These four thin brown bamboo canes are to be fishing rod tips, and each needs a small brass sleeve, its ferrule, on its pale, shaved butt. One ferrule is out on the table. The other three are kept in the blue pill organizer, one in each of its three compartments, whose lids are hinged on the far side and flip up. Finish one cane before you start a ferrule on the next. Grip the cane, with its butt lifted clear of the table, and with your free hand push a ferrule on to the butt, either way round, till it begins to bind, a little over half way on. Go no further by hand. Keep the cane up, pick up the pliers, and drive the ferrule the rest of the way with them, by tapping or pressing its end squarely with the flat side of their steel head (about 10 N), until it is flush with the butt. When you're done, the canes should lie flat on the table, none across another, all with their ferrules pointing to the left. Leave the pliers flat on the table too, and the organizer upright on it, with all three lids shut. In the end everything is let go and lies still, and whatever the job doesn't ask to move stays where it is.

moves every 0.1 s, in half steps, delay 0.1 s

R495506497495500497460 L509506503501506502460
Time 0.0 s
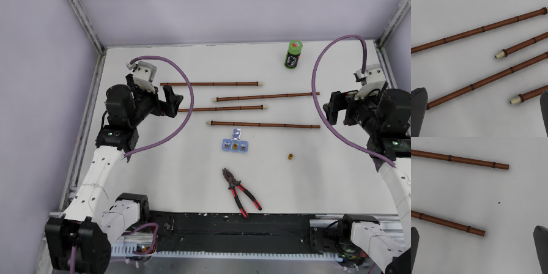C562 R579682369481536591598499521087 L458679382547523585588488454087

R490514495489498497460 L521512506499510503460
R480530490477496493460 L545528514498522507460
R474540486467496490484 L570536519499534511483
R479526488473498488489 L565524516505534509488
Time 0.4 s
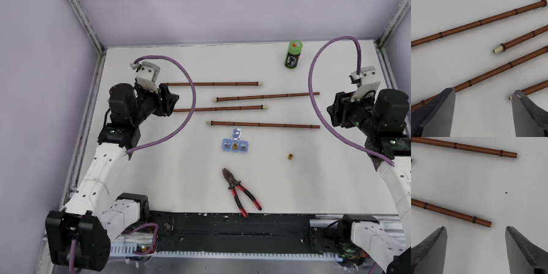C562 R577686368479544588597501523040 L461683383550528582587487452039

R481518487474498486500 L570514519509538508500
R483520487471498484500 L573502524515540508500
R486516490474498486500 L569496523516538505500
R483524487470498485500 L577496527516542505500
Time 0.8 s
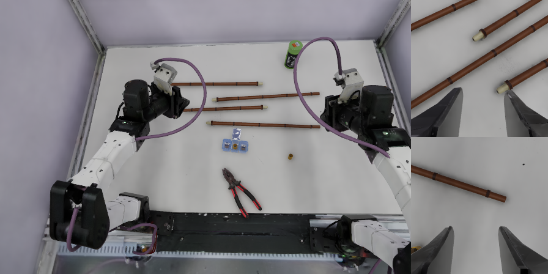C562 R571693365478560577596500527034 L471695385562536570577488438032

R482530483467498484500 L579488528518544504500
R483520487474498486500 L573478530520540504500
R480524486472498486500 L581488528518542504500
R482528483468500486500 L582496525516544505500
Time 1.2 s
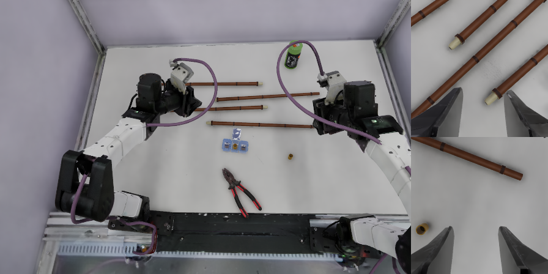C562 R568700362480573565595499530034 L480699388571539559566491426032

R484518489473500488500 L573492524516540503500
R481524487470500487500 L578500524514542504500
R481526481468502486500 L580504524512544504500
R482520485473502488500 L573498522511540503500
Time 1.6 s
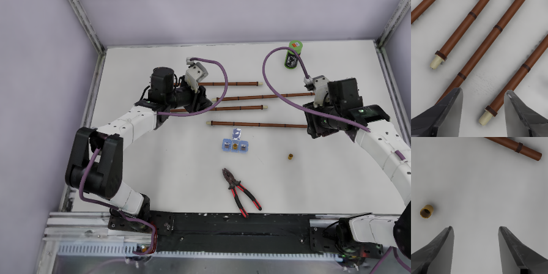C562 R564705360483583553594498533034 L488703392577541548555493417032

R480524484468502487500 L578510518510544505500
R479528482466502488500 L576520512506546506500
R482520485471502489500 L568514509504542505500
R477526482468500487500 L574522507502544506500
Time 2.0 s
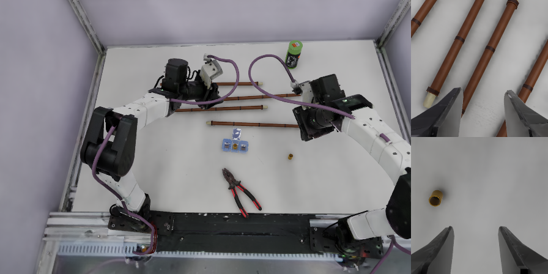C562 R559712358487592536593499536034 L500708397584544533538498407032

R478528478466500486500 L575528502501546508500
R482520483470500487500 L569520504502542506500
R478524480468500487500 L570528502500542506500
R482524477468500487500 L564530495496542506500
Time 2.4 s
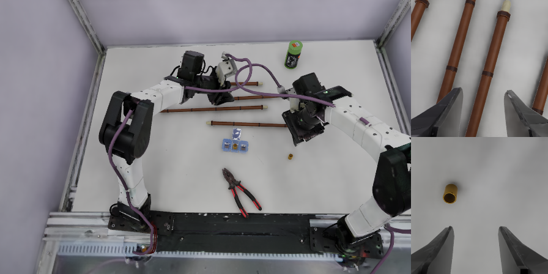C562 R556718355491597520592500538034 L509714400586548519522499402032

R480520479470500487500 L563526498497540505500
R484522482473500488500 L552528493497534503500
R490518482477502489500 L537530483494528502500
R493514485482502491500 L528524482496524499500
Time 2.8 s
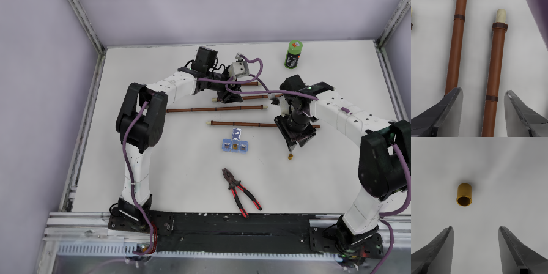C562 R553723354495600508592501540034 L516719403585551508510499401032

R494508487487502492500 L525516487497520499500
R492504490489500493500 L523510488499518496500
R493500492490500495500 L523502488499516496500
R496500495492502494500 L521502487498514494500
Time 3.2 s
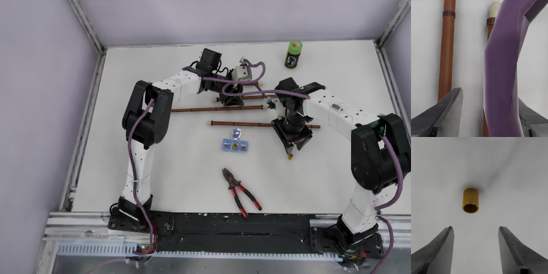C562 R552726353497600502592501540034 L517724402584553503505499400032

R499504496494502496500 L519502487498512494500
R498506494494502496500 L517506488498510494500
R498506494 L517506488498510494500
R498502494 L517502488498510494500
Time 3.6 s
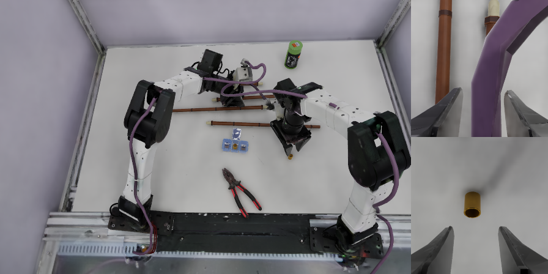C562 R551728352498600500592501540034 L518726402584554502504498400032

R498500494 L517498488497510492500
R500498494 L516494490499510492500
R500498494 L516492490499510492500
R500498494 L516492490499510492500
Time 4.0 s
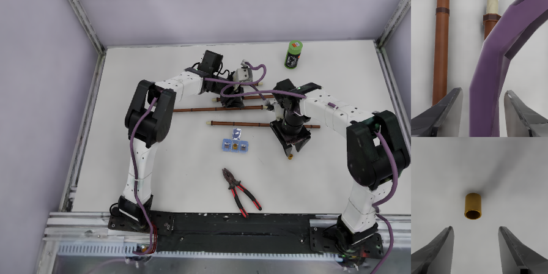C562 R551728352499600500592501539034 L518726402584554501503498400032

R501498496 L515492493500508494500
L513492496501506496500
R502496499 L508490499
R503494501 L504492501
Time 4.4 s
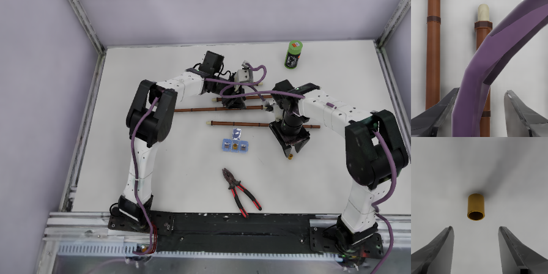C562 R551728352499600498592501539034 L520726401586552498499497400032

R501496502
hold
hold
hold
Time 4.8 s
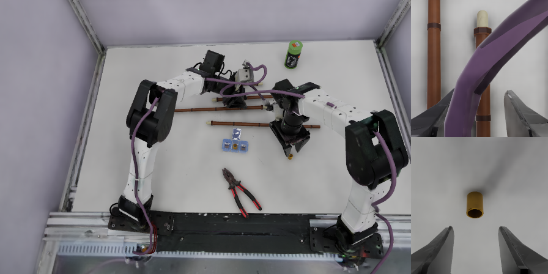C562 R551728352500600499592501539034 L520725401586551497498497400032

hold
R501512497 L513510502
R501524496 L528518501
R501528496 L532520500
R501532491 L532526500
R503534491 L525524504
R502530493 L519520513
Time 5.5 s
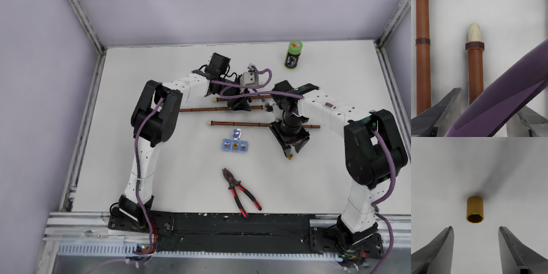C562 R551729352500600499592501539034 L525728399586551495495497400032

R502528493 L516518516503494501500
R502526493 L513514515503494501500
R504522492 L512516511501494502500
R503518491 L510518509501494502500
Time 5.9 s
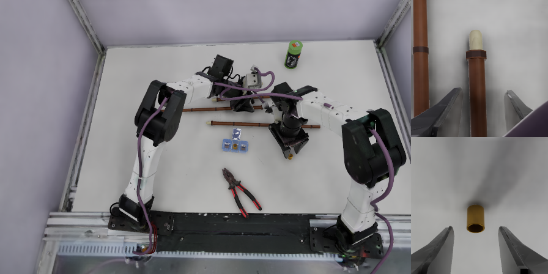C562 R551732352500600499592501539034 L527731399586551495495498400032

R503516491 L510520509501494502500
R503516491 L508518510501494502500
R503516491 L504512511501494502500
R503512491 L501508510501492502500
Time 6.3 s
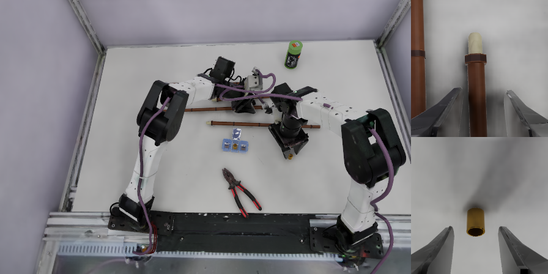C562 R551732352500600499592501539034 L528733399586550494495497400032

R501506496 L501504510501492502500
L501504510501492502500
L501504508501494504500
L500506506499494504500
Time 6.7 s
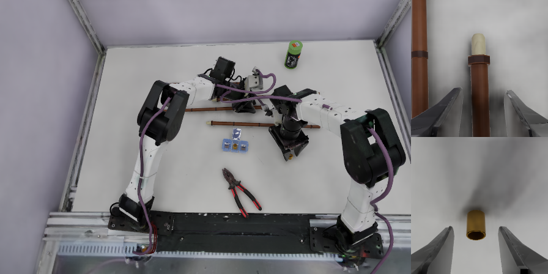C562 R551734351500600498592501539034 L528733400586550495496498400032

L499504504
hold
hold
hold
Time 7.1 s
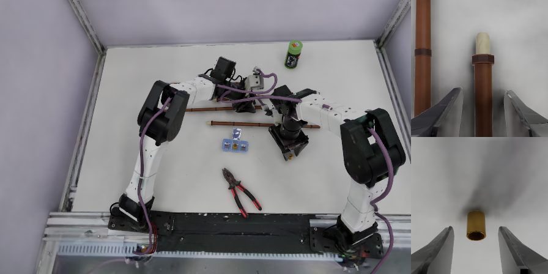C562 R551734351500600498592501539034 L528733400586552497498498400032

hold
hold
hold
hold
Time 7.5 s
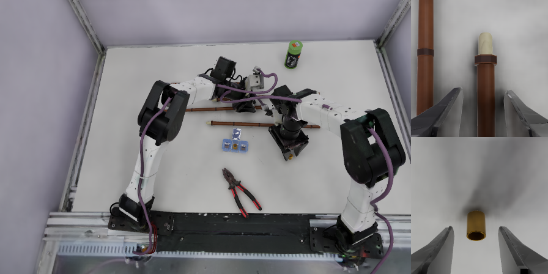C562 R551734351500600498592501539034 L528733401585552498499498400032

R502500499500500500466 L499502496500502500468
R500500500501500502466 L499502496500502500468
R500500500501500502478 L499502496500502500481
R500500500500500500487 L499502496500502500488
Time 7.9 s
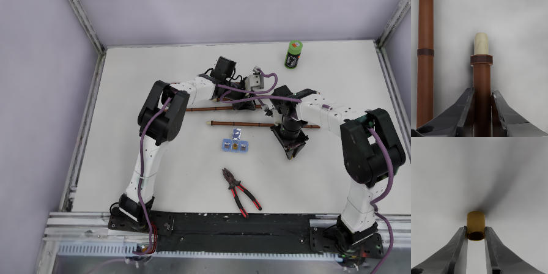C562 R551734351500600498592501539013 L528733401585552498499498400013

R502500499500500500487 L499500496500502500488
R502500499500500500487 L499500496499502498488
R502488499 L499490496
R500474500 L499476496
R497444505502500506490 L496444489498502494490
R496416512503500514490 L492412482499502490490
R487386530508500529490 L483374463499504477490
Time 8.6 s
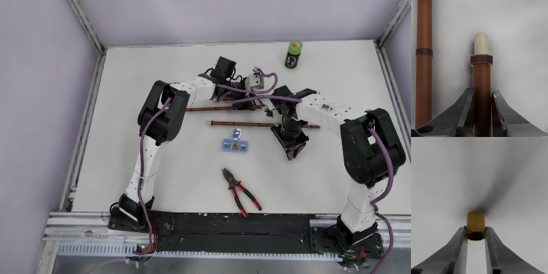C562 R551733350501600497592501539013 L528733400585552497498497400013

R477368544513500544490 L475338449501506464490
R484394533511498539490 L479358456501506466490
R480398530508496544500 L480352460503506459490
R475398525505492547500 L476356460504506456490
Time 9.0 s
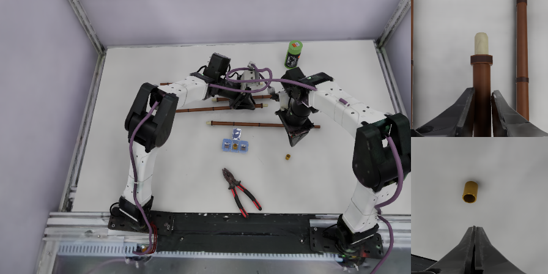C562 R550719356487599502592512536000 L526718393590543494495496400013

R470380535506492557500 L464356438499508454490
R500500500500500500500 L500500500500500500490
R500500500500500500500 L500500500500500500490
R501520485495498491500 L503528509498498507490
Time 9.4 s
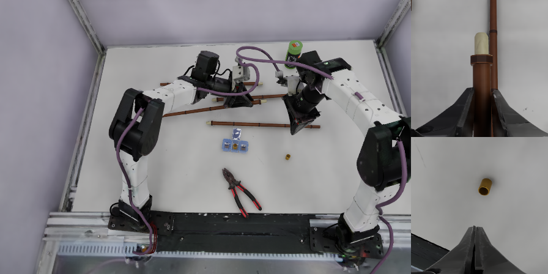C562 R549711359473596502590524536000 L524706389595531492493495400013

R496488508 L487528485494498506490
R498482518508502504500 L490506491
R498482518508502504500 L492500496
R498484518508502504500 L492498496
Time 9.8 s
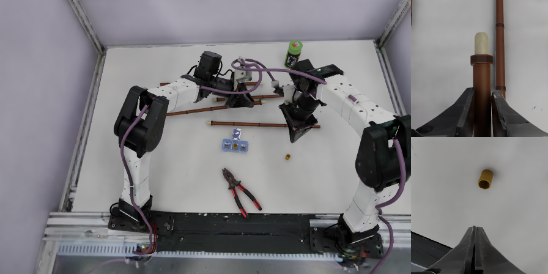C562 R549714356476597498590523537000 L524710389594533492494493400013

R497490516506500500534 L492498496
R497498511506500494534 L494498496
R496520501506498481528 L495494497
R497538492504498473500 L498490501
R496542489504498473500 L499484503
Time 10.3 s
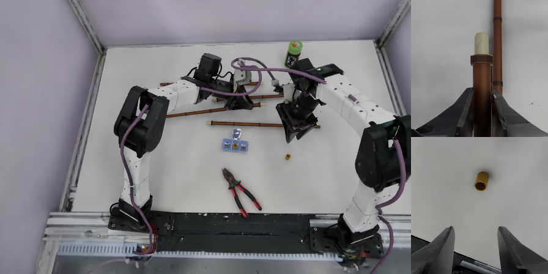C562 R549714357481598502591517538033 L523712389593535492494491401013

R499548485500498475500 L501484502
R507548489499500477500 L501488502
R506546492499502479500 L501496502
R505542490499500484500
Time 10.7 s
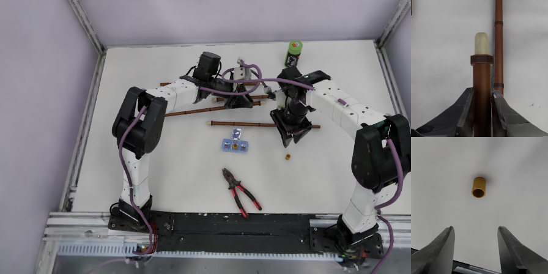C562 R548719355490600502592508539033 L523710389594534493494494400013

R503536491499500485500
R504530492500500487500
R504530494499500490500
R504532492499500490500
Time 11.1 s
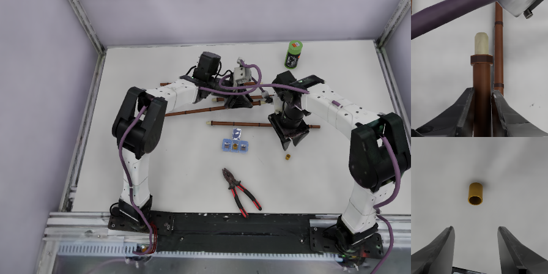C562 R548722354495600503592504539033 L523710389594534493494494400013

R504534492497500492500
R503530491497500492500
R502524493498500494500
R502518493
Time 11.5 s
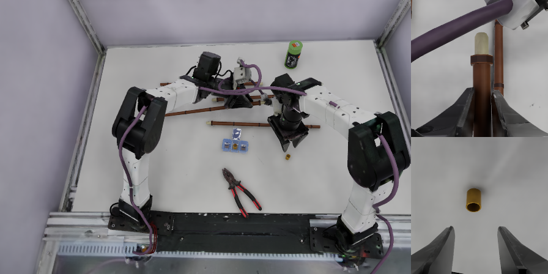C562 R548724354496600503592503539033 L523710389594534493494494400013

R502516493
R503516491496498495500
R503516491496498495500
R503514491496498495500
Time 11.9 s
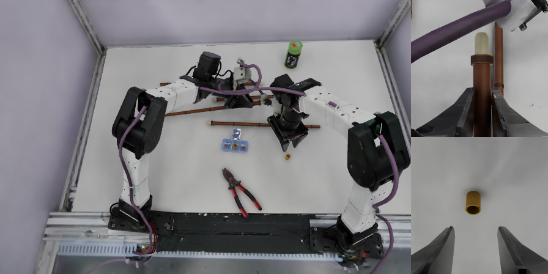C562 R548724354497600503592502539033 L523710389594534493494494400013

R503510495
R502504499
hold
hold
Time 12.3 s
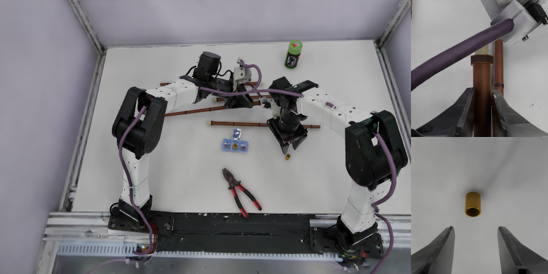C562 R549726353499600501592501540033 L523710389594534493494494400013

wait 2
L484498503
L468496506
L444490510
L425484510
L436480505
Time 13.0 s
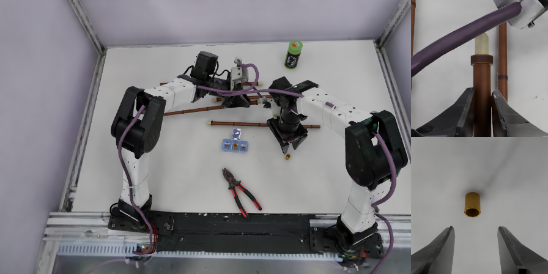C562 R549726353499600501592501540033 L518711391593535494496493400013

L446470497499506496490
L456462489501508496490
L472456486502508493490
R500510494498500501500 L485454486504508492490
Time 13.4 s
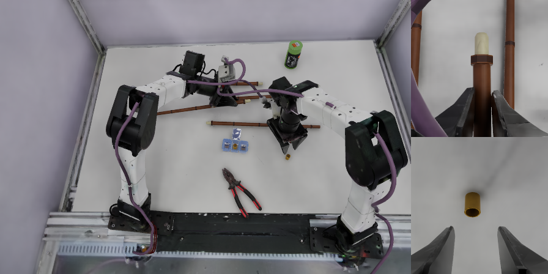C562 R549726353499600501592501540033 L510713393593537493497490401013

R500520487496502499500 L492454490506506492490
R501524485 L499456490506506492490
R500526487 L499458490504506492490
R497524492 L499458492504504492490
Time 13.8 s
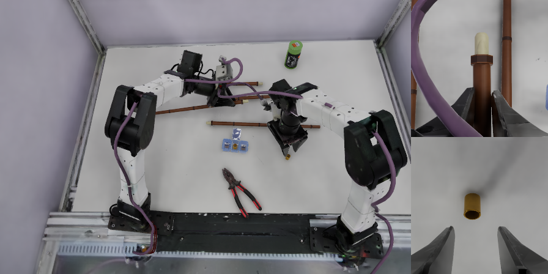C562 R549729352500600499592501539033 L509712392593536493496491401013

R497522497 L500462494504504494490
R497520497498500501500 L499472498505502496490
R495520497 L499488498
R496520499 L497504499
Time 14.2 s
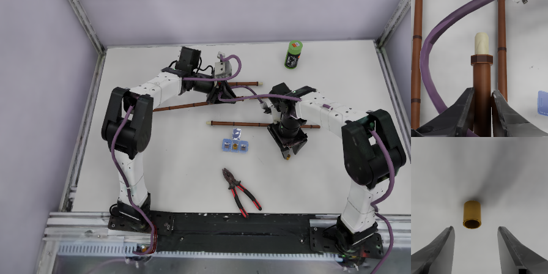C562 R550731351500600499592500539033 L509706392594533492494495400013

R496518499 L497512499
R497512497 L498512501
R497506497 L498512501
R497504497 L500510500
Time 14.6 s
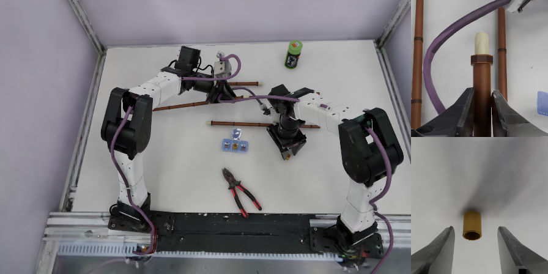C562 R549733351500600499592500539033 L509706392594533492494494400013

R497502497 L500510500
R497502497 L500510500
R497502497 L500510500
R497502497 L500510500
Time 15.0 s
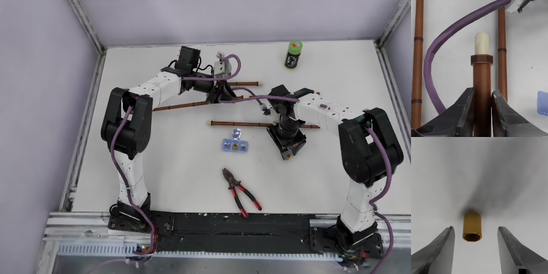C562 R549734351500600499592500539033 L509706392594533492494494400013

R497500497 L500510500
L500510500
L500510500
L500508500
L500508500
L499508498
L500508500
L500508500
L500508500
L500506500
hold
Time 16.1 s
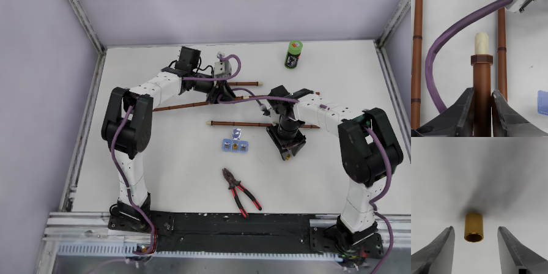C562 R549734351500600499592500539033 L509707392594534492494494400013

hold
hold
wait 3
R500500500502500499467
R500500500500500500467
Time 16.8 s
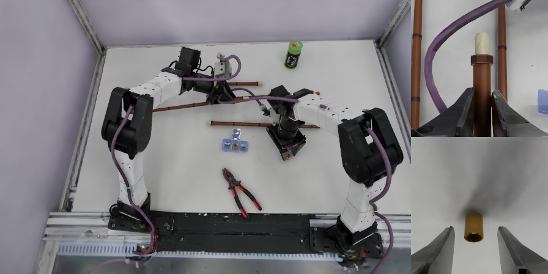C562 R549734351500600499592500539027 L509707392594534492494493400013

R500500500500500500478
R501500502500500500487
R501500502500500500487
R501500502502500499487
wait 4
R498486501 L503488495501500496490
R498474501 L506476487499502492490
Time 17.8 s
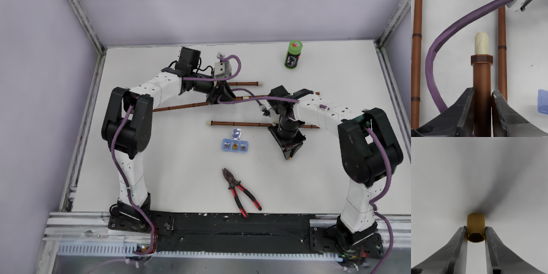C562 R549734351500600498592500539013 L509707392594534492494494400013

R497444505500500506490 L516444471500504481490
R494414513503500514490 L526406458501506470490
R489386529508500529490 L534370444505508458490
R484370539510500543490 L543340439509510453490
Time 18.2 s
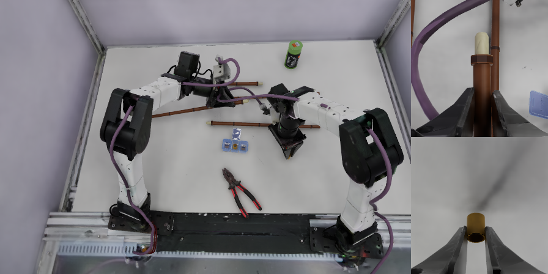C562 R548730351498600498592503539013 L509707389595530493496489401013

R493398530508498535490 L537360454512512460490
R490402527505496539490 L535368459511512463490
R484404522502492544490 L530380458507510464490
R480392528505492551490 L523402456503508472490
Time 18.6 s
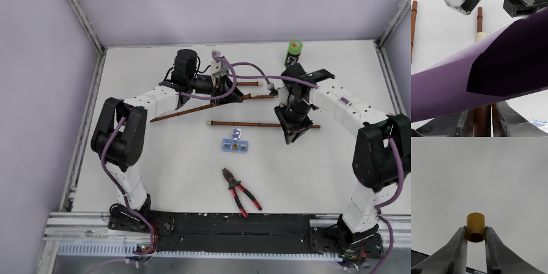C562 R547716357481598502592517536013 L514692383599513491492494401013

R480382536508494554490 L521410461506508475490
R486404526507494546490 L513418475510506480490
R482404521507492546490 L506436481510504486490
R477404520505492547490 L503452484508504491490
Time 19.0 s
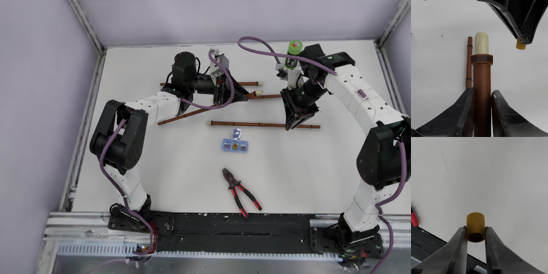C562 R546703363461592505586535536013 L517685379599504489489494401013

R479412520506492542490 L501460485506502494490
R481408525506494544490 L502464487504502494490
R480416523503492547490 L502466487505502496490
R482428521501492542490 L502466487507502496490
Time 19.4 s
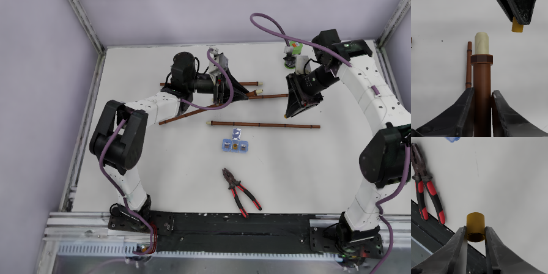C562 R544690366445583509579548538013 L517683379599502489489494401013

R481420525503492546490 L503470489507502496490
R479412526503492547490 L502480493
R480420523505494545490 L501492497
R482422521504494543490
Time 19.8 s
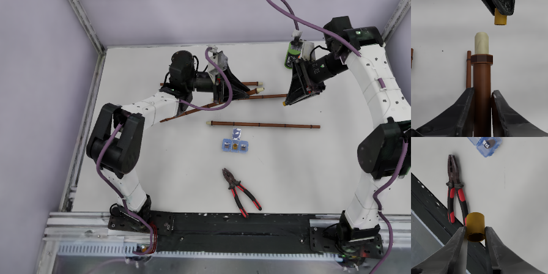C562 R542680371431572510569561540013 L517679377599500488488498401013

R482430515503494541490 L501504502
R480432517505494539490 L501504502
R485444513505494532490 L501504502
R480462511503496527490 L501504502
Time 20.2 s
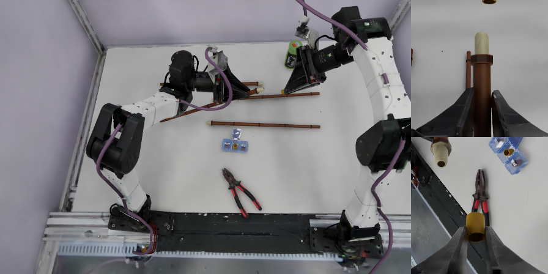C562 R540672374421560510559570541013 L517679377599500488488498401013

R476474510503496522490 L501504502
R474482511502496518490 L501504502
R475486513503498516490 L501504502
R478490510503498514490 L501504502
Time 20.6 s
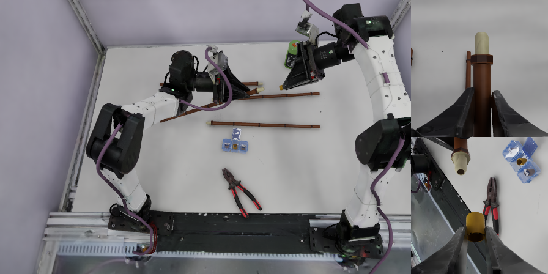C562 R538669375417555511554573541013 L517679377599500488488498401013

R475496508502498512490 L501504502
R475496506502496512490 L501504502
R475494506504496511490 L501504502
R479488505506496511490 L501504502
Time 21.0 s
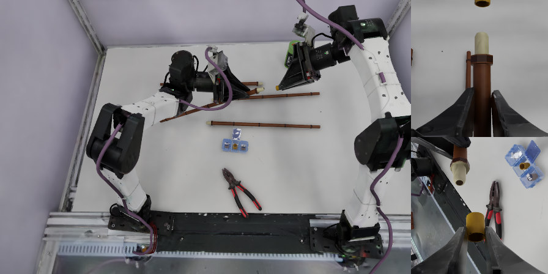C562 R536671376417554510553574540013 L517679377599500488488498401013

R484488503506498511490
R491484503505498509490 L501504502
R492482501505498509490
R494476500508496510490 L501504502
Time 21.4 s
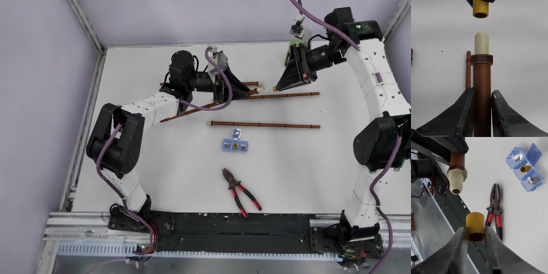C562 R535672377416554510553575539013 L517679377599500488488498401013

R494476500508496510490 L501504502
R494476500507496508490
R496480499506498506490
R498484501506498504490
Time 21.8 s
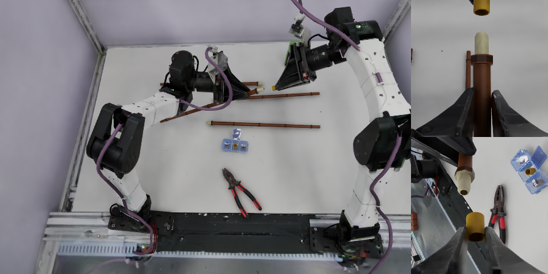C562 R534671377415551509550577540013 L518679377599501488488497401013

R500486500
R500488500
R502492499
R502496499
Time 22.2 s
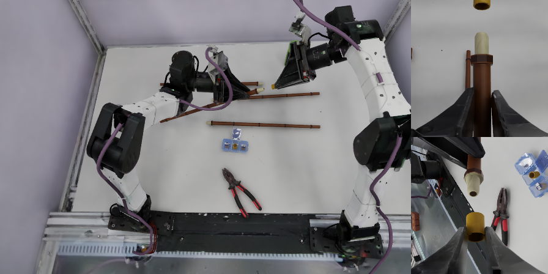C562 R534670377414550509549577542013 L518679377599501488488497401013

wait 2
R497502499
R492504501
R485508501
R482512502
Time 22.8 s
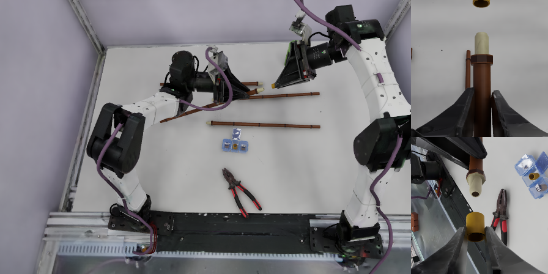C562 R533669377413549510548576544013 L518679377599501488488497401013

R482516502
R484522501493502498490
R484526501492504496490
R485526501491504497490
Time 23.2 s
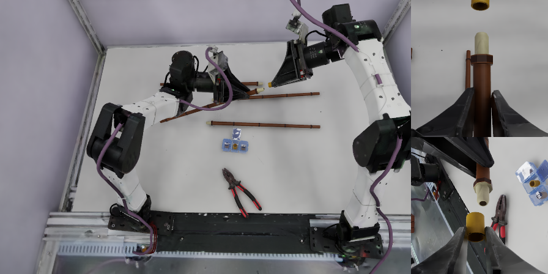C562 R531669377413548510547575546013 L518679377599501488488497401013

R484526501492504496490
R486526503492504496490
R490526501492504496490
R494524502492504494490
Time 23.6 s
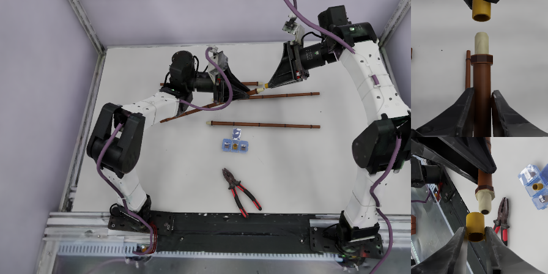C562 R529670377413548510546576546013 L518679377599501488488497401013

R498522501494504494490
R498520501494504494490
R498520501494504494490
R498520501494504494490
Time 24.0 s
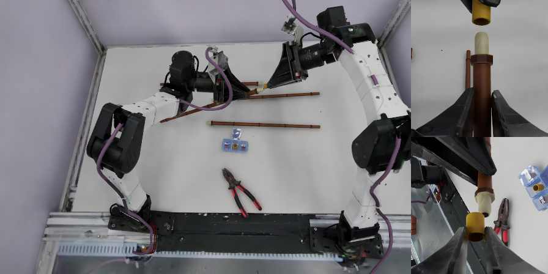C562 R528670377413548510547576545013 L518679377599501488488497401013

R500520500494504494490
R503516501494504496490
R503510501
R503504501
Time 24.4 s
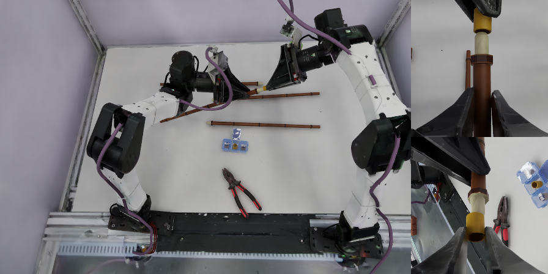C562 R528672377414550509549576543013 L518679377599501488488497401013

hold
hold
hold
hold
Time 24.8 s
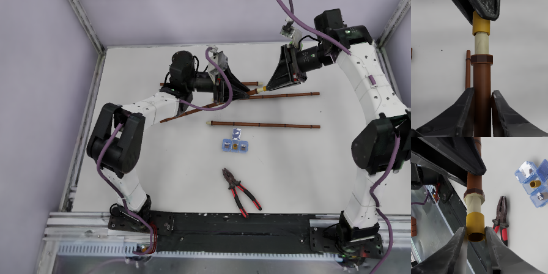C562 R528673377414550510550576542013 L518679377599501488488497401013

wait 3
R496502501
R494504502
R490506501
R488506502
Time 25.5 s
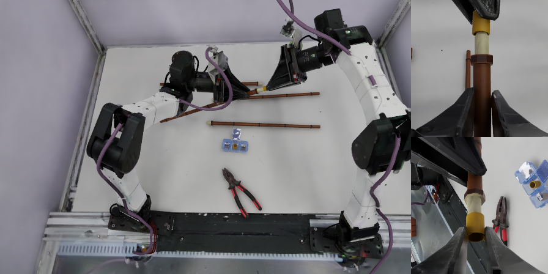C562 R528673378414550510550576542013 L518679377599501488488497401013

R485506501
R484508501
R488506502
R492504501
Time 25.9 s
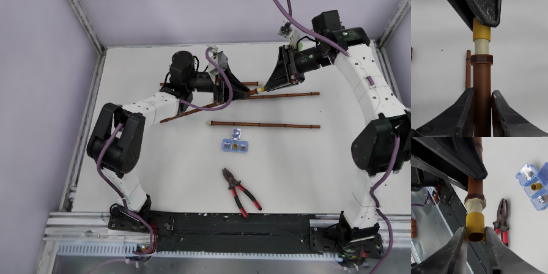C562 R526674378414550510549576542013 L518679377599501488488497401013

R496502501
R496502501
R496502501
R496502499
R496502499
hold
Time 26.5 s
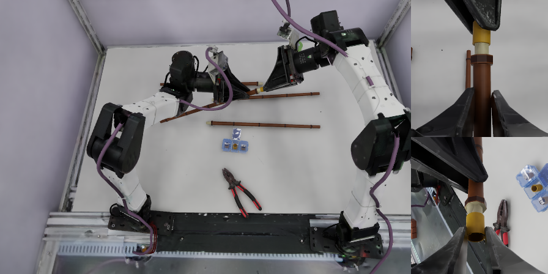C562 R526674378414550510549576542013 L518679377599501488488497401013

hold
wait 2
R500500500500500500531
R500500500500500500531
R500500500500500500528
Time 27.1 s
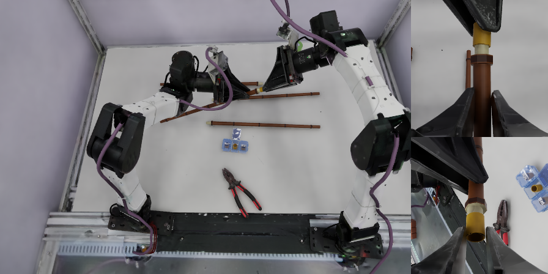C562 R526674378414550510549576542041 L518679377599501488488497401013

hold
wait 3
R512494498
R522488497
R551486487499500496500
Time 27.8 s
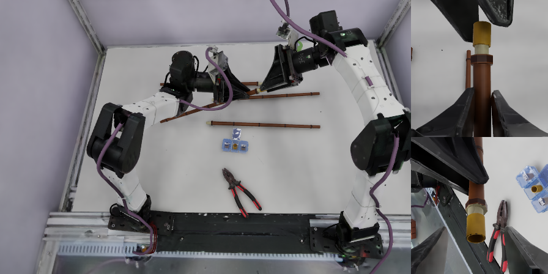C562 R526674377414550510549576542043 L518679377599501488488497401013

R573484478501498491500
R568482481504498492500
R568498471503496489500
R566516459502494482500
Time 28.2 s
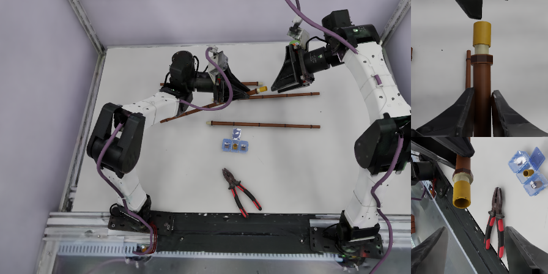C562 R535673376416553510553575540043 L518679377599501488488497401013

R573528448501492478500
R561526454500494481500
R562536454499496477500
R557548451497494473500
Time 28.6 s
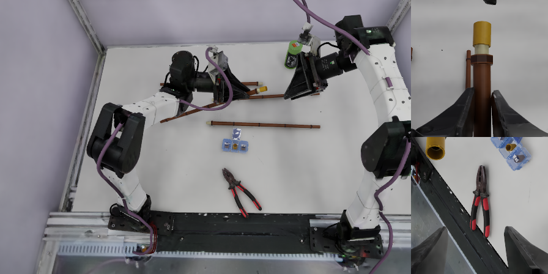C562 R543676370421560510558570542043 L518679377599501488488497401013

R557554445497494472500
R542560444497494467500
R526566440498494463500
R514564449501494464500
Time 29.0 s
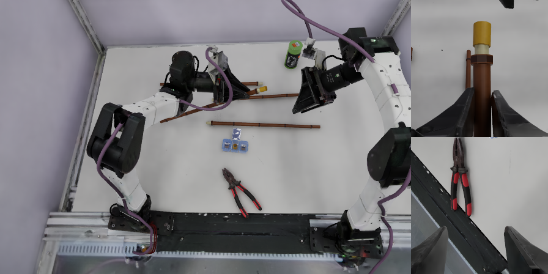C562 R549684362428569506565564541043 L518679377599501488488497401013

R501566453502494461500
R493570460503496459500
R492568465502500461500
R483568468500502462500
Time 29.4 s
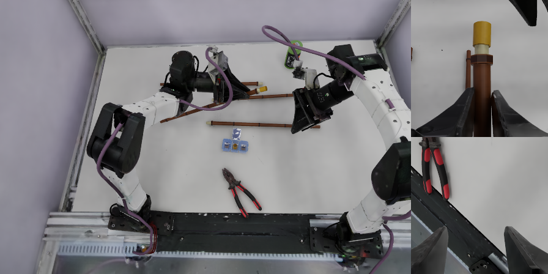C562 R547695351443582502574550545043 L518679377599501488488497401013

R476564472500504462500
R468568473499504460500
R459568472499504460500
R457566472501506460500
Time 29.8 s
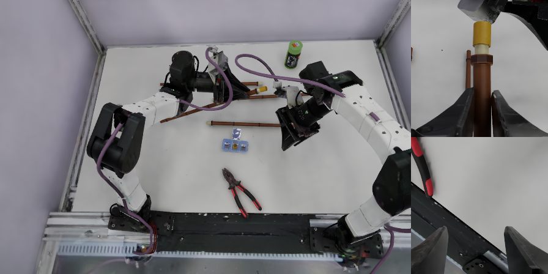C562 R541704343459591499580537548043 L518679377599501488488497401013

R456566475502508461500
R472550486502510470500
R466550492499512471500
R456554496497512472500
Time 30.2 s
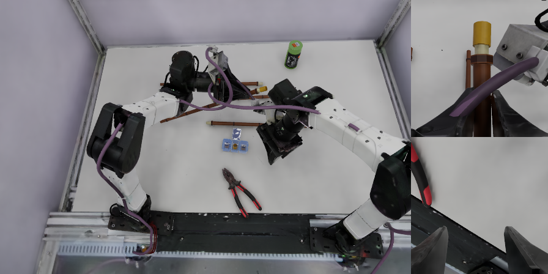C562 R533710338471596501583525550043 L518679377599501488488497401013

R442562490495510468500
R452546495498506475500
R445532506502508480500
R439524514504510482500
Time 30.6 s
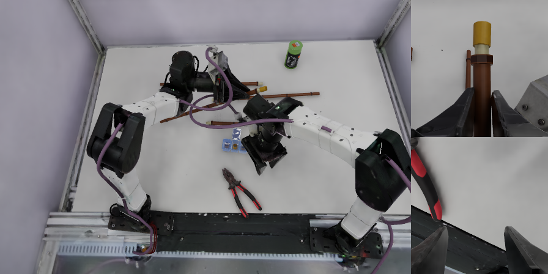C562 R525718333482598497585516550043 L518679377599501488488497401013

R422530513504508480500
R438530504500506481500
R449532498499506479500
R461526503499508479500
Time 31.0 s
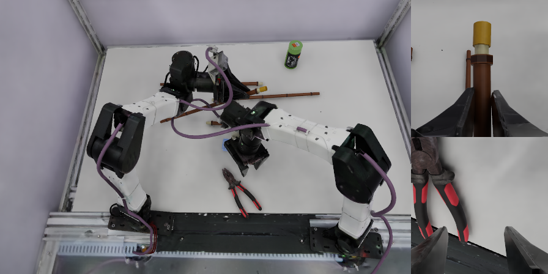C562 R513721333488599499586511550043 L518679377599501488488497401013

R460524505500508481500
R462526500498504482500
R475526496497504480500
R483522499498504482500
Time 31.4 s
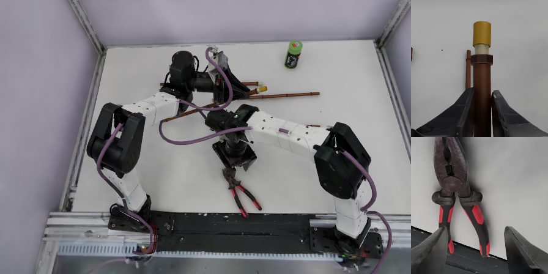C562 R505723333491600500587508549043 L518679377599501488488497401013

R494518502499504484500
R499516503499504484500
R499516503499504484500
R494518502499502484500
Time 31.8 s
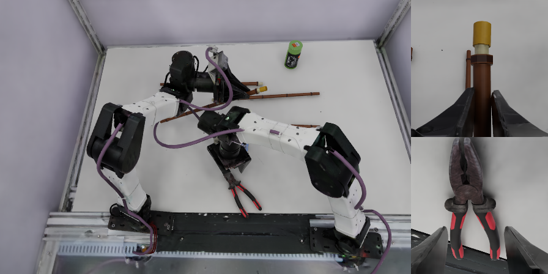C562 R503724333493600500588506548043 L518679377599501488488497401013

R494520500499502485500
R496520499499502484500
R500518500497502486500
R503516503497502486500
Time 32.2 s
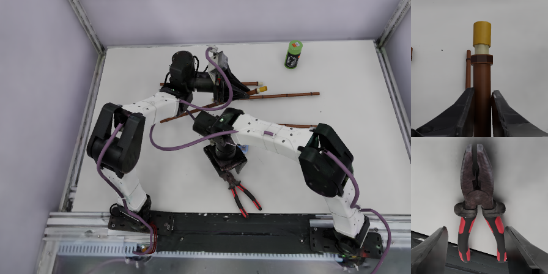C562 R500725332495600500588505548043 L518679377599501488488497401013

R508514504498502488500
R509514503498502488500
R510514505500502487500
R510514505500502487500
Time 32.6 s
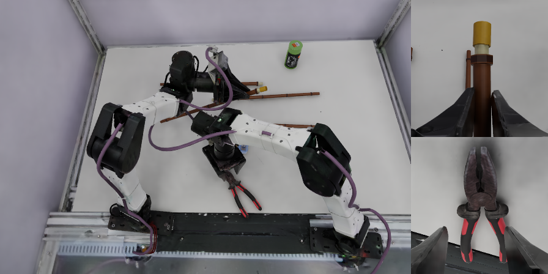C562 R500725332496600500588504547043 L518679377599501488488497401013

R509512503499502490500
R509508501499500492500
R506502500
hold
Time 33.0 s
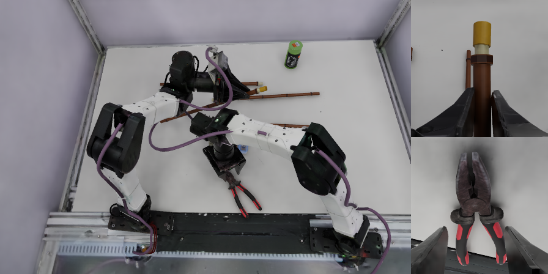C562 R501727333501600499588500547043 L518679377599501488488497401013

hold
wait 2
R497514497501496502500
R497524492501492502500
R497528492499492503500
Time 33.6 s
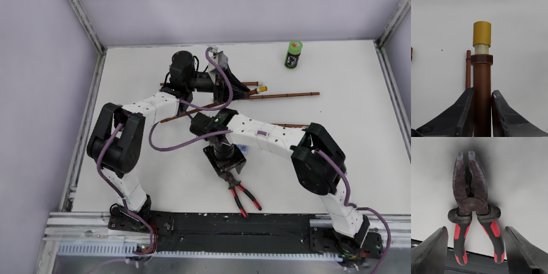C562 R501727333501600499588499547043 L518679377599501488488497401013

R501536491498492501500
R504536494498492501500
R504538494498492501500
R506538492497492499500
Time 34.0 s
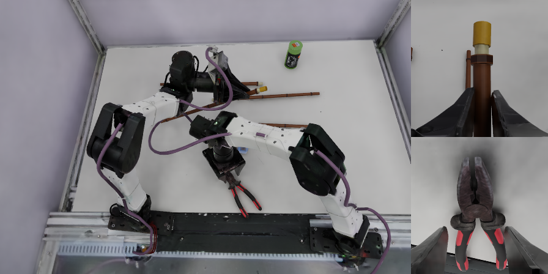C562 R501729332501600500588500548043 L518679377599501488488497401013

R504538492497492499500
R504536494497492499500
R504534494498494501500
R507528496
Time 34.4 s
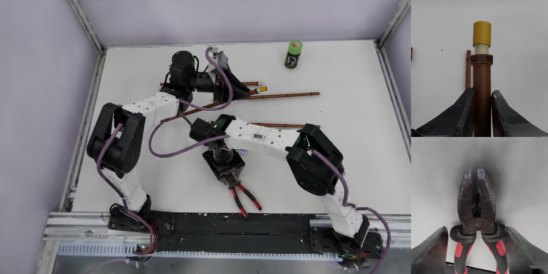C562 R500733332501600500587500550043 L518679377599501488488497401013

R507522496
R505516496
R507514496
R507514496
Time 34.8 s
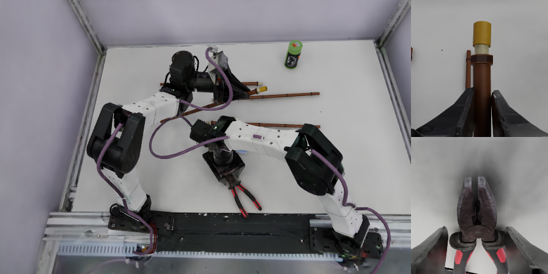C562 R500734332500600500587500550043 L518679377599501488488497401013

R506512494
R503506497
hold
hold
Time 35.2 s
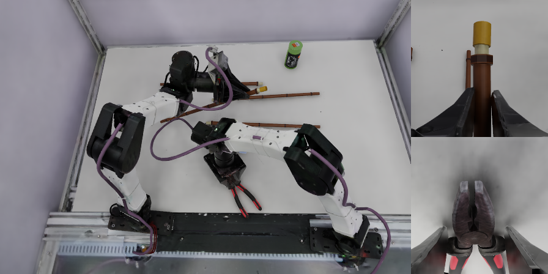C562 R501735331501600499586499551043 L518679377599501488488497401013

hold
hold
R499498498498500501460
R499498498500500500460
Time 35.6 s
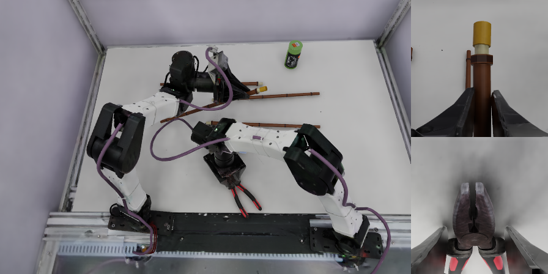C562 R501736331501600500586500552031 L518679377599501488488497401013

R500498500500500500469
R500498500499500498475
R500498500499500498474
R500498500500502500474
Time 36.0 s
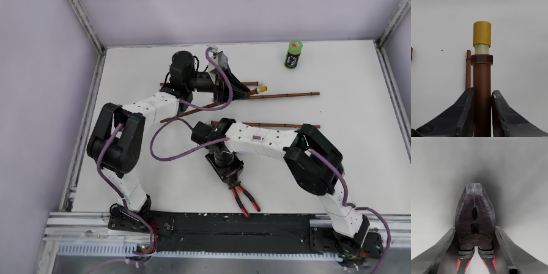C562 R501736331500600500585500552026 L518679377599501488488497401013

R498486501
R498472501
R516448505503496501490
R534424508505492503490
R559416512508488506490
R579410516512484511490
R597416518514480510490
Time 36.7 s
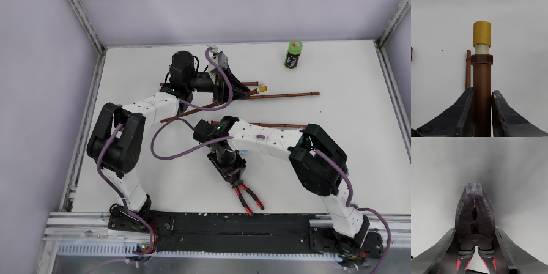C562 R505731331500600500583500555026 L518679377599501488488497401013

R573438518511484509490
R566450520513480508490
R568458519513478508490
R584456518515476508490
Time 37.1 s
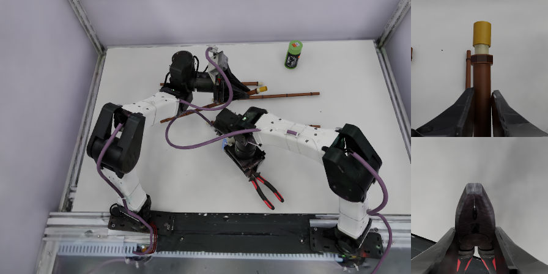C562 R518724333496600503579501562026 L518679377599501488488497401013

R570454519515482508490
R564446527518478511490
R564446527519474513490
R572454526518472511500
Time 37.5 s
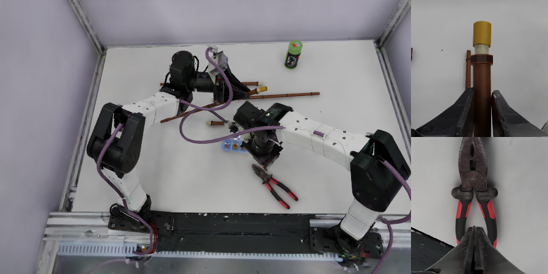C562 R529717335492599508573500568000 L518679377599501488488497401013

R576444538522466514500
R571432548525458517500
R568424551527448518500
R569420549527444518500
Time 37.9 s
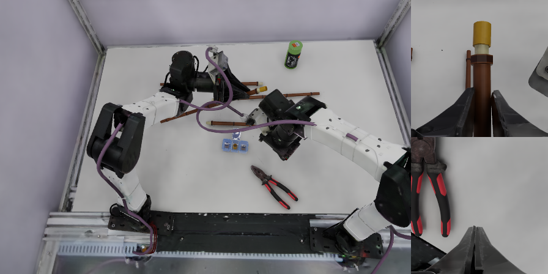C562 R540710341485598515565498576000 L518679377599501488488497401013

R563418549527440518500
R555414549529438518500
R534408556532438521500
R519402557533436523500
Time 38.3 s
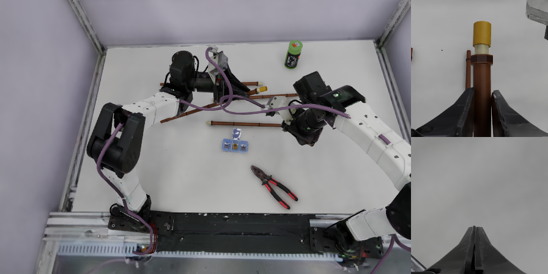C562 R553699350472594521545493589000 L518679377599501488488497401013

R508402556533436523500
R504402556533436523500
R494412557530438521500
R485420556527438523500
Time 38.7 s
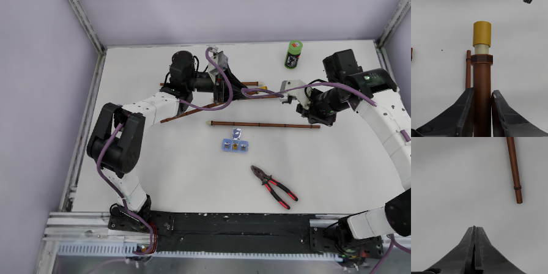C562 R557685359458587527523481596000 L518679377599501488488497401013

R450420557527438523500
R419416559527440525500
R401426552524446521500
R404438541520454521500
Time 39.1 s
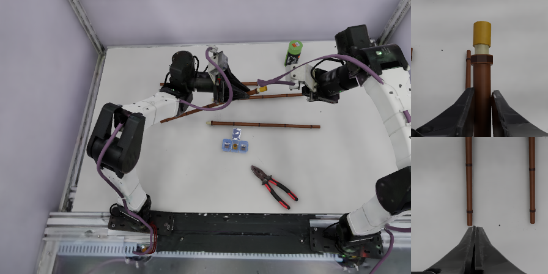C562 R551674370444579525500470595000 L518679377599501488488497401013

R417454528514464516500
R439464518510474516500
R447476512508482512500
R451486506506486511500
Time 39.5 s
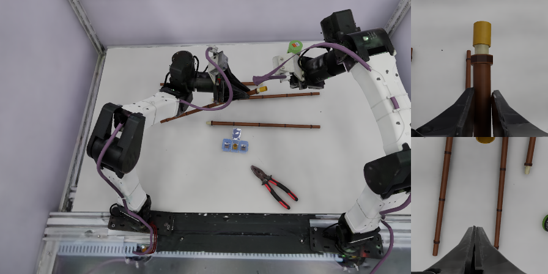C562 R542670375438575521489465593000 L518679377599501488488497401013

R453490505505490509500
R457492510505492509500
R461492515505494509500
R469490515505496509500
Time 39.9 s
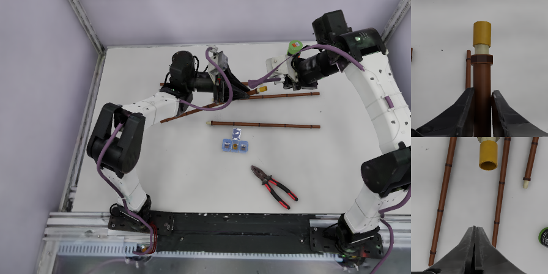C562 R537671374437575518485465592000 L518679377599501488488497401013

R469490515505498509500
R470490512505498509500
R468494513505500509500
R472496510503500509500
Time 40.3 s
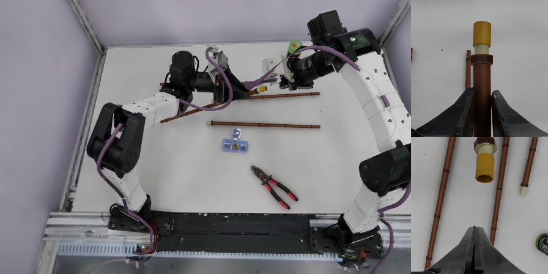C562 R535671375436575518484464592000 L518679377599501488488497401013

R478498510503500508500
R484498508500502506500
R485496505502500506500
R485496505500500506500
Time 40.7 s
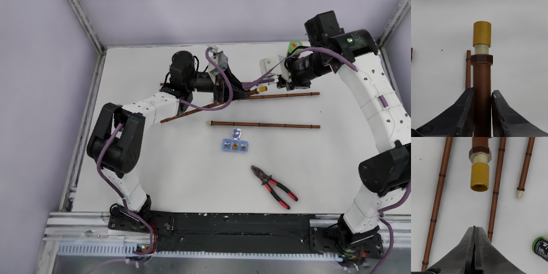C562 R534671375436574519484463591000 L518679377599501488488497401013

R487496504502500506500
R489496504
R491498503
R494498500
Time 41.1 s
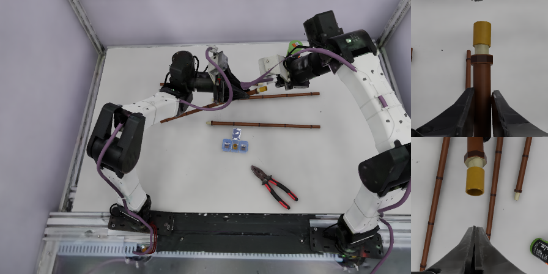C562 R533671376435573520485462591000 L518679377599501488488497401013

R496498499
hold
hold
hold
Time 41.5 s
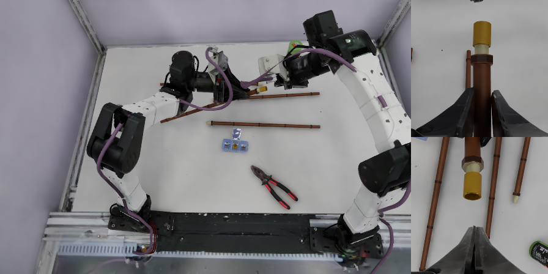C562 R532671376434572520485462591000 L518679377599501488488497401013

hold
R508508493497504497540
R516516486494508496540
R532534470489518491537
R549538458487528485507
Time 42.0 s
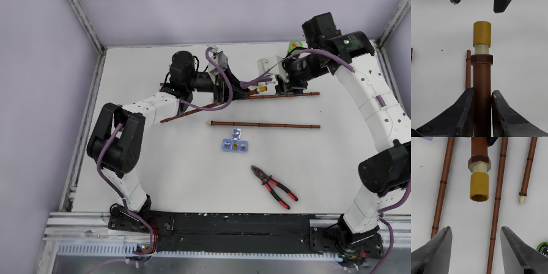C562 R533676374435574516486468594040 L518679377599501488488497401013

R551516462496528487500
R553508463499532484500
R554518465496538480500
R546520474496532482500
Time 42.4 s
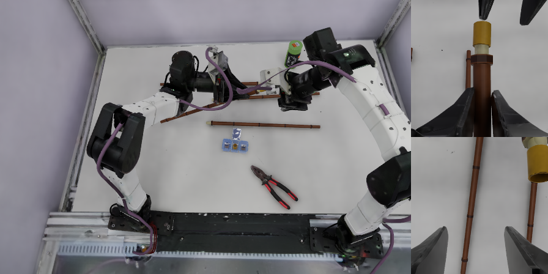C562 R538681368440579517495475597043 L518679377599501488488497401013

R537532471493534479500
R528534470492538477500
R524546458489544474500
R525546454487548475500
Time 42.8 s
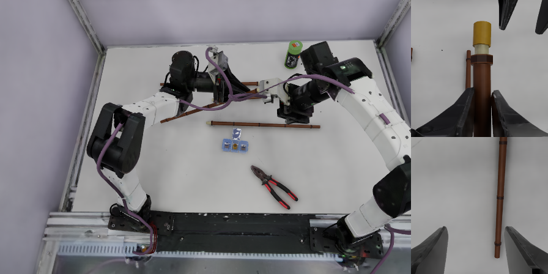C562 R541689361450585517506484599043 L518679377599501488488497401013

R524546458489552474500
R523546461489552472500
R513548462489552472500
R506548462489554472500
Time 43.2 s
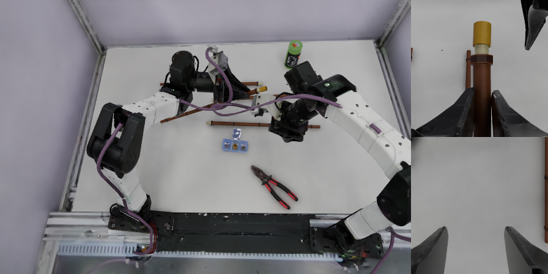C562 R540700351465593513525495597043 L518679377599501488488497401013

R502552463489554472500
R502556463486554471500
R495564466483554470500
R486568465483554470500
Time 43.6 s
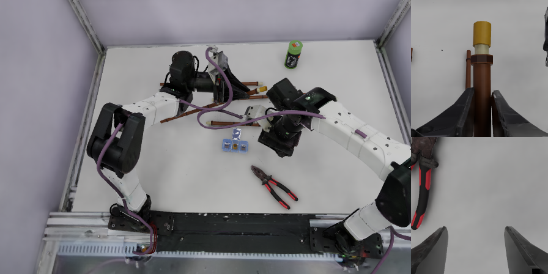C562 R537708343478597509544502590043 L518679377599501488488497401013

R472566467483552470500
R468556473489548472500
R468544481492542477500
R473530494498534482500
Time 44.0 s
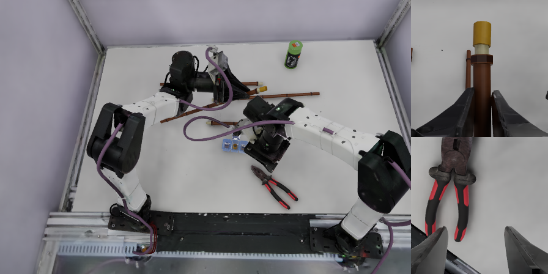C562 R531720335492600499561506579043 L518679377599501488488497401013

R477516506504528486500
R479510513507522489500
R485508513507518489500
R490506514507514489500
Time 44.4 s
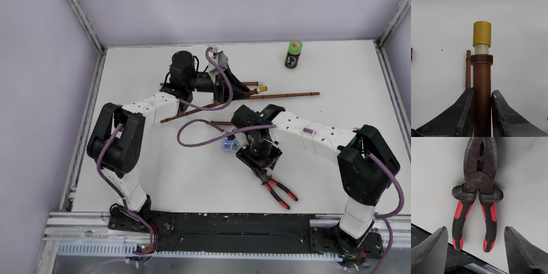C562 R527724332496600495569506572043 L518679377599501488488497401013

R492502515508510491500
R496502518508508493500
R500504519510504492500
R501508521510504492500
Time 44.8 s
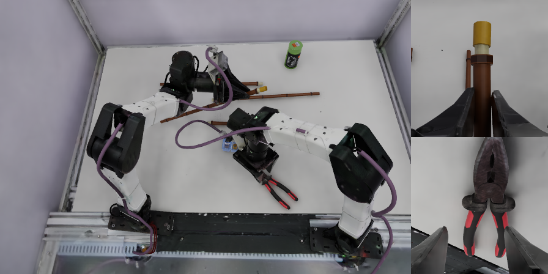C562 R525726331497600494572506569043 L518679377599501488488497401013

R504506520510502492500
R506502519508502493500
R510498518508500493500
R511498515508500491500
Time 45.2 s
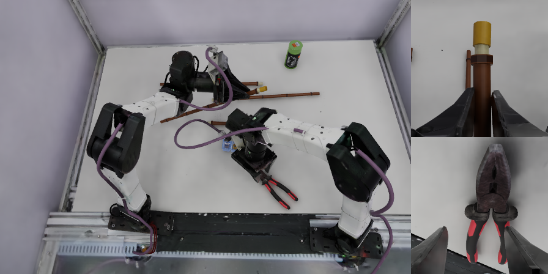C562 R524727332496600495573506568043 L518679377599501488488497401013

R513498515508500491500
R513498515508500491500
R511496513508500491500
R508496510506500494500
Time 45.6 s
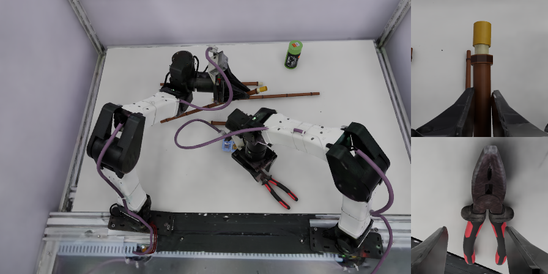C562 R525727333499600497573503568043 L518679377599501488488497401013

R504496507
R499494504
R499494503
R498496501
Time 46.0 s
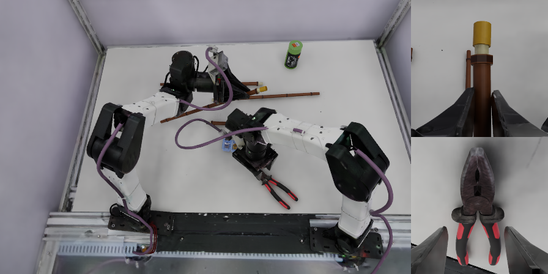C562 R526727334500600500573500568043 L518679377599501488488497401013

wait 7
R501512497
R501524497
R502528499
R503536497
R503538497496502499500
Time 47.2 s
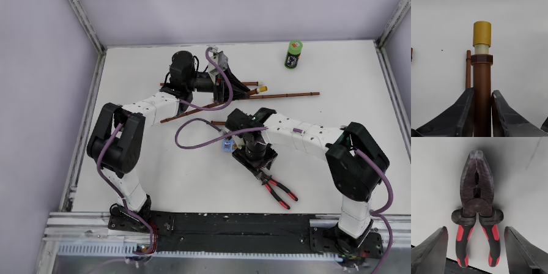C562 R525728334500600500573500568043 L518679377599501488488497401013

R503540497
R505540496
R505538496
R505538496
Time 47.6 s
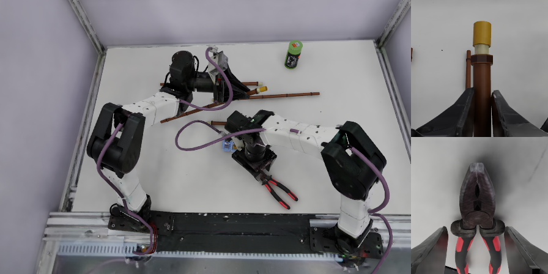C562 R525731334501600500573500568043 L518679377599501488488497401013

R503534497
R505530496
R505524496
R505520496
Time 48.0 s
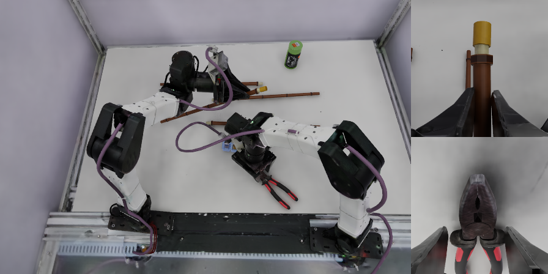C562 R525733335500600500573500568043 L518679377599501488488497401013

R507518496
R507518496
R507516496
R503512497
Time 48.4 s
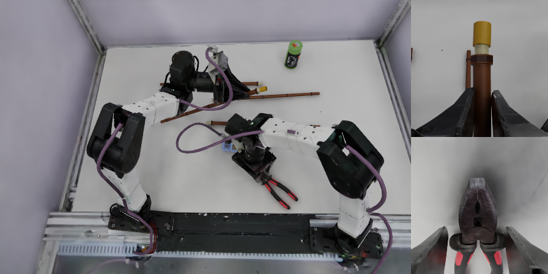C562 R526735334501600499573500568043 L518679377599501488488497401013

R500504500
hold
hold
hold
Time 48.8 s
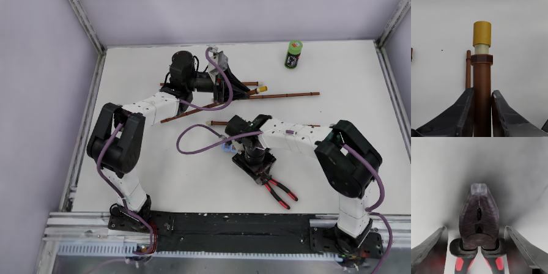C562 R526736334501600498573501568043 L518679377599501488488497401013

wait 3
R502498499502500499460
R500498500502500499460
R500498500502500499469
R499500498500500500475
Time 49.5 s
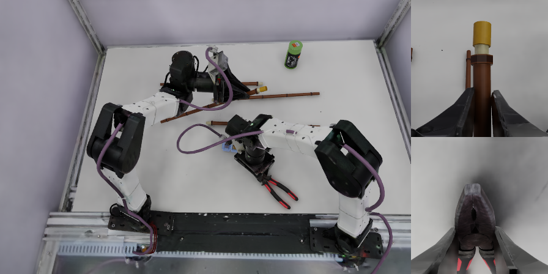C562 R526736334501600498573501568026 L518679377599501488488497401013

R499500498500500500474
R500498500500500500474
hold
R502500499
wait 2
R500492500
R499484498
R500472500
R498458501
R499446503
R499432503
R496428506
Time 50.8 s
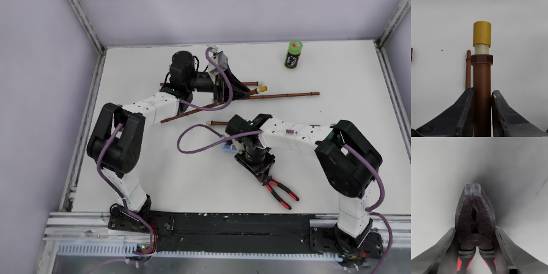C562 R526735334502600497573500568026 L518679377599501488488497401013

R496430506
R497442503
R499454503
R498462501
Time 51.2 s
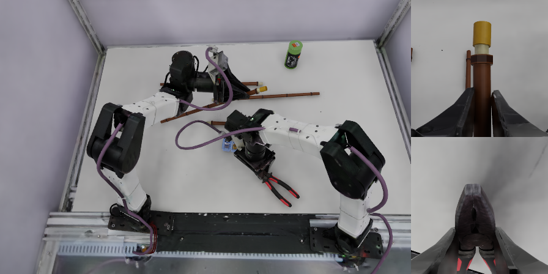C562 R526730334502600497573500568026 L518679377599501488488497401013

R499464503
R495466504504500505490
R497476503
R498490501
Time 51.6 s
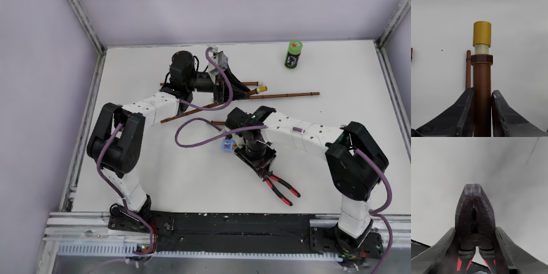C562 R526726334500600499574501568026 L518679377599501488488497401013

hold
R500506500
R500506500
R498506501
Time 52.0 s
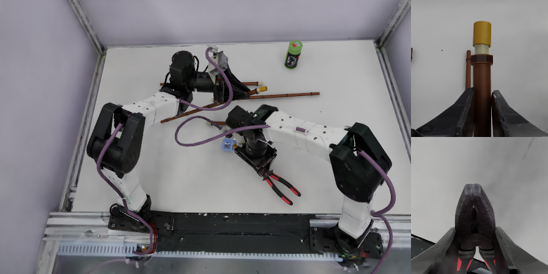C562 R526725334500600499574501568026 L518679377599501488488497401013

R498506501
R500506500
R501506502
R501506502
R500506500
R498506501
R498506501
R500506500
R500506500
R500506500
R502506499
R502504499
hold
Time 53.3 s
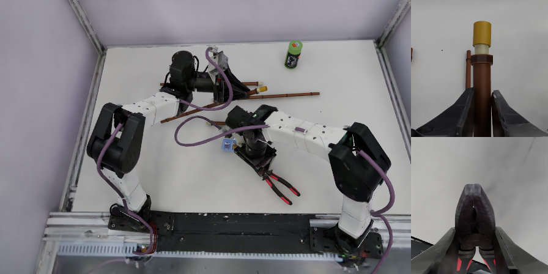C562 R525725335500600499574501568026 L518679377599501488488497401013

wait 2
R506490500500498500490
R512478504503496503490
R539454516508488512490
R566432526513480521490
R585408539520470529490
R587396547525464536490
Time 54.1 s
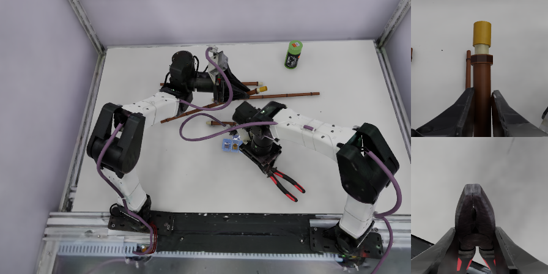C562 R533720338493600502571503570026 L518679377599501488488497401013

R567400549527456537490
R551412544522452535490
R535420541522450535490
R524414545523448537490
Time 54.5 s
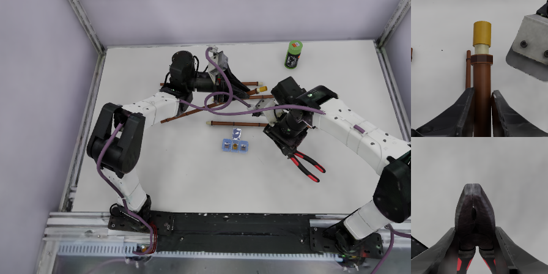C562 R543708345478597510561505579026 L518679377599501488488497401013

R511398558531450542490
R504384562536450545490
R495382561537450547490
R487384557534450545490
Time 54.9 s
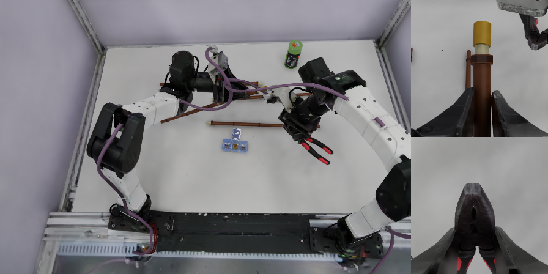C562 R549696355458590514543506590026 L518679377599501488488497401013

R481388555532450546490
R475398557530450545490
R458406556528450545490
R443402557528450545490
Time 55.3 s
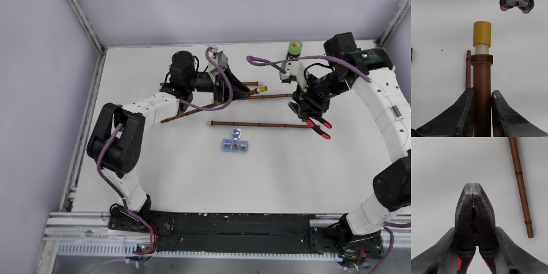C562 R550683364443580516528501596026 L518679377599501488488497401013

R425404553528454545490
R417406549528456545490
R423434528521468537490
R435456513516476528490
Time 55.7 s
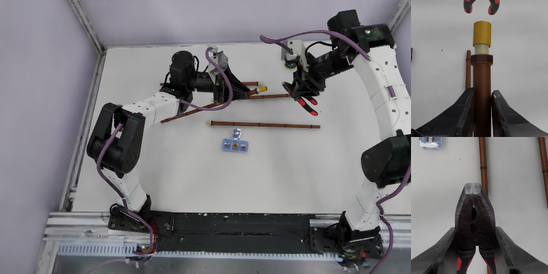C562 R542673375427567512509493599026 L518679377599501488488497401013

R443472500511484521490
R448474501511488520490
R454478507512490517490
R458482508510492516490
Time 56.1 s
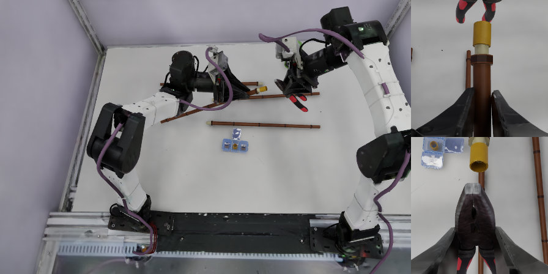C562 R537673375425565509505492600026 L518679377599501488488497401013

R460484507510494516490
R460486507507494515490
R464486506507496515490
R470478506509496514490
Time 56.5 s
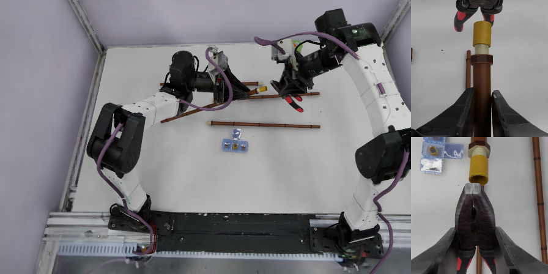C562 R535674375424565508504492600026 L518679377599501488488497401013

R475478506509496514490
R479476505509496514490
R478474503509496514490
R478474503509496514490
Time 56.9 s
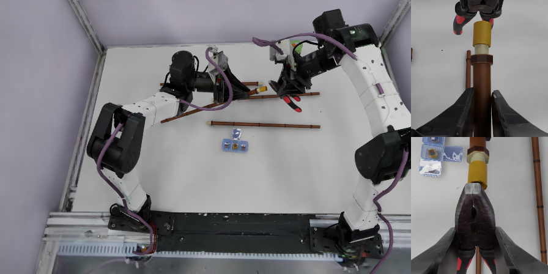C562 R534674376424564508504491600026 L518679377599501488488497401013

R480474503508496512490
R485476499506496511490
R491480497504498507490
R496484495
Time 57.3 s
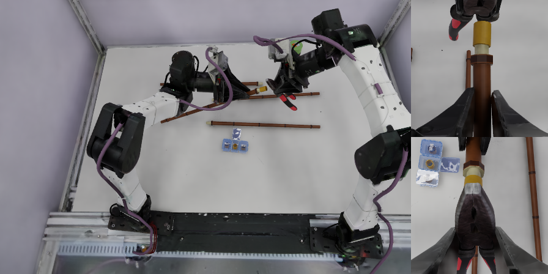C562 R532673376421560508503490599026 L518679377599501488488497401013

R501488496
R503490495
R503492495
R501498497
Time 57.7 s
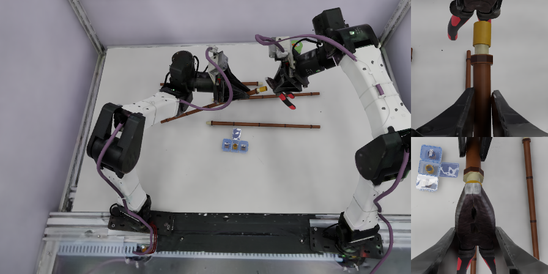C562 R531671376420559509503488599026 L518679377599501488488497401013

hold
R502504499
R502504499
R502504499
R502504499
R502504499
R502504499
R502504499
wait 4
R494506502
R491508503
R487508504
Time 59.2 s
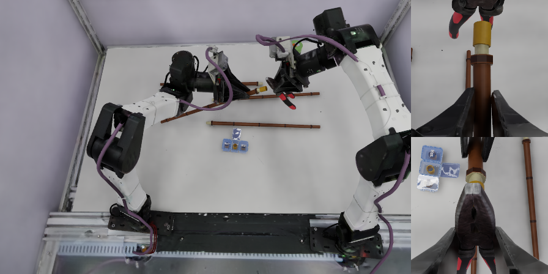C562 R531671375420559509503489599026 L518679377599501488488497401013

R484508508
R483508512
R485510513
R491506516
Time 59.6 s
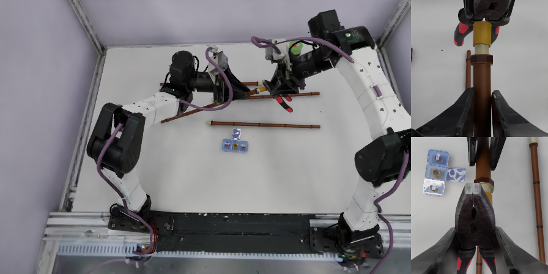C562 R529672374420559507502491600026 L518679377599501488488497401013

R497502516506502500490
R501496516508502499490
R501498515508502497490
R501498515506502498490
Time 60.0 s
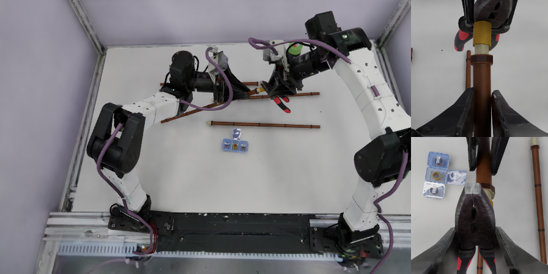C562 R528673375420559507502491600026 L518679377599501488488497401013

R503498514506502498490
R502498512506502498490
R501498510
R501498508
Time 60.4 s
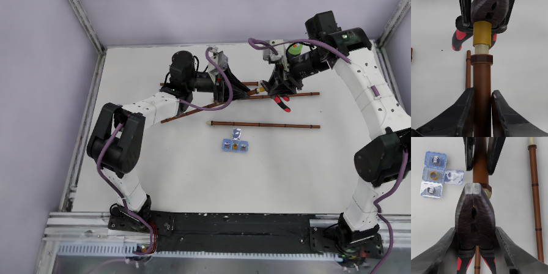C562 R528673376420559508502490599026 L518679377599501488488497401013

R500498506
hold
hold
hold
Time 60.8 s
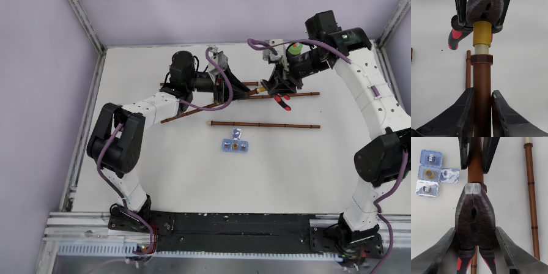C562 R528673376420560509503489599026 L518679377599501488488497401013

R494500502
R489502504
R482506504
R478512503
R474516504
R468520505
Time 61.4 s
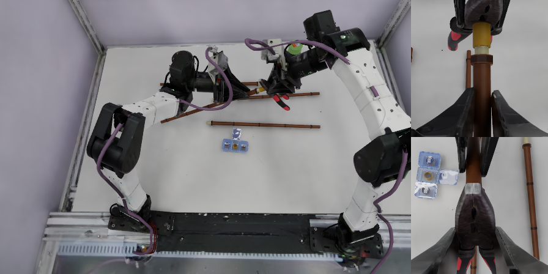C562 R527673377421560510504488599026 L517679378599501488488497401013

R463524504
R461528503
R460528501 L503498497
R458530499499496504490 L505496496
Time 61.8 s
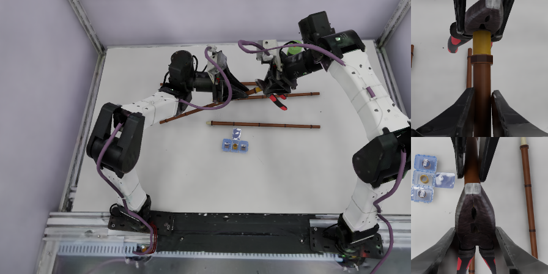C562 R525675378421561512505488599026 L517680378599501489489495401013

R459528497499494504490 L506494494
R458526495499492504490 L510490492506504498490
R454526494499490503490 L511488490507504496490
R451528493497490503490 L511486490509506495490
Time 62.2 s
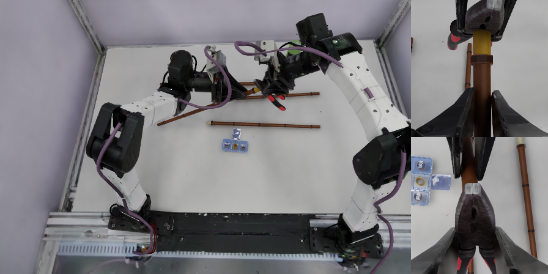C562 R524676379422561514507488599026 L516681379600502491491492401013

R447530493497490505490 L513484489509506495490
R443532494498488507490 L513484489511506494490
R444534491496488508490 L515484487511506494490
R447530488496486508490 L518482485511508494490
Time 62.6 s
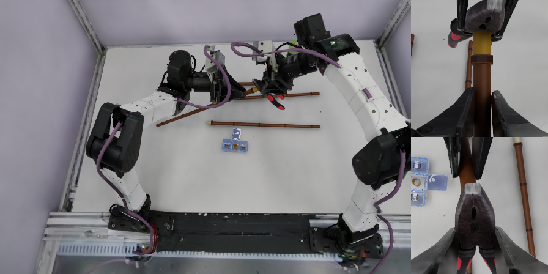C562 R523677379423562515509487599026 L515682380600503492492491401013

R449528486496486508490 L520478483513508494490
R449526486496486508490 L520476483513510494490
R449526486496486508490 L520476483513510494490
R449524486496484508490 L520476483515510493490
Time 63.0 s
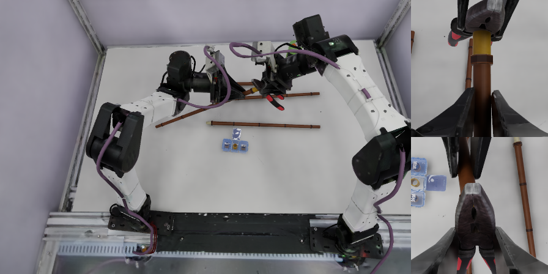C562 R523677380423562516510487599026 L515683380600503492493490401013

R451524485496484508490 L520474483515510493490
R451524485496484508490 L521474482515510493490
R451524485496484508490 L521474482515510493490
R471510482496484508490 L521474482515510493490
R489498480496484508490 L520474483515510493490
R509486476496484508490 L521474482515510493490
R525474475496484508490 L520474483515510493490
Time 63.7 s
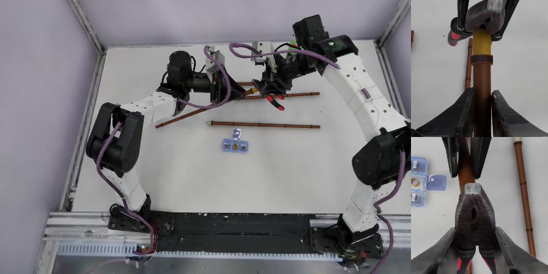C562 R523677379423562515509487599026 L515682379600503492492490401013

R521476480497486509490 L504476492513506494490
R508482487499488509490 L485482505509502497490
R501496489498490507490 L455494536505486503490
R497500492497492505490 L436502560502474506490
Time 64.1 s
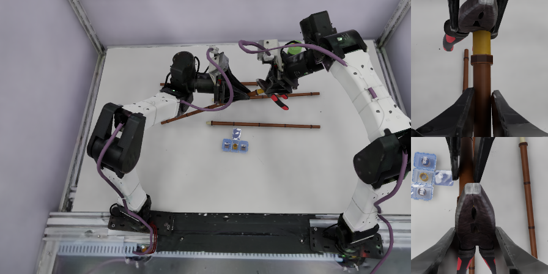C562 R526674377422561512505487599026 L518680377599501487487497401013

R498500494497494505490 L436504562500470506490
R498500494497494505490 L431508572497464509490
R499500496497496505490 L433512577496458512490
L436516574494458513490
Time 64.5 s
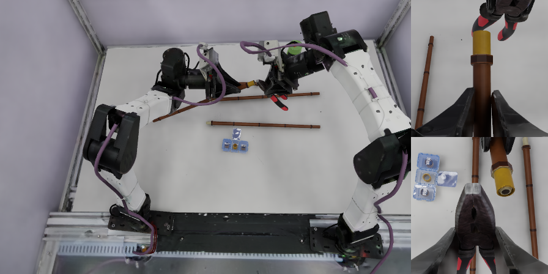C562 R526673376421560510503488599026 L510680384600503498498499400013

L427516584494454513490
R500504500 L421516586492452513490
R499504503 L425514578494456513490
R501504502 L419514578494452513490
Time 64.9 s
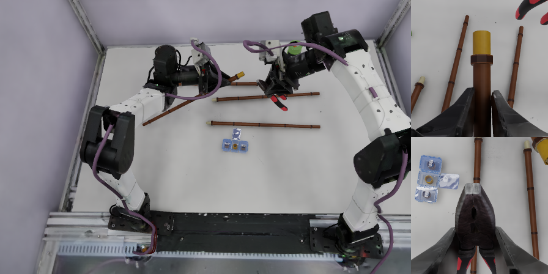C562 R526673376420559509502488599026 L502682395598508517517498402013

L414514575494452513490
L417512568493454511490
L409512569491452511490
L405512570491450511490
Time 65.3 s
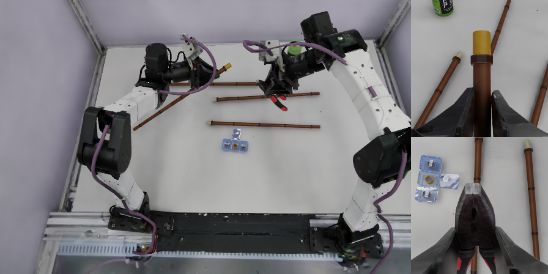C562 R526674376420559509502489599026 L493684404593513534535497406013

L413510561493456511490
L407510561494452513490
L400510561492450513490
L408510552493456511490
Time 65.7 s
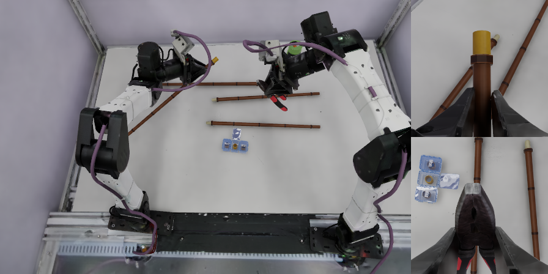C562 R526674376420559509502489599026 L484687411584518550552497414013

L400510553491452511490
L395512550491450511490
L407510542491456510490
L398510541491452510490
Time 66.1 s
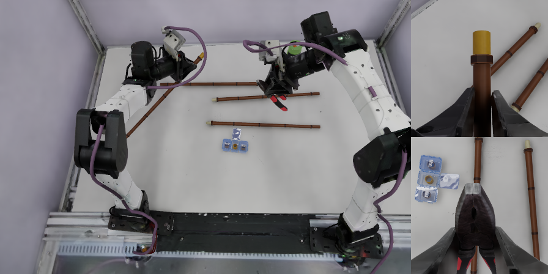C562 R526674376420559509502489599026 L474689418573524564567497426013

L391510541491448510490
L406508534492454507490
L397510533490450508490
L392510530487446506490
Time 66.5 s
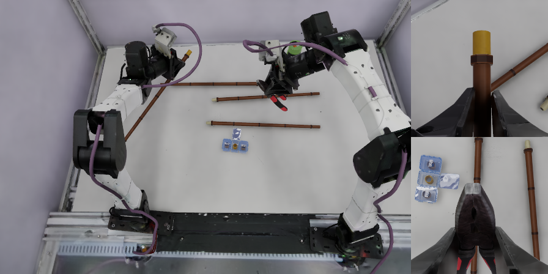C562 R526674376420559509502489599026 L464691423559528575579499438013

L379514528485440505490
L372514526485434505490
L370516522484432503490
L375516517484432503490
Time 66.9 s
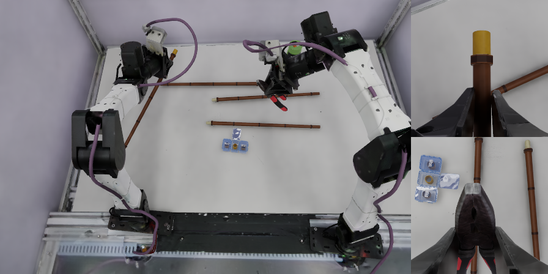C562 R526674376420559509502489599026 L453694426542534584590499456013

L377516512484430501490
L380518507484430501490
R512494498 L382522500483430499490
R522486497 L384526495481430500490
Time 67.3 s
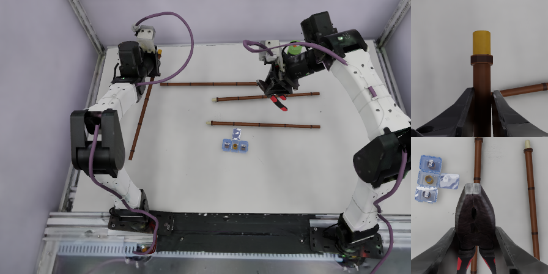C562 R526674376420559509503489599026 L440696428515540591599499484013

R528490489496504495490 L387530491480428498490
R528492476493508492490 L391532488480428498490
R502514463488516483490 L398538484480428496490
R485536450485526475490 L404548479478430497490
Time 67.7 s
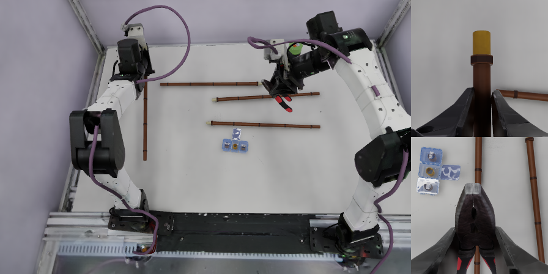C562 R529674376421561510505491599026 L431696428494543590600499508013

R482536453488524477490 L421548478480444496490
R471540457487528475490 L426546474480444496490
R471542472489534474490 L427544472482444496490
R481540481492534475490 L437538475484450497490
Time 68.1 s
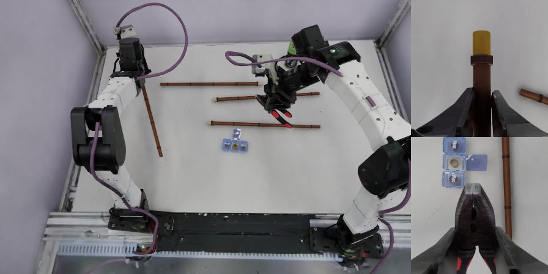C562 R525681368429570509513500599026 L424699427474549584595498530013

R478550473489536472490 L438540472487446498490
R476550472490540472490 L440544467487444498490
R483538480494536475490 L447538469487450500490
R480542473493538473490 L449538467487448500490
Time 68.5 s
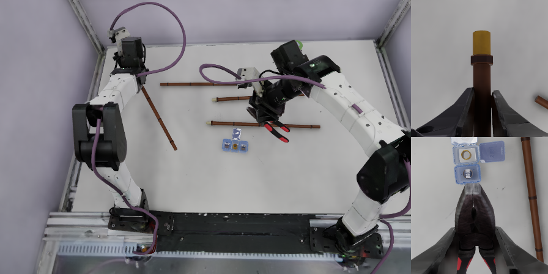C562 R519692361442581510526507596026 L418702425458552575586497550013

R479544475490540472490 L448538465490444501490
R485544480493536473490 L451534466491450503490
R480556473489538472490 L451538462491446503490
R480572471485540467490 L452538457491444503490
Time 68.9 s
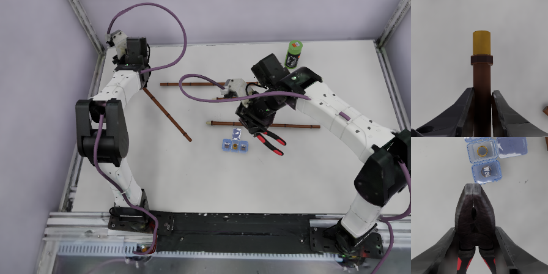C562 R515695357450586513537507593026 L416704423448553567577497563013

R486572477485538469490 L455532460491448505490
R482582472484538465490 L456538456491446505490
R483582468483540463490 L456546450489442506490
R489568474487536468490 L457544453489448506490
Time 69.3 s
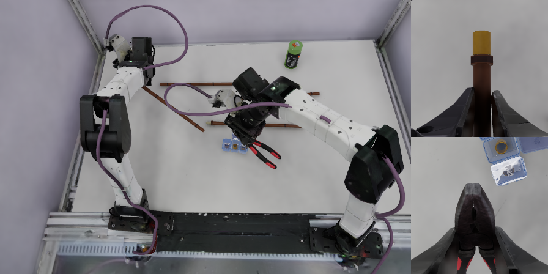C562 R510705351464592512552510585026 L414707421436554554562495578013

R483570468485536467490 L457552449487446506490
R482566466486540465490 L457558443488444508490
R487552473489534468490 L459550446489450510490
R485556467488536464490 L459558442489448510490
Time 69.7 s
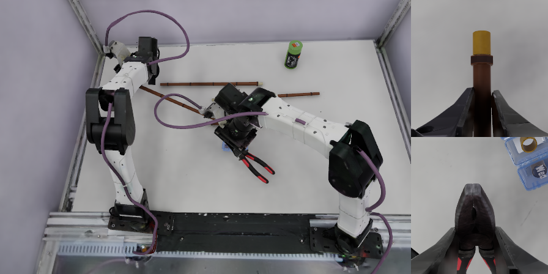C562 R506715347474596507563511577026 L413712419429556542548495588013

R485556463485536463490 L460560437487446511490
R494546468489534466490 L460550444489450512490
R495550466489530466490 L462552443487454513490
R506546466489526468490 L463550441485460513490
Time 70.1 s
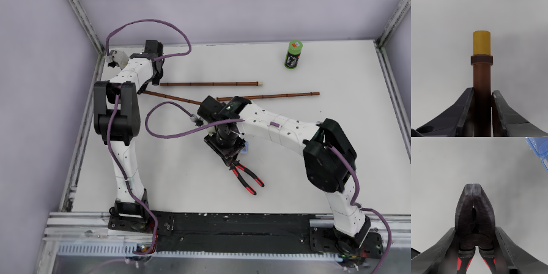C562 R500723342485599503573509568026 L412720417423557528530494595013

R506540473492524469490 L464542444486464515490
R509530478496518474490 L464530451486470515490
R517526482497512478490 L465528453486478515490
R521522487499508479490 L464522457487484517490
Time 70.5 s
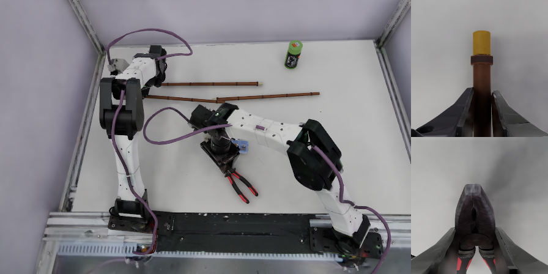C562 R497730339492600499580507560026 L412726414421558517516494599013

R522524490500506481490 L466522461487488517490
R522528490500504481490 L466526461485490518490
R522530490500502481490 L468530460482492516490
R524532490500502481490 L468532460480492517490
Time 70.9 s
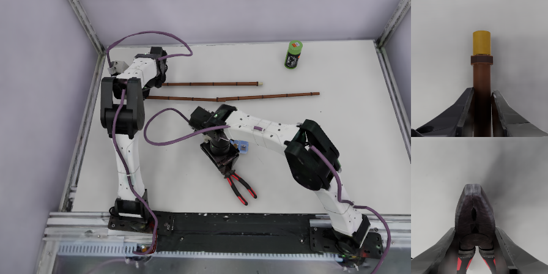C562 R496731339492600498581507558026 L412728414420558516513492599013

R526534489500502481490 L467534458480494517490
R528534489500502481490 L467532458480494517490
R529530486500500481490 L468526460482494516490
R529526486500500481490 L468520462482494516490
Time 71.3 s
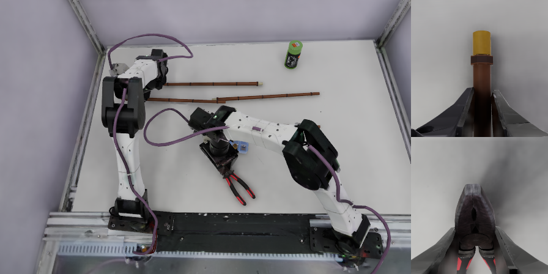C562 R496733339492600499581508558026 L412730414420558515513493599013

R529522486500500481490 L468518462482494516490
R529520486499500479490 L468518460482494516490
R531520485499500479490 L468516460482494516490
R527518487498500482490 L469514464484494516490
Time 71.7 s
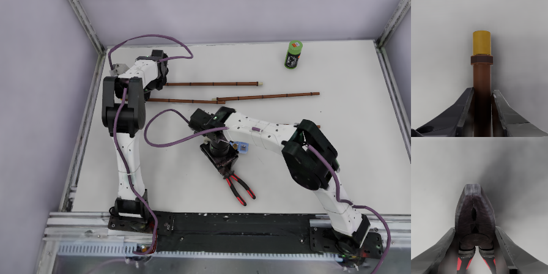C562 R496734339493600500582505558026 L411731413419557514513495599013

R525514487497500486490 L474508473487496513490
R522510490498500488490 L481500481492498507490
R517506494497500492490 L490496489495498504490
R508500497 L492494494
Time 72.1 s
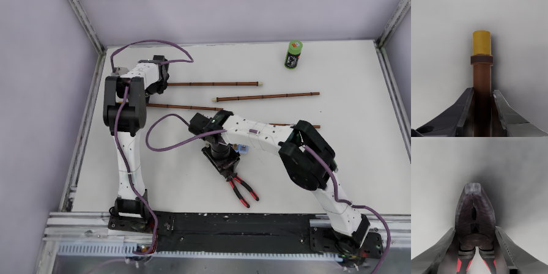C562 R499736338499600499582501557026 L409733410416553510512500599013

L493494498
L496494499
L497494503
R496498501 L500494506
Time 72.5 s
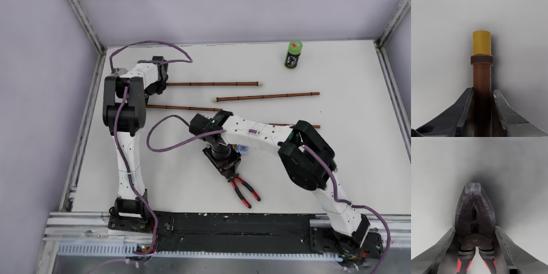C562 R500736338501600499582500557026 L408733409416553508511502599013

R496498501 L502494506
R496498501 L502494506
R496498501 L502494506
R496498501 L502494506
R496498501 L502496506
R496498501 L502496506
R496498501 L502496506
R496498501 L501498504
R496498501
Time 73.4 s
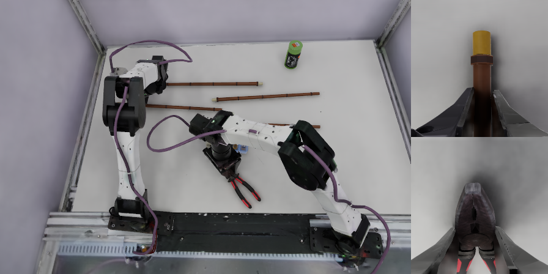C562 R500736338501600499582500557026 L408732409416553509511501599013

R497498503
R497498503
R497498503501500502518 L503500501502500499514
R497498503501500502518 L503500501502500499512
R497498503501500502518 L503500501502500499511
R497498503
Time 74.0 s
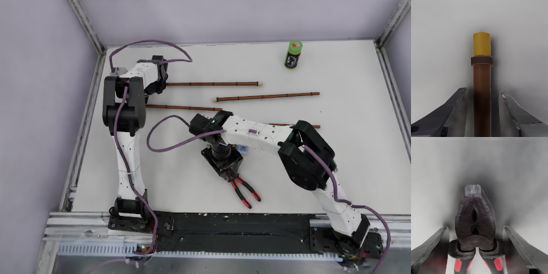C562 R500736337501600498582500557043 L408732409416553509511501599025

R497498503
R497498503
R497498503
R497486503 L501486502
R497474503 L503474501
R499450504503500503500 L509448497499504498500
R501430504504498505500 L516424490499508498500
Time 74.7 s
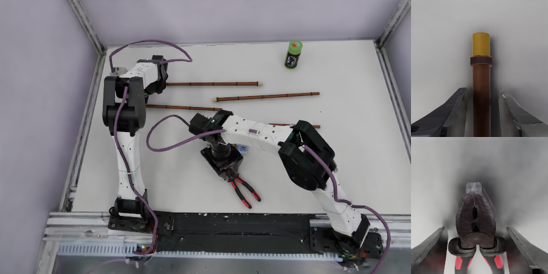C562 R500735338501600498582500557043 L408732410416553509511501599025

R509430508511494513500 L538420475497520497500
R513432513516488522500 L559426463494530496500
R513442515517488526500 L568452456491534497500
R515458518518486530500 L578476455488538496500
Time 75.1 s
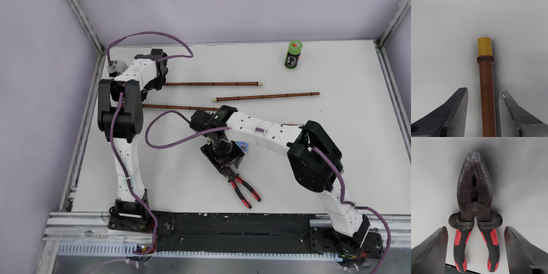C562 R502726337495600502580503560043 L413719406417553518521500598025

R509476527522484533500 L578492457487540494500
R508488525521484531500 L570498457489536493500
R503484528523482537500 L579494459490540491500
R496478533526482540500 L584494461492542490500
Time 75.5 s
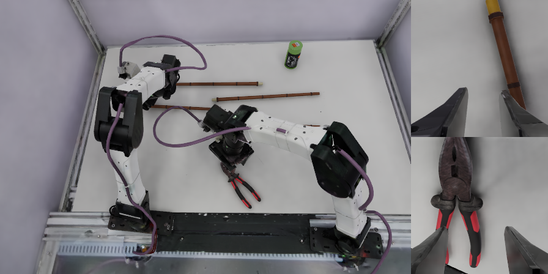C562 R506724339484598507575508565043 L423716399421554530537504593025

R496478531525482538500 L578502461490538491500
R494478534528482539500 L581508460490540491500
R492478534529480541500 L583512457490542491500
R493482530525482538500 L575514458489538493500
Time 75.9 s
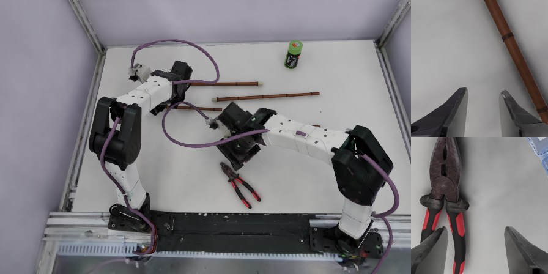C562 R508723341471595513570512570043 L433714394428556541552505585025

R494478532526482540500 L581510458491540492500
R490476533529480543500 L583508459491542492500
R491478530528480539500 L575514458491538492500
R493476530529480541500 L580514454489540491500
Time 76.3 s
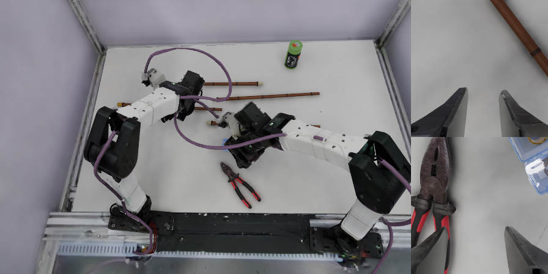C562 R511723344457588518564516575043 L444714388438559552568506573025

R490472533529478543500 L581514454489540491500
R491474528528480539500 L576518456489538493500
R491472528530480540500 L579520452489540493500
R489470529531478542500 L580522450489542493500
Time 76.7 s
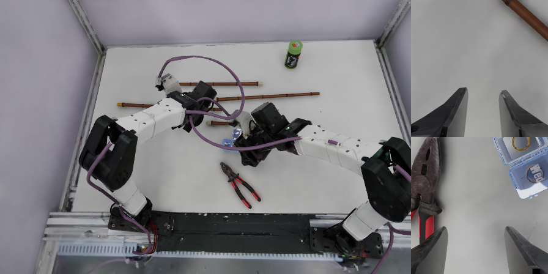C562 R513722346443579522556518580043 L456714381450561561580506559025

R492470526530478540500 L575522454489538493500
R492468528531478542500 L579520452489540493500
R492466528534476544500 L581520452489542493500
R491466522530478540500 L575522454489538493500
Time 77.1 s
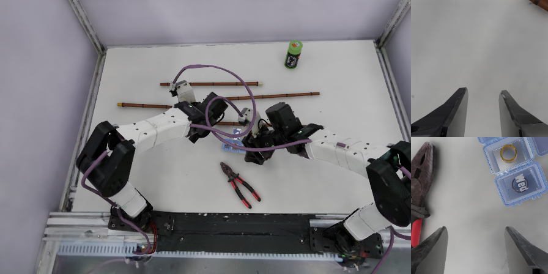C562 R515722350429567524547519586043 L468715374465564568591506541025

R493464523533476542500 L578524450487540494500
R492462522536476543500 L582524449487542494500
R494462519535476541500 L576524451487540494500
R498466518532476540512 L580530448489542493500
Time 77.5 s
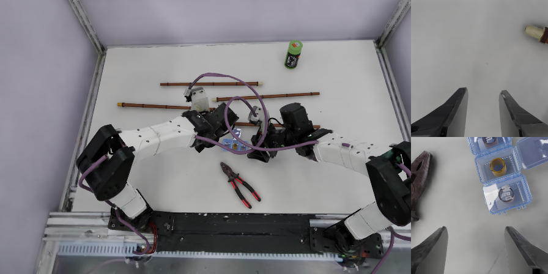C562 R517721352420554525540519590043 L477716369477566571596505526025

R498466518535476541512 L580534450489542493500
R499474515532476538509 L576536451489540493500
R501486510530476539500 L582538449489542493500
R501486508529474537500 L581540452490540495500
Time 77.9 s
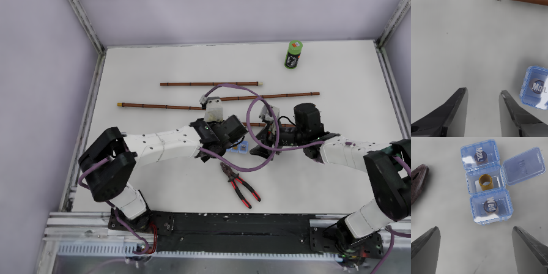C562 R519719356410536524531514594055 L489718362494569572600503506025

R503484508531476536500 L576544451488540496500
R499480503526480527500 L555542463489530499500
R500488500527480529500 L544542468489526499500
R502496499525480530500 L539540470491522499500
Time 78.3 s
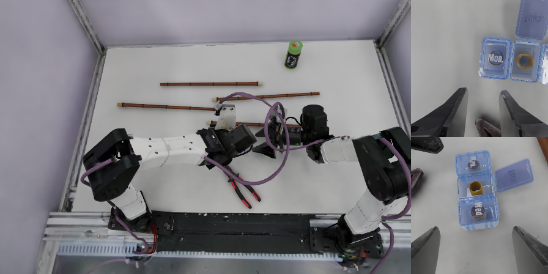C562 R520719359405522520522508597055 L497720357505570571600501492025

R505504496519484525500 L533538474492520501500
R504510492515488518500 L524534477492516501500
R498498488515490512500 L516530484492510503500
R497500491514492510500 L510528486492508503500
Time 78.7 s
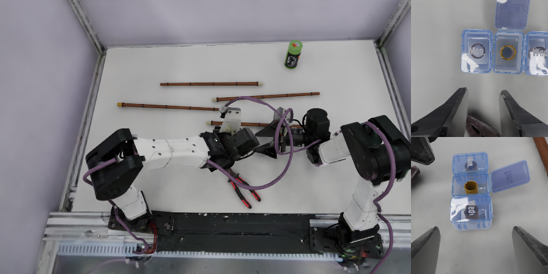C562 R521722360402513517517504598055 L500722355509570570599500487025

R500510487506494506500 L508528487492508503500
R500518487504496505500 L508526487492508503500
R502518487 L508524487494506502500
R503516489 L505516490496504501500
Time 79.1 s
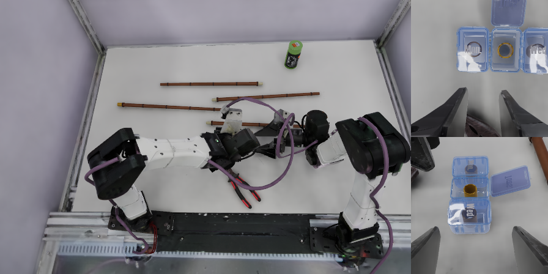C562 R520724360402511516516502599055 L501724354510572569599501485025

R502514487 L502508493
R502512487
R504508486
R504506486
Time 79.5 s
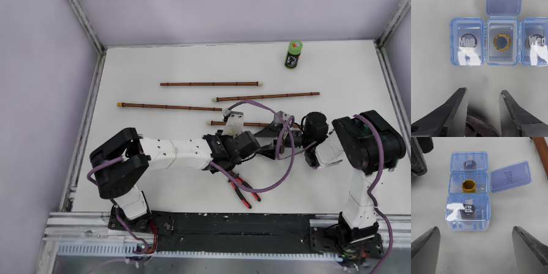C562 R520725360402510516516501599055 L502725353511573568599501483025

R504504486
R504504486
R504504486
R503504489
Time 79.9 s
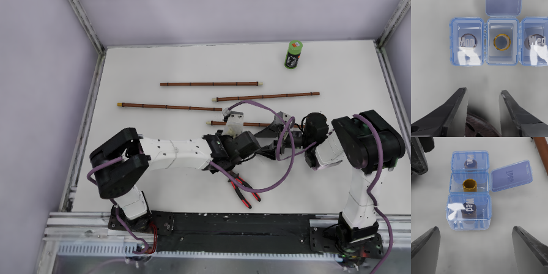C562 R521725360402510515516501599055 L502725353511573568599501483025

R500502494
hold
hold
hold
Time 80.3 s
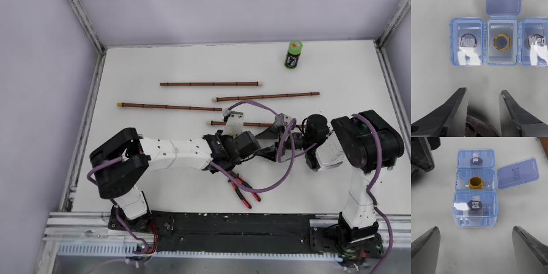C562 R521725358401509515515501599055 L502725353511573568599501483025

hold
hold
R496510499 L507506502500502500529
R489518499 L515512501500502500529
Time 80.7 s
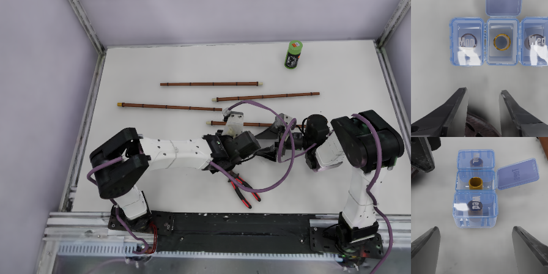C562 R521725358401509515515501599055 L502725353511573568599501483032

R484524501498502501500 L521518499500504500520
R480522504 L525524500
R477516508502506499500 L525524500
R479508511506506500500 L522518501
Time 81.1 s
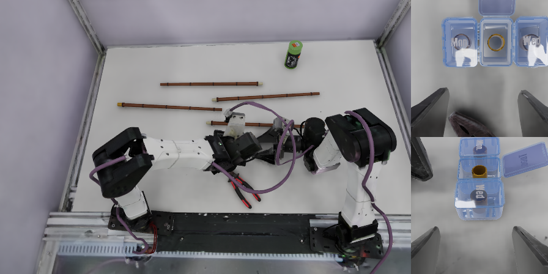C562 R519731357401510514514505599055 L503728353511573567598501482053

R480506515506506500500 L518508502
R484506516506506500500 L516502503
R485506518506506500500 L514502504
R482508516504504501500 L513502502
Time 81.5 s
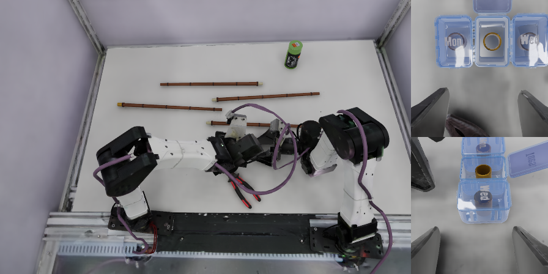C562 R518732357401509514515503599055 L504729353511573567598502482053

R485506518 L513502502
R487506517 L511502503
R490506514497506497500 L511498503
R492506513497506497500 L510494505
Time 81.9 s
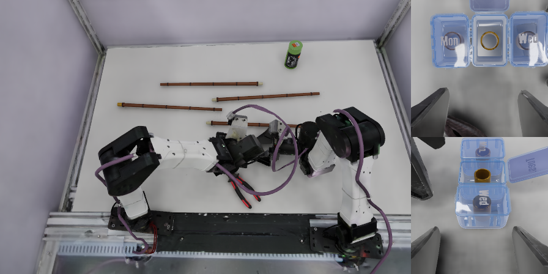C562 R517732357401508514514501599055 L504730353511573567598502482053

R492506513497506497500 L508492504
R492506513497506497500 L504496501
R493506511497504497500
R497506509
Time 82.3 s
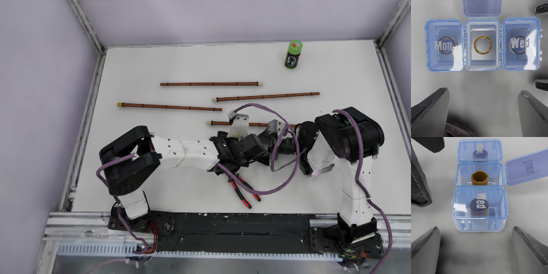C562 R516732358401508515515501599055 L505729353512573568598501482053

R501506504
R503506501
R502506499
R502506499
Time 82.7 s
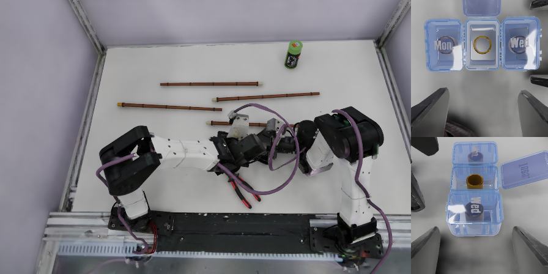C562 R515732359402508516516501599055 L505729353512573568598501481053

R502506499
R502500499
R502492499
R502494499
R502498499
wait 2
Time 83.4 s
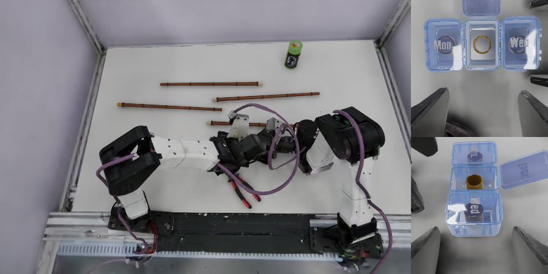C562 R515732359402509516516502599055 L505729353512573568598501481053

hold
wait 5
R502500499500500500486
R502500499500500500486
R501500497498500501489
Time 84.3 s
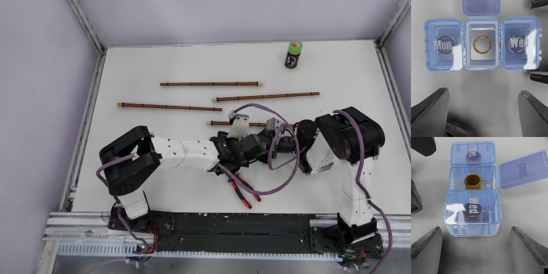C562 R516732360402509517517501598047 L505729353512573568598501481053

R500500494
R501500491
R499500492
R499500492498498501486
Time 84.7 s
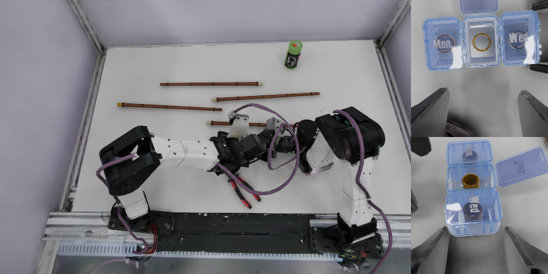C562 R516732360402510518518501598042 L505729353512573568598501481053

R499500492498496501486
R499500492498498501489
R500500494498498501490
R499500492498498501490
R500500494 L499506503
R500500494 L499512503
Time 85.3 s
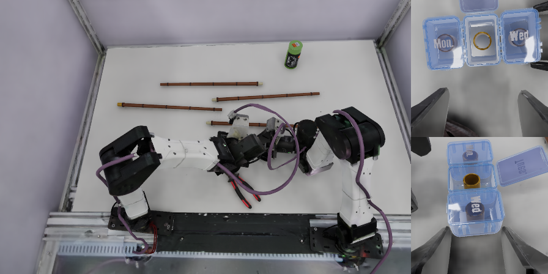C562 R516732360402509518518501598038 L505729353512573567598501481053

R500500494 L499514503
L499520503
L501524502
L499522503
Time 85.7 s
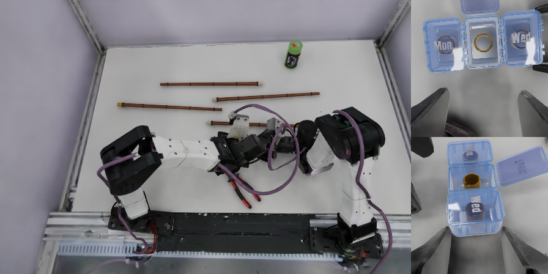C562 R516732360402509518518501598038 L506730353512573567598501481053

L499520503
L496516501
L494514502
L494514500
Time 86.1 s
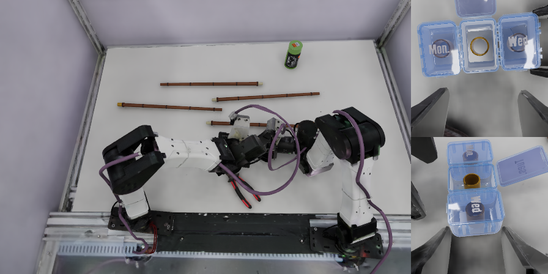C562 R516732359402509518518501598038 L506731353512573568598501481053

L494514500
L494512500
L496508501
L499504503
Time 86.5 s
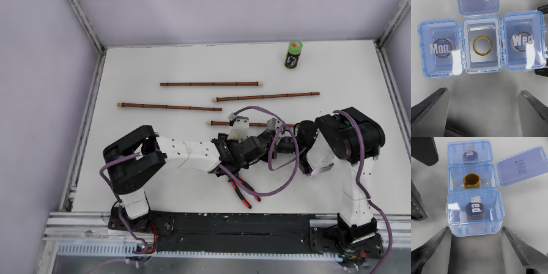C562 R516732359402509517518502598038 L505732353512573567598501481053

hold
hold
hold
hold
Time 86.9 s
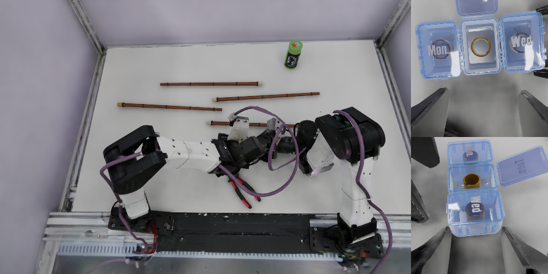C562 R516732359402509517518502598038 L506732353512573568598501481053

L499500503500498500500
L501500508
L503500514500494500500
L504498520500490500500
L504494520499490498500
L508488523501488497500
L505490521501488497500
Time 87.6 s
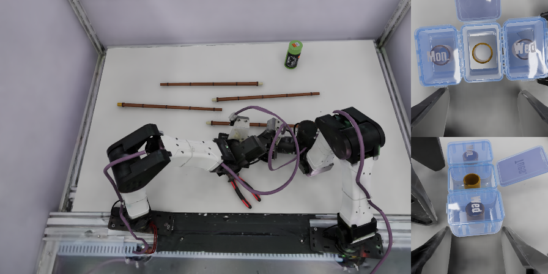C562 R516732359402509517518502598038 L506734355510573568598502483053

L506490517501490497500
L503490514501490497500
L503490514501492497500
L503490514501492497500
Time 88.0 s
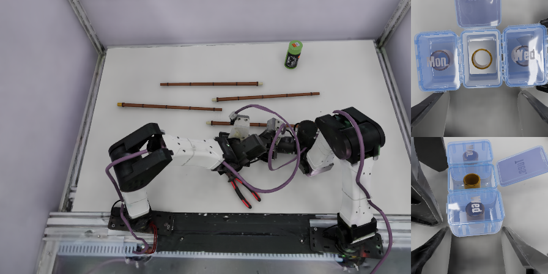C562 R516732359402509517518502598038 L506734355510573568599502484053

L503490514501492497500
L502488512501492497500
L502490512501492497500
L502490512503494497500
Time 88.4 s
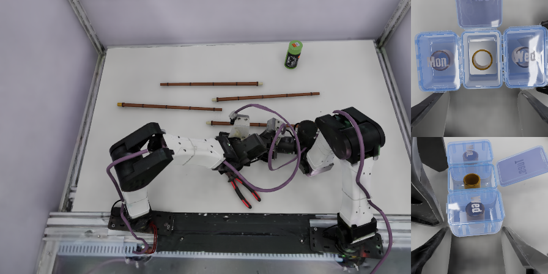C562 R516732359402509517518502598038 L506734355508574567599502485053

L501490510
L501490510
L501490508
L501490508
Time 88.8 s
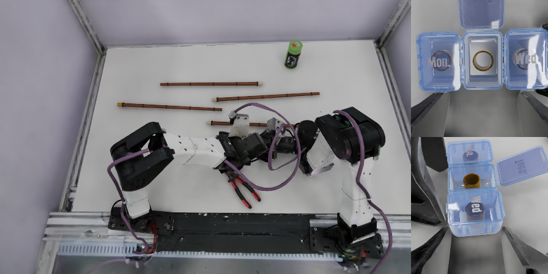C562 R516732359402509518518502598038 L506734356508574567599501487053

L503492508
L502492506
L502492506
L502492506
L502492506
L502494506
L502492506
L501494504
L501494504
L501494504
L501496504
L501496502
L501496502
L501492502
L501488502
L500482500
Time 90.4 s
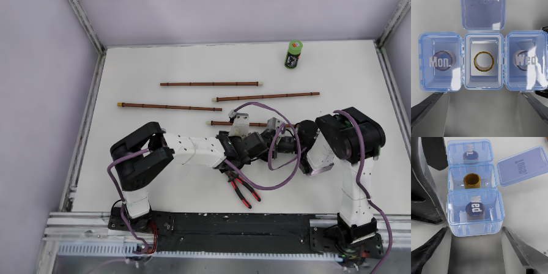C562 R516732360402510518519502598038 L506733356508573568599501488053

L500480500
L500476500
L500474500
L501470502
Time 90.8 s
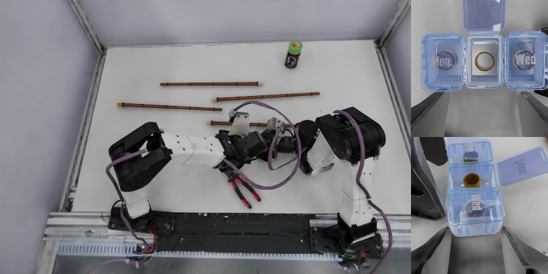C562 R516732360402510519519502598038 L506731357507573568599502487053

R497500497 L503470501
L505470503
R497500497 L504472501
R497500497 L503488497
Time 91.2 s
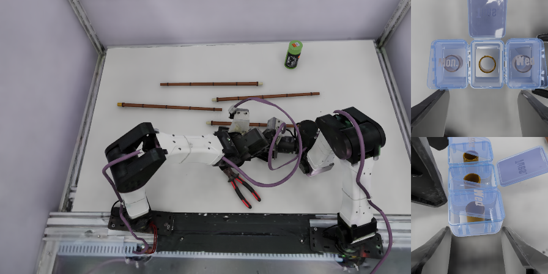C562 R516732360402510519519502598038 L507725360507570571599501490053

R497500497 L501508483490504501500
L502520470484510503500
L505522465484510503500
L505522465484510503500
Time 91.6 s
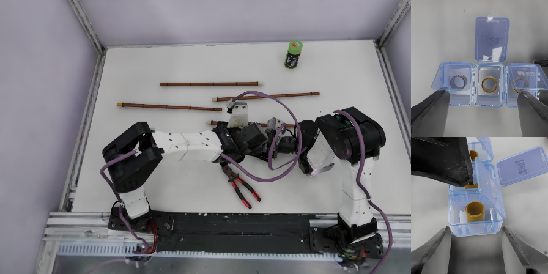C562 R516732360402509518518502598038 L506723362506568573600500492053

L505522465484510503500
L506522466484510503500
L502522470484510503500
L504520473486508503500
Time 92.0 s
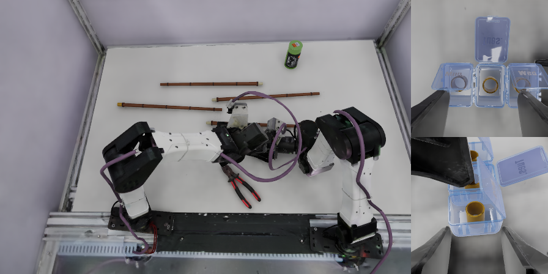C562 R516732359402509517517502599038 L506724361506569572600501491053

L505516477490506501500
L503510484494504500500
L502508493
L497506499
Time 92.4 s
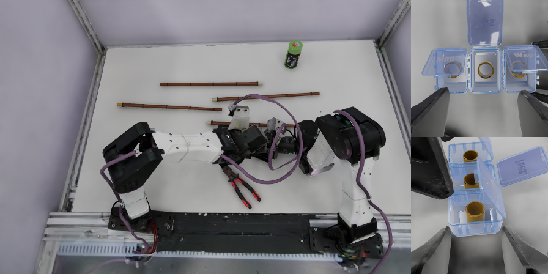C562 R516732359402509517517502599038 L507725358508573568599501488053

L496504501
L497504503
L497504503
L497504503
L497504503
L497502503
R501500504 L497502503
R501500504 L496502501
R501500504
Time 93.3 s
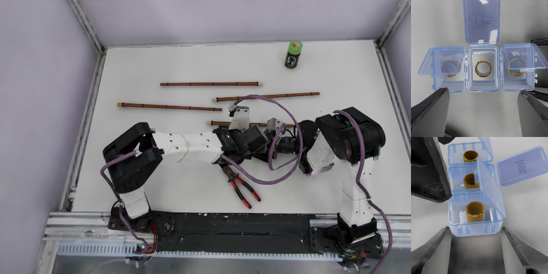C562 R516732359402509517517502599038 L506726358508573568599501488053

R501500504
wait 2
L502496512
L502494518
L505490532
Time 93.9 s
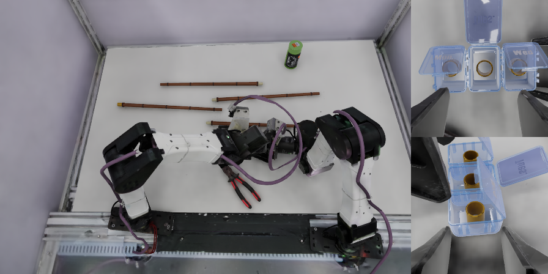C562 R516732359402509517517502599038 L506726358508573568599500488053

L506488542
L508488537
L517488537
L521488531500506500500
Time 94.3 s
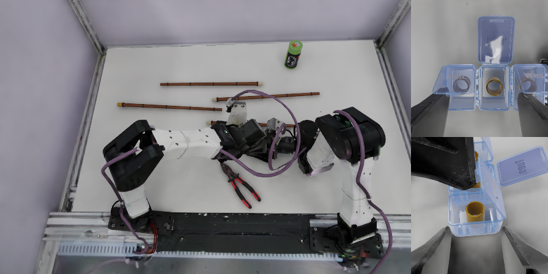C562 R516732359402509517517502599038 L505725362506572569600501490053

L522490533497506499500
L521490531497506499500
L520492529499506496500
L521494525499506498500
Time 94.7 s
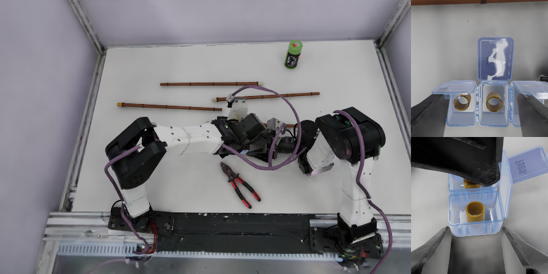C562 R516732359402509517517502599038 L505725366505573569600502490053

L522494527499506498500
L522494528499506498500
L521492525499506496500
L521490518499504496500
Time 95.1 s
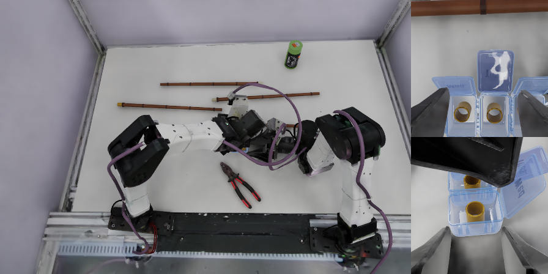C562 R516732359402509517517502599038 L505726368505573568599503490053

L519490513499504496500
L520490510499504496500
L517494507499504496500
L517494507499504496500
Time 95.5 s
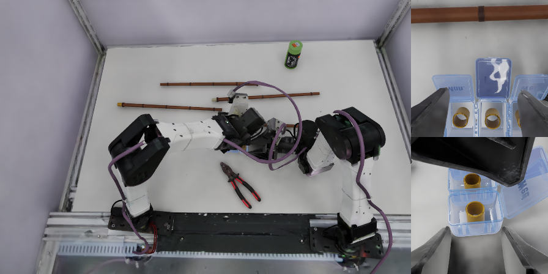C562 R516732359402509517517502599038 L506725369505573569599502490053

L513494506
L510496505
L505498503
hold
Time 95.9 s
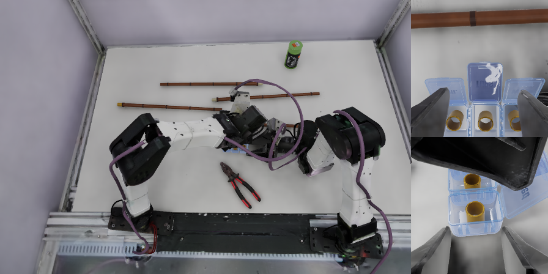C562 R516732359402509517517502599038 L508724370507573568599501488053

hold
hold
R501500502500500500528
R501500502500500500528
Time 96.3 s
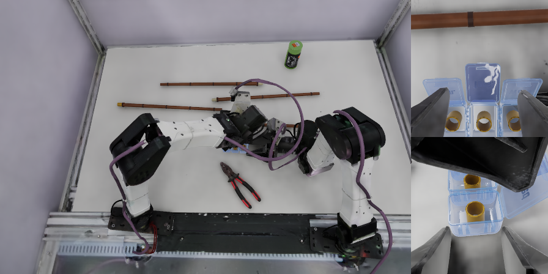C562 R516732359402509517517502599042 L508724370508573568599500488053

R500500500500500500524
hold
hold
hold
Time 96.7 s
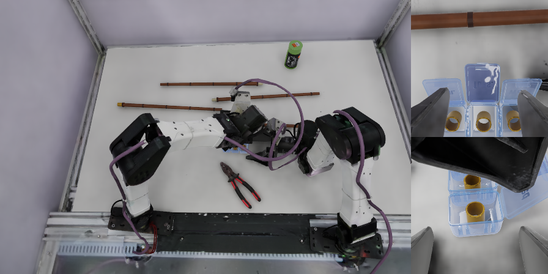C562 R516732359402509517517502599065 L508724370508573568599500488053

hold
R506488500 L497492492
R513478500 L497484484
R523452505 L492468469499502503500
R529426505501498497500 L485452455499504503500
R523408524505496496500 L471448457496514506500
R506398538511490494500 L461450465494520508500
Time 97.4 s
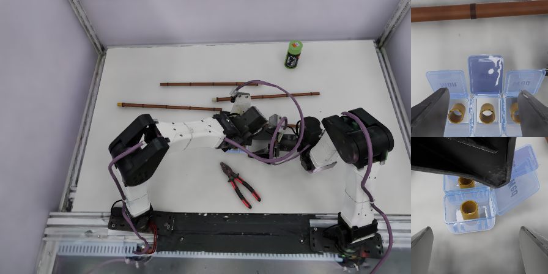C562 R518728360403512519520506598065 L507723368508574567599502486053

R493420536511486494500 L456466477492520509500
R487436544507484489500 L444494479489528516500
R485446543506484487500 L433512482484532522500
R483446544506484487500 L434514484484532522500
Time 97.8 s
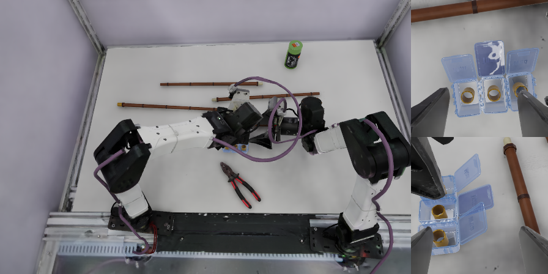C562 R518718370403518517518503598065 L503717366513575564597504476053

R480444553511484488463 L446506484486536520500
R477454558510482486463 L456502481485538518500
R475464563509482484473 L459506478485538518500
R472484566507482483500 L463508479484538520500
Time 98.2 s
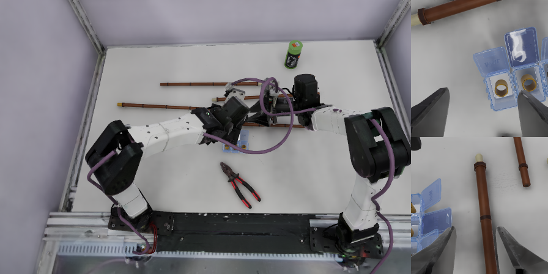C562 R515711381404523514514498599030 L498717367516579559593508464053

R472502562504484480500 L467508477484540520500
R474506560504484480500 L471508476484538520500
R474512561504484482500 L476504479483538518500
R475516563507484483500 L479500482483538518500
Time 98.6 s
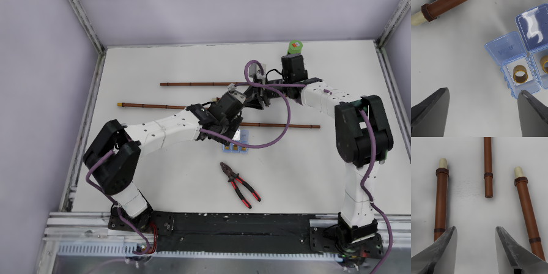C562 R510712396406533509508495600029 L493719366518585550584514447053

R478520560507484483500 L484498484484538516500
R480536553506486485500 L485498486484540516500
R479546545504486486500 L484506482481542519500
R482542534505488490500 L484508482481538519500
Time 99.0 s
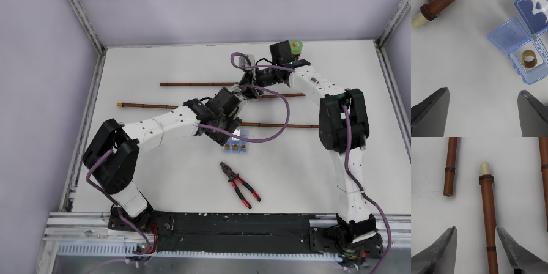C562 R508719408409542505503493600029 L492718366520588543573515433053

R486534520504488494500 L487508481481540519500
R489520506506490498500 L489508480480544522500
R490496501508492504500 L491506480478548522500
R489480504511494507500 L493506479477552525500
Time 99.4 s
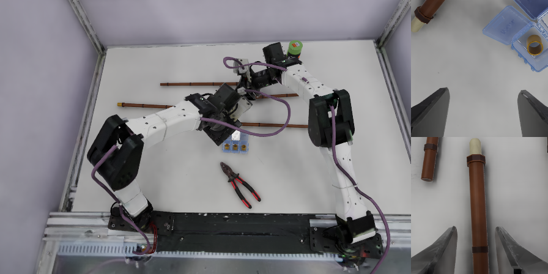C562 R507728410412547502500496600029 L491719367519592534558517421053

R487470504511494509500 L492508477475552525467
R487470504511494509500 L491508473473554526467
R487470504511494509500 L493508473473554526477
R487470504511494509500 L494508470473554526500
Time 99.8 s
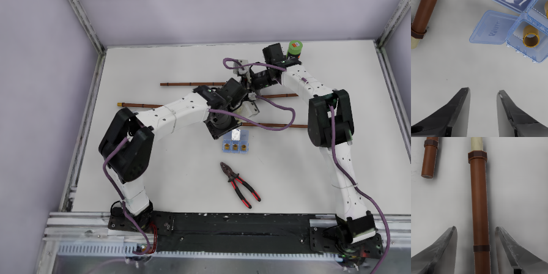C562 R507728410412547502500495600029 L492720367516596524539516409020

R487472504511494507500 L506506468473554526500
R488472502509494508500 L518506465473554526500
R492474501506496506500 L529506461474552528500
R494476500504496507500 L533506455473552526500
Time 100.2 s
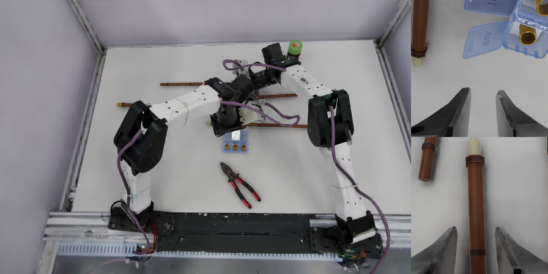C562 R506728410411546502499492600029 L495721368510599513517512402020

R496478501504498505500 L520504453476540523500
R498482501 L505510458477530518500
R501484502 L494514462480520515500
R501486502 L493518466484516514500
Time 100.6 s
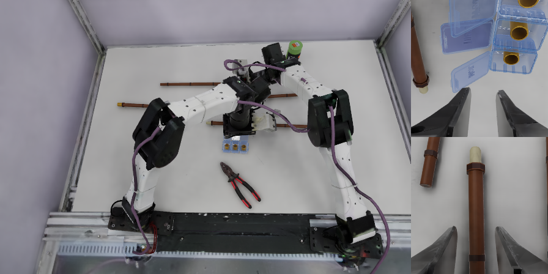C562 R506727410410544501497491600029 L501722367504600506498507400020

R501488502 L497518467485516511500
R501488502 L497512467486512509500
R503488501 L496510470487510506500
R503492501 L495510472489506506500
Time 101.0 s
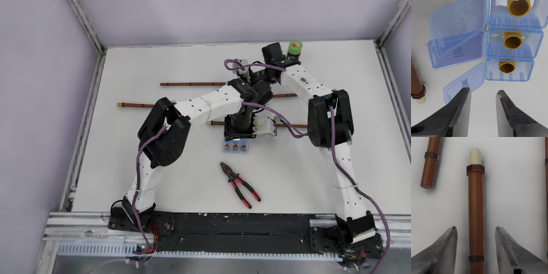C562 R505726410410544502497491600029 L502725366501600504493504400020

R502496499 L495514472489506506500
L495518472489504506500
R502508499 L493516473489504506500
R502508499 L492514471489504506500
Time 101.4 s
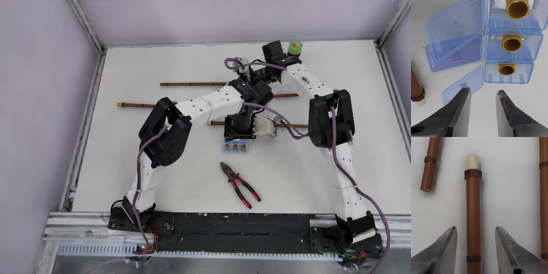C562 R505724410410544502497489599029 L502726366500600503492503400020

R502508499 L492510471489504504500
R502508499 L492510471489504504500
R502508499 L492510471489504504500
R502508499 L492510471489504506500
R502508499 L493510473491504505500
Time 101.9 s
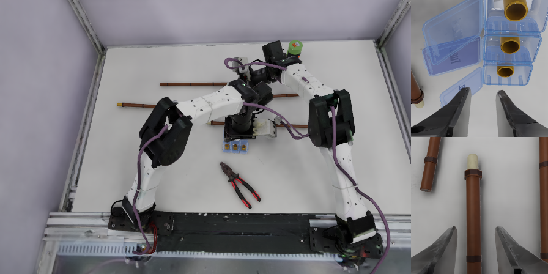C562 R505724410410544502497489599029 L502727365500600502492502400020

R502508499 L493508479493504504500
R502508499 L493506485495502504500
R502508499 L494500494
R502506499 L495498497
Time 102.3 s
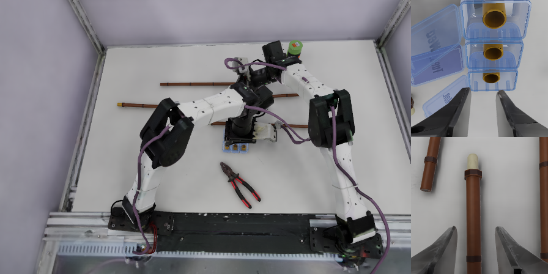C562 R505724410410544502497489599029 L502728363499600499490499401020

R502508499 L493498498
R502506499 L496498499
R502506499
R502506499
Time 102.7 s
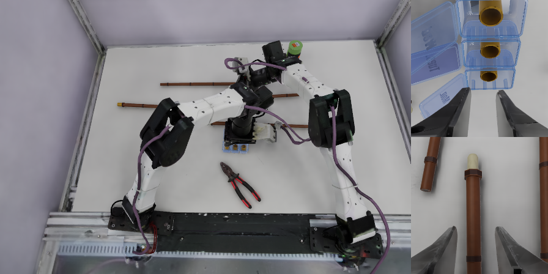C562 R505724410410544502497489599029 L501728362498600499490499401020

R502506499
R499506498
R499506498
R499506498
R502506499
R500506500
R500504500
R500504500
R500504500
R500504500
R485514499 L501508497
R470520499 L503518495
R466522499 L502520493
R463530498 L505522496
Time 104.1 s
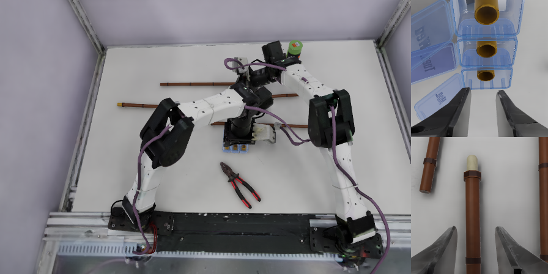C562 R504724411410543502497489599029 L500729361497600497490497401020

R466536499 L508520499
R473540503 L511518503
R480540503 L511520501
R482534504 L511518501
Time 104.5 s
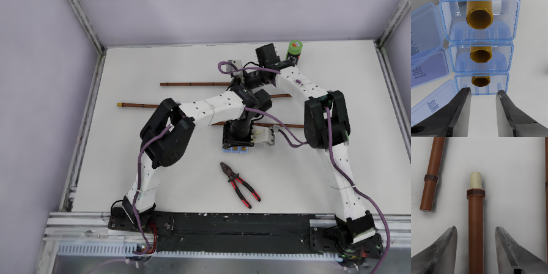C562 R500727410410543502497489599029 L500730361497600497490497401020

R484530503 L511518501
R484530503 L511518501
R484534503 L511518501
R486534503 L511516501
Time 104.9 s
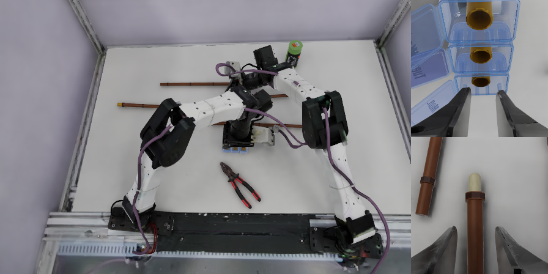C562 R499728410410543502497489599029 L500730361496600498489498401020

R488530502 L511516501
R490522501 L511516501
R492516503 L511516501
R492514503 L511516501
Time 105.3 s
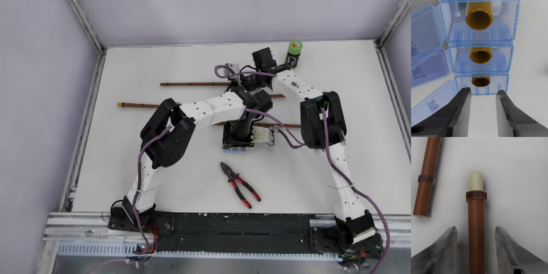C562 R498730410410544502497490599029 L500730361496600498489498401020

R492514503 L511516501
R492512503 L511516501
R494508502 L511516501
R497500503 L511516501
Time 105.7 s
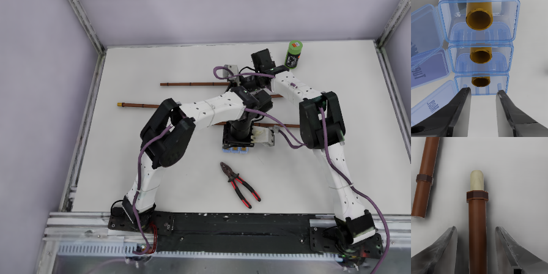C562 R497732410410544502497490599029 L500730361496600498489498401020

L511516501
L511516501
L511516501
L511516501
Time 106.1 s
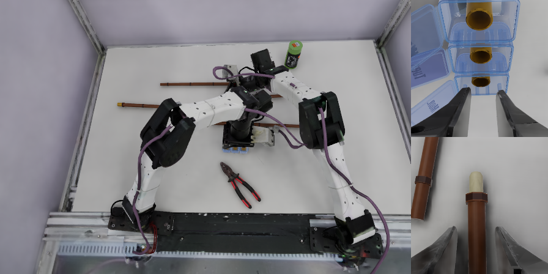C562 R497732410410544502497490599029 L500730361496600498489498401020

L507504502
L504490501
L507484502
L511480501
L511480503
L514480504500498494500
L514480504500498494500
L513482502
L511484501
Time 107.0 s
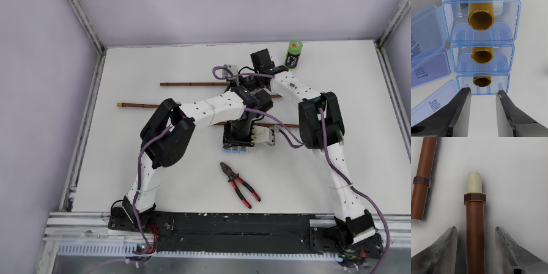C562 R497732411410544502498490599029 L500730361497600499489498401020

L509484501
L509486501
L504488501
L502492499
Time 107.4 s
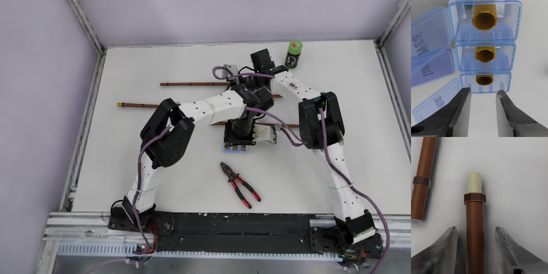C562 R497732411410544502498490599029 L502728361498600499490498401020

L499496498
hold
hold
hold
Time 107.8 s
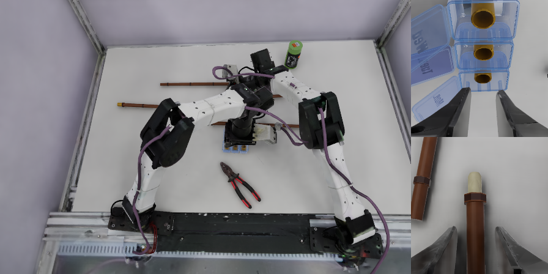C562 R497732411410544502498490599029 L501728361498600498490498400020

L501506502
L499512503
L499518503
L499518503
L498524501
L496530499
L496534499
L496530499
L498524501
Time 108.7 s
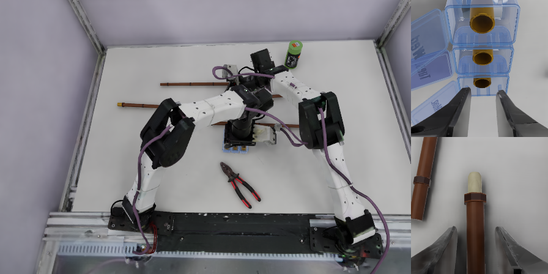C562 R497732411410544502498490599029 L501730361499600498490498400020

L496522501
L496522499
L496522499
L496522499
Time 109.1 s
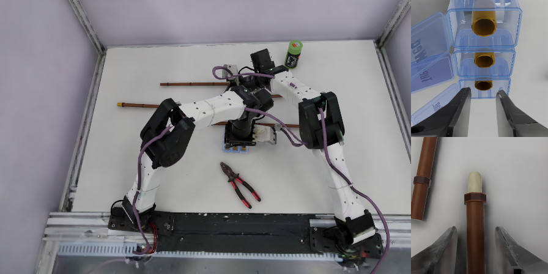C562 R497732411410544502498490599029 L502730361499600498490498400020

L496520499
L498514501
L498510501
L498506501
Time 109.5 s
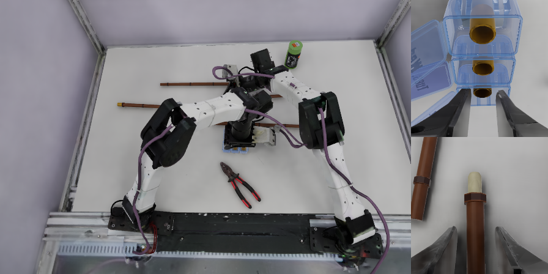C562 R497732411410544502498490599029 L501732361499600498490498400020

L497502499
hold
hold
R500500500498500501471 L497502499501500502480
R500500500498500501471 L498500501501500502480
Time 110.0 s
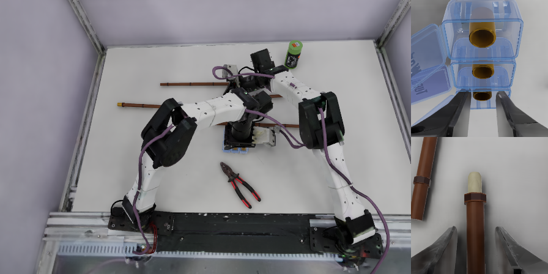C562 R497732410410544502498490599024 L501732361498600498490498400017

R500500500500500500482 L500500500500500500487
R498500501500500500487 L498500501500500500488
R498500501500500500487 L498500501500500500488
R498500501500500500487
R498486501 L500488500
R498474501 L500476500
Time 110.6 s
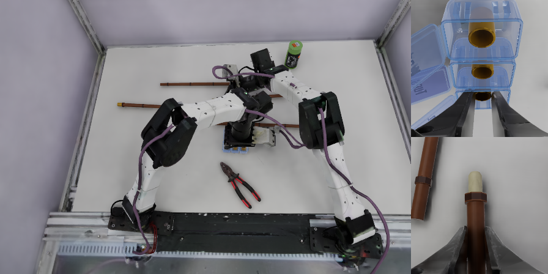C562 R497732410410544502497491600013 L501732361498600498490498400013

R500446500 L498446501
R500420500 L499418503
R506402487499500504490 L480396509498492488490
R514392474499502509490 L462384513493486479490
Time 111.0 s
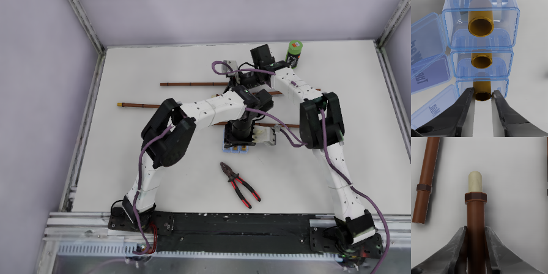C562 R497725411410544502497490600013 L502728361498600498490497400013

R530390444498502518490 L438380517487480467490
R542374425496504527490 L427376520484476459490
R549352414503506539490 L443380513482478453490
R535366452510506535490 L469416496484488465490
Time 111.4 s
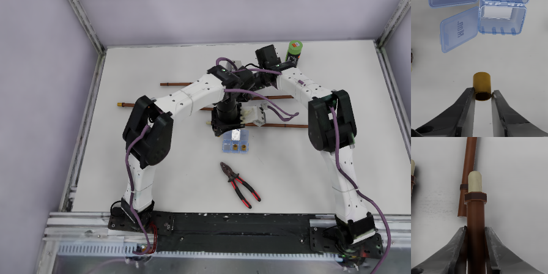C562 R502718399409541500500500600013 L491713368514599494505493400013

R538366449513506538490 L487424485482490466490
R537370441511504540490 L498418488481490462490
R553380406502504544490 L499398498480482454490
R559362400503506547490 L499382511482476447490
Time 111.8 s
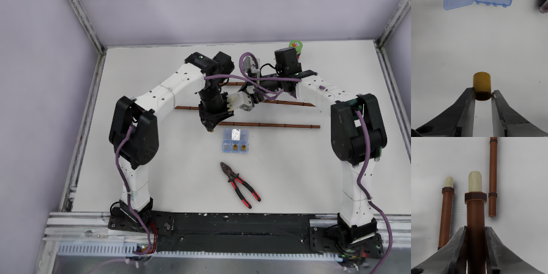C562 R509706389404527505505501600013 L488707367528595485512481403013

R540374438511504539490 L503400501488484458490
R539372434511502539490 L510400492488486458490
R538382430510502537490 L519394487485484456490
R550396409502504537490 L525382494483480451490
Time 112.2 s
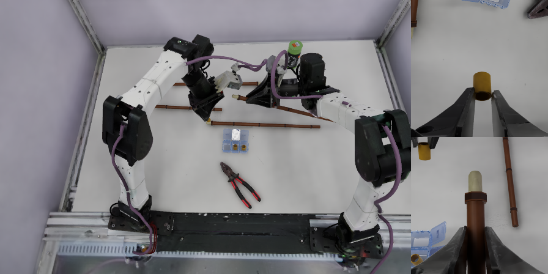C562 R515692381401511509509501600013 L486699370543589483519473406013

R544402424505504532490 L525374500482474447490
R534408444509502527490 L527378497480472446490
R518432465510500518490 L543382490476472447490
R511458475506500511490 L559382488475472445490
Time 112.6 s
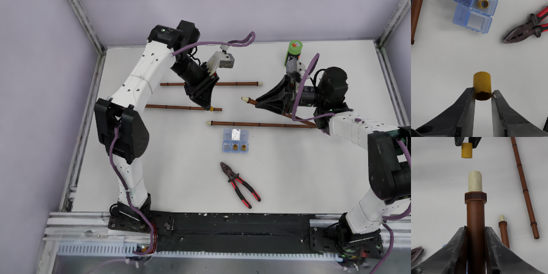C562 R521680371401496510510504599013 L489686373564575484524460412013

R509476484504502507490 L554398486483480457490
R508484487504504505490 L559402488487482460490
R509488489503504503490 L559404495494484462490
R508490491 L561402499497484461490
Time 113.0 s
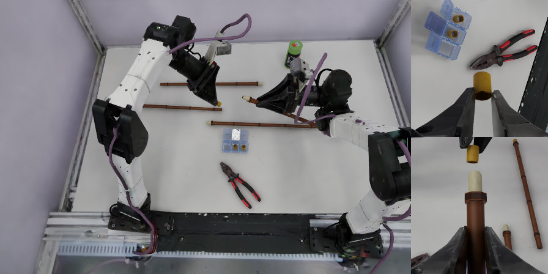C562 R521679369401494508508503600013 L495680373575564483529446421013

R506490494 L551408495501490466490
R505488496 L549422490505494471490
R502494499 L545438485504498475490
L544450485506498479490
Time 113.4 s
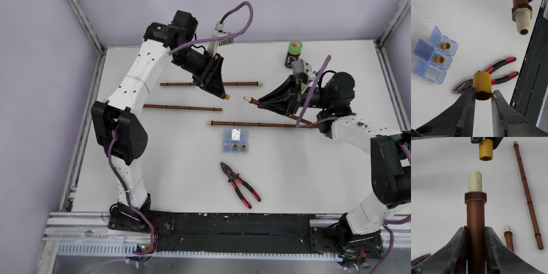C562 R522677368401493509509502600013 L500675374580558487529442424013

R500504506 L539454485506500481490
R500504506 L533454487507500483490
R500504506 L530454488509502482490
R499504504 L527458487509502484490
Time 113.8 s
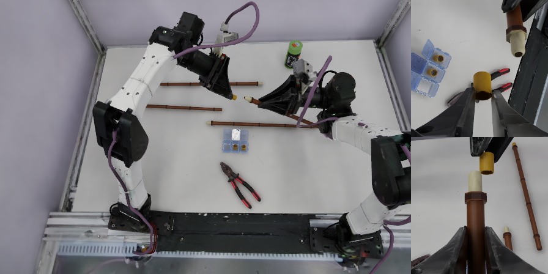C562 R522677368401493509509501600013 L505675373582556487529440425013

R501504504 L527460485508502485490
R501504502 L520458485510504486490
R501504502 L515454487510504486490
R501504502 L511452488510504486490
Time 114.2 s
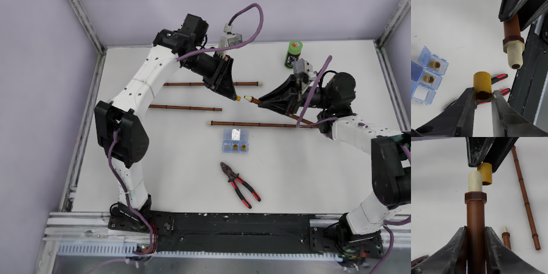C562 R522677368401493510510501599013 L507676373582555487529440426013

R500504500 L509454489510502486490
R500504500 L509454489511502488490
R500504500 L508454487511504488490
R498504501 L506456487509504489490
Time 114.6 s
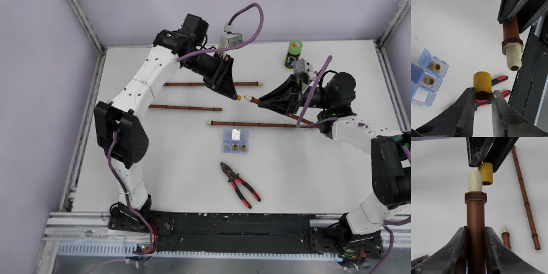C562 R522677368401493510510501599013 L508675373583554488529440425013

L505466490506504492490
L506480498504502494490
L503492503
L503498503
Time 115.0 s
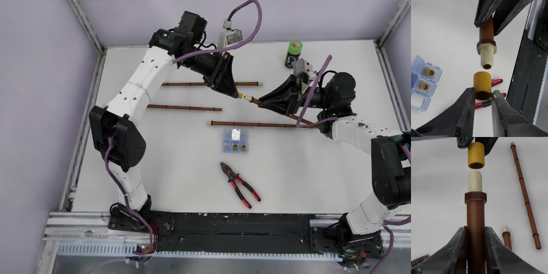C562 R522677368401493510510502599013 L508671371585551488525441423013

L501498504
hold
hold
L501504502
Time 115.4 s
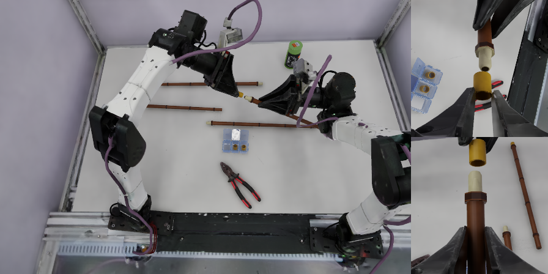C562 R522677368401493510510502599013 L509670371586551489524442422013

L500506500
L498506501
L500506500
L500506500
L500506500
L500506500
L498506501
L499506503
L499506503
L498506501
L498506501
L502508499
L505512496
L509514497
L511514496
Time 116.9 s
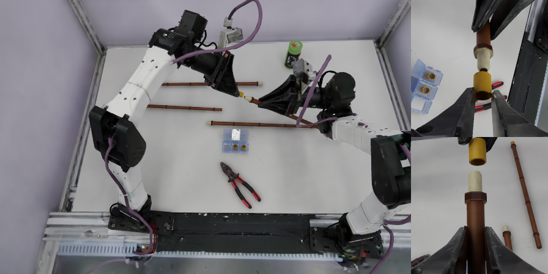C562 R522677368401493510510502599013 L509671371585551488524441423013

L509506497
L504504501
L501504502
L499504503
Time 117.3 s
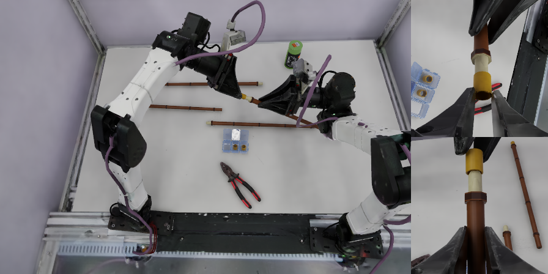C562 R522677368401493510510502599013 L511671371586550488523441423013

L498504501
L498504501
L498504501
hold
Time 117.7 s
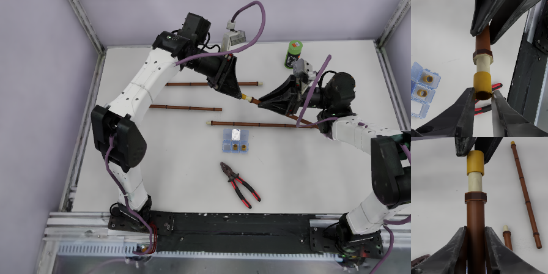C562 R522677368401493510510503599013 L511672371586550488524441423013

hold
hold
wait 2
L502502499
L506504498
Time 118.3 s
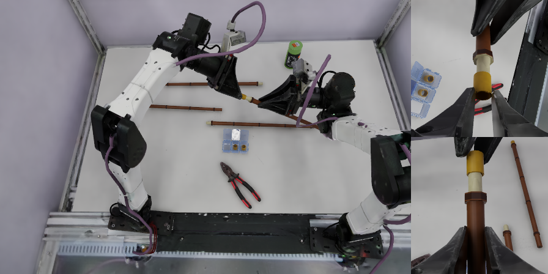C562 R522678368401494510510503599013 L511672371585551489525442423013

L510506499
L514510497
L510508499
L506506500
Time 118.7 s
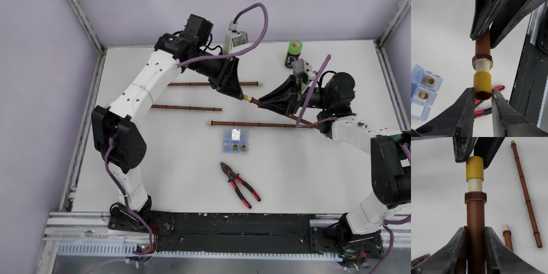C562 R522678368401494510510503599013 L512673371585551489524442422013

hold
hold
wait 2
L500502500498500501532
L500502500498500501532
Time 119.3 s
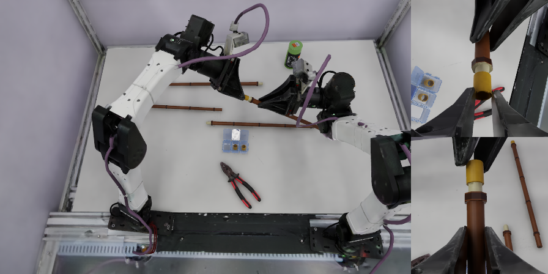C562 R522678368401494510510503599013 L513673371585551489525442422014

L500502500498500501528
hold
hold
hold
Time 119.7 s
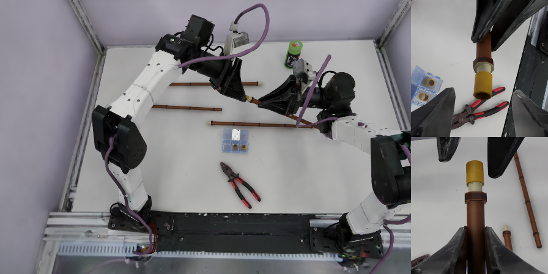C562 R522678368401493510510503599013 L513673371585551490525442422044

hold
L489494499
L479488501
L464486499494496502500
L453482499495492504500
L457496491492480509500
L468512479491472516500
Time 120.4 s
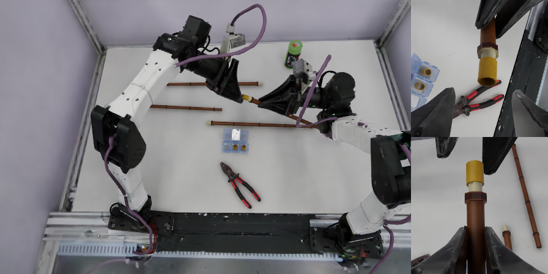C562 R522678368401493510510503599013 L509674370584553489529439426044

L478528465486464522500
L489534472487458523500
L497542478487454525500
L497548486487450525500
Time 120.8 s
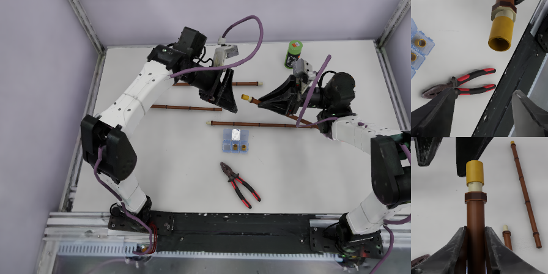C562 R522678368401493510510503599013 L505681363577564496549437440044

L496548489488448527500
L495546491488448527500
L497544491488446527500
L495546491487446525500
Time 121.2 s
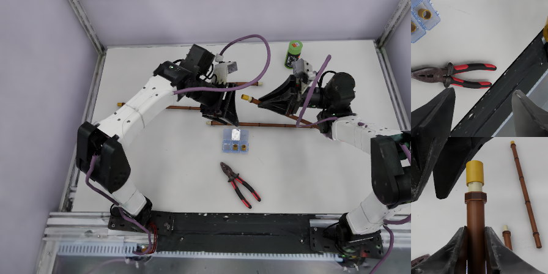C562 R522678368401493510510503599013 L504690357566575504570442458044

L494548489488446527500
L492548490488446527500
L492548490488446527500
L492548488488446527500
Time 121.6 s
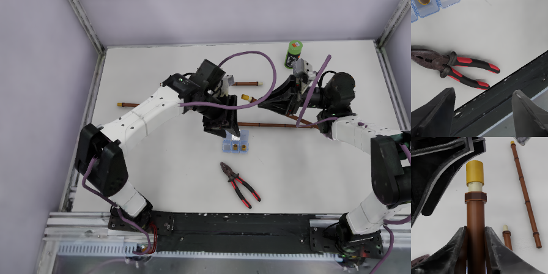C562 R522678368401493510510503599013 L504699352551585509585451480044

L491550486488444527500
L490552482486444528500
L487558481485444530500
L485562480481446532500
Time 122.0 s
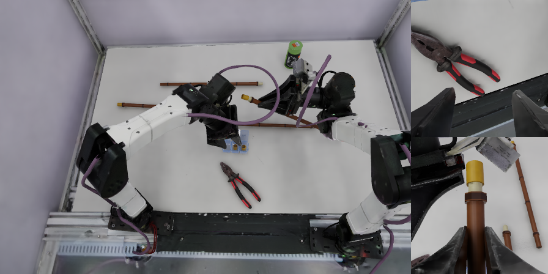C562 R522678368401493510510503599013 L504705348539591513592461503044

L482570477480446534500
L478576473477446537500
L475576470477446537500
L477566474480450534500
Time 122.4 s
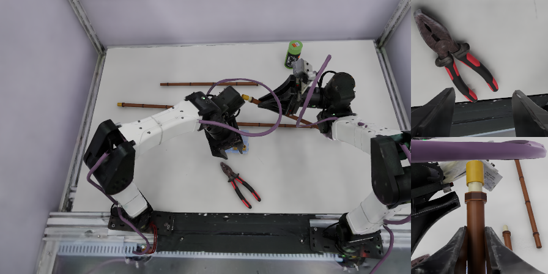C562 R522678368401493510510503599013 L504714343523597510593475528044

L476554479485460530500
L475546483486466528500
L476540485489470525500
L477538487491474522500
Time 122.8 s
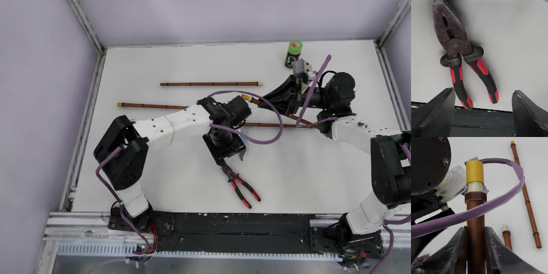C562 R522678368401493510510503599013 L504720341513599505588486544044

L478534486491478522500
L478532486492482522500
L477528489494486519500
L477526489494486519500
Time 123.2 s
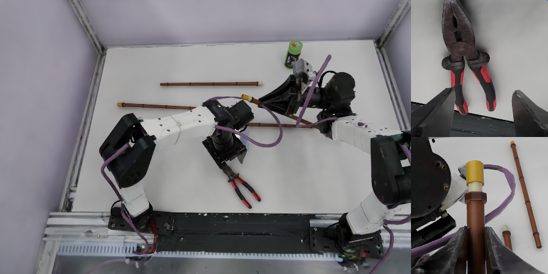C562 R522678368401493510510503599013 L504723339508600502585492552044

L477524489494486519500
L477526489494488519500
L478522491496492518500
L477516495497494516500
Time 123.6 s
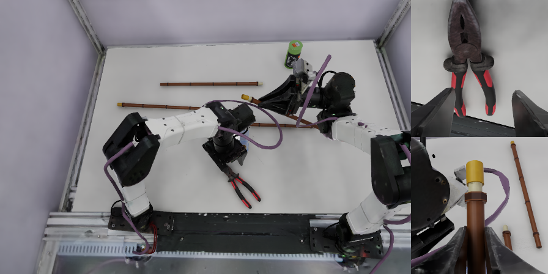C562 R522678368401493510510503599013 L504725338505600501582495557044

L478512497498496513500
L478512497498498513500
L478512497500498513500
L480510498499500511500
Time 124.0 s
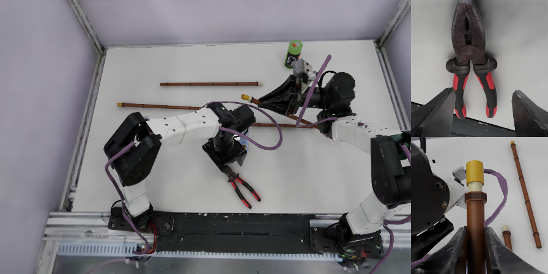C562 R522678368401493510510503599013 L503726337503600500582497558044

L485508499501500508500
L491504499
L495504497
hold
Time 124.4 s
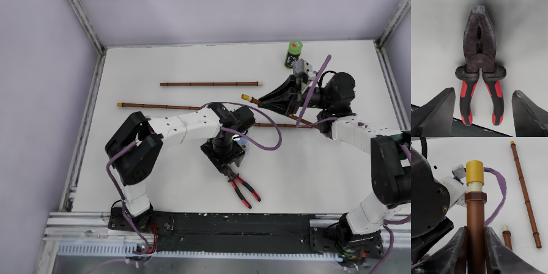C562 R522678368401493510510503599013 L501726338499600500581500558044

hold
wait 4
L501512502
L499524503499498498500
L501526504
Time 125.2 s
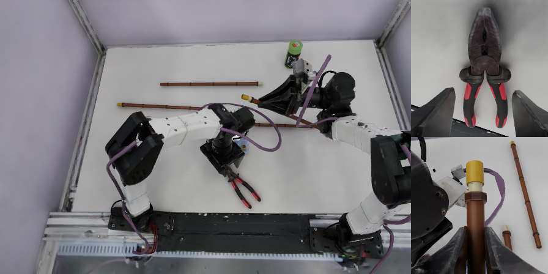C562 R522678368401493510510503599013 L500728336498600500582502558044

L507526508
L510522511503496495500
L511520513502496493500
L510518511503496495500
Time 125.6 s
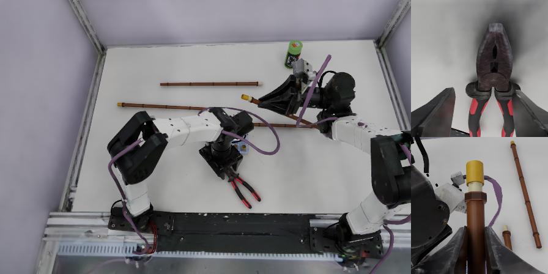C562 R522678368401493510510503599013 L499732336497600499581503558044

L510518511503498495500
L512518511503498495500
L510516511503498495500
L510510511503498495500
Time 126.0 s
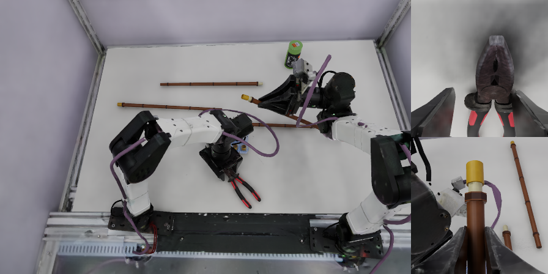C562 R522678368401493510510503599013 L499735336497600499581503558044

L510504511503498495500
L510500511503498495500
L508500510
L507500508
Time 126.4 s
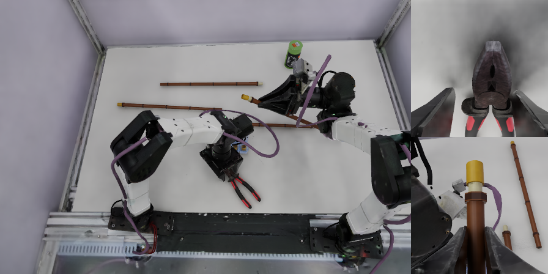C562 R522677368401493510510503599013 L500735336498600499581502558044

L504500507
L503500503
hold
hold
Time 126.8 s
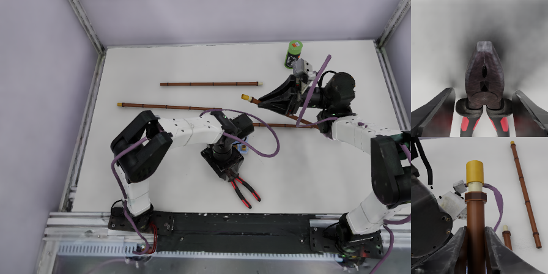C562 R522677368401493510510503599013 L501735337499600500581501558044

hold
L500500500499500498460
L500500500499500498460
L500500500499500498470
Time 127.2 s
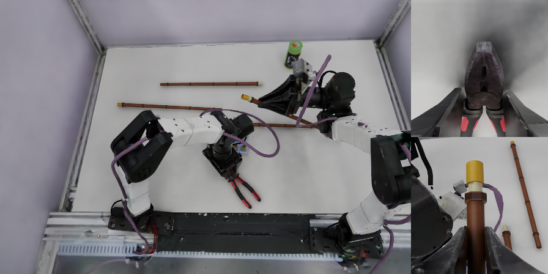C562 R522677368401493510510503599013 L501735337499600500581500558025

L497500499498500501475
L497500499498500501475
L497500499500500500475
L497486499
L499474498
L499446503499500498490
L499418504
L502390518499500484490
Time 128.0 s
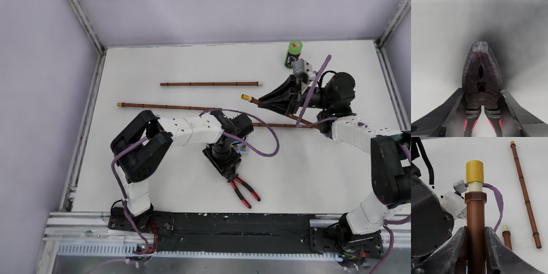C562 R522677368401493510510503599013 L500735337498600499581502559025

L509368533499502466490
L508360542496504451490
L508360544494508443490
L515364539492512439490
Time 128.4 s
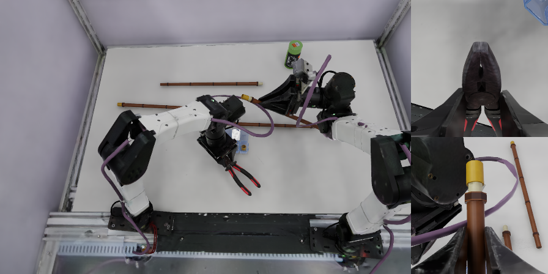C562 R522677368401493510510503599013 L498720345512599498577492563025

L520364535492516437490
L525360532492516433490
L528354533495516430490
L527350531497516427490
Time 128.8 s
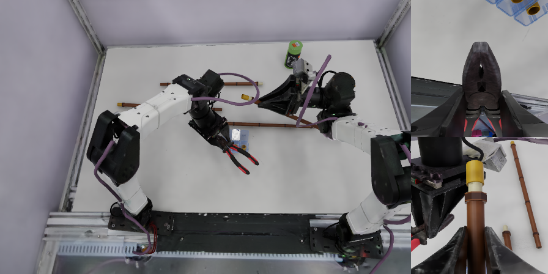C562 R522677368401493510510503599013 L498707354534594494573478565025

L527346531496516425490
L527342529495516423490
L527346529495516423490
L527352529493516424490
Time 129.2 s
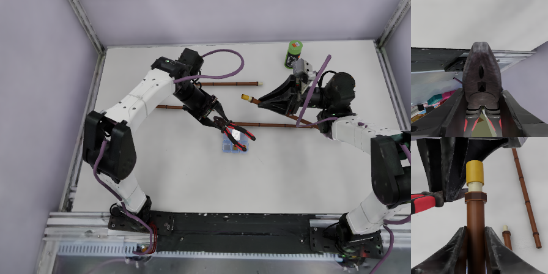C562 R522677368401493510510503599013 L497691363559581493564459565025

L527358529492516425490
L527362525491516429490
L530364521494516430490
L537392504495514442490
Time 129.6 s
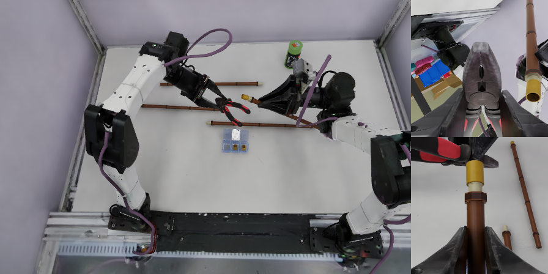C562 R522677368401493510510502599013 L499680371575566490555449566025

L540418489497512454490
L540438482499512465490
L539448485501510470490
L536454482499510473490
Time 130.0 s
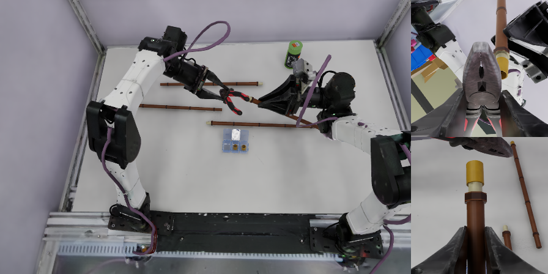C562 R522677368401493510510502599013 L501675373582556488549443566025

L535460480498508475490
L533462480497508478490
L536462482499508477490
L532454481501508478490
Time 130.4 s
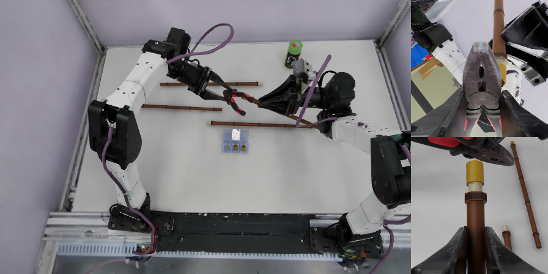C562 R522677368401493510510502599013 L504676373583554488548443566025

L527456480501508478490
L521454480499508479490
L517452482501508478490
L516450480502510480490
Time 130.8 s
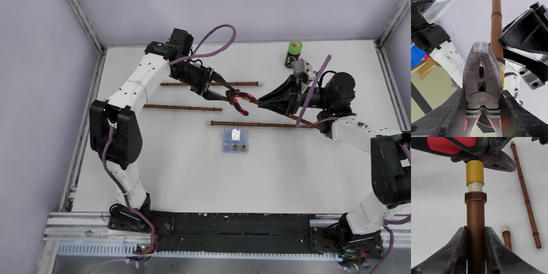C562 R522677368401493510510502599013 L505676373583554488547443567025

L516450480502510480490
L514452480500510481490
L513456483501508483490
L507460489502506487490
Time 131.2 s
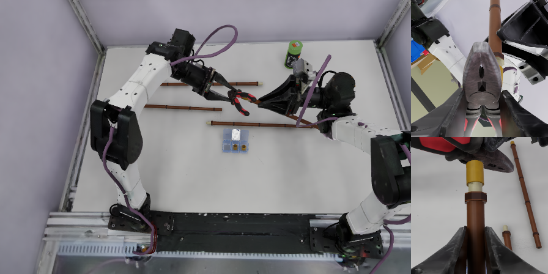C562 R522677368401493510510502599013 L507675371585551485547442566025

L504468494505502490490
L501474497504500492490
L499486498
L499494498
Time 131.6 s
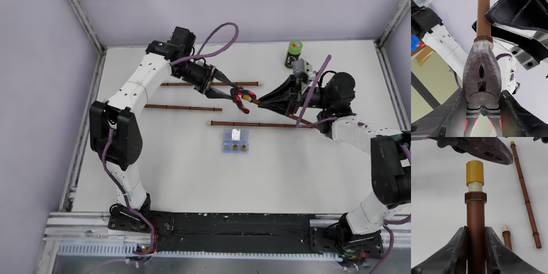C562 R522677368401493510510502599013 L508671371587546484545439565026

hold
L499506503
L499506503
L499506503
L498506501
L499506503
L499506503
L498506501
L498506501
L498506501
L498506501
L498506501
L498506501
L504510499
L508514497
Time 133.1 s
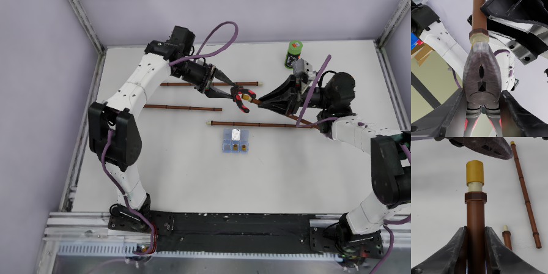C562 R522677368401493510510502599013 L508670370588546484544438565026

L512514498
L516512497
L520510496
L518510496
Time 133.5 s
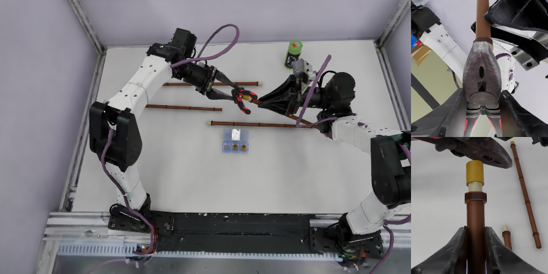C562 R522677368401493510510502599013 L509672370588546484544439566026

L514506497
L508502499
L504502501
hold
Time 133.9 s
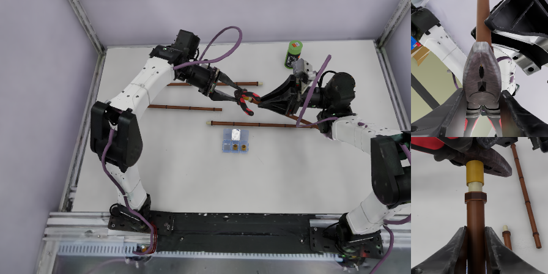C562 R522677368401493510510502599013 L510672370588545484544439566026

hold
hold
hold
hold
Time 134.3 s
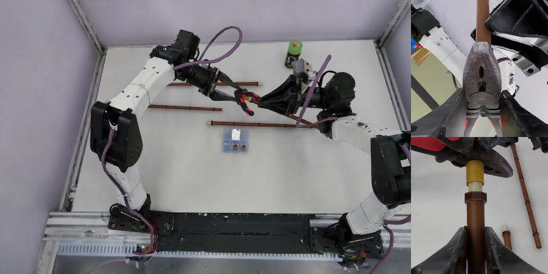C562 R522677368401493510510502599013 L511673370587546484544439566026

hold
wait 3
L504502499
L508506499
L516510497
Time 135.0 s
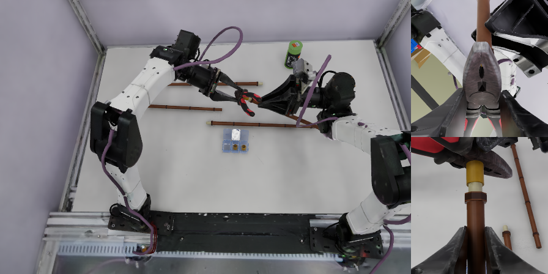C562 R522677368401493510510502599013 L511673370587546485544438565026

L522512497
L526516496
L530520496
L530522494
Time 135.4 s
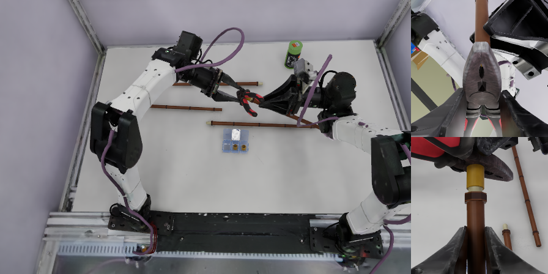C562 R523678369401494511510503599013 L513674370588546486543438565026

L532522494
R496498499 L528520495
R496496499 L531522492
R493496498 L533524491
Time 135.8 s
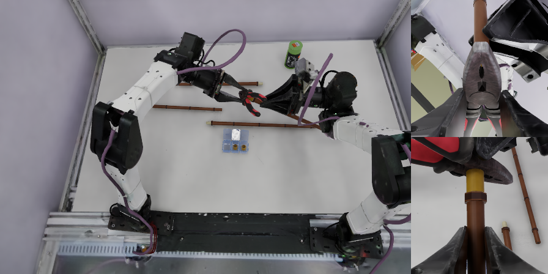C562 R524678369401494512511504599013 L514674371588545487542438566026

R492496496 L534528489501506504490
R490496495 L538530487501506504490
R488494496 L542532486499506504490
R487494494 L539532485499508504490
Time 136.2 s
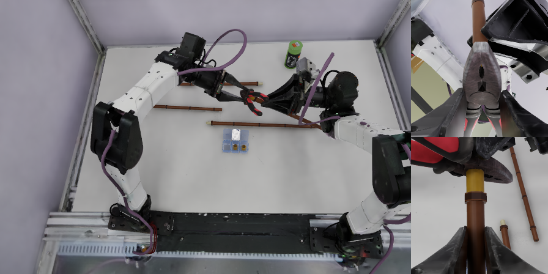C562 R525678370401494513512505599013 L515674371588545488541437566026

R485494492 L537532483499508504490
R482494491 L534530482499508503490
R482494491504498501490 L534530482499508503490
R482492491505496503490 L534530482499508503490
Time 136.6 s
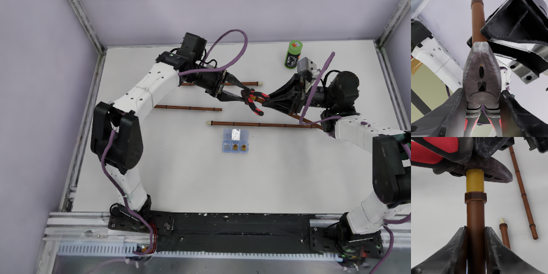C562 R525679370401494513513505599013 L516674371589545489540437566026

R480492492507496502490 L532530481499510504490
R480490492507496502490 L532528481499510504490
R480490492507496502490 L532528481499510504490
R480490492507496502490 L532528481499510504490
R480490492507496502490 L515518482499510504490
R480490492507496502490 L499510485499510504490
R480490492507496502490 L485500486499510504490
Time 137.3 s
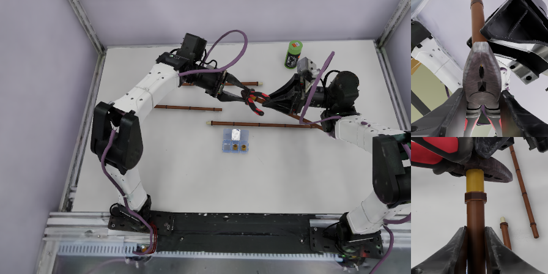C562 R525679370401495513512506599013 L516675371588545489541437566026

R480490492507498502490 L471490489499510504490
R491494497509498501490 L464484493499508503490
R503496503508500499490 L461480498500506500490
R504518524506500494490 L456486494501508504490
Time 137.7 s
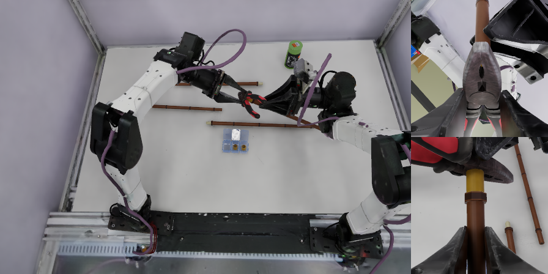C562 R523678368401494510510504599013 L513674369587548486544439565026

R499542540504500486490 L449492492503508509490
R485562556502498480490 L458512482506510517490
R475592563496496476490 L470536474509510527490
R469610559489496474490 L479554469508510531490
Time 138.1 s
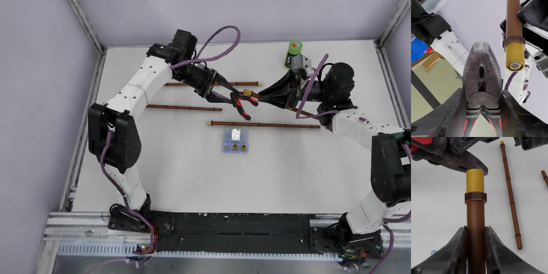C562 R521677374400497509510494599013 L507674368584552485549440563026

R466618556487496473490 L483562468510510535490
R470614554489498472490 L485568461510512537490
R470610554491498473490 L486572458511512539490
R469612553490496472490 L483574461511512539490
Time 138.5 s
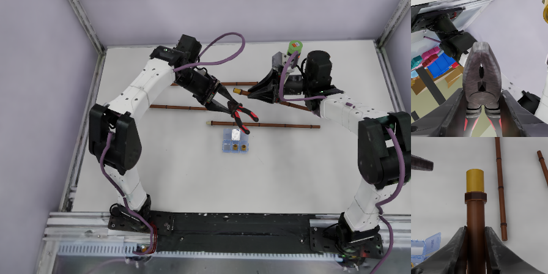C562 R515687384401508508508492599013 L506682364575565485560444558026

R470614550490496472490 L482574464511510539490
R470612548490494472490 L480574467511510539490
R471612546490494472490 L481574468511510540490
R470612544489494472490 L482574470513510540490
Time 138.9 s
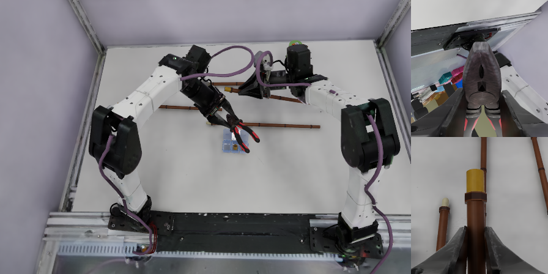C562 R508699395402521508505489599013 L505693357560578484572454552026

R472612543489494472490 L482572472513510540490
R473612539489494472490 L480574473513510540490
R473612539489494472490 L482572477515508539490
R476608535489494474490 L483572480515508539490
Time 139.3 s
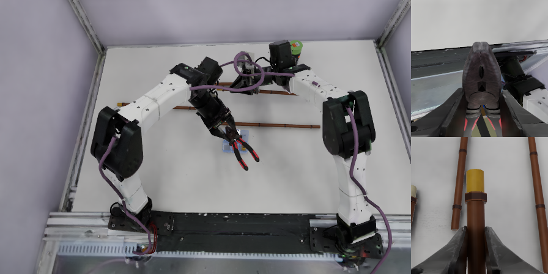C562 R502708404405530507503486599013 L504701352547587485581464545026

R480610528488494477490 L480578477517508543490
R484612522486494477490 L481584475518508547490
R494596506485496482490 L480572484513504540490
R503588495485496486490 L477580482515504544490
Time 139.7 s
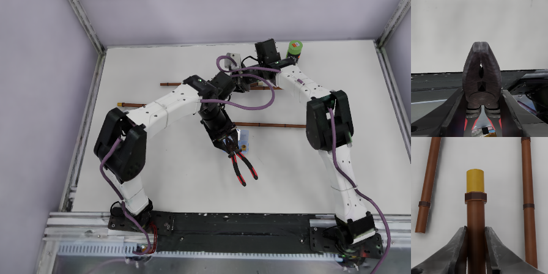C562 R496720413409541506500484599013 L504712345529595490590477536026

R511582482484496491490 L477584487515502545490
R509566484486496496490 L475582489513502544490
R508562485489496497490 L478584486510504541490
R508558485487496500490 L475580494508502537490
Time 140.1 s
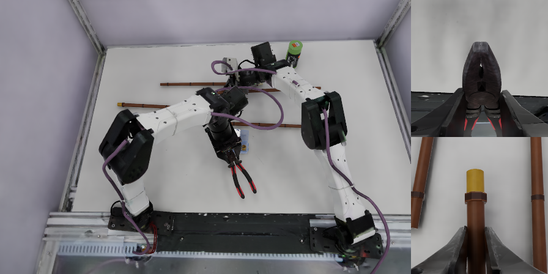C562 R497725412410544505499486599013 L504719341515599496594487532026

R508556485489496499490 L473576496508500535490
R506556485487496500490 L474562498506500530490
R508558485487496500490 L477556501504500526490
R507558483487496500490 L477552506503500520490
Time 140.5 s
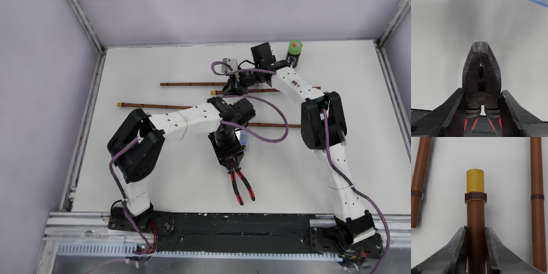C562 R497725413410544505499485599013 L503726340507600499595494531026

R507552483487496500490 L477552506500500519490
R507550483487496500490 L476552504500500519490
R507550483487496500490 L475548502499500517490
R507546483487498500490 L475546502499500517490
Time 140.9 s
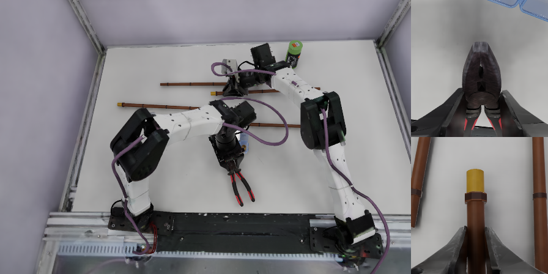C562 R497727412410544505498486599013 L503729340506600500595494532026

R508536485489498499490 L477546501499502517490
R504514488492498503490 L477542501499502517490
R501496497 L477540501499502517490
R499496496 L475534500498502518490
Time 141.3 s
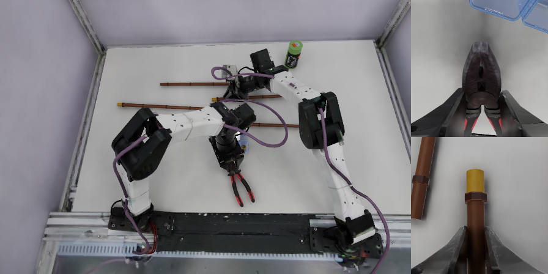C562 R497732411411545503498490599013 L503731341506600500595494532026

R496496495 L475530500498502518490
R498496494 L475530500498502518490
R499496496 L475530500498502518490
R499498496 L478524499499502515490
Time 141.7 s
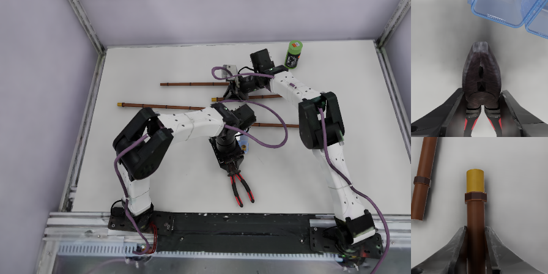C562 R497732410410545502497490599013 L502733341503600500595497532026

L485514501499502511490
L489502499
L491500499
L493500498
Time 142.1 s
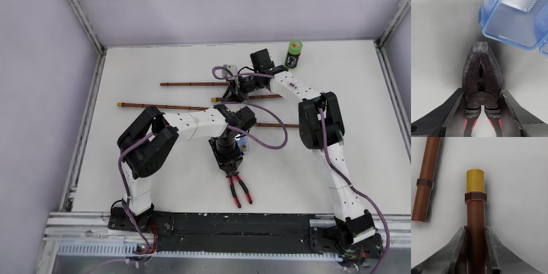C562 R497732410410544501497490599013 L502735341501600500595499532026

L493498498
L493498498
L493500498
hold
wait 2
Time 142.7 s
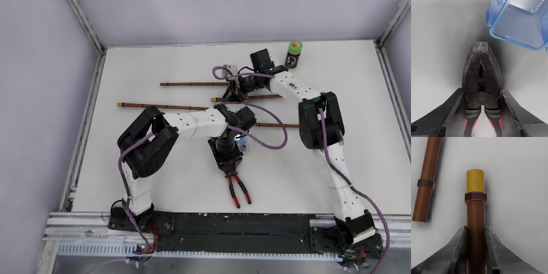C562 R497732410410544501497490599013 L501735341499600500595501532026

hold
hold
R501500502501500497516 L500500500499500498519
R501500502501500497516 L500500500499500498519
R501500502502500499515 L500500500499500498518
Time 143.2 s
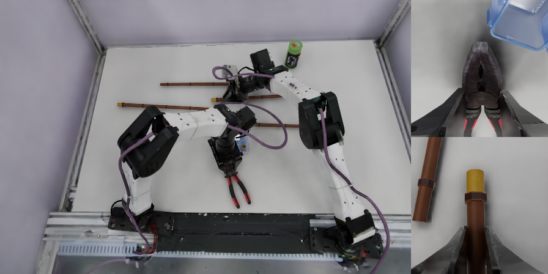C562 R497732410410544501497491600026 L500735340498600499595502531042

L505500503
L508500504
L508500504
L506500504
R501486502 L506488504
R500476500 L506474504
R501448497 L506450504503502497500
R503420495500502500500 L506426506503506497500
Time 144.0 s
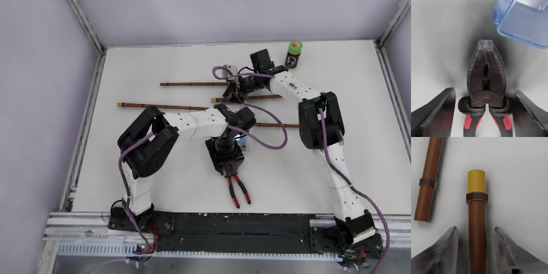C562 R497732409410544501497492600028 L500734340498600499595503531043

R518398492494508500500 L508424510503520497500
R535376490489512499500 L504432511501534497500
R558372491481522500500 L499450511500546500500
R579380490475528500500 L495464510501554502500
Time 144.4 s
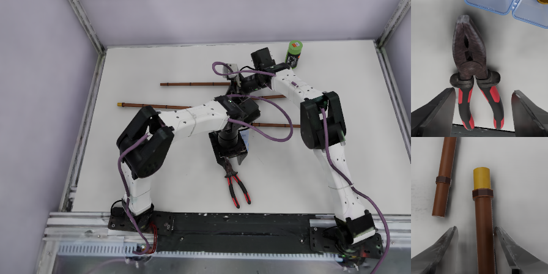C562 R500726407411546499499500600028 L503725343501600501598499520043

R592412484468534500495 L495476510499558503500
R595448474460534499495 L496488512497560505500
R589484470458534499500 L496494514497562505500
R582500473460532499500 L498496513497562505500
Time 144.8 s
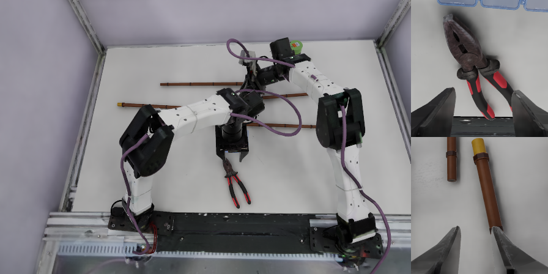C562 R514720405412547506516517597024 L504722345501600501600499493043

R552492478473522501500 L496496508499546504500
R533478491486516503500 L497494509499546503500
R521468499494512502500 L498494513499548503500
R513462500501508502500 L502494518499556503500
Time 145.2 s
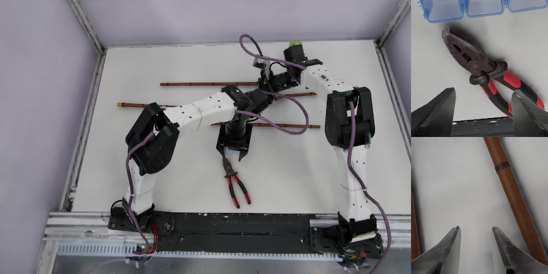C562 R523726402413550507526533591024 L504722347500600500596500471043

R507458502503506503500 L504496520499560503500
R501452504508504504500 L503498516499562503500
R500450506509504503500 L501496516499562503500
R501448508511502503500 L503498516499562503500
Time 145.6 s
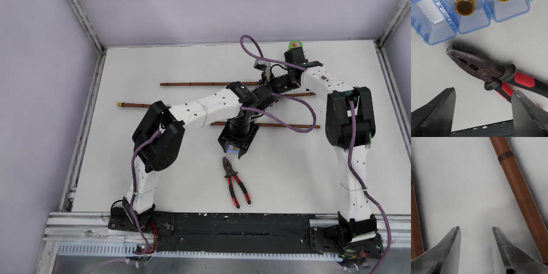C562 R523727401413550506527536589024 L505722350500600500585500447043

R501448510511502503500 L505498515499564503500
R501452508511502503500 L505500515499564503500
R502468506507502502500 L506500513499564503500
R501488504 L506500513501564502477
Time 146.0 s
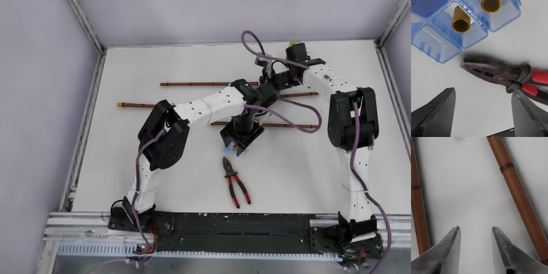C562 R523721402413548509527532591024 L505722353500600499570500428043

R502508499 L507498515501564502476
R501518497 L507500515501564502483
R501518496 L510500516501564502500
R501516496 L508504518501564502500
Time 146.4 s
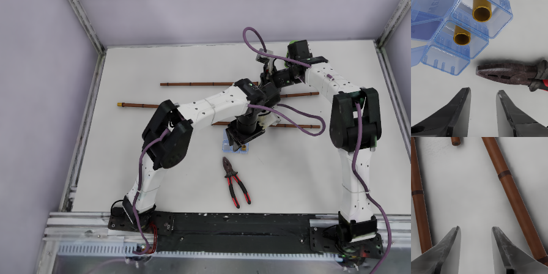C562 R523719403413548511528530591024 L506722356500600499544500410020

R501516496 L510506516499564503500
R499516498 L510508518501564502500
R499516498 L510510518501564502500
R499514498 L509514514501558502500
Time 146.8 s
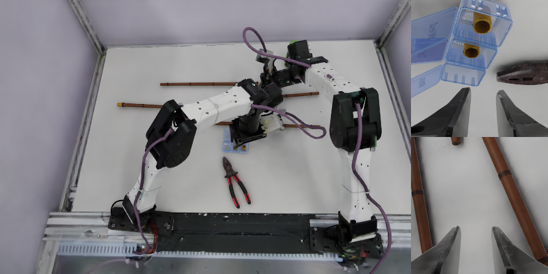C562 R523719402413548511528530591024 L507723358499600499517499401020

R499514498 L511516513500550500500
R499512498 L513518513500542500500
R499508498 L511520509502530499500
L510522505502520499500
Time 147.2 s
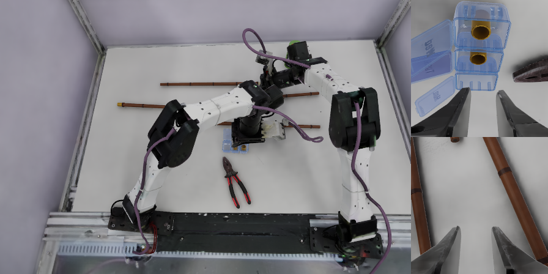C562 R523720402413548510528531591024 L507725360497600498498498400020

L509524503502514499500
L506522500500510500500
L503520497501506502500
L503516497
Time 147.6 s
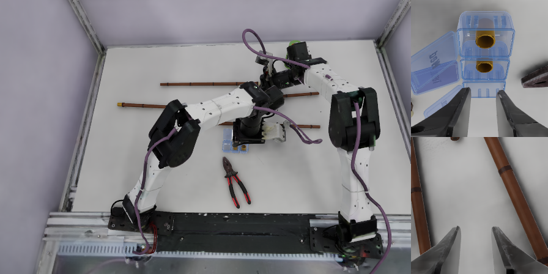C562 R523721402413548510528532591024 L508726361499600499493499400020

L503514495
L503514495
L501514496
L501514496
L499510498
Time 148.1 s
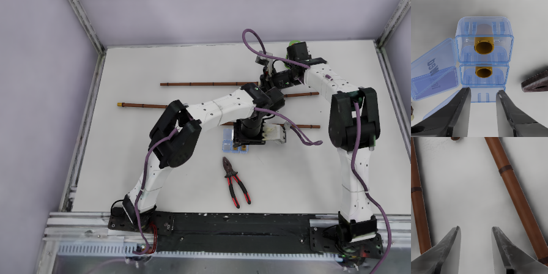C562 R523721402413548510528532591024 L508727360498600499491499400020

hold
hold
hold
hold
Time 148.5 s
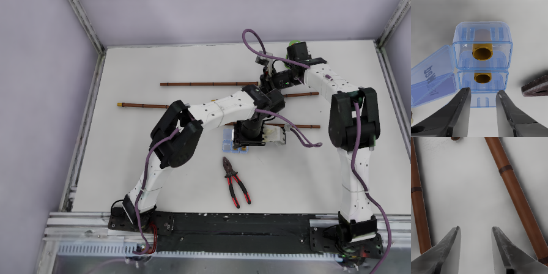C562 R523721402413548510528532591024 L508728360498600499491499400020

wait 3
L500506500
L500512500499502498500
L503516501
L503514501
L505512503
L505516503
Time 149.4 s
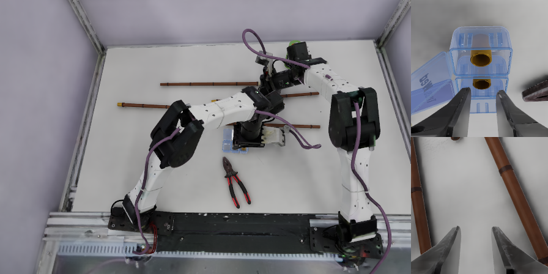C562 R523721402413548510528532591024 L508730360497600499490499401020

L503520501
L504516501
L503510501
L503506501
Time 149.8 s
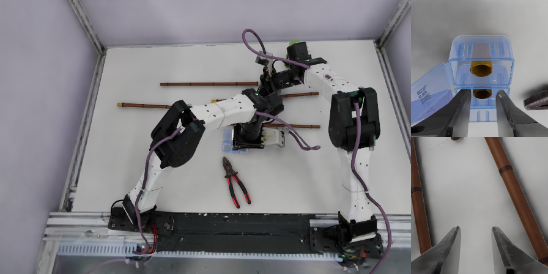C562 R523721402413548510528532591024 L508733360498600499490499401020

L503502501
hold
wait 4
L503502501500500500480
L503502501500500500480
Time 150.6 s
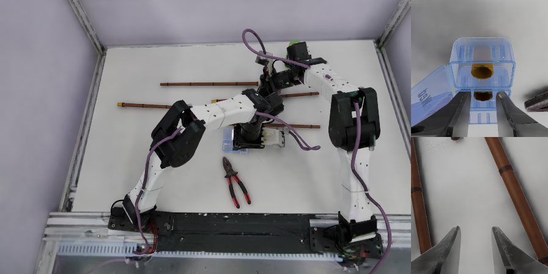C562 R523721402413548510528532591024 L508733360498600499490499401013

L503502501500500500487
L502502499500500500488
L502500499500500500488
L503488501
L502476499
L503446501499500498490
L503416503
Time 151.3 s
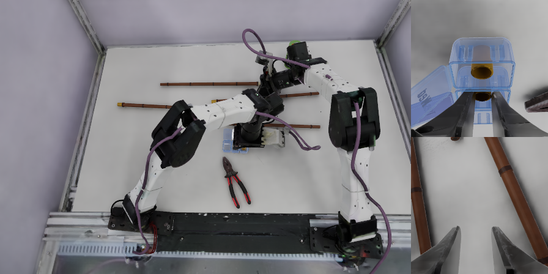C562 R523721402413548510528532591024 L508732360498600499490499401013

L496396508494492487490
L484388510487486481490
L473388509480480471490
L468376517479474463490
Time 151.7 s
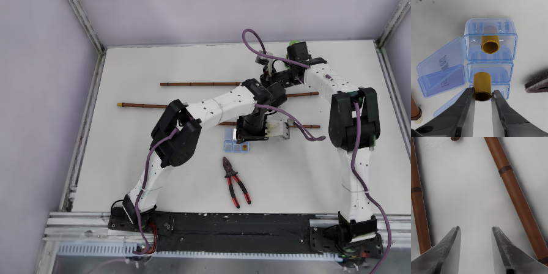C562 R523721402413548510528532591024 L510724362503600496492496400013

R489500493500496500500 L474364517481472456490
R479500488 L484358514482474451490
R457500472500488500500 L489366506482476451490
R433500459500482500500 L488376502480476454490
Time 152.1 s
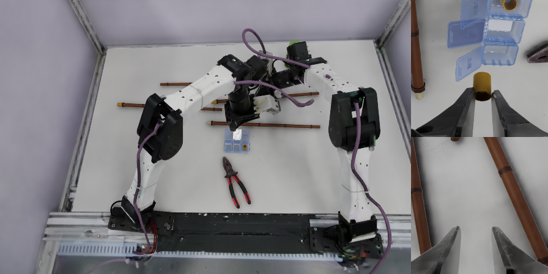C562 R523721402413548509527532591024 L506710369525596488507486401013

R430500454500482500500 L490396495483480461490
R421500448500480500500 L492398494483480463490
R431500451500482500500 L493398492484482465490
R439500455500484500500 L494398494486482465490
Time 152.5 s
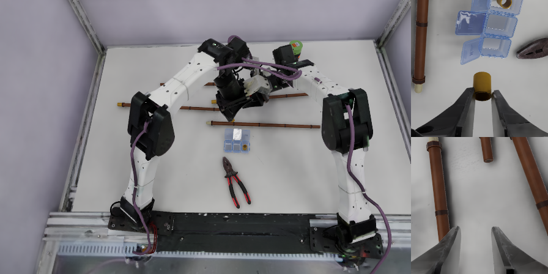C562 R511720395412548501518532593024 L505702372539590483513476404013

R454502465500486500500 L493408492490484470490
R463506470500490500500 L492412490490484472490
R471510476500492500500 L496412487491486473490
R474512479500492500500 L496410489493486473490
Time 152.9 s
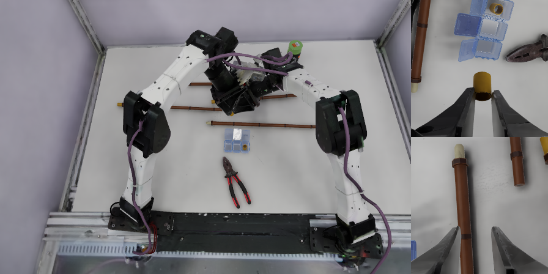C562 R504720391412548496513532594024 L504696373549585481517469406013

R477514480500492500500 L495412491494486475490
R477516482500494500500 L492420490494488477490
R480518484500494500500 L494424487495488479490
R485522488 L496426487496490480490
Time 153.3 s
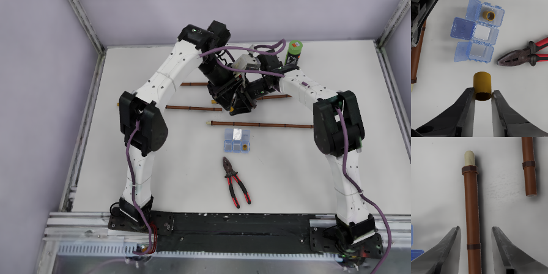C562 R502720389412548494510531594024 L503692375556581481519465408013

R490528489 L495426485496490480490
R492532490 L496424487497490480490
R492534490 L495432485498492482490
R494534487 L495436485499494485490
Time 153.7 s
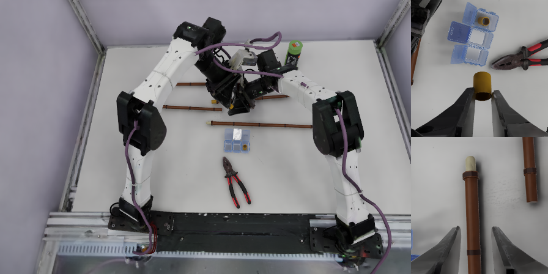C562 R501720390412547494510530595024 L503690375560578480521461410013

R495536485495496497500 L496438482502494487490
R497536484495496497500 L496440482503496489490
R496536482494496496500 L496444482503496489490
R496536482494498496500 L494446483503496491490
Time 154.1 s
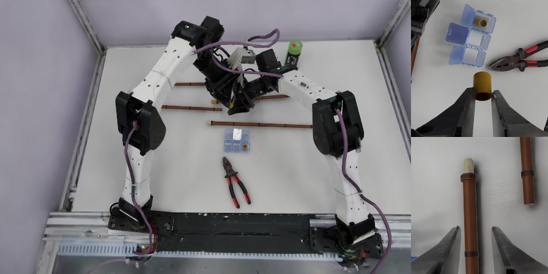C562 R501720390412547494509529595024 L503689375561577480521460411013

R497536484494498496500 L496448487503496491490
R500532487495498497500 L497462491504498492490
R501520497 L499482496
R503508503 L499504498
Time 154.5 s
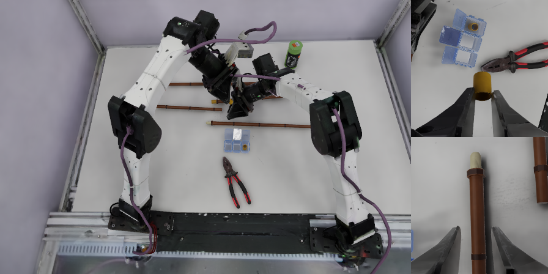C562 R500724387413548491509533594024 L502680373565574483520462410013

R502498506 L501516502
R502496506 L501516504
R501496504 L501516504
R503496503 L501516504
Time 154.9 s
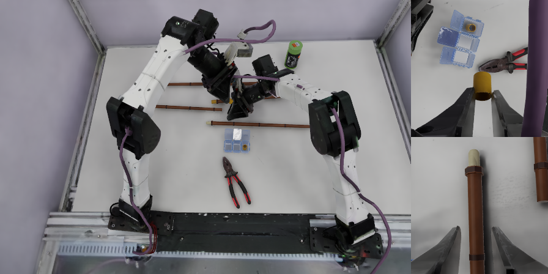C562 R500725387413548491508532594024 L502680373565574483520462410013

R503496503 L501516504
R503496501 L501514504
L501514504
L501512502
L501508502
hold
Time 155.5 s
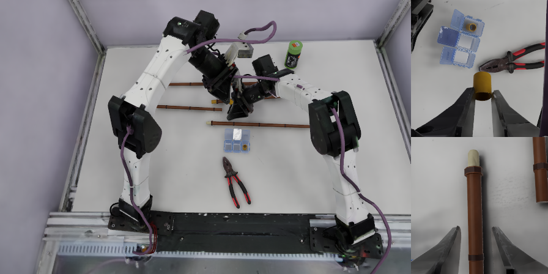C562 R500725387413548492508532595024 L503681373565574482520461410013

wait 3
R484506497
R471514495
R470516498
R465522495499498498500
R466528494
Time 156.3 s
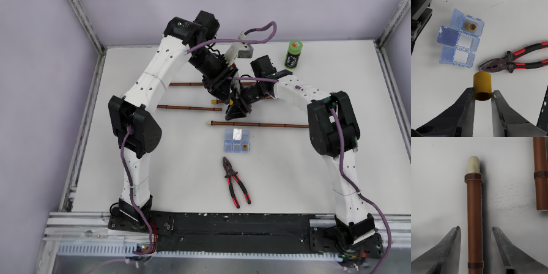C562 R497725387412547491507530595024 L503682373565574482520461410013

R473534496
R477532501
R480526504
R482524504
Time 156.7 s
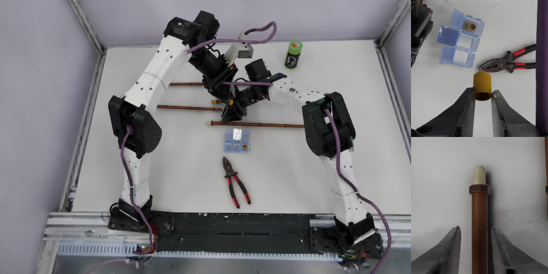C562 R494727386413547490506530595024 L503682373565574482520460410013

R484528501
R485532499
R489530497
R491528497495502497500
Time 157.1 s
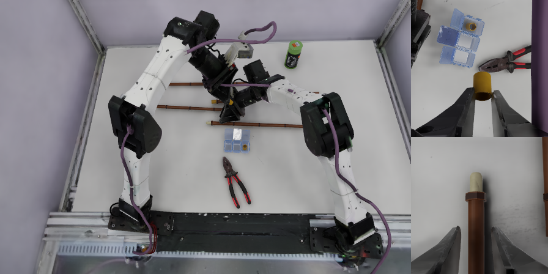C562 R492729386412547491506529595024 L502682373565574482520461410013

R492526496494502496500
R495524497494502496500
R495522497495502497500
R495520497495502497500
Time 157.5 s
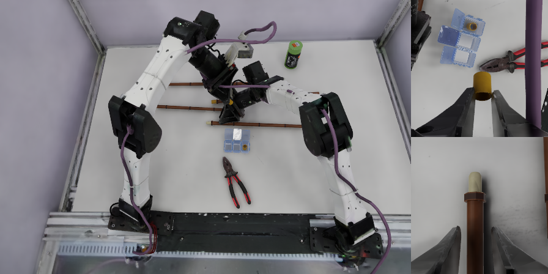C562 R492730386412547491506530595024 L502682373565574482520461410013

R495516497
R495512497
R497504499
hold
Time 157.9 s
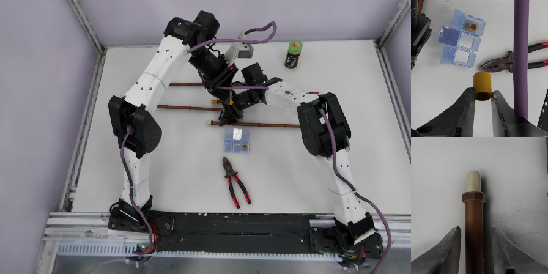C562 R492731386413548490507531595023 L502682373565574482520461410013

hold
hold
hold
R502502499499500498476
R502502499499500498476
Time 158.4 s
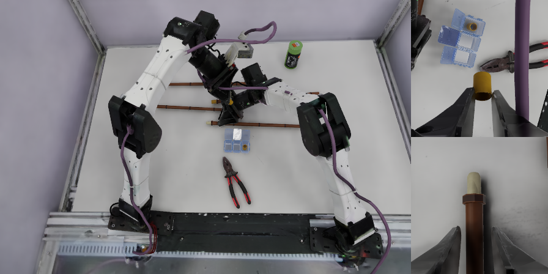C562 R491732386413548491507531595014 L502682373565574482520461410013

R502502499500500500486
R500500500500500500487
R502500499500500500487
R500500500500500500487
R500490500 L499494503497498497490
R500478500 L499488504496494493490
R508448497503500503490 L499468511490488484490
R515418495504502505490 L501450516487482475490
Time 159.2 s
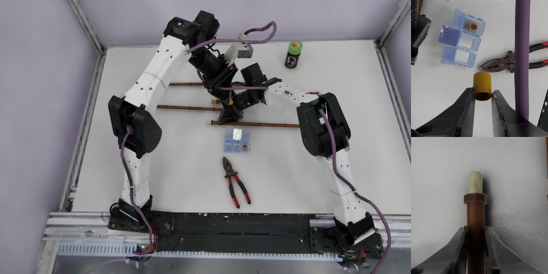C562 R492732386413548491507531595013 L502682374565574482521461411013

R528394490508504512490 L504438518485480467490
R540370489515504518490 L508430518486482465490
R544352492521504525490 L513426513488484464490
R546342504528506533490 L517426507490486465490
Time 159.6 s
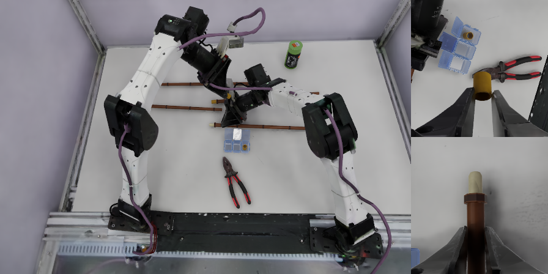C562 R496725382413548492509532594013 L501678377574566484526451417013

R546346504529504537490 L519428506491488467490
R545358495527502537490 L518428504494488468490
R542360492527502537490 L522442497496492474490
R545360489528502539490 L527454493499494479490
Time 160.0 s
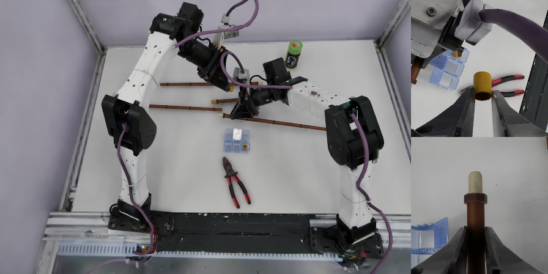C562 R504712381407538500510525596013 L503674380581557487527444422013

R544360487530500539490 L530464488501498483490
R547356488532500540490 L530466488503498484490
R549358488534500537490 L527466487504500486490
R545368485531498536490 L527466485504502488490
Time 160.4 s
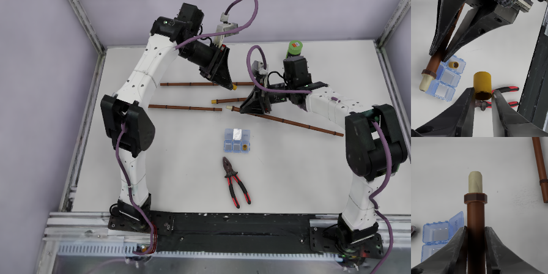C562 R512700379403524507512518598013 L506675381583555488528442424013

R533388487526498527490 L520462485506504487490
R528400489525496525490 L514462485506504487490
R525412485522496522490 L509462484505504490490
R528418484522496520490 L507462483505504490490
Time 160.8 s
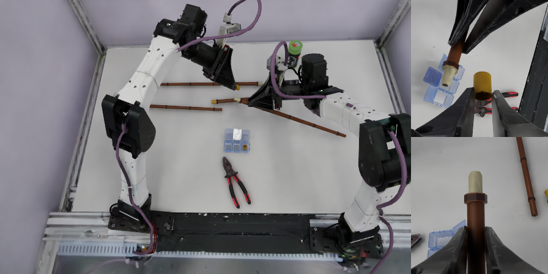C562 R516691379401514510512513598013 L508675381583554489528442424013

R529420486521498518490 L507460483505504490490
R525422487522498516490 L507460483505504490490
R521426487522498514490 L508462485505504490490
R515436487518498511490 L505472490504502492490
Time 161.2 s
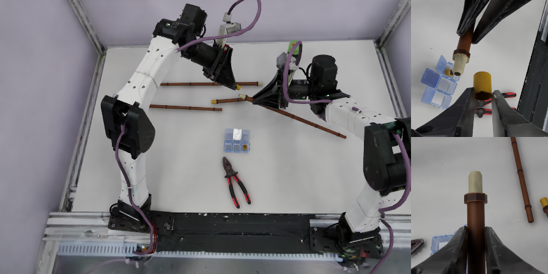C562 R519687378401508511512511599013 L508673380584553489526442423013

R515440489518498509490 L504484494
R517442488516498509490 L503496501
R521442487516498509490 L501504504
R519444487516498509490 L499506504
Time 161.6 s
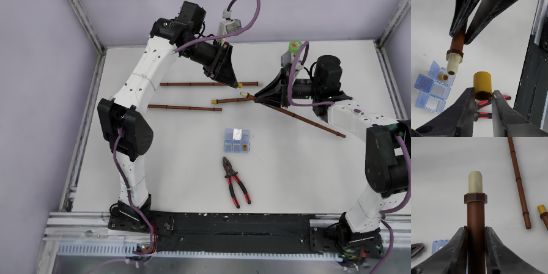C562 R521685378401505511512509599013 L508669378586550489524442422013

R515448489515498508490 L499506504
R511452490515498506490 L499506504
R509456490514498504490 L499506504
R509458490514500504490 L499506504
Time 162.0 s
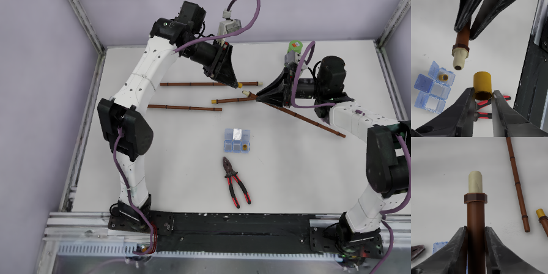C562 R522683377401502511511508599013 L508669378586550489524442422013

R508464491511500503490 L499506504
R504476494509500501490 L499506503
R502494499 L501506502
R501506504 L501506502
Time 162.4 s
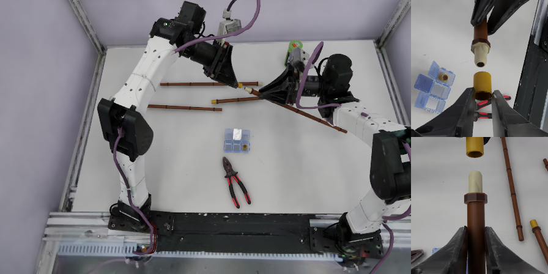C562 R523677376401500511511501599013 L508669378586550489524442422013

R499508504 L499506503
R499508504 L499506503
R499508504 L501506502
R499508504 L501506502
R499508504 L501506502
R499508504 L499506503
R499506504 L499506503
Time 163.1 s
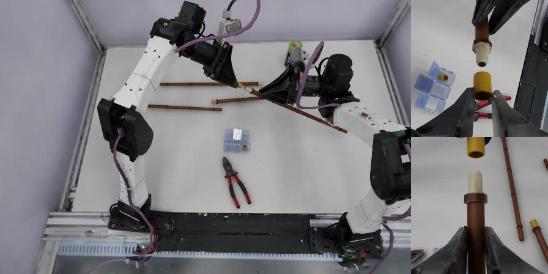C562 R523677376401500511511502599013 L509669378586550489524442422013

R499506504 L501504502
R499504504 L501504502
R499504503 L501504502
hold
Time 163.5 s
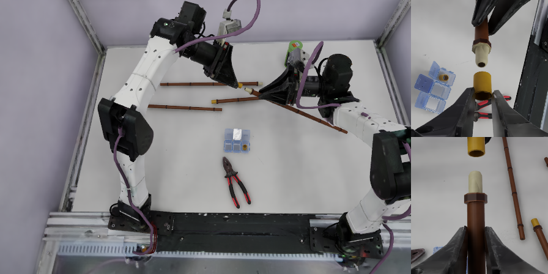C562 R523677376401500511511502599013 L509670379586550489524442422013

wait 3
L502504499
L506506498
L509510497
L513516494
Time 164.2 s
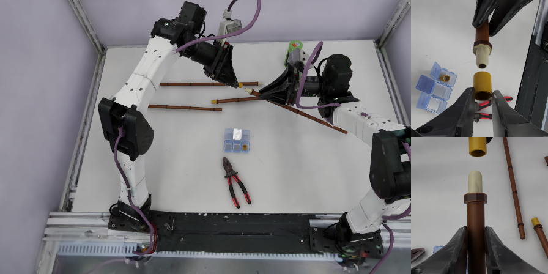C562 R523678376401500511511502599013 L509670379586550489524442422013

L510514492
L511508494
L509500497
L507498496
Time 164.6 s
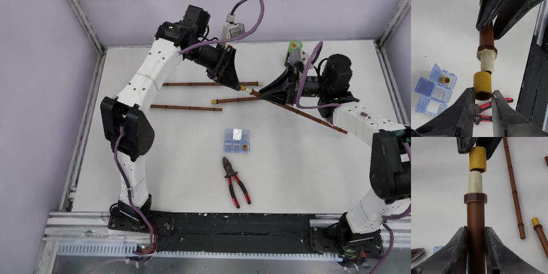C562 R523678376401500511511502599013 L511673379585551488524442422013

L504498494
L502498493
L500498494
L500498494
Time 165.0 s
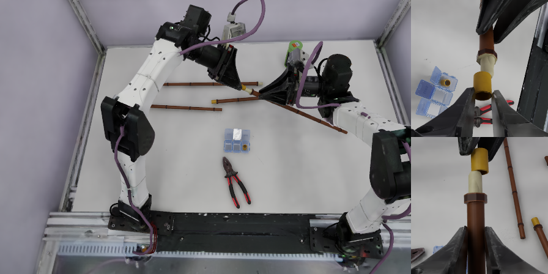C562 R523678376401500511511503599013 L511673379585551489524442422013

L500498494
L500498494
L499496492
R501496502 L499494492
R500496500 L500492494
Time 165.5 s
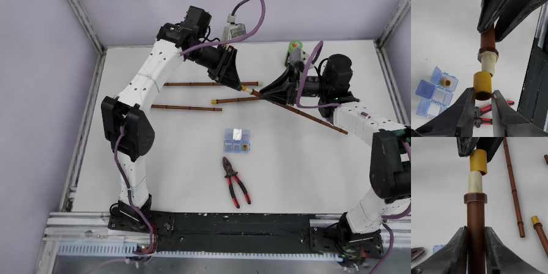C562 R523678376401501511511503599013 L511674379585551489525442423013

R500496500 L500492494
R500496500 L501492496
L501492496
L501494496
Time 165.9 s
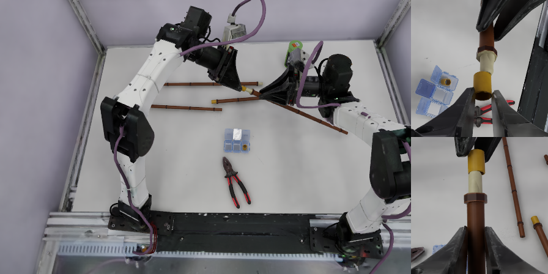C562 R523678376401501511511503599013 L511673379585551489525442422013

L499496498
hold
hold
hold
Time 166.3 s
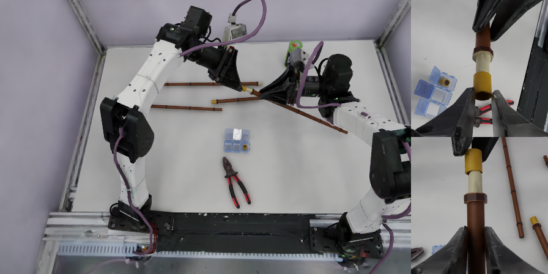C562 R523678376401500511511502599013 L512673378585551489524442422013

L502500499
L504502501
L509504501
L513506500
L515508501
L515510499
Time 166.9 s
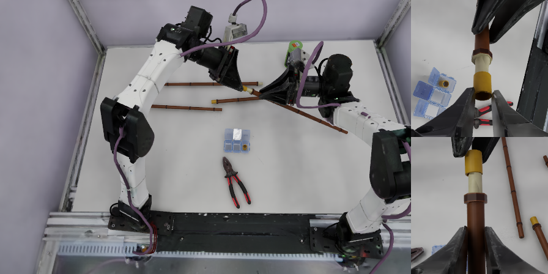C562 R523678376401500511511502599013 L512673378585551489524442422013

L512510498
L510508499
L506506500
L504506499
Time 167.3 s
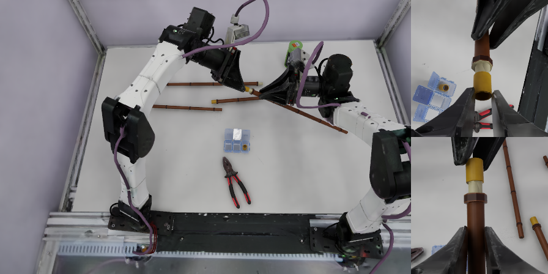C562 R523678376401500511511502599013 L514674378586550489524442422013

L502504499
L502504499
L502504499
L502504499
L502504499
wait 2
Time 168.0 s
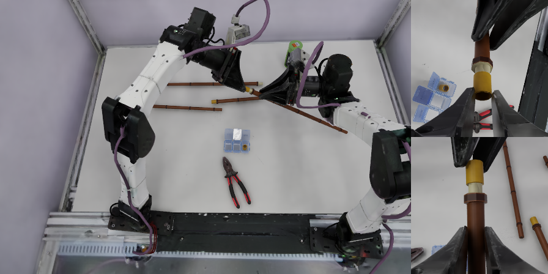C562 R523678376401500511511502599013 L514674378585551489524442422013

hold
L500502500500500500532
L500502500500500500532
L500502500500500500528
L497500505
L496498508
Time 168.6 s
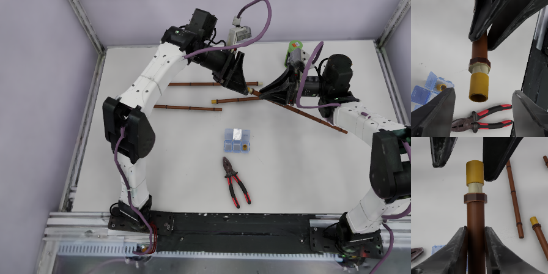C562 R523678376401500511511502599013 L514674377585551488524442422044

L496498506
L497498505
L487492506
L477486508
L463484502499496503500
L449482498498494507500
L456498483494484515500
L466514469492476522500
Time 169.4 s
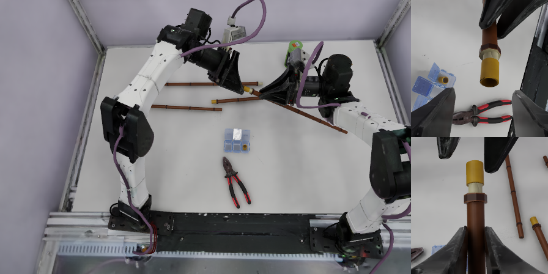C562 R523678376401500511511502599013 L510675378584553490529440425044

L477534457488468527500
L485548461486462532500
L496558470486460532500
L498564475486456534500
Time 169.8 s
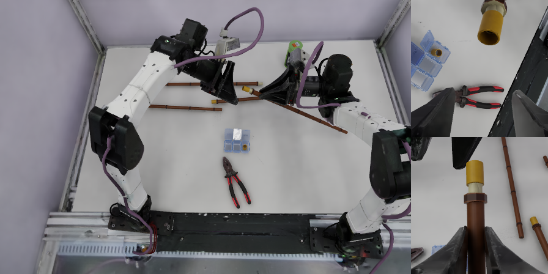C562 R523678376401500511511502599013 L506681369577564496547440435044

L495566479487454536500
L494562481487452536500
L492558482489452535500
L491560480489450535500
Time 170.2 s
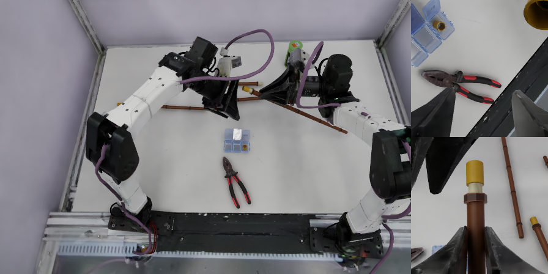C562 R523678376401500511511502599013 L505690363566575502565444449044

L489564479487450536500
L490564476487450536500
L489562479487450536500
L488564477487450536500
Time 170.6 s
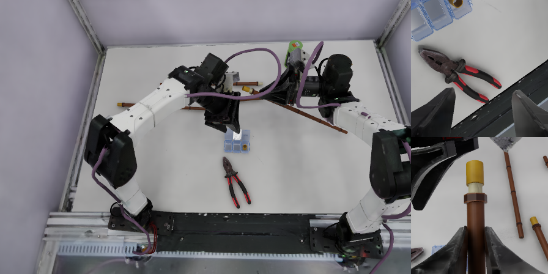C562 R523678376401500511511502599013 L504701356549587506584455471044

L487562475487450538500
L485566473487452538500
L483572470486452541500
L478580465481450542500
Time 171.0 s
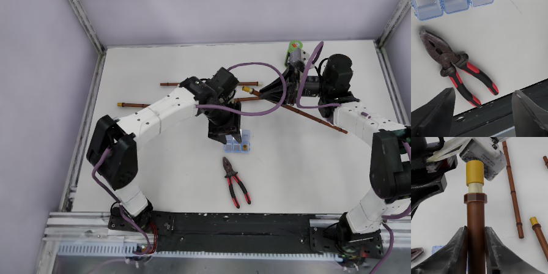C562 R523678376401500511511502599013 L505707351536593510593465490044

L475586464479452545500
L473584465479454545500
L473570471484462539500
L473558475486468534500
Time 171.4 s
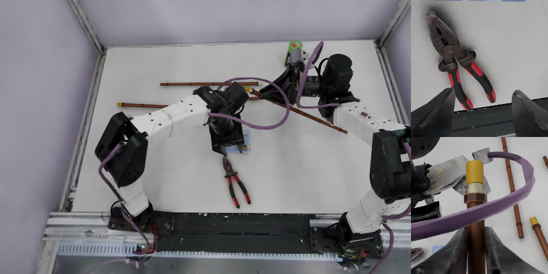C562 R523678376401500511511502599013 L504716346520598506597479511044

L471550478489474531500
L472546480489478531500
L472544480489480529500
L472542480491484528500
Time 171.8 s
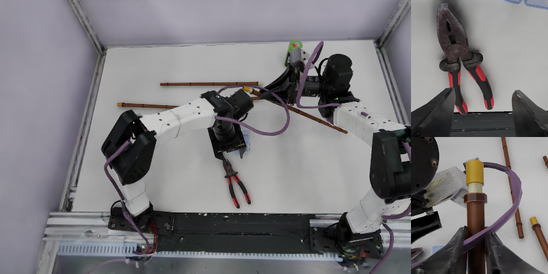C562 R523678376401500511511502599013 L504720344514599504597485521044

L473536484492486526500
L473534484494488525500
L473536482494488525500
L473536484494490525500
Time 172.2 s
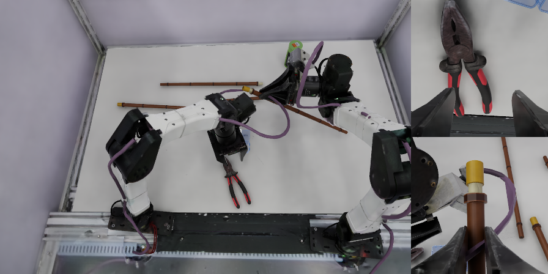C562 R523678376401500511511502599013 L504722343510600502595490528044

L472532486493492523500
L473528488494496521500
L472524491496498518500
L472520492496498518500
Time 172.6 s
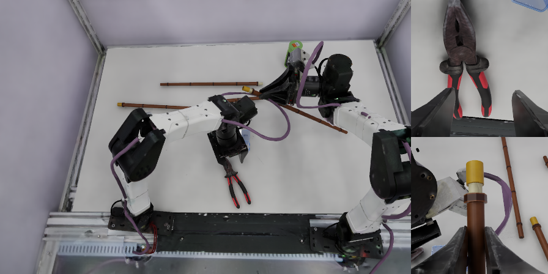C562 R523678376401500511511502599013 L504724342508600501595493531044

L474520492496498518500
L474520492498498518500
L477518493497500516500
L484510495499500511500
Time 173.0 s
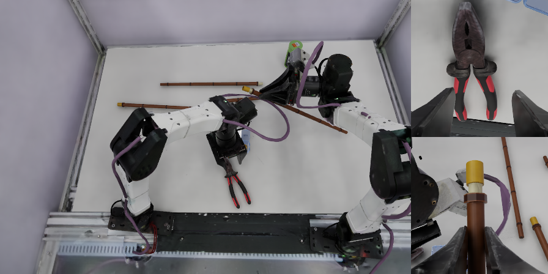C562 R523678376401500511511502599013 L502725341503600500595497532044

L491504497500500506500
L495502497
hold
hold
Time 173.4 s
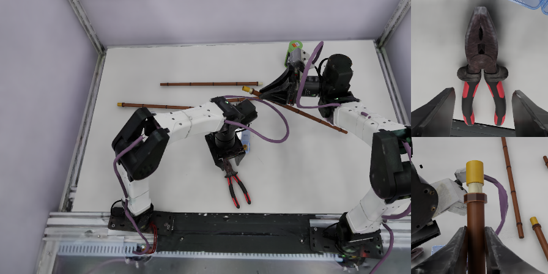C562 R523678376401500511511502599013 L501726341499600500595501532044

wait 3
L501512502
L501524504499498498500
L501526504
L508526510
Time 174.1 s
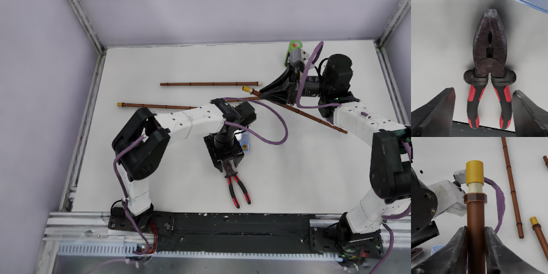C562 R523678376401500511511502599013 L499729339497600498595503532044

L510524511503496495500
L511522513503496495500
L508522512503496495500
L508522512503498495500
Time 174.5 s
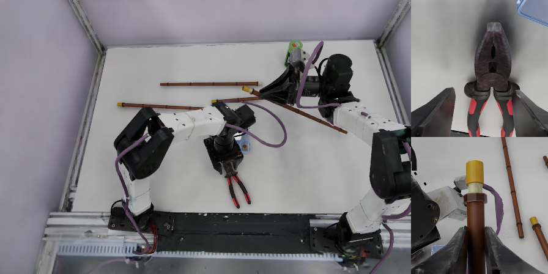C562 R523678376401500511511502599013 L499732340497600498595503532044

L508522512503498495500
L510518511
L508516510
L508508510
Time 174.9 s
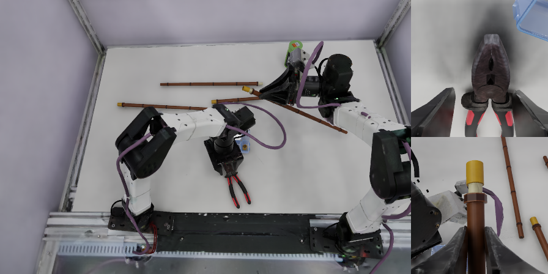C562 R523678376401500511511502599013 L499735340498600499595502532044

L506504511
L505502509
L507502508
L506502506
L506502504
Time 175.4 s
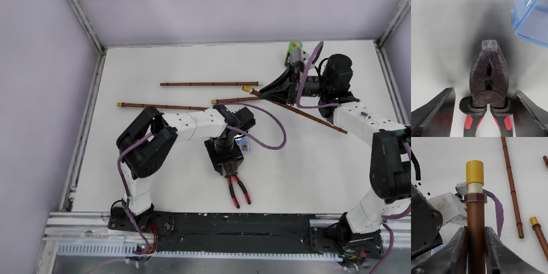C562 R523678376401500511511502599013 L500735340498600499595502532044

L503502503
hold
hold
hold
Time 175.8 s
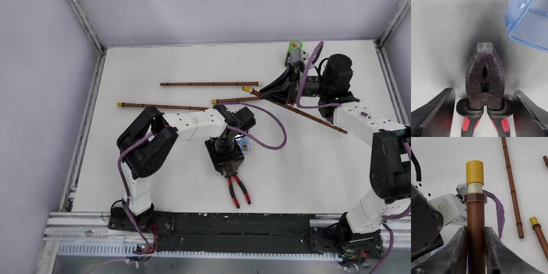C562 R523678376401500511511502599013 L500735340499600500595501532044

L498498501500500500460
L498498501500500500460
L500498500500500500470
L500498500500500500475
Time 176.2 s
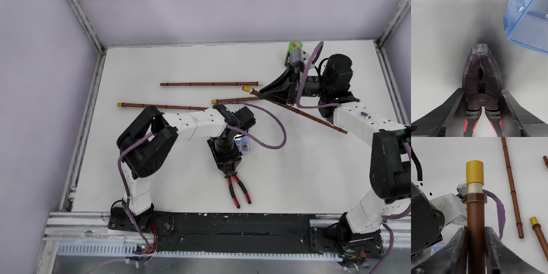C562 R523678376401500511511502599013 L500735341499600500595501533026

L500498500500500500475
L500500500500500500475
L500486500
L500474500
L501446502499500498490
L501418504499500496490
L503390520498500482490
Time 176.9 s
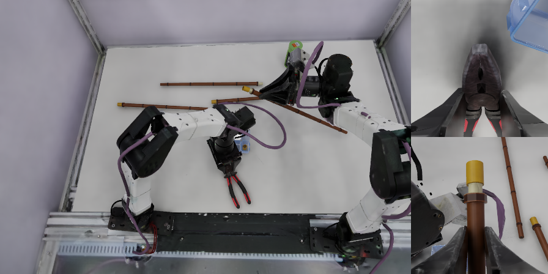C562 R523678376401500511511502599013 L499734341497600499594503533026

L508374535498502469490
L505364545495504455490
L508360548492506446490
L513364544490510440490
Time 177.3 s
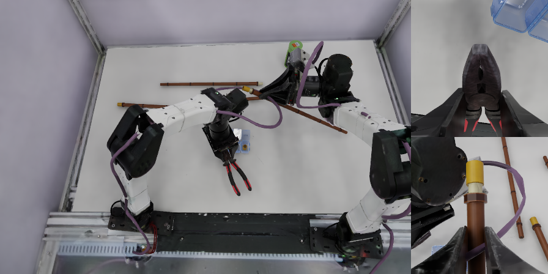C562 R523678376401500511511502599013 L499720350511599498592490537026

L517364539490512438490
L523362537491514436490
L524356534492516431490
L526354533494516430490
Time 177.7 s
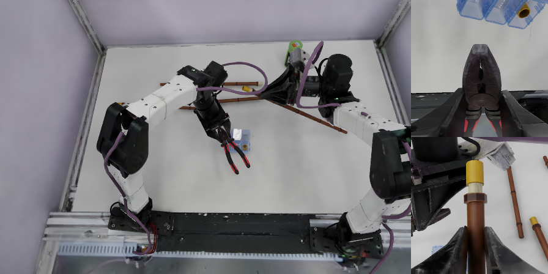C562 R523678376401500511511502599013 L498708359531595495588473539026

L524356534493516429490
L526360533491516429490
L528366533487516430490
L526368533487514429490
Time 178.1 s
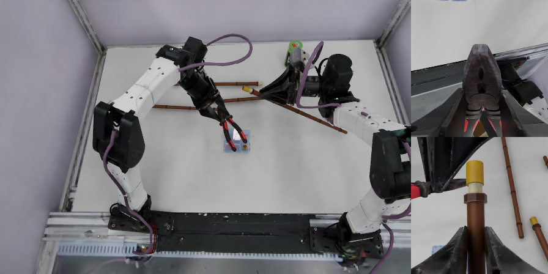C562 R523678376401500511511502599013 L498691370558581492577449538026

L525364530487514429490
L527366525487514430490
L530368521490514432490
L539398502490512444490
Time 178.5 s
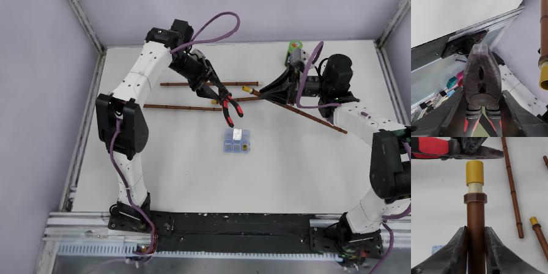C562 R523678376401500511511502599013 L500679379576565489563433540026

L540424487492512456490
L539442477493510466490
L538450481497508472490
L537456483496506474490
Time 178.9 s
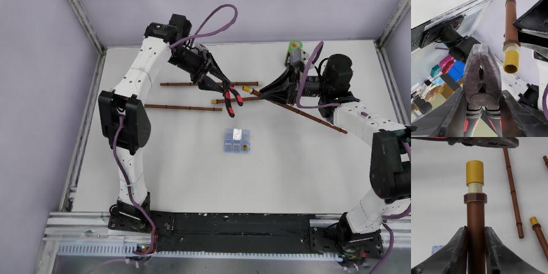C562 R523678376401500511511502599013 L502675381581557487557428540026

L538462481494506477490
L537462479495506479490
L537462479497506478490
L533458478497508480490
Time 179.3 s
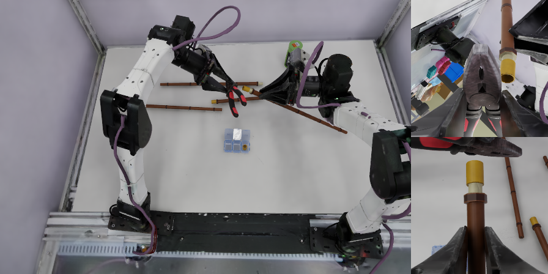C562 R523678376401500511511502599013 L505677381582556486556428541026

L527454478499508479490
L521448480499508479490
L519448481499506479490
L519450481499506479490
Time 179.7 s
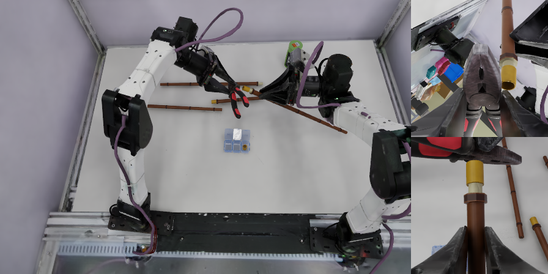C562 R523678376401500511511502599013 L506678380582556486556428541026

L519450481499506479490
L516452480500506481490
L513456481499506484490
L508462485500504487490
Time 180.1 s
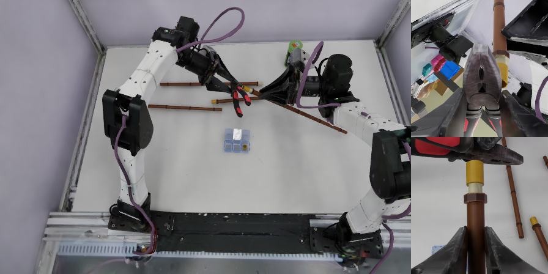C562 R523678376401500511511502599013 L508675379584552484553426541026

L501468489501504491490
L498476494502502493490
L499484496
L497492499
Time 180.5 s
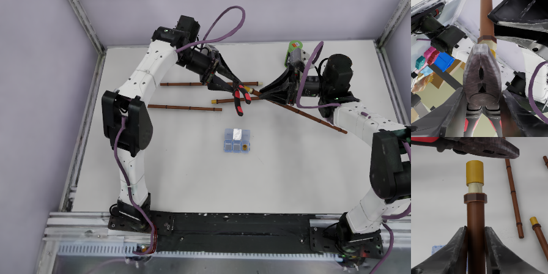C562 R523678376401500511511502599013 L509672378586548483550424541026

hold
hold
L499502503
L499504503
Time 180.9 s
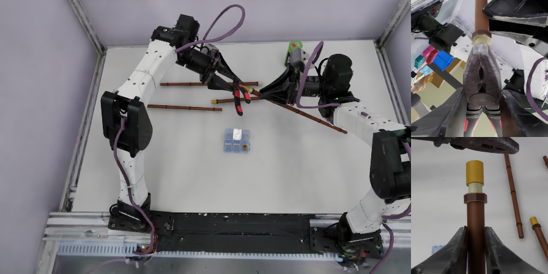C562 R523678376401500511511502599013 L509671378587547483550423540026

L498504501
L498506501
L499506503
L499506503
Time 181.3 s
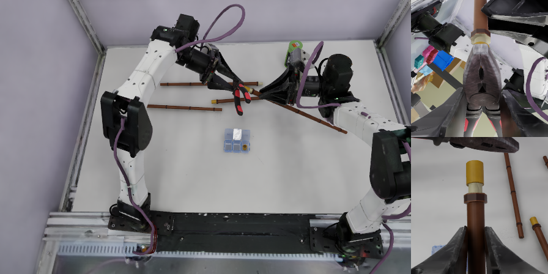C562 R523678376401500511511502599013 L509671378586547483550423541026

L499506503
L499506503
L499504503
L499504503
L501504502
L501506502
L501506502
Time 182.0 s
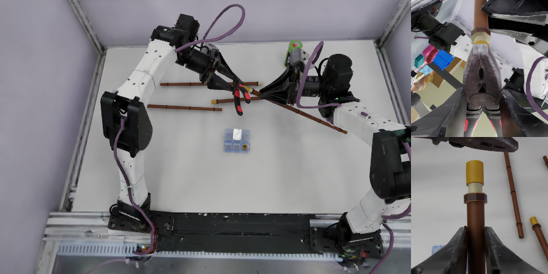C562 R523678376401500511511502599013 L509671378586547483550423540026

L499506503
L505510503
L511512501
L513514502
L516518503
L519522500
L521524499
L516524499
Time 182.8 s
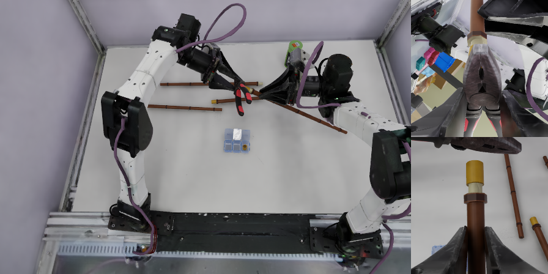C562 R523678376401500511511502599013 L510671378587547483549422539026

L511518501
L507516502
L505516503
L504516501
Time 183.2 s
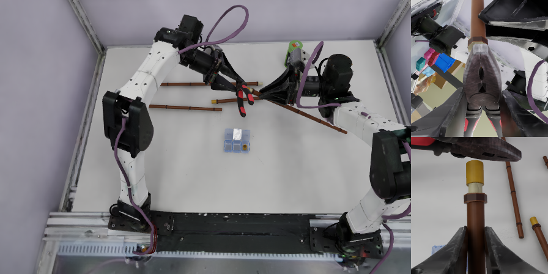C562 R523678376401500511511502599013 L511671378587547483550422539026

L504516501
L504514501
L504508501
hold
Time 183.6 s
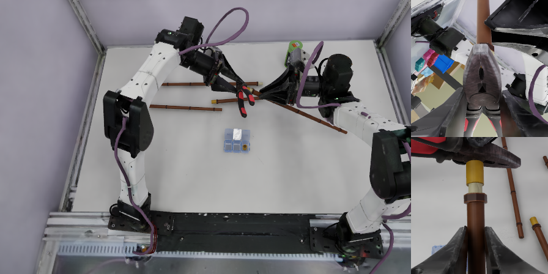C562 R523678376401500511511502599013 L511673378586548483550424540026

hold
hold
hold
L503502497
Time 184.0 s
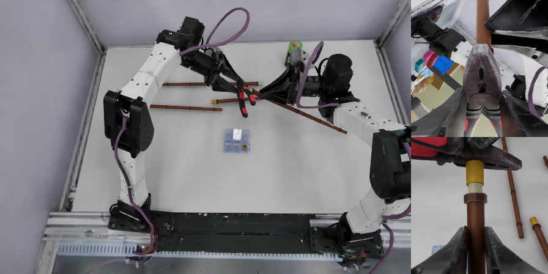C562 R523678376401500511511502599013 L512674378586548483550424541026

L507504496
L513508496
L520508496
L525510494
R498496501 L527510491
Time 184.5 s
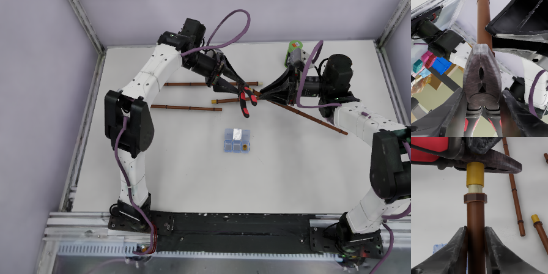C562 R524678376401501512512504599013 L513675378586547483550424542026

R498496501 L528512490
R497496499 L529512492
R495496497 L533516491
R493496498 L536520488
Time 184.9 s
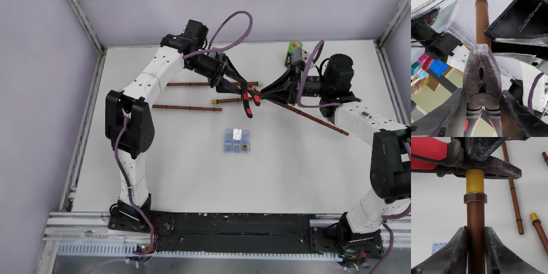C562 R524678377401501513513504599013 L515675378587546484549423542026

R491496497 L533520487503504503490
R488494496 L537522483504504505490
R485494494504496501490 L539524483504506505490
R485494492504496501490 L540526482504506505490
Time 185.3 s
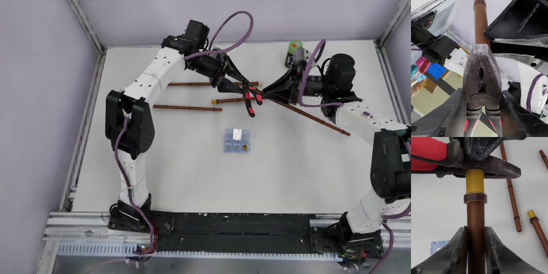C562 R526679377401501514514505599013 L516676379588546486547423543026

R483494493504494501490 L542528480504506505490
R482492491504494501490 L545530478501508504490
R480492490507494502490 L543530477503508503490
R478490491509494501490 L541528478504508505490
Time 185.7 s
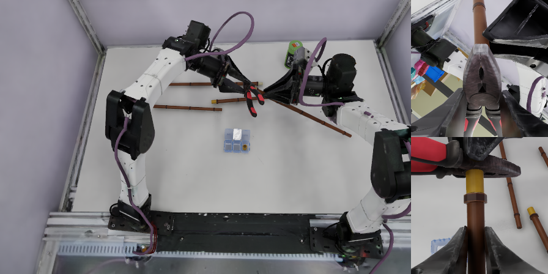C562 R526679378401502515515506599013 L517676380588546487547423543026

R478490491509492501490 L540528476503508503490
R475490489509492501490 L539528477502510506490
R475490489509492501490 L538528475502510506490
R475490489509492501490 L538528475502510506490
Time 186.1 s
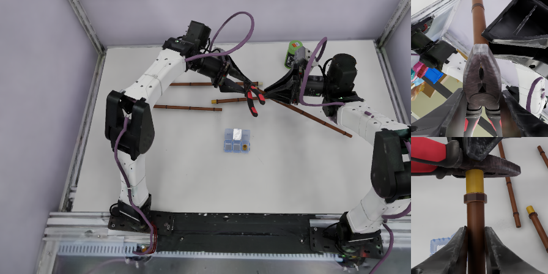C562 R527679378401502515515507599013 L517676380588546487546423543026

R475490489509492501490 L538528475502510506490
R475490489509492501490 L538528475502510506490
R475490489509492501490 L520516477502510506490
R475490489509492501490 L501506478502510506490
R475490489509492501490 L485496480502510506490
R476490491509494501490 L469486483502510506490
R487492494509494501490 L463480489501508504490
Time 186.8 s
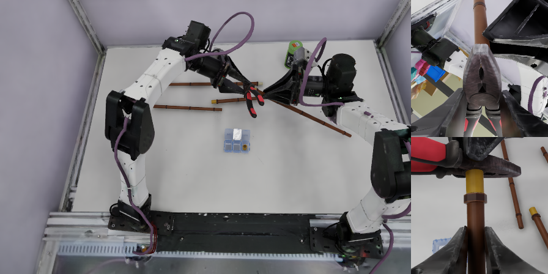C562 R525679377401501513513506599013 L516676378587547486549424543026

R501498497506496500490 L462478494503506501490
R511526509501498491490 L455486492502504506490
R515554518499500484490 L447494488504504511490
R508582525494498475490 L453512480507502521490
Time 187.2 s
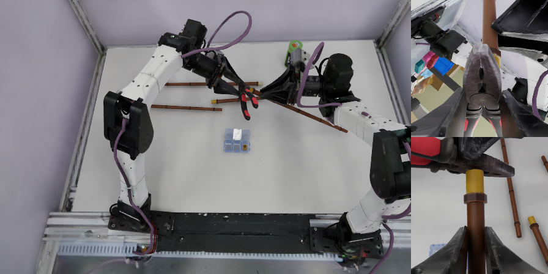C562 R524678377401502511511498599013 L511675376585550483552426542026

R501612527487498468490 L465530470510502528490
R499630528481500468490 L475538462512502530490
R494646521476500466490 L476544455511502532490
R494646515477498463490 L484548453511504532490
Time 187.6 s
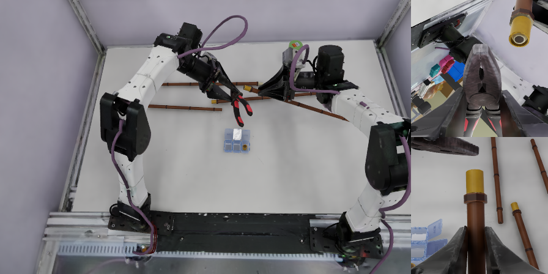C562 R523685383401512511510494599013 L507680374579560485560431541026

R494638519479498463490 L485552456511504534490
R499610511483498470490 L487540468509502527490
R503612508482498470490 L485542475511502528490
R502614506483498470490 L486542477513500527490
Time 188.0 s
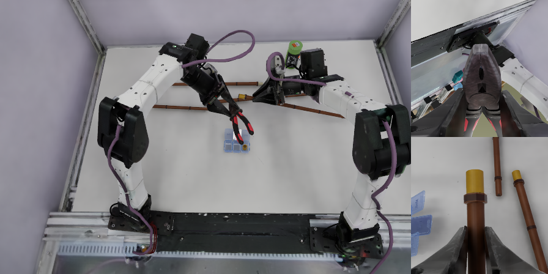C562 R520701387405528509509496600013 L506689366568572484571441538026

R499620515483498468490 L486550471513500532490
R500606506482498472490 L488538477511500526490
R501610504482498472490 L489544474512498530490
R503610503482500472490 L487554475513498533490
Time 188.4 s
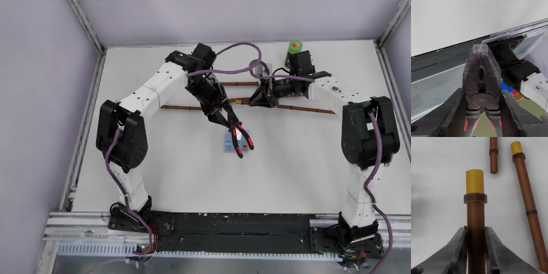C562 R518713391409540508508497600013 L505696361557581485579450535026

R503600503485500475490 L485552473513496533490
R507596496484500482490 L485558469513498538490
R510588486484498489490 L484562472515496539490
R512570485485500492490 L483554480514496535490
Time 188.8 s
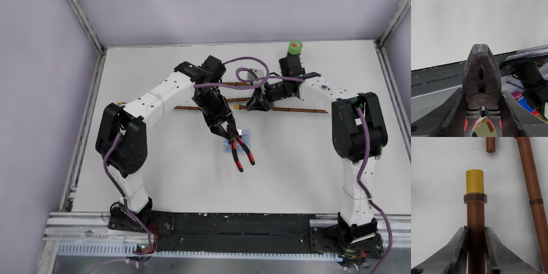C562 R517723393413548508507497600013 L504705354543590488587463533026

R513560487487500494490 L481560475515496537490
R512554485488500496490 L481564475516496541490
R509550484489498497490 L481556481514496535490
R511550482487498498490 L481562475513496540490
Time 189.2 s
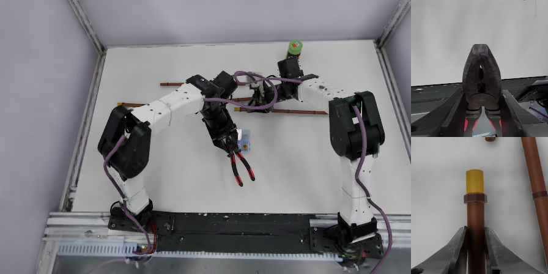C562 R517725394413549508508496600013 L503715347526596491593478530026

R510550480485498499490 L480564479514494542490
R512546479485498499490 L479564482513494540490
R512542479485498499490 L479568482510496537490
R511542477485500499490 L476568491508496535490
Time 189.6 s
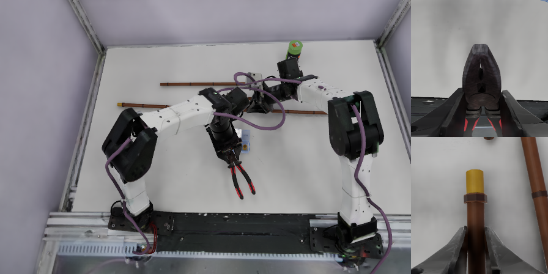C562 R517726394413549508507496600013 L503720342515599496595487530026

R511540477485500499490 L475566496506496532490
R510538480485500499490 L477554499507498527490
R508530480487500498490 L477546501505498521490
R505518484491498499490 L479540505506500517490
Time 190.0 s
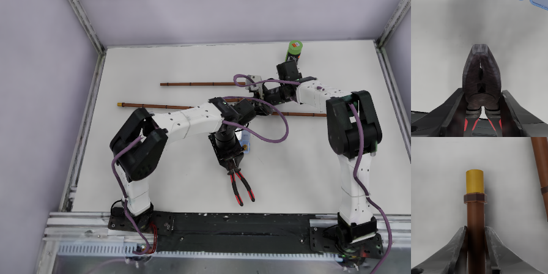C562 R517731393414551506507500600013 L503727340505600498595496531026

R504506486494498500490 L482540508503500514490
R503502489 L481542506503502514490
R502498493 L480538504503502514490
R502500493 L480538504503502514490
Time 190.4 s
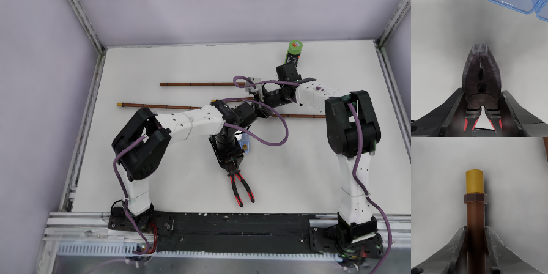C562 R518732392414551505506501600013 L503730340504600499595496532026

R500500494 L480536504503502514490
R501500496 L482534504502502512490
L480530504500502513490
L480524503500502513490
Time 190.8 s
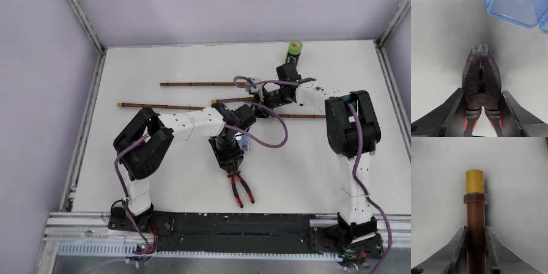C562 R518732391414551504506501600013 L503732340504600499595496532026

L480522503501502515490
L480520503500502513490
L480520503501502515490
L482516502500502513490
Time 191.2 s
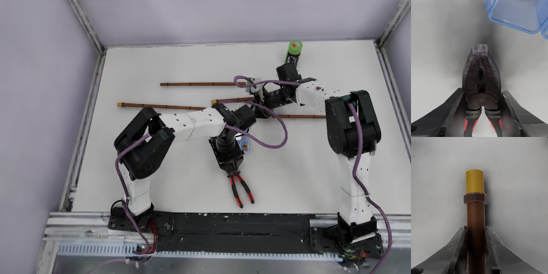C562 R518732391414551504506502600013 L502734340503600499595498532026

L486510503501502508490
L490502501
L494498500
L494498500
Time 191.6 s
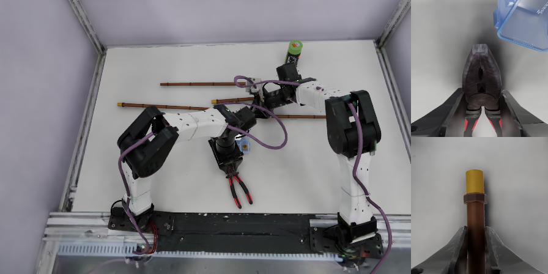C562 R518732391414551504506502600013 L501735341501600500595500532026

L494498500
L494498500
L494498500
L494498500
L496498499
L496498499
L496498499
L496498499
L496498499
hold
L504498501
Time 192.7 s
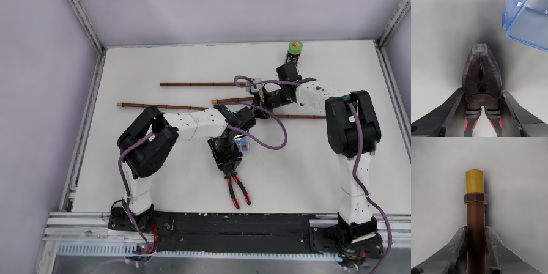C562 R518732391414551504506502600013 L500735340499600499595501531026

L504498501
L504498501
L504498501
L504498501
R500500500500500500514 L504498501501500497519
R500498500500500500511 L504498501499500498519
R500500500500500500510 L504498501501500497518
L505498503
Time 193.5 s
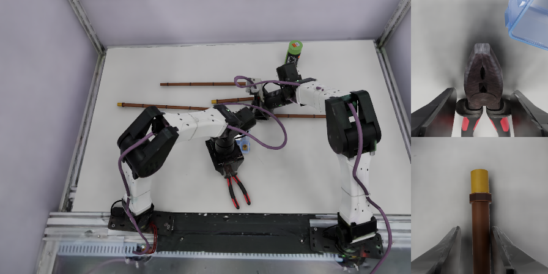C562 R518732391414551504506502600024 L500735340498600499595502531043

L508500504
L506500504
L506500504
L506488504
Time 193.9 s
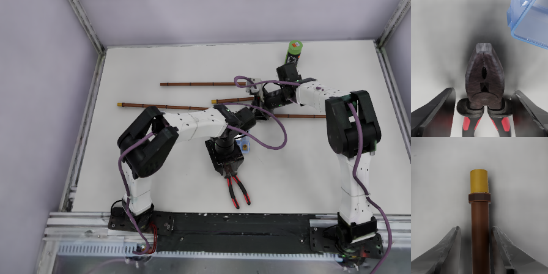C562 R518732391414551504506502600024 L500735340498600499595502531043

L506474504
L503450508503502497500
L500426513505504496500
L487426530511516494500
L470436542517526494500
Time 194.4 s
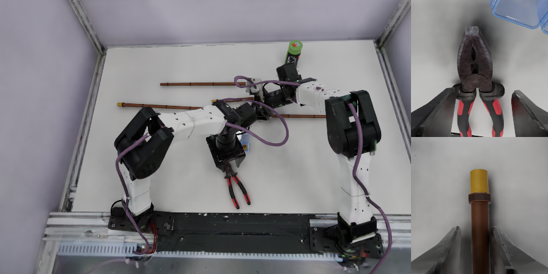C562 R518732391414551504506502600024 L502729342502600501595498530043

L454456558521534493500
L448466570525540494500
L449474574529546492500
L451480575532548494500
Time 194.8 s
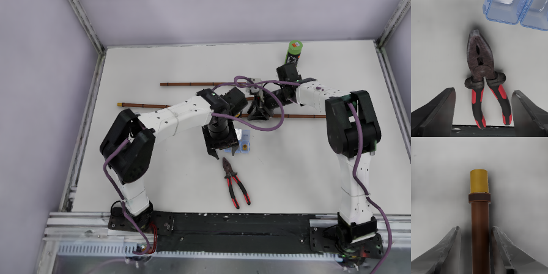C562 R518732391414551504506502600024 L496719351510599511598489514043

L464486575533550491500
L476490580535552490500
L491494581536552488500
L503496579535552486500
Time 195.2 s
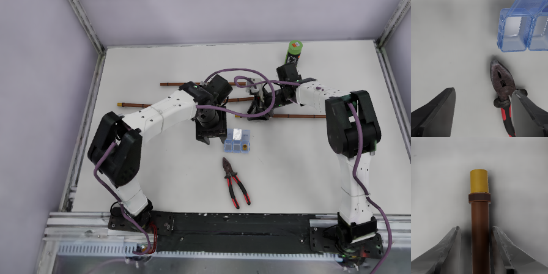C562 R518732391414551504506502600024 L491717360517597520599484494043

L511494576537552483500
L516492579536552482500
L516490579538552481500
L517488583538552481500
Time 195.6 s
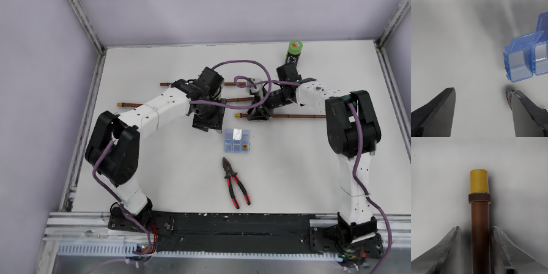C562 R518732391414551504506502600024 L490716372530591529593480468043

R501486502 L519490580538552481500
R501474502 L522492579537554479500
R499448498501500497500 L527498580535554480500
R497422499503502495500 L533504580535554480500
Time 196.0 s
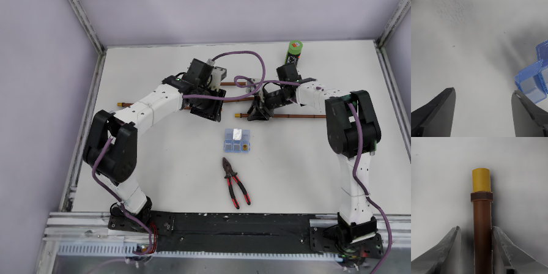C562 R518732390414551503506504600024 L490713382544582535581480445043

R494404489503502484500 L539508578534554482500
R495392479505502471500 L544502580535554480500
R490396465507502458500 L548490585539554478500
R488412451504500450500 L550484591542552475500
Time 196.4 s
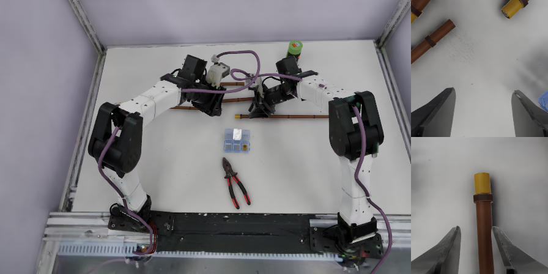C562 R517722389419558502507505600024 L493716391557576532566482427043

R495442442500502443500 L547484590542552475500
R506466441499504439500 L548486585540554476500
R514480442498508437500 L547486583540554476481
R514480442500508437500 L548486581540554476481
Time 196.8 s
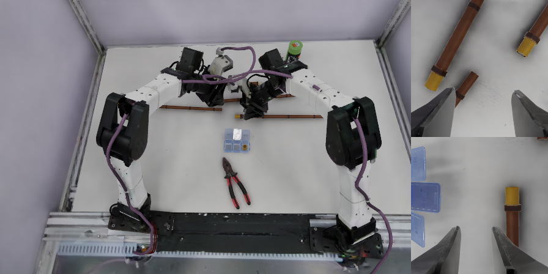C562 R513718380436577499505506600024 L497715403570566529547489412039

R514476447502508438500 L557492576540554476487
R513476451505506439500 L566498571539554477500
R515486451504506437500 L575506567538554475500
R519500449502508436500 L580510564538554475500
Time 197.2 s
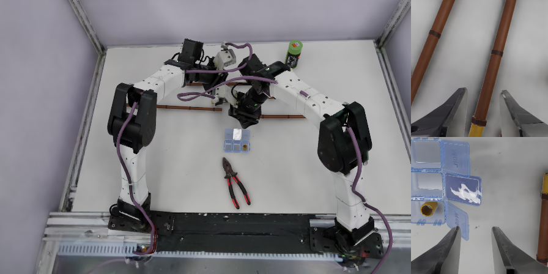C562 R511716371457590499506504600024 L505715413580555521525501403025

R519522451500508437500 L579512558536552475500
R523538454499508439500 L572510552533548478500
R526540464499506448500 L561506537527540480500
R524532477502506457500 L547516520520532485500
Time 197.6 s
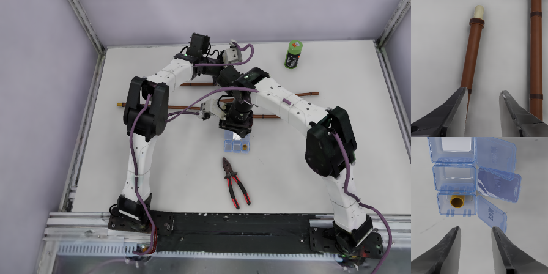C562 R510720363481598496508505600024 L514717424588545513507515401025

R521522487506506466500 L532526506511526488500
R515518493506504473500 L528534501508522491500
R511516494505502477500 L524536502504518492500
R509514495506500479500 L521534499502516493500
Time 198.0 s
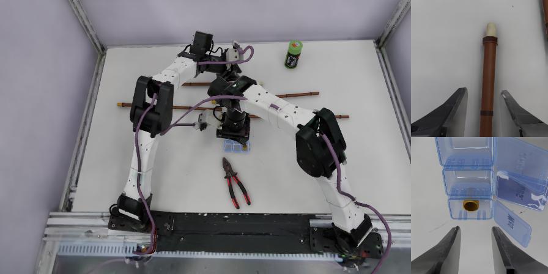C562 R511724361491600496510505599024 L517719426590542509500521402025

R509512497505500484500 L518530496500512494500
R508510499506500485500 L515528493500510494500
R509510501504500488500 L514530491498510494500
R509514501504500488500 L514534491498508494500
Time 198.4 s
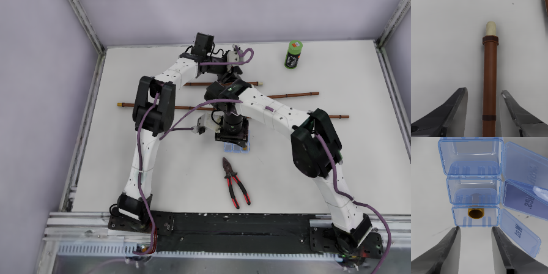C562 R511726360496600496511504599024 L517721427591542507497522403025

R509512501505498490500 L515532493498508494500
R507508502505498490500 L513530494498508494500
R509506501505498490500 L512526492498508494500
R510504499505498490500 L512524492498508494500
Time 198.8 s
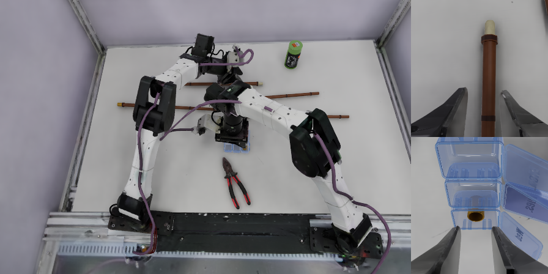C562 R512727360496600496511504599024 L518722427591542507497522402025

R508504499505498490500 L512522492498508494500
R508504499503498491500 L512522492498506494500
R508506499504498492500 L511522494499506496500
R508506499503498495500 L509514495
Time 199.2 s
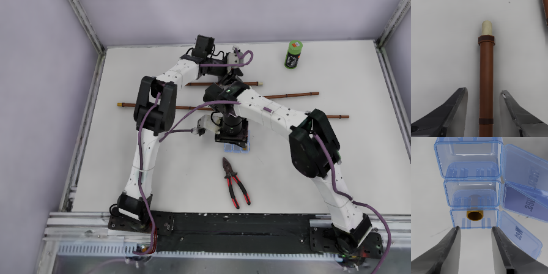C562 R512727360499600498511502599024 L518724427591540505496522402025

R506504500 L506506494
L505500496
R499496503 L503496497
R498496501
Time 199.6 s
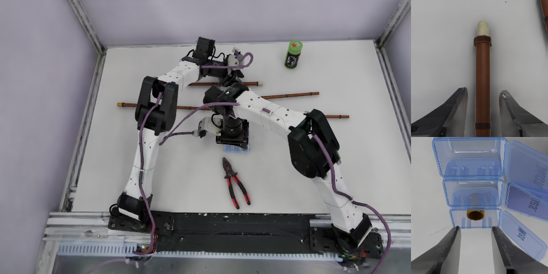C562 R513728360501600498511502599024 L519726426592539503494521402025

R498496501
hold
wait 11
R500506500500498500493 L512508504
R499514498500496500493 L525516506
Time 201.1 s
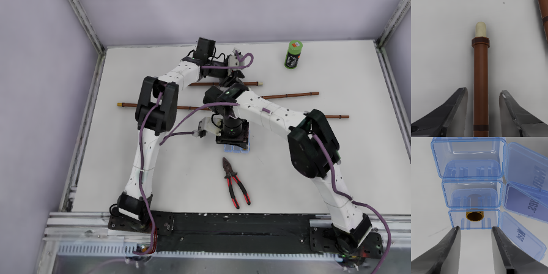C562 R513729360501600498511502599022 L519726426592539503494521402025

R499516498500494500495 L528518508
R498516501 L531524511
R495514504 L527530516
R493512504 L522530522
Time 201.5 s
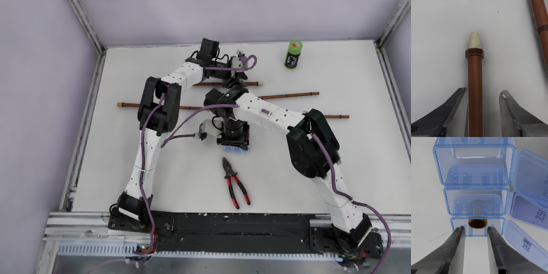C562 R514731359502600498509502600017 L523727424592540501492521403025

R494512502 L518528523
R496510501 L516520522
R498510501 L516518522
R496506501 L516518522
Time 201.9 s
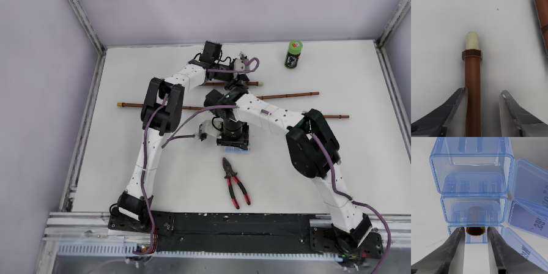C562 R513732359501600498509502600017 L524730425592540501492521402025

R496504501 L518520521
R496504501 L515520518
R496504501 L512516517
R498504501 L510510518
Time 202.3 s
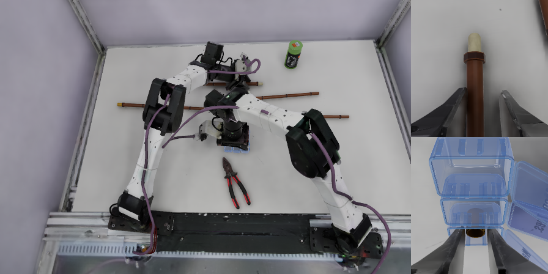C562 R513732360501600498509502600017 L525732425592540501492521402025

R498504501 L508508518
R498502501 L508508516
L508510516
L504510513
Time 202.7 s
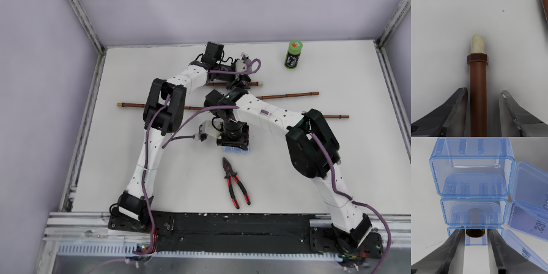C562 R513732360501600498508502600017 L526732427592540502493522403025

L503508509
L501508504
L500508500
L499508498
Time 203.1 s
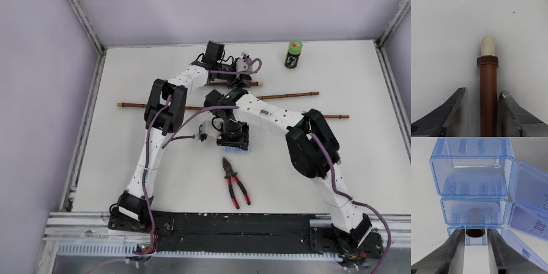C562 R513732360501600498508502600017 L527732428592539504494523403025

L497508497
L499506496
L499506496
L497506497
L499508496
L499506496
L499506496
L497506497
L499506496
L499506496
L497506497
L497506497
L499506496
L499506496
R498502501500500500482 L499506496498502501475
R498502501500500500482 L499506496498502501475
R499502498500500500487 L499504498498502501485
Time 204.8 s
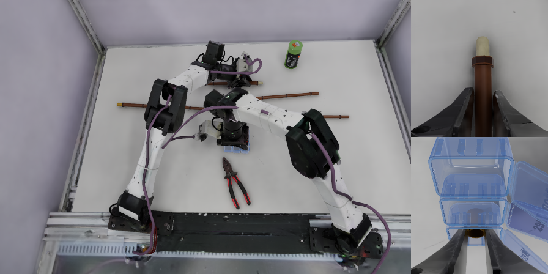C562 R513732360501600499508501600013 L527732428592539504494522403013

R499502498500500500487 L499502498498502501488
R499502498500500500487 L499502498498502501488
R500502500 L499502498498502501488
R500490500 L499490498
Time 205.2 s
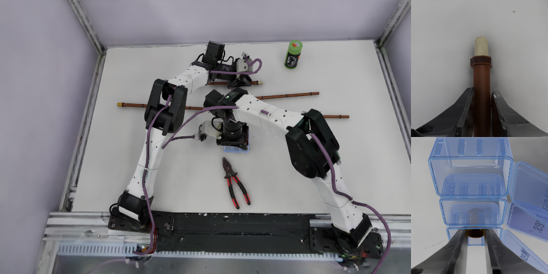C562 R513732360501600499508501600013 L527732428592539503494523403013

R500478500 L499478498
R500450500 L496446489497502497490
R503422501499502503490 L494414481496502493490
R515402508499504511490 L486378458492506482490
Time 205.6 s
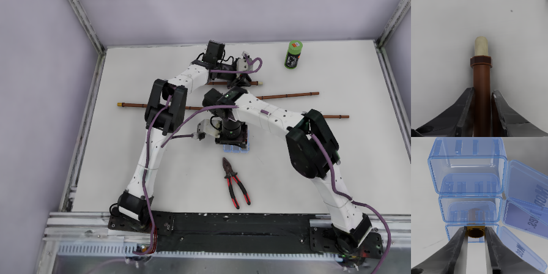C562 R511729361499600501507499600013 L526732427591540502493521402013

R530392509498506520490 L479340437489508472490
R535416503495504516490 L483342451495508472490
R530426502498504513490 L499346484508506472490
R532410513502504525490 L495328485514508466490
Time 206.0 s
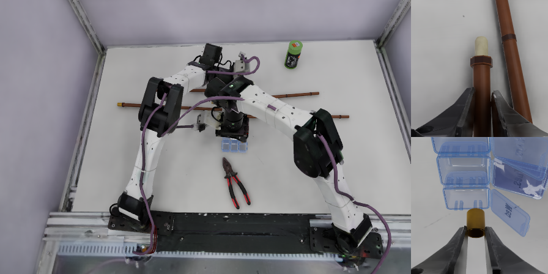C562 R512722362494600499509501600013 L524727417592539495492507401013

R535394522505504539490 L483322461506508460490
R529400518503504535490 L480336465507508464490
R527416512504504526490 L489344487514506468490
R528418509503502528490 L490328484517508463490
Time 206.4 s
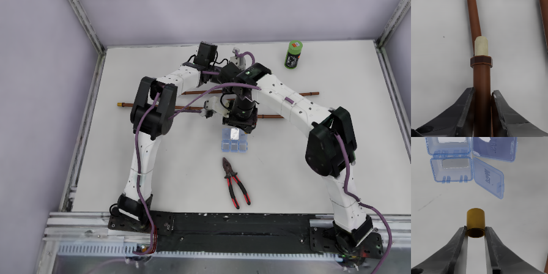C562 R516713367482598501512501599013 L522718411595530492491501400013

R527412512500502538490 L481328456509510459490
R527416510501502535490 L480346458507508464490
R526422508505502528490 L485354480517506469490
R523408511507502534490 L484342478518508466490
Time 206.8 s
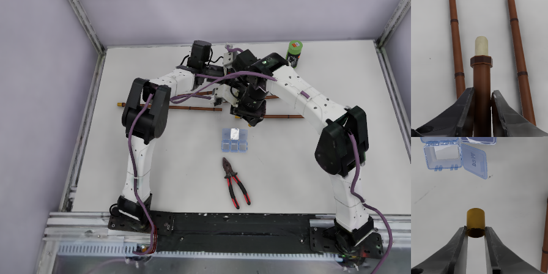C562 R520706370470595502516503599013 L521706405598519490490497401013

R522394514506500542490 L474340454511510465490
R519406513505502539490 L475358456511508469490
R531386523508504544490 L472342455514510466490
R521406506507502534490 L480358473520508470490
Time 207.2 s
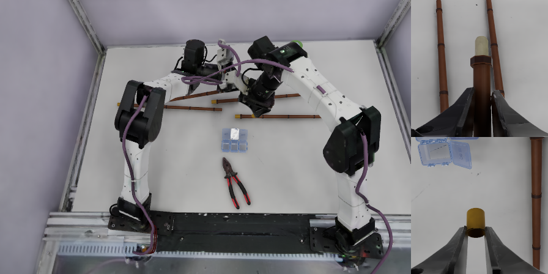C562 R523699375457590503518505598013 L519698400599509488488492401013

R519392506508500542490 L473362456515508470490
R522384508507500546490 L471366453513508470490
R527370516509502552490 L467366446513506468490
R529382516509504546490 L470370455518504471490
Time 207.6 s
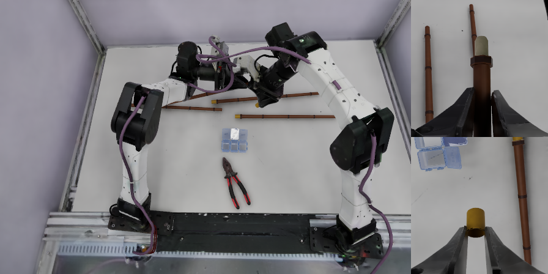C562 R525689379442581506519506598013 L518690395599498485484487402013

R527386510507502546490 L473378463520504477490
R520394504505500547490 L475390468521502480490
R515402499504498543490 L477402474521500482490
R514412504503498541490 L477414480520498485490
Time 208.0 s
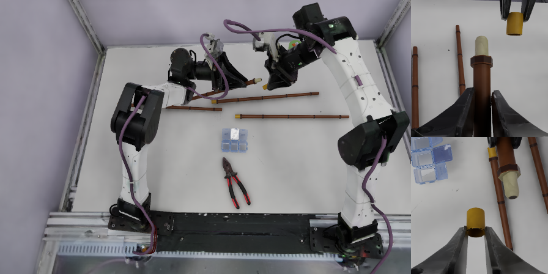C562 R529677383430571512521505598013 L517685392598493482481487403013

R514426504499498536490 L478424484521498487490
R509440503497498535490 L479430488520496489490
R508452499495498529490 L480434490520496489490
R496468495495498523490 L482436489520496491490
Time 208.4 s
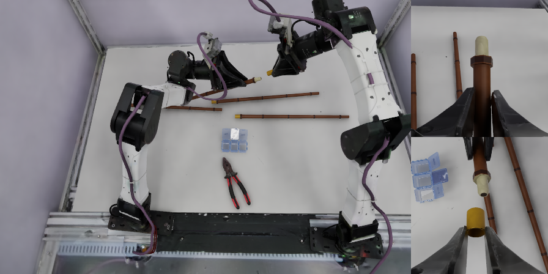C562 R532667387420558515522506597013 L516682390598491481480488403013

R487476494496498520490 L484438491520496491490
R481482494498498518490 L489450493516498492490
R482486498497500516490 L496474495511498494490
R482480496500500513490
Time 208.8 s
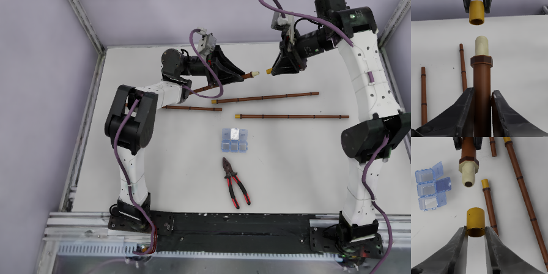C562 R531668388418555513522509597013 L514673389598488481481499402013

R481474494502500512490 L502512506
R480476490501498510490 L502512506
R485476488501500510490 L502512506
R491472486501500510490 L502512506
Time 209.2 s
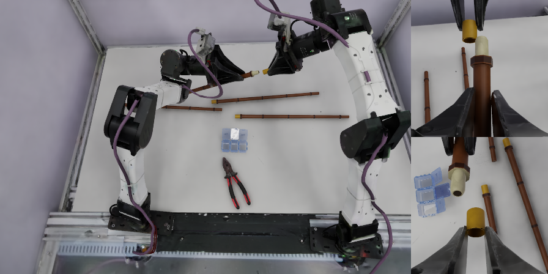C562 R528669389417554513521509597013 L514673389597488481481500402013

R496474487501500510490 L502512506
R499464484503500509490 L502510506
R499462484505498509490 L502510506
R498460482503498509490 L502510506
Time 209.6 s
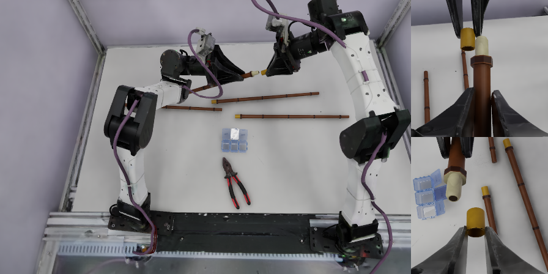C562 R528670389417554513522510597013 L514673389598488481481499402013

R501464483504498507490 L502508506
R501470485502500506490 L501506504
R501482491
R503496497
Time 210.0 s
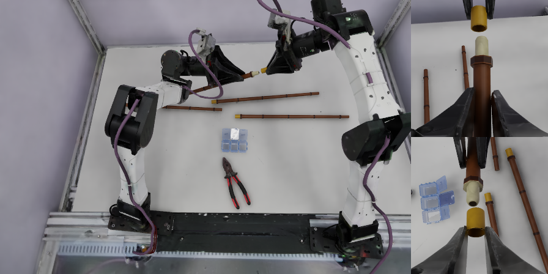C562 R527665387415550514521508598013 L514674389598488482482498402013

R503508503
R502514506
R501514504
R501512504
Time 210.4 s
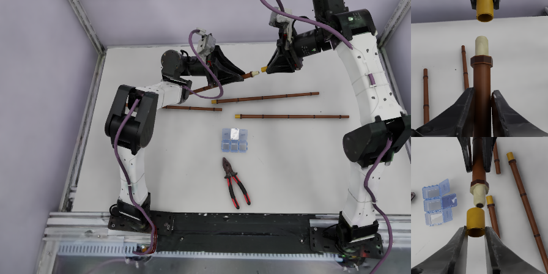C562 R527664386414550514520508598013 L514674390598488482482497402013

R501512504
R501512504
R499512504
R499510504
R499510504
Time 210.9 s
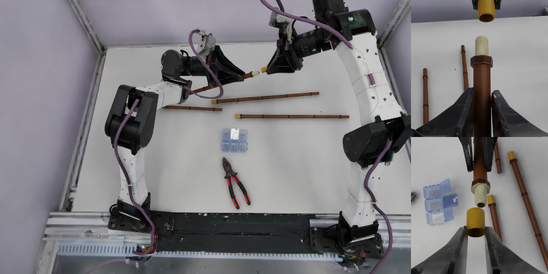C562 R527664386414550513520509597013 L514674390598488482482497402013

R501508504
R501504504
hold
hold
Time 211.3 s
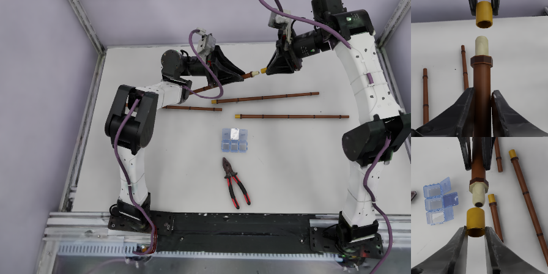C562 R527666387415550513521510597013 L514674390598488482482497402013

hold
R499504503
R495508504
R496508506
R492512507
R488512508
R488512508
R491506505
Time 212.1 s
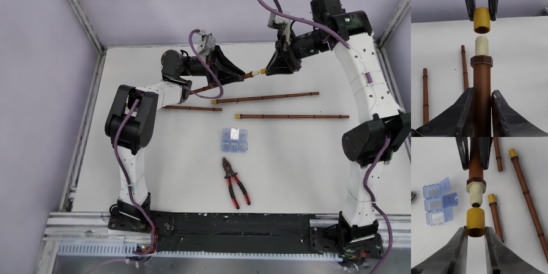C562 R527667387415551513521511597013 L514674390598488482482497402013

R493500504
R494502502
R494502502
R494502502
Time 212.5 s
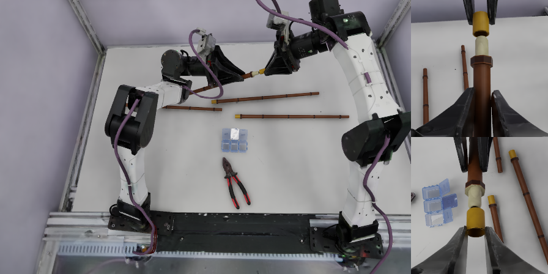C562 R526668388415550513521511597013 L514674390598488482482497402013

R496498501
R498494501
R499494498
R499494498
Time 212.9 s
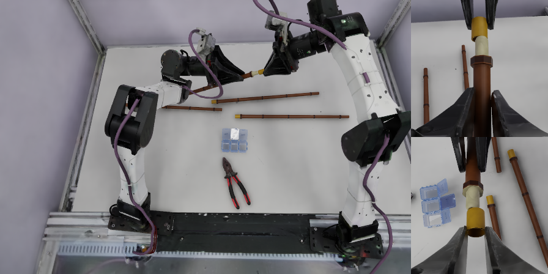C562 R526668388415551513521510597013 L514674390598488483482497402013

R499494498
R501494496 L503498497
R501494496
R501494496
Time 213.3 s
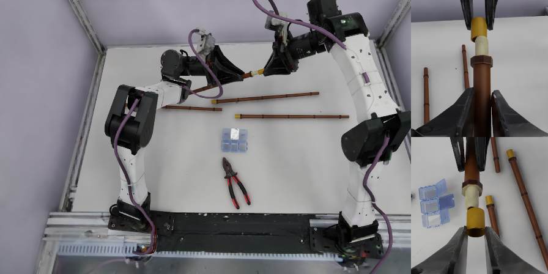C562 R526669388415551513521510597013 L514674390598488483482497402013

R501494496
R499494496
R499494496
R499494498
R501494497
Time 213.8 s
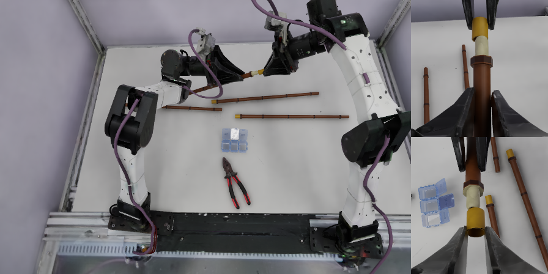C562 R526668388415551514521510597013 L514674390598488483482497402013

R502496499
R502496499
R502496499
R502496499
R502496499
hold
R501494497
R501490497
R501490497
R500490500
R500496500
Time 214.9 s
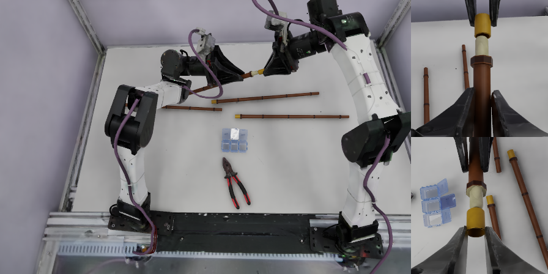C562 R526667388415551514521509597013 L514674390598488483482497402013

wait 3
R497502503
R492504503
R489506504
R483510506
R483510506
R483512506
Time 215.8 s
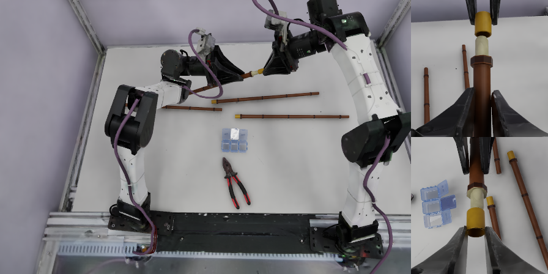C562 R525667388415551514521509597013 L514674390598488483482497402013

R483516506
R485516505
R485516505
R487516504
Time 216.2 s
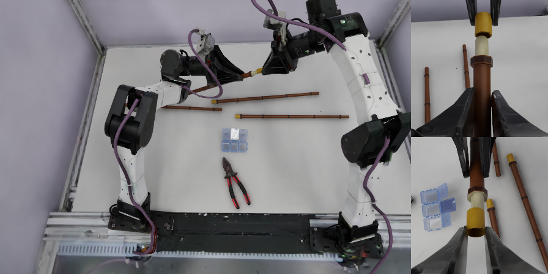C562 R524667388415550514522510597013 L514674390598488483483497402013

R487516504
R486516503
R486516503
R490516501 L503498497
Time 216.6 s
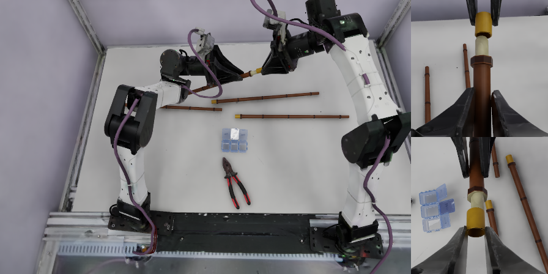C562 R524667388415550515522509597013 L513675390598488483483497402013

R492514501 L503498497
R492512501 L505496496
R494512500 L505496496
R497508499 L505496496
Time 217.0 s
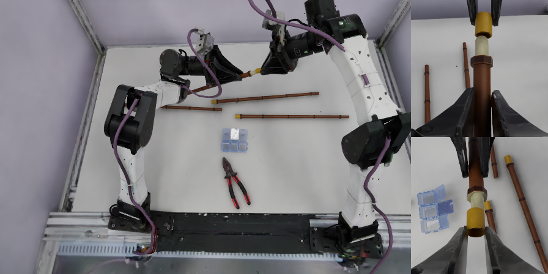C562 R524667388415550515522508597013 L513675391598489483483496402013

R504506499 L505496496
R508504497 L505496496
R513500496 L505496496
R517498494 L505496496
R521494493 L503498497
R522492497
R519494500
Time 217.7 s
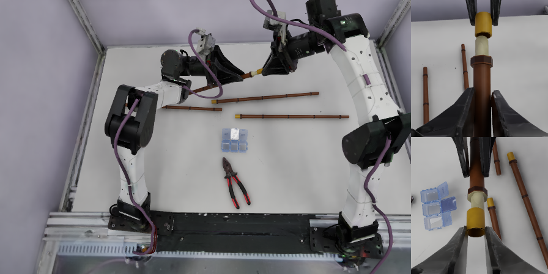C562 R525667387415551514522509597013 L514674389598488482482498402013

R516496503 L496502506
R516504505 L492504507
R515506506 L492504507
R515506506 L492504507
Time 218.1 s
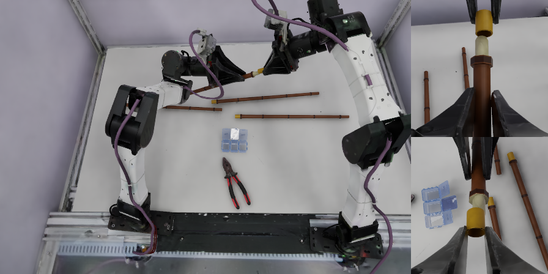C562 R525666387415551514522508597013 L515674389598487482482499402013

R515506506 L492504507
R510504505 L493504504
R508504506 L497504503
R505504503 L497504503
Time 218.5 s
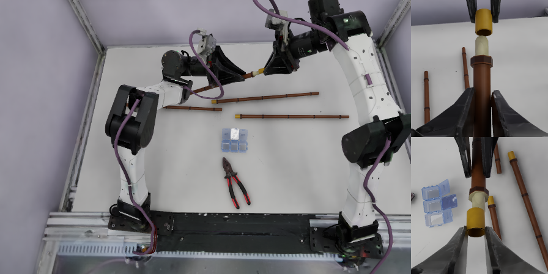C562 R526666387415551514521509597013 L515674389598487482482499402013

L497504503
L496502501
L496502501
hold
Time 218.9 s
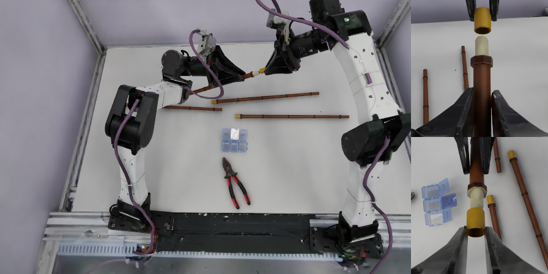C562 R526666387415551513521510597013 L514674390598488483482497402013

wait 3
R500504500
R499506503
R495508504
R491506505
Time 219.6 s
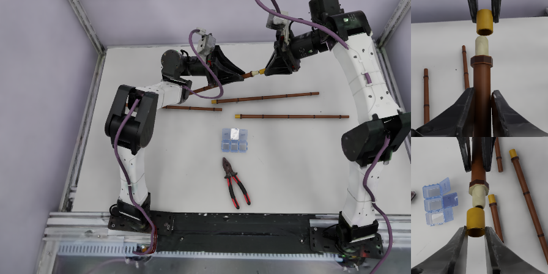C562 R526667387415551513521510597013 L514674390598488483482497402013

R491506505
R496502506
R497498505
R497496503
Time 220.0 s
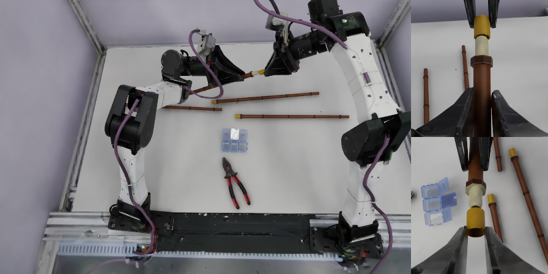C562 R526668388415551513521511597013 L514674390598488483482497402013

R497496503
R497496503
R497496503
R498498501
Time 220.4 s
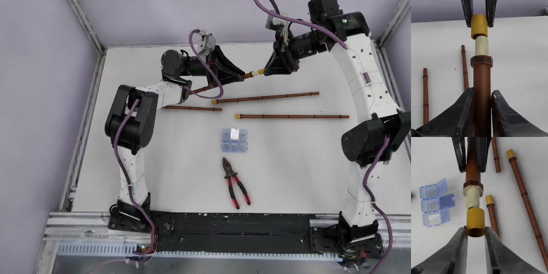C562 R526668388415551513521510597013 L514674390598488482482497402013

hold
hold
hold
hold
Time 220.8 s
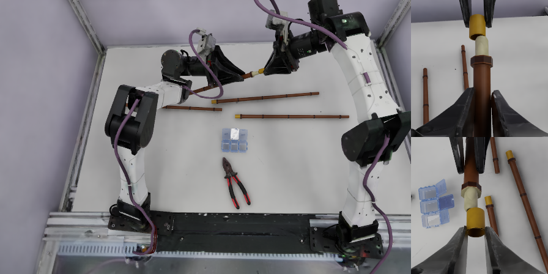C562 R526668388415550513521510597013 L514674390598488482482497402013

R497498497
R496498495
R497498497
R499498496
R499496496
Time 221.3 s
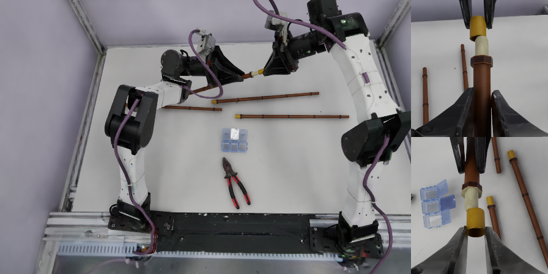C562 R526668388415551513521511597013 L514675390598488482482497402013

R499496496
R499496496
R499496496
R499496496
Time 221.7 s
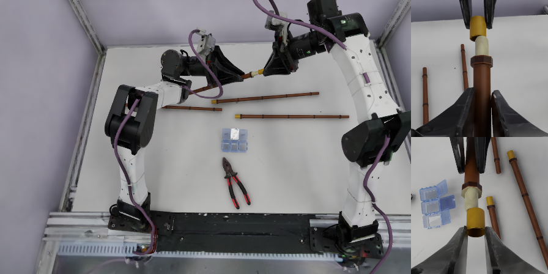C562 R526668388415551513521510597013 L514675389598488482482497402013

R499496496
R499496498
hold
hold
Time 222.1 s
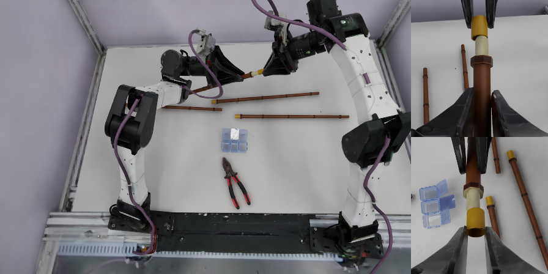C562 R525668388415551514521510597013 L514674389598488482482498402013

hold
R501496497
R503494495
R503494495
R503494495
R503494497
R503496497
R504496499
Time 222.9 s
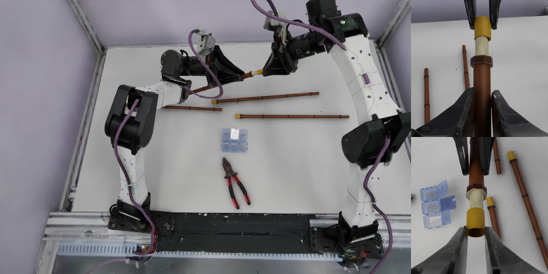C562 R525668387415551513521510597013 L514674390598488482482498402013

R504496499
R504496499
R504496499
R504496499
R504496499
R504496499
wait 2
R499498503
R497496505
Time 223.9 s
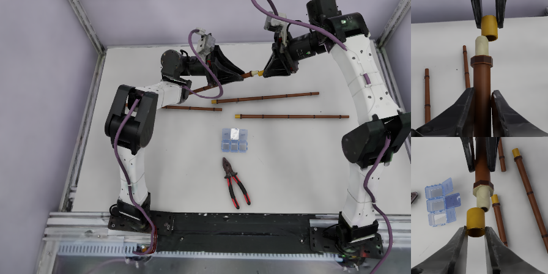C562 R525668386415552512521511597013 L514674390598488483482498402013

R498496507
R498498507
R498498507
R498498507
R499500504
hold
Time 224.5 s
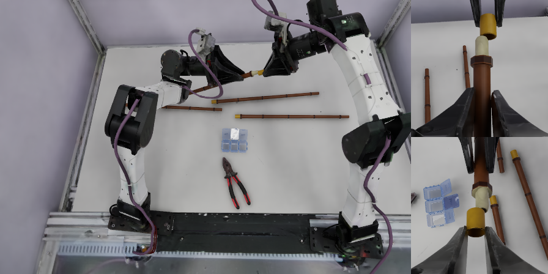C562 R525667387415551513521510597013 L514674390598488483482498402013

hold
hold
hold
hold
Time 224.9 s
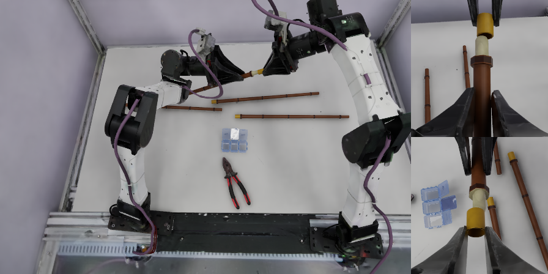C562 R525667387415551514521509597013 L514674390598488483482498402013

R498504501
R499504503
R499504503
R499504503
R499504503
R499504503
R499504503
R499502503
R499502503
R499504503
R501510502
R500514500
R500514500
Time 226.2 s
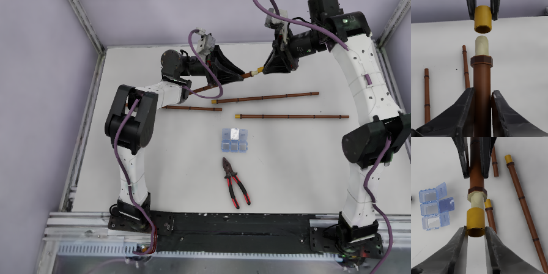C562 R525665387415550514521508597013 L514674390598488483482498402013

R498514501
R501512502
R499512503
R501508502
hold
R500496500
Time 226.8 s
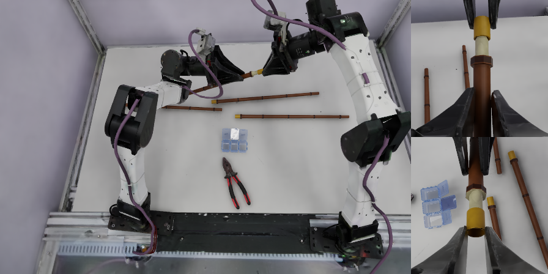C562 R525668388415551513521510597013 L514674390598488483482498402013

R499494498
R499494498
R500494500
R500494500
R500494500
R500496500
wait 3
R497500499
R496502499
R492504501
R489506504
R488508502
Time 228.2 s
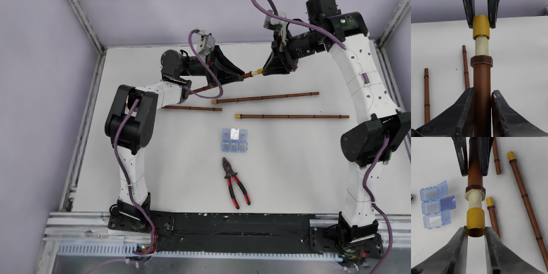C562 R525667388415551513521509597013 L514674390598488483482498402013

R486512503
R486510503
R488506502
R492504503
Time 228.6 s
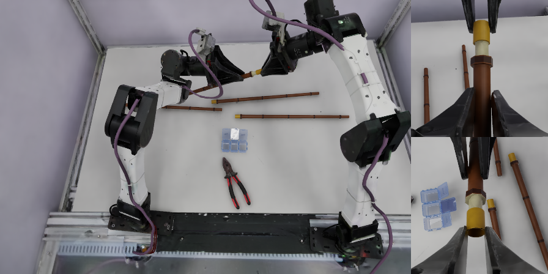C562 R524668388415551513521510597013 L514674390598488483482497402013

R494504502
R494504502
R494504502
R494502502
hold
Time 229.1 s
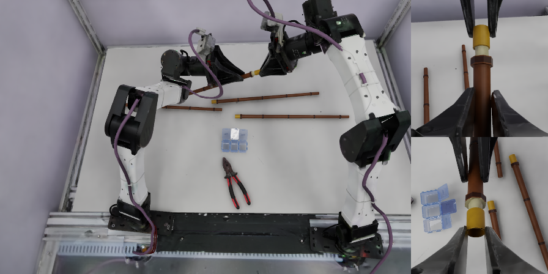C562 R523669388415550513521511597013 L514675390598488483482497402013

hold
hold
hold
hold
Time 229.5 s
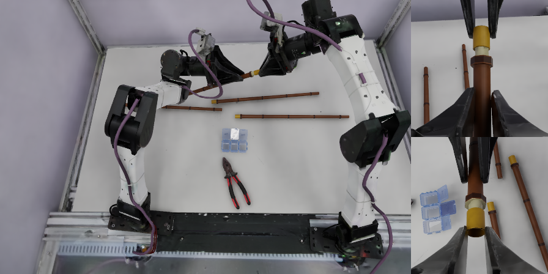C562 R523669388415550513521510597013 L514675390598488483482497402013

hold
R502498499502500499531
R502498499502500499531
R502498499502500499528
hold
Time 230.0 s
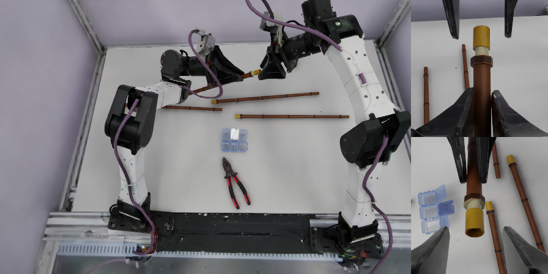C562 R523669389415551514521509597042 L514675390598488483482497402013

hold
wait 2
R511496496
R521492495
R545488485497502497500
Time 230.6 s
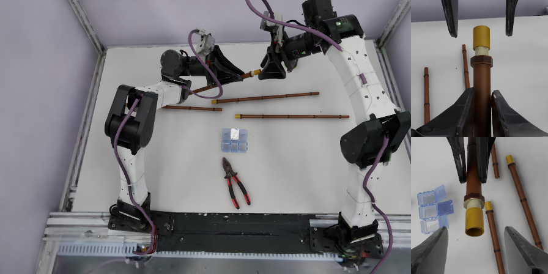C562 R523669388415551514521509597043 L514675390598488483482497402013

R568484475494504496500
R583496466493510492500
R587506456492514488500
R580522448489516485500
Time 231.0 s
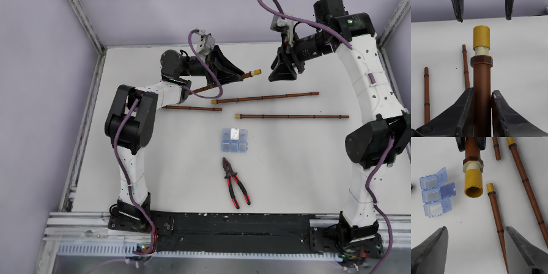C562 R532669386417554515525512596043 L514674390598488483482497402013

R574538450485516482500
R571554455484518478500
R569560462482520479500
R554568459481524475500
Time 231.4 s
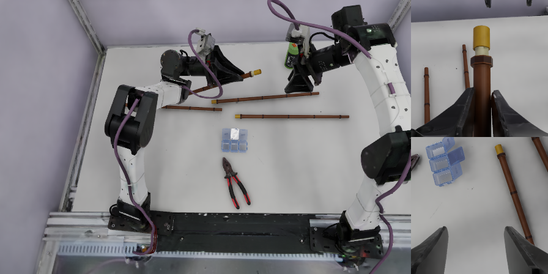C562 R543674375424563518535517592043 L514674390598488483482497402013

R537570458480528473500
R520552472486524477500
R508554474483528476500
R496558476483530474500
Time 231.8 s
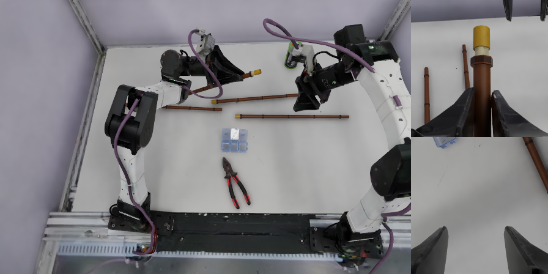C562 R548682368433572519545519587043 L514674390598488483482497402013

R497556480485526480500
R496560474482530477500
R496560476483534474500
R496550482484530478500
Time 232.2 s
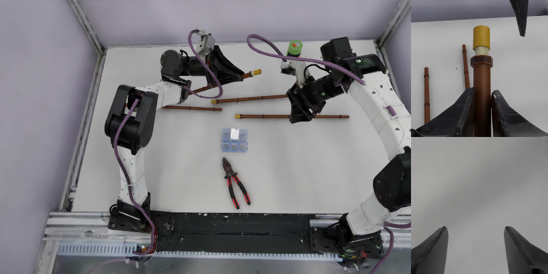C562 R546691362445581519558520579043 L514674390598488483482497402013

R483554476483530476500
R477556480483534476500
R478554480484532478500
R468558475483532476500
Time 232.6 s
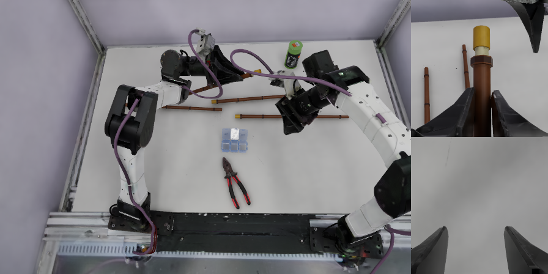C562 R542699355457589517567519572043 L514674390598488483482497402013

R468558479483536474500
R469556483483534476500
R461566477481534475500
R461578477478536472500
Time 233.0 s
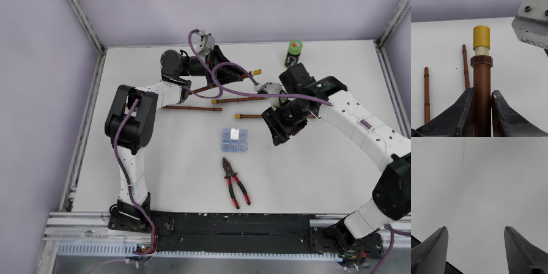C562 R535703351467593516576516563043 L514674390598488483482497402013

R465578478478534473500
R455574479478532473500
R446566484483532476500
R439560489483530476500
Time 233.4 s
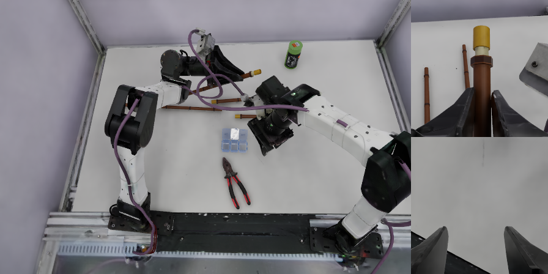C562 R529711346477597511583514554043 L514674390598488483482497402013

R426550493487528479500
R422540499489528480500
R423540496489528479500
R450532496491522480500
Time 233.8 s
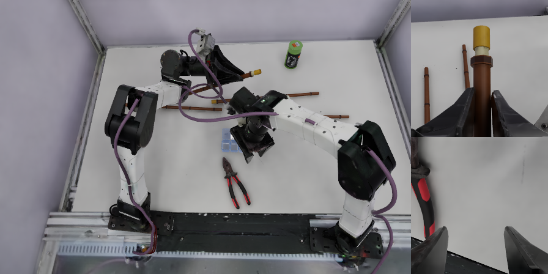C562 R515718344486599506589510545043 L514674390598488483482497402013

R458534493489520480500
R468532492489520480500
R463532496491518480500
R466534492492516482500
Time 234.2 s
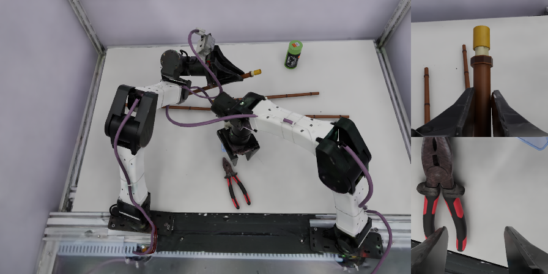C562 R507721343489599504592508539043 L514674390598488483482497402013

R476534491492514482500
R487528492492512482500
R496522499494510483500
R496522499495508485500
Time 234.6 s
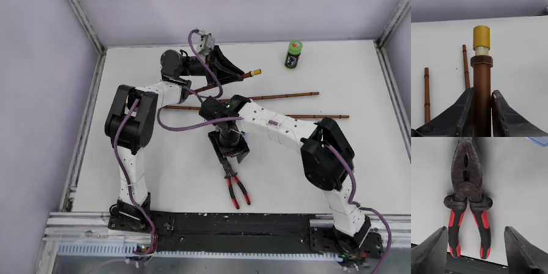C562 R501723342492600502593506535043 L514674390598488483482498402013

R497524497495508485500
R495526497495506485500
R492528496495506485500
R494528496495506485500
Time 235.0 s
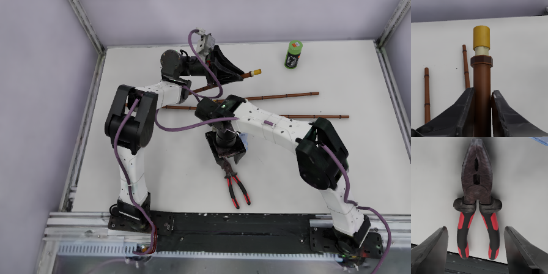C562 R499724341494600501594506533043 L514674390598488483482498402013

R499526498495506485500
R504522501496506487500
R509520501496504487500
R511520501497504486500
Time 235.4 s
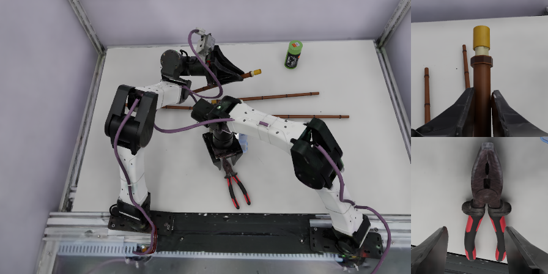C562 R497724341494600500594505532043 L514674390598488483482498402013

R509520501497504486500
R509522501498504488500
R509520501496502489500
R510514499497502492500
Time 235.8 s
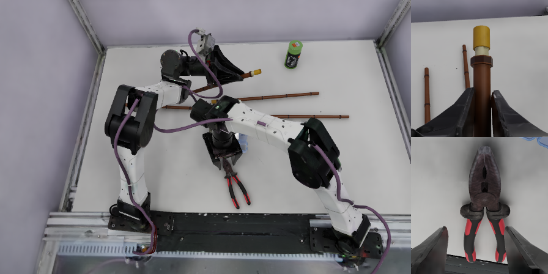C562 R498726341497600500595503531043 L514674390598488483482498402013

R506504498
hold
R501496502
R498496501
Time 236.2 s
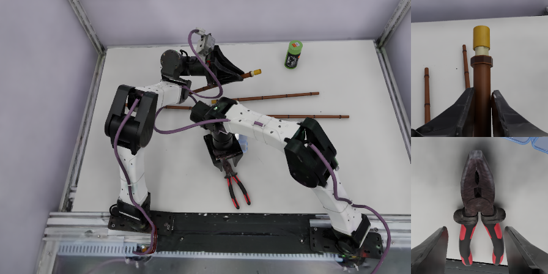C562 R499727341501600499595500531043 L514674390598488483482498402013

R498496501
R498496501
R498496501
R498496501
R498496501
R498496501
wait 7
R500510500500498500500
R502522499500496500500
R502526499
R504534499
R507538496499494498500
R509540495499494498500
R509540495499494498500
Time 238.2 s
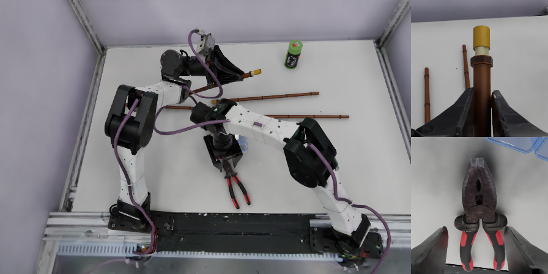C562 R498729341500600499595500531043 L514674390598488483482498402013

R508538497
R508536497
R508534497
R509530495
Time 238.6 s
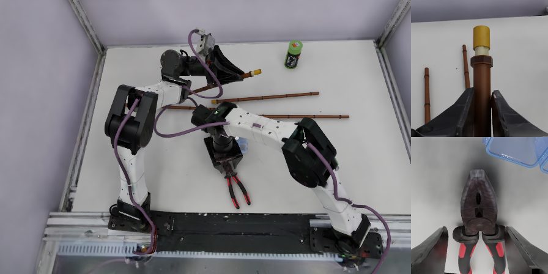C562 R499733341499600500595501531043 L514674390598488483482498402013

R509524495497496497500
R509522495497496497500
R511522494496496495500
R511522494496496495500
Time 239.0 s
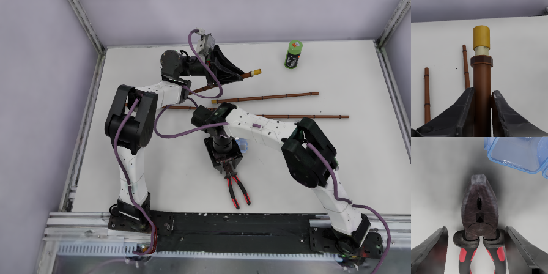C562 R498733341499600500595501531043 L514674390598488483482498402013

R511522494496496495500
R509520495
R505516496
R502512499
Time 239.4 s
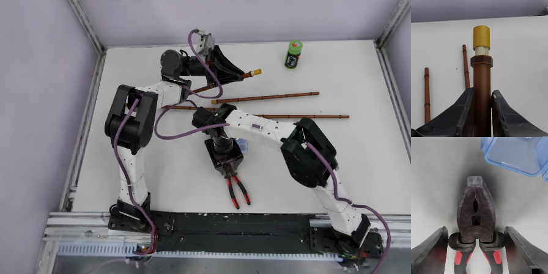C562 R499734340500600499594500533043 L514674390598488483482498402013

R502508499
hold
hold
hold
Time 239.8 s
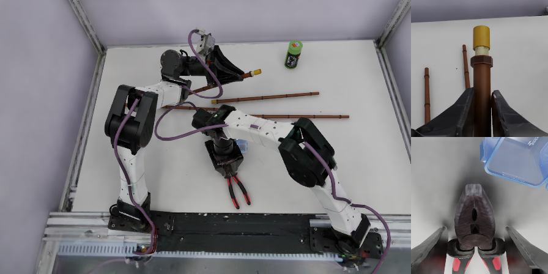C562 R500736340501600498594500534043 L514674390598488483482498402013

hold
R500498500500502500460
R500498500500502500460
R500498500501502502470
R500498500501500502474
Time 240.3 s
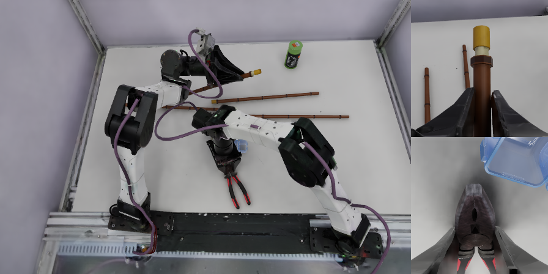C562 R500736340501600498594500534026 L514674390598488483482498402013

R500498500500500500474
R500498500500500500474
R500486500
R500474500
R503446503503500501490
R506418506503498503490
R531398517510488509490
R553382526516478516490
R582374536524468521490
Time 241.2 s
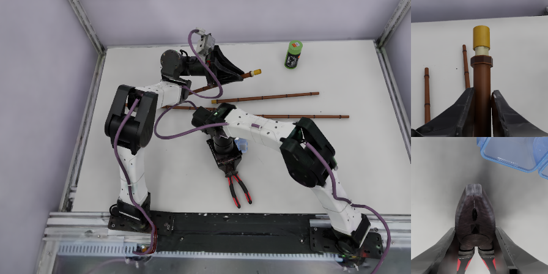C562 R501732341501600499593499536026 L514674390598488483482498402013

R599376545530462526490
R593386551533456529490
R580398555535450528490
R559406556535448528490
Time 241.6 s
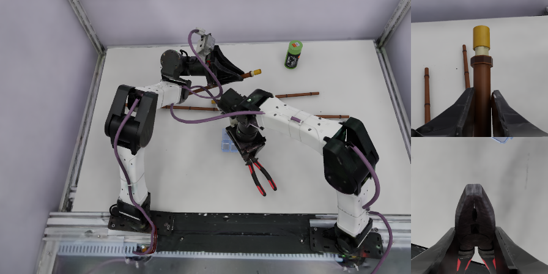C562 R517717346491599508588504548026 L514674390598488483482498402013

R543410557535446530490
R533408554534444531490
R530406553534444533490
R530402553536444532490
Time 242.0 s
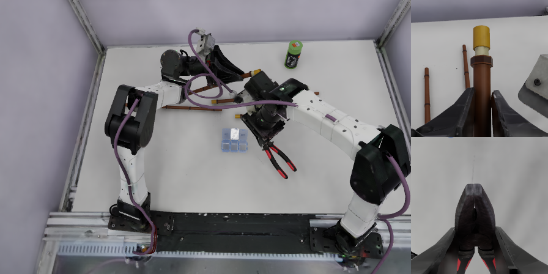C562 R528706355477595518574505567026 L514674390598488483482498402013

R529400554537444534490
R522398552539442533490
R514394554539442535490
R505386558542442537490
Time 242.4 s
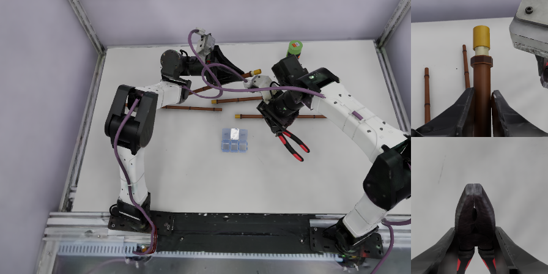C562 R536699362462590521558505581026 L514674390598488483482498402013

R501374559545442540490
R498370558545442540490
R499376553544442538490
R491382549542440537490
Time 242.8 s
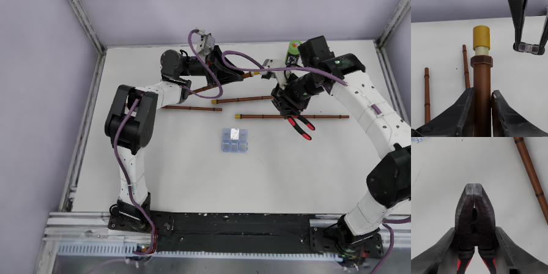C562 R541686371446580526540498592026 L514674390598488483482498402013

R481394551539440535490
R468400549537440536490
R457398548536440537490
R449400543536444537490
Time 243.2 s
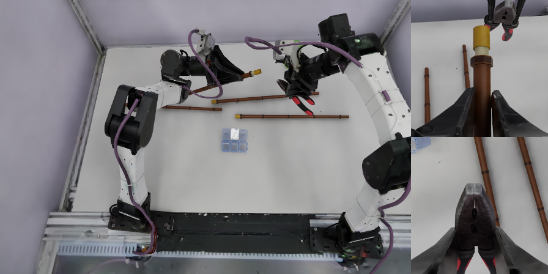C562 R542677380433571523522489597026 L514674390598488483482498402013

R444402536535448535490
R444428517527460531490
R448446501519470525490
R453460493513480521490
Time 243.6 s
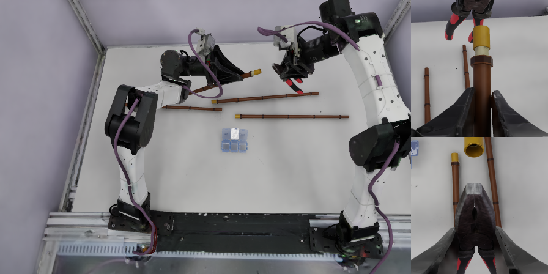C562 R537670387423562517505479598026 L514674390598488483482498402013

R458462495513484519490
R457464498512486517490
R454468501512486517490
R454472503512488517490
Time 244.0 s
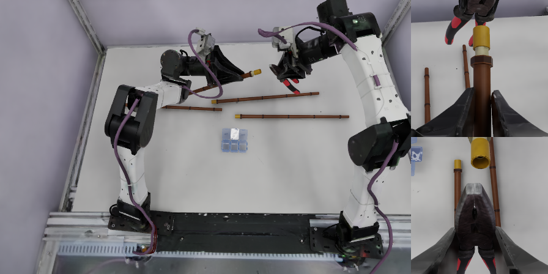C562 R534670387422561515502479598026 L514674390598488483482498402013

R455474505510490518490
R461474505510492518490
R467466503510492518490
R472460503512492517490
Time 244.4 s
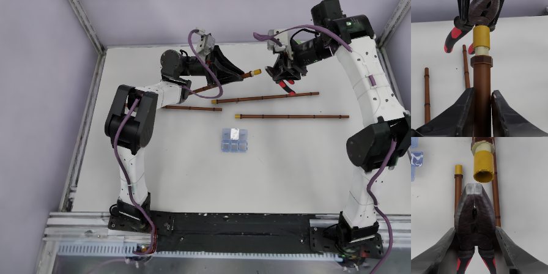C562 R532673387422561514501479598026 L514674390598488483482498402013

R473456501512492517490
R473456501512492517490
R473456501512492517490
R474458498510492516490
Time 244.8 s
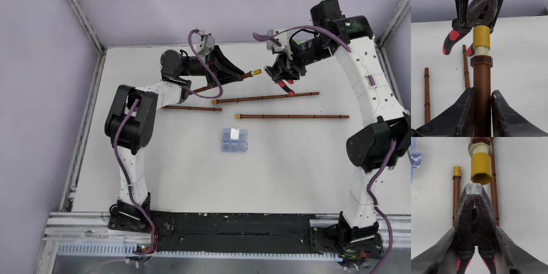C562 R532672388421560514501478598026 L514674390598488483482498402013

R480464496508494512490
R488468496507496508490
R495474497506498506490
R499480498
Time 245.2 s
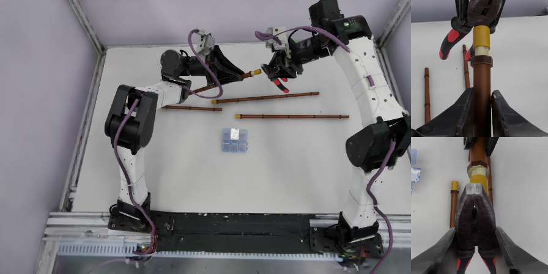C562 R528669388417555513499476597026 L514674390598488483482498402013

R502488499
R506490498
R506492498
R506492498
R506492498
R504494499
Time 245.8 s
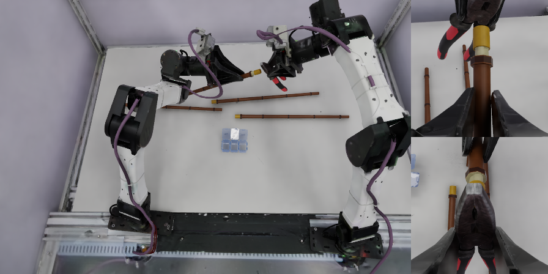C562 R528668387417554513499475597026 L514674390598488483482498402013

R504496499
hold
R503504501
R503504501
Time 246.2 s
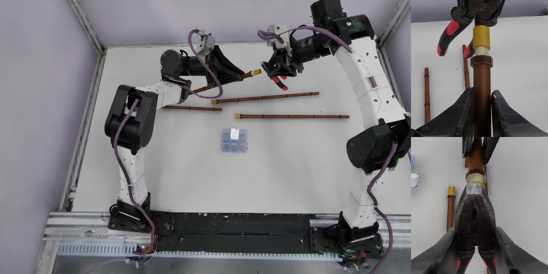C562 R528667387417553514499474597026 L514674390598488483482498402013

R503504501
R500504500
R500504500
R500506500
R503506501
R497506503
R489508506
R487510506
R484512510
R480514511
R479516511
R483518512
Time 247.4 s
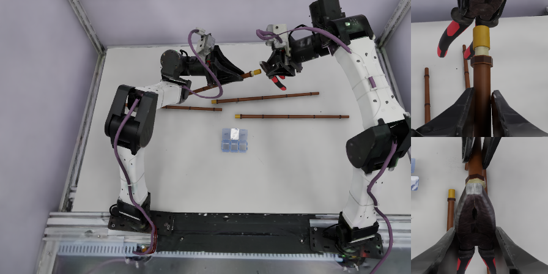C562 R526666387416553513499474596026 L514674390598488483482498402013

R489520512
R496520512
R497522511
R497522509
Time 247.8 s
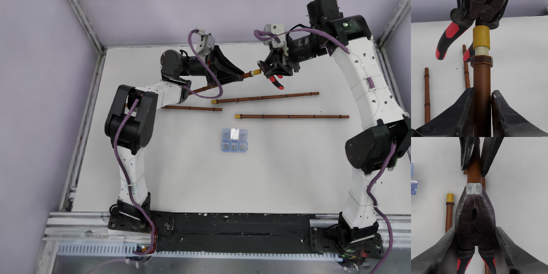C562 R526666387416552514499473596026 L514674390598488483482498402013

R497522509
R497522509
R496522508
R497520505
R499520503495500497490
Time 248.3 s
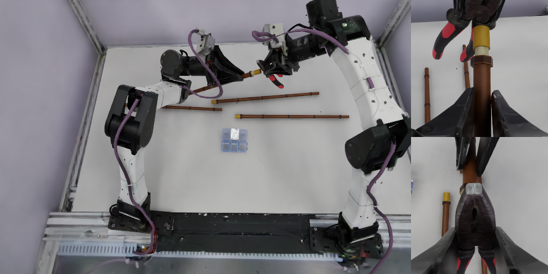C562 R525666388417553515499472596026 L514674390598488483482498402013

R499518503
R499516503
R498510501
R499504498
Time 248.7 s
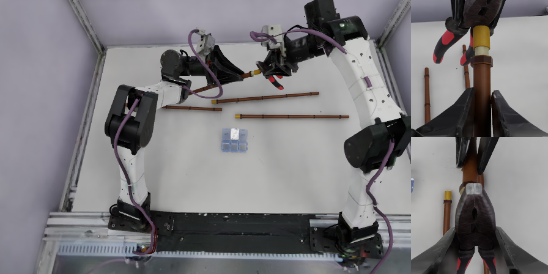C562 R525669389417554514499474597026 L514674390598488483482498402013

hold
R501496497
R501496497
R501496497
R501496497
R501496497
R501496497
R499496498
R501496497
R499496498
R499496498
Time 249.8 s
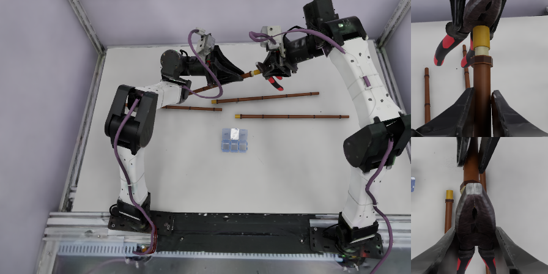C562 R525669389417554514499475597026 L514674390598488483482498402013

R500496500
R499496498
R496500499
R492502501
R486506503
R480510504
R477514506
R475516508
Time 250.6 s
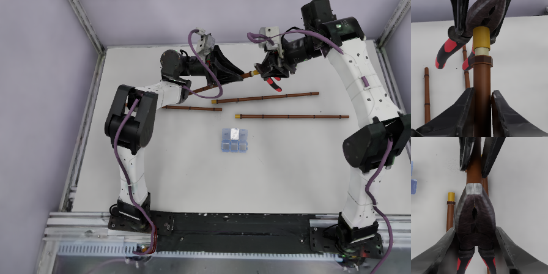C562 R524670388417554513499475597026 L513674390598488483482497402013

R471516508
R468516506 L505496496
R468518505 L505496496
R468520506 L507496496
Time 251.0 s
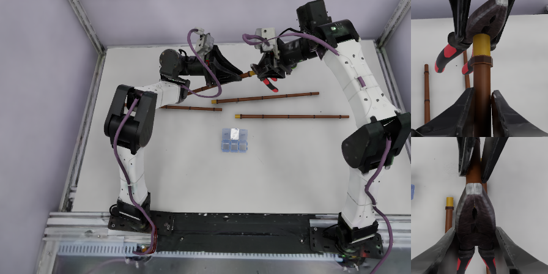C562 R521671389417554514500475597026 L512675391598489483483496402013

R462524506 L509494495
R460526505 L509494495
R461524505 L510492492
R460526505 L514490491
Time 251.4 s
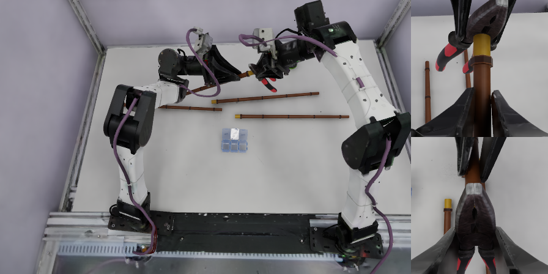C562 R520672390417554515501475597026 L511676391598489484483495402013

R457526504 L516488490
R454528503 L518488490
R451530504 L519488487505502496490
R448532503 L521486487505502496490
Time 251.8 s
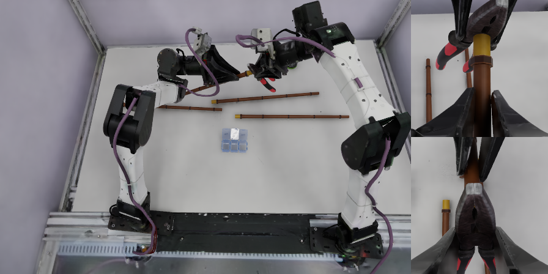C562 R520672391418554516502475597026 L511676392598490484484495402013

R449530500500494500490 L521484487505502496490
R449528500501492502490 L522484484504502494490
R451528498501492502490 L524482483506504494490
R451526498501490502490 L523482482506504494490
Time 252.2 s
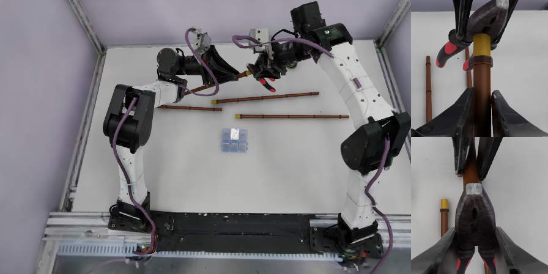C562 R519673391418555517503474597026 L510677392598490485484494401013

R451526498501490502490 L523482482506504494490
R452524495501490502490 L523478482508504493490
R452524495501490502490 L523478482508504493490
R452524495501490504490 L523478482508504493490
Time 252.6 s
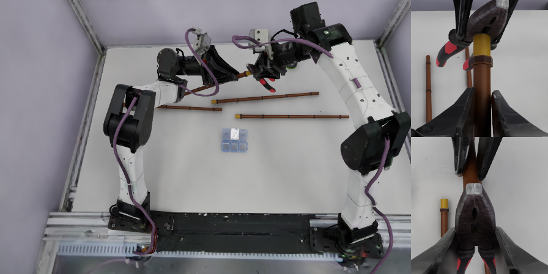C562 R519673391419555518504474597026 L510677393598490485484494402013

R452524495501490504490 L523478482507504496490
R474510492501490504490 L523478482507504496490
R496496489501490504490 L523476482508504493490
R516482484501490504490 L523476482508504493490
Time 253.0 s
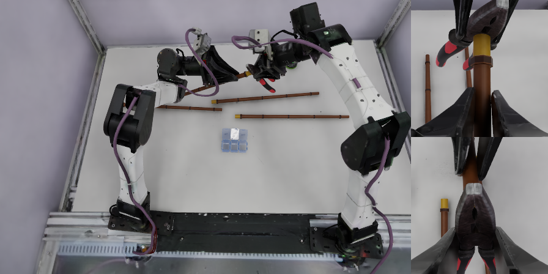C562 R519674391419555518504474597026 L510678393598490484484493402013

R535470480501490502490 L523474482508504493490
R532472483501492502490 L509476489507500496490
R518476490503492503490 L488482502505496496490
R503486497504492505490 L453494530501484502490
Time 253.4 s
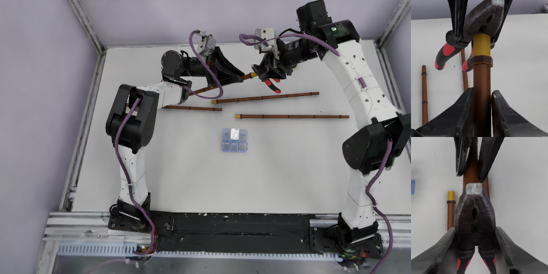C562 R523671389419556515501476597026 L514676390598488482481497402013

R499490498504494505490 L426500555502472506490
R498490501502496506490 L426502555498472507490
R497490503504496505490 L418512563495464510490
R499492503504496505490 L419528567491460511490
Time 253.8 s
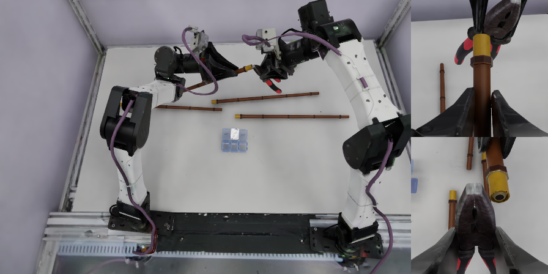C562 R523670388418556514499476597026 L507671395599489491491503400013

R499494504 L426540563487464513490
R501498504 L417544568487460513490
R501500504 L409546569486458515490
L416544558487460513490
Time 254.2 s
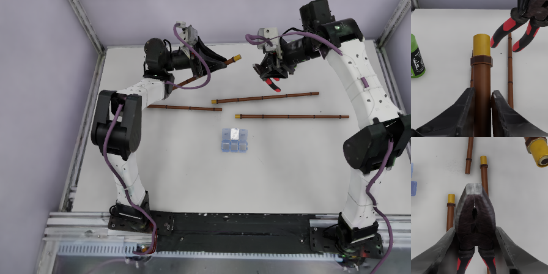C562 R523669388417554513498474597026 L499673404599492509509501400013

L409542556487458513490
L406542553487458513490
L412542546487464513490
L403542545487460513490
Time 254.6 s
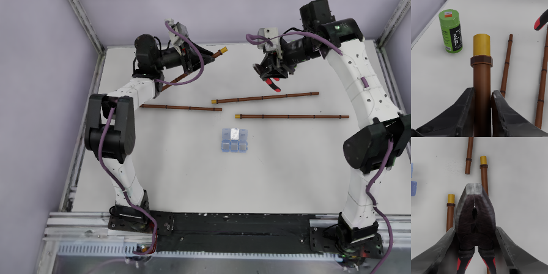C562 R523670388417554513498474597026 L489675413596496528528501404013

L400542542485458513490
L408538533487464511490
L403538532487462511490
L398542530487460511490
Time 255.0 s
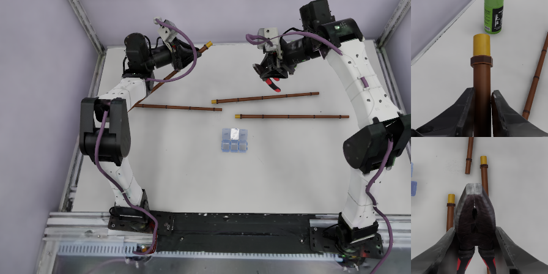C562 R523670388417554513498474597026 L479677420589501546546500411013

L408542522487466511490
L401542520487462511490
L398540522487460511490
L411538513486466509490
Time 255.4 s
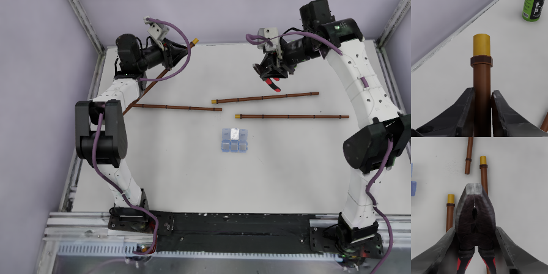C562 R523670388417554513498474597026 L468679425579506561561499421013

L403540514486462509490
L398544511484458508490
L413542504485466507490
L406542502485462507490
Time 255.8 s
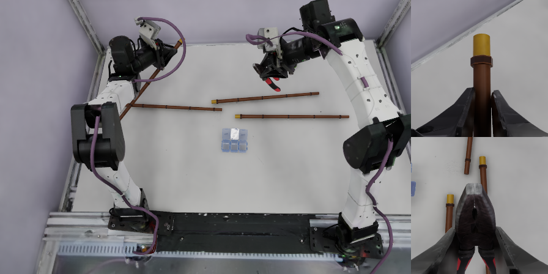C562 R523670388417554513498474597026 L459682428567511573574499433013

L399542502485458507490
L389546497484450508490
L383546497484446508490
L383548491483444506490
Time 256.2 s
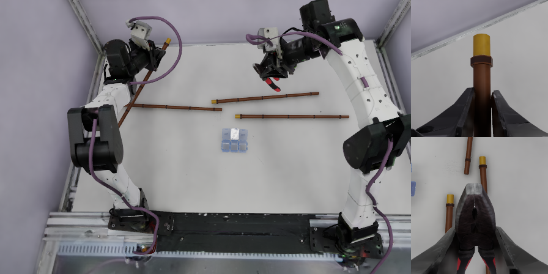C562 R523670388417554513498474597026 L446686430547517587588499452013

L387546490483444506490
R510494499 L391548484480444504490
R520488497 L394548479480442503490
R530488488495506497490 L398548473478442499490
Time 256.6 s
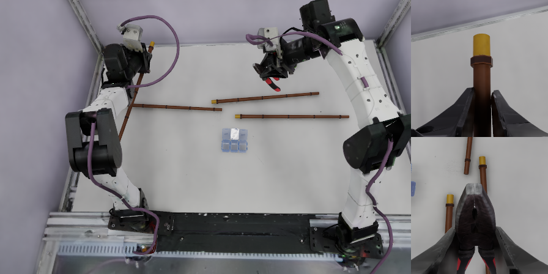C562 R523669389417554514499474596026 L435689431526522594596501473013

R537494477490510495490 L401548468480440496490
R518522458481520487490 L408548465480440496490
R500542443475530481490 L415550461480440496490
R488556432471540476490 L421550459481440494490
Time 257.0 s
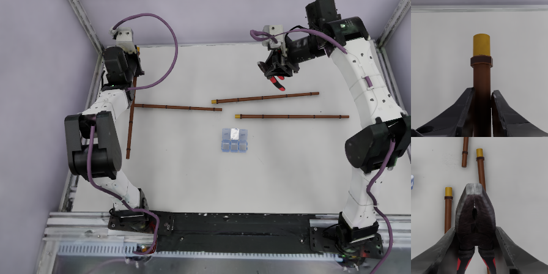C562 R527671388419556515503478597026 L424692429499528596600501501013

R476548436475544475490 L430550456481442494490
R476542447479548475490 L439550451482442491490
R483546457481554475490 L440550448482442491490
R489554461480558473490 L444550447484440491490
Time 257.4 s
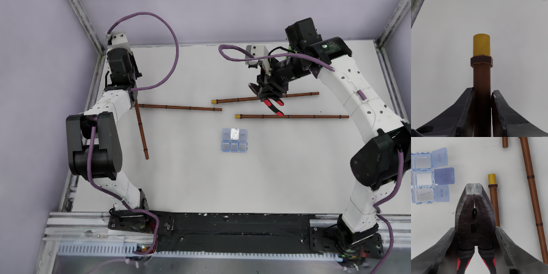C562 R521681377428568516515492599026 L416696425474534590596501528013

R489558460478558472490 L447550444485440492490
R489556460478558472490 L451550443487440494490
R490556459480558471490 L456550443490440495490
R494560456478560472490 L457552443492438494490
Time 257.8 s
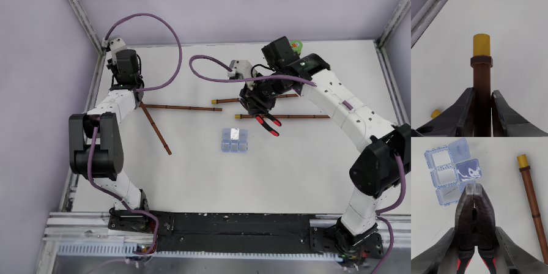C562 R515690370441578520533501594026 L412699420452537579586500552013

R495566455477560470490 L459556442492438496490
R495572453475560468490 L462562443491436497490
R495580455474560467490 L462562443491436497490
R496594451471558463490 L466564444491436497490
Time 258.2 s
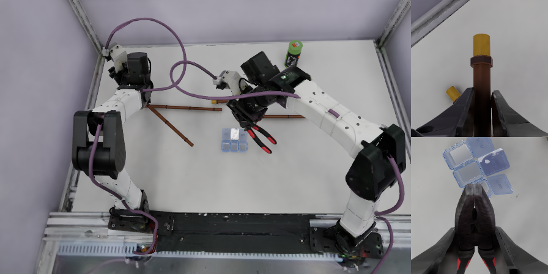C562 R509697362455586523555507583026 L410704413431538562566499575013

R499598448468558462490 L469568439491436499490
R502592444468558462490 L471578434491436499490
R504584442470558461490 L472586429489438499490
R502576442472558461490 L473588427487440500490
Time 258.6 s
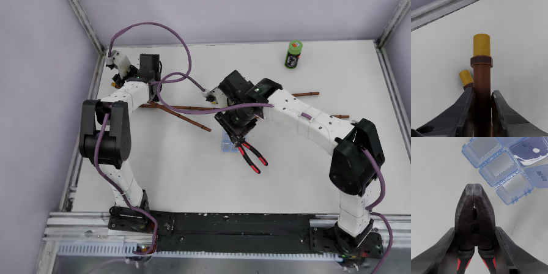C562 R504711354471594515572511568026 L410710409418539542544496590013

R498568444473556463490 L473584425488442502490
R498566444473556463490 L473580427487448504490
R504564444475552462490 L473574427487454504490
R516546454480542465490 L473556433485466505490
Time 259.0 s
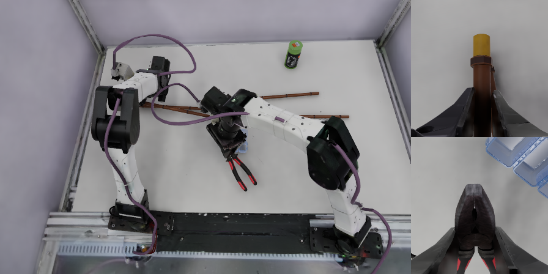C562 R498722347483598507586511549026 L410721405412540523523495597013

R522542459483536468490 L473548444485476505490
R526534464486530471490 L473542452485484507490
R526532466488526470490 L475542462485488507490
R528534470491518473490 L476540466483492506490
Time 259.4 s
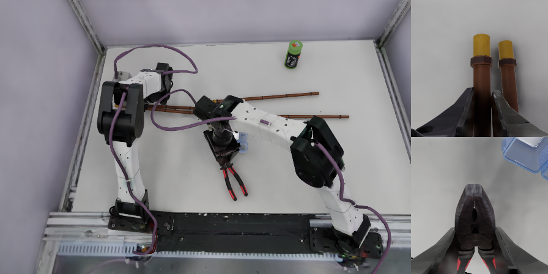C562 R495728344489599502593509536026 L409726402410541517515493599013

R531532473494512475490 L478536465481494506490
R535528478497508478490 L478530465483494506490
R537526483497506478490 L478530465483494506490
R540530482497506478490 L476532466483494506490
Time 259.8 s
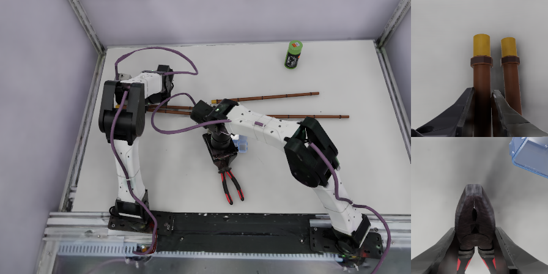C562 R494730343491600500594509533026 L409727402410541516515493599013

R542536482496504476490 L478532465481494506490
R544538479496504476490 L478530465481496506490
R544536479494504477490 L476528466481496506490
R545532478494502477490 L476524466483496506490
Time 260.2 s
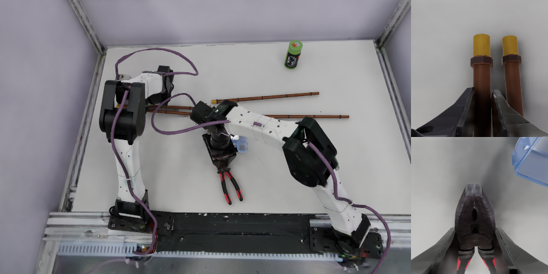C562 R494732343491600500594509532026 L409728402410541516514493599013

R545526478496502476490 L477524463481496506490
R545522478497502478490 L478524465481496506490
R545520478496502476490 L482518472484496503490
R545520478494502477490 L487508479488496502490
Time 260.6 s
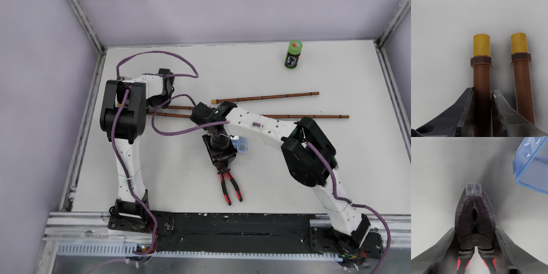C562 R494734343491600501594508532026 L408731400409539514514498599013

R540514480496502480490 L489500487492498503490
R536512482496502482490 L493498492
R527508485497500486490
R515502493499500492490
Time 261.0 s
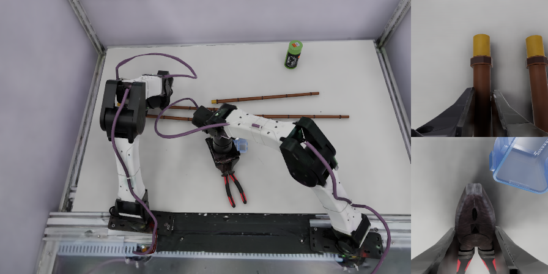C562 R498735341498600499595502531026 L407731398409539512513501599013

R504498499
R498496501
R496498501
R496498501
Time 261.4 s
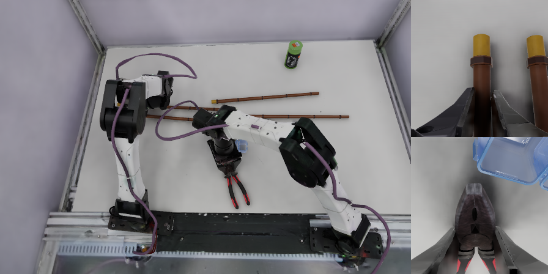C562 R500736341501600499595499531026 L407731398409539512513501599013

R496498501
R496498501
R496498501
R496498501
R496498501
R496498501
R497498503
R497498503
R497498503
R497498503
R497498503
R497498503
R496498501501500502518 L500500500502500499514
R498498501501500502518 L500500500502500499512
R498498501500500500518 L501500502501500497511
L504500505
L504502507
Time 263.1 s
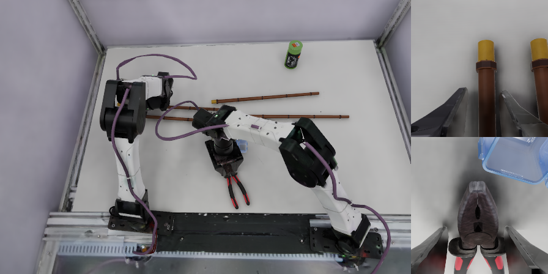C562 R499736340500600498595500531043 L406731397408537512513502599025

L504502505
R499498504 L504500505
R499484504 L504488505
R499472504 L505474503
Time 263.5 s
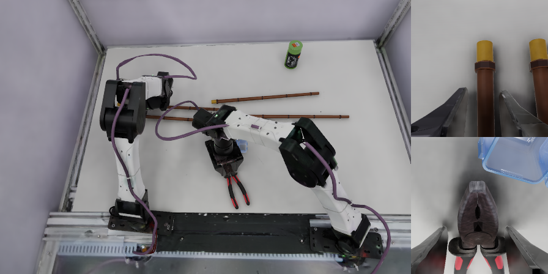C562 R499735340500600499595500531043 L406731398408538512513502599025

R501450504503498503500 L511450503500502494500
R508434504504496505500 L519426500497504492500
R515436508511488515500 L546424493491514486500
R518434515521480525500 L571434485484524482500
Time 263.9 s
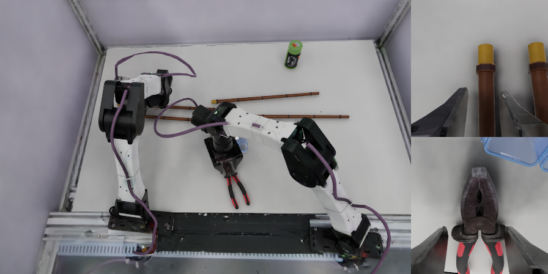C562 R499730340500600499595500531043 L407725398409539512514502599025

R520442521529472535500 L594458471475534477500
R518458528532470538500 L607478466468540475500
R503478528525474532500 L582494466470532480500
R498490530526472533500 L578500461468530479500
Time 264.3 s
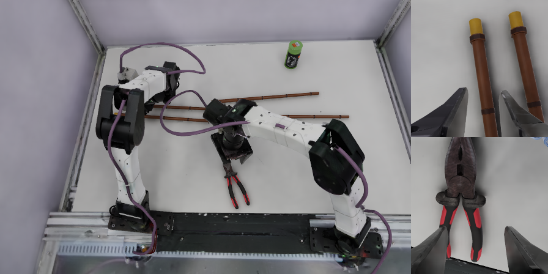C562 R505722342486599509591509541043 L420719396416549523531508595025

R494492532529470535500 L579502459466532480500
R499494523525474530500 L568500463471526482500
R498484530529472535500 L580494461472530480500
R491478537532470540500 L583492459470532479500
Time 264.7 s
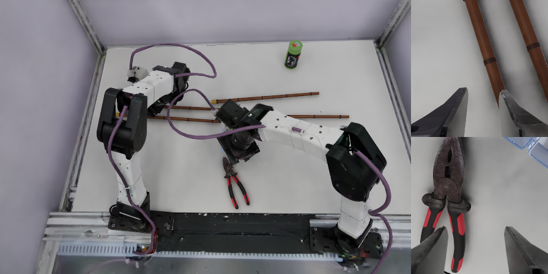C562 R507722344474595515585515550043 L430719393423558527543516589025

R492486528529472535500 L570492464475526481500
R495484529531472536500 L581490464474530479500
R490482533534468539500 L588486466473532477500
R490486527530472534500 L575484473477528480500
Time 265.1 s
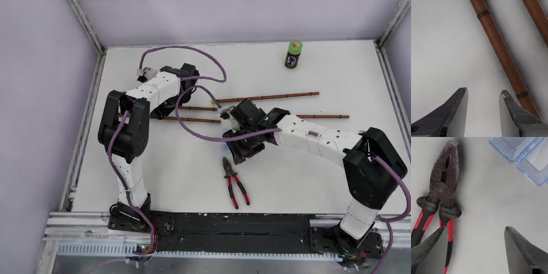C562 R509722346460589521577521560043 L439720388432567529556523579025

R491480530531472536500 L583478472477530476500
R488476534534468539500 L588478468475532475500
R489480525530472534500 L575478471478526478500
R494480527534470537500 L587478469477530476500
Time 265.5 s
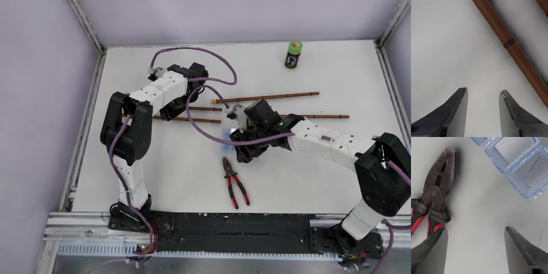C562 R512722348447581524569525568043 L450718386442576531569525568025

R490476527537468540500 L590480466475532477500
R489478523533470535500 L576482468478528480500
R492476526536470538500 L586482467476530479500
R490472527539466542500 L588484462471532478500
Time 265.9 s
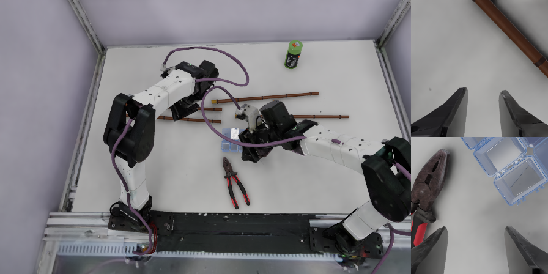C562 R513722351436573526560526575043 L459717383452582531578525558025

R490474520536470537500 L576486468474528479500
R494472521538468538500 L585492463470532480500
R491466522541466541500 L587502456466534480500
R491470516537468536500 L575506460470528485500
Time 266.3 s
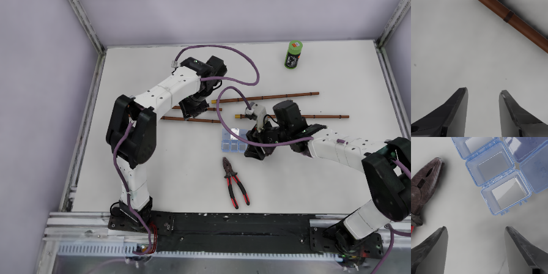C562 R515722354423558526548526584043 L471713380465589529588521543025

R497474516537468536512 L585504457468532481500
R497478516541466539512 L588500456466534480500
R497486509534470533509 L576500462471528482500
R503498508534468533500 L583498459468532481500
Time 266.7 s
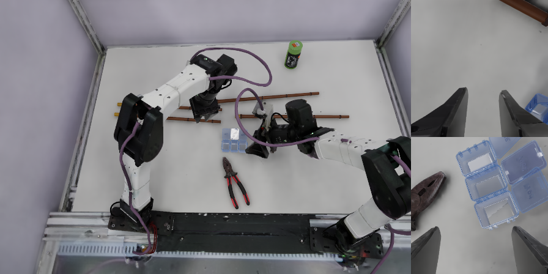C562 R517720357413543525537522590055 L482713377477594524595517528025

R500496506537466536500 L587500450466534482500
R499494503534468533500 L575498458471528482500
R505498503534468533500 L581500454469532483500
R502492499536468532500 L576500451469530483500
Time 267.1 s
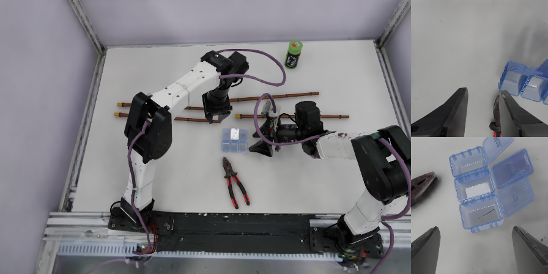C562 R518721360406529520525518595055 L492712374486598516598512513025

R502490499535470530500 L574496456469530483500
R504496494532474525500 L568506456471526484500
R503496489528478520500 L557512456473524488500
R499496485523480518500 L550516460475520489500
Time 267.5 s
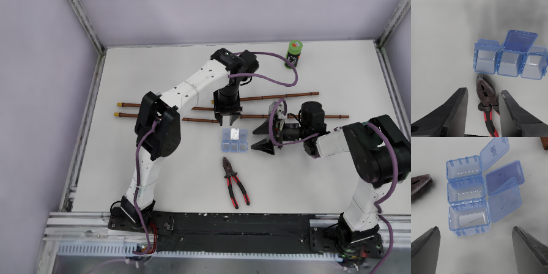C562 R519721362403518514516511598055 L500712372494599510600506502025

R501502485518484515500 L545514464480518490500
R501502485514488510500 L536510469482514491500
R502506482509490508500 L527510474487510492500
R502508482508492504500 L524514477489506493500
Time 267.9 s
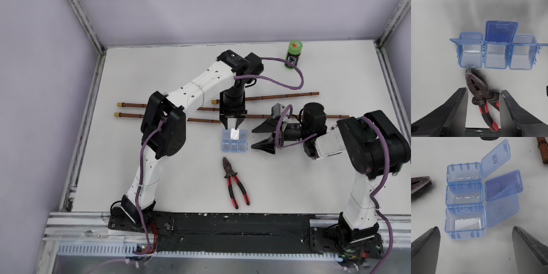C562 R519721362401511510511504599055 L504714369497600504600503494025

R502516482505494503500 L523518480490504495500
R502522482503494503500 L521524480491504497500
R502524482503494503500 L518524479491504497500
R502522482503494503500 L518524479491504497500
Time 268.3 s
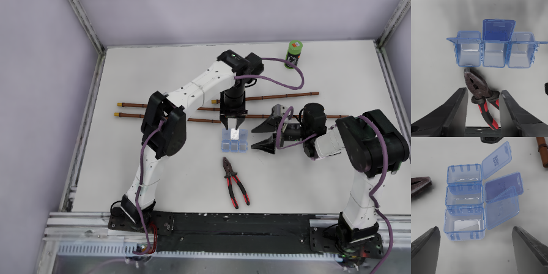C562 R519722362401510509510503599055 L504714369497600503600503494025

R504516482 L518522479491504497500
R505510484 L518518479491504497500
R504510482 L518516479491504497500
R504510482 L515516482491504499500
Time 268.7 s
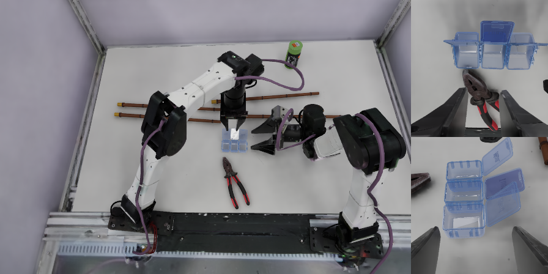C562 R519723362401510509509502600055 L505715368498600502600502493025

R502510482 L510512486493502498500
R502510482 L504504494
R503510484
R501506491 L499494503
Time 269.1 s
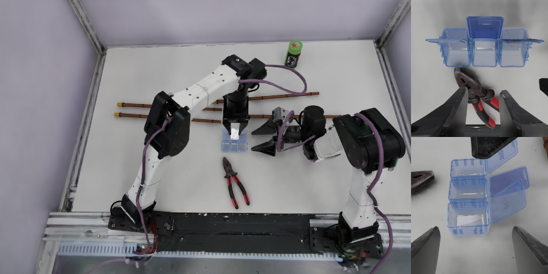C562 R519724361401509508508502600055 L507717366499600498600501492025

L499496503
L497496503
L497496503
L497496503
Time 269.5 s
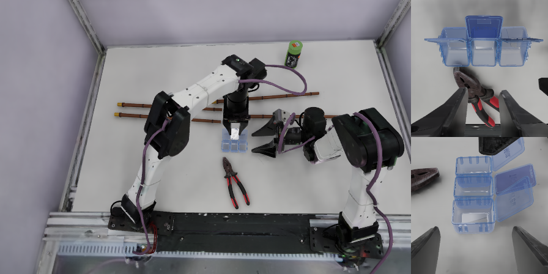C562 R519724360401508507507501600055 L507717366499600498600501492025

L499496503
L499496503
L499496503
L499496503
L501496502
L500496500
L500496500
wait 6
R496508499 L502496525502500499526
R489516499 L506494549502500499526
R483526499 L508504569502500499518
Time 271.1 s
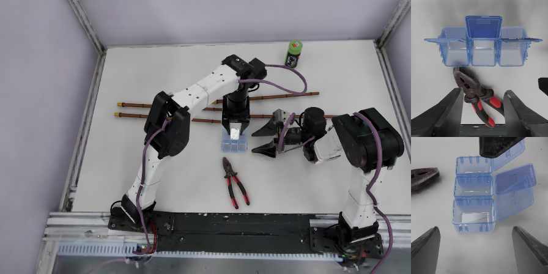C562 R519725360401509507507503600055 L508715368501600500600499491049

R480526503 L503524571
R479516505 L488544546491500510500
R479506507509502501500 L486554522489502512500
R483498512511504501500 L489548506491502510500
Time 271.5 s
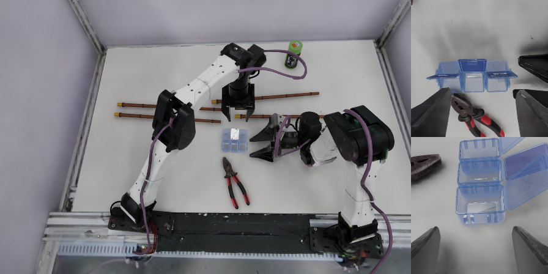C562 R518731359401510506507506600055 L510717378503600502600497492050

R485498513511504501500 L492542503494502506500
R487498513509502501500 L493542504496502506500
R487498513509502501500 L492546503494500506500
R487496513507502502500 L492548503496500506500
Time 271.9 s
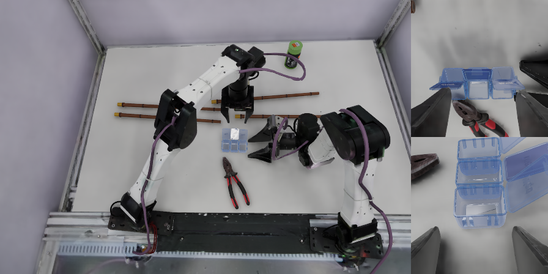C562 R517732359401510507508505600055 L509720378501600500600499491050

R487498511507502502500 L495548504495500504500
R487500511 L494552502495500504500
R487500511 L497544503
R489500510 L497538505
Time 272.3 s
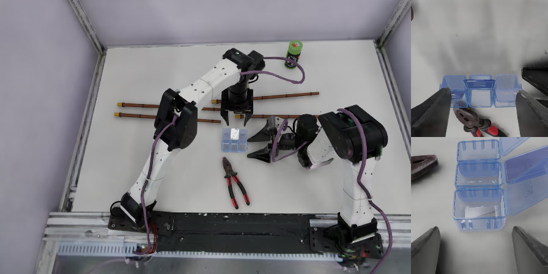C562 R516732359401509507507503600055 L508724378500600499600500491050

R491500510 L497528505
R492500509 L497522505
R492500509 L495522504
R492500509 L494522502
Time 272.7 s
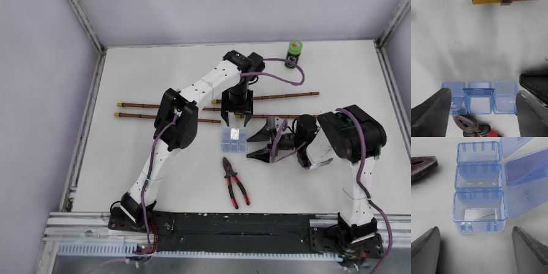C562 R515732359401509507507502600055 L509725378501600500600499491050

R496500506 L494522502
R499500504 L494520502
L496518501
L496516499
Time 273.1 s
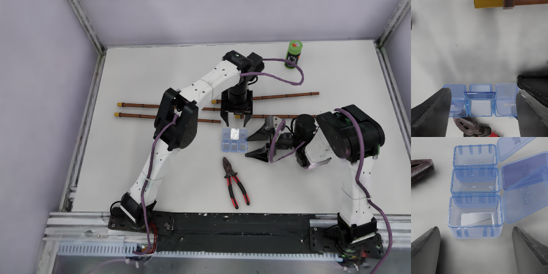C562 R514732360401509507507502600055 L508726378500600500600500491050

L497510499
hold
hold
hold
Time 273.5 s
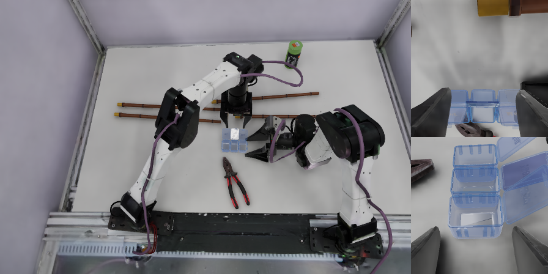C562 R514732360401509507507502600055 L508728378499600498600501491050

hold
R501500502500500500486
R501500502500500500486
R500500500500500500489
hold
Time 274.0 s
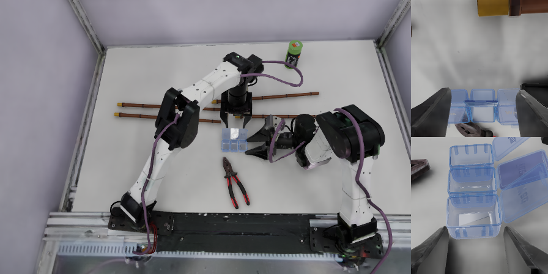C562 R514732360401509509509501600042 L508728378499600498600501491050

hold
hold
R501500497500498500486
R501500497500498500486
R501500496500498500489
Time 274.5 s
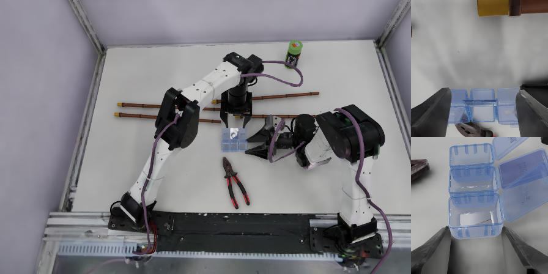C562 R514732361401509509509501600039 L508728378499600498600501491050

R499500496500498500490
R499500496500498500490
L502494493
L501490485
L499486471
L497480459
L499466454
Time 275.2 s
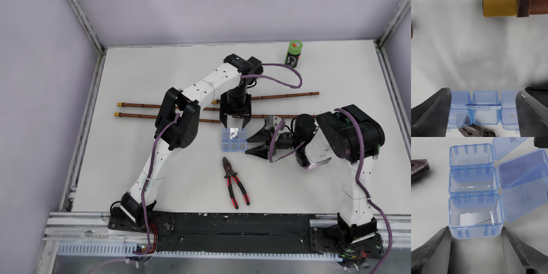C562 R514732360401509508509502600038 L507730377498600497600502491050

L505454446507498496500
L510456442507498496500
L511468439507498496500
L509484446506498494500
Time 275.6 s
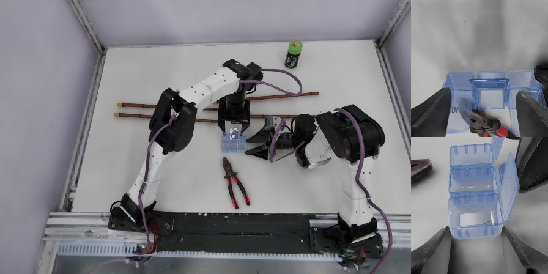C562 R514732360401509507508502600038 L506727369497600497599503490050

L507494451504496494500
L507496460505496496500
L509498472505496496500
L511500482504496494500
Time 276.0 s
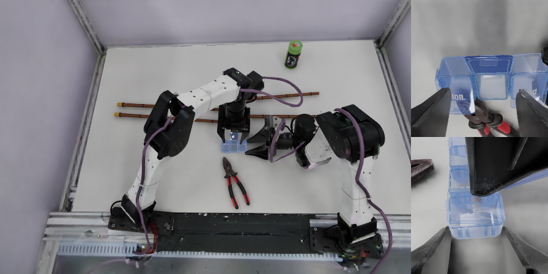C562 R514732360401509507507502600038 L505729363496600497599503490050

L510498486504496494500
L510500486504496494500
L510506486503496497500
L508512487
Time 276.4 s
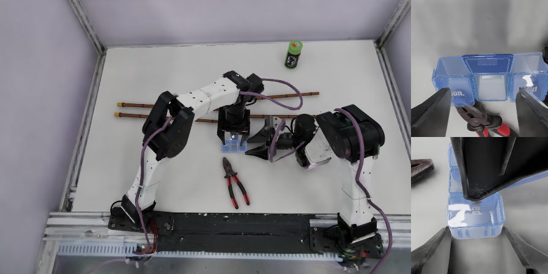C562 R514732360401509507507502600038 L505729363497600498600502490050

L510514486
L508514487
L510514486
L510514486
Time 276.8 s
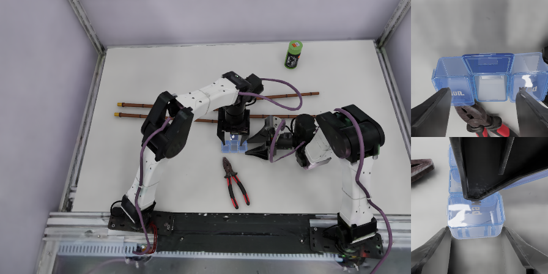C562 R514732360401509507507502600038 L505730363498600498600502491050

L510514486
L510514486
L510514486
L510514486
L510514486
L509490489
L510466492
L512468523
L516470554
L510484547
L494508546496500506500
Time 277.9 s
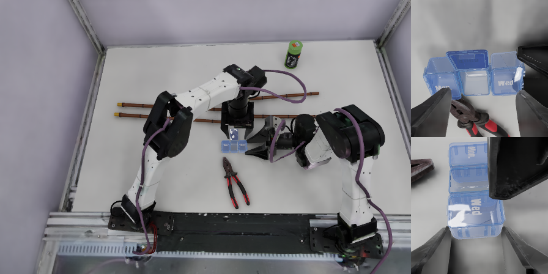C562 R514732360401509507507502600038 L510725370503600503600497492050

L484516539492500509500
L494510544494502506500
L497506535495502504500
L493504523495502504500
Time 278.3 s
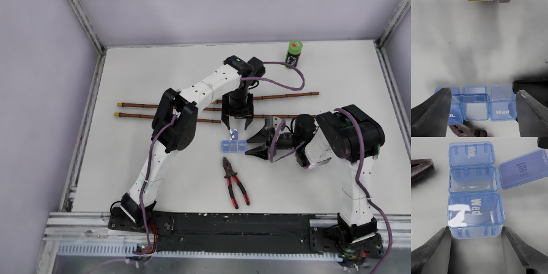C562 R514732360401509507507502600038 L509727377501600502600499493050

L491504516493502504500
L494502515495502504500
L494504515495502504500
L492504507495502504500
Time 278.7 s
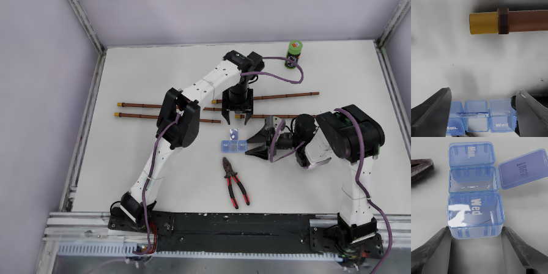C562 R514732360401509507507502600038 L510728382501600501600499492050

L493506498495502504500
L493508492495502504500
L494510489
L494512489
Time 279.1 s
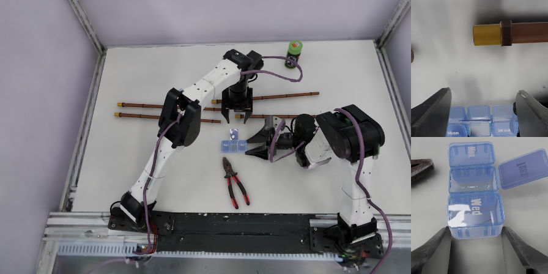C562 R514732360401509507507502600038 L509729383501600501600499492050

L494516487
L494518487
L496516489497500503460
L500508494498500501460
L501504496500500500462
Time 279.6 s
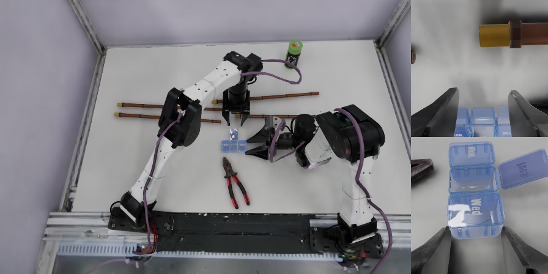C562 R514732360401509507507502600038 L508731382499600499600501492011

L500502494500500500489
L500504494
L501500496
L504492499
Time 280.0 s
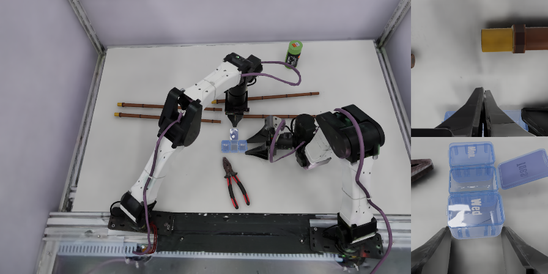C562 R514732360401509507507502600038 L508732382498600498600502492000

L504490501
L502490499
L500492500
L500492500
L500490500
L503488501
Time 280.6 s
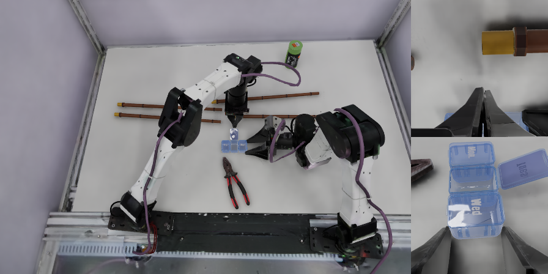C562 R514732360401509507507502600038 L508733382498600498600502492000

L503488501
L501490502
L501492502
hold
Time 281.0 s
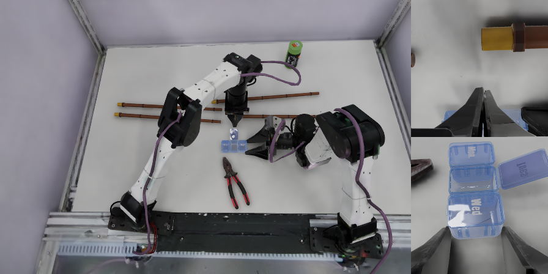C562 R514732360401509507507502600038 L508731382499600499600501492000

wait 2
L500502494
L500502487
L498502482
L499500479
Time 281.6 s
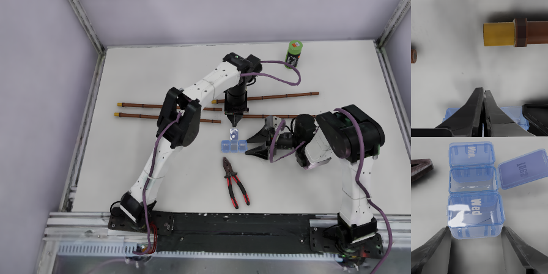C562 R514732360401509507507502600038 L507731381498600498600501492000

L504498482
L508500480
L509502478
L506506481
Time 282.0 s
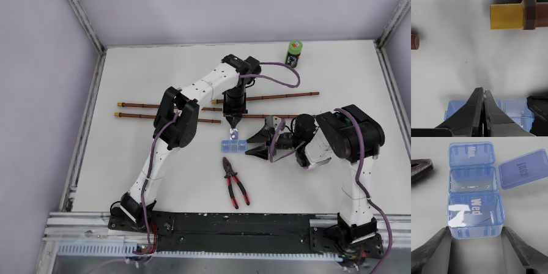C562 R514732360401509507508502600038 L506730379499600499600501492000

L508506485
L506506487
L506508487
L506508487
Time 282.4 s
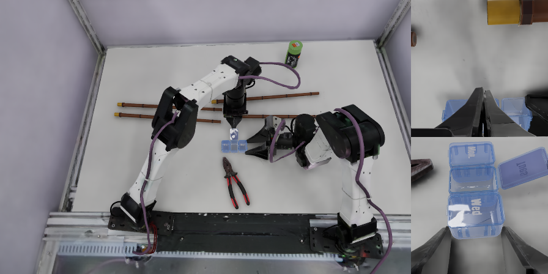C562 R514732360401509507508502600038 L507730378500600500600500492000

L504508488
L504508488
L503508489
L501506489
L499504490
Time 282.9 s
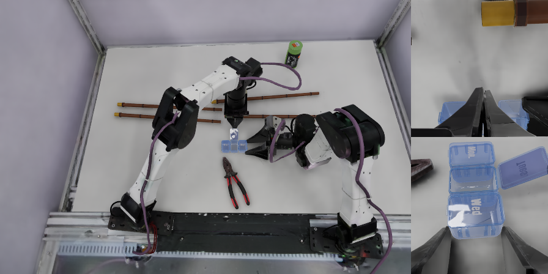C562 R514732360401509507508502600038 L507730378500600501600500492000

L499502490
L499502490
L499502490
L499502490
L499502490
L499502492
L499502492
L499502492
L499502492
L499502492
L499502492
L499498492
L499494490
L498488488
L498482488
L497476484
L498472482
L497468478
L496470476
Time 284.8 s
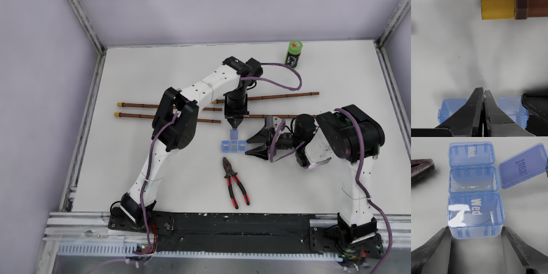C562 R514732360401509507507502600038 L507729376499600500600501492000

L495470479
L491466492509496497500
L490466495513494496500
L495472491516496492500
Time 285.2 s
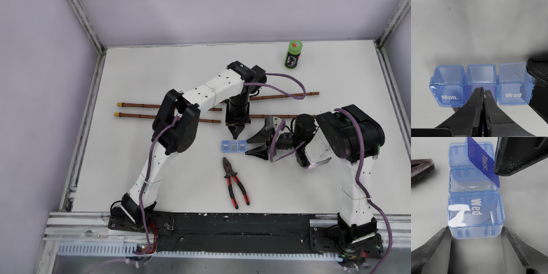C562 R514732360401509507507502600038 L507727367496600492599503490000

L499488492516496492500
L503500503518496492500
L511504521520494489500
L513510533521494489500
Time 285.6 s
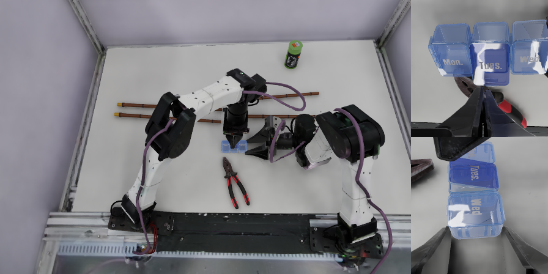C562 R514732360401509507507502600038 L504727357493599490599506489000

L514510542521494487500
L515510544523494486500
L516506547523496486500
L517506549523496486500
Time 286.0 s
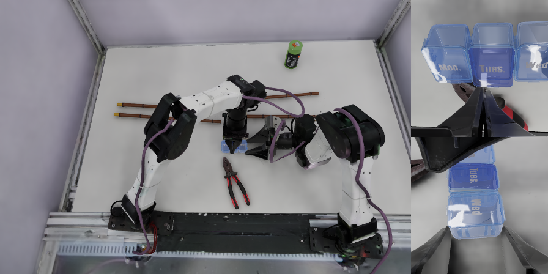C562 R514732360401509507507502600038 L504730355493599490599506490000

L519506551521496487500
L517506551521496487500
L517502551521496489500
L515500552521496489500
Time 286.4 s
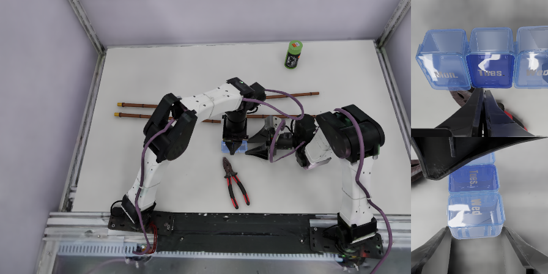C562 R514732360401509507507502600038 L504731354494599490599505490000

L515498552521496489500
L514496554521496489500
L514496554521496489500
L514496554522496490500
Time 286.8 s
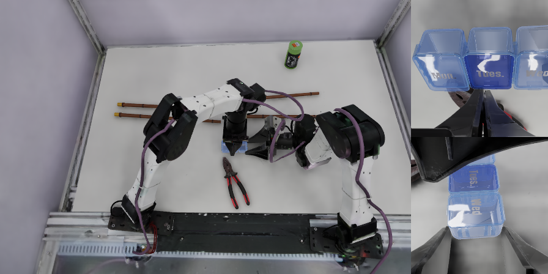C562 R514732360401509507507502600038 L504731354494599490599505490000

L513496552520496489500
L516496547520498489500
L512498542516498492500
R500500494 L510500537513498494500
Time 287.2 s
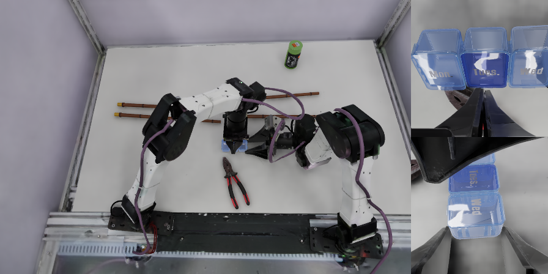C562 R515732361401509509510501600038 L505731356497600494599503490000

R499500492 L508502529511498494500
R499500490498494501490 L508502525509500497500
R499500490498494501490 L508504525509500497500
R499500490498494501490 L508504523508500497500
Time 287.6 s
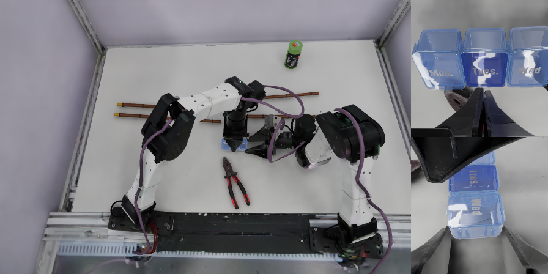C562 R515732361401509510511501599038 L505731357497600495600502491000

R499500490498494501490 L508504523508500497500
R499500490498494501490 L508488523508500497500
R499500490498494501490 L508474525508500497500
R499500490498494501490 L506460525508500497500
R498500488498494501490 L505450521506500498500
R497500491 L494462494
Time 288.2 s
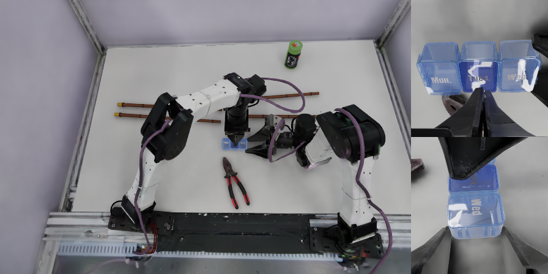C562 R515732361401509510510501600038 L508727365502600505600498493000

R498500494 L487478462485504507500
R499500496 L485488450482506508500
L482490447480506509500
L482490447480506509500
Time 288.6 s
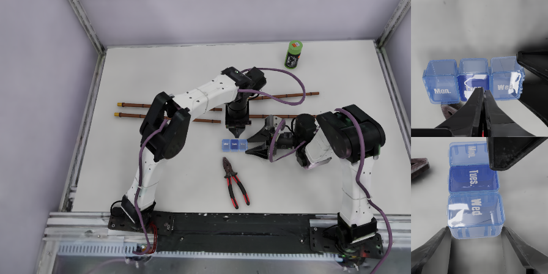C562 R515732360401509508508501600038 L509725368503600507600497494000

L482490445480506509500
L483490451480506509500
L483490455482504508500
L487494462485504507500
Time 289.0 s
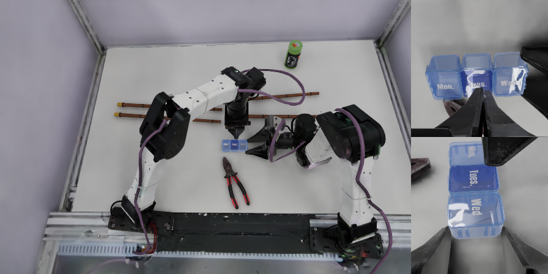C562 R515732360401509508508501600038 L508725366502600505600498494000

L490494472489504506500
L494496483495502504500
L497496492
hold
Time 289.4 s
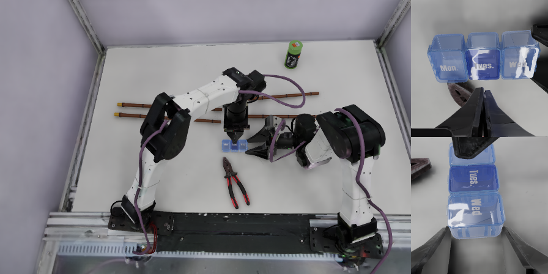C562 R515732360401509508508501600038 L506724362499600499600501492000

hold
L501500504
L501500504
L501502504
L501502504
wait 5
L502504499504500499540
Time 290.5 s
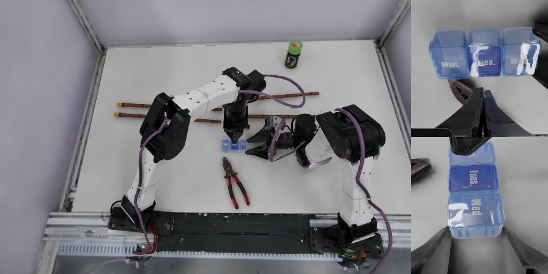C562 R515732360401509508508502600038 L506724361499600499600501492000

L499508498508500499540
L499512496513500500540
L496518493515500501512
L497520497517498501508
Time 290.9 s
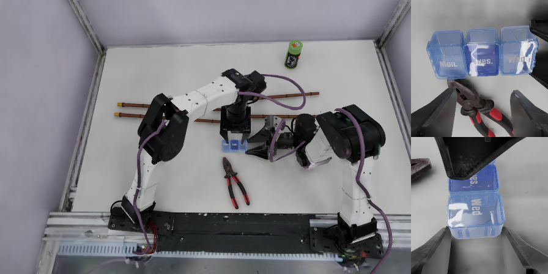C562 R515732360401509508508502600038 L506724361500600502600500491045

L496524499517498501500
L497526503515496501500
L497528505513496502500
L497530505509496503500
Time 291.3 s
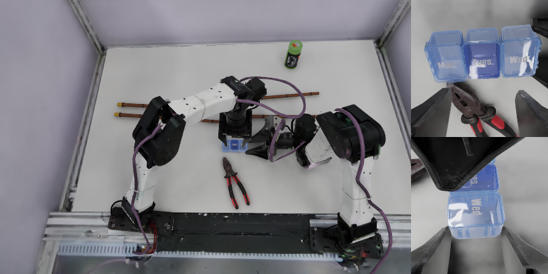C562 R515732360401509508508502600038 L506725360501600509599500490049

L495532504507496502500
L495528504505496503500
L495528504
L495526504
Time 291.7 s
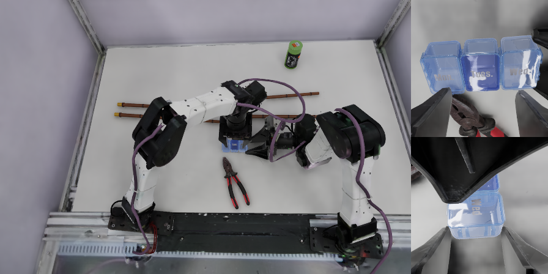C562 R515732360401509508508502600038 L507728360502599512600499490049

L494524500
L491524499
L491520499
L491518499
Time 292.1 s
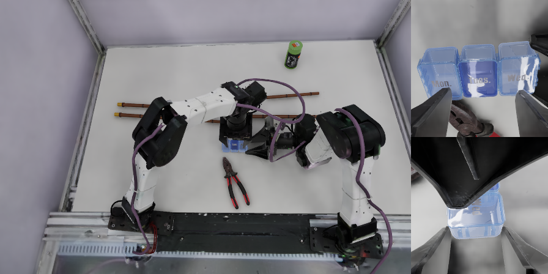C562 R515732360401509508508502600038 L507729361503599513600499490049

L491518497499496504500
L489518497500496506500
L491516497499498504500
L491516497
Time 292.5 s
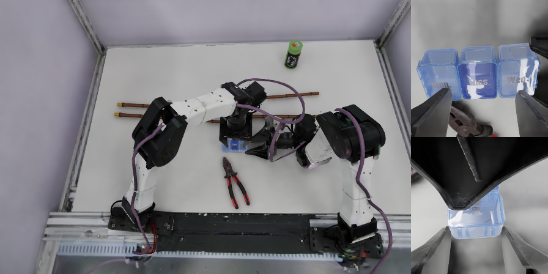C562 R515732360401509508508502600038 L507729361502599513600499491049

L491514497
L491514497497500505500
L491514497497500505500
L491514497497500505500
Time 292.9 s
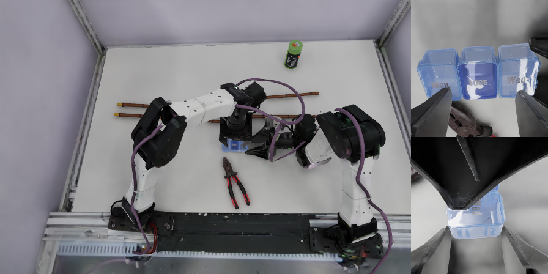C562 R515732360401509508508502600038 L507729361503599514600498491049

R500500500500500500528 L491514497497500505500
R500500500500500500528 L491514497497500505500
R500500500500500500523 L492514496497500505500
R504500505 L492514496497500505500
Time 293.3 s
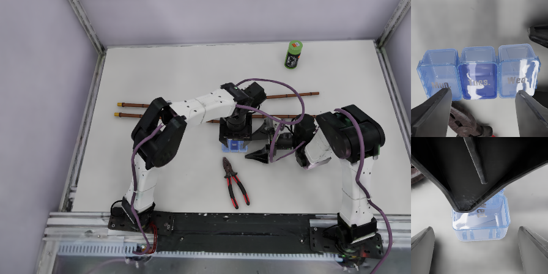C562 R514732359401509506506502600065 L507729361503599514600498491049

R504500505 L491514497497500505500
R504500505 L492514496497500505500
R504500505 L492514496497500505500
R510492505 L491504497497500505500
R514486504 L491496497497500505500
R528464497 L487472498497500505500
R542444492 L483448499497500505500
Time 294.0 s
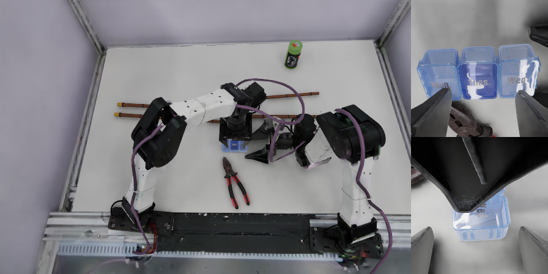C562 R515732360401510507508505600065 L507729361503599514600499491049

R551416476 L465426508
R552396459509496503500 L449406517
R547394444508492504500 L432396525
R544402437505490503500 L417394530
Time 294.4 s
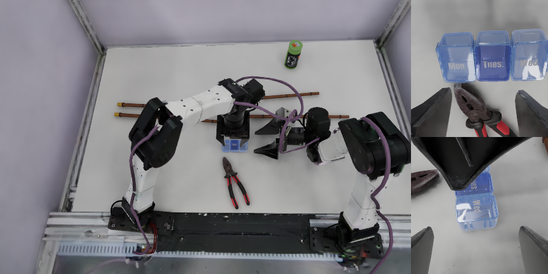C562 R522720359401510512513504599065 L503724360500599513600501492049

R534430444503488501495 L432414523499504498511
R523458450498488501495 L449436513498506501511
R512488460496488501500 L476458504497508499507
R505504471496488501500 L487472500497508499500
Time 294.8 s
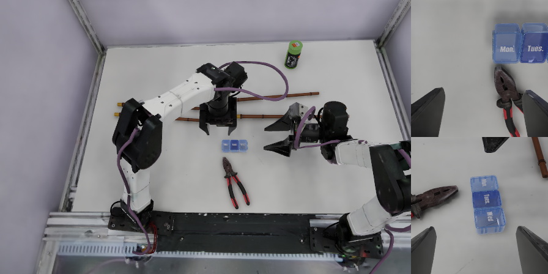C562 R528707354401510512512503599061 L493713365499599513600502495060

R503502478501490502500 L496474501499508498500
R501496483505490503500 L501474502499506496500
R500492487508492504500 L501474502501506496500
R501490489510492505500 L501474504501504496500
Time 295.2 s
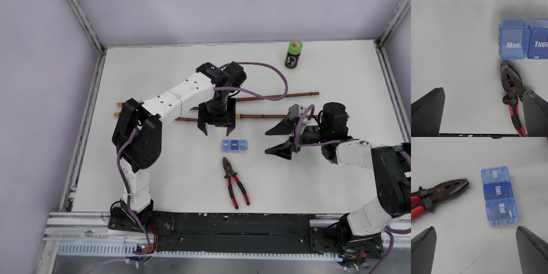C562 R528709352401511510511507599061 L492713364498599513600502493060

R501488491510492505500 L503478503501504496500
R500490494509494503500 L501484502
R499492496507496502500 L500490500
R499496498 L497496499
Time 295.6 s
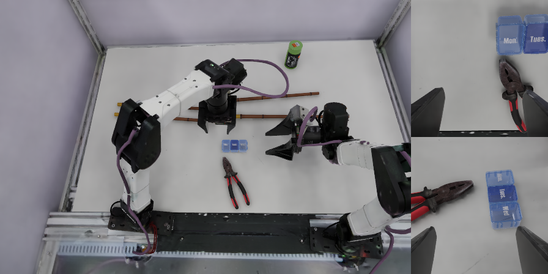C562 R528708351401509508508504600061 L492710365500599513600501491060

hold
hold
hold
hold
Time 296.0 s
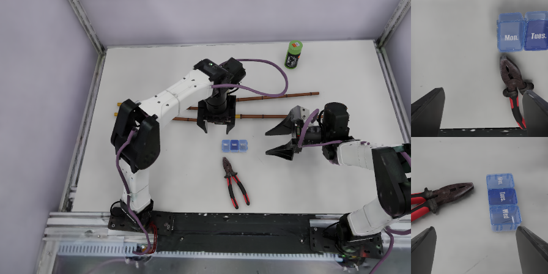C562 R528707351401509507507502600061 L492710364501599512600501491060

hold
hold
hold
hold
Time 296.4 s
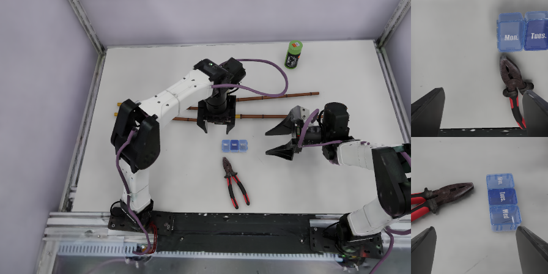C562 R528707351401509507507502600061 L492710364501599512600501491060

hold
hold
hold
hold
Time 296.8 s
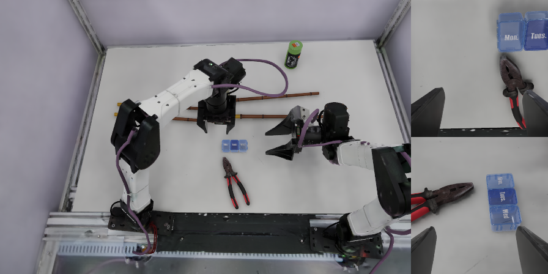C562 R528707351401509507507502600061 L492710364501599512600501491060

hold
hold
hold
hold
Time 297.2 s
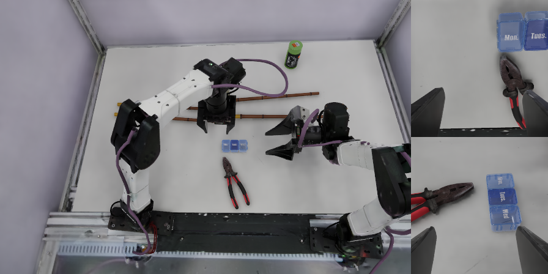C562 R528707351401509507507502600061 L492710364501599512600501491060

done
